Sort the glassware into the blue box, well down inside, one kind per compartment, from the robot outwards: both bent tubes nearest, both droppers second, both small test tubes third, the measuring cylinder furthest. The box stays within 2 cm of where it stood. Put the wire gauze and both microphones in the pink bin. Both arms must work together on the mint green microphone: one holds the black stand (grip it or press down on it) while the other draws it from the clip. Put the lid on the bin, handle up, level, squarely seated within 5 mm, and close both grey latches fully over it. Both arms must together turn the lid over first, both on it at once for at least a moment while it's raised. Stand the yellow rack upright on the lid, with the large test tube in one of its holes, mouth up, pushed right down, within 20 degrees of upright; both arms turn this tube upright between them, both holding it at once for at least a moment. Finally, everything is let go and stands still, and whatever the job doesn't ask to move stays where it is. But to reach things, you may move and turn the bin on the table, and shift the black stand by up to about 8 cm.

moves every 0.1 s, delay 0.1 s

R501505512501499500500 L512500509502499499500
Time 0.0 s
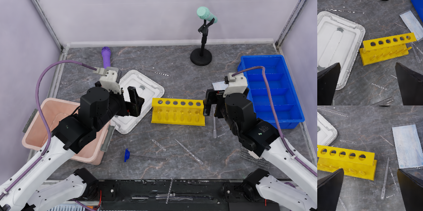C561 R549683362485540590599512511086 L474671358540538584592477467085

R502511525503497500500 L524501518504498497500
R503515536505496499500 L535500527506497496500
R502510531505496500500 L528496525507496495500
R497502533508494501493 L526491529509494494500
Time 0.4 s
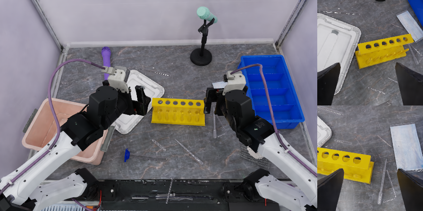C561 R551691369485543589599510511086 L483676362540539583591479465085

R495497536511493502493 L525482531512493491500
R497501542511493502495 L531477537515493489500
R498501533509494501500 L526480531512494491500
R497498534510493502492 L526476532513493490491
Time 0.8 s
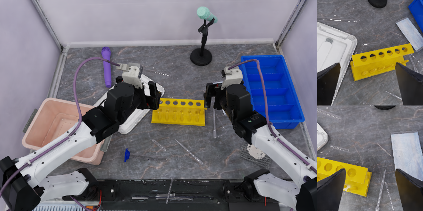C561 R551695377481540590598510516079 L490677369539534586592479467085

R497496536512493502492 L527469533515493489491
R500500543512493502494 L532466539517493487493
R500500533510495501500 L526466532514494489500
R499497533511494501493 L525462533516493488494
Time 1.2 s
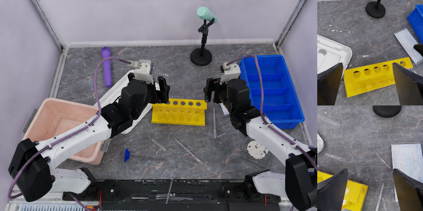C561 R551700387477537590597510520072 L498679377537527589592478469077

R498493536513494501493 L526458534517493487494
R501496543513493501495 L532458540519493487495
R501494536511495501500 L524465532515494489500
R500485539513494502492 L523466531516494490494
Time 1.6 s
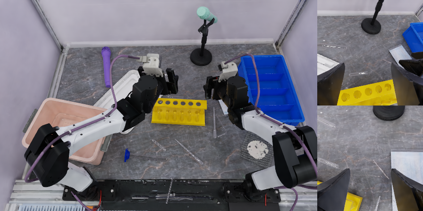C561 R552707395473536589596509525065 L507677386534517593592474471071

R498477544516494502492 L524462532517494489495
R499480551517494502494 L530460538518493488500
R501484540514495501500 L524467530515494490500
R500487538513495501493 L522470529514494491500
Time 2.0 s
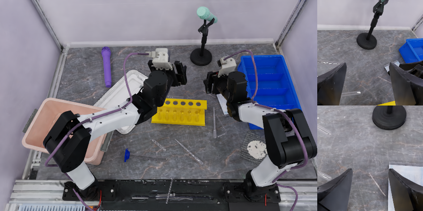C561 R552711404469532590595509530058 L515675396531506595592472472066

R500484541514494501493 L522468530515494490500
R501485550515494501495 L528465537517494489500
R503486540513495501500 L521472528514495491500
R503488537513495500494 L520477527513495492500
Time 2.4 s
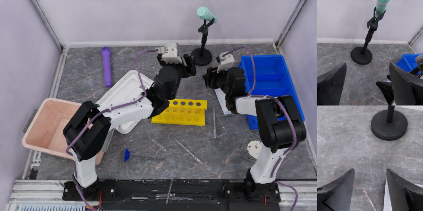C561 R552714414465528589594508534051 L523673405527495596591469473066

R502487539513494500494 L520475529513494492500
R502489547514494500500 L526472535515494490500
R504489538512495500500 L519478527512495493500
R505492537512495500500 L513485521509496495500
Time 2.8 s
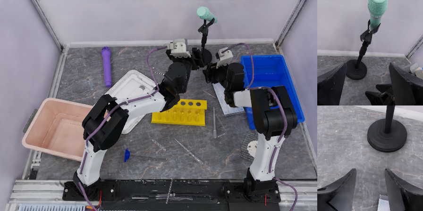C561 R552718424461523589592507539046 L531672414523485596590467473066

R504492539512494500500 L509483518508496495500
R504492545513494500500 L509478519509496494500
R504492535511495500500 L507481515508497495500
R504492528510496500500 L505487512506497497500
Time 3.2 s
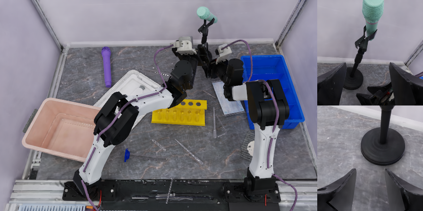C561 R553722435456519588590505544046 L536672420521480596590465473066

R503488525510496500500 L504488511505497497500
R504486527511497500500 L504485511506497496500
R506488525510497500500 L504486510505497497500
R507489521508498500500 L502487509505498497500
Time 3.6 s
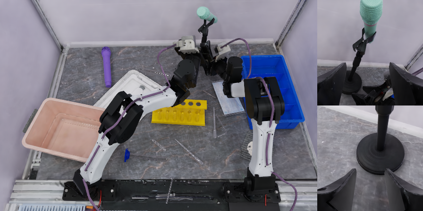C561 R552723440454516587589504546046 L537672422519478596590465474066

R506489519508498500500 L501487508504498498500
R505488517508498499500 L501487507504498498500
R505488517507498499500 L501487508504498498500
R506489517507498499500 L501489508504498498500
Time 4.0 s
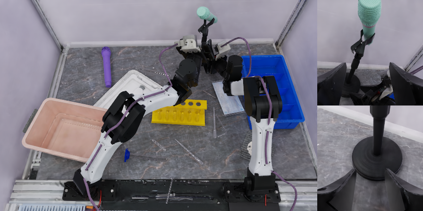C561 R552725444452514587588503548046 L539672424519477595590464474066

R507489516507499500500 L500491507504498498500
R507490512506500500500 L499491506503498499500
R506490509505500500500 L498489505503498499500
R506488508505500500500 L497486504504498498500
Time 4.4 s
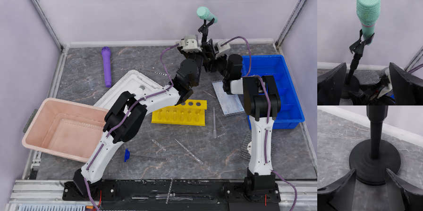C561 R553725446451513586587502549046 L540673425519476595590465474066

R505487508506500500500 L497486504504498498500
R505487508506500500500 L497488504503498498500
R505488507505500500500 L497489504503498498500
R504491505504500499500 L497493503
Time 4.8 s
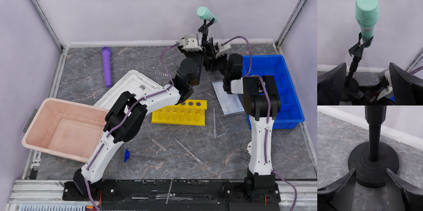C561 R553724447451511586587501549046 L540671425518474595590464474066

R502495503 L497497502
L498501502
L498502502
R499502499
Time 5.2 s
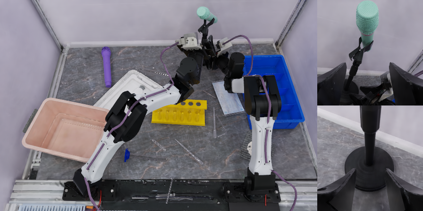C561 R554722448451508587587499549046 L539669426516473595590464474066

hold
hold
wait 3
R490501511501500502500
R481500523503499503500
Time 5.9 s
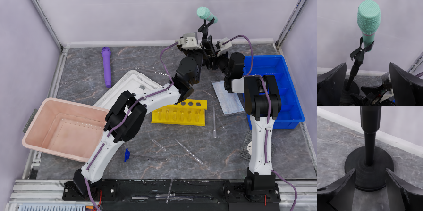C561 R554722448451508587587499549046 L539669426516473595590464474066

R474499534505499504500
R471499536505500505500
R479499523502500505500
R490500512500502504500
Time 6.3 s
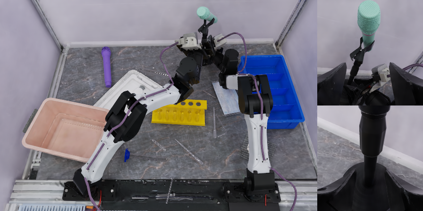C561 R548722458449500586586496551046 L539669426516473595590464474066

R498501503497502503500
R503500502497503502500
R503500502497503502460
R503500502497503502460
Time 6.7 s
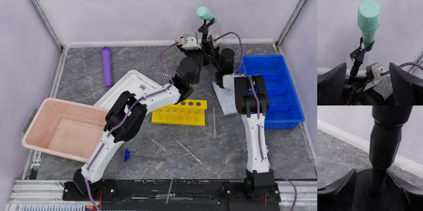C561 R545722459448499586586497552033 L539669426516473595590464474066

R503499502498502502467
R500500500499501501485
R499500500499500500485
R499500500499500499485
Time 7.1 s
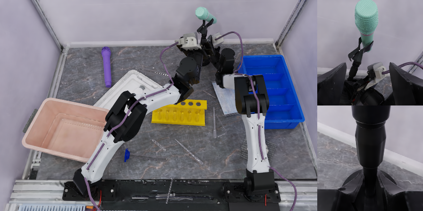C561 R546722460450499587587500550016 L539669426516473595590464474066

R496500492
R493500485
R491501477
R491501472
R489501472
R488501474
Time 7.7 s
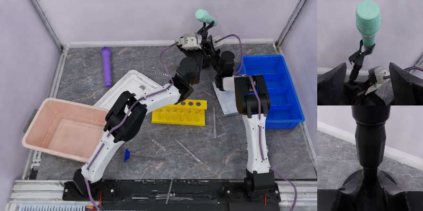C561 R546722456453500588588500547016 L539669426516473595590464474066

R488501476
R489501481
R489501483500497500490
R489501483500497500490
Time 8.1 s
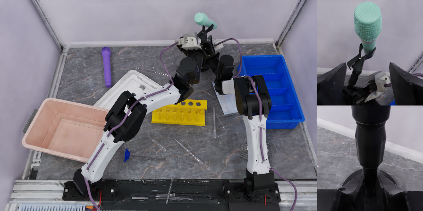C561 R545722452453500588588500547016 L539669426516473595590464474066

R489502481499497500490
R488502480499497500490
R488502481499497499490
R489501483499496499490
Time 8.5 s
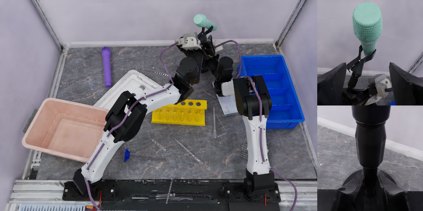C561 R544722449454499589589500546016 L539669426516473595590464474066

R490502486499496499490
R491501488499496499490
R491502488499496499490
R491502488499496499490
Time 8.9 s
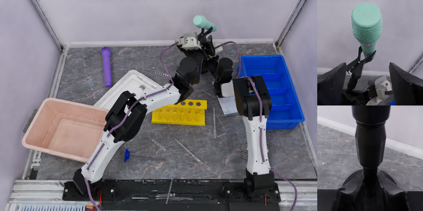C561 R544722448454499589589500546016 L539669426516473595590464474066

R491502488499496499490
R491501490499496500490
R493501494499497500490
R494501496
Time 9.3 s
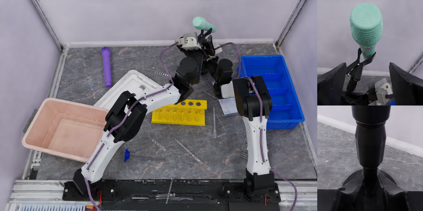C561 R543722446453499588588500547016 L539669426516473595590464474066

R495501497
R496501498
R497501499
R498501499
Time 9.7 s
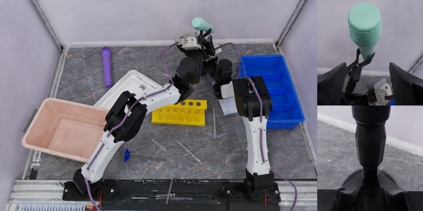C561 R542722445452500588588500548016 L539669426516473595590464474066

hold
hold
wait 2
L501496510499500499500
L501491521498500499500
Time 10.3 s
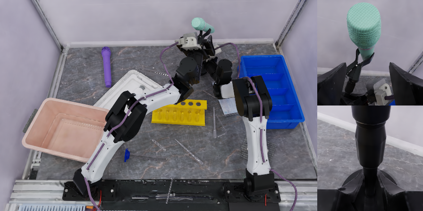C561 R541722445451500587587500549016 L539670426516473595590464475066

L502487530
L501487535
L501494535
L504500533
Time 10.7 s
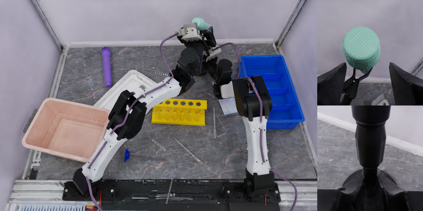C561 R541722445451500587587500549016 L539664434515472595589462475066

L505504522497500501500
L504506512497501501500
L502507505497501501500
L501501502
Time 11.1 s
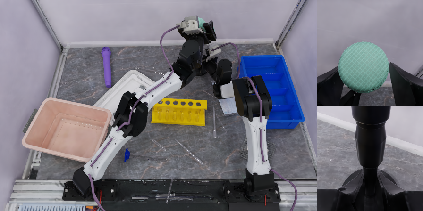C561 R541722445451500587587500549016 L541665440516475595590463476066

L500497502500500499460
L499495502501500498460
L499495501501500498460
L499496501501500498460
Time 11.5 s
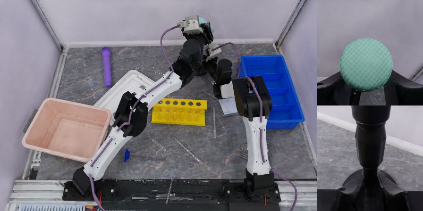C561 R541722445451500587587500549016 L541666440516476596590463476042

L499496501501500498460
L499496501501500499460
L496492497
L494488493
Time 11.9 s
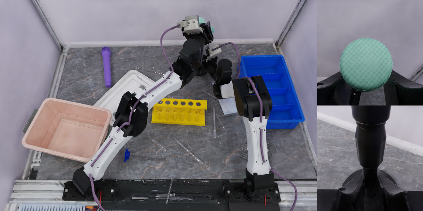C561 R541722445451500587587500549016 L541666441516476596590463476042

L490482488
L486476483
L483468477
R505501502 L481460473
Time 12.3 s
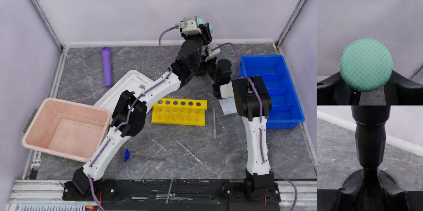C561 R539722444449500586586500551016 L539666439516477596590463476042

R508501503 L480451469503500498490
R510501504500503500490 L478443468504499497490
R512502505499504501490 L477436466506499495490
R512502505499505501490 L481438471507499494490
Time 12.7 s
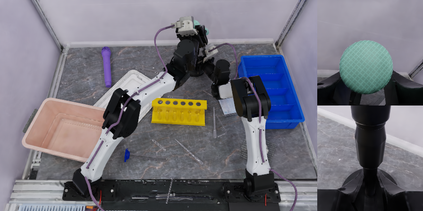C561 R537722443446500584584498554016 L535665435518482597591465477042

R512501505499505501490 L479434469508498494490
R512501505499505501490 L477430468508498494490
R511501505500504500490 L478434470508498494490
R510501505500504500490 L476429468508498493490
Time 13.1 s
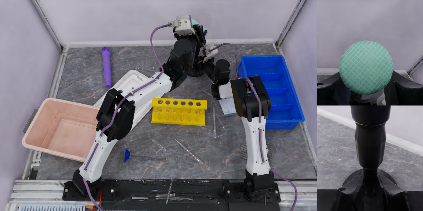C561 R537722444447500585585500553016 L532660430519483597591466476042

R509501504500503500490 L479436472508498493490
R507500503 L481443476508498493490
R507500503 L484448480508497494490
R505500503 L485451482508497494490
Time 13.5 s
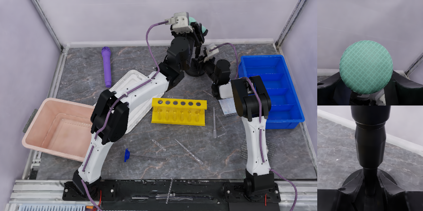C561 R538722444448500585585500552016 L530656428519483597590465476042

R505500502 L485452482508497494490
R505500502 L485452482508497494490
R505500502 L485453483508497494490
R503500502 L486456486508497494490
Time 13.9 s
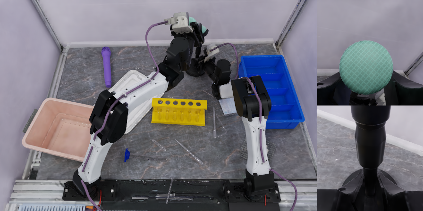C561 R539722444449500586586500551016 L530653426519481596590465475042

L489469492506498495490
R489500497 L497499501
R480500495501495500490 L508530509495500506490
R479500494501494500490 L513542512492501508490
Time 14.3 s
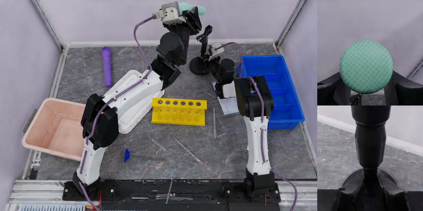C561 R545722446454500589589500546016 L523632420512467593586457473042

R480500495501494500490 L513541512492501508490
R484500495501495500490 L511536510493501507490
R484500495501495500490 L508524506495502505490
R486500496501495500490 L504508501498502502490
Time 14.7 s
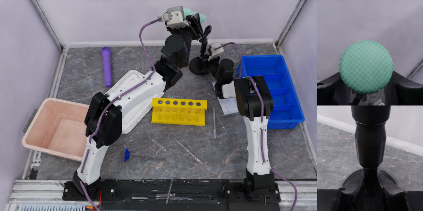C561 R544722446454500589589500546016 L526642423514474595589461476042

R489500497501496500490 L501495498
R494500498501497500490 L501490497502502498490
R497500499 L500490497502501498490
L500490497502501498490
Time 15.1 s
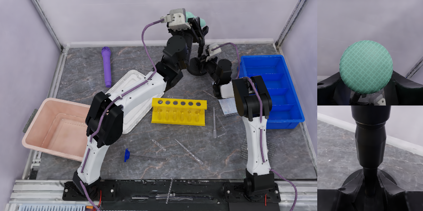C561 R542722445452500588588500548016 L527645423516476596590463476042

L499490498
L498491498
L498491498
L498491498
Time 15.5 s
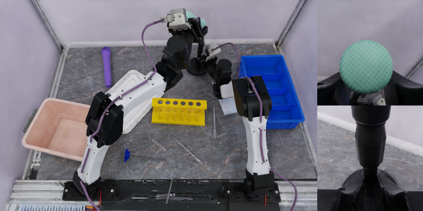C561 R541722445451500587587500549016 L527645423516476596590463476042

L498491498
L498491498
L498491498
L498491498
L498492499
L498493499
L498493499
L498494499
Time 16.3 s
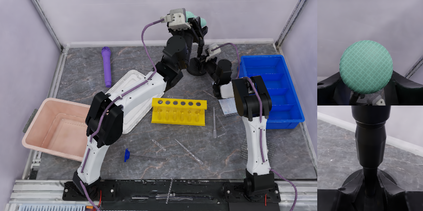C561 R541722445451500587587500549016 L527645423516475596590463475042

L499494499
L499495499
L500497499
hold
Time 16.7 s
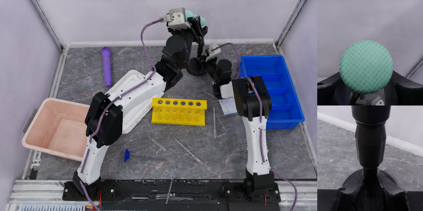C561 R541722445451500587587500549016 L527643423516475595589463475042

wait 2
R505500505 L486501493496497499490
R508499511 L474504485492495498490
R510499515 L462508477488492498490
R509500513 L469514482488493500490
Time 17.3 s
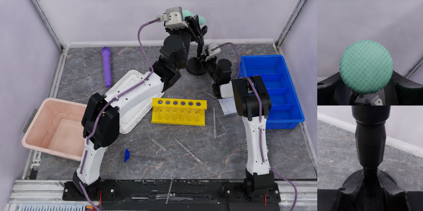C561 R540722446450499587587500550016 L523640420514475596588460477042

R512500513 L469525485486492501490
R514500514 L470540488483491504490
R516500517498502499490 L467555486478491506490
R516500514498503499490 L474549490481492506490
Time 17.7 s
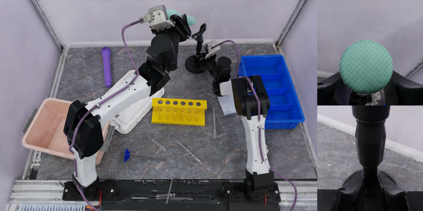C561 R540722449448498585585500552016 L513636413507480598587453484042

R517500515498503499490 L470541487482492505490
R518500515498503499490 L466540486482491504490
R519499519498503499490 L460546483479490505490
R519500515498503499490 L467544488481490506490
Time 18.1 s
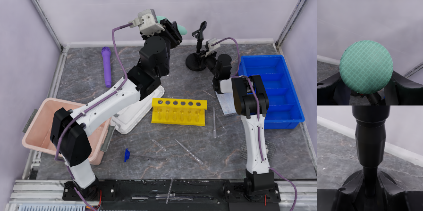C561 R540722453448498585585500552016 L504638407503491600587451493042

R519500515498504499490 L465544487481490506490
R519500516498504499490 L464548486480490506490
R520499519498504499490 L459552482477489507490
R520500516498504499490 L465547487481490507490
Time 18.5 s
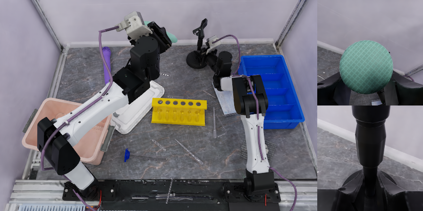C561 R542722457448498585585500552016 L493640400496504600586448505042

R519500510498503499530 L464545485481490507490
R517500506498503499530 L463547483480490507490
R516499504498503499527 L457551480477489507490
R513494505500503499500 L464547484480490508490
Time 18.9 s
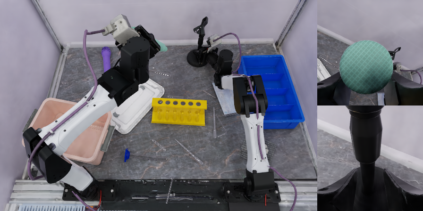C561 R544724459448500586586501552044 L485641395492513599584448514042

R510488505502503499500 L462545482480489507490
R509486504503502499500 L462544481480489507490
R507486504503502500500 L456543477478488507490
R505486504503502500500 L463535482482490507490
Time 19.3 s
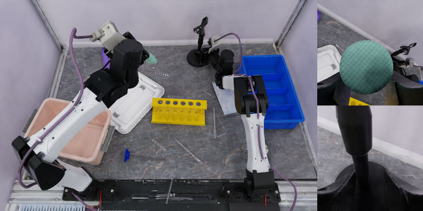C561 R546726459449502586586501551045 L476646389486526596583450526042

R509486490501501499500 L462529480483490506490
R514487476498501497500 L461528478483491505490
R520488464496500496500 L456529475481490505490
R516485471498500497500 L465527480483492505490
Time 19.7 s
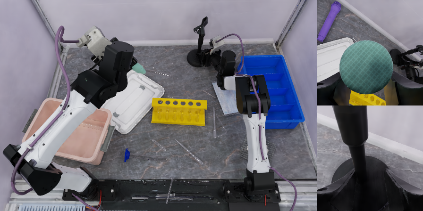C561 R550727454451507587587502549045 L463650382478538590580454539042

R509478470499499497500 L466526478483492505490
R502480465498498497500 L466528477481492505490
R498483455495497497500 L460531473479491505490
R497484466497497498500 L467526478482493505490
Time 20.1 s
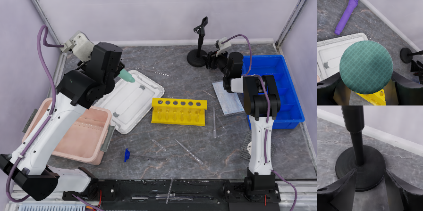C561 R554721446453511588588500547045 L454652376472547584576457549042

R494480466497496497500 L466526476482493505490
R491483463496496497500 L465526474481493504490
R488488453492495496500 L459527472479492504490
R488489462494495497500 L468524477481494504490
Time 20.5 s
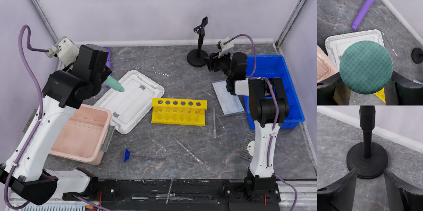C561 R555714437453515587588499548045 L443654369467556576571462559042

R487489462494495497500 L469524475481494504490
R486494458492496496500 L468525474480494504490
R485500448488495495500 L461527470478493504490
R486501459491496496500 L468523475481495504490
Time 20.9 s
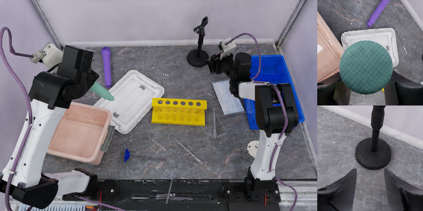C561 R554708429452518586587497549045 L435656364464563569567465566042

R488499459491496495500 L470521474480496504490
R489504457489497494500 L469522473478497504490
R489510447485497493500 L461524470476495504490
R491509457488497495500 L470523475479497504490
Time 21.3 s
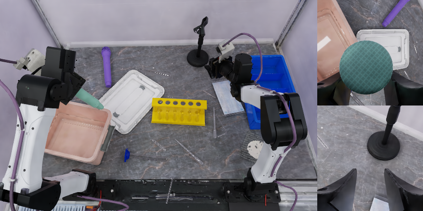C561 R551703418450525583585496552045 L425657357460569560561471574042

R489509457489497494500 L472522473478498503490
R490514454487497493500 L472521472478499502490
R490519446483497492500 L463521468476496501490
R492516456486498494500 L471520474479498502490
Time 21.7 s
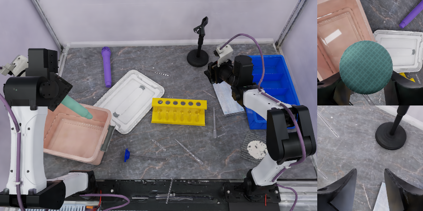C561 R549700408451533580584495554045 L415659351456575549555479581042

R491514455486497493494 L477524475478500500490
R491520451484497492494 L479529477478501498490
R491524443482497490500 L474534473476499497490
R491522439481497489500 L481546477477499495490
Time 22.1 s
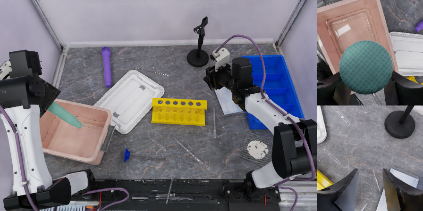C561 R546698398452543576583494556039 L407661345454579540550486585042

R490523438481496489500 L494556483478503493490
R491526438480497488500 L502561489481504492490
R493529439479498488500 L503558494485504492490
R493530439478498487500 L502557496487503492490
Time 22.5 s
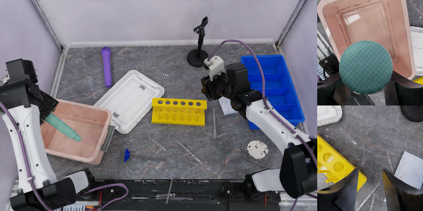C561 R542698382453555569580494560039 L404673339459586529549494587042

R494528441479498487500 L501555497488502492490
R494526443479499488494 L502556497488502492490
R494522445480500488494 L502558496488502492490
R494517449482500489495 L503556495489502492490
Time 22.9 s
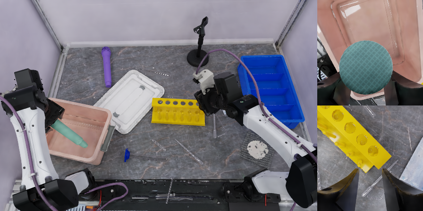C561 R539703367458572556576494565036 L406686339465590525549495587042

R493516450482500489500 L503557494489502492490
R493517450482501488500 L503557494489502492490
R493517453483501489500 L503554493489502492490
R492520453482501488500 L500550495491502497490
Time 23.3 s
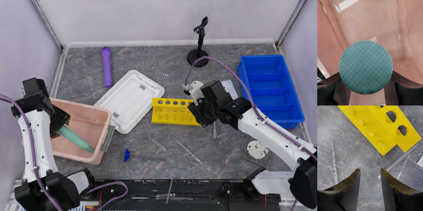C561 R535706353464582544573496569033 L407699339471593521549495587042

R493525452481501487500 L497547497493502501490
R494525456481502487500 L495544497494502503490
R493529458482502486500 L492542497496502506490
R490531460482502486500 L489540498497501509490
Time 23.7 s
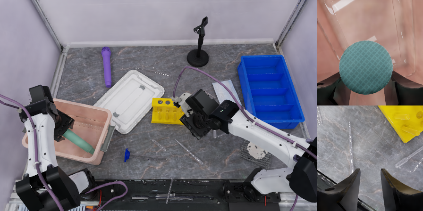C561 R530711340472592529570499572033 L406710341471593523549493587042

R490532463483501487500 L489539496497501510490
R495531472487502490500 L488543495495501510490
R500527481492503493500 L487543494495500511490
R502524488494504495500 L487542493494500511490
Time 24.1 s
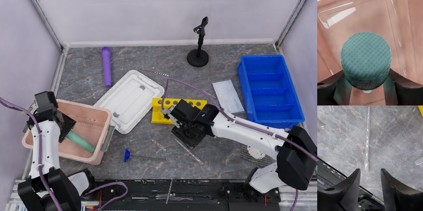C561 R526718333480596518568500573033 L404716343465589530550491586041

R503522489495503496500 L490533490493500509490
R505525489495502495500 L490529490493500508490
R506525488495501495500 L492529488493500507490
R506524488495501495500 L492530488493500507490
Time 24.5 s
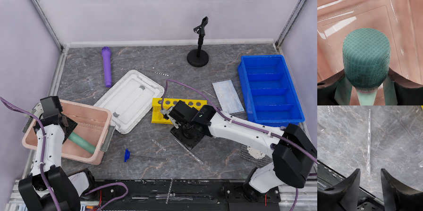C561 R525720333480596518570501572033 L401721345459585533550491586041

R506524488495501495500 L493529487492500507490
R506523488496501495500 L494528486491500506490
R507523488496501495500 L494528485491500506490
R507523488496501495500 L494529484491500506490
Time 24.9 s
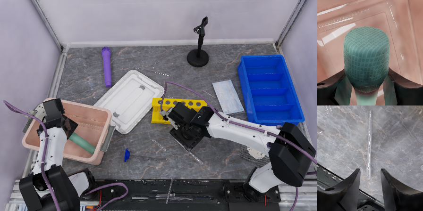C561 R524723333480597517570501572033 L400724347455582536550490586040

R508521488495501495500 L495528484490500505490
R508519488495501495500 L496526482489500504490
R508517489496501495500 L497524481488500503490
R508516488496501495500 L497523481488499503490
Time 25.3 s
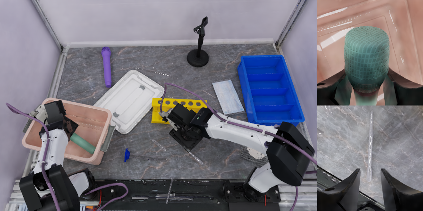C561 R524724332480597517570501572033 L399726348453580538551489586040

R509517488496501495500 L498523480487499503490
R508514489496501495500 L498523480487499502490
R505508494497501497500 L499521480488500501490
R502502498 L500515483491500501490
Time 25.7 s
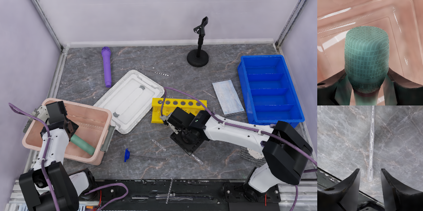C561 R526728330484598514570501571033 L398728346451580534550494586040

L502509488494501500490
L502504493496500499490
L502502497
L502501498
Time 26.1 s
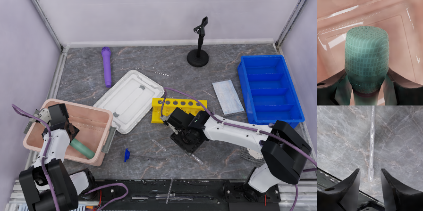C561 R526728330485598514571501571033 L398731343450581529550500586040

hold
L501498501
L501498503
L501497504
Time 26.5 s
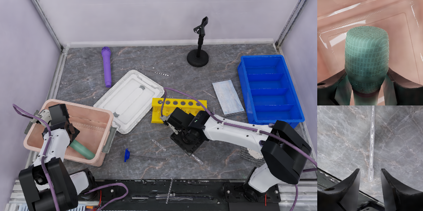C561 R526728330485598514571501571033 L398732342451583527550502586040

L501497504
L500497504
L500497505
L500497505
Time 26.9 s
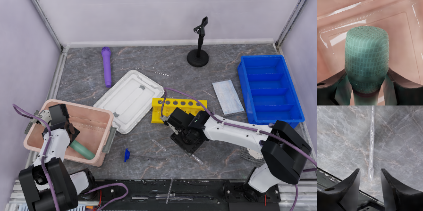C561 R526728329485598513571501571033 L398732341451583527550502586040

R501508500500501501500 L500497505502501500514
R503517499501503501500 L500497504502500500511
R503520500501503501500 L499497504502500500511
R499518502502504502500 L499497503
R493512507503503503500 L499483502
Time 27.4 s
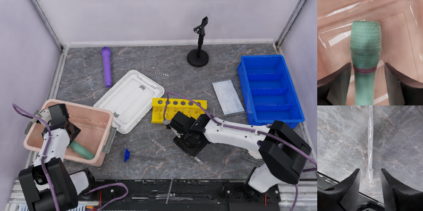C561 R529733327487598512571501570033 L399732342451583528551501586051

R492511508503503503500 L500469501
R494511507502502502500 L500456500
R496509506 L501465497
R496510505 L503470491497500499500
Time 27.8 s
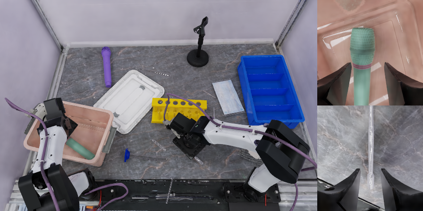C561 R528735328486598513572501569033 L398721345450581532551497586051

R496510505 L504472487495500498500
R497512505 L503464488495500499500
R497510505 L502470491497500499500
R497507505 L504470491496500499500
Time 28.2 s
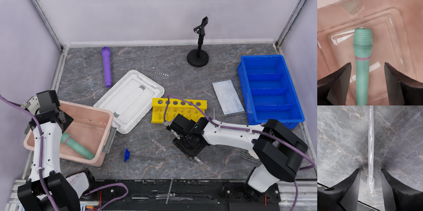C561 R528737328486598513572501569033 L398710345450581532551497586051

R497507505 L505471491495500499500
R497507505 L505463494496500499500
R497507505 L504473495496500499500
R497507505 L508485505495501499500
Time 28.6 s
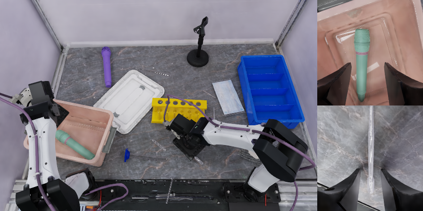C561 R528737328486598513572501569033 L398695346450580534551496586051

R497507505 L514494515495502499500
R497507505 L517492528496504500500
R497507505 L510494521
R497507505501501501467 L507495522500500503500
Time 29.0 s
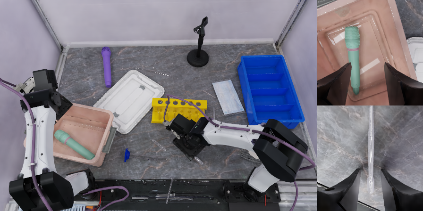C561 R528737328486598513572501569033 L404693353455582535557496582051

R497507505501502501466 L507498525501501504500
R496507504501501501479 L510497535501503504500
R495507502500501502494 L507498529501503504500
R495507502500501502494 L505498533504504504500
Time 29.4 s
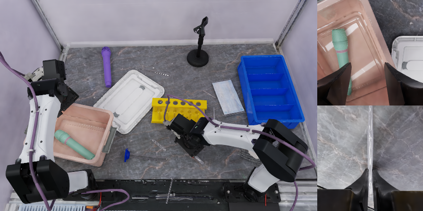C561 R529737329487598515572499569006 L409692363457583537561497579051

R495507502500501502494 L505498536506505505500
R495507501 L509497545507508505500
R495507501 L507498539506507505500
R495507501 L506500539507509506500
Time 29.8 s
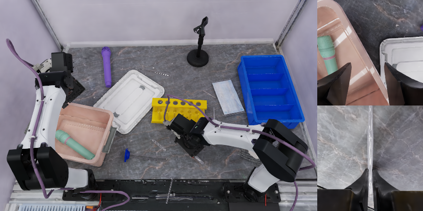C561 R529737329487598515572499569006 L413693372459581542566495575051

R495507501 L507501541508511506500
R495507501 L510502547509514506500
R495507501 L512506552510517506507
R495507501 L513508553511520506507
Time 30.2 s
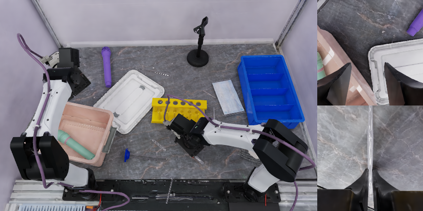C561 R529737329487598515572499569006 L416695383461578550574494567052

R495507501 L512506548511519505505
R495507501 L513511547510519505500
R495507501 L514518546509520505500
R495507501 L515523543508519505500
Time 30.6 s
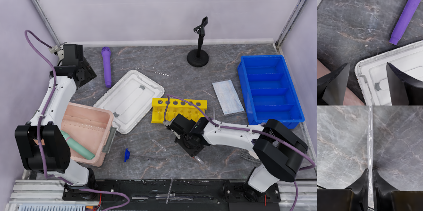C561 R529737329487598515572499569006 L419696395467571562583490555057

R495507501 L515526543507519505500
R495507501 L516525544507518504500
R495507501 L516524547508518504500
R495507501 L513517536507514504500
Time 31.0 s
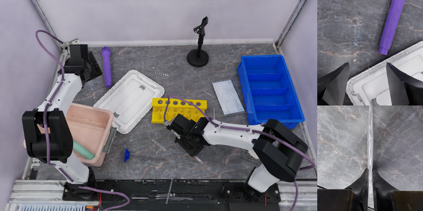C561 R529737329487598515572499569006 L422703407476568569591490541057

R495507501 L513512537508513503500
R495507501 L513508541509512503500
R495507501 L514509546510512503500
R495507501 L512508540509510503500
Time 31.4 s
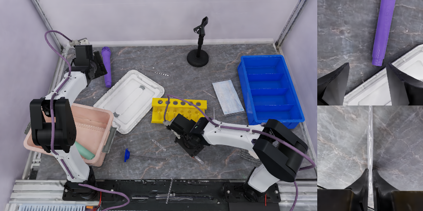C561 R529737329487598515572499569006 L425710416482566573594491531057

R495507501 L512505534508509503500
R495507501 L510500531508507502500
R495507501 L509497532508506502500
R495507501 L508500528507506502500
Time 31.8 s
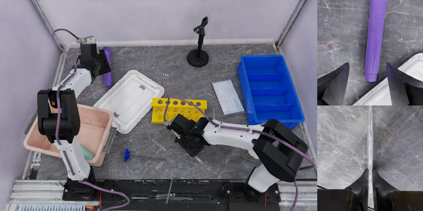C561 R529737329487598515572499569006 L428715424487564576596491525057

R495507501 L507501522506505502500
R495507501 L506501518505505502500
R495507501 L506499517505504502500
R495507501 L506498518505504502500
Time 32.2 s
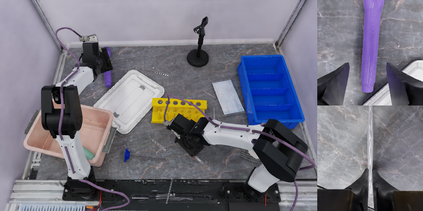C561 R529737329487598515572499569006 L429717429488563577597491522057

R495507501 L506498517505504502500
R495507501 L506499516505504501500
R495507501 L505499513505504501500
R495507501 L504497511505503501500
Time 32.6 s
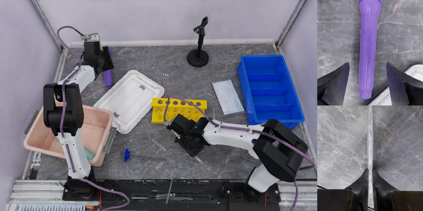C561 R529737329487598515572499569006 L430718431489562578597491521057

R495507501 L503496510504503502500
R495507501 L503495509504503502500
R495507501 L503496508504503502500
R495507501 L503497507504502501500
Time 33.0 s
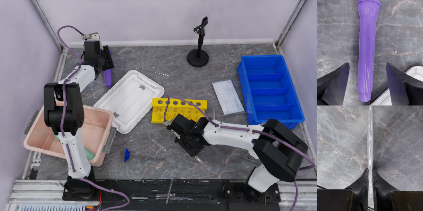C561 R529737329487598515572499569006 L430718433490561578598491520057

R495507501 L503498506503502501500
R495507501 L502500504
R495507501
R495507501
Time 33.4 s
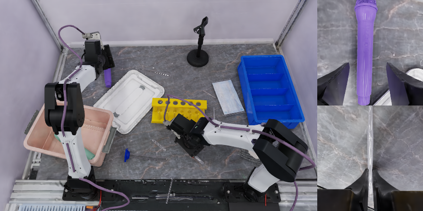C561 R529737329487598515572499569006 L431717434491559580598491518057

R495507501
R495507501
R495507501
R495507501
R497484502
R499460503
R511442509500499502494
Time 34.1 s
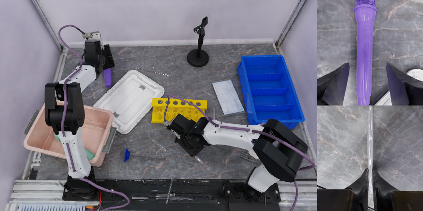C561 R529737328487598515572499569006 L431717434491559581598491518057

R520426517501497503494
R535428524501494502494
R548437522499490499494
R556448520497486497494
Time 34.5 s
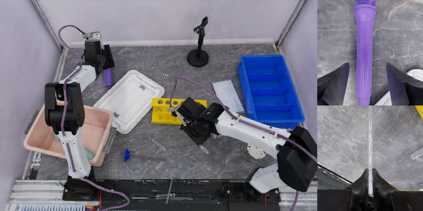C561 R536716337484597518573500568006 L431717434491559581598491518057

R558453519497483497494
R552459517498482499494
R545464515499482500494
R539469513499482500494
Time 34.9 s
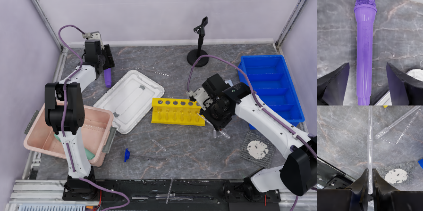C561 R552706344486598515568499573006 L431717434491559581598491518057

R525476508499485501494
R525478510500485501494
R527481512499485502494
R534480517499486502494
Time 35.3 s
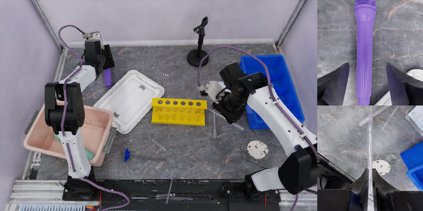C561 R563700349485598512559499581006 L431717434491559581598491518057

R525483515500488502494
R525484514500487502494
R526486514499485502494
R534484519500486502494
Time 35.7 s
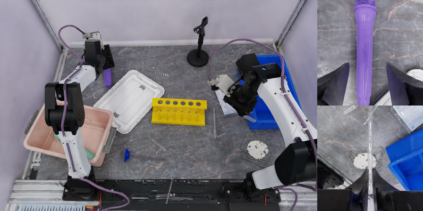C561 R572697353484598511554499584006 L431717434491559581598491518057

R526486515500488502494
R525488514500486502494
R526489514500485503494
R533488519500485503494
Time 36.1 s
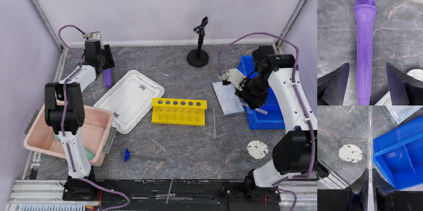C561 R582695359484598510546499589006 L431717434491559581598491518057

R526490515500488503494
R524492515500487502494
R525494515500485503494
R532494519500485503494
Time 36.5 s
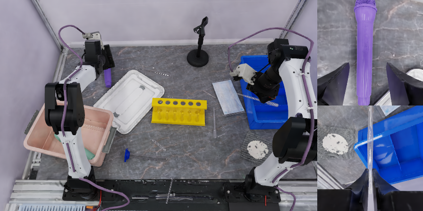C561 R593694365484598508538499592006 L431717434491559580598491518057

R526496515500488503494
R524499514500487503494
R524500515500485503494
R530501520500484503494
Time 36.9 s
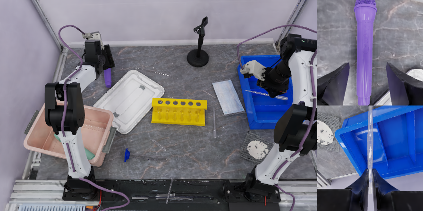C561 R603695371483598506529499596006 L431717434491559580598491518057

R524501515500488503494
R521508514500487503494
R519512514500486503494
R524516520500484503494
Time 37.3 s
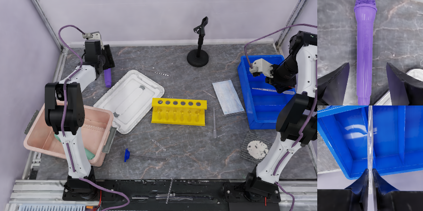C561 R611698377482598503519500598006 L431717434491559580598491518057

R519513516500488503494
R511520513500489502494
R503525510501489502494
R501532513502489501494
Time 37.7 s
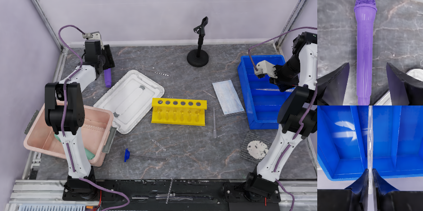C561 R617705383481598501508501600006 L431717434491559580598491518057

R501529510501491502494
R500534509501494502494
R499536508501495501494
R498538505501496501494
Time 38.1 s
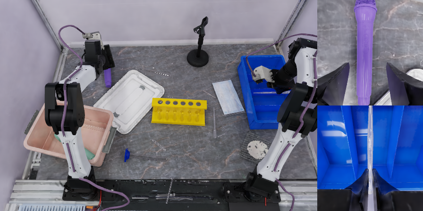C561 R618716385480598499501501600006 L431717434491559580598491518057

R499536506501497501494
R499531507502498501494
R499526506
R499522504
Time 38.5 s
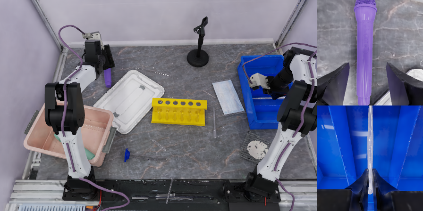C561 R618725385480598499501501600006 L431717434491559580598491518057

R498515504
R498513503
R498512502
R497513500
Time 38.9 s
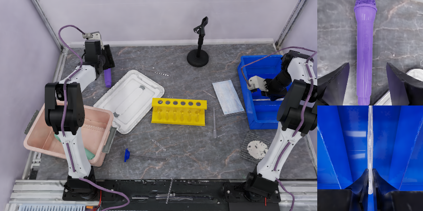C561 R618730386481598501501499600006 L431717434491559580598491518057

R497513499
R496513498
R496512498
R497509499
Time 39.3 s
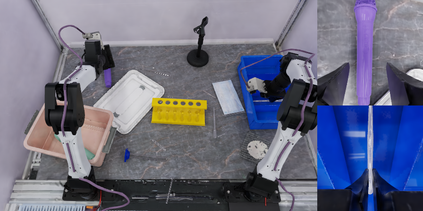C561 R618733386481598501501499600006 L431717434491559580598491518057

R497506499
R497504499
R496502498
R496502498499498502494
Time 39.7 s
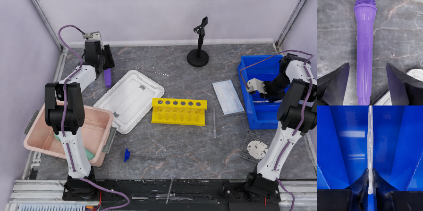C561 R618734386481598501500499600006 L431717434491559580598491518057

R496502497499498502494
R496502497
R496502497
R497501498
R497501498
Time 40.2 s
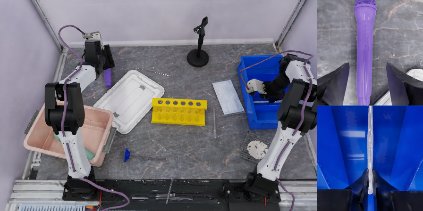C561 R618735386481598501499499600006 L431717434491559580598491518057

R497501498
R498500498
R498500498
hold
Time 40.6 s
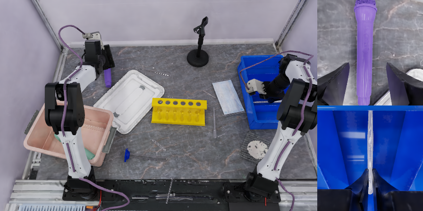C561 R618735386480598501499499600006 L431717434491559580598491518057

hold
hold
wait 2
R500499500500500499514
R501499500500500499512
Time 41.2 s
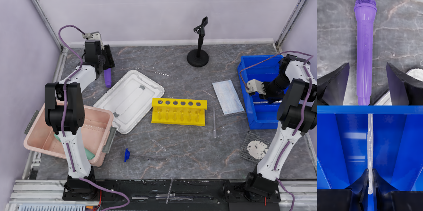C561 R617735386479598500499500600006 L431717434491559580598491518057

R501499501500500499511
R502499501
hold
hold
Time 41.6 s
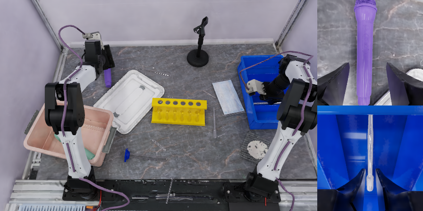C561 R617735386479598500499500600018 L431717434491559580598491518057

R501477500
R501454500
R500433501
R500418502
R485431492501503499500
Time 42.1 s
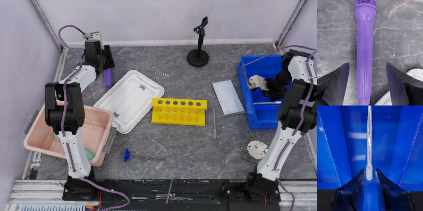C561 R618723387479598500498500600018 L431717434491559580598491518057

R470448482500505500500
R460464476499507500500
R456475477500508500500
R457482479501510500500
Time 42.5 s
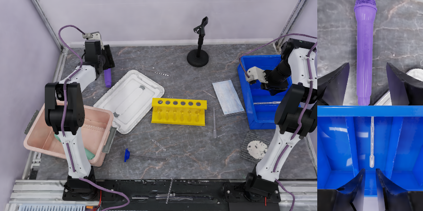C561 R609712383480598499500501600018 L431717434491559580598491518057

R459486482502512500500
R460487486504513500500
R460487490505513500500
R459488491506513500500
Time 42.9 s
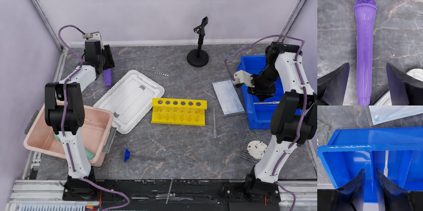C561 R596710375480598496506505600018 L431717434491559580598491518057

R458488491506513501505
R457489491506513501505
R458489491506514501500
R457490491506514501500
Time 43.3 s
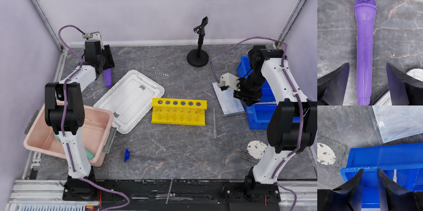C561 R582709370481598498513505599022 L431717434491559580598491518057

R457490491506514501500
R458490491506514501500
R458491492506514501500
R459492491506515501500
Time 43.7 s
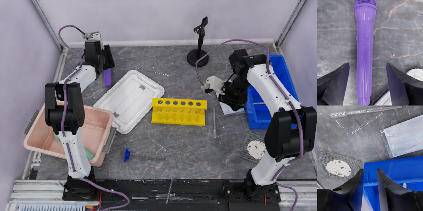C561 R567708364481598499521505598022 L431717434491559580598491518057

R460492492506515501500
R460492492506515501506
R459492493506515501506
R459493493506515501500
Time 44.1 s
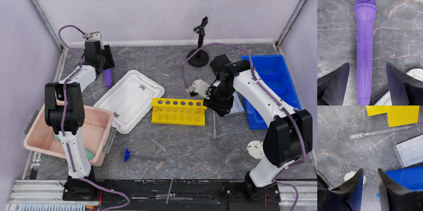C561 R554707359481598500528505596025 L431717434491559580598491518057

R458495493506515501500
R458495493506515501500
R457496494506515502500
R456497495506515502500
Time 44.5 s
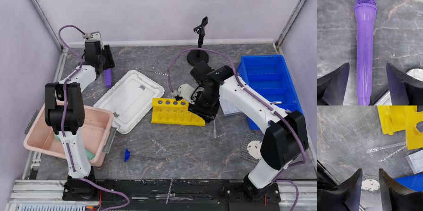C561 R541707353482598502536505593027 L431717434491559580598491518057

R455499498506515502500
R453500499506515503500
R451500501507515503500
R449499502508514504500
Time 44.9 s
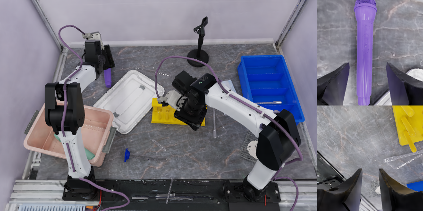C561 R528709346484599502543505590027 L431717434491559580598491518057

R448499502508514504500
R448502502507514505500
R448504502507514505500
R448505501507514505500
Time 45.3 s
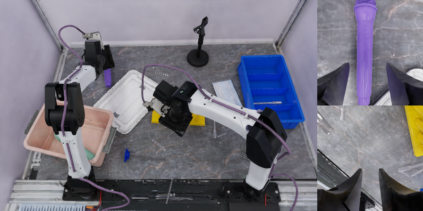C561 R515712341486599504550504586027 L431717434491559580598491518057

R449510502507514505500
R452513503507513506500
R456514504507512506500
R463510507507510506500
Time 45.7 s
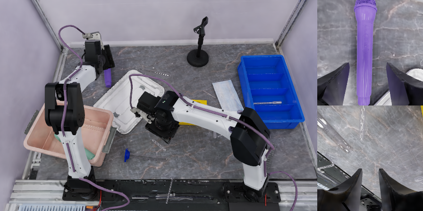C561 R503719335488599505557503582027 L431717434491559580598491518057

R470509512507508507500
R476508515507507507500
R480509515507505507500
R484511513507504505500
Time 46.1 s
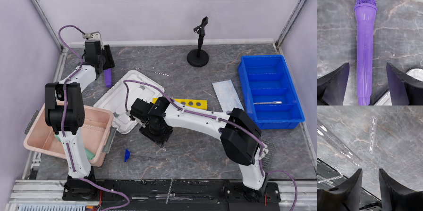C561 R498722335487599507561503579027 L431717434491559580598491518057

R487512511506503504500
R489512510505503503500
R490511510505503503500
R490511510505503503500
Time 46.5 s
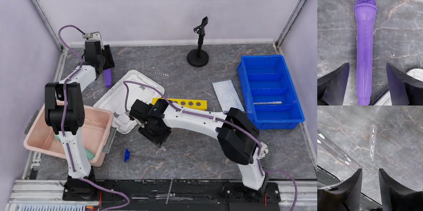C561 R497725336486599508562503578027 L431717434491559580598491518057

R490511509505503503500
R490508509505502503500
R491506510505502503500
R492503510505502503500
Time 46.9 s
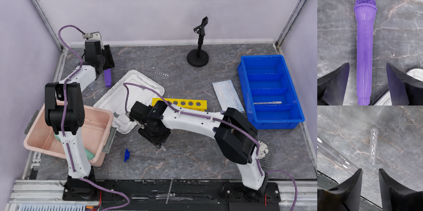C561 R496727336486599508563503578027 L431717434491559580598491518057

R493502510505502503500
R493502509505502502500
R493501509505502502500
R494501508504502502500
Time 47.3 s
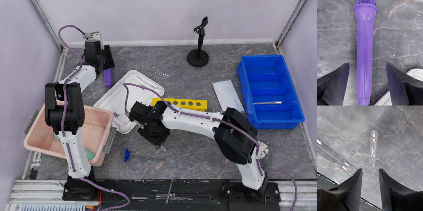C561 R495728337485598510563502578027 L431717434491559580598491518057

R496501506503501502500
R497500503
hold
hold
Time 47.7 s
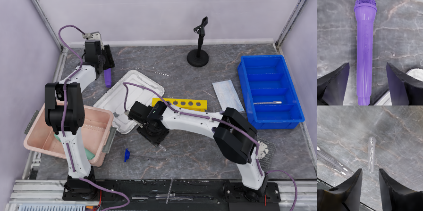C561 R494728338483598513564501577027 L431717434491559580598491518057

hold
hold
R502508499499502500500
R503514500499503500500
R502515500499503500500
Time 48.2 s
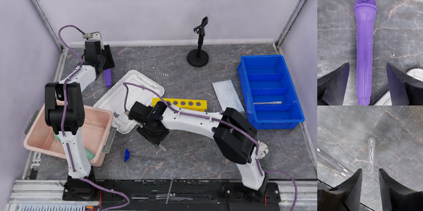C561 R494729338483598513564501577027 L431717434491559580598491518057

R500514500
R497513501500502501500
R498513501
R498512501
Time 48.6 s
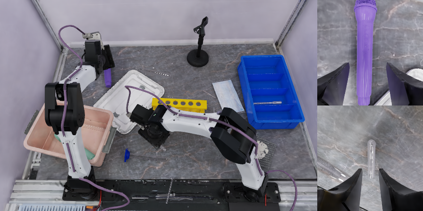C561 R495733337484598513566501575027 L431717434491559580598491518057

R498510501
R498510501
R499510501
R499510501
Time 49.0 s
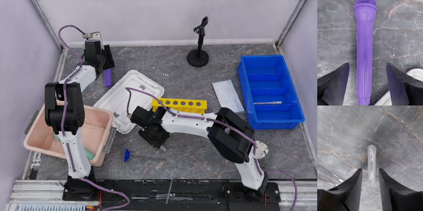C561 R495736337484598513566501575027 L431717434491559580598491518057

R499507501
R499506501
R499506501
R499506501
R499506501500500500472
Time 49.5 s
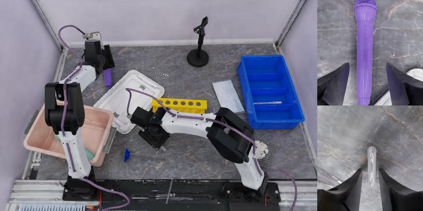C561 R495737337484598513566501575027 L431717434491559580598491518057

R499506501500500500472
R499506500500500500482
R499506499499500500490
R499506499499500500490
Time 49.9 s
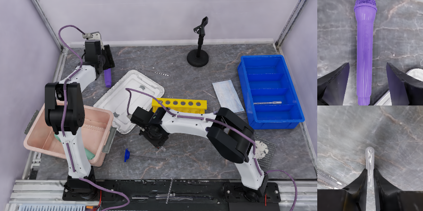C561 R495737338484598514566500575010 L431717434491559580598491518057

R499506499499500500490
R499505499
R499506499
R499506499
R499506499
R499505499
R499505499
R499505499
R499505499
R499505499
R499505499
R499505499
R499505499
R499505499
R501483500
R503461502
R516445509500498500490
R528431517501496500490
R539432522503494501490
R543436524504492501490
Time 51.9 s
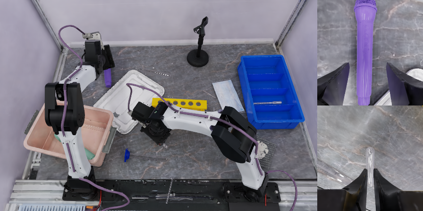C561 R500728341486598513566499575010 L431717434491559580598491518057

R542444521504490501490
R530459512502490500490
R532466511502490500490
R535467512502490500490
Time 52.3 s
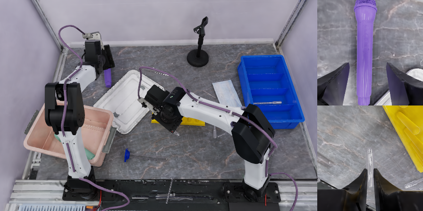C561 R509720348486598515563497578010 L431717434491559580598491518057

R541464516503489501490
R547463518503489500490
R549466518503488500490
R548469515503488499490
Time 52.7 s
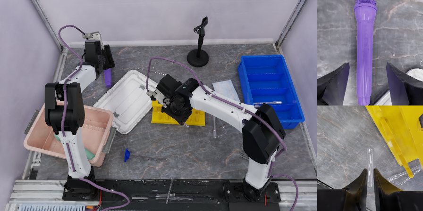C561 R519714355485597517558495581010 L431717434491559580598491518057

R535475507502489499490
R534476506502489499490
R535476508502488500490
R543475512502488500490
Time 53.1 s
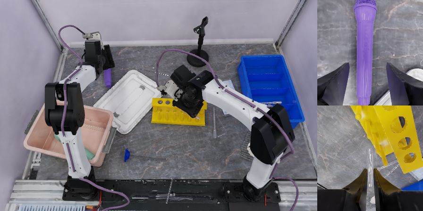C561 R529711360485597518552493585010 L431717434491559580598491518057

R548474515503489500490
R547474514503488500490
R544475513503486500490
R531477506502488500490
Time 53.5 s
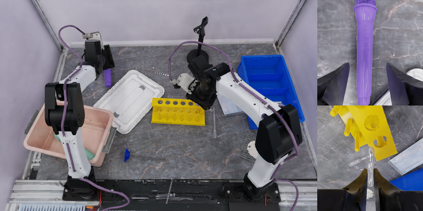C561 R543709368486597518547491588010 L431717434491559580598491518057

R530476508503488501490
R530475510504488501490
R537473516505488502490
R529473512505490502490
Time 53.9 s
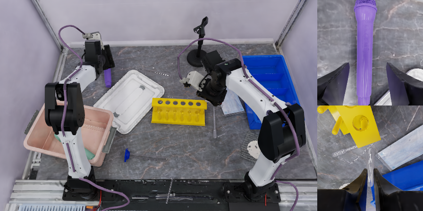C561 R553709372486598517541490591010 L431717434491559580598491518057

R527473513505489502490
R527475514505488502490
R534476518504487501490
R541479521504488501490
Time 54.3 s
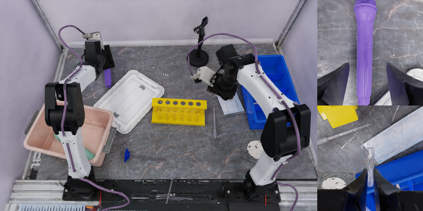C561 R563706377485597519535487593010 L431717434491559580598491518057

R540484520503487500490
R538486518503486500490
R524485510502488501490
R524484512503488501490
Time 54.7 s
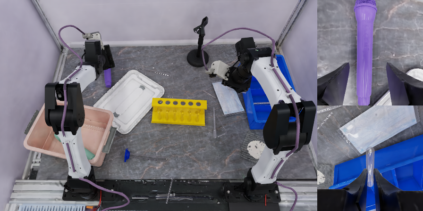C561 R577706385485597520529484595010 L431717434491559580598491518057

R526485513503488501490
R533486518503488501490
R539489519503488501490
R538490519503487501490
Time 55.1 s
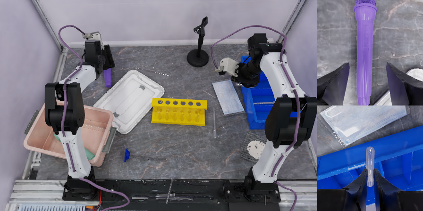C561 R588706392485596521521482596010 L431717434491559580598491518057

R536490518503486501490
R535491518504486501490
R534493517504487501490
R534495516504487502490
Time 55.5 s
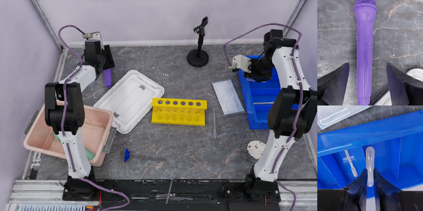C561 R600708398484596522514480597010 L431717434491559580598491518057

R532501516503488502490
R529506516503488502490
R526509515503489501490
R516516512503490502490
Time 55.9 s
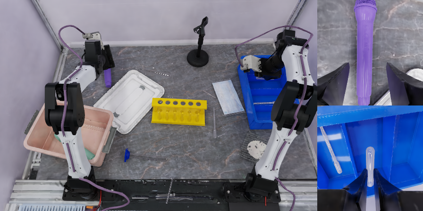C561 R611715404483596521506480598010 L431717434491559580598491518057

R509518513505492501490
R504516512505494502490
R500517508504496502490
R499516507503497502490
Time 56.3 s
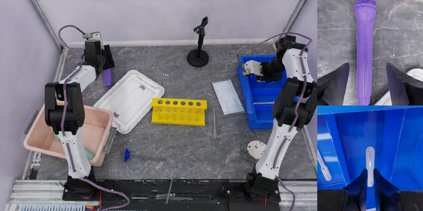C561 R615724407482596521501479598010 L431717434491559580598491518057

R498513504502498502490
R498508504503498502490
R498502503503498502490
R498500501502498503490
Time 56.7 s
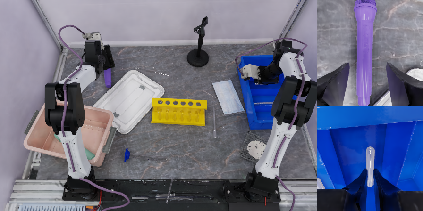C561 R615731409482596522500478597010 L431717434491559580598491518057

R497499501502498503490
R497500501501498503490
R497501499500498503490
R497501499500498503490
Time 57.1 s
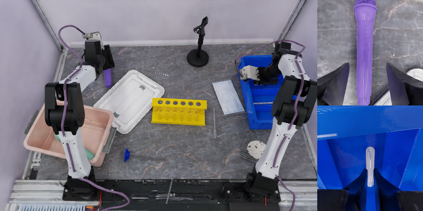C561 R616734410482596523500476597010 L431717434491559580598491518057

R496500499500498503490
R496497499501498503490
R496495498501498503490
R496493497500498503490
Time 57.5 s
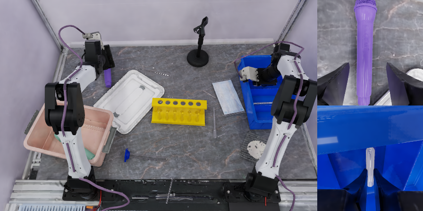C561 R616736410482596523500476597010 L431717434491559580598491518057

R496491497500498503490
R496491497500498503490
R496491497500498503490
R496491498500498503490
R496491499501498502490
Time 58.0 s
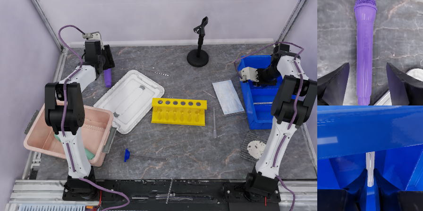C561 R616736410482596523499476597010 L431717434491559580598491518057

R497491499
R498491499
R499492499
R500492500
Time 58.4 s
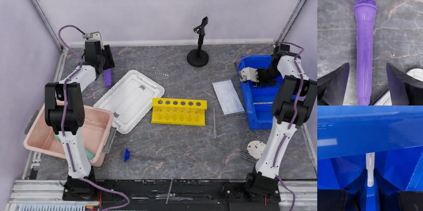C561 R615736410479595523498476597010 L431717434491559580598491518057

R501492501
R503492502
R503492504
R504493504
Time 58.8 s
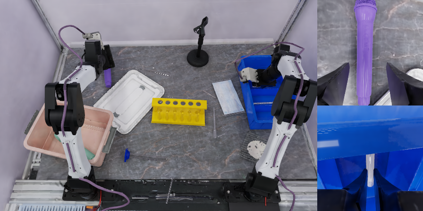C561 R614736409478595521498478597010 L431717434491559580598491518057

R504496504
R503498503
R503501502
R503501502
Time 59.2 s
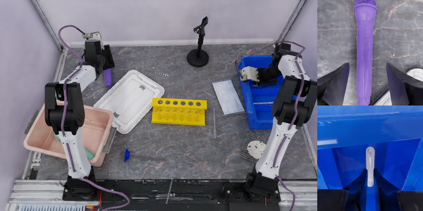C561 R614734409479595523498476597010 L431717434491559580598491518057

R503501502
R502501502
R502501501
R502501501
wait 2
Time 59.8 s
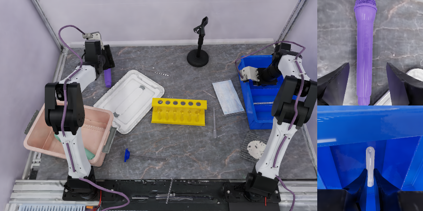C561 R615734409480595523498476597010 L431717434491559580598491518057

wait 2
R500501500499500501514
R500501500499500501510
R500502499499500501509
R498505496
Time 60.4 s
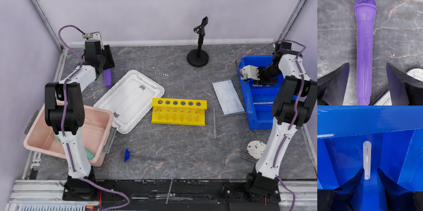C561 R615733411480595525498474597021 L431717434491559580598491518057

R498507495
R498507495
R499485492
R499462489
R498441487
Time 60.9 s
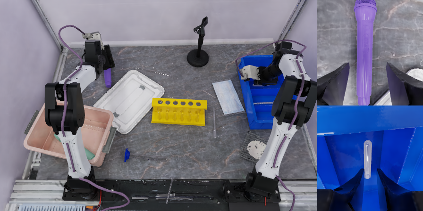C561 R615732410480595523499476597021 L431717434491559580598491518057

R496424488
R484434478501495499500
R473451468500492499500
R464471460498489499500
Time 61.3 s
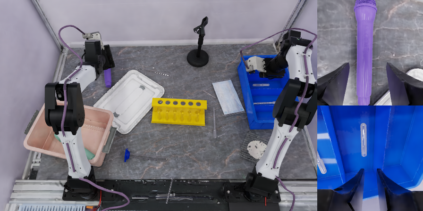C561 R615715407481595525499475597021 L431717434491559580598491518057

R460487459497487499500
R458496463497485498500
R461498465498485497500
R464497467500485496500
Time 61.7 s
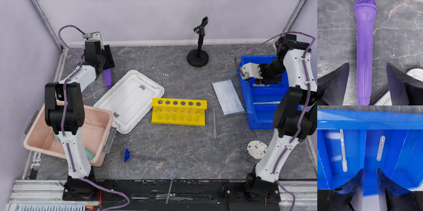C561 R604710394478596518489479597021 L431717434491559580598491518057

R466496469501486496500
R467496470502486496500
R467497470502486496500
R467499469502486496500
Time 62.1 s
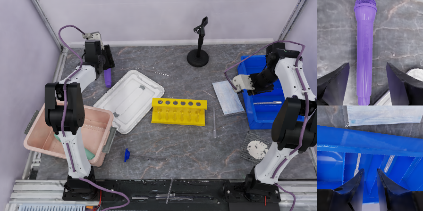C561 R592709382478597513475482595021 L431717434491559580598491518057

R467500469501486496500
R467501469501486496500
R468502468501486496500
R468504467501487496500
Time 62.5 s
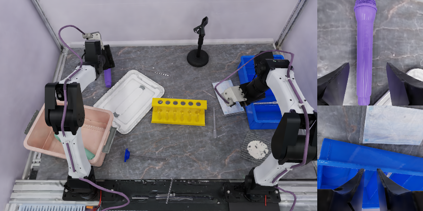C561 R583709373478597510464482592021 L431717434491559580598491518057

R469503467501487496500
R469503467501487496500
R469504467500488496500
R470506466499489496500
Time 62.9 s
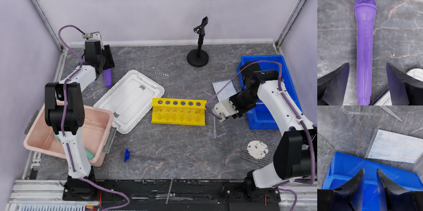C561 R572709362480598508450483585021 L431717434491559580598491518057

R470507465499490496500
R471507465498491496500
R471507464498491497500
R472507465499491497500
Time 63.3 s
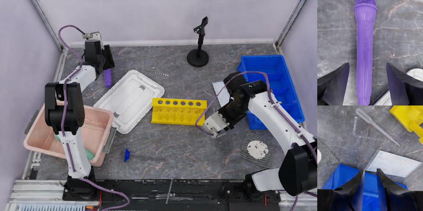C561 R560709351481598505438484577021 L431717434491559580598491518057

R473508463498492496500
R473508463498492496500
R473508463498492496500
R475509463498492495500
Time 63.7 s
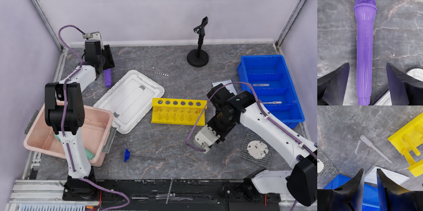C561 R550710342482598502429486569021 L431717434491559580598491518057

R475509463498493495500
R475509464498493495500
R476509465498493496500
R476510465498493495500
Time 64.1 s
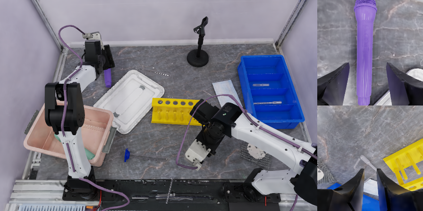C561 R540711331484599498421488560021 L431717434491559580598491518057

R475512466498493495500
R474512467499493495500
R472511468499493496500
R469508470500493497500
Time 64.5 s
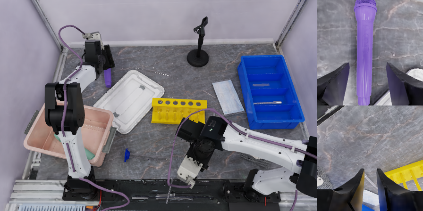C561 R531714317490599493413495549021 L431717434491559580598491518057

R466506471501493498500
R463504472501492499500
R462505471501492500500
R463505471501492500500
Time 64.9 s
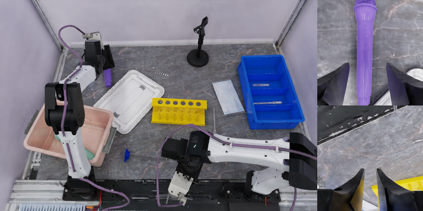C561 R523716308494599491408498540021 L431717434491559580598491518057

R463508470501492500500
R465509471501492500500
R468509473501492500500
R474508479501494501500
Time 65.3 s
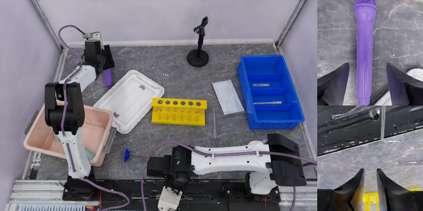C561 R512719297497599490404500529021 L431717434491559580598491518057

R481511487501496501500
R487514493
R489516495
R491517495
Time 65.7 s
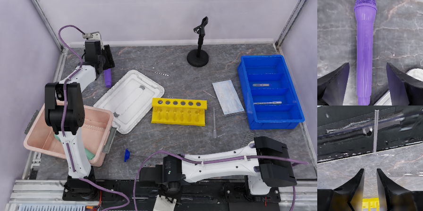C561 R509721294498599490404501526021 L431717434491559580598491518057

R494517496
R497517496501498500500
R500518496
R500518496
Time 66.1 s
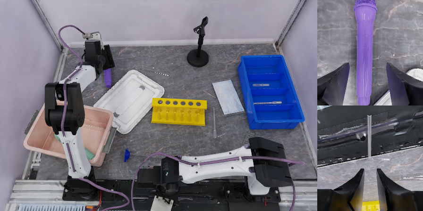C561 R506724294496599489404499527021 L431717434491559580598491518057

R500518496
R501515496
R502513497
R503510497
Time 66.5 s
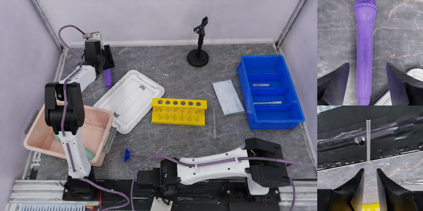C561 R505726293496599489404499526021 L431717434491559580598491518057

R503510497
R504509497
R504509497
R504508498
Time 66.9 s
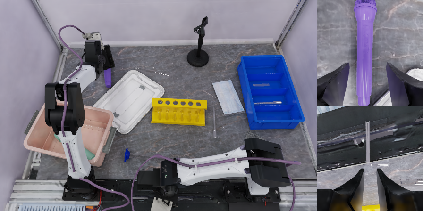C561 R506727293496599489403499525021 L431717434491559580598491518057

R502505500
R500502501
hold
hold
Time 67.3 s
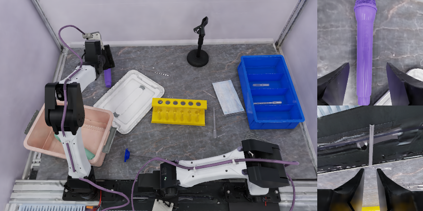C561 R506729292497599490403500525021 L431717434491559580598491518057

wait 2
R500508502
R500515504
R500516504
R499515504500500500500
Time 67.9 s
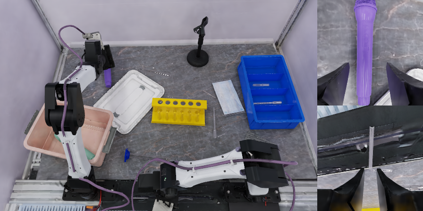C561 R506731293498600490403500525021 L431717434491559580598491518057

R496511504
R496511505
R497511505
R498509504
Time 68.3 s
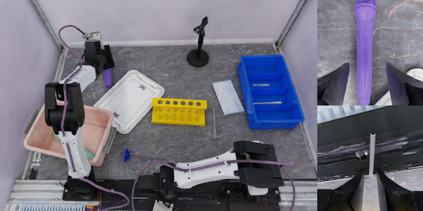C561 R506735293498600490403501525021 L431717434491559580598491518057

R498508504
R497508504
R497509504
R498508504
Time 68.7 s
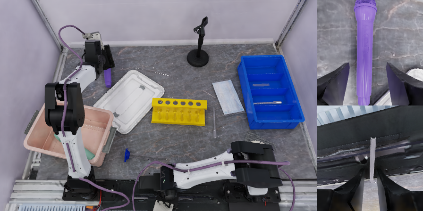C561 R507737293498600490403500525020 L431717434491559580598491518057

R498508504
R499508503
R498508504
R498508504500500501480
R498508504500500501480
R501508503499500499488
R504506503
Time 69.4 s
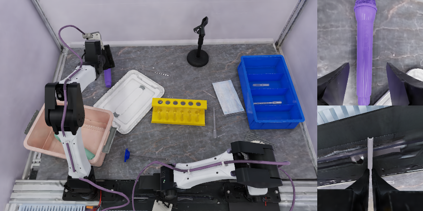C561 R505737293496600491403498525005 L431717434491559580598491518057

R504506502
R504506502
R504506502
R504506502
R504506502
R504506502
R504506502
R504506502
R504506502
R504506502
R504506502
R504506502
R504506502
R504506502
R504506502
R505484503
R507462504499501498496
R520449512499506498496
R528437519499510500496
R536443524500513501496
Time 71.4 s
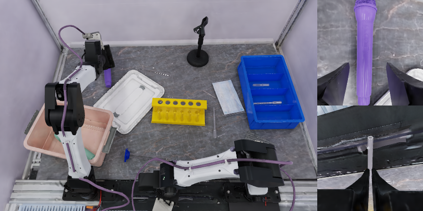C561 R509732295499600491404502528005 L431717434491559580598491518057

R540455525500514499496
R541469523499513497496
R544478522499512495496
R546481522499512495496
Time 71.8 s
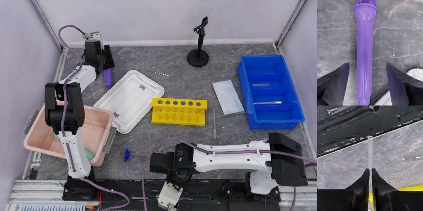C561 R518720304497600492409500541005 L431717434491559580598491518057

R546481522499511496496
R545481522499510497496
R545483523499509497496
R545484522499509497496
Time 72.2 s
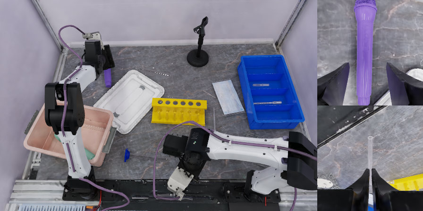C561 R530716312499600492417504555005 L431717434491559580598491518057

R544485522499508497496
R544486521499508497496
R544486521499507497496
R545487521498507496496
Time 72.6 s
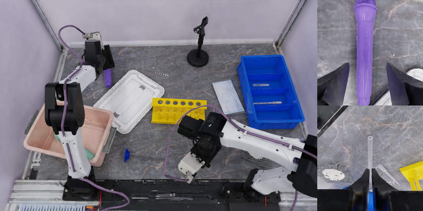C561 R544712322499600491427506568005 L431717434491559580598491518057

R545487521498506496496
R543487521498506497496
R541486521499506498496
R540484522499505498496
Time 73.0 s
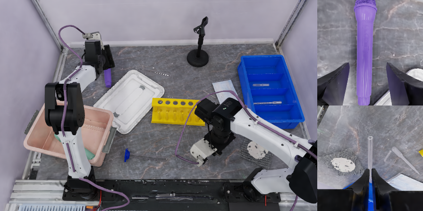C561 R558711329502599488437511577005 L431717434491559580598491518057

R538483524500505499496
R538483525500505499496
R538485525499506498496
R538486524498506498496
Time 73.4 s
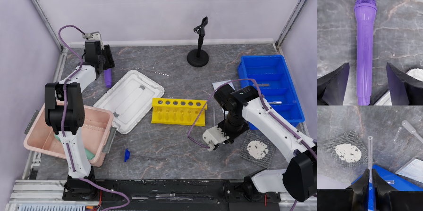C561 R569709336501599487446512583005 L431717434491559580598491518057

R538486524498506498496
R539486523498506499496
R539486522498506499496
R540486521498507499496
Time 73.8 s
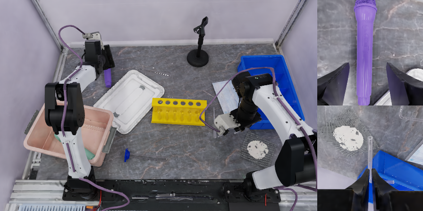C561 R582708346500599484459514590005 L431717434491559580598491518057

R540487521497508499496
R540488520497508499496
R541489518497509499496
R541490516497509499496
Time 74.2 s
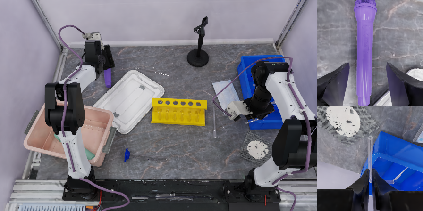C561 R593707353498598482469516594005 L431717434491559580598491518057

R541490515496510500496
R542492513496510500496
R542495510496511501496
R542496507495512501496
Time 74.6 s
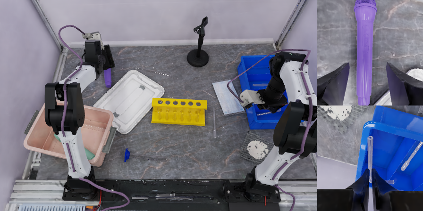C561 R608708360495598480485519597005 L431717434491559580598491518057

R538504501496511501496
R534513497496511501496
R525515492497508501496
R516524497498505500496
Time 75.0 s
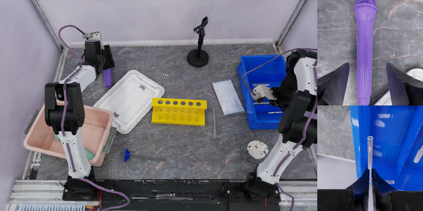C561 R619712361491597477496523597005 L431717434491559580598491518057

R508530499
R503533501
R503522502
R503517504
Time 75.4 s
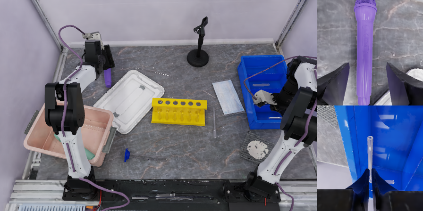C561 R621722359489596474499526597005 L431717434491559580598491518057

R503513504
R502514502
R502512501
R501510500
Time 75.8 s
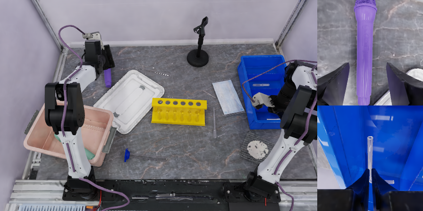C561 R622728361490596476499524597005 L431717434491559580598491518057

R501507500
R501506499
R500507499
R500507499
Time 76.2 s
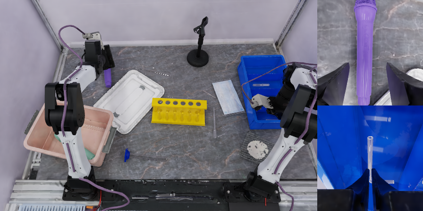C561 R622731361490597476500524597005 L431717434491559580598491518057

R500506498
R500503499
hold
R500498498
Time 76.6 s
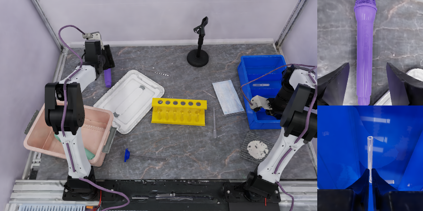C561 R622733361490597477500523597005 L431717434491559580598491518057

R499497497
R499497497
R499497497
R499497497
R499497497
R499497497
R499498498
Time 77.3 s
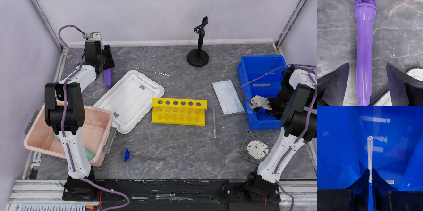C561 R622733361490597476499524597005 L431717434491559580598491518057

R499498499
hold
hold
R500498501
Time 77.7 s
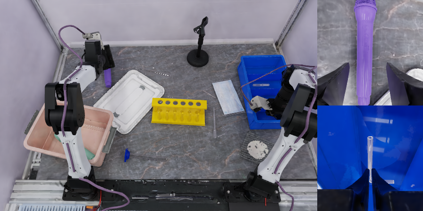C561 R622733360490596475499525597005 L431717434491559580598491518057

R501498501
R501499501
R501499502
R501499501
R500499502
R500499502
R500499502501500500514
R501499501501500500509
R501499501501500500508
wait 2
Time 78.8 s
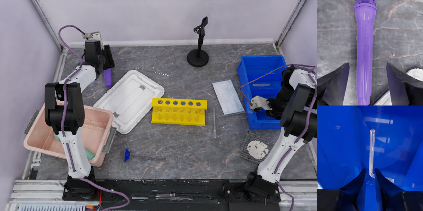C561 R622733360490596475499525597014 L431717434491559580598491518057

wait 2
R501475500
R501452498
R500430497
R498419494
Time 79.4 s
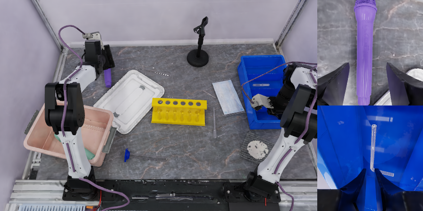C561 R622727361490597476499524597014 L431717434491559580598491518057

R484437488500507498500
R470460484499514497500
R459483484500520495500
R455496489502525494500
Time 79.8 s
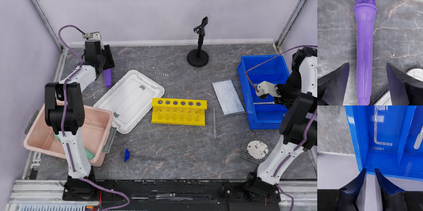C561 R618706361495598483506517598014 L431717434491559580598491518057

R458505491504529495500
R462508498507531494500
R463509502510533495505
R462510504511533496505
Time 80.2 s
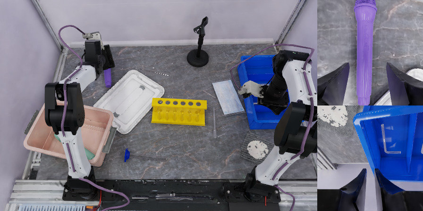C561 R605706358498599487529513595015 L431717434491559580598491518057

R460511505512533498505
R460512506513533500500
R459513507513533502500
R458514507514533503500
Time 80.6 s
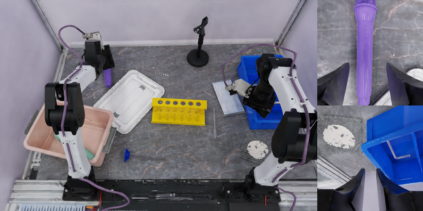C561 R593708357500600497552503586019 L431717434491559580598491518057

R457514508514533505500
R457515508513533506500
R457516510513533508505
R456517511513533510500
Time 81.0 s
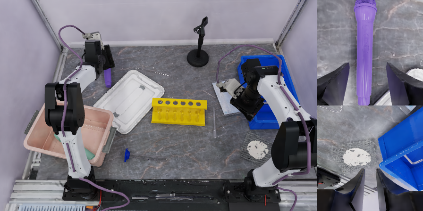C561 R581712356499600506572496570020 L431717434491559580598491518057

R456520511512532511500
R458520511512530512500
R466517512510525511500
R476519513509519509500
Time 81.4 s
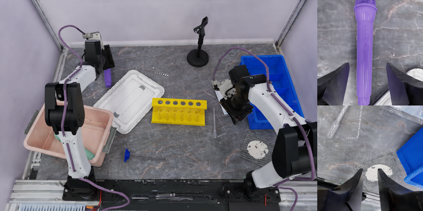C561 R570717354495599514586497550023 L431717434491559580598491518057

R484519514507513507500
R489521513506509505500
R490519512505506504500
R490517512505504504500
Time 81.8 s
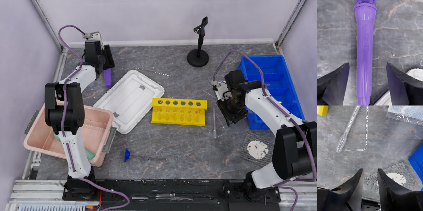C561 R568721355494598518591498542023 L431717434491559580598491518057

R491516511504504504500
R492516510503503503500
R493517509503503503500
R493518508502503503500
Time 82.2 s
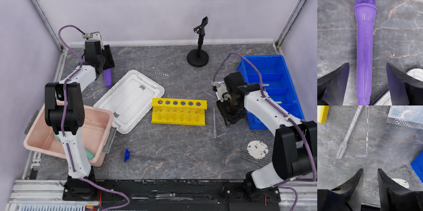C561 R567724356493598521592498540023 L431717434491559580598491518057

R493517507501503503500
R493513507501502503500
R494511507501502502500
R494510506
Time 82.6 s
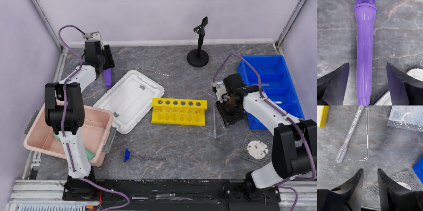C561 R567726357492597521592499539023 L431717434491559580598491518057

R494510505
R495510505
R496508504
R497505504
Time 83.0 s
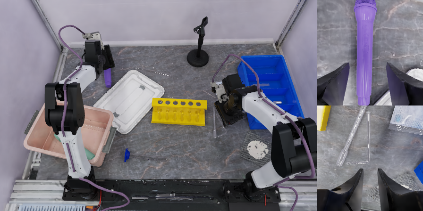C561 R566727357492597521592499538023 L431717434491559580598491518057

R498501503
R499500502
hold
hold
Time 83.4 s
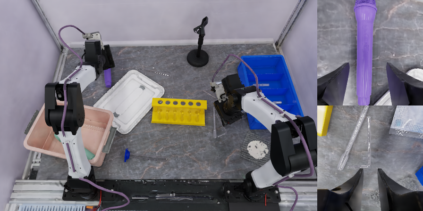C561 R565728358491597522593500537023 L431717434491559580598491518057

hold
R501507499506499503500
R501514499513499505500
R500512499513498505500
R499504509515498505500
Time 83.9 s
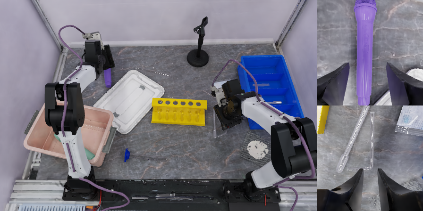C561 R566735353489597523593501538023 L431717434491559580598491518057

R497498521516498505500
R499498518513499504500
R501500512509499502500
R501498512508499501500
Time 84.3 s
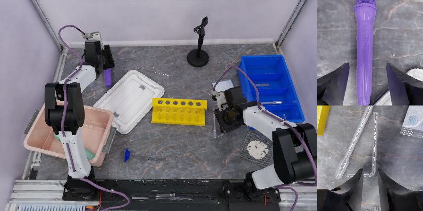C561 R565736355486594531592502538023 L431717434491559580598491518057

R501499511508499501500
R502501509506499501500
R502504508505499501500
R502507508504499500500
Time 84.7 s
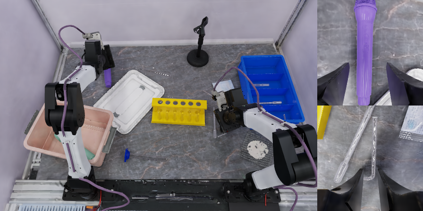C561 R564737356485593534592501538023 L431717434491559580598491518057

R502507506503499500500
R503507505
R503507504
R503507503
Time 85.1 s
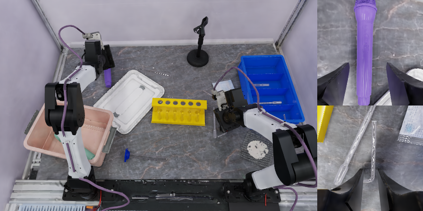C561 R564737357484592536592501538023 L431717434491559580598491518057

R503507503502499500476
R503507502501499499476
R502507501501499500486
R502507498
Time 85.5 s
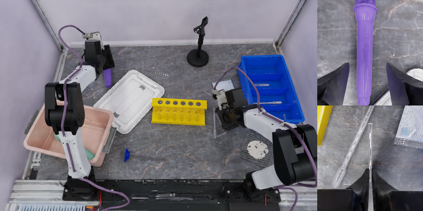C561 R565737359484591538592500538005 L431717434491559580598491518057

R502507497
R501507498
R501507497
R502507498
R502507497
R501507497
R501507497
R502507497
R502507498
R501507498
R501507498
R502507497
R502507498
R502507497
R501507498
R503484498
R504461499
R516443505499495499496
R526427516503492499496
R541427522505487498496
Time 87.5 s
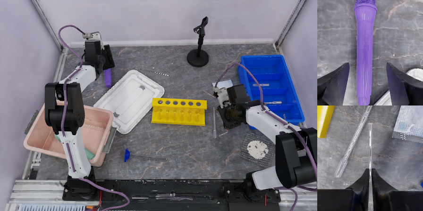C561 R567726361483591537592500540005 L431717434491559580598491518057

R548437517504481496496
R547453509502476495496
R542464506502473494496
R531475503501475495496
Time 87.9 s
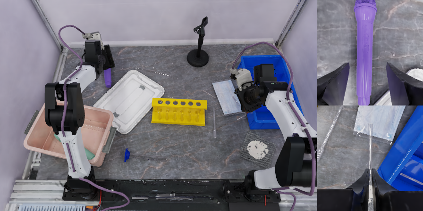C561 R582712368482590541587495549005 L431717434491559580598491518057

R531479503502473495496
R533479507504471496496
R538481508506469496496
R538484508506468495496
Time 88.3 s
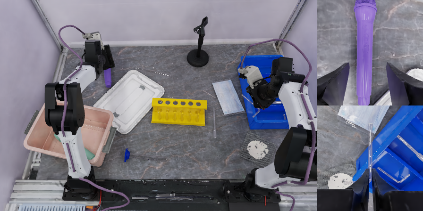C561 R593708370478590536575492566005 L431717434491559580598491518057

R534488505507467495496
R531490503507466496496
R529492501507467496496
R528493500508467496496
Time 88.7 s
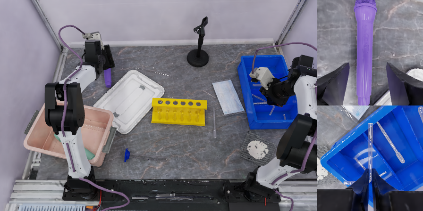C561 R607709371472590533552486584005 L431717434491559580598491518057

R525497497508467496496
R523499495508467496496
R515511494507473497496
R507520496506480499496
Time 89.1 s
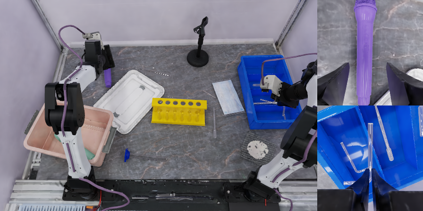C561 R616712371468590529530480593005 L431717434491559580598491518057

R500525497504486500496
R497528498503491501496
R499523501503495501496
R501518503504497500496
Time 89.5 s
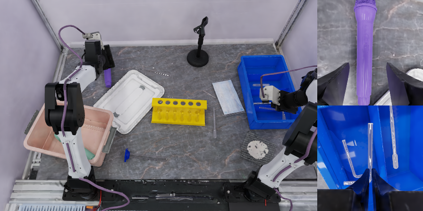C561 R616722369465590526517479596005 L431717434491559580598491518057

R502512504504498500496
R501507503503499501496
R501505502
R500504500
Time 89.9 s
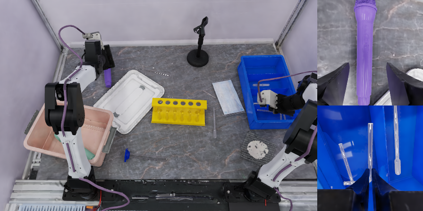C561 R617726370466590528515476596005 L431717434491559580598491518057

R499506499
R498506498
R498506498
R498505498
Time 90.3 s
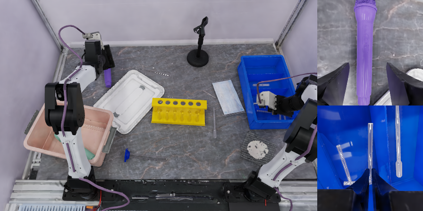C561 R617729370466590528515476596005 L431717434491559580598491518057

R498502498
R499499499
R499497499
R498497498
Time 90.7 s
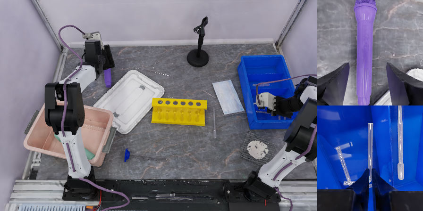C561 R617731370466590528515476596005 L431717434491559580598491518057

R498496498
R498496498
R498496497
R498497497
R498497498
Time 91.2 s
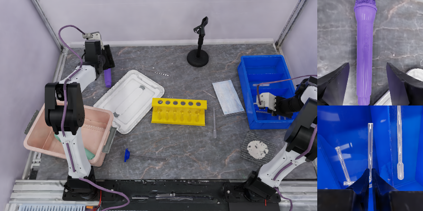C561 R617731370465589529516475596005 L431717434491559580598491518057

R498497499
R499497500
R500497501
R501497502
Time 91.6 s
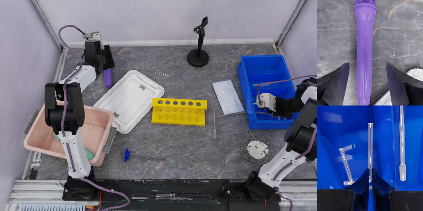C561 R616731369463589528516477596005 L431717434491559580598491518057

R502497502
R502497502
R502497502501500499514
R502497502501500499509
R502497502501500499508
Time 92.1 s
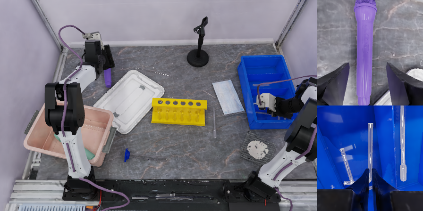C561 R616731369463589527516477596010 L431717434491559580598491518057

R502497502
R501498502
R501498501
hold
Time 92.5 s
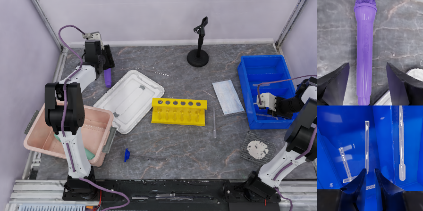C561 R616730369464589528516477596014 L431717434491559580598491518057

R500477501
R500455500
R497436501
R492430498
R474453495495499502500
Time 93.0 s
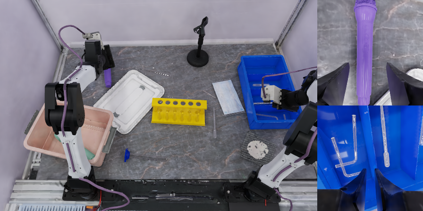C561 R618716373467589532515471595014 L431717434491559580598491518057

R458477494491499504500
R450495495489499505500
R451501499490501504500
R457500502491503502500
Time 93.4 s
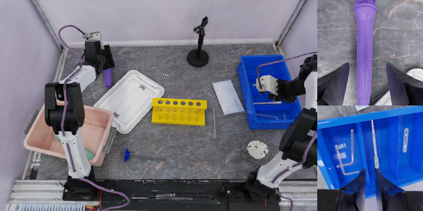C561 R607705374463589528510474596014 L431717434491559580598491518057

R460499505493505500500
R460499507494505499505
R460499509494505498505
R462498511495505498500
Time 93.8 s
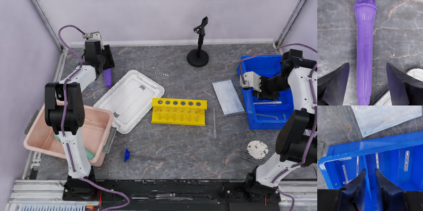C561 R592705375460589522510481598016 L431717434491559580598491518057

R463498514496505497500
R463501515496505498500
R463504515496505498500
R463508516495505498506
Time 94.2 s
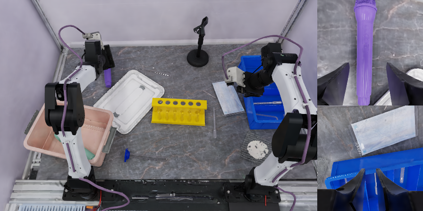C561 R578701377460590519509483598018 L431717434491559580598491518057

R462510517494505498506
R462510518495505497505
R461511518495505497500
R461511517495505497500
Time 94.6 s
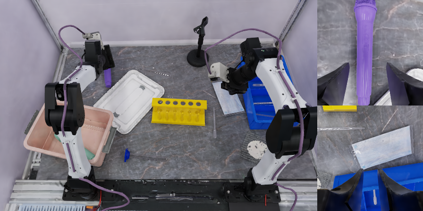C561 R564701381460590516508486599024 L431717434491559580598491518057

R461511517495505497500
R461513517495505498506
R460515516495504497506
R461516514495504497500
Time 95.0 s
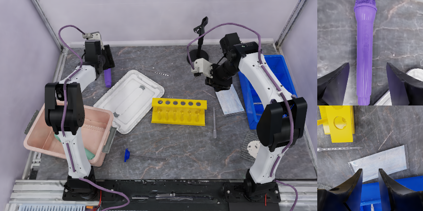C561 R549701386460591513508489599029 L431717434491559580598491518057

R460518514494504497500
R460520513494504497500
R461521513494504497500
R461525512494504496500
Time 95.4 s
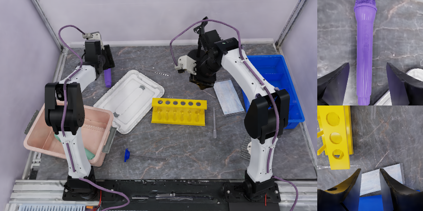C561 R535703390459591510507492599030 L431717434491559580598491518057

R462527511494504496500
R462528511495503496500
R465534510495503496500
R469538509495503496500
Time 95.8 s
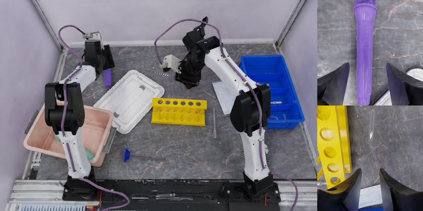C561 R523707393460591507506496600030 L431717434491559580598491518057

R474539508496503496500
R481534507497503496500
R489531507498504497500
R493528508500503498500
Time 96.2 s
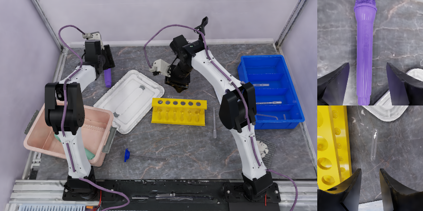C561 R515715393461592502506500600030 L431717434491559580598491518057

R495528508501503498500
R495531506500502498500
R497533503499502497500
R497532503499502497500
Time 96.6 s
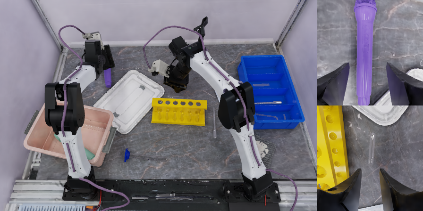C561 R514718395460592503507499600030 L431717434491559580598491518057

R497532502499502497500
R497532502499502497500
R497533502499502496500
R498529502499502496500
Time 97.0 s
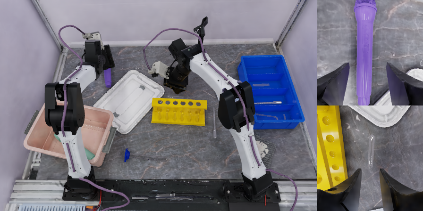C561 R514721395460592504507499600030 L431717434491559580598491518057

R498527501499502496500
R500525500498502496500
R500524500498502496500
R500523500498501496500
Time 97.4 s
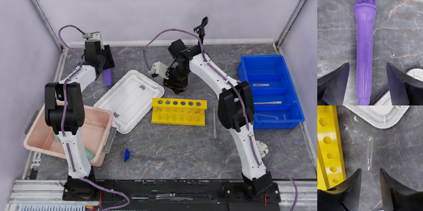C561 R513722396460591504508499600030 L431717434491559580598491518057

R500523500498501496500
R500521499498501497500
R500514499
R500505500
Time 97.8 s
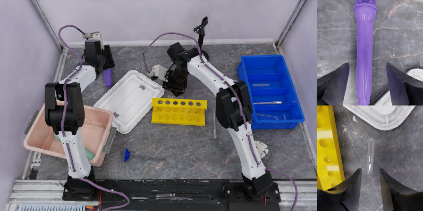C561 R513727395463593502509501600030 L431717434491559580598491518057

R500498502
R500497502
R500497501
R500497500
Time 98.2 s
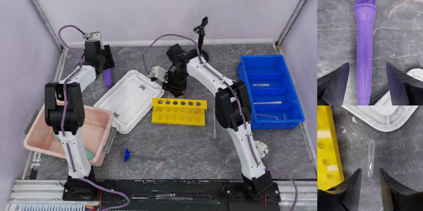C561 R513728396463593503509500600030 L431717434491559580598491518057

R499497499
R499497500
R499498500
R500498500
R500498500
R500498500
R500502501499502507500
R501506503497504514500
R500511503496505518500
R501506506497506520500
R497493510501505518500
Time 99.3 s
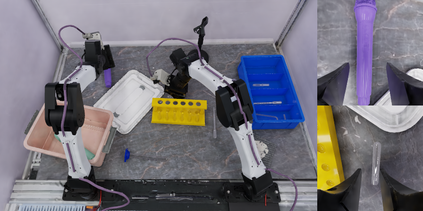C561 R515735394457590498512508599030 L431717434491559580598491518057

R500500500500500500500
R500500500
R502500499
R503500501
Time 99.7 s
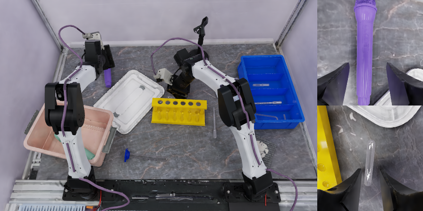C561 R515736394454589498514509599030 L431717434491559580598491518057

R502501501
R501502500
hold
R501502501
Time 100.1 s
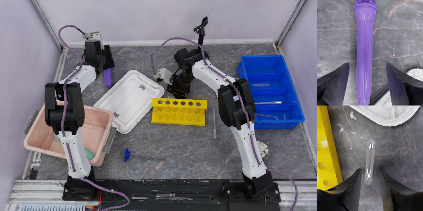C561 R516736394455589498514509599030 L431717434491559580598491518057

R501504500
R500506498
R500505498
R500505498
R500505498500500499470
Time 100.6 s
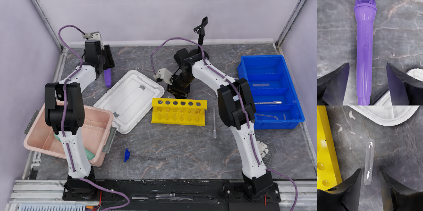C561 R516736395455589498514509599030 L431717434491559580598491518057

R500505498500500499470
R500505498500500500481
R500505498500500500490
R501505498500500500490
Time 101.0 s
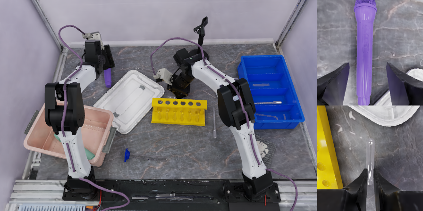C561 R516736395455590499514508599010 L431717434491559580598491518057

R501504498500500500490
R501504498
R501504498
R501504498
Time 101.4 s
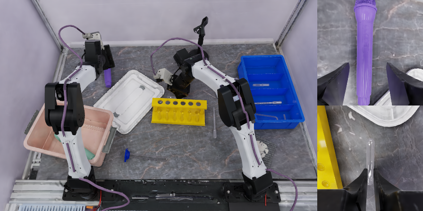C561 R516736395455589499514508599010 L431717434491559580598491518057

R501504498
R501504498
R501504498
R501504498
R501504498
R501504498
R501504498
R501504498
R501504498
R501504498
R502481497
R504459497
R517441494501499499490
R528427494505498500490
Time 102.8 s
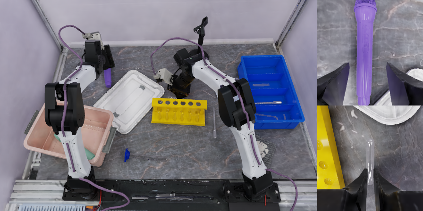C561 R516733394456590497514509599010 L431717434491559580598491518057

R538431493507497500490
R547435496509498500490
R551447498509498500490
R538467496505498499490
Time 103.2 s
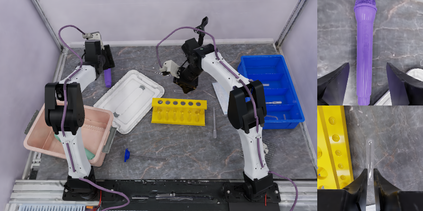C561 R525718393456590502512503599010 L431717434491559580598491518057

R536474497504497499490
R537475497505496499490
R544470497506496499490
R536469498506497500490
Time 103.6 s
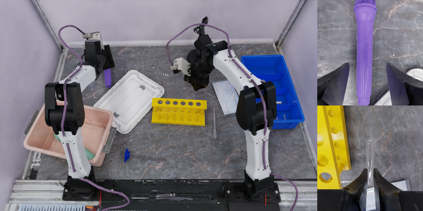C561 R535714393457590504510501599010 L431717434491559580598491518057

R537466500507497501490
R537469499507496501490
R544470498506496500490
R535473497505497501490
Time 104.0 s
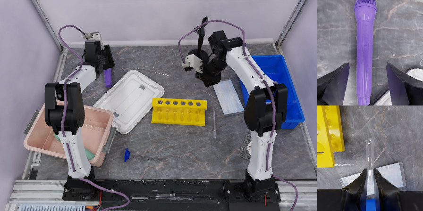C561 R548709395458590508509495599010 L431717434491559580598491518057

R535473497505497501490
R534472497505496501490
R540470498506496502490
R532471499506497502490
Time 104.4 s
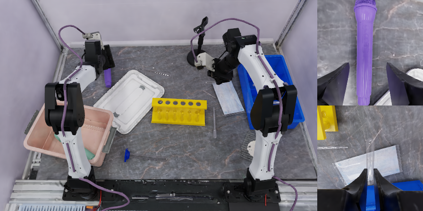C561 R558708396459591509507493599010 L431717434491559580598491518057

R532467501508496503490
R531465503509495503490
R537463504509495503490
R531466503508497503490
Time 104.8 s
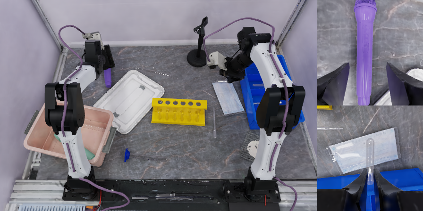C561 R571705397460591512505489599010 L431717434491559580598491518057

R531471501507497503490
R530477500505495503490
R536478502506495503490
R530480503505497503490
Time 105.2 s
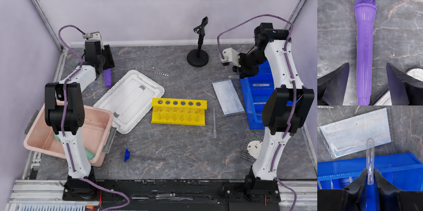C561 R582699399460590517504483598010 L431717434491559580598491518057

R530488502503497503490
R529492502502496504490
R536492505503495504490
R529492502503497504490
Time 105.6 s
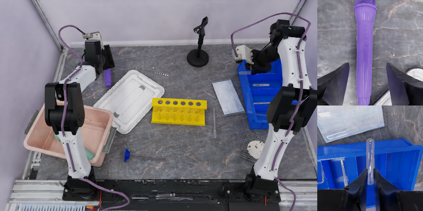C561 R592698401461590519502480598010 L431717434491559580598491518057

R530495501503497503490
R527498501503496503490
R533500506504495503490
R531513508504497504490
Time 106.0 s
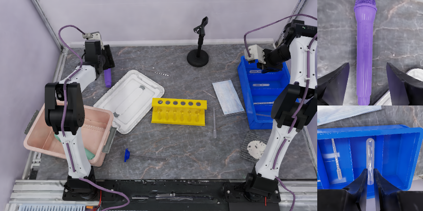C561 R603700403461590521501477597010 L431717434491559580598491518057

R524524507503497504490
R512529506503497504490
R503534510504496503490
R500537512504497503490
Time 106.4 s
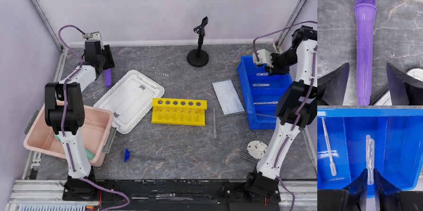C561 R611708405460589521499477597010 L431717434491559580598491518057

R500534513505498503490
R500527513505499503490
R500522513505500503490
R499517511504500503490
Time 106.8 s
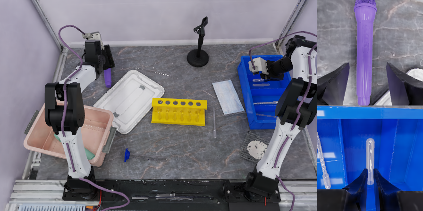C561 R611720406460589521497476597010 L431717434491559580598491518057

R498514509503500503490
R497509506502500503490
R496507504502500504490
R496507503501499504490
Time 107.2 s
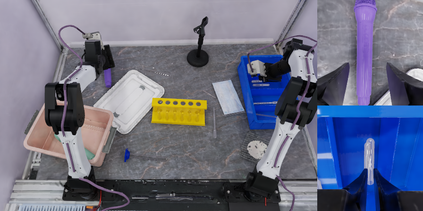C561 R612725409460589523497474596010 L431717434491559580598491518057

R495507503501499504490
R495507503501499504490
R495508502501500504490
R495507501500500504490
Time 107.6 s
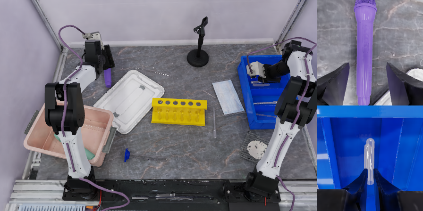C561 R612728409460589523497474596010 L431717434491559580598491518057

R495504501500499504490
R495501501500499504490
R495498501501499504490
R495496501501500504490
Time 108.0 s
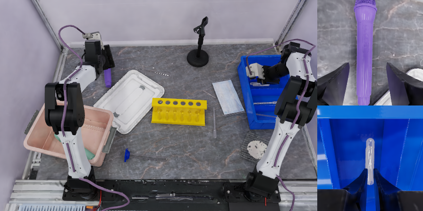C561 R612730409460589523497474597010 L431717434491559580598491518057

R495496501501499504490
R494496500501499504490
R495496500501500503490
R497497500
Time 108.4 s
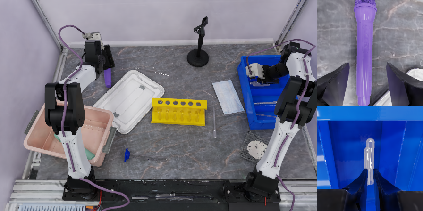C561 R612730410459588523497473596010 L431717434491559580598491518057

R498497500
R499498499
hold
hold
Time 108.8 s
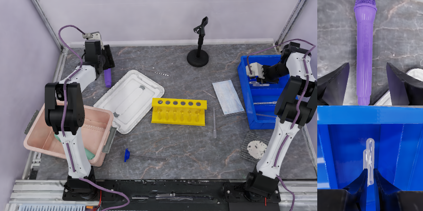C561 R611730410457587524497472596010 L431717434491559580598491518057

hold
hold
R501498499
R501498500
R501497500
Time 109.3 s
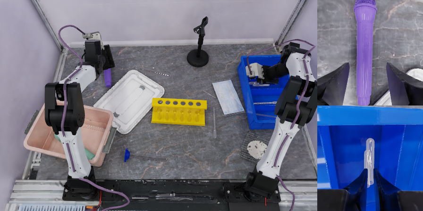C561 R611730410457587524498473596010 L431717434491559580598491518057

R501497500
R501497500500500500514
R501497500500500500510
R501497500500500500509
R501497501
R501497501
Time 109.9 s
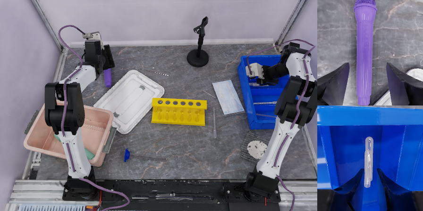C561 R611730409457587523498473596021 L431717434491559580598491518057

R501497501
R502475499
R502453496
R498435491
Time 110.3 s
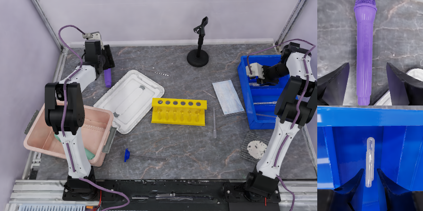C561 R610728409457587522498474597021 L431717434491559580598491518057

R493426485
R480444475498500501500
R468464470496500502500
R459485468494501503500
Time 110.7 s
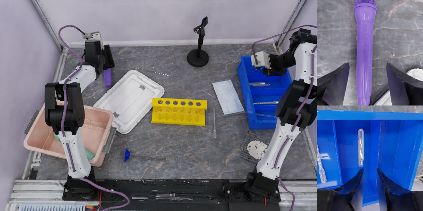C561 R610708407458587526497470595021 L431717434491559580598491518057

R454498469493501503500
R455502473495502503500
R460501478497502502500
R462500480499503501500
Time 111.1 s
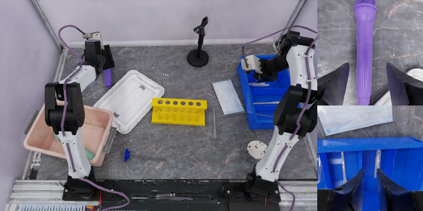C561 R593705394455587518497478598021 L431717434491559580598491518057

R463498482500503501500
R462500482499503501500
R462500482499504501505
R461502482499504501505
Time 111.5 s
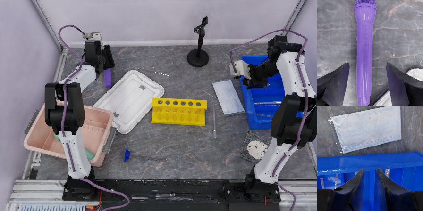C561 R581703387454587517498479598021 L431717434491559580598491518057

R462503480498504501500
R463502481498504501500
R464502482499504500500
R464504481498504500500
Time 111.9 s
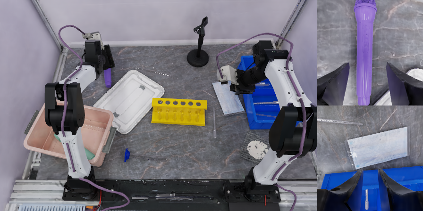C561 R570702380452586515498481598025 L431717434491559580598491518057

R464505480498505500506
R465505481498505500506
R466505482498505500500
R465505483498505499500
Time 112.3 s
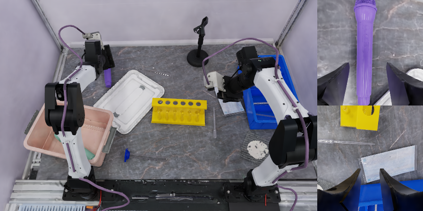C561 R557702372451586513498484599030 L431717434491559580598491518057

R465505483498505499500
R465506482498506499500
R465507482499506500505
R465507483499506500505
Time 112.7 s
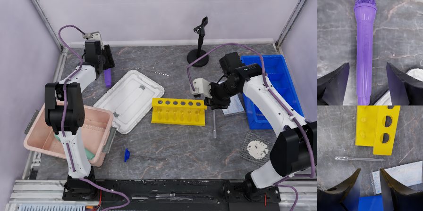C561 R544701364450586510498487599031 L431717434491559580598491518057

R464506484499506500500
R463506486499506500500
R463507485499507500500
R463508485500507500500
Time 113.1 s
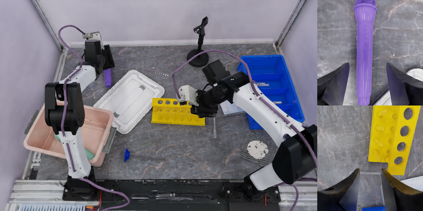C561 R530701355449586507498491600034 L431717434491559580598491518057

R463508485500507500505
R462508486500507501505
R461508487500507501500
R461510488500507501500
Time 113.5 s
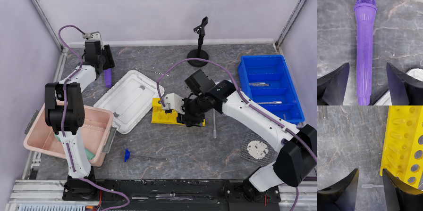C561 R520702348448585505499493600039 L431717434491559580598491518057

R460512488500507501500
R458515488500507500500
R457517489500507500500
R456517489500507501500
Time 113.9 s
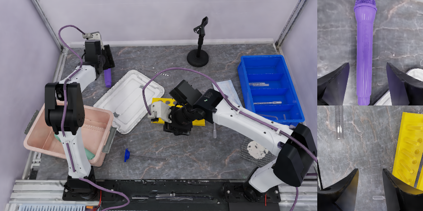C561 R507703338448585503500496600039 L431717434491559580598491518057

R455514491501507502500
R453513492501507503500
R451513493502506504500
R449513493502506504500
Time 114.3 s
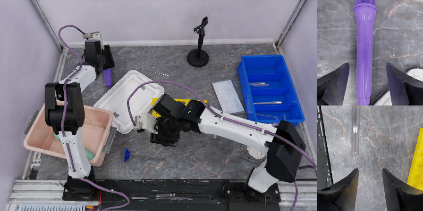C561 R497708330449586500501500600039 L431717434491559580598491518057

R450517493502506505500
R452519494503506505500
R456520496503506505500
R463516500503506505500
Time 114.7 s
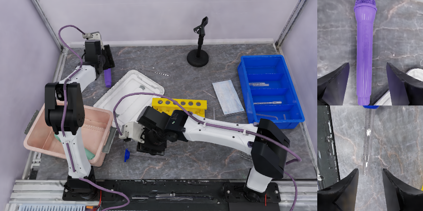C561 R486714323449586499502503600039 L431717434491559580598491518057

R470516505504505505500
R476515510504505505500
R479516510505504505500
R483519509504503504500
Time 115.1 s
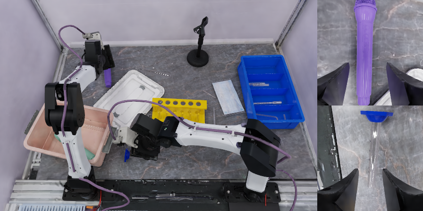C561 R482717322448585500504503600039 L431717434491559580598491518057

R487521507504503503500
R490522506503503501500
R492523505503502501500
R492523505503502501500
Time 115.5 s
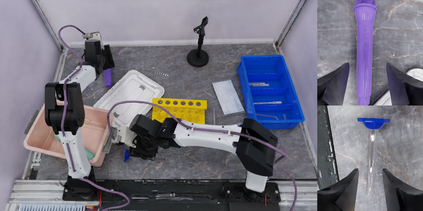C561 R480719323446584501505502600039 L431717434491559580598491518057

R493523505503502501500
R493520504503502500500
R493517505503502500500
R493514504503502500500
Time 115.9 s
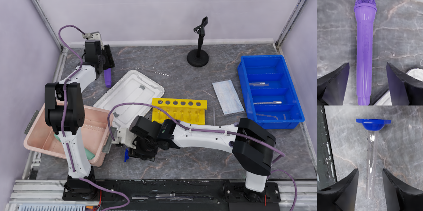C561 R479722323446584501505502600039 L431717434491559580598491518057

R494513505503502500500
R494513505503502500500
R494513505503502501500
R495511505503502500500
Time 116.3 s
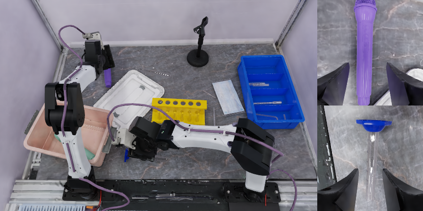C561 R478723323446584501505502600039 L431717434491559580598491518057

R497507504
R498502503
R499499501
hold
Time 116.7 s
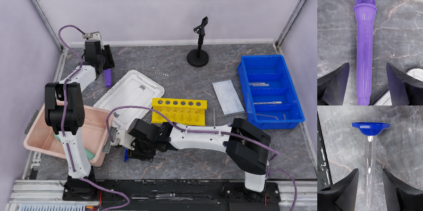C561 R477726324446584504507500600039 L431717434491559580598491518057

hold
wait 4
R501505498499501501500
R501511498
R500514498
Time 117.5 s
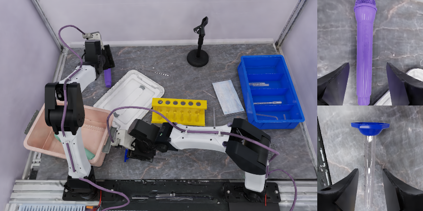C561 R478727324446584504507500600039 L431717434491559580598491518057

R497512500500501503500
R494511501501501503500
R495512502
R495510502
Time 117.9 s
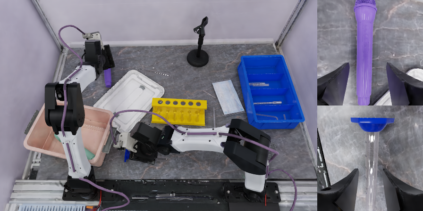C561 R479731323445584504508501600039 L431717434491559580598491518057

R496511502
R496511502
R497512502
R497509501
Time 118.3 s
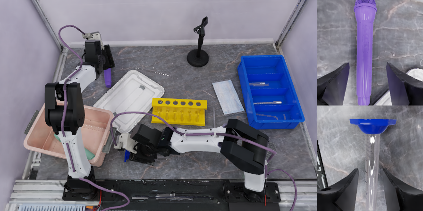C561 R478733323445583504508500600039 L431717434491559580598491518057

R498507501
R497504501
R497503502
R498503501500500500461
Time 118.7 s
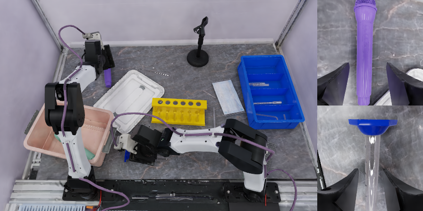C561 R478734323444583504508500600039 L431717434491559580598491518057

R498504501500500500461
R499503501500500500475
R499503501500500500481
R499502501500500500481
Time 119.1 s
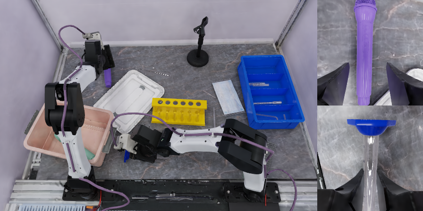C561 R478734324444583504508500600019 L431717434491559580598491518057

R499503500500500500481
R500503500
R501503500
R502503499
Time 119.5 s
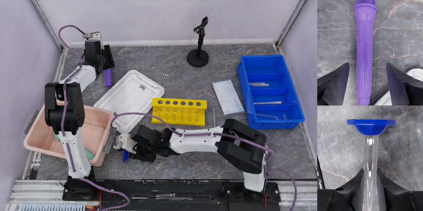C561 R477734324443582505509500600019 L431717434491559580598491518057

R503503499
R503503499
R503502499
R503502499
R503502499
R503502499
R503502499
R503502499
R503502499
R502502499
R505480501500501499490
R507458503500502499490
R518444512502509500490
R527431522504516503490
R518435523506515508490
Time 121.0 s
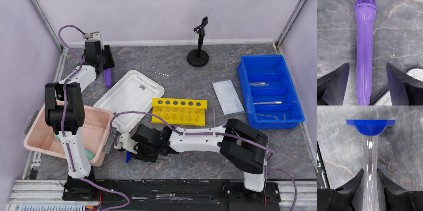C561 R482732323450586504510501599019 L431717434491559580598491518057

R517440530508518511490
R520452530508519510490
R521463526507517508490
R526463530507520509490
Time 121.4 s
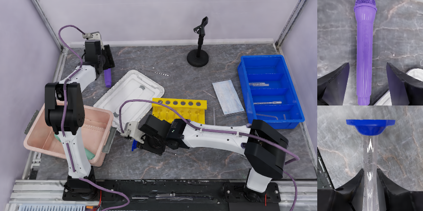C561 R489720329449585516525497597019 L431717434491559580598491518057

R526460533509521510490
R521463529509519511490
R523462531510520511490
R525463532510521511490
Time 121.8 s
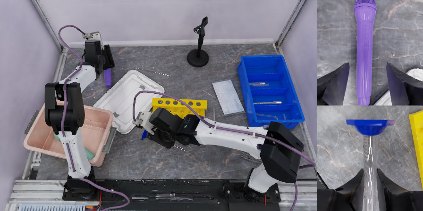C561 R498716336452583528541493591019 L431717434491559580598491518057

R520466529509519510490
R523465532510521511490
R526465533511522511490
R523469529510519510490
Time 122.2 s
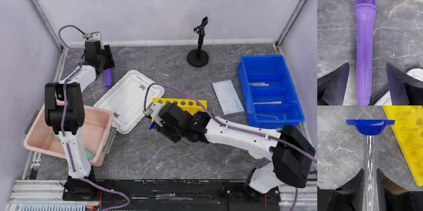C561 R506713342456581539555490583019 L431717434491559580598491518057

R525466532511520511490
R526465534512521511490
R523469529511519510490
R526467532512521510490
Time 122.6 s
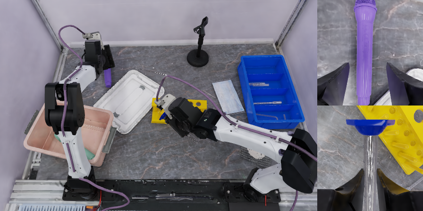C561 R516710350464578551571488570019 L431717434491559580598491518057

R527467533513522511490
R523469530512519510490
R527468532514520510490
R527466534515521511490
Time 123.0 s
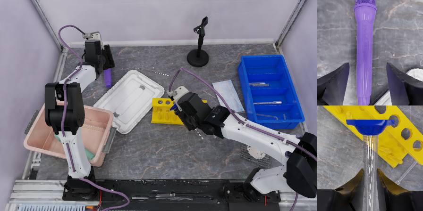C561 R524709355471576558580486558019 L431717434491559580598491518057

R523468531514519511490
R526466534515521511490
R527465536516522511490
R523467531515519510490
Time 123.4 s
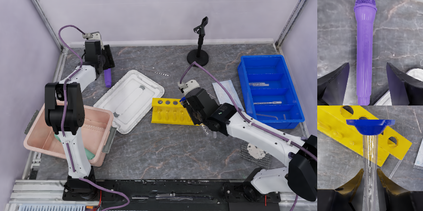C561 R533707362482573566590485541019 L431717434491559580598491518057

R527466533516521510490
R530466534517522510490
R525467531516519510490
R530466533517521509490
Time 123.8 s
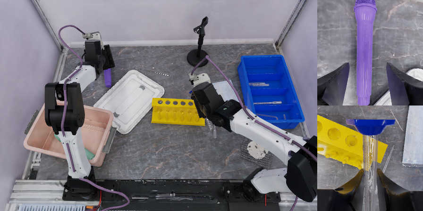C561 R541706368491570571595485527019 L431717434491559580598491518057

R531466534517522509490
R526467531516519509490
R529467533517521508490
R530467536517522508490
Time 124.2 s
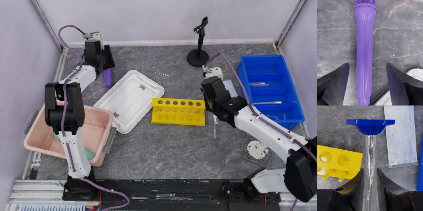C561 R550704374502566575599486509019 L431717434491559580598491518057

R525469533516519507490
R530466536517521507490
R530461539519522508490
R525458537520519508490
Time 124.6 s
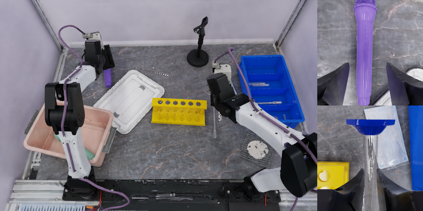C561 R559705380516564575599486491019 L431717434491559580598491518057

R529457539521521507490
R531457540521522507490
R527458536520520506490
R531458538520522506490
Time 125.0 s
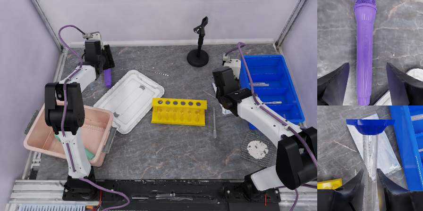C561 R568704387528560575596489473019 L431717434491559580598491518057

R534458538520523506490
R529459534520520505490
R533459535520522505490
R535459535520523505490
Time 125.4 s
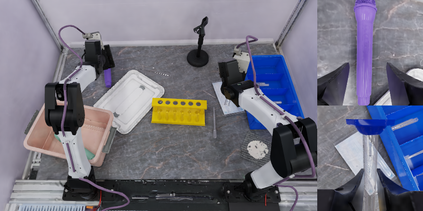C561 R575703393538557572591492459019 L431717434491559580598491518057

R530459533520520504490
R536460533520522504490
R538462531519523503490
R532460530519520503490
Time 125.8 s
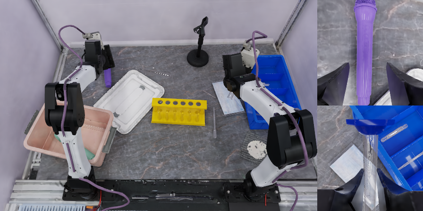C561 R584702401550554568581497442019 L431717434491559580598491518057

R537461530518522503490
R539462528518524503490
R534463525516521502490
R538464525516523501490
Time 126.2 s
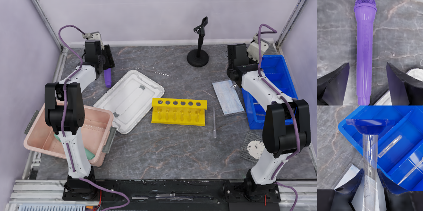C561 R591700408559551562572503430019 L431717434491559580598491518057

R540466523515524501490
R535465520515521501490
R539466520515522501490
R542467519515524500490
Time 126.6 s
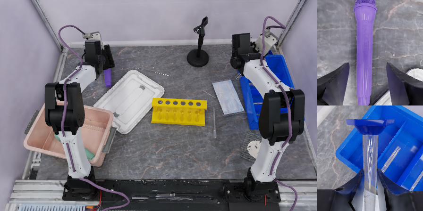C561 R601700416569550553557508418019 L431717434491559580598491518057

R536466518514521500490
R538467517514522500490
R536469512512521499490
R536467514513521499490
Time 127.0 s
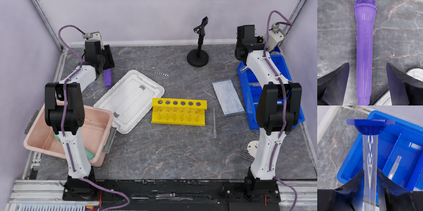C561 R608699422575549544544513411019 L431717434491559580598491518057

R529469508512517498490
R527471503510515498490
R524471501509513498490
R524468505510513497490
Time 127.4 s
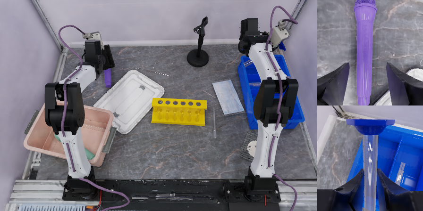C561 R614698427580549536531517407019 L431717434491559580598491518057

R524469503510512497490
R523471501509512497490
R521471500509511497490
R521469501509511496490
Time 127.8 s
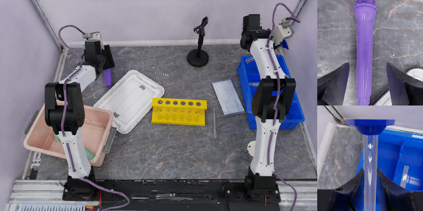C561 R617698429581549531525519405019 L431717434491559580598491518057

R520470500509510496490
R519470499508509496490
R517470496507508496490
R515469496507507495490
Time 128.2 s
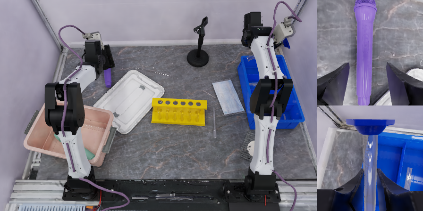C561 R619698431582549528521520404019 L431717434491559580598491518057

R514469495507506495490
R513470495508506495490
R513469497508505495490
R512470497508505496490
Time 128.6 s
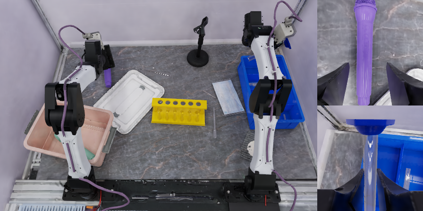C561 R620698430583549526519520404019 L431717434491559580598491518057

R509472498507503497490
R505477499506502498490
R501485499504500499490
R498488500503500500490
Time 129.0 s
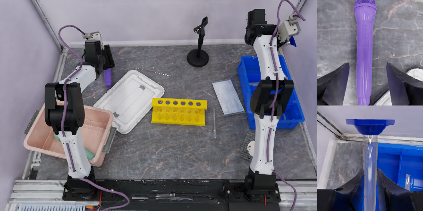C561 R623694429586544525516523404019 L431717434491559580598491518057

R498491500
R498497500
R497503500
R497503500
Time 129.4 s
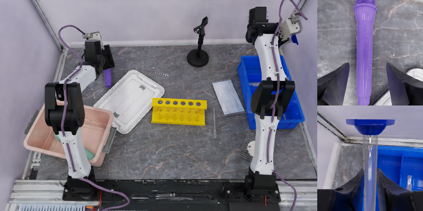C561 R623690430586543526515526405019 L431717434491559580598491518057

R497503500
R498503500
R498503501
R498502501
R498502501
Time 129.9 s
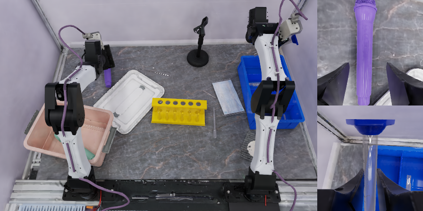C561 R623690429586544526515526405019 L431717434491559580598491518057

R498502502
R498503502
R499503502
R499505501
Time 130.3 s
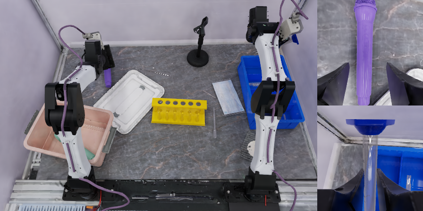C561 R623689429586543526515526405019 L431717434491559580598491518057

R499506501
R499506501
R497516502
R495526503498499501490
R494534503497500501490
R494532503498500501490
R493524505500501500490
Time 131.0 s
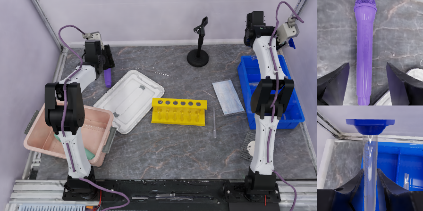C561 R623696429586545524515522404019 L431717434491559580598491518057

R494528504
R494530503
R496536501497502500490
R496536501497502499490
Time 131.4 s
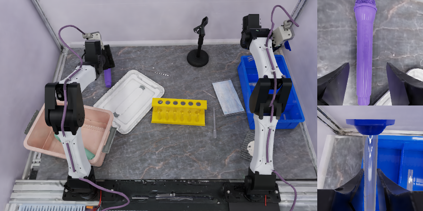C561 R620701430586545525515523404019 L431717434491559580598491518057

R497535501498502499490
R499537500497502501490
R502538499497503503490
R506538500498502509490
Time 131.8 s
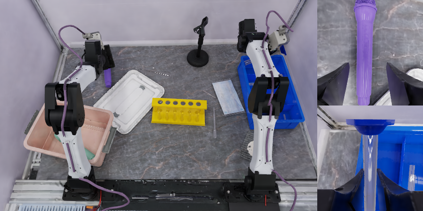C561 R618708430585547523514522404019 L431717434491559580598491518057

R507540499498501516490
R509538499498500521490
R509537498498500524490
R506530499498500518490
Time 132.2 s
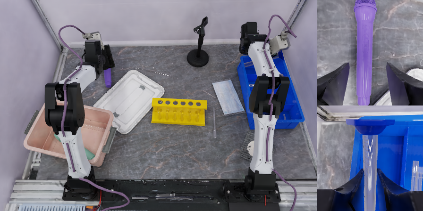C561 R620716430578559522510524403019 L431717434491559580598491518057

R502529498498500517490
R498527499498499516490
R498530498497499517490
R499531496496499514490
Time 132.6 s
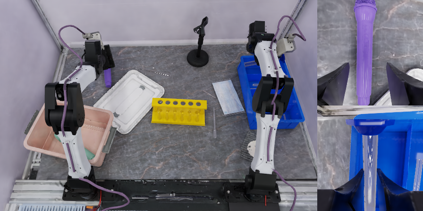C561 R621717431572566524507527404019 L431717434491559580598491518057

R500536495495499514490
R499540493493499515490
R499542493493499516490
R500544492493499517490
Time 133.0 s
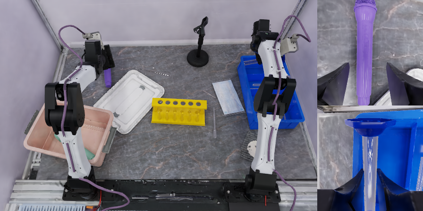C561 R621717432566570526505530405019 L431717434491559580598491518057

R500544491492499515490
R499542489492500512490
R499539489491500510490
R499538488491500508490
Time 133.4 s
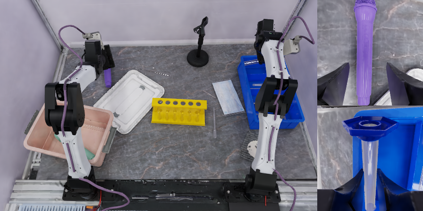C561 R622719433561575528504532405019 L431717434491559580598491518057

R499537489491500508490
R499537488492500507490
R500535489492500507490
R500530490493501506490
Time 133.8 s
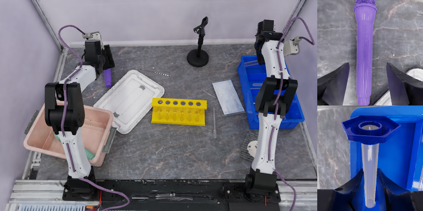C561 R621726431556580524503527404019 L431717434491559580598491518057

R501509496
R499487502502499497490
R498481504502498495490
R499481504503498495490
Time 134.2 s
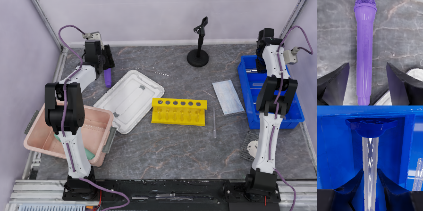C561 R622733429552583518499522403019 L431717434491559580598491518057

R501481504503498495490
R501482504503499495490
R502483504503499496490
R504485505504500497490
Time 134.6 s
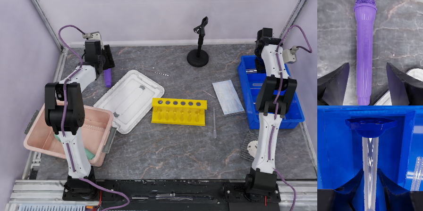C561 R621732428553582519501521402019 L431717434491559580598491518057

R505486504504501499490
R504490504503501499490
R503496503
R503500502
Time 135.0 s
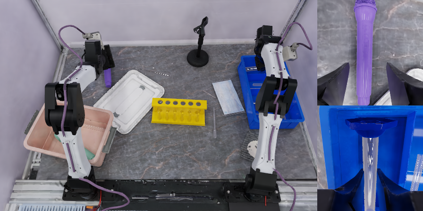C561 R621728429555581521503523403019 L431717434491559580598491518057

R502501502
R502501503
R502501503
R502502502
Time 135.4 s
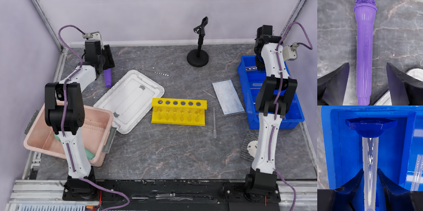C561 R621727430555580522503524403019 L431717434491559580598491518057

R501506499
R500510497
R500509497
R499509497
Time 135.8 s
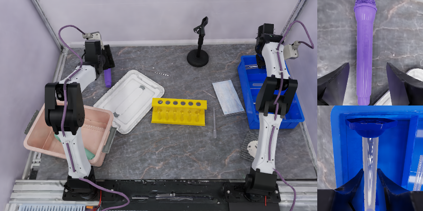C561 R621726431556580523503526403019 L431717434491559580598491518057

R499509497
R499509496
R499509495
R499509495
R499505497
R500498501502500500514
R500497502502500500507
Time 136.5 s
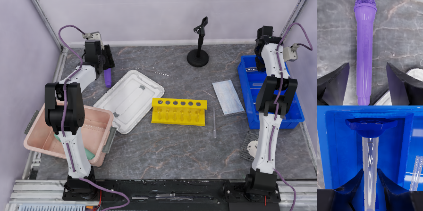C561 R621729429555581520502523403019 L431717434491559580598491518057

R500496501502500500507
R500492502
R500492501
R499491500
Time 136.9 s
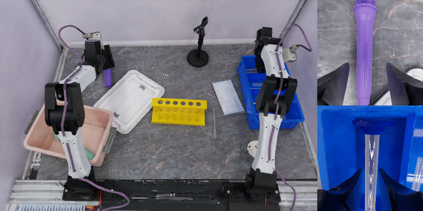C561 R621731429555581520502523403027 L431717434491559580598491518057

R499491500
R499467501506500499500
R499447501509500498500
R497432499511499498500
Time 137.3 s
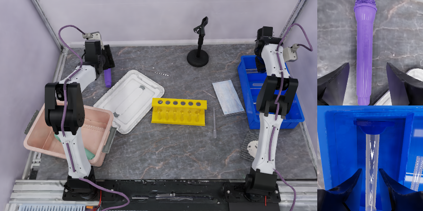C561 R621727429556580522502525403027 L431717434491559580598491518057

R495425498512497497500
R484448485505490499500
R473475474497483501500
R474500479493484501500
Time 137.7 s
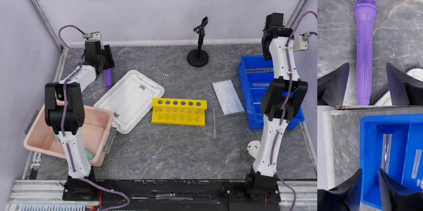C561 R621704427557575533505537407027 L431717434491559580598491518057

R469508485493480502500
R466512486494477503500
R459515477491472504500
R457507476493470504500
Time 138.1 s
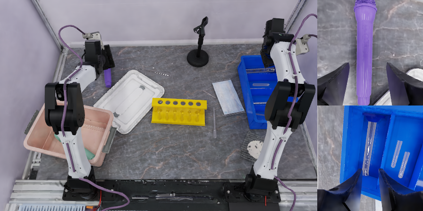C561 R614706415550580534520528406027 L431717434491559580598491518057

R458500479495469504500
R457503479495469504500
R457509477493469504500
R456513475492469504500
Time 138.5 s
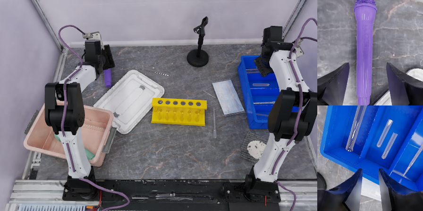C561 R605704407539582541539525412027 L431717434491559580598491518057

R456514474492469504500
R457514473492469504500
R457512473493469504500
R457513473492469504500
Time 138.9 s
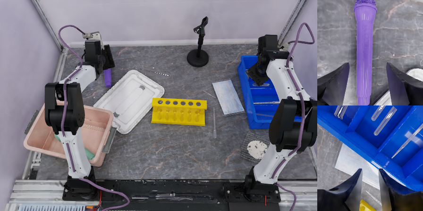C561 R595707396526587542560520422027 L431717434491559580598491518057

R457514472492469505500
R457515471492469505500
R457517467491469505505
R457517466490469505505
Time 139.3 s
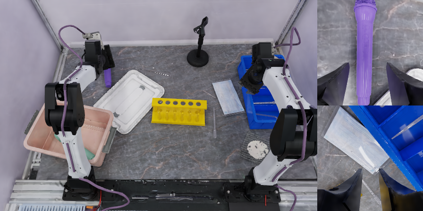C561 R583709386512590542579517441028 L431717434491559580598491518057

R457517466490469505500
R458519464489469505500
R469516472491477504500
R469516471491477504500
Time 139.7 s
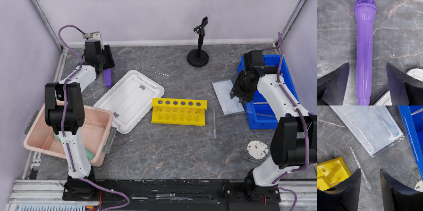C561 R573712376500593537591516461031 L431717434491559580598491518057

R468517470491476504500
R473516474491480504500
R471518472491479504500
R471519473491480504500
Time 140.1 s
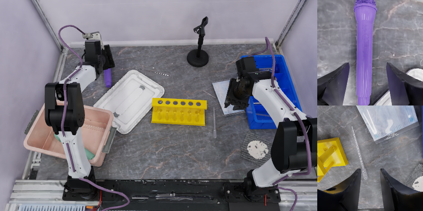C561 R567715370493594532596516476031 L431717434491559580598491518057

R472520473491480504500
R476522480493484504500
R481522488495488504500
R485523492496492503500
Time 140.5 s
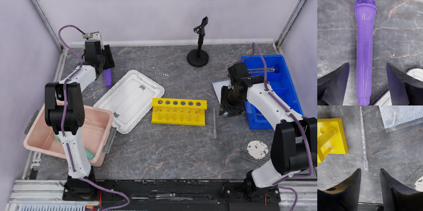C561 R562719364489596526598515487031 L431717434491559580598491518057

R487521497497494503500
R487519499498494503500
R487519499497494503500
R488520498496495503500
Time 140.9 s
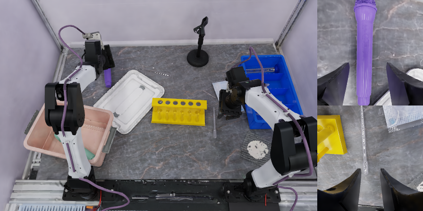C561 R561722363488596526598516489031 L431717434491559580598491518057

R488521497496495503500
R488522496495495502500
R488521495495495502500
R489517496495495502500
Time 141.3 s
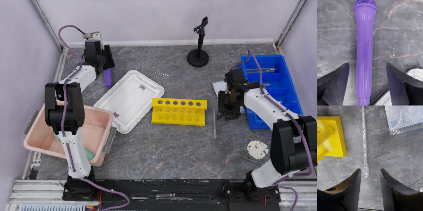C561 R561724363487595527598516490031 L431717434491559580598491518057

R491515496495496502500
R491514496495496502500
R491514496494496502500
R491514495494496502500
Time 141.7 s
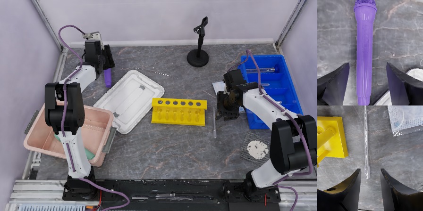C561 R560725363487595527598516491031 L431717434491559580598491518057

R493512495495496502500
R495506497497497502500
R497500500
hold
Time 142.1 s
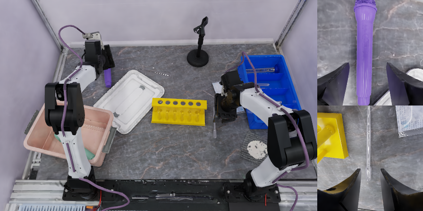C561 R558729362485596522598517493031 L431717434491559580598491518057

hold
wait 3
R498507497
R497512494
R497515492
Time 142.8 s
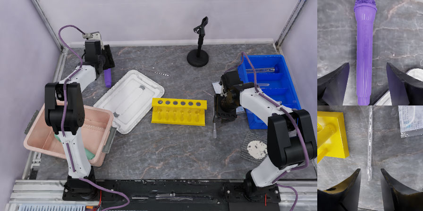C561 R558729362484596522598518494031 L431717434491559580598491518057

R498517492
R498515496
R499510499
R499510500
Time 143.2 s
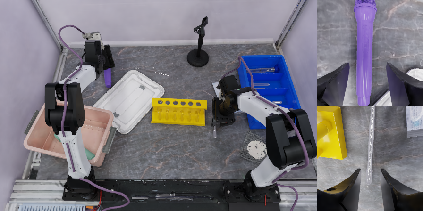C561 R557733359483596521598518495031 L431717434491559580598491518057

R500510500
R500511499
R500512498
R500512498
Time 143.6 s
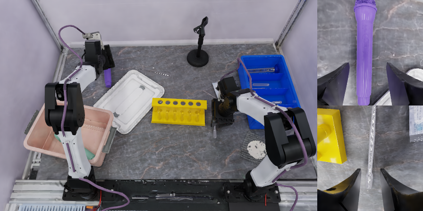C561 R556735360483596521598518496031 L431717434491559580598491518057

R500511499
R501509499
R501508499
R501508499
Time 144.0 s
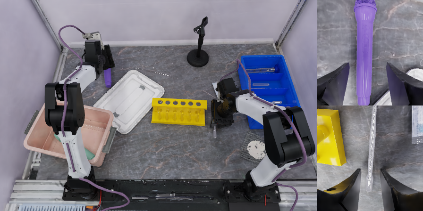C561 R556736360483596521598518496031 L431717434491559580598491518057

R501508499
R501508499500502499469
R501508499500502499469
R501507498500502499480
R501506497500502499494
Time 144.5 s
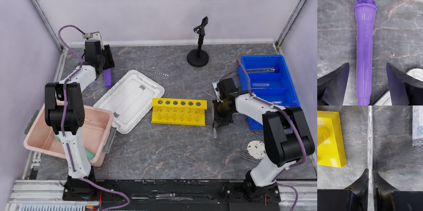C561 R556737360483596522598519496006 L431717434491559580598491518057

R501506497499502499494
R502506497499501499494
R502506497
R502505497
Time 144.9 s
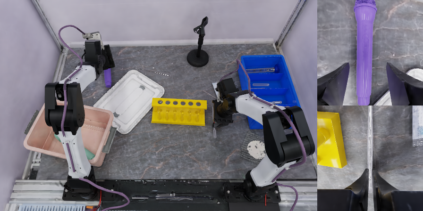C561 R555737360483596522598519495006 L431717434491559580598491518057

R502506497
R502506497
R502506496
R502506497
R502505497
R502506496
R502505497
R502506496
R502506497
R502505497
R502506497
R504483498499502499494
R506460500
R516446513499507499494
R525434529501511499494
R535441533501516499494
R541455524498518499494
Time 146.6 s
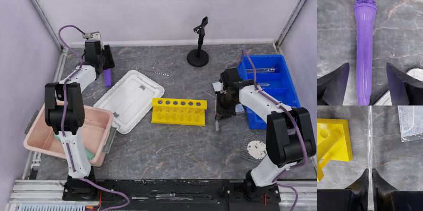C561 R560722369484595526597520488006 L431717434491559580598491518057

R539471512495518499494
R540478508493519499494
R541476510495520499494
R536476510497518498494
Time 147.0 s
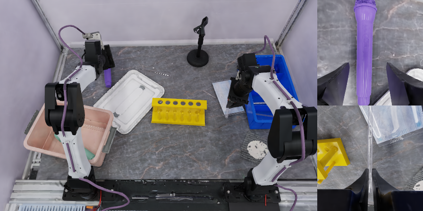C561 R570716374488596525594519472006 L431717434491559580598491518057

R538476509498520498494
R539477507497522498494
R532481504497518499494
R536481504498521498494
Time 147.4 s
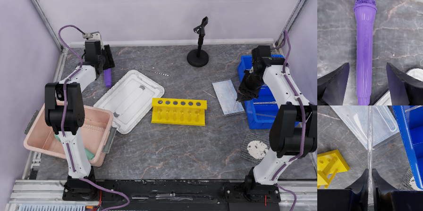C561 R580712379493596526587519455006 L431717434491559580598491518057

R537482503498522499494
R542480504498526499494
R546480506499528498494
R544483503499529498494
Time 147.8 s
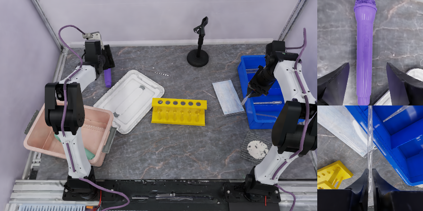C561 R590708381498597526576519438006 L431717434491559580598491518057

R541485501499529498494
R539487501499529498494
R539488502499529498494
R537490502499529498494
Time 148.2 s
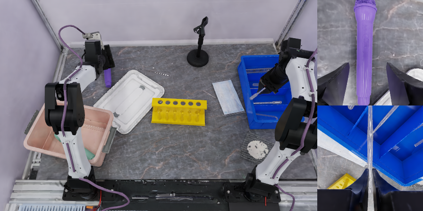C561 R601707383505597525557518420006 L431717434491559580598491518057

R535492501500530498494
R532495500500530498494
R530497501500530498494
R525505503501530497494
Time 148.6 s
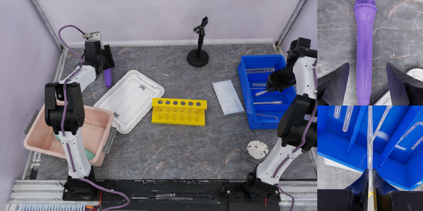C561 R610708384511597522531517406006 L431717434491559580598491518057

R521511505501531497494
R516523505502525496494
R512534503501519497494
R509538502500513497494
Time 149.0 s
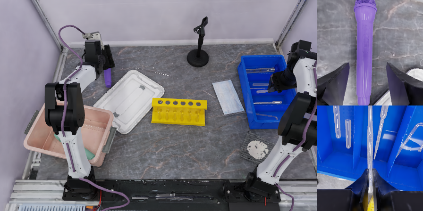C561 R613715386516597519509518402006 L431717434491559580598491518057

R508532505501508497494
R509524507502505496494
R508517506502504496494
R508514504501503496494
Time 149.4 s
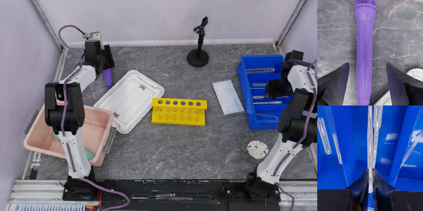C561 R614725386516597518503517402006 L431717434491559580598491518057

R507509502501502496494
R507507500500502496494
R506506499500502497494
R506506499499502497494
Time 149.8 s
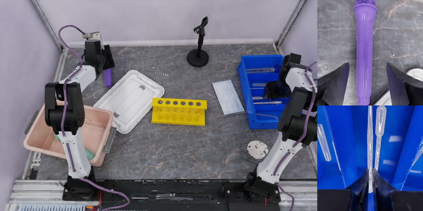C561 R614729388517597519502519402006 L431717434491559580598491518057

R505508498499501497494
R504509498498501497494
R505508497498501497494
R505504497498501497494
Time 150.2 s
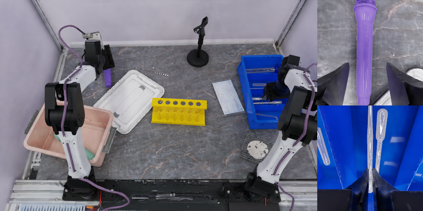C561 R614732388518597519502519402006 L431717434491559580598491518057

R505501496499501497494
R505499496499501497494
R505498495499501497494
R505497496499501497494
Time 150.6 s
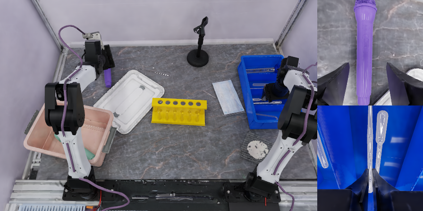C561 R614733388518597519502519402006 L431717434491559580598491518057

R504496496498501497494
R504496496499501498494
R503496497
R502496497
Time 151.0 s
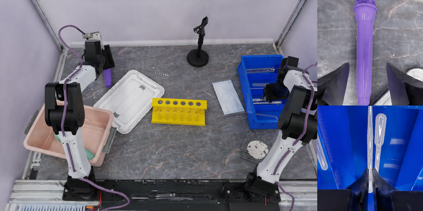C561 R615733388519596519502519402006 L431717434491559580598491518057

R500496498
R499496499
R499496499
R499496500
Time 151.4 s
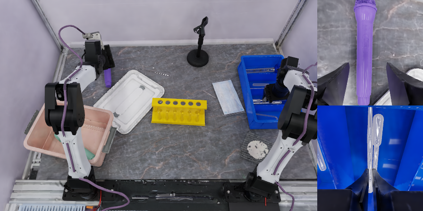C561 R615733387520596517502517402006 L431717434491559580598491518057

R500495501
R500496502
R500497501
R500498502
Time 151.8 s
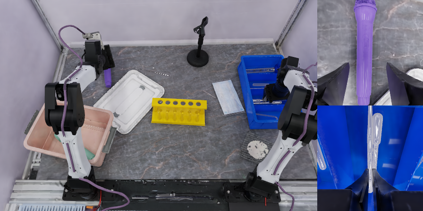C561 R615733387520596518502518402006 L431717434491559580598491518057

hold
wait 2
R500500501500500500514 L500510500500501502500
R500500501500500500512 L501521499499501504500
R500500501500500500511 L500532500499502506500
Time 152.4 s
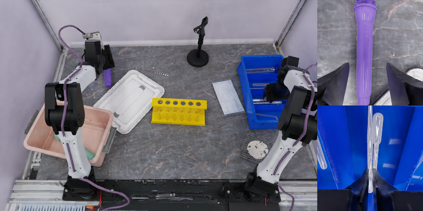C561 R615732387520596518502518402012 L431717434491559581598491517057

L500542499498502507500
R500485499 L500540499498502507500
R501470498 L499531500498501506500
R501456498 L498520501500500505500
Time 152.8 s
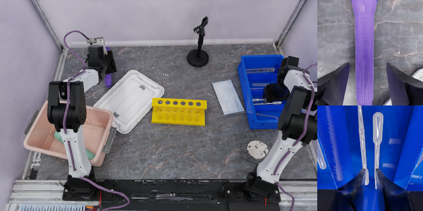C561 R615731386519597516502516401017 L432727434491560579599495515057

R502446497 L498514502501500504500
R501446492 L498517501500500504500
R500453486 L498521499499500504500
R499467472496500501500 L498523498498500504500
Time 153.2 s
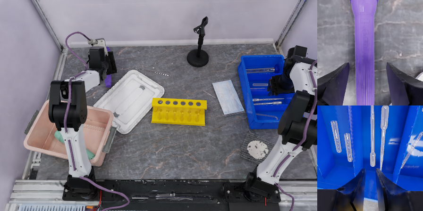C561 R615716388521596521502521402017 L432727435490558581599496515057

R498479460495500501500 L499523497498500503500
R499487451494500501500 L499521497498500503500
R497492446493499501512 L499521497
R495495446492498501512 L499521497
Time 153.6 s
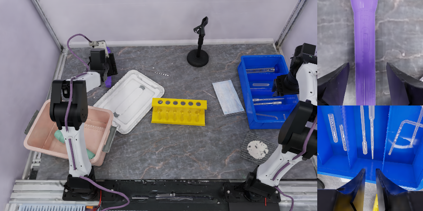C561 R615706376522596519501520402021 L431731435490558581599497515057

R494498448492497501509 L499521497
R492498448491497501518 L499519497
R492497448491497501517 L499516497
R491496449491497501512 L499514497
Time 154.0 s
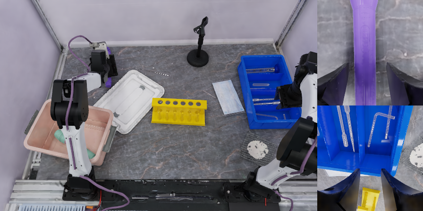C561 R612702363521596516502516401045 L431733435490558581599497515057

R492499447491497501521 L499514497499499502460
R492503445490497501520 L499514496498499502460
R493506445489498501514 L499513496498500502460
R499518450489497501509 L499512496498500502468
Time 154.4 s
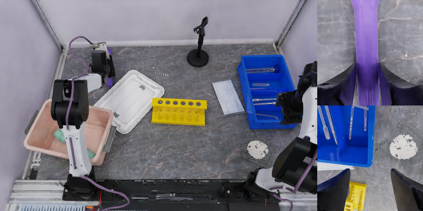C561 R610699350522597513503513401065 L431733435489557581599498515033

R504529455489497501508 L499512496497500501469
R508536460489497501506 L499512495497500501469
R514541474492497501500 L499512494496500500490
R519542487496496499500 L499512494496500500490
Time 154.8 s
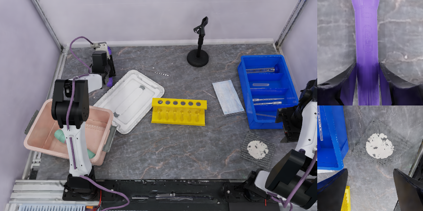C561 R609705336520598505502504400073 L431733436488556582599499515033

R521542495498496499500 L499511493495500500490
R518534499499496499500 L499511493495500500490
R516530503499496499500 L499511493495500500490
R513528503499497499500 L499511493496500500490
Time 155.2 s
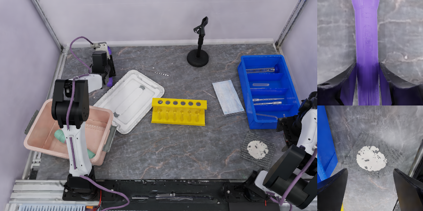C561 R613715333520598503503502400073 L431733436488555582599499515033

R510529502498497500500 L500511493496500500490
R508526500 L500510494496500500490
R508523500 L500510494496500500490
R507520499 L500511494496500500490
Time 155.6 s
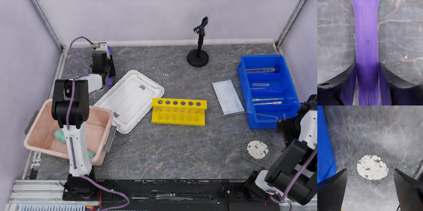C561 R616721334521598504505503400073 L431733436488555582599499515033

R506520498 L500511494496500500490
R505520497 L500510494496500500490
R504520497497499501500 L499511493496500500490
R504518497497499501500 L499510493496500500490
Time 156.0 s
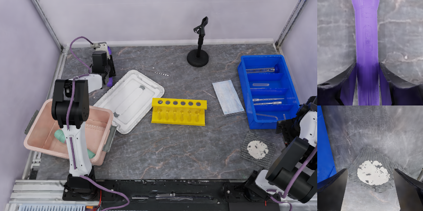C561 R617724334521598504505503400073 L431733436488555582599499515033

R503515497497499501500 L500511494496500500490
R503512496497499501500 L500511493496500500490
R502511495497499501500 L500511494496500500490
R501511494497500502500 L499511493496500500490
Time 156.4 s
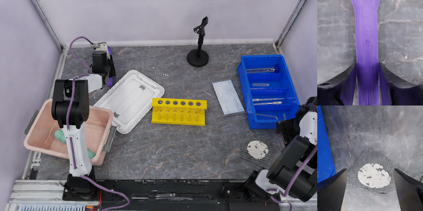C561 R617725335522597505506504400073 L431733436488555582599499515033

R501511494497500502500 L500510494496500500490
R501510495497500502500 L500510494496500500490
R500506498 L500511493496500500490
R500502500 L500511493496500500490
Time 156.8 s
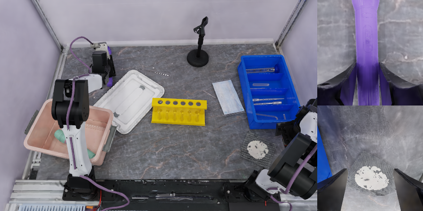C561 R617728333520598502505501400073 L431733436488555582599499515033

L500511494496500500490
L500511494496500500490
L499511493496500500490
L499511493496500500490
L499511493496500500490
L500511493496500500490
R499506499 L500495493496500500490
R499512499 L500480492495500500490
R499517499500499500500 L500466491496500500490
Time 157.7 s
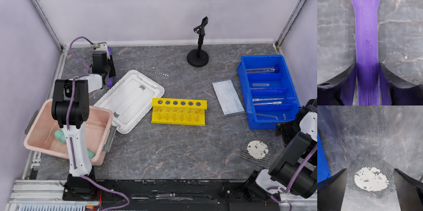C561 R617729333520598502506501400073 L431733436488555582599499515033

R500515502 L498453484496500500490
R502512504 L498442477
R503509505 L497432477
R502508504 L497426475506500499490
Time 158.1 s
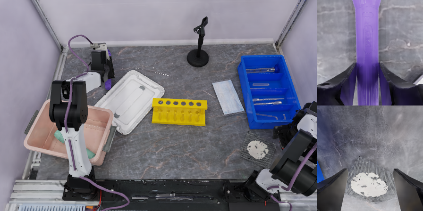C561 R617733332519598501506500400073 L431732429488565575599501515033

R501506503 L499430488510500499490
R501506503 L498426489513499499490
R501506503 L497424490515499498490
R500508502 L496423481515498498490
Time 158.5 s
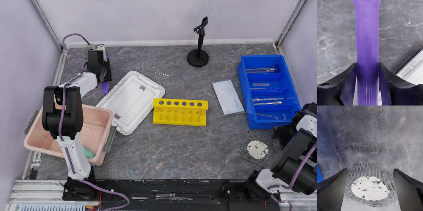C561 R617735333520598502506501400073 L430726419488569571599503515033

R500506501 L497427491516498498490
R500507502 L496425491517498498490
R501507502 L495429488516497498490
R500506502 L494432477514496498490
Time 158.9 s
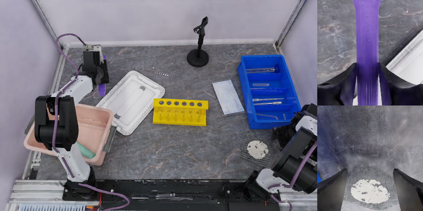C561 R617737333520598502506501400073 L430717410488569571599503515033

R500504502 L493428473515496498490
R500502502 L492427473516495498490
R496502502 L492431471515494498490
R493502502 L492437469513492497490
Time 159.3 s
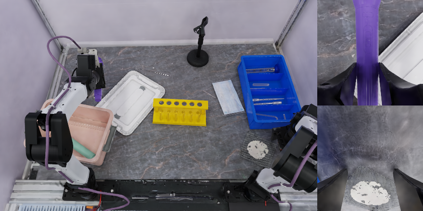C561 R617737333520598502506501400073 L429708398486569571599503516033

R489502501 L492441468512492497490
R486502500 L492446465512490497490
R482502500 L492448463511489497490
R479502499501502502500 L492452461510489497490
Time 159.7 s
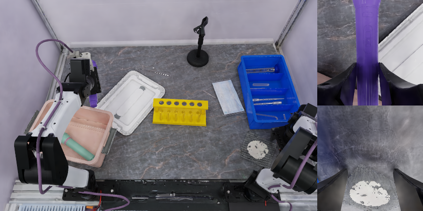C561 R616737333523597502508500400073 L427700386483569570598503522033

R478503499500502503500 L492456459509487497490
R477503498500503504500 L493461458508485496490
R476503497500503504500 L493463458508484496490
R473503496500503505500 L492465457508481496490
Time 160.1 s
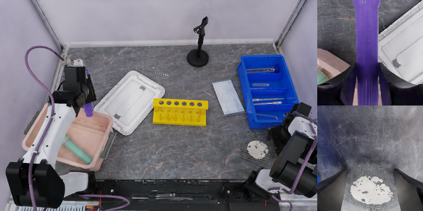C561 R613737334525597503509501400073 L425696373477571567595503530033

R471503495500503505500 L491469456507479496490
R472503494499503506500 L491472461507480496490
R470504493499503506500 L490475461506477495490
R468504492498503507500 L489475461506474495490
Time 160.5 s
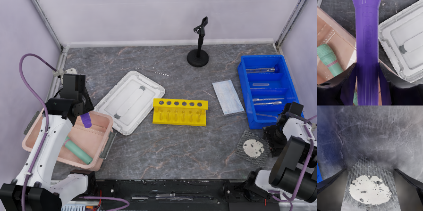C561 R608737334526596505509502400073 L423693359468574559590504544032

R465504491498503507500 L489474461506472495490
R464504490497504507500 L488471463508470496490
R464504489497504507500 L486478467507469496490
R465504488497504506500 L485488467505469496490
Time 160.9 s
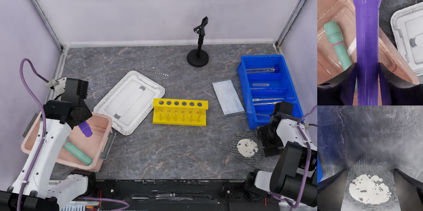C561 R601737335526596506510503401073 L421693347457578546577505564033

R465505487497505506500 L488500476505476497490
R466505487496505506500 L492510483505483497490
R467505486496505506500 L494520487504489498490
R467505486495505506500 L496526489504492498490
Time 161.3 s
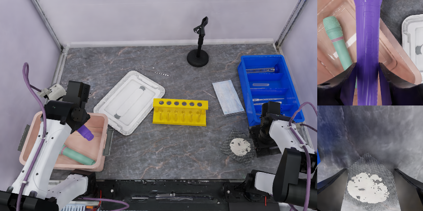C561 R594737335526596507512504401073 L419697343450578538565504576033

R500500500500500500500 L500500500500500500490
R500500500500500500500 L500500500500500500490
R514500499 L501493502
R508500499 L501491501505500499490
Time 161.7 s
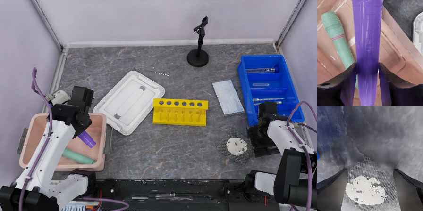C561 R594737335526596507510504401073 L418703342448579533564510576033

R502500501 L501489501506500498490
L501489501506499498490
R498500501 L501489501507499498490
R498500501 L501489502507500498490
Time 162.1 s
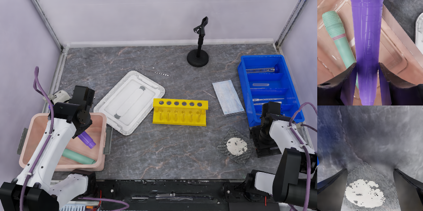C561 R596737335527596506510504401073 L418703341448579532564511576032

R498500501 L501489502507500498490
R498500501 L501491503506499498490
R498500501 L501493505504500499490
R498500501 L501496506503499499490
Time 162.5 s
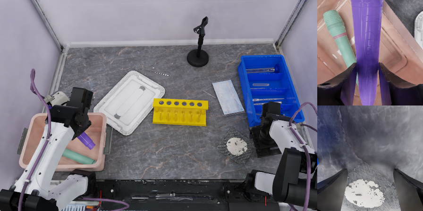C561 R596737335527596506511503401073 L418702340449579534564508576032

L501496506
L500496506
R495501501498501503500 L499492503505494495490
R491502501496502504500 L497487501507489490490
R484502501497505504500 L496484499509484486490
R478501500498509504500 L497483495509482484490
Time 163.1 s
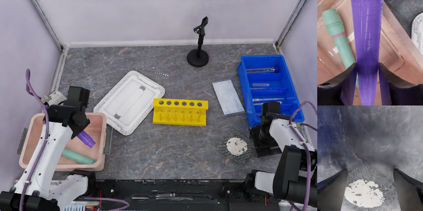C561 R595737335526596504511501401073 L417700341451580534560503580032

R473500499500512503500 L499484492509483483490
R472501498500515504500 L501485490509483482490
R472501497499517504500 L501485490509483482490
R472501495499518503500 L502485491508483482490
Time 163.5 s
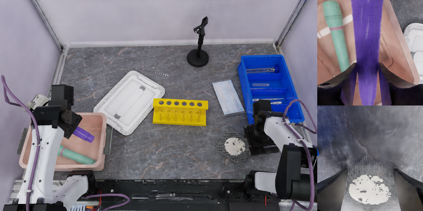C561 R589737336526596504505502400073 L415695339457584533543487589032

R472501494498518503500 L503498494507486484490
R472501493498518503500 L504512497505490487490
R480501493497515503500 L506530499503495491490
R488501493497512503500 L506544501502498494490
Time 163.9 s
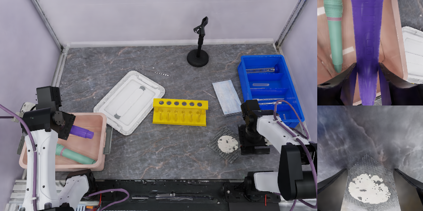C561 R582737336526597502494503400073 L415694337463587533527477593032

R493501493497508503500 L505538505502499497490
R497495493498506502500 L502536510504499498490
R499489493497504502500 L501536513505499499490
R503483493498503500500 L501543512504499500490
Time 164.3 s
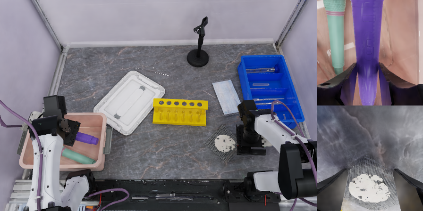C561 R580737336522597499488502401073 L416706336466589530525478594032

R504484495498503499500 L501532510504499500490
R503479498 L500527512505499500490
R501477498 L500524512506500500490
R501476498500501499500 L500528509504500500490
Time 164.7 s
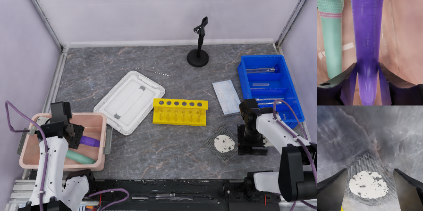C561 R580734335522598498486501401073 L416716337466589530524477594032

R500477497 L501526507503500500490
R500483495 L501516508504500500490
R500484495 L501514507503500500490
R500484496 L501514506
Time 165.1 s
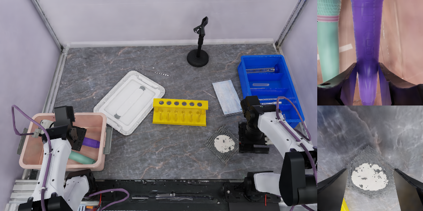C561 R580729335522598498486501401073 L416722338466589532524476594032

R500483498 L501517504
R500482498 L502517503
R500483497 L502516502
R500483497 L502515503
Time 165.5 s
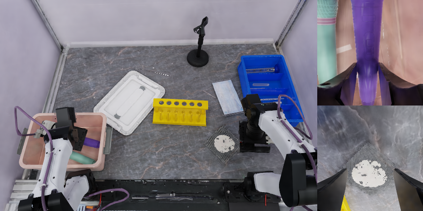C561 R580726335521598498486501401073 L416726339466588532524475594032

R500484497 L502515502
R500486497 L501512502
R500489497 L502509501
R500491497 L502507501
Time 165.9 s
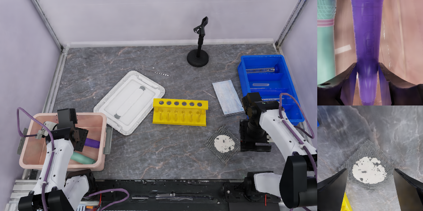C561 R580724335521598497486500401073 L416728339466588532524475594032

R500492498 L502507500
R500492499 L502507499
R500492499 L502507499
R501493499 L502506499
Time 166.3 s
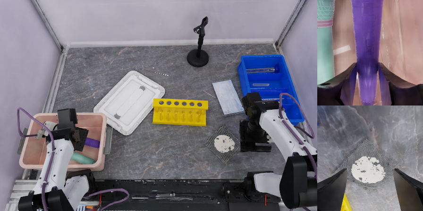C561 R579724335522598497486500401073 L416728340466588533524474594032

R502495499 L501504499
R502498499 L501502500
hold
hold
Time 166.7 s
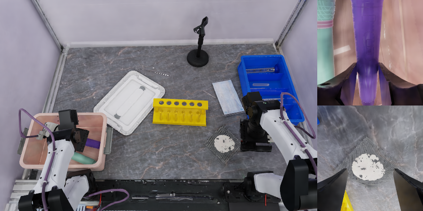C561 R579722335522598497485501401073 L416729339466588533524474594032

hold
hold
hold
hold
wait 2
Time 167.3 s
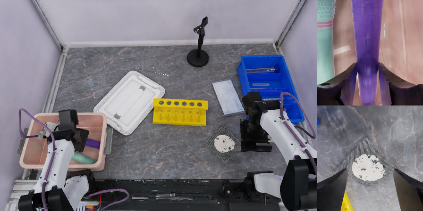C561 R580722334522597497485501401073 L416729339466588533524474594032

hold
hold
R496501505499492501500 L500500500500500500514
R493501508498485501500 L500500500500500500514
R490501512498478502492 L500500500500500500513
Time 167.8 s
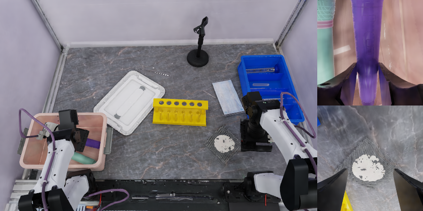C561 R579722335523597497487500401073 L416729339466588533524474594038

R490500514498473503492
R491500513499474504484 L500485498
R491500511499476505489 L499470497
R491500509499478505492 L499455497
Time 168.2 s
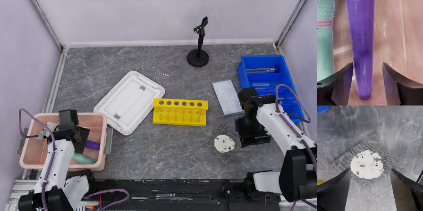C561 R577722338522597499508497400060 L416729339466588532524475594045

R491500507499483505500 L498458499
R490500508499483505488 L499460494
R489500508499483506488 L500463488497500500500
R488500509499481506492 L500454489497500500500
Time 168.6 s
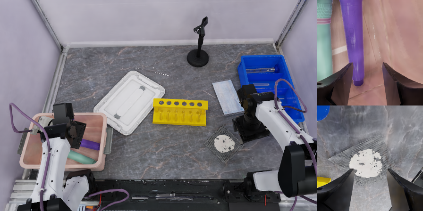C561 R576722340521598501526495403045 L416716340466588534524473593045

R489500507499485506500 L499461491
R489500507499484506489 L500462489
R490500508499483506489 L500463487496500500500
R489500509499481506492 L500454488497500500500
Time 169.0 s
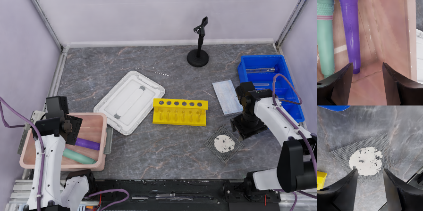C561 R575722342519598501537494407038 L416705340466587536524472593045

R490500508500485506500 L499463490
R488500509500483506488 L512471486499505496500
R488500510499480507488 L524477483500509493500
R488500510499481506491 L525478485502510493500
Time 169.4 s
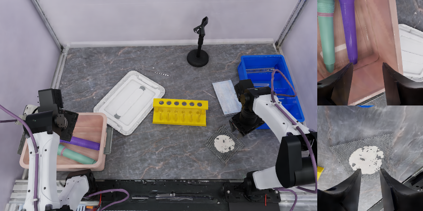C561 R574722344516599502550493414027 L417695339468587537525471592045

R488500511499479507488 L534481487505512491500
R487500510499478507489 L539490488507513489500
R488500509500480507492 L536494489506511490500
R488500510499479507495 L538498490506511489500
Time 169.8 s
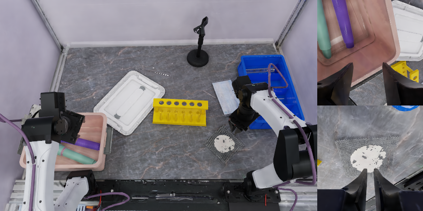C561 R572722346513599502565493424012 L428690337481587546534462586045

R488500510499478507495 L540504489505510488500
R488499510499480507500 L536506491504510489500
R488500509499479507495 L538506493505509489500
R488500509499479507500 L538503497507508488500
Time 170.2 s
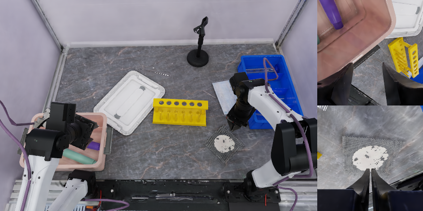C561 R570722349510599502577493437002 L440690333497585553542453578045

R488500509499480507500 L538502498508508489500
R488500509499480507500 L538500500509506489495
R488499509499479507500 L538500502510505488495
R488499509499479507500 L538500503510504489500
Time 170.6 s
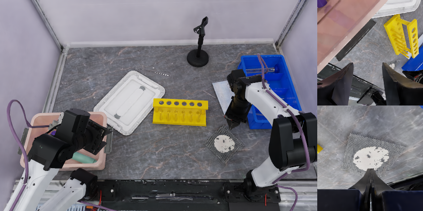C561 R569722351507600501587494451000 L453692329514582556547445569043

R489503507499483507500 L538500505511503489500
R490507504499486506500 L539499507512502488500
R492510502499489506500 L541499507512502488500
R492508503500492505500 L528496510510499490500
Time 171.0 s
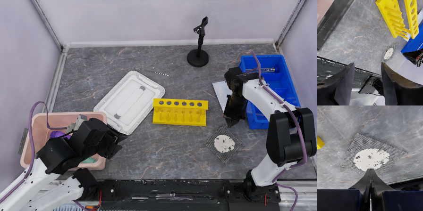C561 R568723353505600500594496465000 L468696326531576557550436558041

R492509503500493505500 L530493511510499490500
R492510503500493505500 L533496511510499490500
R491512503500493505500 L542501506510502490500
R492511502500494505500 L533500506509501492500
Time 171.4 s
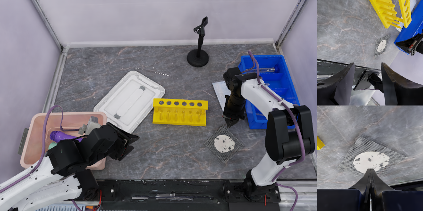C561 R567724354504600500595496470000 L479697325541570559548429551041

R493509500500495505500 L534497508509500490495
R493507498500496505500 L536495509510500489495
R494506497499497505500 L543498506510502489500
R494506496499498504500 L535497505508501491500
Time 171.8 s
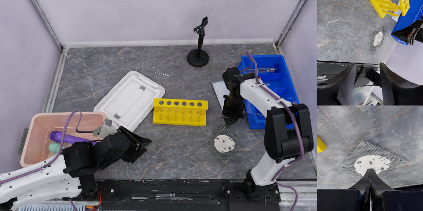C561 R567725355503600501596497473000 L488699324547565560546424546036

R494506496498498504500 L536495506508500490500
R495505495498498503500 L538494506508500489500
R497504496 L544497503509502489500
R498502498 L535496504508501490500
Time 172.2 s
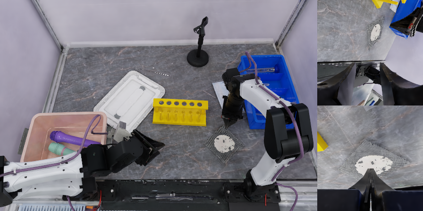C561 R566726354501600500597500474000 L499702323553560559545421541036

L535496505507500490500
L537496504507500490500
L544495502508501489500
L535496502507501491500
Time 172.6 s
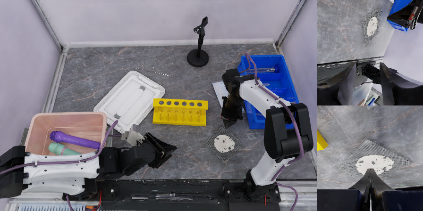C561 R565727354499600499597500475000 L512708321559557558544418536036

L535494503507500490500
L538491503507500489500
L544497501508501491500
L536494502507501492500
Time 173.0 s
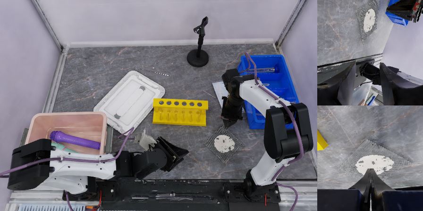C561 R565727354499600499597500475000 L521712319562554557542416533036

L540486503507500490500
L546479503508500487500
L553484501508501488500
L541487502507500490500
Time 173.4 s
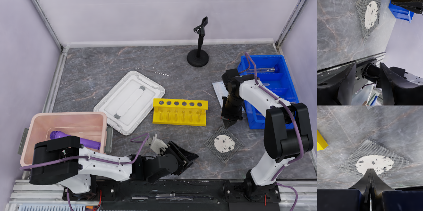C561 R565727354499600499597500475000 L531717317565551556541414531036

L539488503506500491500
L541487503506499490500
L546490502506500491500
L539493501506500492500
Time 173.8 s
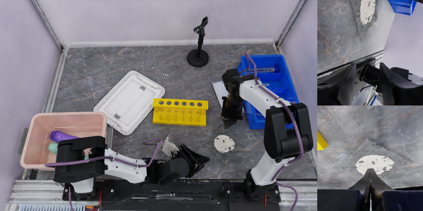C561 R565727354499600499597500475000 L541721315568548556539412528036

L530493507506499493500
L524491511506498493500
L522491514505498494500
L519491514505498494500
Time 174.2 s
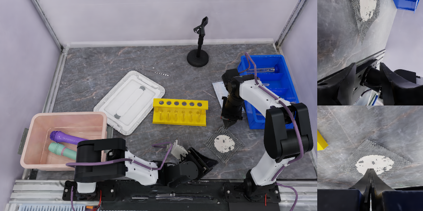C561 R565727354499600499597500475000 L549726315570546555538411527036

L517490513505498495500
L515490514504498495500
L515489514504498495500
L514490514504498495500
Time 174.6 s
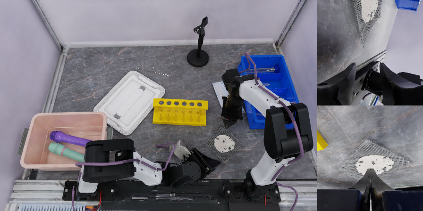C561 R565727354500600499597500475000 L551728315570545555537411526036

L514491514504498496500
L513490512504498496500
L512487511504498496500
L510485511504499496500
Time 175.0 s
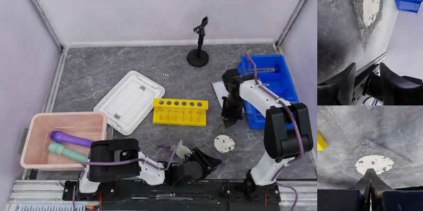C561 R565727354500600499597500475000 L552729316570545556537411526036

L509485510504499496500
L509485510504499496500
L509486510503499496500
L507488508503499497500
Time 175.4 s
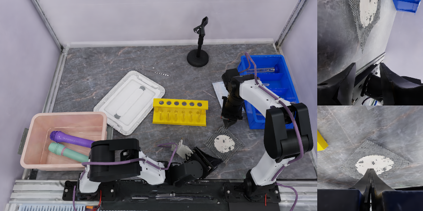C561 R565727354500600500597500475000 L554728317570543556535410525036

L504492506
L501498502
hold
hold
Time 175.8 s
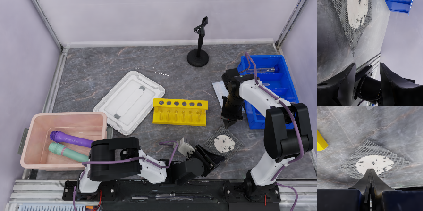C561 R565727354500600500597500475000 L555726319571540557533409523036

hold
R500510500 L501505500499499500500
R500519499501501501500 L502510498498498501500
R500524499 L503514497497498501500
R501526495 L503516495495498501500
R500523495 L502516495495498500500
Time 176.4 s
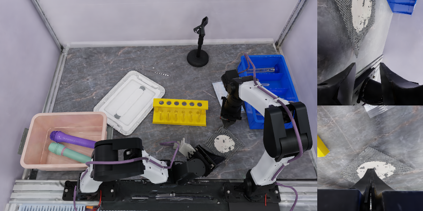C561 R565731355499600501597501475000 L556729319570542558534409524036

R500520495 L502516495494498500500
R500518495 L501512495495499500500
R500518493 L501506495496499499500
R501514492 L500501495497500499500
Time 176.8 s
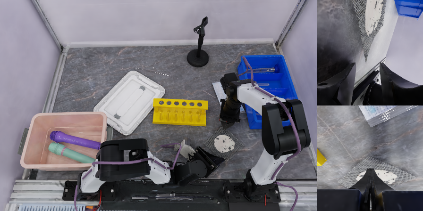C561 R565735356499600502597501475000 L556733319568544558535410527036

R501511492 L500500494
R501507492 L505502500
R501507491 L511503507498499499500
R501506490497500500500 L516503511
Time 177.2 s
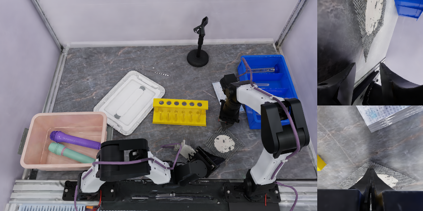C561 R565736356499600503597502475000 L558732320569543558533410527036

R501506490497500500500 L517505514
R501505491497500500500 L515505516
R500504494 L515507515498501503500
R500502497 L510508508498502504500
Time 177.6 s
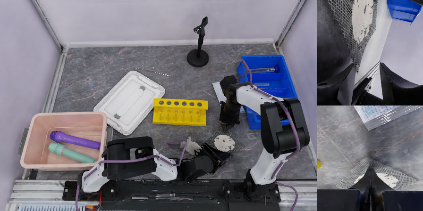C561 R565737354499600501597501475000 L564731325569541560530409528036

L504510501498503505500
R499492499 L498511497498503505464
R500483499 L497510497498503505464
R500471503 L498508497499503504479
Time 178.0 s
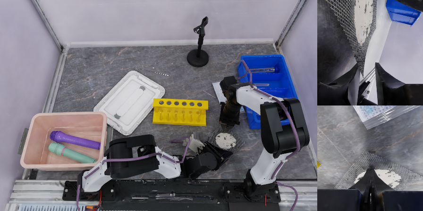C561 R565737354499600501597501475000 L566732326568542559531409529013

R500500500500500500500 L500500500500500500500
R500500500
R500504499
R500503498
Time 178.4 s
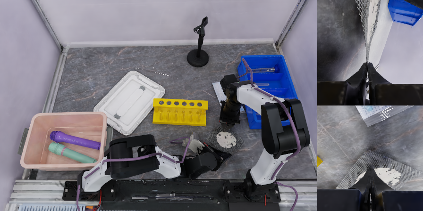C561 R565736354500600501597501475000 L566732326568543559530410531002

R500502498
R500502499
R500491498
R500481497
R500473499 L492497491501502502499
R500466502 L484494482501504503499
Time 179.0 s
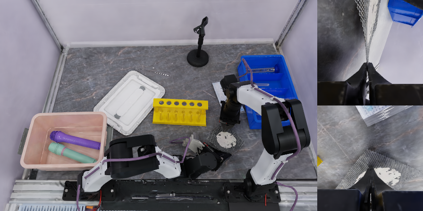C561 R565735353500600500597500475000 L566732326569543559531410529002

R500461507 L476483475500504504500
R500459511 L469472472499503503500
R500463509 L470461476499501502500
R501468506 L472453485
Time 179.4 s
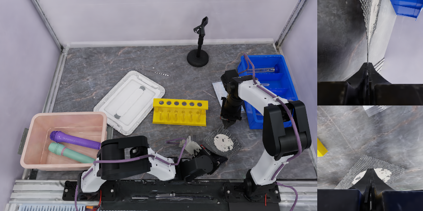C561 R565728355500600500597500475000 L560728320569545556536411526002

R502472505 L470455493499497501500
R502477505 L476469497499496501500
R502477506 L475469499500496501500
R502476506 L470475500500495504500
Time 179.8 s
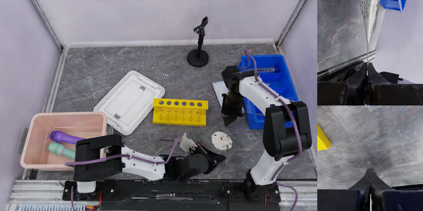C561 R565724356500600499597500475000 L555714318570544556536410525002

R502474508 L464474500500495506500
R502477508 L470478500499495504500
R502477507 L469477501500495504500
R503477506 L467481503500495506500
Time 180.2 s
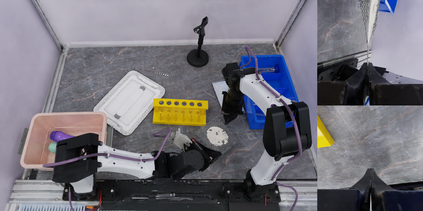C561 R565721357500600499597500475000 L549703318568544559537410524002

R503476507 L464477504500495507500
R503478507 L470478504500495504500
R503482505 L470474507500495504500
R503486503 L469474509501494505500
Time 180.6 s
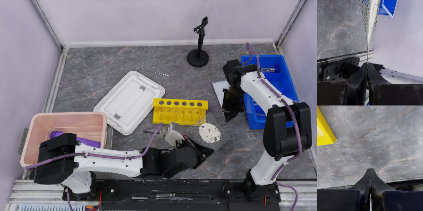C561 R565718358500600500597500475000 L541697319565547560542412523001

R502487503 L465468512501494506500
R502487504 L472471512501493503500
R502487504 L469471515502493504500
R502489504 L466477517502493507500
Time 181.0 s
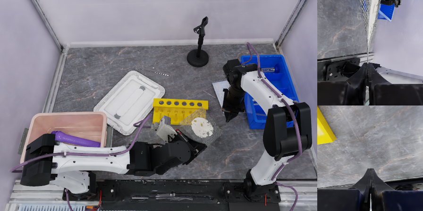C561 R565717358500600499597500475000 L534687321561549562546414522001

R501492503 L460476520502492510500
R500494501 L468477516502493506500
R499496500 L466477516502493506500
R499497501 L462482517502493508500
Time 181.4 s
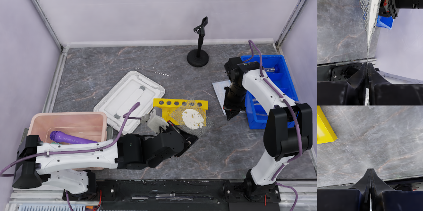C561 R566716358500600500597500474000 L526681325555551565551417522001

L457480522502492510500
L465481517502493507500
L464482516502493508500
L461487516502493510500
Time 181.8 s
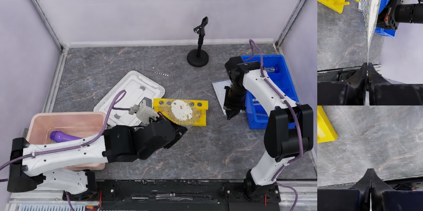C561 R566715358500600501597501474000 L517675330548554569558421521001

L454485520502492512500
L462486516502493508500
L461486515502493509500
L459490515502493511500
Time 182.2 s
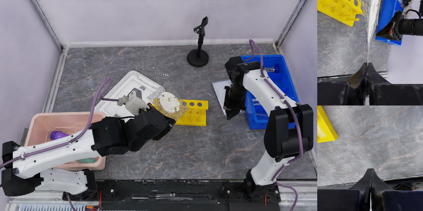C561 R566715358499600501597501474000 L508672335540557572564427522001

L453489519502492513500
L462491514502493510500
L459492512502494510500
L457493512502494512500
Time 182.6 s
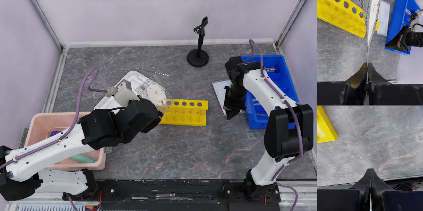C561 R566715358499600501597501474000 L498669340530560574572434524001

L450492517502492514500
L462491512501494510500
L461494509501494511500
L457496508500494513500
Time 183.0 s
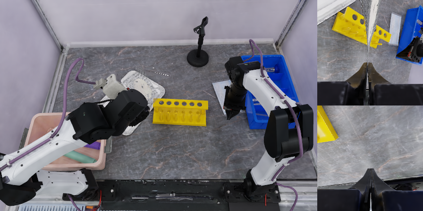C561 R566715358499600501597501474000 L487667345519562576578443526001

L452496509500493515500
L447495509500492516500
L446496507499493517500
L450498505499493516500
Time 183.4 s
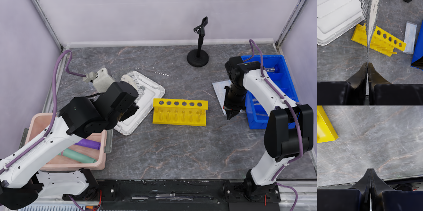C561 R566715358499600501597501474000 L473667349505565576585458530001

L449499503498493518500
L448500500498494519500
L453500500498494517500
L451500498497493517500
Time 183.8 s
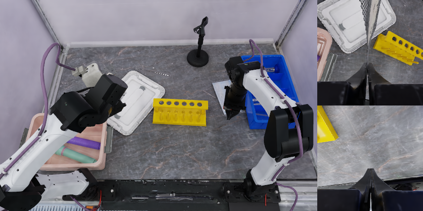C561 R566715358499600501597501474000 L459667351490567574590475535001

L450500495496493518500
L457500495497493516500
L455501492496493517500
L452502490495493519500
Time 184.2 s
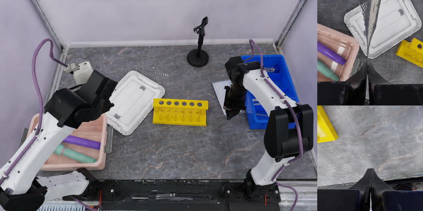C561 R566715358499600501597501474000 L449668351479568570592490538001

L458501490496493515500
L456502486494493517500
L455505483491493519500
L462505485493493516500
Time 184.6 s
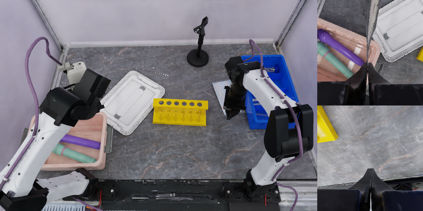C561 R566715358499600501597501474000 L438669349466568565591506541001

L460507482491492517500
L458510479489493519500
L453512473486492521500
L451514469483491523500
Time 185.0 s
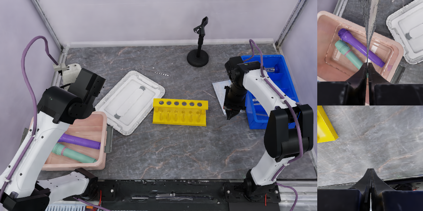C561 R566715358499600501597501474000 L428670346454568557587523543001

L453512466482492522500
L455512464481492522500
L457513462480493522500
L459512460479493521500
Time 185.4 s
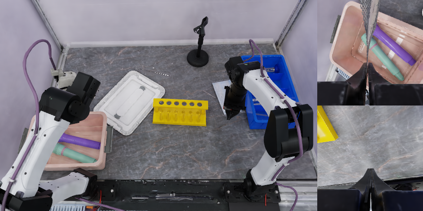C561 R566715358499600501597501474000 L415674337438567541578548540001

L461514460478493520500
L463515460478493519500
L469524465480494517500
L474531469483495515500
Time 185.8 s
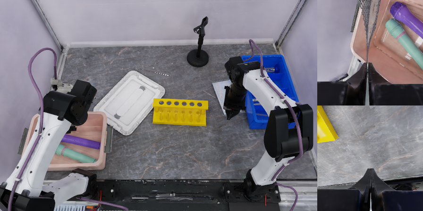C561 R566715358499600501597501474000 L406678328428564526569565532001

L480531476487495512500
L486534485494496509500
L490537494500497507500
L493543498503498506500
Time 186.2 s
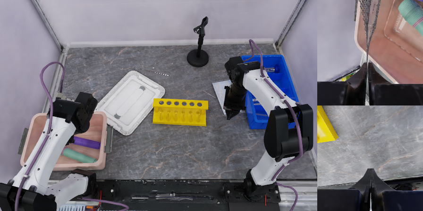C561 R566715358499600501597501474000 L402689321422562513563575521001

L494531500505497505500
L495528502506497504500
L495526502506497504500
L494529499505497504500
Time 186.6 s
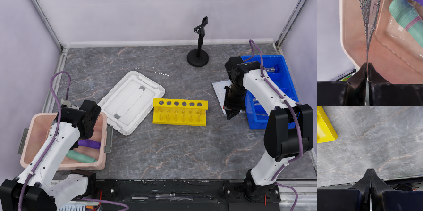C561 R566715358499600501597501474000 L401701321422561513563575520001

L494526498504497504500
L495517499505497504500
L495513499505497504500
L495512497504497505500
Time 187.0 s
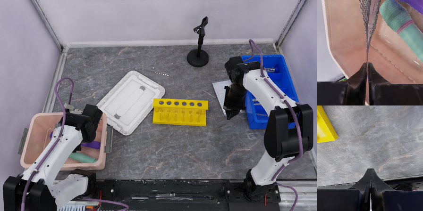C561 R566715358499600501597501474000 L401707322422561514563575521001

L495513495502496505500
L494513495502496505500
L495512495502497505500
L496514494503497503500
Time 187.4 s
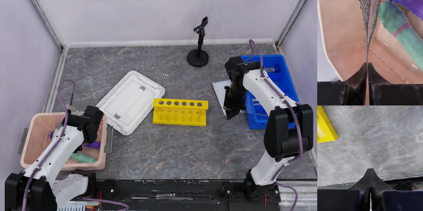C561 R566715358499600501597501474000 L401709323421559515561576521001

L497515494502497502500
L497513494502496502500
L498511494502496501500
L499510494502496501500
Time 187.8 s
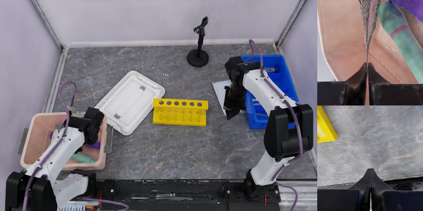C561 R566715358499600501597501474000 L400711323420558515560577521001

L499510494502497500500
L499509493502497500500
L499509493502497500500
L500508494501497499500
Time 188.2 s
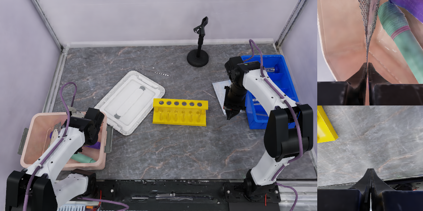C561 R566715358499600501597501474000 L400711322419557515559578522001

L501506494501497499500
L502505495500498498500
L501503496
L501502497
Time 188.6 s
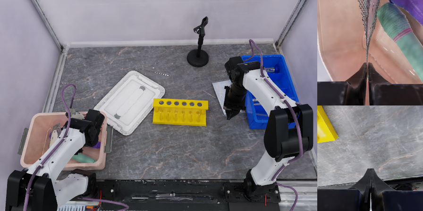C561 R566715358499600501597501474000 L400712322418556515558577526001

L501502497
L501502498
L501501498
L501501498
L501501498
L501501498
L501501498
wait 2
L501501499499500499522
L500500499499500500522
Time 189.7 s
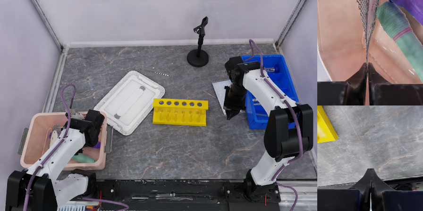C561 R566715358499600501597501474000 L400713321419558514559576526003

L498498501500500502518
L495493503501500505500
L495493504502500505500
L495493504502500505500
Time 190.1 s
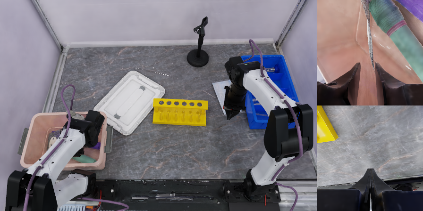C561 R566715358499600501597501474000 L401715320422561512562574524022

L495493504502500505500
L505487502502501505500
L515481500502501504500
L521469500502501502500
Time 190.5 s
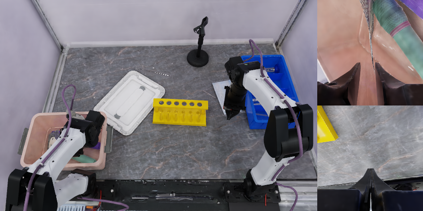C561 R566715358499600501597501474000 L401714320420559512560577522022

L520459499504498500500
L516456509505499495500
L513457518504503492500
L515469530503509488500
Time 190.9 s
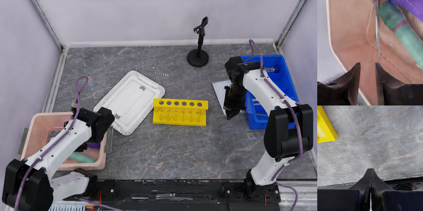C561 R566715358499600501597501474000 L407701325421558519561576524022

L516479536501513485500
L515490531500513486500
L518492538502515484500
L521491545504518482500
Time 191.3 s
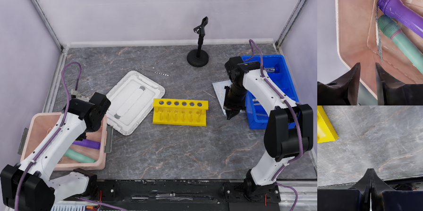C561 R566715358499600501597501474000 L409696331427564524568572517022

L520492540506515483500
L522491545507517482500
L524491549507519481500
L522491543507516484500
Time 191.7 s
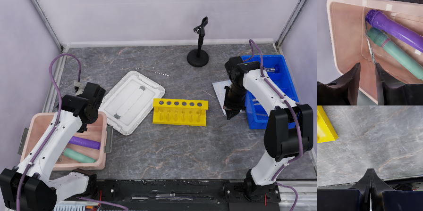C561 R566715358499600501597501474000 L412694340438571532577563508022

L524489548508517483500
L526490551508520481500
L527488557509522479500
L529487562511524477500
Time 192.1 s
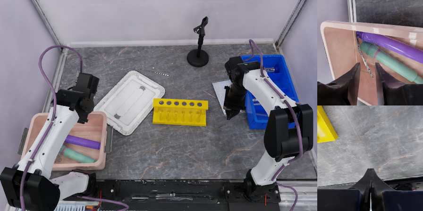C561 R566715358499600501597501474000 L415693350451578539585553499022

L532488563512525477500
L533489564512526476500
L534490565513527477500
L534490566514527477500
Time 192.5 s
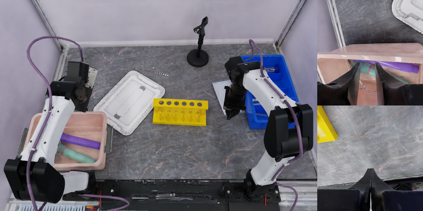C561 R566715358499600501597501474000 L419694363473584547591538485022

L536492567515527477500
L536492567515527477500
L531488554515521481500
L530489553515521482500
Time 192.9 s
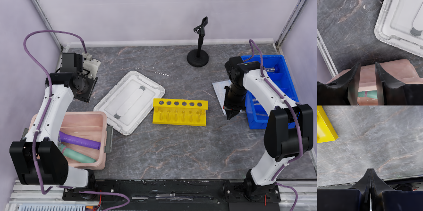C561 R566715358499600501597501474000 L424699376496586551593522470022

L531491553516521482500
L528491552515519483500
L528498552515518483500
L528500552515518483500
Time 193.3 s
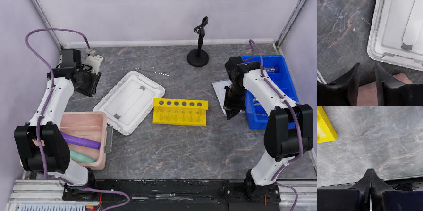C561 R566715358499600501597501474000 L429704385513584552590511459022

L528501553516518484500
L526507551516516485500
L525508546516514487500
L523505542516513488500
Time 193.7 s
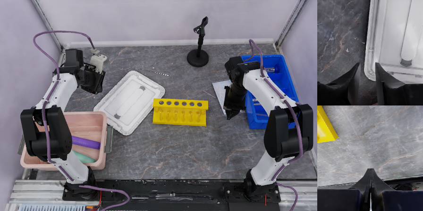C561 R566715358499600501597501474000 L433714396528581552586502449022

L520500533514511490500
L517503524512509491500
L514503517510507492500
L513505514509507493500
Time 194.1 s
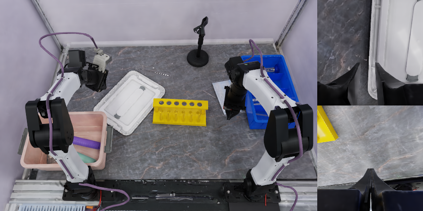C561 R566715358499600501597501474000 L435718401533577554584502446022

L512505513508506493500
L512503513508506494500
L512501512508506494500
L512499512508506494500
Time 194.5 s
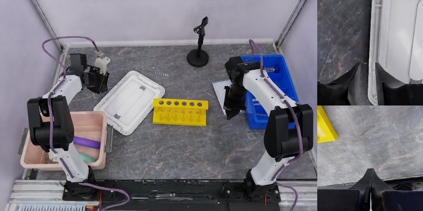C561 R566715358499600501597501474000 L435722401533577554584502446022

L513499512508506493500
L513500511508506493500
L512498511508506493500
L512495510507506494500
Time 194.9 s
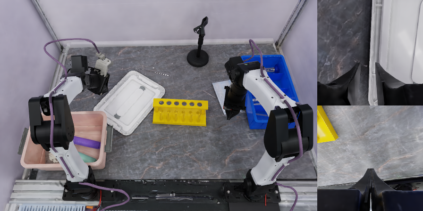C561 R566715358499600501597501474000 L435725402534577555584502445022

L512492511507506494500
L512491510507505494500
L512491510507505494500
L512490510507505494500
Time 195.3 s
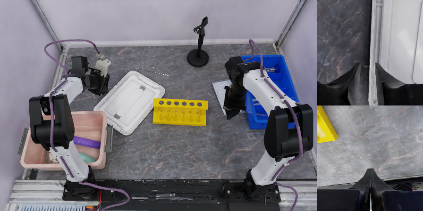C561 R566715358499600501597501474000 L435725402534576555584502445022

L512492509506505494500
L510494506505504495500
L507496503503503496500
L504499500501502498500
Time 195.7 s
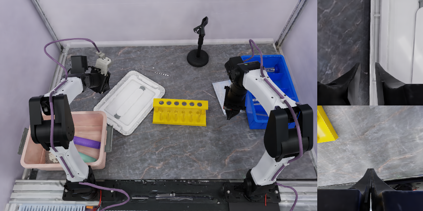C561 R566715358499600501597501474000 L437723404539572558582502443022

L502499499
hold
hold
hold
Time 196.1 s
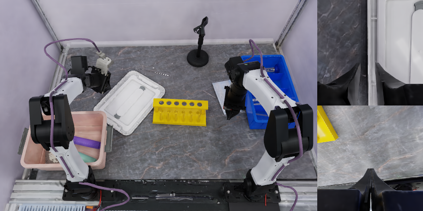C561 R566715358499600501597501474000 L438723405541570558581501441022

L498510498
L497517498
L497522497498499500500
L496521499
L497514501
L497510503
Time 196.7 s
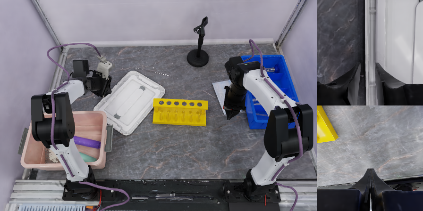C561 R566715358499600501597501474000 L438730403541572556581499442022

L498508503
L498508503
L499509502
L499509502
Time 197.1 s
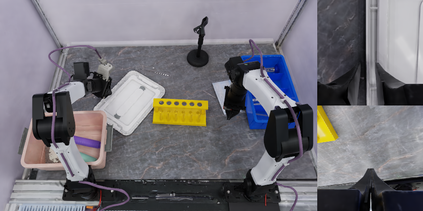C561 R566715358499600501597501474000 L438733403541572556581500442022

L499509502
L499506502
L499503502
L499503501
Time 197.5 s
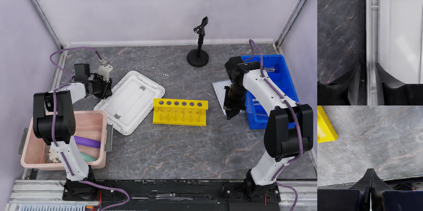C561 R566715358499600501597501474000 L438734404541571557581500442022

L499503500
L499503500500499500478
L499503499500499500478
L498503499499499500487
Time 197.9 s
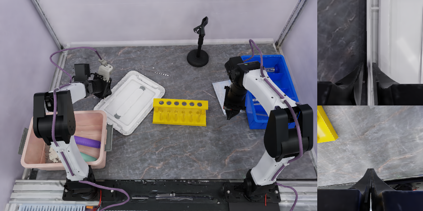C561 R566715358499600501597501475000 L438734404541571558581500442007

L498503498
L499503498
L499503498
L499503498
L498503498
L499503498
L499503498
L499503498
L499503498
L499503498
L499503498
L499503498
L499503498
L499503498
L499503498
L499503498
R496494501502495501500 L497488502
R491487502505491502500 L496473505500500501499
R487481503508487503500 L494459508
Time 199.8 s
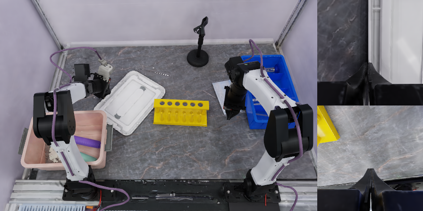C561 R565715358499600501597501475000 L438734404541571558581500442002

R489482504508489503500 L495460508
R490477505510489504514 L500448511505502502499
R490475506511488504506 L507437514510504503499
R488473506513486505505 L511423517514505504499
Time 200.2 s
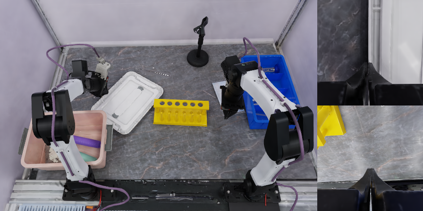C561 R562712358498600505599503486005 L435732403539575553582497443002

R490477505511489504500 L511426518515505503499
R493483504508492503500 L511434518515504502499
R492482506509491504505 L513433515517506503499
R489479507510489504505 L516428513519507504499
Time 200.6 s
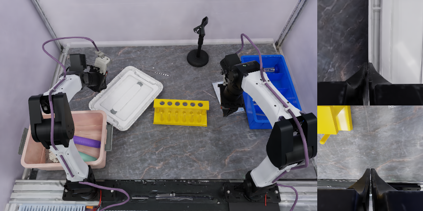C561 R560708359495599511600506496003 L435723404538574556582502442002

R490480506510490504505 L516429514519506504499
R488476507512489505500 L517419516522507504499
R491481506510492504505 L513430516519505503499
R487476507512488505500 L516423513523507505499
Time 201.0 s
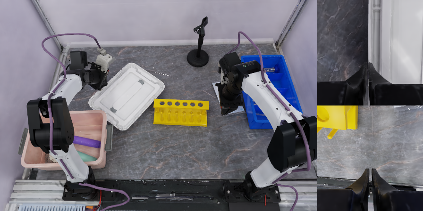C561 R558705359492598516600508505006 L438716405537572559579508440002

R483470509515484507500 L521415510527509507499
R485472509514486506506 L520420509525508506499
R489477508511490505505 L516431509522507504499
R488476508512488505500 L516434507523506505499
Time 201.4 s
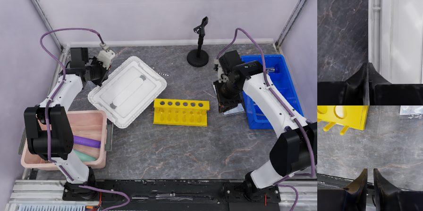C561 R555700360486597522598510517012 L441705405536567565575520437002

R484472508514484506500 L520431505526508507499
R479465509518479508506 L525420502531510509499
R482467509516483508506 L523425503529509506499
R481465509517482508500 L522425503530509507499
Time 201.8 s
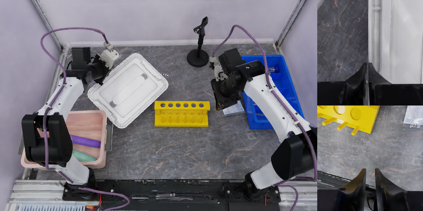C561 R551694361479593528594512532019 L445696404536560571568535436002

R480466509517481508505 L521430502531509508499
R477463510518478508505 L523429498533509510499
R475459510520476509509 L526424496535511510499
R480465509517481508506 L520428499531508506499
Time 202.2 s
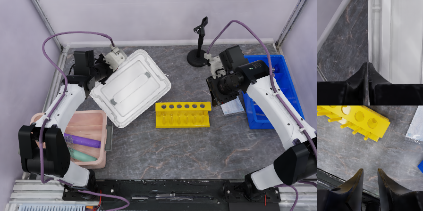C561 R548689362470590533588512546024 L449690403537553576561548437002

R481466508517481508500 L519428499531508506499
R480465507517480508506 L520430497532508507499
R476460508520477509506 L523429492535509509499
R474455508522476510509 L525424489538510509499
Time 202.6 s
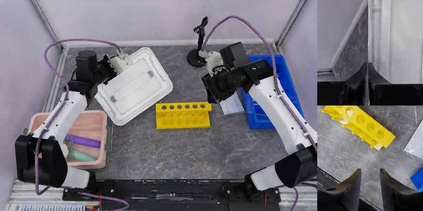C561 R543683363461585536578510562032 L453683401539544581551563441002

R479462506518481509505 L518427494533508506499
R478462506518480509500 L517426494534507505499
R478461506518479509505 L517427492534508506499
R475457506520476509505 L521428485537509507499
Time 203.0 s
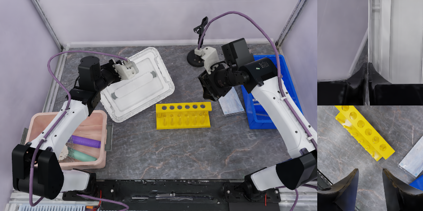C561 R538675364450578538565506576039 L458677399543533584540576450002

R479464506517481508507 L518430487532508505499
R478465506517481508500 L517426486534507504499
R477467505516479508500 L516425485535507505499
R474462506518476509500 L518426478538509506499
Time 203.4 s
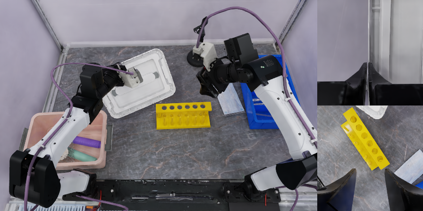C561 R534666365439569538550498586046 L463672396548522585528588462002

R478468505515481508500 L515431481532507504499
R478470504515480508500 L514428480534508504499
R477469503515479508500 L515426477535509504499
R474463505518476509500 L517428470538510505499
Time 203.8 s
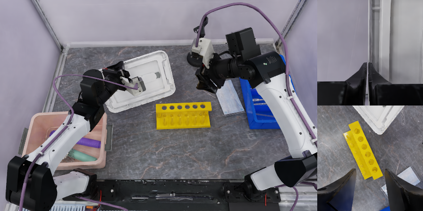C561 R529659367429562534535489593046 L466667392552512584518595475002

R479470503514481508500 L515432473533509503499
R479471500514480507500 L515429470534510503499
R479470499514478507500 L514428468535510504499
R482474499512482506500 L511434470531509502499
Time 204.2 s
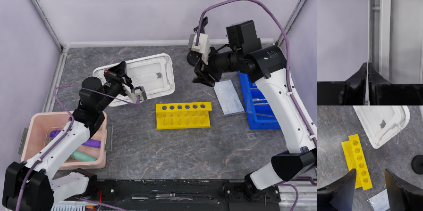C561 R525653368422555530522480595046 L469663388557504582510599488002

R484478498510484506500 L511435465532510503499
R487484494507486505500 L509435463533510503499
R488484495506488505500 L508438463531509502499
R490486496506489505500 L506440463529508501499
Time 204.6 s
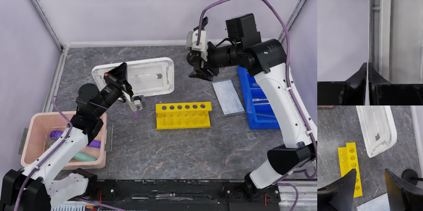C561 R521648369417550524511472595046 L471659382563497578503600502002

R491488496505491504500 L504442465527507500499
R492489496504492504500 L502447467525507500499
R492488496504493504500 L501450469524506500499
R493489496503493504500 L501451471522506499499
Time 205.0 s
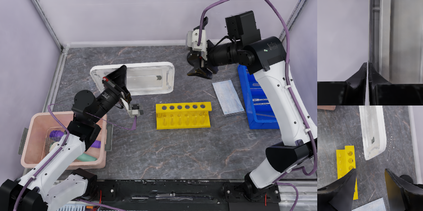C561 R520646369415548522506469595046 L472656376567492574499599512002

R493490496503493504500 L500452473521505499499
R493490497503494503500 L499452474521504498499
R493491496502494503500 L497453474521503498499
R494491496502494503500 L497455476520503498499
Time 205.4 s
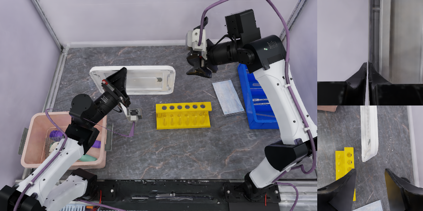C561 R519645369414548520504467594046 L472654373570489571497598518002

R495492496502495503500 L497455479518503497499
R495494496501496503500 L498455482517502497499
R495494495501496503500 L499456483516502496499
R495494496501496503500 L499456483516502496499
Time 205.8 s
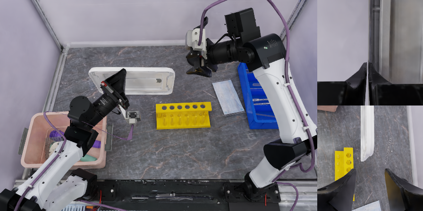C561 R519644369414547519502466594046 L472654371571488570497598520002

R496494497501497503500 L499457483516502496499
R497495498501498502500 L499459485515502496499
R498497499 L499466488512501497499
R499497500 L500477494508500498499
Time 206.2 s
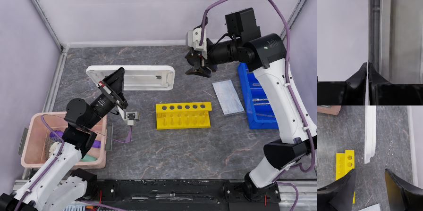C561 R518643368413546517501466594046 L472648369571481568499596528002

R500498501 L500485498505500499499
L500490500
L500495500
hold
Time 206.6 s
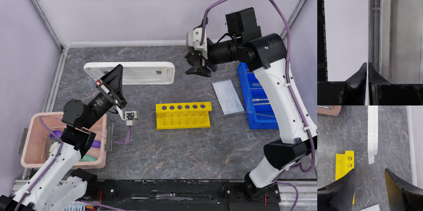C561 R518643368412545517501466594046 L471642367571475566500594535002

L501503502
L501504502
L501504502
L501504502
L501503501
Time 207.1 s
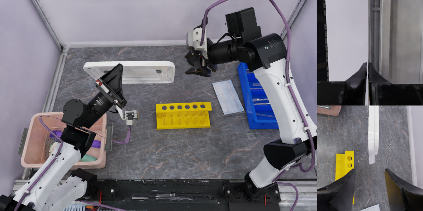C561 R518643368412545517501466594046 L471642367571475566500594535002

L500502501
L500502501
hold
L500502501
R489506503 L500502501
R480510505501500501500
R477512506
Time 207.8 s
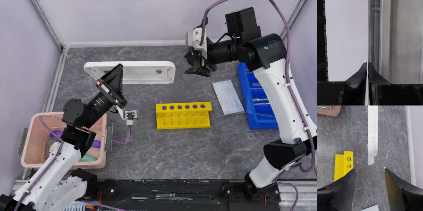C561 R516642368412544517500464593046 L472642367571476566500594535002

R480517508
R485513509499504499500
R488513510498504499500
R492513508497504499500
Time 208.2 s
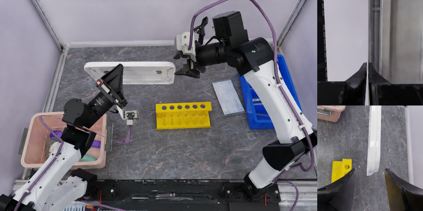C561 R509644368411542515498462592046 L472643368571476566500594534002

R494515507497504498500
R494515506497504498500
R494515506497503498500
R493515505496503498500
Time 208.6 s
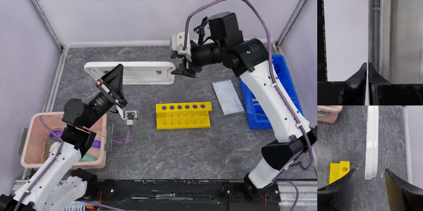C561 R507645370411542516499461592046 L472643368571476566500594534002

R493516506496503498500
R495516505496504498500
R497514504496504498500
R500512504496503498500
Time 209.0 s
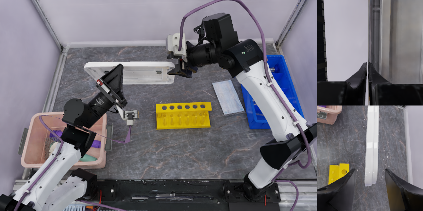C561 R504647370411542516499462592046 L472643368571476566500594534002

R501510503497503499500
R502510503497503499500
R501509502497503499460
R502507501497502499460
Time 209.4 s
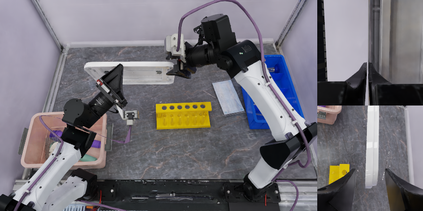C561 R504649371411543516500463593034 L472643368571476566500594534002

R502502500499502499466
R501502498499500499483
R501502498500499499483
R502502498500499499483
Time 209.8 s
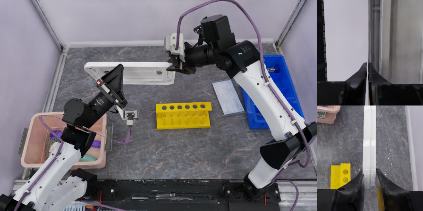C561 R504649372412543518502465594017 L472643368572476566500594534002

R502502498
R501502498
R501502498
R501502498
R501502498
R501502498
R501502498
R501502498
R500502497
R500502497
R500502498
R501502498
R501502498
R501501498500500499514
R501501498500500499507
R501500499500500500507
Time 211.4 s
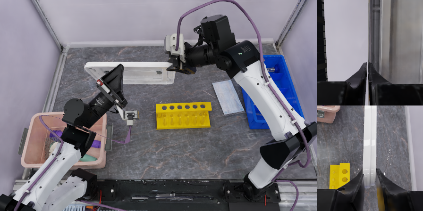C561 R505650371413546516499464593026 L472643367572477566500594534002

R499495502499502502500
R498494502498503503500
R498494502498502503500
R498494502498502503500
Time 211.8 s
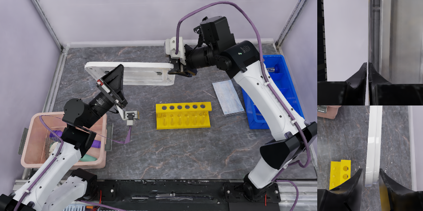C561 R505651371413546516498463593025 L472643367572477566500594534002

R500496504499502503500
R501497505
R502498506
R502497505
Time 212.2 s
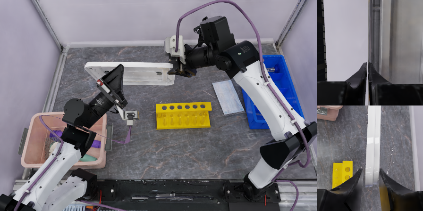C561 R504651371412545516500466594025 L472643368572477566500594534002

R502497505
R502497505502501501475
R502497505502501501475
R501498503502500501483
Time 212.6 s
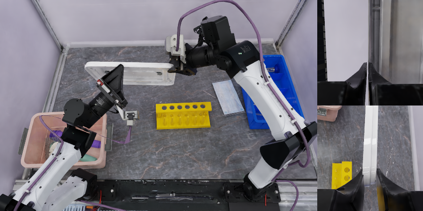C561 R505650371412545517501466594018 L472643367572477566500594534002

R501499502502500500483
R501499502502500500483
R502499501
R502499501
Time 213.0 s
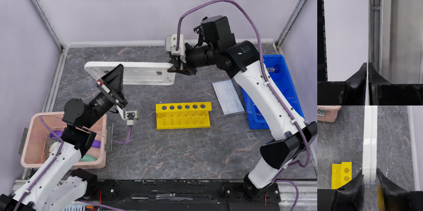C561 R504650372412544517501466594017 L472643367572476566500594534002

R502499501
R501499501
R501499501
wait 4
L499501500499500499519
L498501500499500499519
L499507488499500500517
R498499498 L501515478497501501500
R498499498 L500521468497500501500
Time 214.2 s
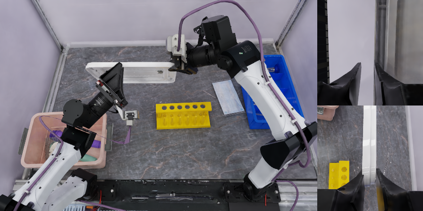C561 R505650372412544518500464593017 L472641366571474565502593536020

L500529465495500502500
R502506511507503499490 L498537479488495500500
R505509520515504498490 L497542493481490498500
R506512525522503499490 L493546506476485496500
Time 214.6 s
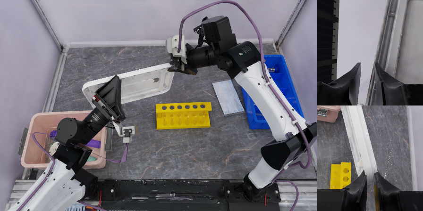C561 R505650371411543516499463593010 L471640353571468563508592538021

R508509533528505498490 L489543508475482494500
R508508538531506499490 L485542508475481493500
R509505542532506499491 L483539506475480492500
R511504545534507499491 L481534504476480491500
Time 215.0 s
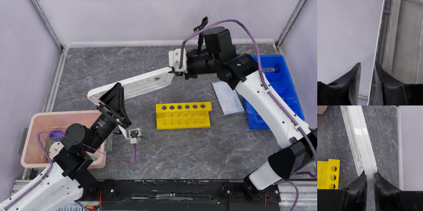C561 R505656373411540522497446584010 L471648352561478576512597519021

R513502547535508499491 L480531503477479491500
R507494540536505501491 L481533503476480492500
R502481533538501503491 L483537503474480493500
R500471530540499505491 L486542503473481495500
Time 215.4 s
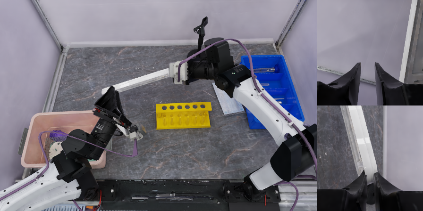C561 R510668385417541537498430571010 L466649351545481587528596507021

R501468530541499506491 L488543501473482496500
R502470530541499506491 L488543499474483497505
R502471529541499505491 L487543497474483497506
R501471529541499505491 L487542496475484497506
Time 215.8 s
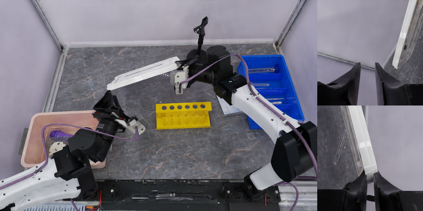C561 R512670392417530546496413550010 L463654351529495596542590492024

R501474530540499504491 L487542495475484498500
R500478528535499504491 L486543494475485498500
R500482523530499504491 L485543492474485498500
R499480517527499504491 L484543491474485498500
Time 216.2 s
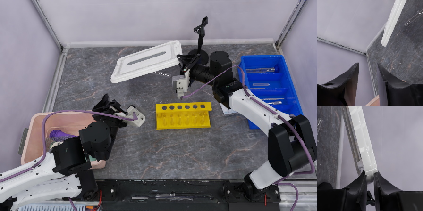C561 R514671399417517553496403524010 L460659350516511598557580482027

R499478514526498504491 L482543489474485499500
R498477509522498504491 L480544488474485499500
R498478506517498504491 L476543487474485499500
R497479502512498504491 L475541486474485498506
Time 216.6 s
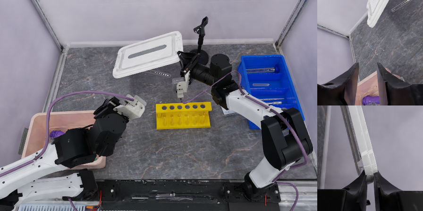C561 R514671403417508555496401509010 L460664349506528596569568475027

R496481501510498504491 L477540484473486497506
R496484501508498503491 L478539483473487497505
R496485501508498503491 L479538481472487497500
R497487501507498503491 L479539480472488497500
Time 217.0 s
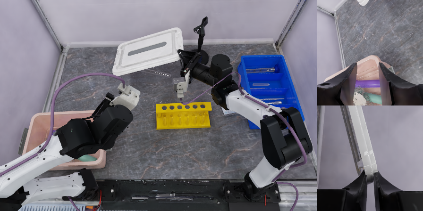C561 R514669403417505555497400504010 L456671348496547588582552476033

R497488500505498502491 L480538479471488496500
R498490500504498502491 L479537477471488496500
R499492500 L480535476470489495500
R500494501 L482534475470489495500
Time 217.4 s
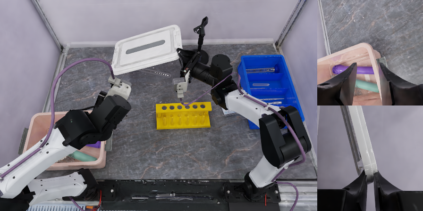C561 R513667403416501554499400501010 L453676347492560579590539479033

R501496502 L482534473470489494500
R501499502 L484533472470490494500
R501499502 L484533471469490493500
R501499502 L485531470469490492500
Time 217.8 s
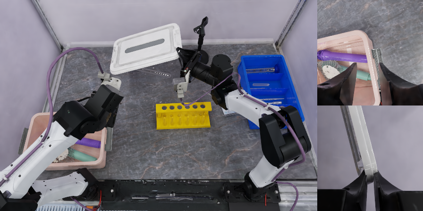C561 R513666403415500553499400499010 L450681346491574566596524486033

R501499501 L486531469469490492500
L488530467468490491500
L489529466468491490500
L491527467472493492500
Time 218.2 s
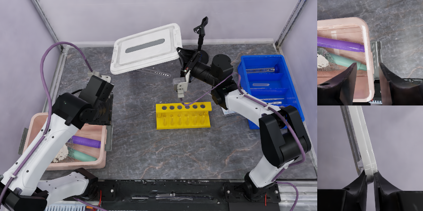C561 R513666403415500553499400499010 L446686344493586551599510497033

L494525468476496494500
L497523468479499496500
L496525469479499498500
L494527469479499499500
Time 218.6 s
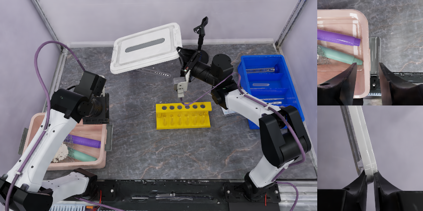C561 R513666403415500553500400499010 L446689343498590543600501503033

L493530469479499500500
L493529469480499500500
L494525470482500501500
L496521472483501501500
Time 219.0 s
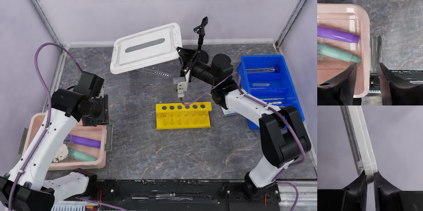C561 R513666403415500553499400499010 L445692342499592538600499505033

L496519473484501502500
L496518474484501502500
L495518474485501502500
L495518474485501502500
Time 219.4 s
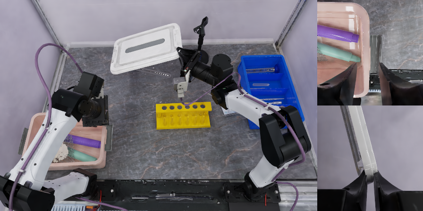C561 R513666403415500553499400500010 L445692342499593537600498505033

L495516475486501502500
L495511478488501502500
L495506483491501502500
L496503487494501502500
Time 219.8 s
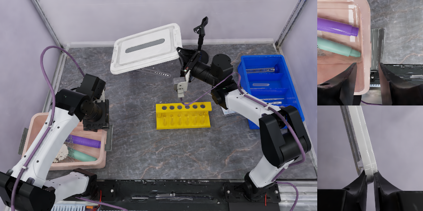C561 R513666403415500553499400500010 L445696338499596529600499505033

L497501492496500502500
L498501496
hold
hold
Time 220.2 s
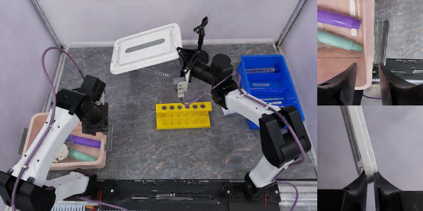C561 R513666403415500553499400500010 L444697335498597524600501505033

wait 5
L501506502502501500500
L501512503
L501515504
L502512506504501499500
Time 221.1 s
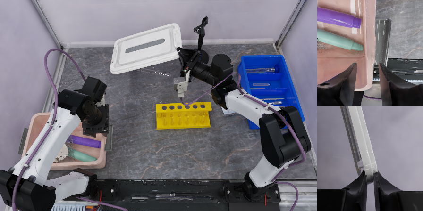C561 R513666403415500553499400500010 L444699334497598522600502505033

L502508507505501498500
L502506507505501498500
L502505506505501498500
L503506506504502498500
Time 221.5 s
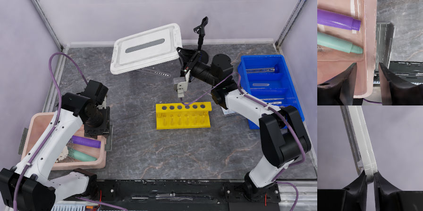C561 R513666403415500553499400500010 L444703334497598522600502505033

L502507505504501499500
L502504505504501499500
L502501505504501499500
L502498506504501498467
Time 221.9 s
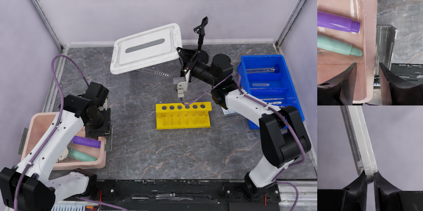C561 R513666403415500553499400500010 L444706335497598522600502505033

L501497505504501499467
L501497504504501499480
L501497504504501499488
L500498504504501499488
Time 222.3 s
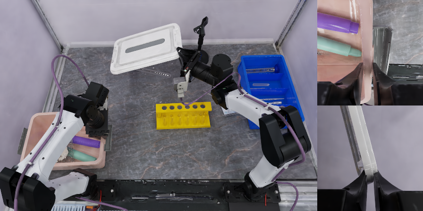C561 R513666403415500553499400500010 L444706335498597522600501505014

L500498504503501499488
L501498504
L502499505
L502499505
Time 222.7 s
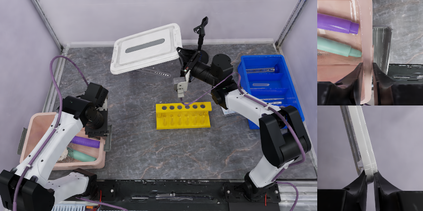C561 R513666403415500553499400500010 L444705335498597523600501503014

L502499505
L502499504
L502499504
L502499504
L501499503
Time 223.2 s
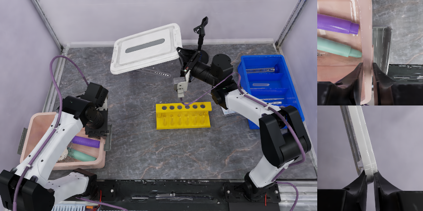C561 R513666403415500553499400500010 L444705335498597524600501503014

L501499503
L501499502
hold
L500492501
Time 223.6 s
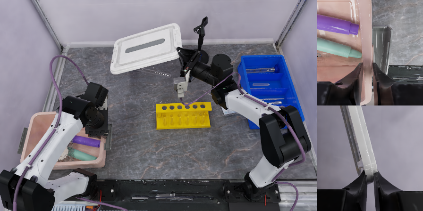C561 R513666403415500553499400500010 L444705336499597525600500503014

L499484500
L504479503
L509475504500501500490
L518482505498502501490
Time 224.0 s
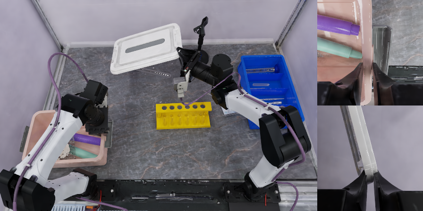C561 R513666403415500553499400500010 L446701339501596528600498503013

L525489504497502502490
L529495505496502502490
L529496508497500503490
L529495511498499502490
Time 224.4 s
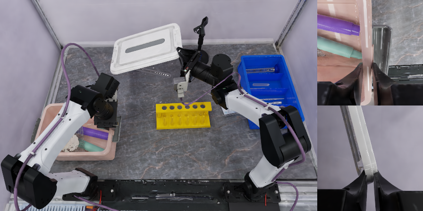C561 R513666403415500553499400500010 L454700342502596527600499497013

L530494513499499502490
L530494513499499501490
L530494513499499502490
L528495512499499502490
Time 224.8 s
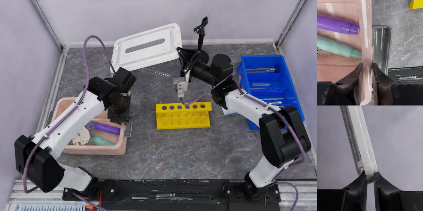C561 R513666403415500553499400500010 L466700348503597526600498493013

L525495509499499502490
L518495506499499502490
L512498502
L508500501
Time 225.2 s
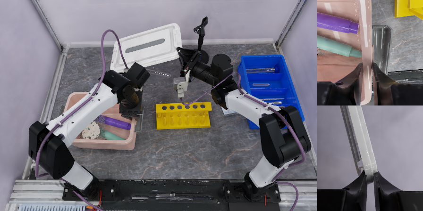C561 R513666403415500553499400500010 L474700352504597526600498492013

L504504499
L503505498
L503506497
L503509497
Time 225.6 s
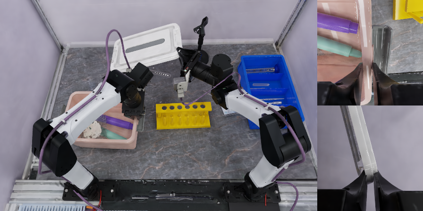C561 R513666403415500553499400500010 L475701352502597526600500492013

L503512497
L503514497
L502513496
L501510495
L500508494498499502490
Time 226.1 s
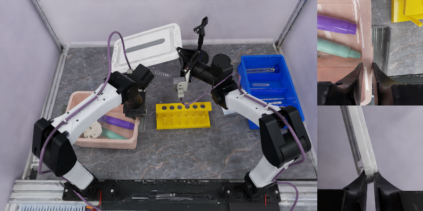C561 R513666403415500553499400500010 L476703353503596527600499492014

L499507494498499502490
L499507494497499502490
L499507494497499502490
L498506494497499502490
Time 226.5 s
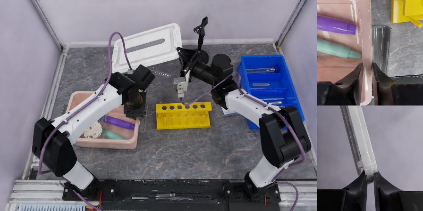C561 R513666403415500553499400500010 L476703353503596528600499492014

L498505494497499502490
L497504495497499501490
L496503495497499501490
L496502495
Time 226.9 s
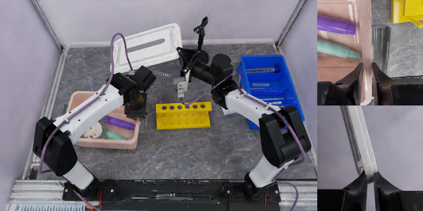C561 R513666403415500553499400500010 L477704353502596528600500492014

L497502495
L498501495
L498501495
L498501495
L498501495
L498501495
L498501496
L499500497
L499500497
L499500497
L499500498
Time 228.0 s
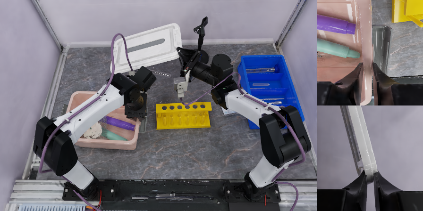C561 R513666403415500553499400500010 L477705352502596527600500492014

hold
hold
hold
hold
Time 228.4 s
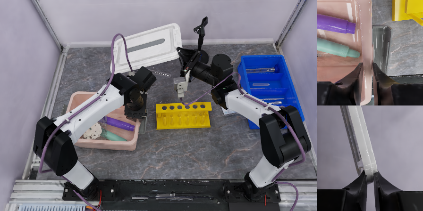C561 R513666403415500553499400500010 L476705352502597525600500492014

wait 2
R500499500 L500499501501500500524
L500499501501500500524
L498484502501500500522
L497469506503500501500
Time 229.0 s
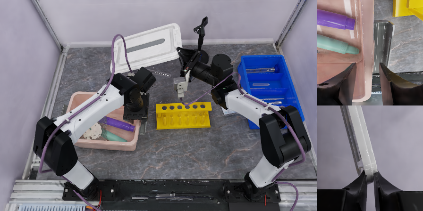C561 R513666403415500553499400500010 L476705350502598522600500493036

L498468508504501500500
L489464512506501498500
L476470510505501499500
L463475511505501498500
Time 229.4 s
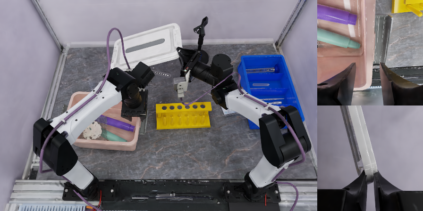C561 R513666403415500553499400500010 L474699350501598521600500495036

L458475513508503496500
L457480512509505495500
L456488509508507496494
L457495509507508496494
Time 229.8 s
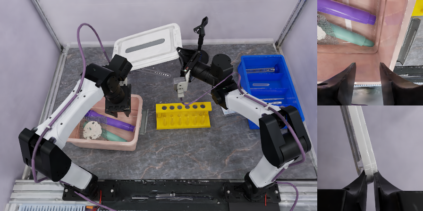C561 R513666403415500553499400500010 L461694352504597522600496501036

L459496512507509496495
R491498488500501500491 L460495515508509496495
R481498476 L462494517510509496500
R473498465499502499491 L461494517510510496500
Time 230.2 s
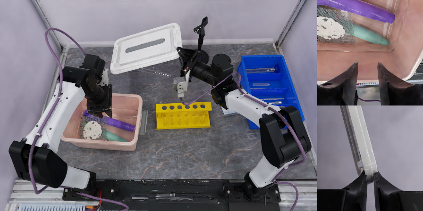C561 R513664403416500555500400499010 L445694352509597521600490503027

R477503469 L473494515510510498500
R480513471496502498491 L472493515510510498500
R484520475495505497491 L468494515510510498500
R484525475494507496490 L461494516510509498500
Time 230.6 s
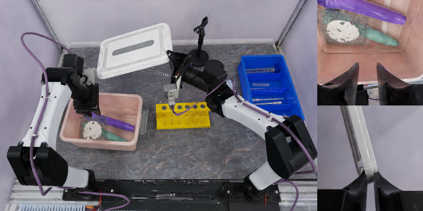C561 R504658392414496552502400495010 L437694353513597522599486502027

R479522468494506496491 L455495516510508498493
R477517465495505496491 L456495517509509498493
R480515467496506497491 L458495517509510498495
R481515468496507497491 L456493518509510499500
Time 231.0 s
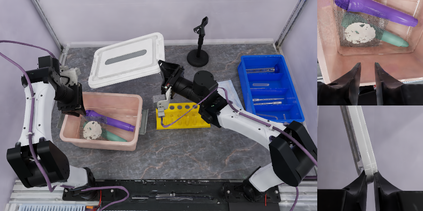C561 R494659380415499553500400498010 L421696354518595525598480504021

R481517469496507496491 L455490518510510499500
R482519471496507496491 L456489517509510499500
R482519470496507496491 L466491515508510500500
R482516469496507496491 L477492513507510501500
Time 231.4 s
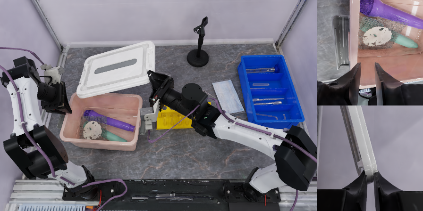C561 R487658370416500554499400499010 L410695357522594527597476503021

R483514470497507497491 L486492511507509502500
R482510470497507497491 L486490511508508502500
R481506470498507498491 L483491511508506502500
R480503472498507499491 L483492511507506502500
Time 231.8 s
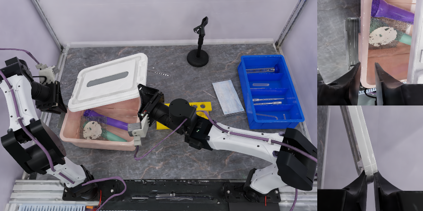C561 R480661358417504556496400501010 L406695357525593527597474500021

R478501473498508499491 L483492511506506502500
R477505475498508499491 L484492512506506502500
R478511478498507497491 L485492511507505502500
R483515483498506496491 L486492510507505503500
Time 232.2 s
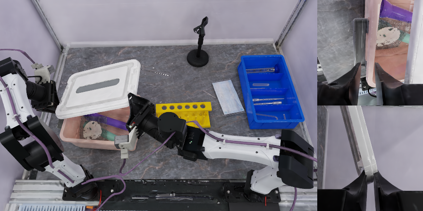C561 R473656347418502558498400501010 L402695358526592528596473499021

R487519488498506496491 L487492510507505503500
R489519492498506497491 L488492511506505503500
R489519492498505497491 L488492511506505503500
R489519493498504498491 L489493510506505503500
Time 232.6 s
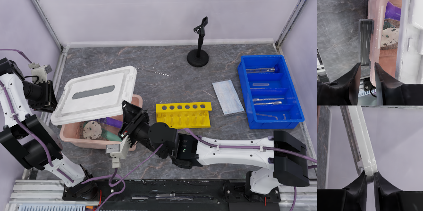C561 R469658342421505561496400502010 L400695358527592528596472499021

R490516493499503498491 L489493510506505503500
R490515493 L490492510506505503500
R490514493 L489492510506505503500
R490514492 L490493510506505503500
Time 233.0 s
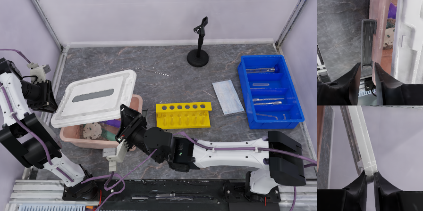C561 R467660340422506562494400503010 L399695358527592528596472498021

R491512493 L490493509506504503500
R492510496 L491493510506504504500
R493508498 L492493510506504504500
R494507499 L492492510506505504500
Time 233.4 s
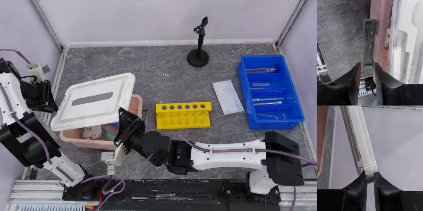C561 R466662338422507562493400503010 L398695358528592528596472499021

R494508499 L492492510506505504500
R494508499 L493492510506505504500
R495508499 L494494508505504503500
R497504499 L497497505504502502500
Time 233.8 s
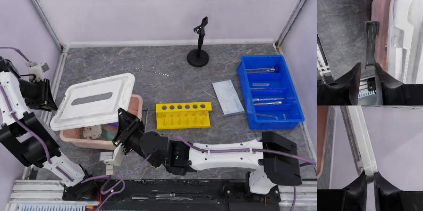C561 R465664339422507563493400503010 L397694360527592530596474495021

L498499503
R500498499 L498500503
L498500502
L498500502
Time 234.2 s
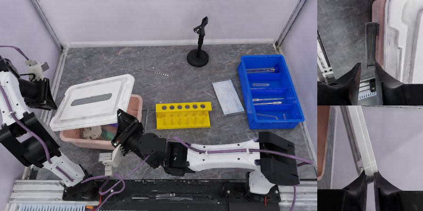C561 R465664338422506563494400503010 L397693360527591531596474493021

hold
hold
hold
hold
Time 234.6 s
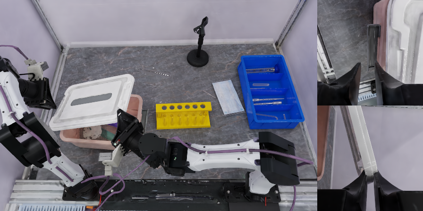C561 R465663338422506563494400503010 L396693361526591532597475493021

L501500499
L502500498
L501500498
L501500498
R501506498 L501500498
R502512497499501500491 L502500498
R502516497 L502500499
R502521498 L502500499
R505531497 L501500499
R507540496499501497491
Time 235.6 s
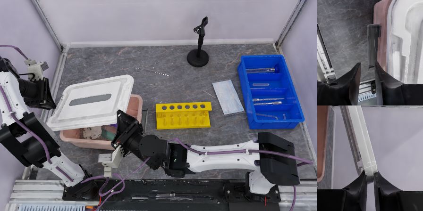C561 R465663337422504563497400503010 L396693361526591532597475493021

R510544495499501497491
R510543494
R510542494
R510547494500500496491
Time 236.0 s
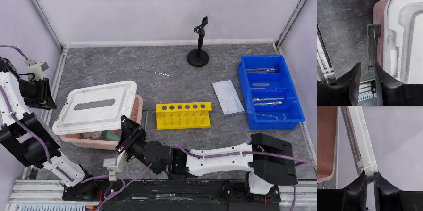C561 R467671336423503563498400503010 L396693361526591532597475493021

R508543495499500494491
R507544495499500493491
R507545496499500492490
R507547495499500491491
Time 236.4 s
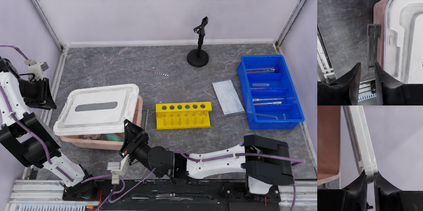C561 R469676335423499564503400503010 L396693361526591532597475493021

R506544496499500490491
R506542497499500489490
R506542498499499489490
R506542498499499489490
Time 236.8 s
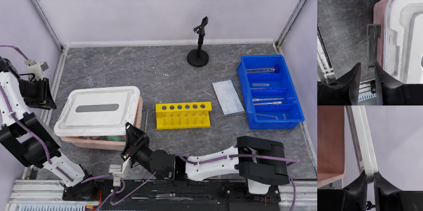C561 R469679334423499564504400503010 L396693361526591532597475493021

R506542497499499489491
R506542497499499489491
R506539497499499490491
R506537497499499490491
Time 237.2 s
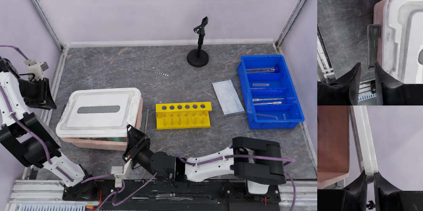C561 R470683334423499564504400503010 L396693361526591532597475493021

R505535497499499489491
R505534498499499489491
R505533498499499489491
R505533497499499489491
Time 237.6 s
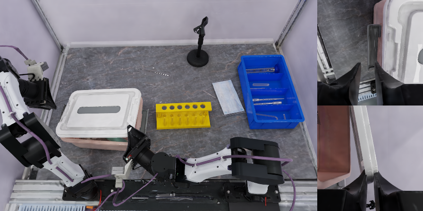C561 R470684334423499564504400503010 L396693361526591532597475493021

R505533498499499489491
R504530498499499489491
R502522499499500491490
R501512499500500494491
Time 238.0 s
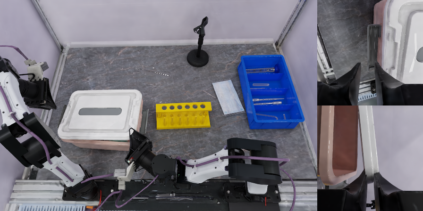C561 R471690333423503564499400504010 L396693361526591532597475493021

R500506500500500496491
R500504500
R500503500
hold
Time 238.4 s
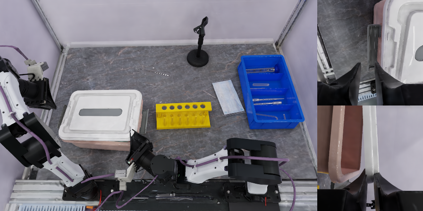C561 R471692333423507563495400504010 L396693361526591532597475493021

hold
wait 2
R501502499500500505491
R501505498499501509491
R501509498499501508491
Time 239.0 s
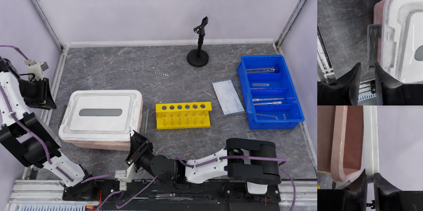C561 R471693333423506564495400504010 L396693361526591532597475493021

R501509499499501507491
R501504500499500505491
R502501500499500504491
R501499500499500503514
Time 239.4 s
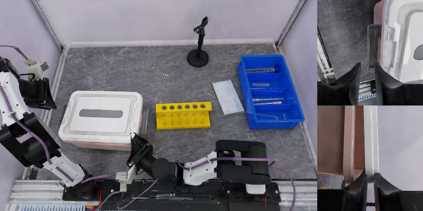C561 R471696333423503564499400504010 L396693361526591532597475493021

R501498500499500503508
R501498500499500503507
R500496500499500504500
R500495500499500504500
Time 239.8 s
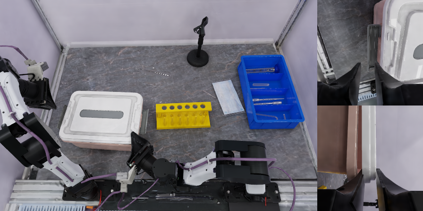C561 R471697333423504564498400504018 L396693361526591532597475493021

R500495500499500503500
R500495500500500503500
R506496496
R511496491
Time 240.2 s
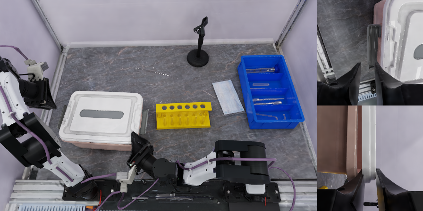C561 R471697333423503564500400505018 L396693361526591532597475493021

R516497487
R519497485
R520496486
R519495489
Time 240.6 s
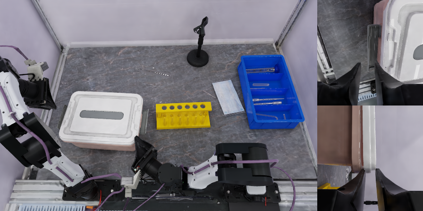C561 R475698328422502563501400504017 L396693361526591532597475493021

R516493492
R511488497500503503500
R509486499500503504500
R509487499500503504500
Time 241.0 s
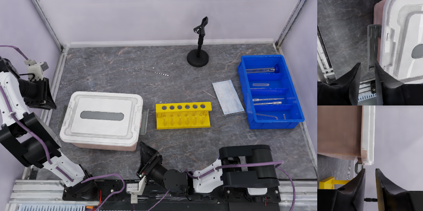C561 R479700324422504562498400504017 L396693361526591532597475493021

R511488498500502503500
R511488497500502503500
R511487496500502504500
R508488497500502504500
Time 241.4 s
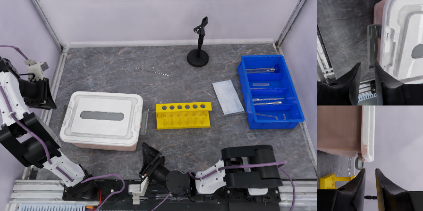C561 R481700323422504563498400505017 L396693361526591532597475493021

R506489500500502503500
R504488502500502503500
R504488502500502503500
R503488502500502503500
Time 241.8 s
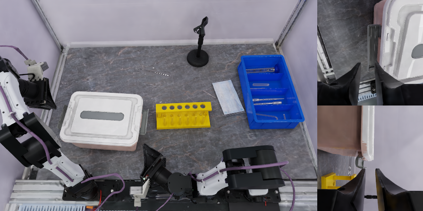C561 R482700322422504563499400505017 L396693361526591532597475493021

R503489502
R503491502
R501495501
hold
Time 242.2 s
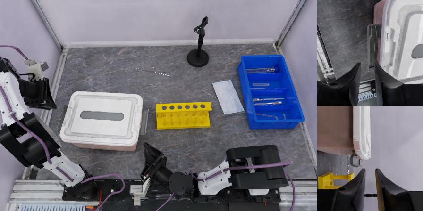C561 R483697323423502564502400505017 L396693361526591532597475493021

hold
hold
R499502500
hold
hold
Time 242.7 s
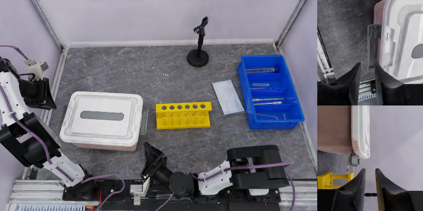C561 R483696323423502564502400505017 L396693361526591532597475493021

hold
R505501508493498501500 L502506498499501497500
R511501517486496502500 L504511496499500495500
R517501525480495503500 L506517496499500493500
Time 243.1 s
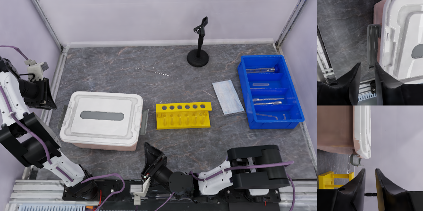C561 R484697324423504564502400509017 L397694360527591531596473494021

R520503528476494504500 L506519497500500494500
R518512523474491502508 L504518501502501497500
R516521519472489500508 L503517505503501499500
R515525517471488499511 L502515506504501501500
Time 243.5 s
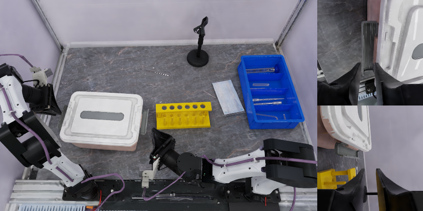C561 R491691334422508562511404526021 L400700357533590528594467495021

R515524516470488499506 L502512507505501501500
R514523514470488500509 L501511507505501502500
R513519513470487501506 L501510508505501502500
R511513513470487502509 L500506508505501502500
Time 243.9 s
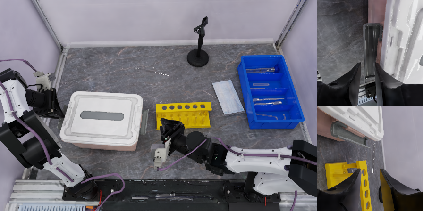C561 R498696344419522555510414550032 L401706357533590528594467495021

R509506513471487504506 L499502508505500502500
R508501513472487506509 L498498507504500501500
R508500511472486506506 L499497506504500501500
R509500511471486506508 L500497505503500501480
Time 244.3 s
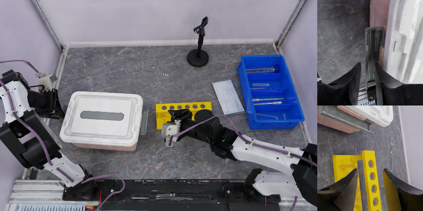C561 R506698353416533543510433573044 L401707358533590529594467494021

R508501511471486506505 L500497505503500501480
R509505510470486506507 L500497504503500500489
R510507509470486506500 L500498503
R511505509470486506500 L500499503
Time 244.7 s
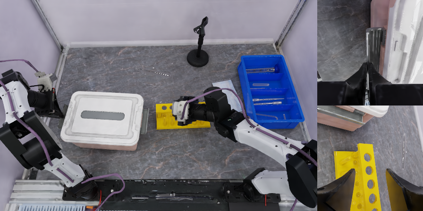C561 R510698361412537531510450586051 L401707358532590530595468494002

R512503510470486506500 L500499503
R512501508471487507500 L500499503
R511502505473488507500 L500499503
R509502500477489506500 L500499503
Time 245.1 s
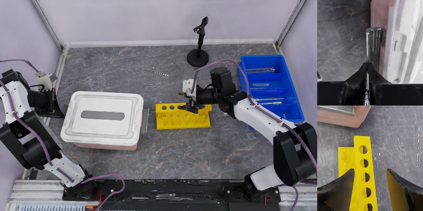C561 R515698369409539516507475597052 L401707358532590530595468494002

R506505496483490505500 L500499503
R503507494487491505500 L500499503
R503508494490492505500 L500499503
R502508496492493504500 L500499502
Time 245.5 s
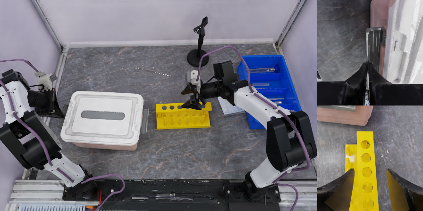C561 R518700371408539506502490600052 L401707358532590530595468494002

R502505499494494504500 L500499502
R502503500495495505500 L500499502
R502503501495495505500 L500499502
R501502501495496505500 L500499502
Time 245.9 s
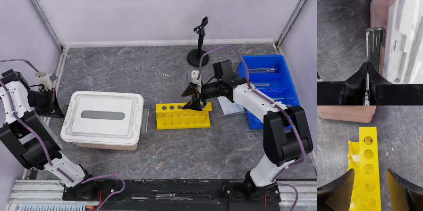C561 R519704371408539502500496600052 L401707358533589530594468493002

R500500500496496505500
R499498498497496505500
R499496498498496504500
R499496498498497504500
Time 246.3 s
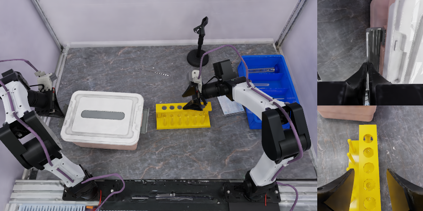C561 R519705371408538500500498600052 L401707359533589531594468493002

R499496499498497504500
R499498499499497504500
R499499499499498503500
R499499498
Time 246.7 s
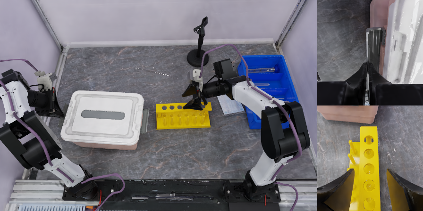C561 R519704371407536498497499600052 L401707359533589531594468493002

R500498499
hold
hold
hold
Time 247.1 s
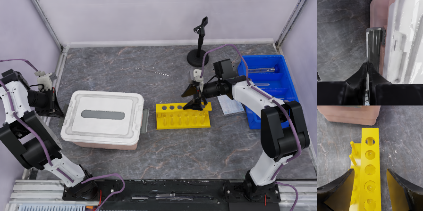C561 R519704371406534497497500600052 L401707359533589531594468493002

L500498500500500507499
L500497500501500514499
L499496499501500520499
L498496497501499523499
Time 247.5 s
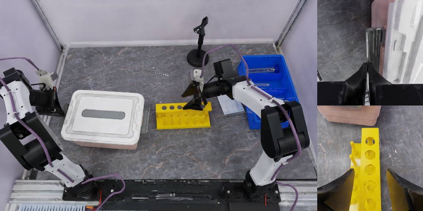C561 R519704371406534497497500600052 L402706360527590533596475491002

L494498495499497524499
L492502494498496525499
L490503494498496526499
L490502494498496527499
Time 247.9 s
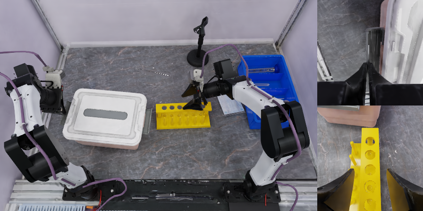C561 R519704371406534497497500600052 L404704360509593537599494490002

L488500494498496528499
L487500494498495528499
L486500493498495529499
L485499493499494529499
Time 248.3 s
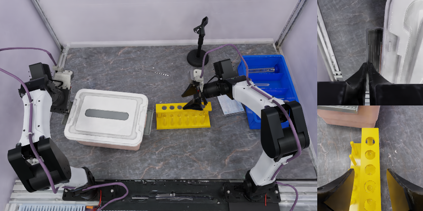C561 R519704371406534497497500600052 L405703361493592538599512489002

L485498494499494530499
L484496494500494530499
L484495495500494531499
L484494494501494531499
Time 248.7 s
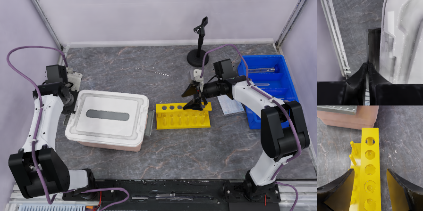C561 R519704371406534497497500600052 L406703360474588539594532489002

L484495494501494532499
L484495494501493532499
L484495494501492532499
L485495493501492532499
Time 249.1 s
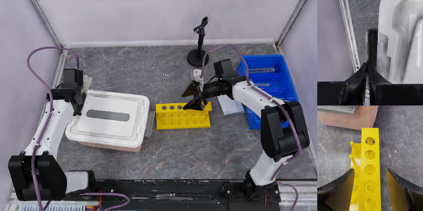C561 R519704371406534497497500600052 L407702361457579542585552489002

L485495492501491532499
L485495492501491533499
L486495492501491533499
L487495492501491533499
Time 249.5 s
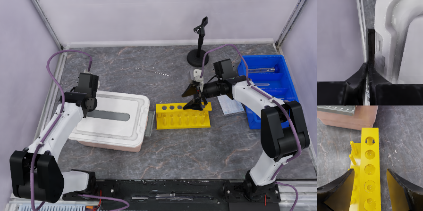C561 R519704371406535497497500600052 L408701361441567545572569491002

L485496492501491527499
L484496492500492522499
L484497492499492516499
L484497492499493514499
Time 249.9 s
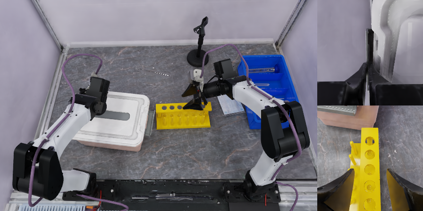C561 R519704371406535497497499600052 L409700361432557546561579493002

L485497492499493514499
L485497492499493513499
L487497492499494512499
L489497492498495510499
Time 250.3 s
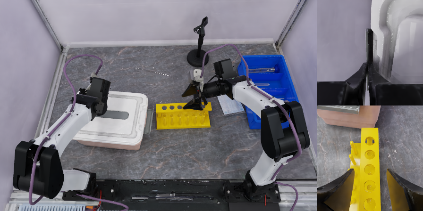C561 R519704371406535497497499600052 L408700361428554544558581495002

L491497492498496508499
L493497493498497506499
L494498493498498505499
L495498495498498504499
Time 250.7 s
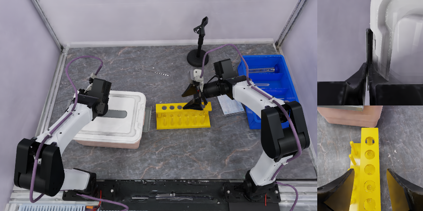C561 R519704371406535497497499600052 L406700360424550542554584497002

L496498496498499503499
L497498497
L498498497
L498498497
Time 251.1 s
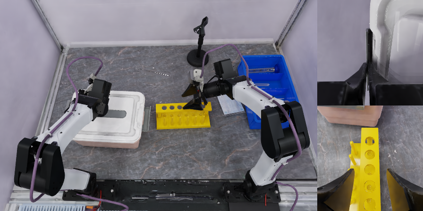C561 R519704371406535497497499600052 L406700360423549541552585497002

L498498497
L498498498
L499498498
L499498498
L499498499
L499498499
L499498500
L499498500
L499498500
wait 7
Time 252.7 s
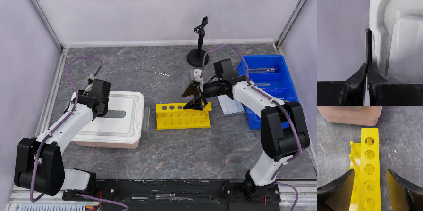C561 R519704371406535497497499600052 L405700359423549541552585497002

hold
L501499501500501500514
L501499501500501500506
L501499501501500500505
L503501503504499497500
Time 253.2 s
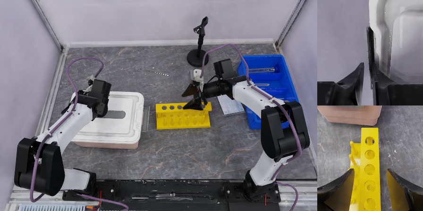C561 R519704371406535497497499600052 L404699358422548539549587492007

L504501504505499497500
L504501504505499497500
L503501504505499497500
L508498504504500496500
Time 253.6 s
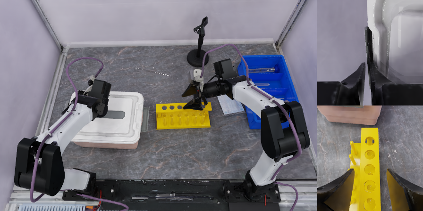C561 R519704371406535497497499600052 L404700358422548539550587493007

L512494503503500496500
L518489502502500496500
L523485501501500496500
L525484501501500496500
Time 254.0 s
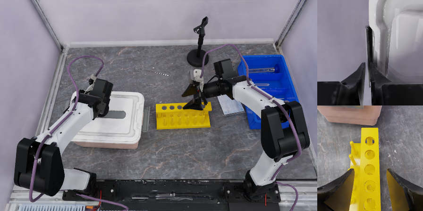C561 R519704371406535497497499600052 L407698358423549540552585495007

L524484498499499497500
L530486495498498494500
L537489493496498492500
L539492492496498490500
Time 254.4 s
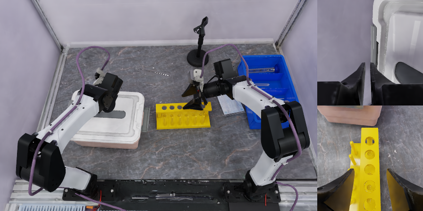C561 R519704371406535497497499600052 L418691360426552543556583497007

L542498489495497487500
L543501487494497485500
L544503488493497485500
L546505488493497484505
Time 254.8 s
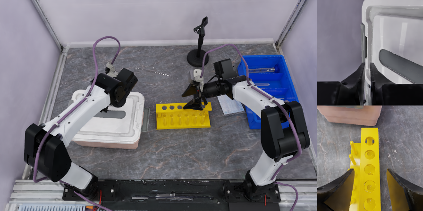C561 R519704371406535497497499600052 L429688360432559545564576497007

L546506487492496484505
L546507487492496484500
L548507487492497485500
L549508487493497485500
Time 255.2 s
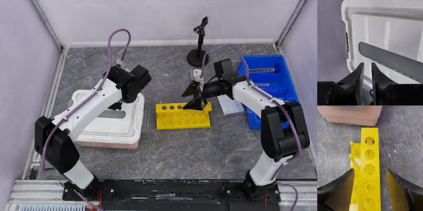C561 R519704371406535497497499600052 L445687360443569543576565497011

L548508487493497485500
L548508488493497485506
L548508488492497484506
L548508489492497485500
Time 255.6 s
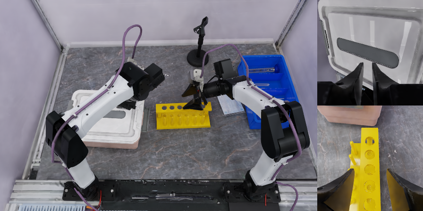C561 R519704371406535497497499600052 L460687359453577543584554496016

L550510488492498485500
L550511488492498485500
L547512488492498486500
L535510489493498489500
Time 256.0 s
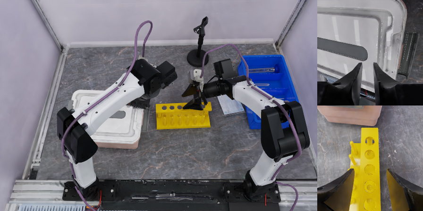C561 R519704371406535497497499600052 L472688358463583541590543496016

L530511490493498491500
L526511490494499492500
L527511492494499492500
L526512492494499493500
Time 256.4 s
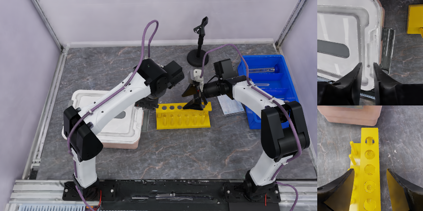C561 R519704371406535497497499600052 L480689357469587539593535496016

L524511494495499494500
L521510494495499494500
L520509495496500494500
L520508495496500494500
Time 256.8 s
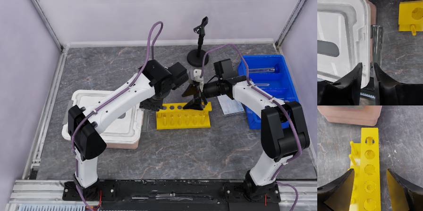C561 R519704371406535497497499600052 L484691356472588538595532496016

L520508496496500494500
L520508496496500494500
L517508496496500495500
L514507496497500496500
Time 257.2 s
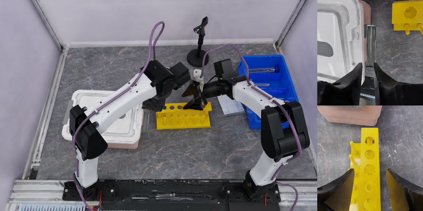C561 R519704371406535497497499600052 L486692356474589537595530495016

L513507497497500496500
L512506497497500497500
L511506497497500497500
L510506496496500497500
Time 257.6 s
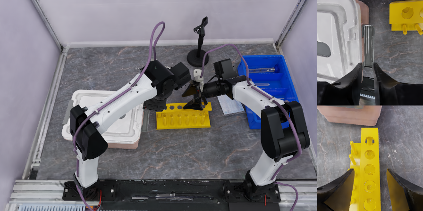C561 R519704371406535497497499600052 L488692356475589538596528496016

L508506496497500498500
L506504497
L504501499
hold
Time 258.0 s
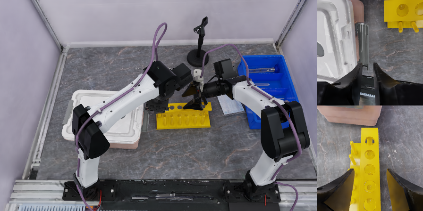C561 R519704371406535497497499600052 L490693355477591535596527495016

hold
hold
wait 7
R499509499 L495506500500500500505
R498517499 L492511500500501501505
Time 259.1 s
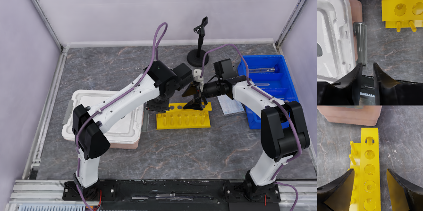C561 R519704371406535497497499600052 L490693355478591535597526495018

R498523499 L489516500
R498526498 L488516499
R498527499 L489512501
R498528499 L490508502502501497500
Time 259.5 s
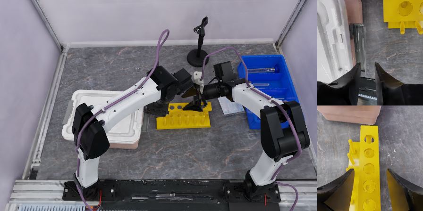C561 R519706371406534498497497600052 L489700354475591533596529494021

R498525498497500499500 L492503503502501497500
R499524497497500499500 L493503502502501497500
R499522498497500499500 L494503501502502498500
R499524497497500499500 L493504499
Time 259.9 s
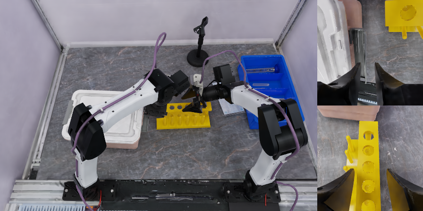C561 R519710371406534499497496600052 L488703355476591534596527495021

R499522497496500499500 L493501500
R499519496496500499500 L493501500
R499515497496500499500 L493501500
R499514496496500499500 L493503499
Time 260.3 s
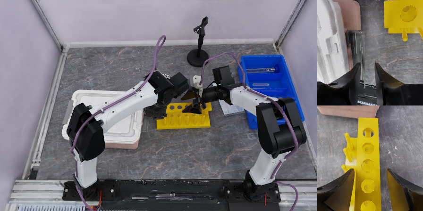C561 R519712372406534499497496600052 L488706355476591534596527495021

R499515496496500499500 L493501499
R499515496496500499500 L493499499
R499513496496500499500 L493496499
R499508497497499499460 L493495499
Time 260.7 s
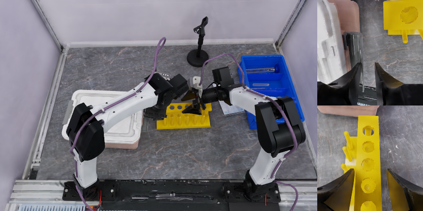C561 R519715371406534498497498600052 L488708355477591535596527495021

R499502498499499499460 L492495498
R499500499500499499460 L492495498
R499500499500500499462 L493495499
R500500500500500499462 L496496500
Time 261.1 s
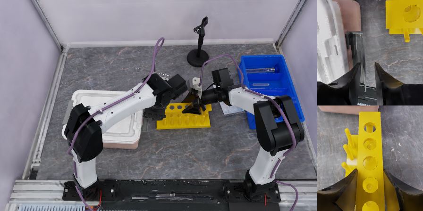C561 R519716371406534498497499600039 L486707355477591535596526494021

R500500500500500499462
L500502499499500501480
L500503499499500501480
L500502500499500500488
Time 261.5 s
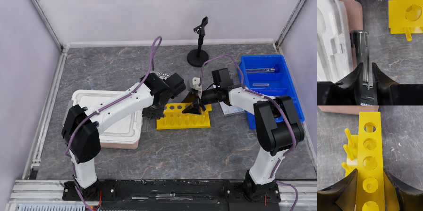C561 R519716371406534498497499600039 L486706355478591536596526494008

L500502500
L500502499
hold
hold
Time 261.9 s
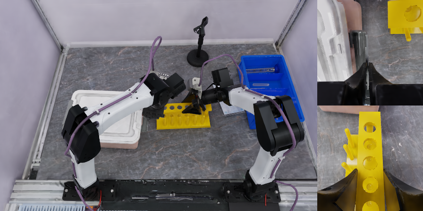C561 R519716371406535497497500600039 L486706355478591536597525494003

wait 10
L500499500499500494498
L499497500499500487498
L499496500498500481498
L499495500498500477498
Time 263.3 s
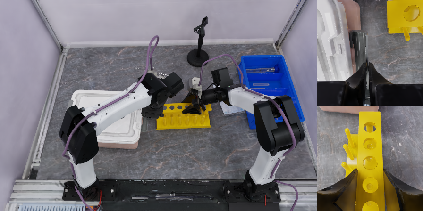C561 R519716371406535497497500600039 L486705355484592535598520494003

L501495501499500477498
L502495500499501477498
L502495499499501477498
L502495499498501477498
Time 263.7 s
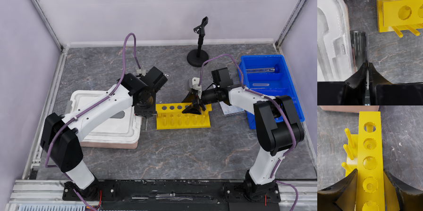C561 R519716371406535497497500600039 L485704356505594534600497495003

L501496498498501477498
L501496499498501477498
L501496499498501476498
L501496499499501476498
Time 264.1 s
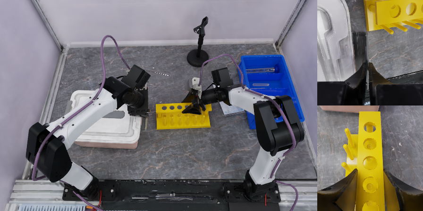C561 R519716371406535497497500600039 L484703356526591532596474495003

L501496499499502476498
L501495499499502477498
L500496498499502477498
L500496498499502477498
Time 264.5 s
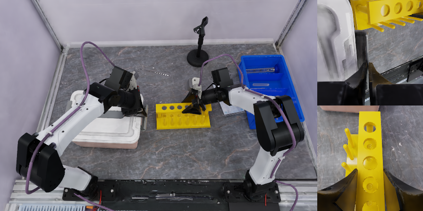C561 R519716371406535497497500600039 L483701356549581531586449496003

L500496499499502477498
L499496499499502477498
L499496499499502477498
L499496499499501477498
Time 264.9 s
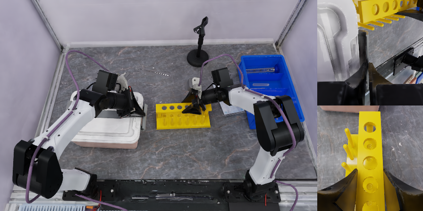C561 R519716371406535497497500600039 L482700356567568529572430497003

L498496499499501477498
L498496499499501477498
L499497499499501484498
L501497499500501490498
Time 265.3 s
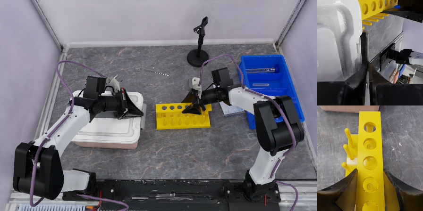C561 R519716371406535497497500600039 L481700356581552529555416498003

L502498499500500496498
L502498500
L502498500
L502498500
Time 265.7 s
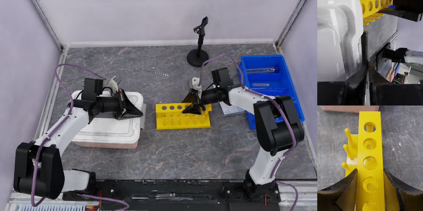C561 R519716371406535497497500600039 L481700356582550529553415498003

L502498499
L502499499
L502499499
L501499499
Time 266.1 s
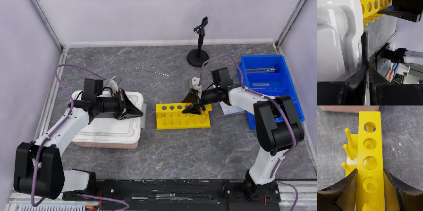C561 R519716371406535497497500600039 L481700356582549529552415498003

hold
hold
L500499499500500500514
L500499499500500500506
hold
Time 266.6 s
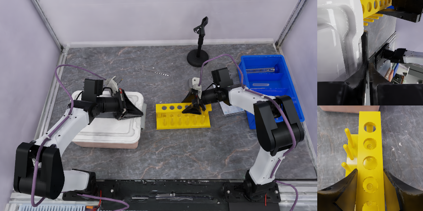C561 R519716371406535497497500600039 L481700356582549529551414498007

hold
hold
L499498502
L500498502
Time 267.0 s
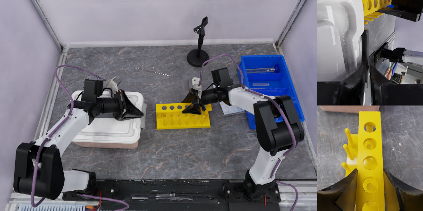C561 R519716371406535497497500600039 L481700355582549528551414500006

L495495502502500502500
L490492503502500502500
L483487503502500503500
L478483504502500503500
L476473504503501503500
L479465502503502502500
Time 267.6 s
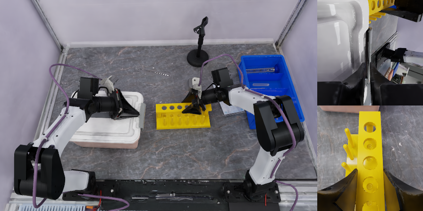C561 R519716371406535497497500600039 L475698356580553530555416501006

L475454505506498502500
L470449507509493503500
L464449510511488504507
L461449513513485506507
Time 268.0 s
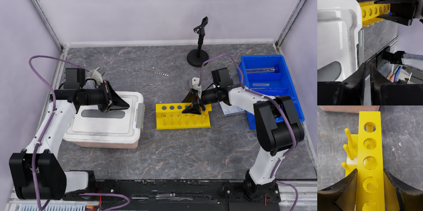C561 R519716371406535497497500600039 L468687359576554537558418500006

L458453516513482507514
L457456518512481508509
L456457519512481508514
L456455520513480508509
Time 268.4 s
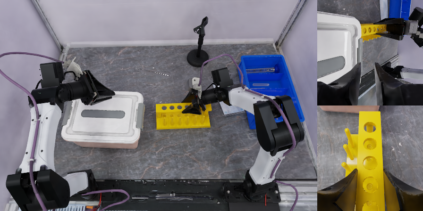C561 R519716371406535497497500600039 L453673365562552559564423502023

L455453521513480509514
L455452520514479509509
L455450521514479508512
L454451521514479508507
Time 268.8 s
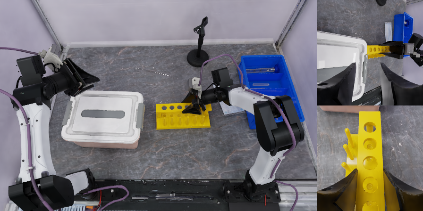C561 R519716371406535498497500600039 L442662370546550574569428505037

L453450522515478508507
L452448524516478508500
L451448527516478508500
L449447528517477508500
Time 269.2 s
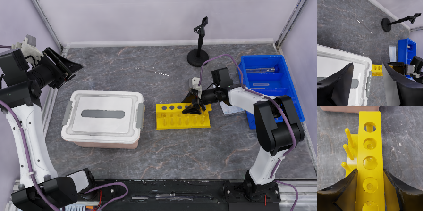C561 R519716371406535498497500600039 L429651374526544586573433512045

L462458523513483506500
L475470517510489504500
L486479511508494502500
L491482509507496501500
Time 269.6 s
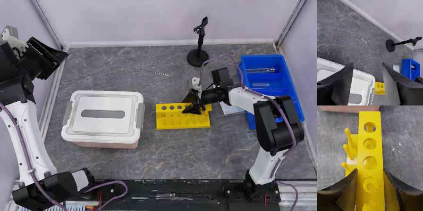C561 R519716371406535498497500600039 L420643379511538592575436518045

L492483509507497501500
L493484508506498501500
L494485507506498501500
L495488505504499501500
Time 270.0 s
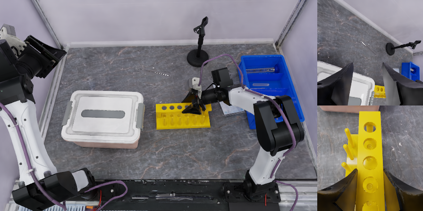C561 R519716371406535498497500600039 L418641380509536593574435517045

L498493503
L499497501
hold
L501502499
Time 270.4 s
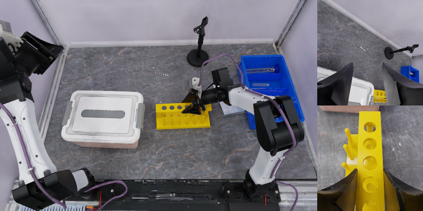C561 R519716371406535498497500600039 L417639381508533594575436516045

L501502499
L501502499
L501502499
L501502499
L501502499
L501502499
L501502499
L501502499
R500490498 L501502499
R499480495 L501502499
R498470494 L501502499
R498461492
R505444490499499503490
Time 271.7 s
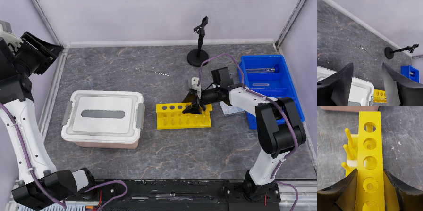C561 R519714370408538499499499600039 L417639381508533594575436516045

R511429490499499505490
R514417488499498505490
R516413485499498505490
R507415479497497505490
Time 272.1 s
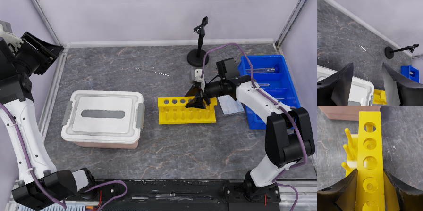C561 R523694370408539502501496600039 L417639381508533594575435516045

R498419473495497505490
R482425470494497506490
R469429471494498506490
R459443474494498505490
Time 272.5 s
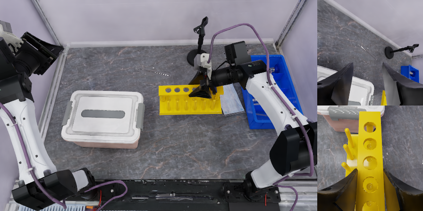C561 R520674366408538502500495600039 L417639381508533594575435516045

R456454481494500505490
R458463489496502505490
R457469495498502505490
R455471499500503505490
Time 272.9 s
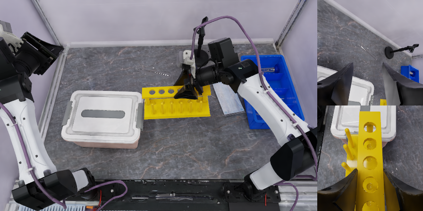C561 R508667360408539499499500600039 L417639381508533594575435516045

R453473502501502506490
R451480504500502505490
R450484505500502505490
R450484506501502506490
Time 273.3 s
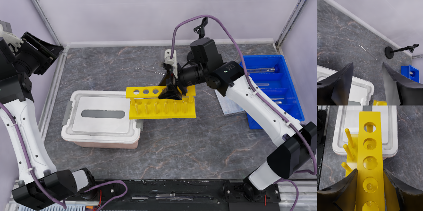C561 R493665358408539501501501600039 L417639381508533594575435516045

R450484506501502506490
R449483505502502507490
R449482505502501507490
R449483505502501507490
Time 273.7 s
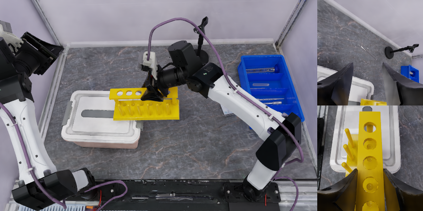C561 R479667358408540502503501600039 L417639381508533594575435516045

R449483506502501507490
R450483506502501507490
R450484505502501507490
R449484504502501507490
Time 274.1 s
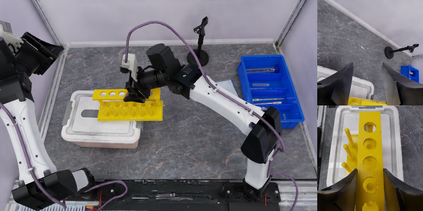C561 R466668359409540503504501600039 L417639381508533594575435516045

R449485504502500507490
R449488504502500507490
R454491504502500507490
R460494503501500506490
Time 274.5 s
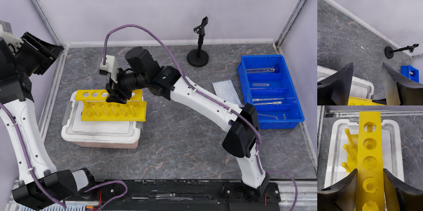C561 R451670359408539504505500600039 L418639381508533594575435516045

R471491503500500506490
R480492503501500507490
R489494502500499506490
R491496501501499507490
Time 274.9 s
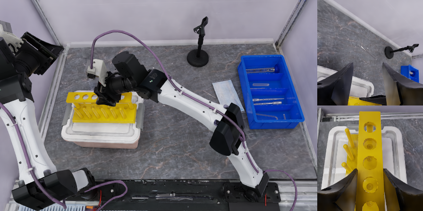C561 R443674360408539506506500600039 L418639381508533594575435516045

R491499499501498506490
R492497499501498506490
R493493498501498506490
R495496498500497505490
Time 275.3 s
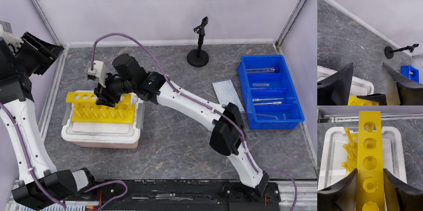C561 R442676361408538507507499600039 L418639381508533594575435516045

R496497497500497504490
R497499497500497504490
R497501495500497503490
R497503495500497503490
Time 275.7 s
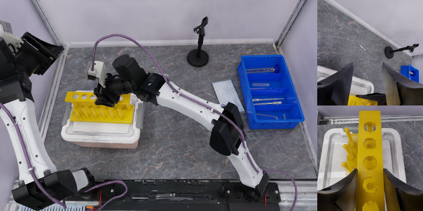C561 R441676361407536507507499600039 L418639381508533594575435516045

R499503495500497502490
R500503495499497501490
R500503495499497500490
R500503495499497500490
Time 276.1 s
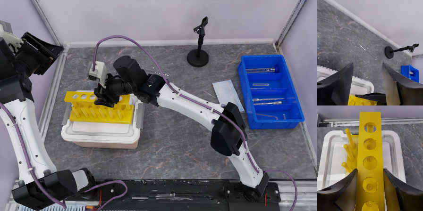C561 R440676361406534507507499600039 L418639381508533594575435516045

R500503495499497500490
R500503495499497500490
R500503495499497500490
R500503495
R500503495
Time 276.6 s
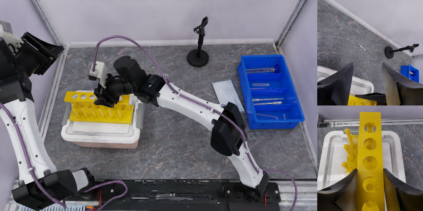C561 R440676361406533507507499600039 L418639381508533594575435516045

R500503496
R501503497
R501503498
R501503498
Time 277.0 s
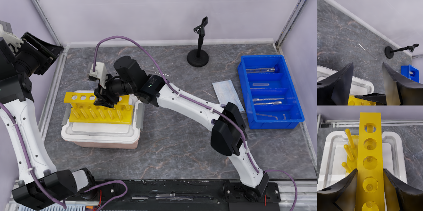C561 R440676360406533505505499600039 L418639381508533594575435516045

R501503498
R501503499
R501502499
R501502499
R501502500
R501502500
R501502500
R501502499
R501502499
R501502500
R501502500499500499516
R501502499499500499516
R501502499500500499515
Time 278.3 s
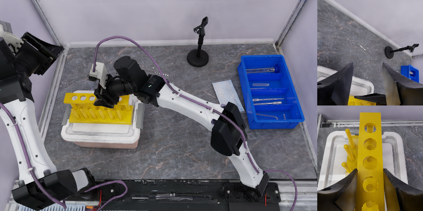C561 R441677359406535504504500600045 L418639381508533594575435516045

R497493503502501503500
R496492504503501504500
R496492504503501503500
R496492504503501503500
R499475504502501503500
R502459505502501503500
R504443505502501503500
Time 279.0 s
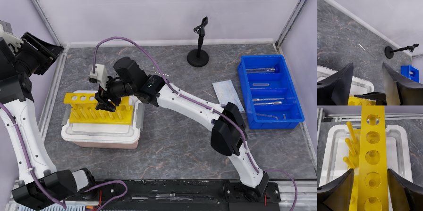C561 R441676359407537503504501600053 L418639381508533594575435516045

R507436504502501503500
R517464515500503500500
R525496526498504496500
R529521535496505494500
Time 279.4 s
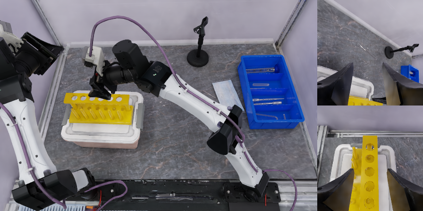C561 R442658360405530505504497600053 L418639381508533594575435516045

R531525539497505495500
R530522537498504497500
R528513533500503500500
R519494522503501504500
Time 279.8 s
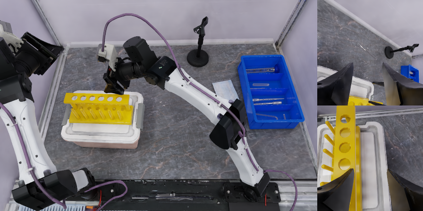C561 R451672372409541509511503599053 L418639381508533594575435516045

R518489523505501506495
R519486524506501507495
R523490529506502507500
R520486525505502506500
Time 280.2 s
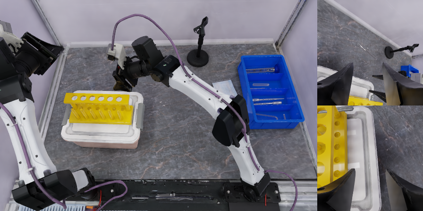C561 R457679379410542510513504599049 L418639381508533594575435516045

R520486527506502506500
R519487527506502506500
R521496529505502505500
R518495524504502504500
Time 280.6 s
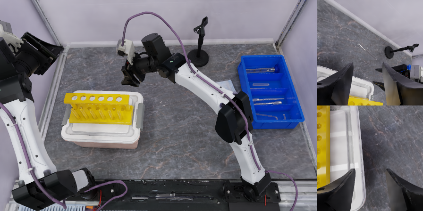C561 R464683388410542514517503599049 L418639381508533594575435516045

R519498527504502504493
R518502528504502504493
R521511531503502503495
R517511526502502502500
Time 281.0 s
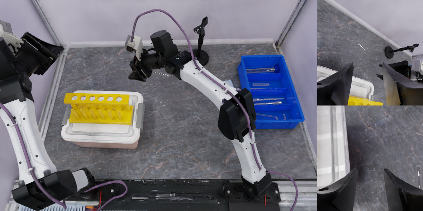C561 R469684395410540518520501598043 L418639381508533594575435516045

R518515529502502502500
R517521529
R519527533501501501500
R517523528
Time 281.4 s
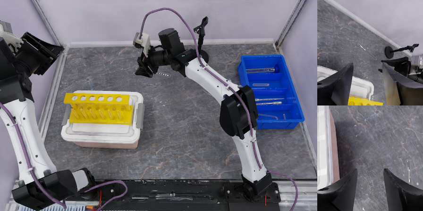C561 R475690404410539521523500597043 L418639381508533594575435516045

R518523528501502500495
R517519528502502501495
R519519532502502502500
R516516528502502502500
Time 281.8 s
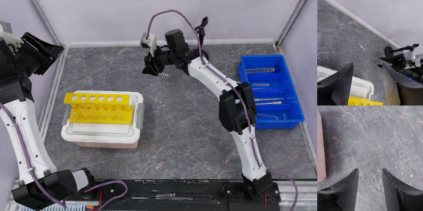C561 R481698411412541523525500597038 L418639381508533594575435516045

R518517530502502502500
R517513531503502502500
R518512535504502503500
R514506530504501503500
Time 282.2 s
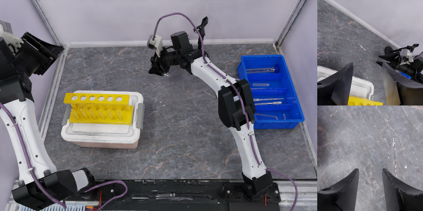C561 R486706417413543525528502596038 L418639381508533594575435516045

R516510530504502503500
R515512529504501503500
R514512530504501503500
R513510528504501503500
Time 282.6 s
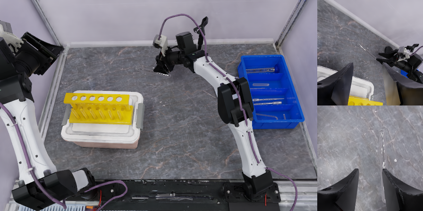C561 R492714425414543527531502595038 L418639381508533594575435516045

R511511521504501502500
R506508514504500502500
R502505511504499503500
R501507509503499503500
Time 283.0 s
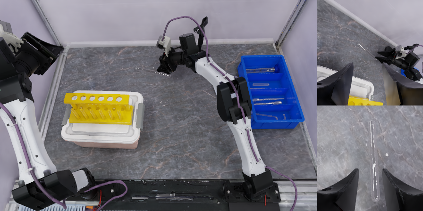C561 R494719429415543529532501595038 L418639381508533594575435516045

R502510508502500503500
R503511507
R503511506
R504512506
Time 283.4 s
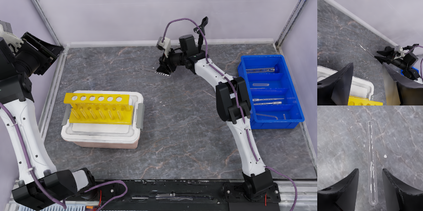C561 R494721430414542529532499595038 L418639381508533594575435516045

R504513506
R505512505
R505510504
R505507504
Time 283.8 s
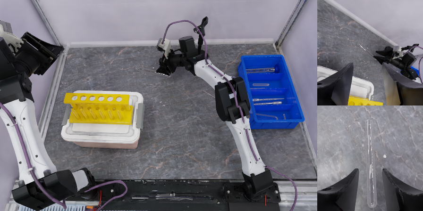C561 R494723430414542530532499595038 L418639381508533594575435516045

R505505504
R505505504
R505505504
R504505503
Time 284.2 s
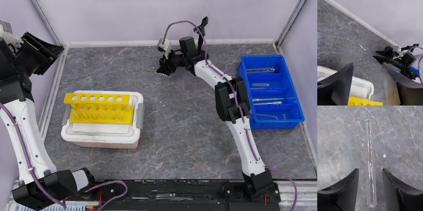C561 R494724431414541530532499595038 L418639381508533594575435516045

R503503502
hold
R498498499
R498498499
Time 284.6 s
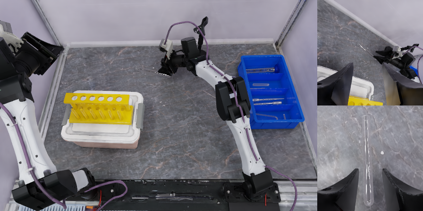C561 R495725431414541530532499595038 L418639381508533594575435516045

R498498499
R499499499
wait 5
R498508498500495499500
R498515497500490499500
R498516497500490499500
R500517497500492499500
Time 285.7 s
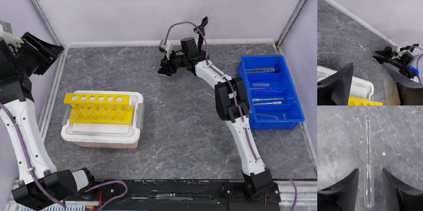C561 R494727431412540526529500596038 L418639381508533594575435516045

R503514497500494499500
R503505500502496500500
R503504503503497500500
R503505504
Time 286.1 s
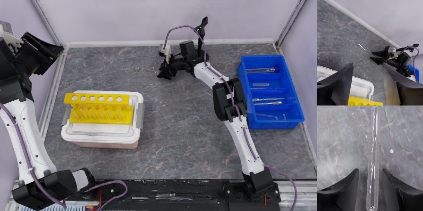C561 R494732429411541521524501597038 L418639381508533594575435516045

R503507504
R503509505
R503509505
R503509505
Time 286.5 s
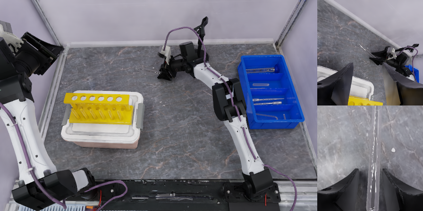C561 R494735429411542520523501597038 L418639381508533594575435516045

R503507505
R504507504
R504507503
R505507503
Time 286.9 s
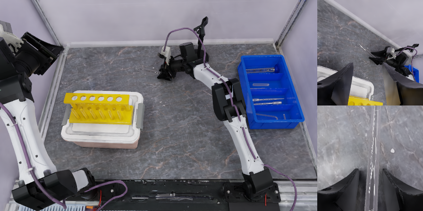C561 R494735430411541521523500597038 L418639381508533594575435516045

R505507503
R505507503501500499462
R505507502500500499462
R505507503500501499476
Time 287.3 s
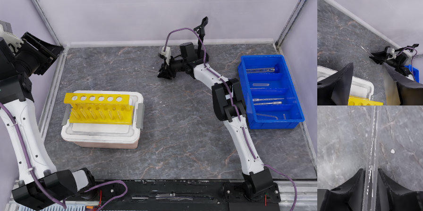C561 R493735430410540520521499598021 L418639381508533594575435516045

R504506503500502498483
R504506502499502498483
R504506502499502498483
R504506502499502498490
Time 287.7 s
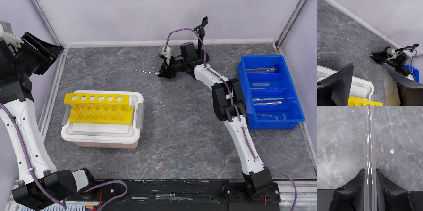C561 R494735430410539520521499598018 L418639381508533594575435516045

R503506501
R503506501
R503506501
R503505501
R503505500
R502505500
R502505500
R502505500
R502505499
R502505500
R502505499
R502505499
R502505500
R499490497499501500490 L504502502500503500500
R496475494499501501490 L509505504500506500500
R494462492499500502490 L513507505500508500500
R486452485501500507490 L515509506500510500500
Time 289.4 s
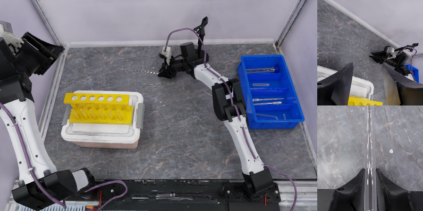C561 R494735430411540521522499597018 L419640381510533594575435515045

R476441478503499512490 L515509507500511501500
R467431472505497517490 L514509508500511501500
R465431478507495517490 L510508507500508501500
R466432485509493516490 L507508507499506500500
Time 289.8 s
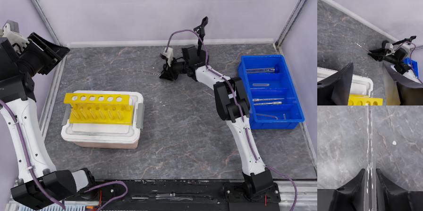C561 R496735427412541525529503596018 L422641382517533593576436508045

R469432490510492514490 L503506505499503500500
R474433492510492513490 L502505505
R475433492511491512490 L502504505
R477433493512491512490 L502504504
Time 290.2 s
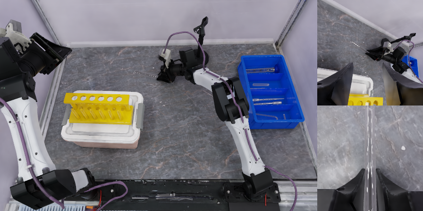C561 R492734425411539525530506595018 L423641382520533592576436507045

R479434494512491512490 L501505504
R473427488513492516490 L504506504499504500500
R470428482512493518490 L508506504500506500500
R470437477510495519490 L511507505500508500500
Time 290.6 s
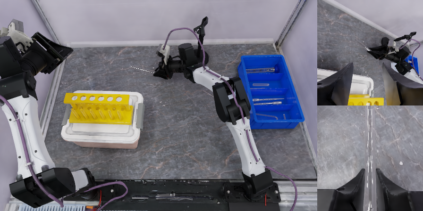C561 R487720423407528525526502597018 L424643384522534592576436505045

R478458484507496514490 L509505503500507500500
R480464485506497514490 L509504503500507500500
R480464485506498514490 L510504503500507500500
R480459482506499516490 L512505503500508500500
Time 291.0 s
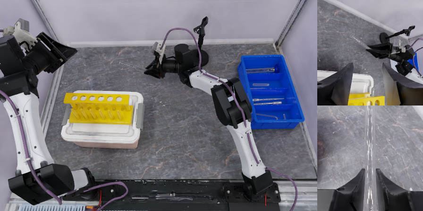C561 R479711416404515522523501597018 L427645385528534590577436500045

R477449481507499518490 L512505503500508500500
R474443481509500519490 L510506503500508500500
R474442482509501519490 L509505503500507500500
R476445482508502519490 L509505503500507500500
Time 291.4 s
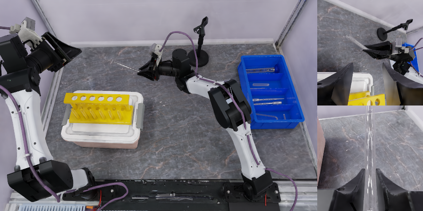C561 R472702410402502520520501598018 L430646386534534588576436495045

R479448484507503519490 L510505502500507500500
R480449484506503519490 L510505502500507500500
R481449485506504519490 L510505502500507499500
R481449485506504519490 L510505502500507499500
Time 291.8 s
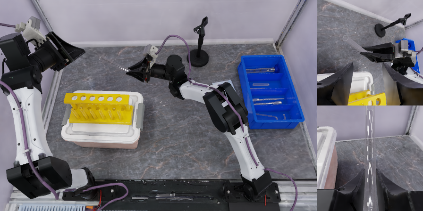C561 R463690402403485518518500598018 L432648387540534585576436490045

R483451487506504518490 L509505502499506499500
R489460492505504514490 L507504501499505500500
R492463495504504513490 L505502499500503500500
R493465498504505512490 L502500498
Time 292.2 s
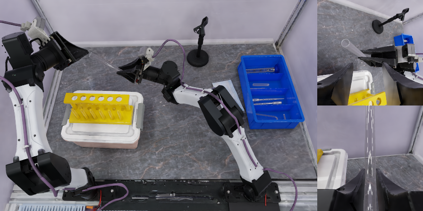C561 R456681395405472517517499598018 L434649388545534583575435486045

R495466500504505511490 L502498498
R495468501504505511490 L501498498
R496469502504504510490 L501498497
R496471503504504509490 L501499497
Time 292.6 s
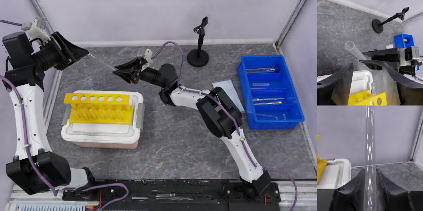C561 R454676393408465517519500598018 L435649388545534583575436485045

R496475503504504508490 L501499498
R496479503503504507490 L501499498
R496482504502504507490 L501499498
R496483504502504506490 L500499498
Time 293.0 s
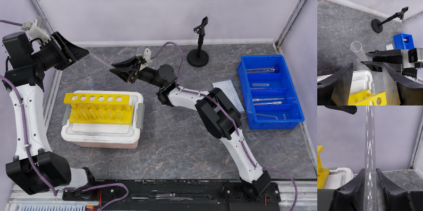C561 R452672391410460517519498598018 L435649388546534582575436485045

R498486506502504505490 L500499498
R499490507502504504490
R501492508501504503490
R500493508501503503490
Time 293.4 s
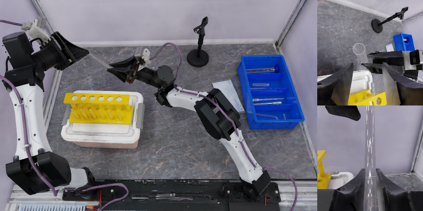C561 R451669390411458517519498598018 L435649388546534582575436485045

R501493508501503503490
R500493508501503503490
R500495508501503503490
R500501507
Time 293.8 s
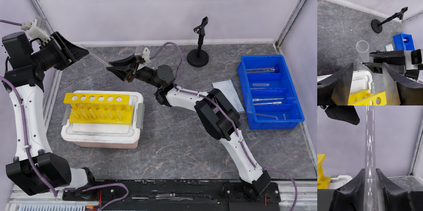C561 R451666391412456517520497598018 L435649388546533583575436484045

R500507505
R499512504
R499512503
R499509502
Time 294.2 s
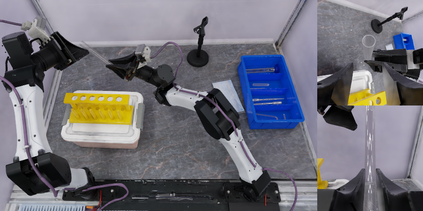C561 R451666392413454518522497598018 L435649388546533583575436485045

R500504501
hold
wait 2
L503506506502497498500
L506511511504494495500
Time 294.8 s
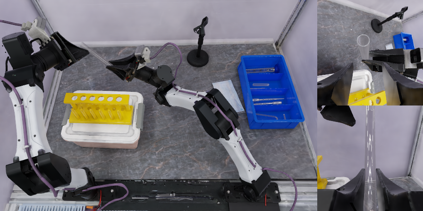C561 R451667392413455518522498598018 L435649388546534582575435485045

L505509512505493496500
L503498518506493498500
L500488522508494500500
L499489522507495500500
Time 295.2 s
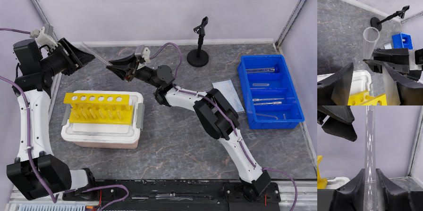C561 R451667392413455518522498598018 L438655389546533583572432487045

L498493519505495500500
L497498519503495500500
L497501519502495500500
L498502520501496500500
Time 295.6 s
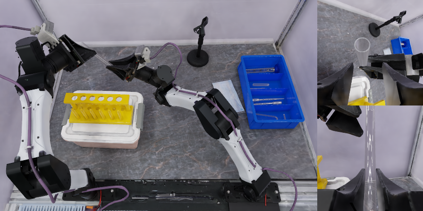C561 R451667392413455518522498598018 L440653391545529584573433485045

L498502520501496500500
L498502520501496500500
L497498518502496500500
L496495515503496500500
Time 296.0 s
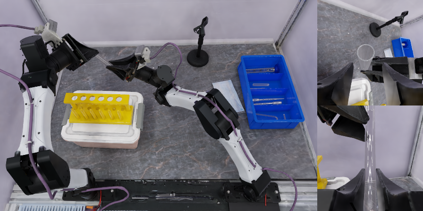C561 R451667392413455518522498598018 L441655394545531584573433486045

L495494513503496500500
L495493512503496500500
L495494511503496500500
L495494511503496500460
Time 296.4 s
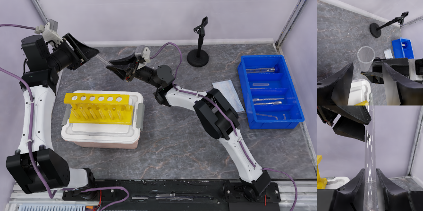C561 R451667392413455519522498598018 L441656395544531584573432487045

L496494510503497500460
L498495507502498500469
R499500498 L499493504502499500484
R499499497 L499492502503499500484
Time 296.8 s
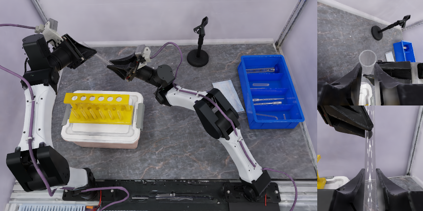C561 R452668393413455519523498597018 L440656397543531585573433488018

R498499497 L499491502503499500484
R499499497 L499492502
R498499497 L499492502
R499499497 L499492501
R499499497 L499492501
R499499497 L499492501
R499500498 L499493501
L499493501
L500494501
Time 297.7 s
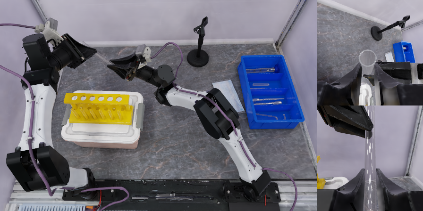C561 R452667393413454520523498597018 L440656397542530585573433488018

L500495501
R499502499 L500496501
R499502500 L499496501
R499503499 L499496500
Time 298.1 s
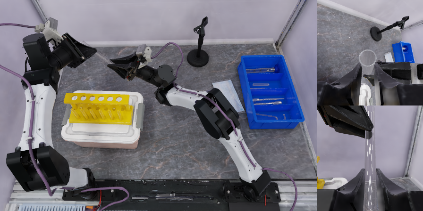C561 R452667393413454520524497597018 L440655397543530586573432487017

R499503499 L500496500
R499503499 L500497500
R499503499 L500497500
R499503499 L500497500
R499503499 L500497500
R499503499 L500497500
R499503499 L500497500
R499503499 L500497500
R499503499 L499497500
R499503500499500499528 L499497500
R500503500499500499528 L499497500
R512494499499500499526 L499497500
R525476499 L501512495495501500490
R528468499503502502500 L501521495491502499490
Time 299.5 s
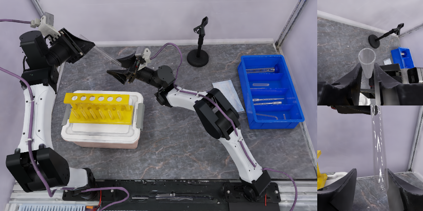C561 R452671392411459520522501598045 L440649399541522588573435482017

R534454497505502504500 L501522496491501500490
R538447497507502506500 L500521496491501500490
R534451498507503506500 L499521497492500501490
R525456501508503507500 L496510487493500506490
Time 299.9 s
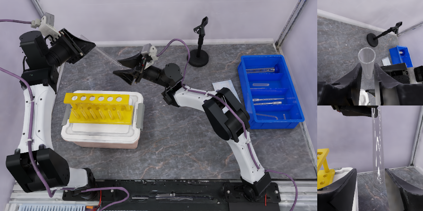C561 R460665389409462519519502598045 L440650398542524588573434483017

R516467504507504507500 L494497477495501511490
R511479506505504505500 L493486471497501513490
R510483508505504505500 L500472466500502516490
R510483508505505505500 L508468462501503518490
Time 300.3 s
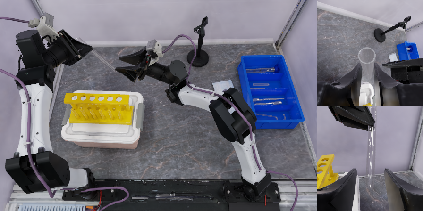C561 R462661388410460517519501598045 L438648394539530587579440485017

R510482509505505505500 L511475467500503517490
R510482509505505505500 L515480467498503518490
R509483508505504505500 L516485467497502519490
R506485506504504504500 L513490472496502516490
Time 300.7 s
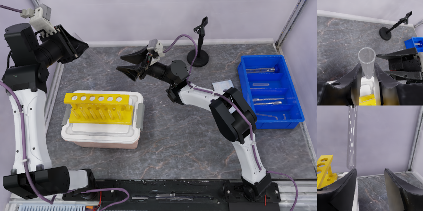C561 R463661389411459518520500598045 L440636385535531588588456481017

R503488502503503503500 L513490469497501518490
R500490500502501502500 L512491466497500520490
R499492499 L509495472497500516490
R499493499 L508498468498500518490
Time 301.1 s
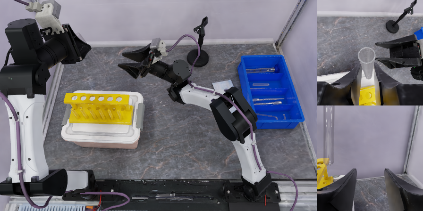C561 R465659390412457520522499597045 L446630377532536588593472477017

R499495499 L502505469498499518490
R499498498 L503506472498499517490
L501509475499500513490
L496513481500498510490
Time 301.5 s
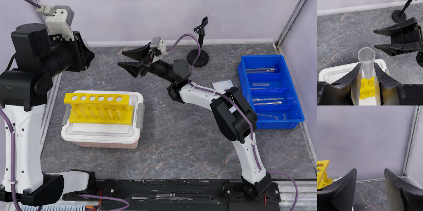C561 R465657390413455519523498597045 L449629369528540587596488475017

R499501499 L495518486499498507490
R499502499 L498522490498499506490
R499502499 L501518496498500504490
R499502499 L502516499499501504490
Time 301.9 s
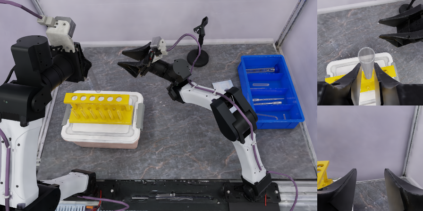C561 R465657390413455519523498597045 L447633363523542588597496477017

R499502499 L503513500500501503490
R499502499 L503512499
R499502499 L503510498501501502490
R499502499 L503507500
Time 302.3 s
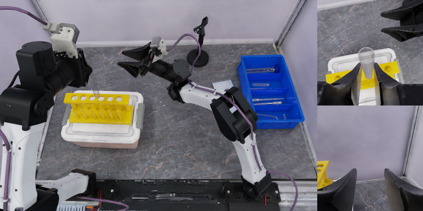C561 R465657390413455519523498597045 L446636361521543588597498477017

R499502499 L504505502
R499502499 L504505504
R499502500 L505506505
R499502500 L505506505
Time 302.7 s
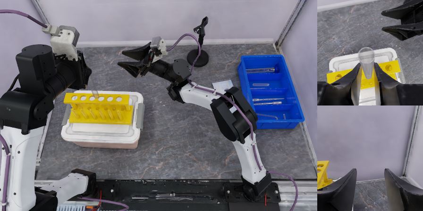C561 R465657390413455519523498597045 L446636361521543588597499477017

L505505504
L504504503
L502502502
L501500502
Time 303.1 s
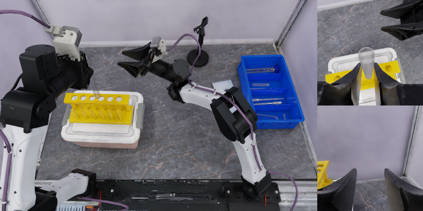C561 R465657390413455519523498597045 L447637362522543588597500476017

hold
hold
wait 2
L500502498502500499490
L500502497505500498490
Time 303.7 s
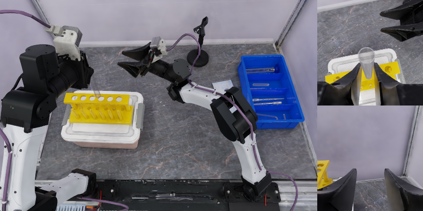C561 R465657390412456519522498597045 L447637362522543588597500476017

L499503495508500498490
L499499494511500497490
L500499496510500497490
L501502500507500498490
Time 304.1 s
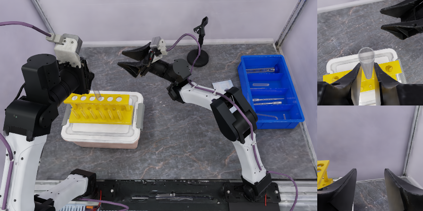C561 R465657390412456519522498597045 L447641360522537590597499476017

L501507503504500499490
L501512504
L500519503
L500522500
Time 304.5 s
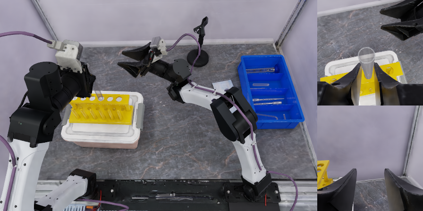C561 R465657390412456519522498597045 L447644361523535591597500476017

L500528499
L500526500
L500518501
L500513502
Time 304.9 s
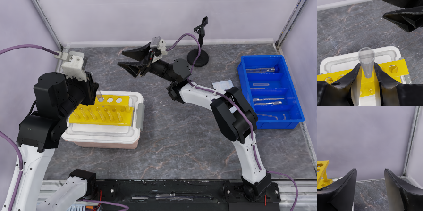C561 R465657390412456519522498597045 L447655360523536591597500476017

L500509502503500499490
L500510502
L500506501
L501504501
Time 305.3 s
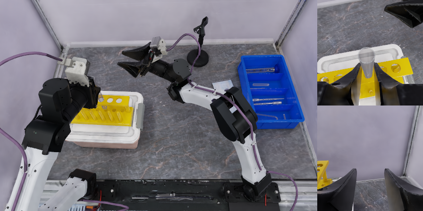C561 R465657390412456519522498597045 L447659360523535591597500476017

L501504501
L500505501
L500506500
L500506500
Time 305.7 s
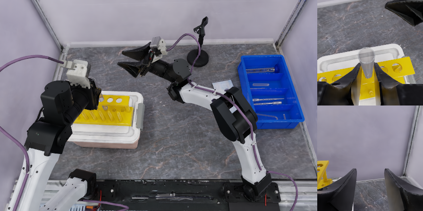C561 R465657390412456519522498597045 L447661361523534591597500476017

L500506500
L500503500
hold
hold
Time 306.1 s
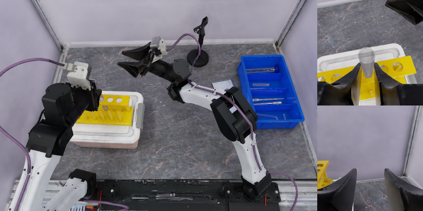C561 R465657390412456519522498597045 L447662361523533592597500476017

hold
L500501501500500500534
L500501500500500500534
L500501500500500500531
hold
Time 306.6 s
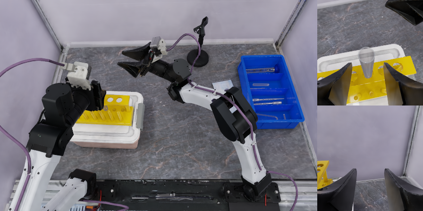C561 R465657390412456519522498597045 L447662361523533592597500476049

hold
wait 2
L497495488
L494490477
L492486469499500500500
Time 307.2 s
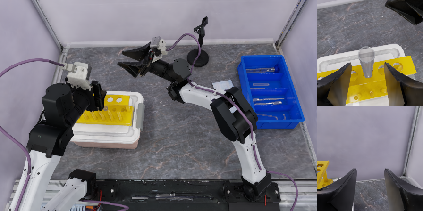C561 R465657390412456519522498597045 L447662360523532592597500476050

L492486467
L493486471497500500500
L495491479497500501500
L496496483495500501500
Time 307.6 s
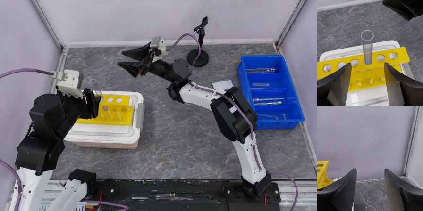C561 R465657390412456519522498597045 L445657352523529593597500476050

L496497484496500501500
L496493484
L496491484
L496491485
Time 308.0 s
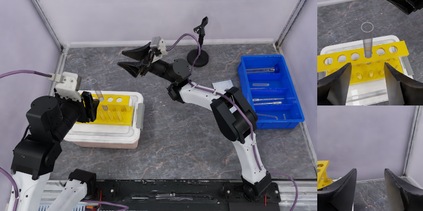C561 R465657390412456519522498597045 L444657348523532592597500476050

L496491485
L496491485
L497492487
L497493490
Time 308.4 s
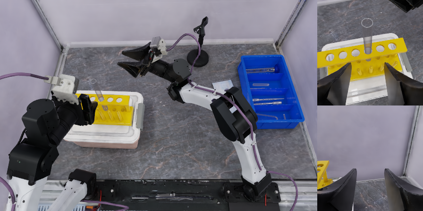C561 R465657390412456519522498597045 L443655346523532592597500476050

L498494492
L497495494
L498494494
L498494495
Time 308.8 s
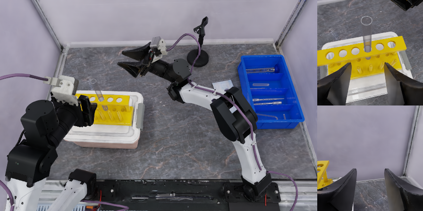C561 R465657390412456519522498597045 L443655345523533592597500476050

L499494495
L499498497
hold
hold
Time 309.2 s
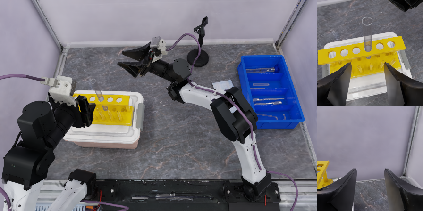C561 R465657390412456519522498597045 L443653343523532592597500476050

hold
hold
hold
hold
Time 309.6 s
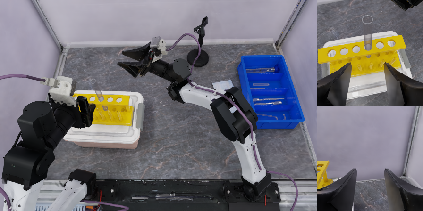C561 R465657390412456519522498597045 L443654343522533592597500476050

hold
hold
hold
hold
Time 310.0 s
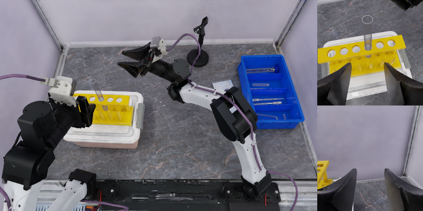C561 R465657390412456519522498597045 L443654343522533592597500476050

hold
hold
hold
hold
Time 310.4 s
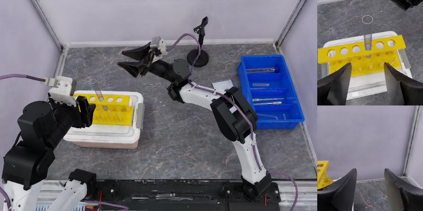C561 R465657390412456519522498597045 L443654343522533592597500476050

hold
hold
hold
hold
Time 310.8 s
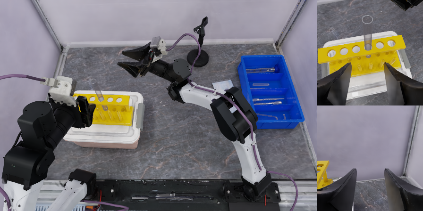C561 R465657390412456519522498597045 L443654343522533592597500476050

done
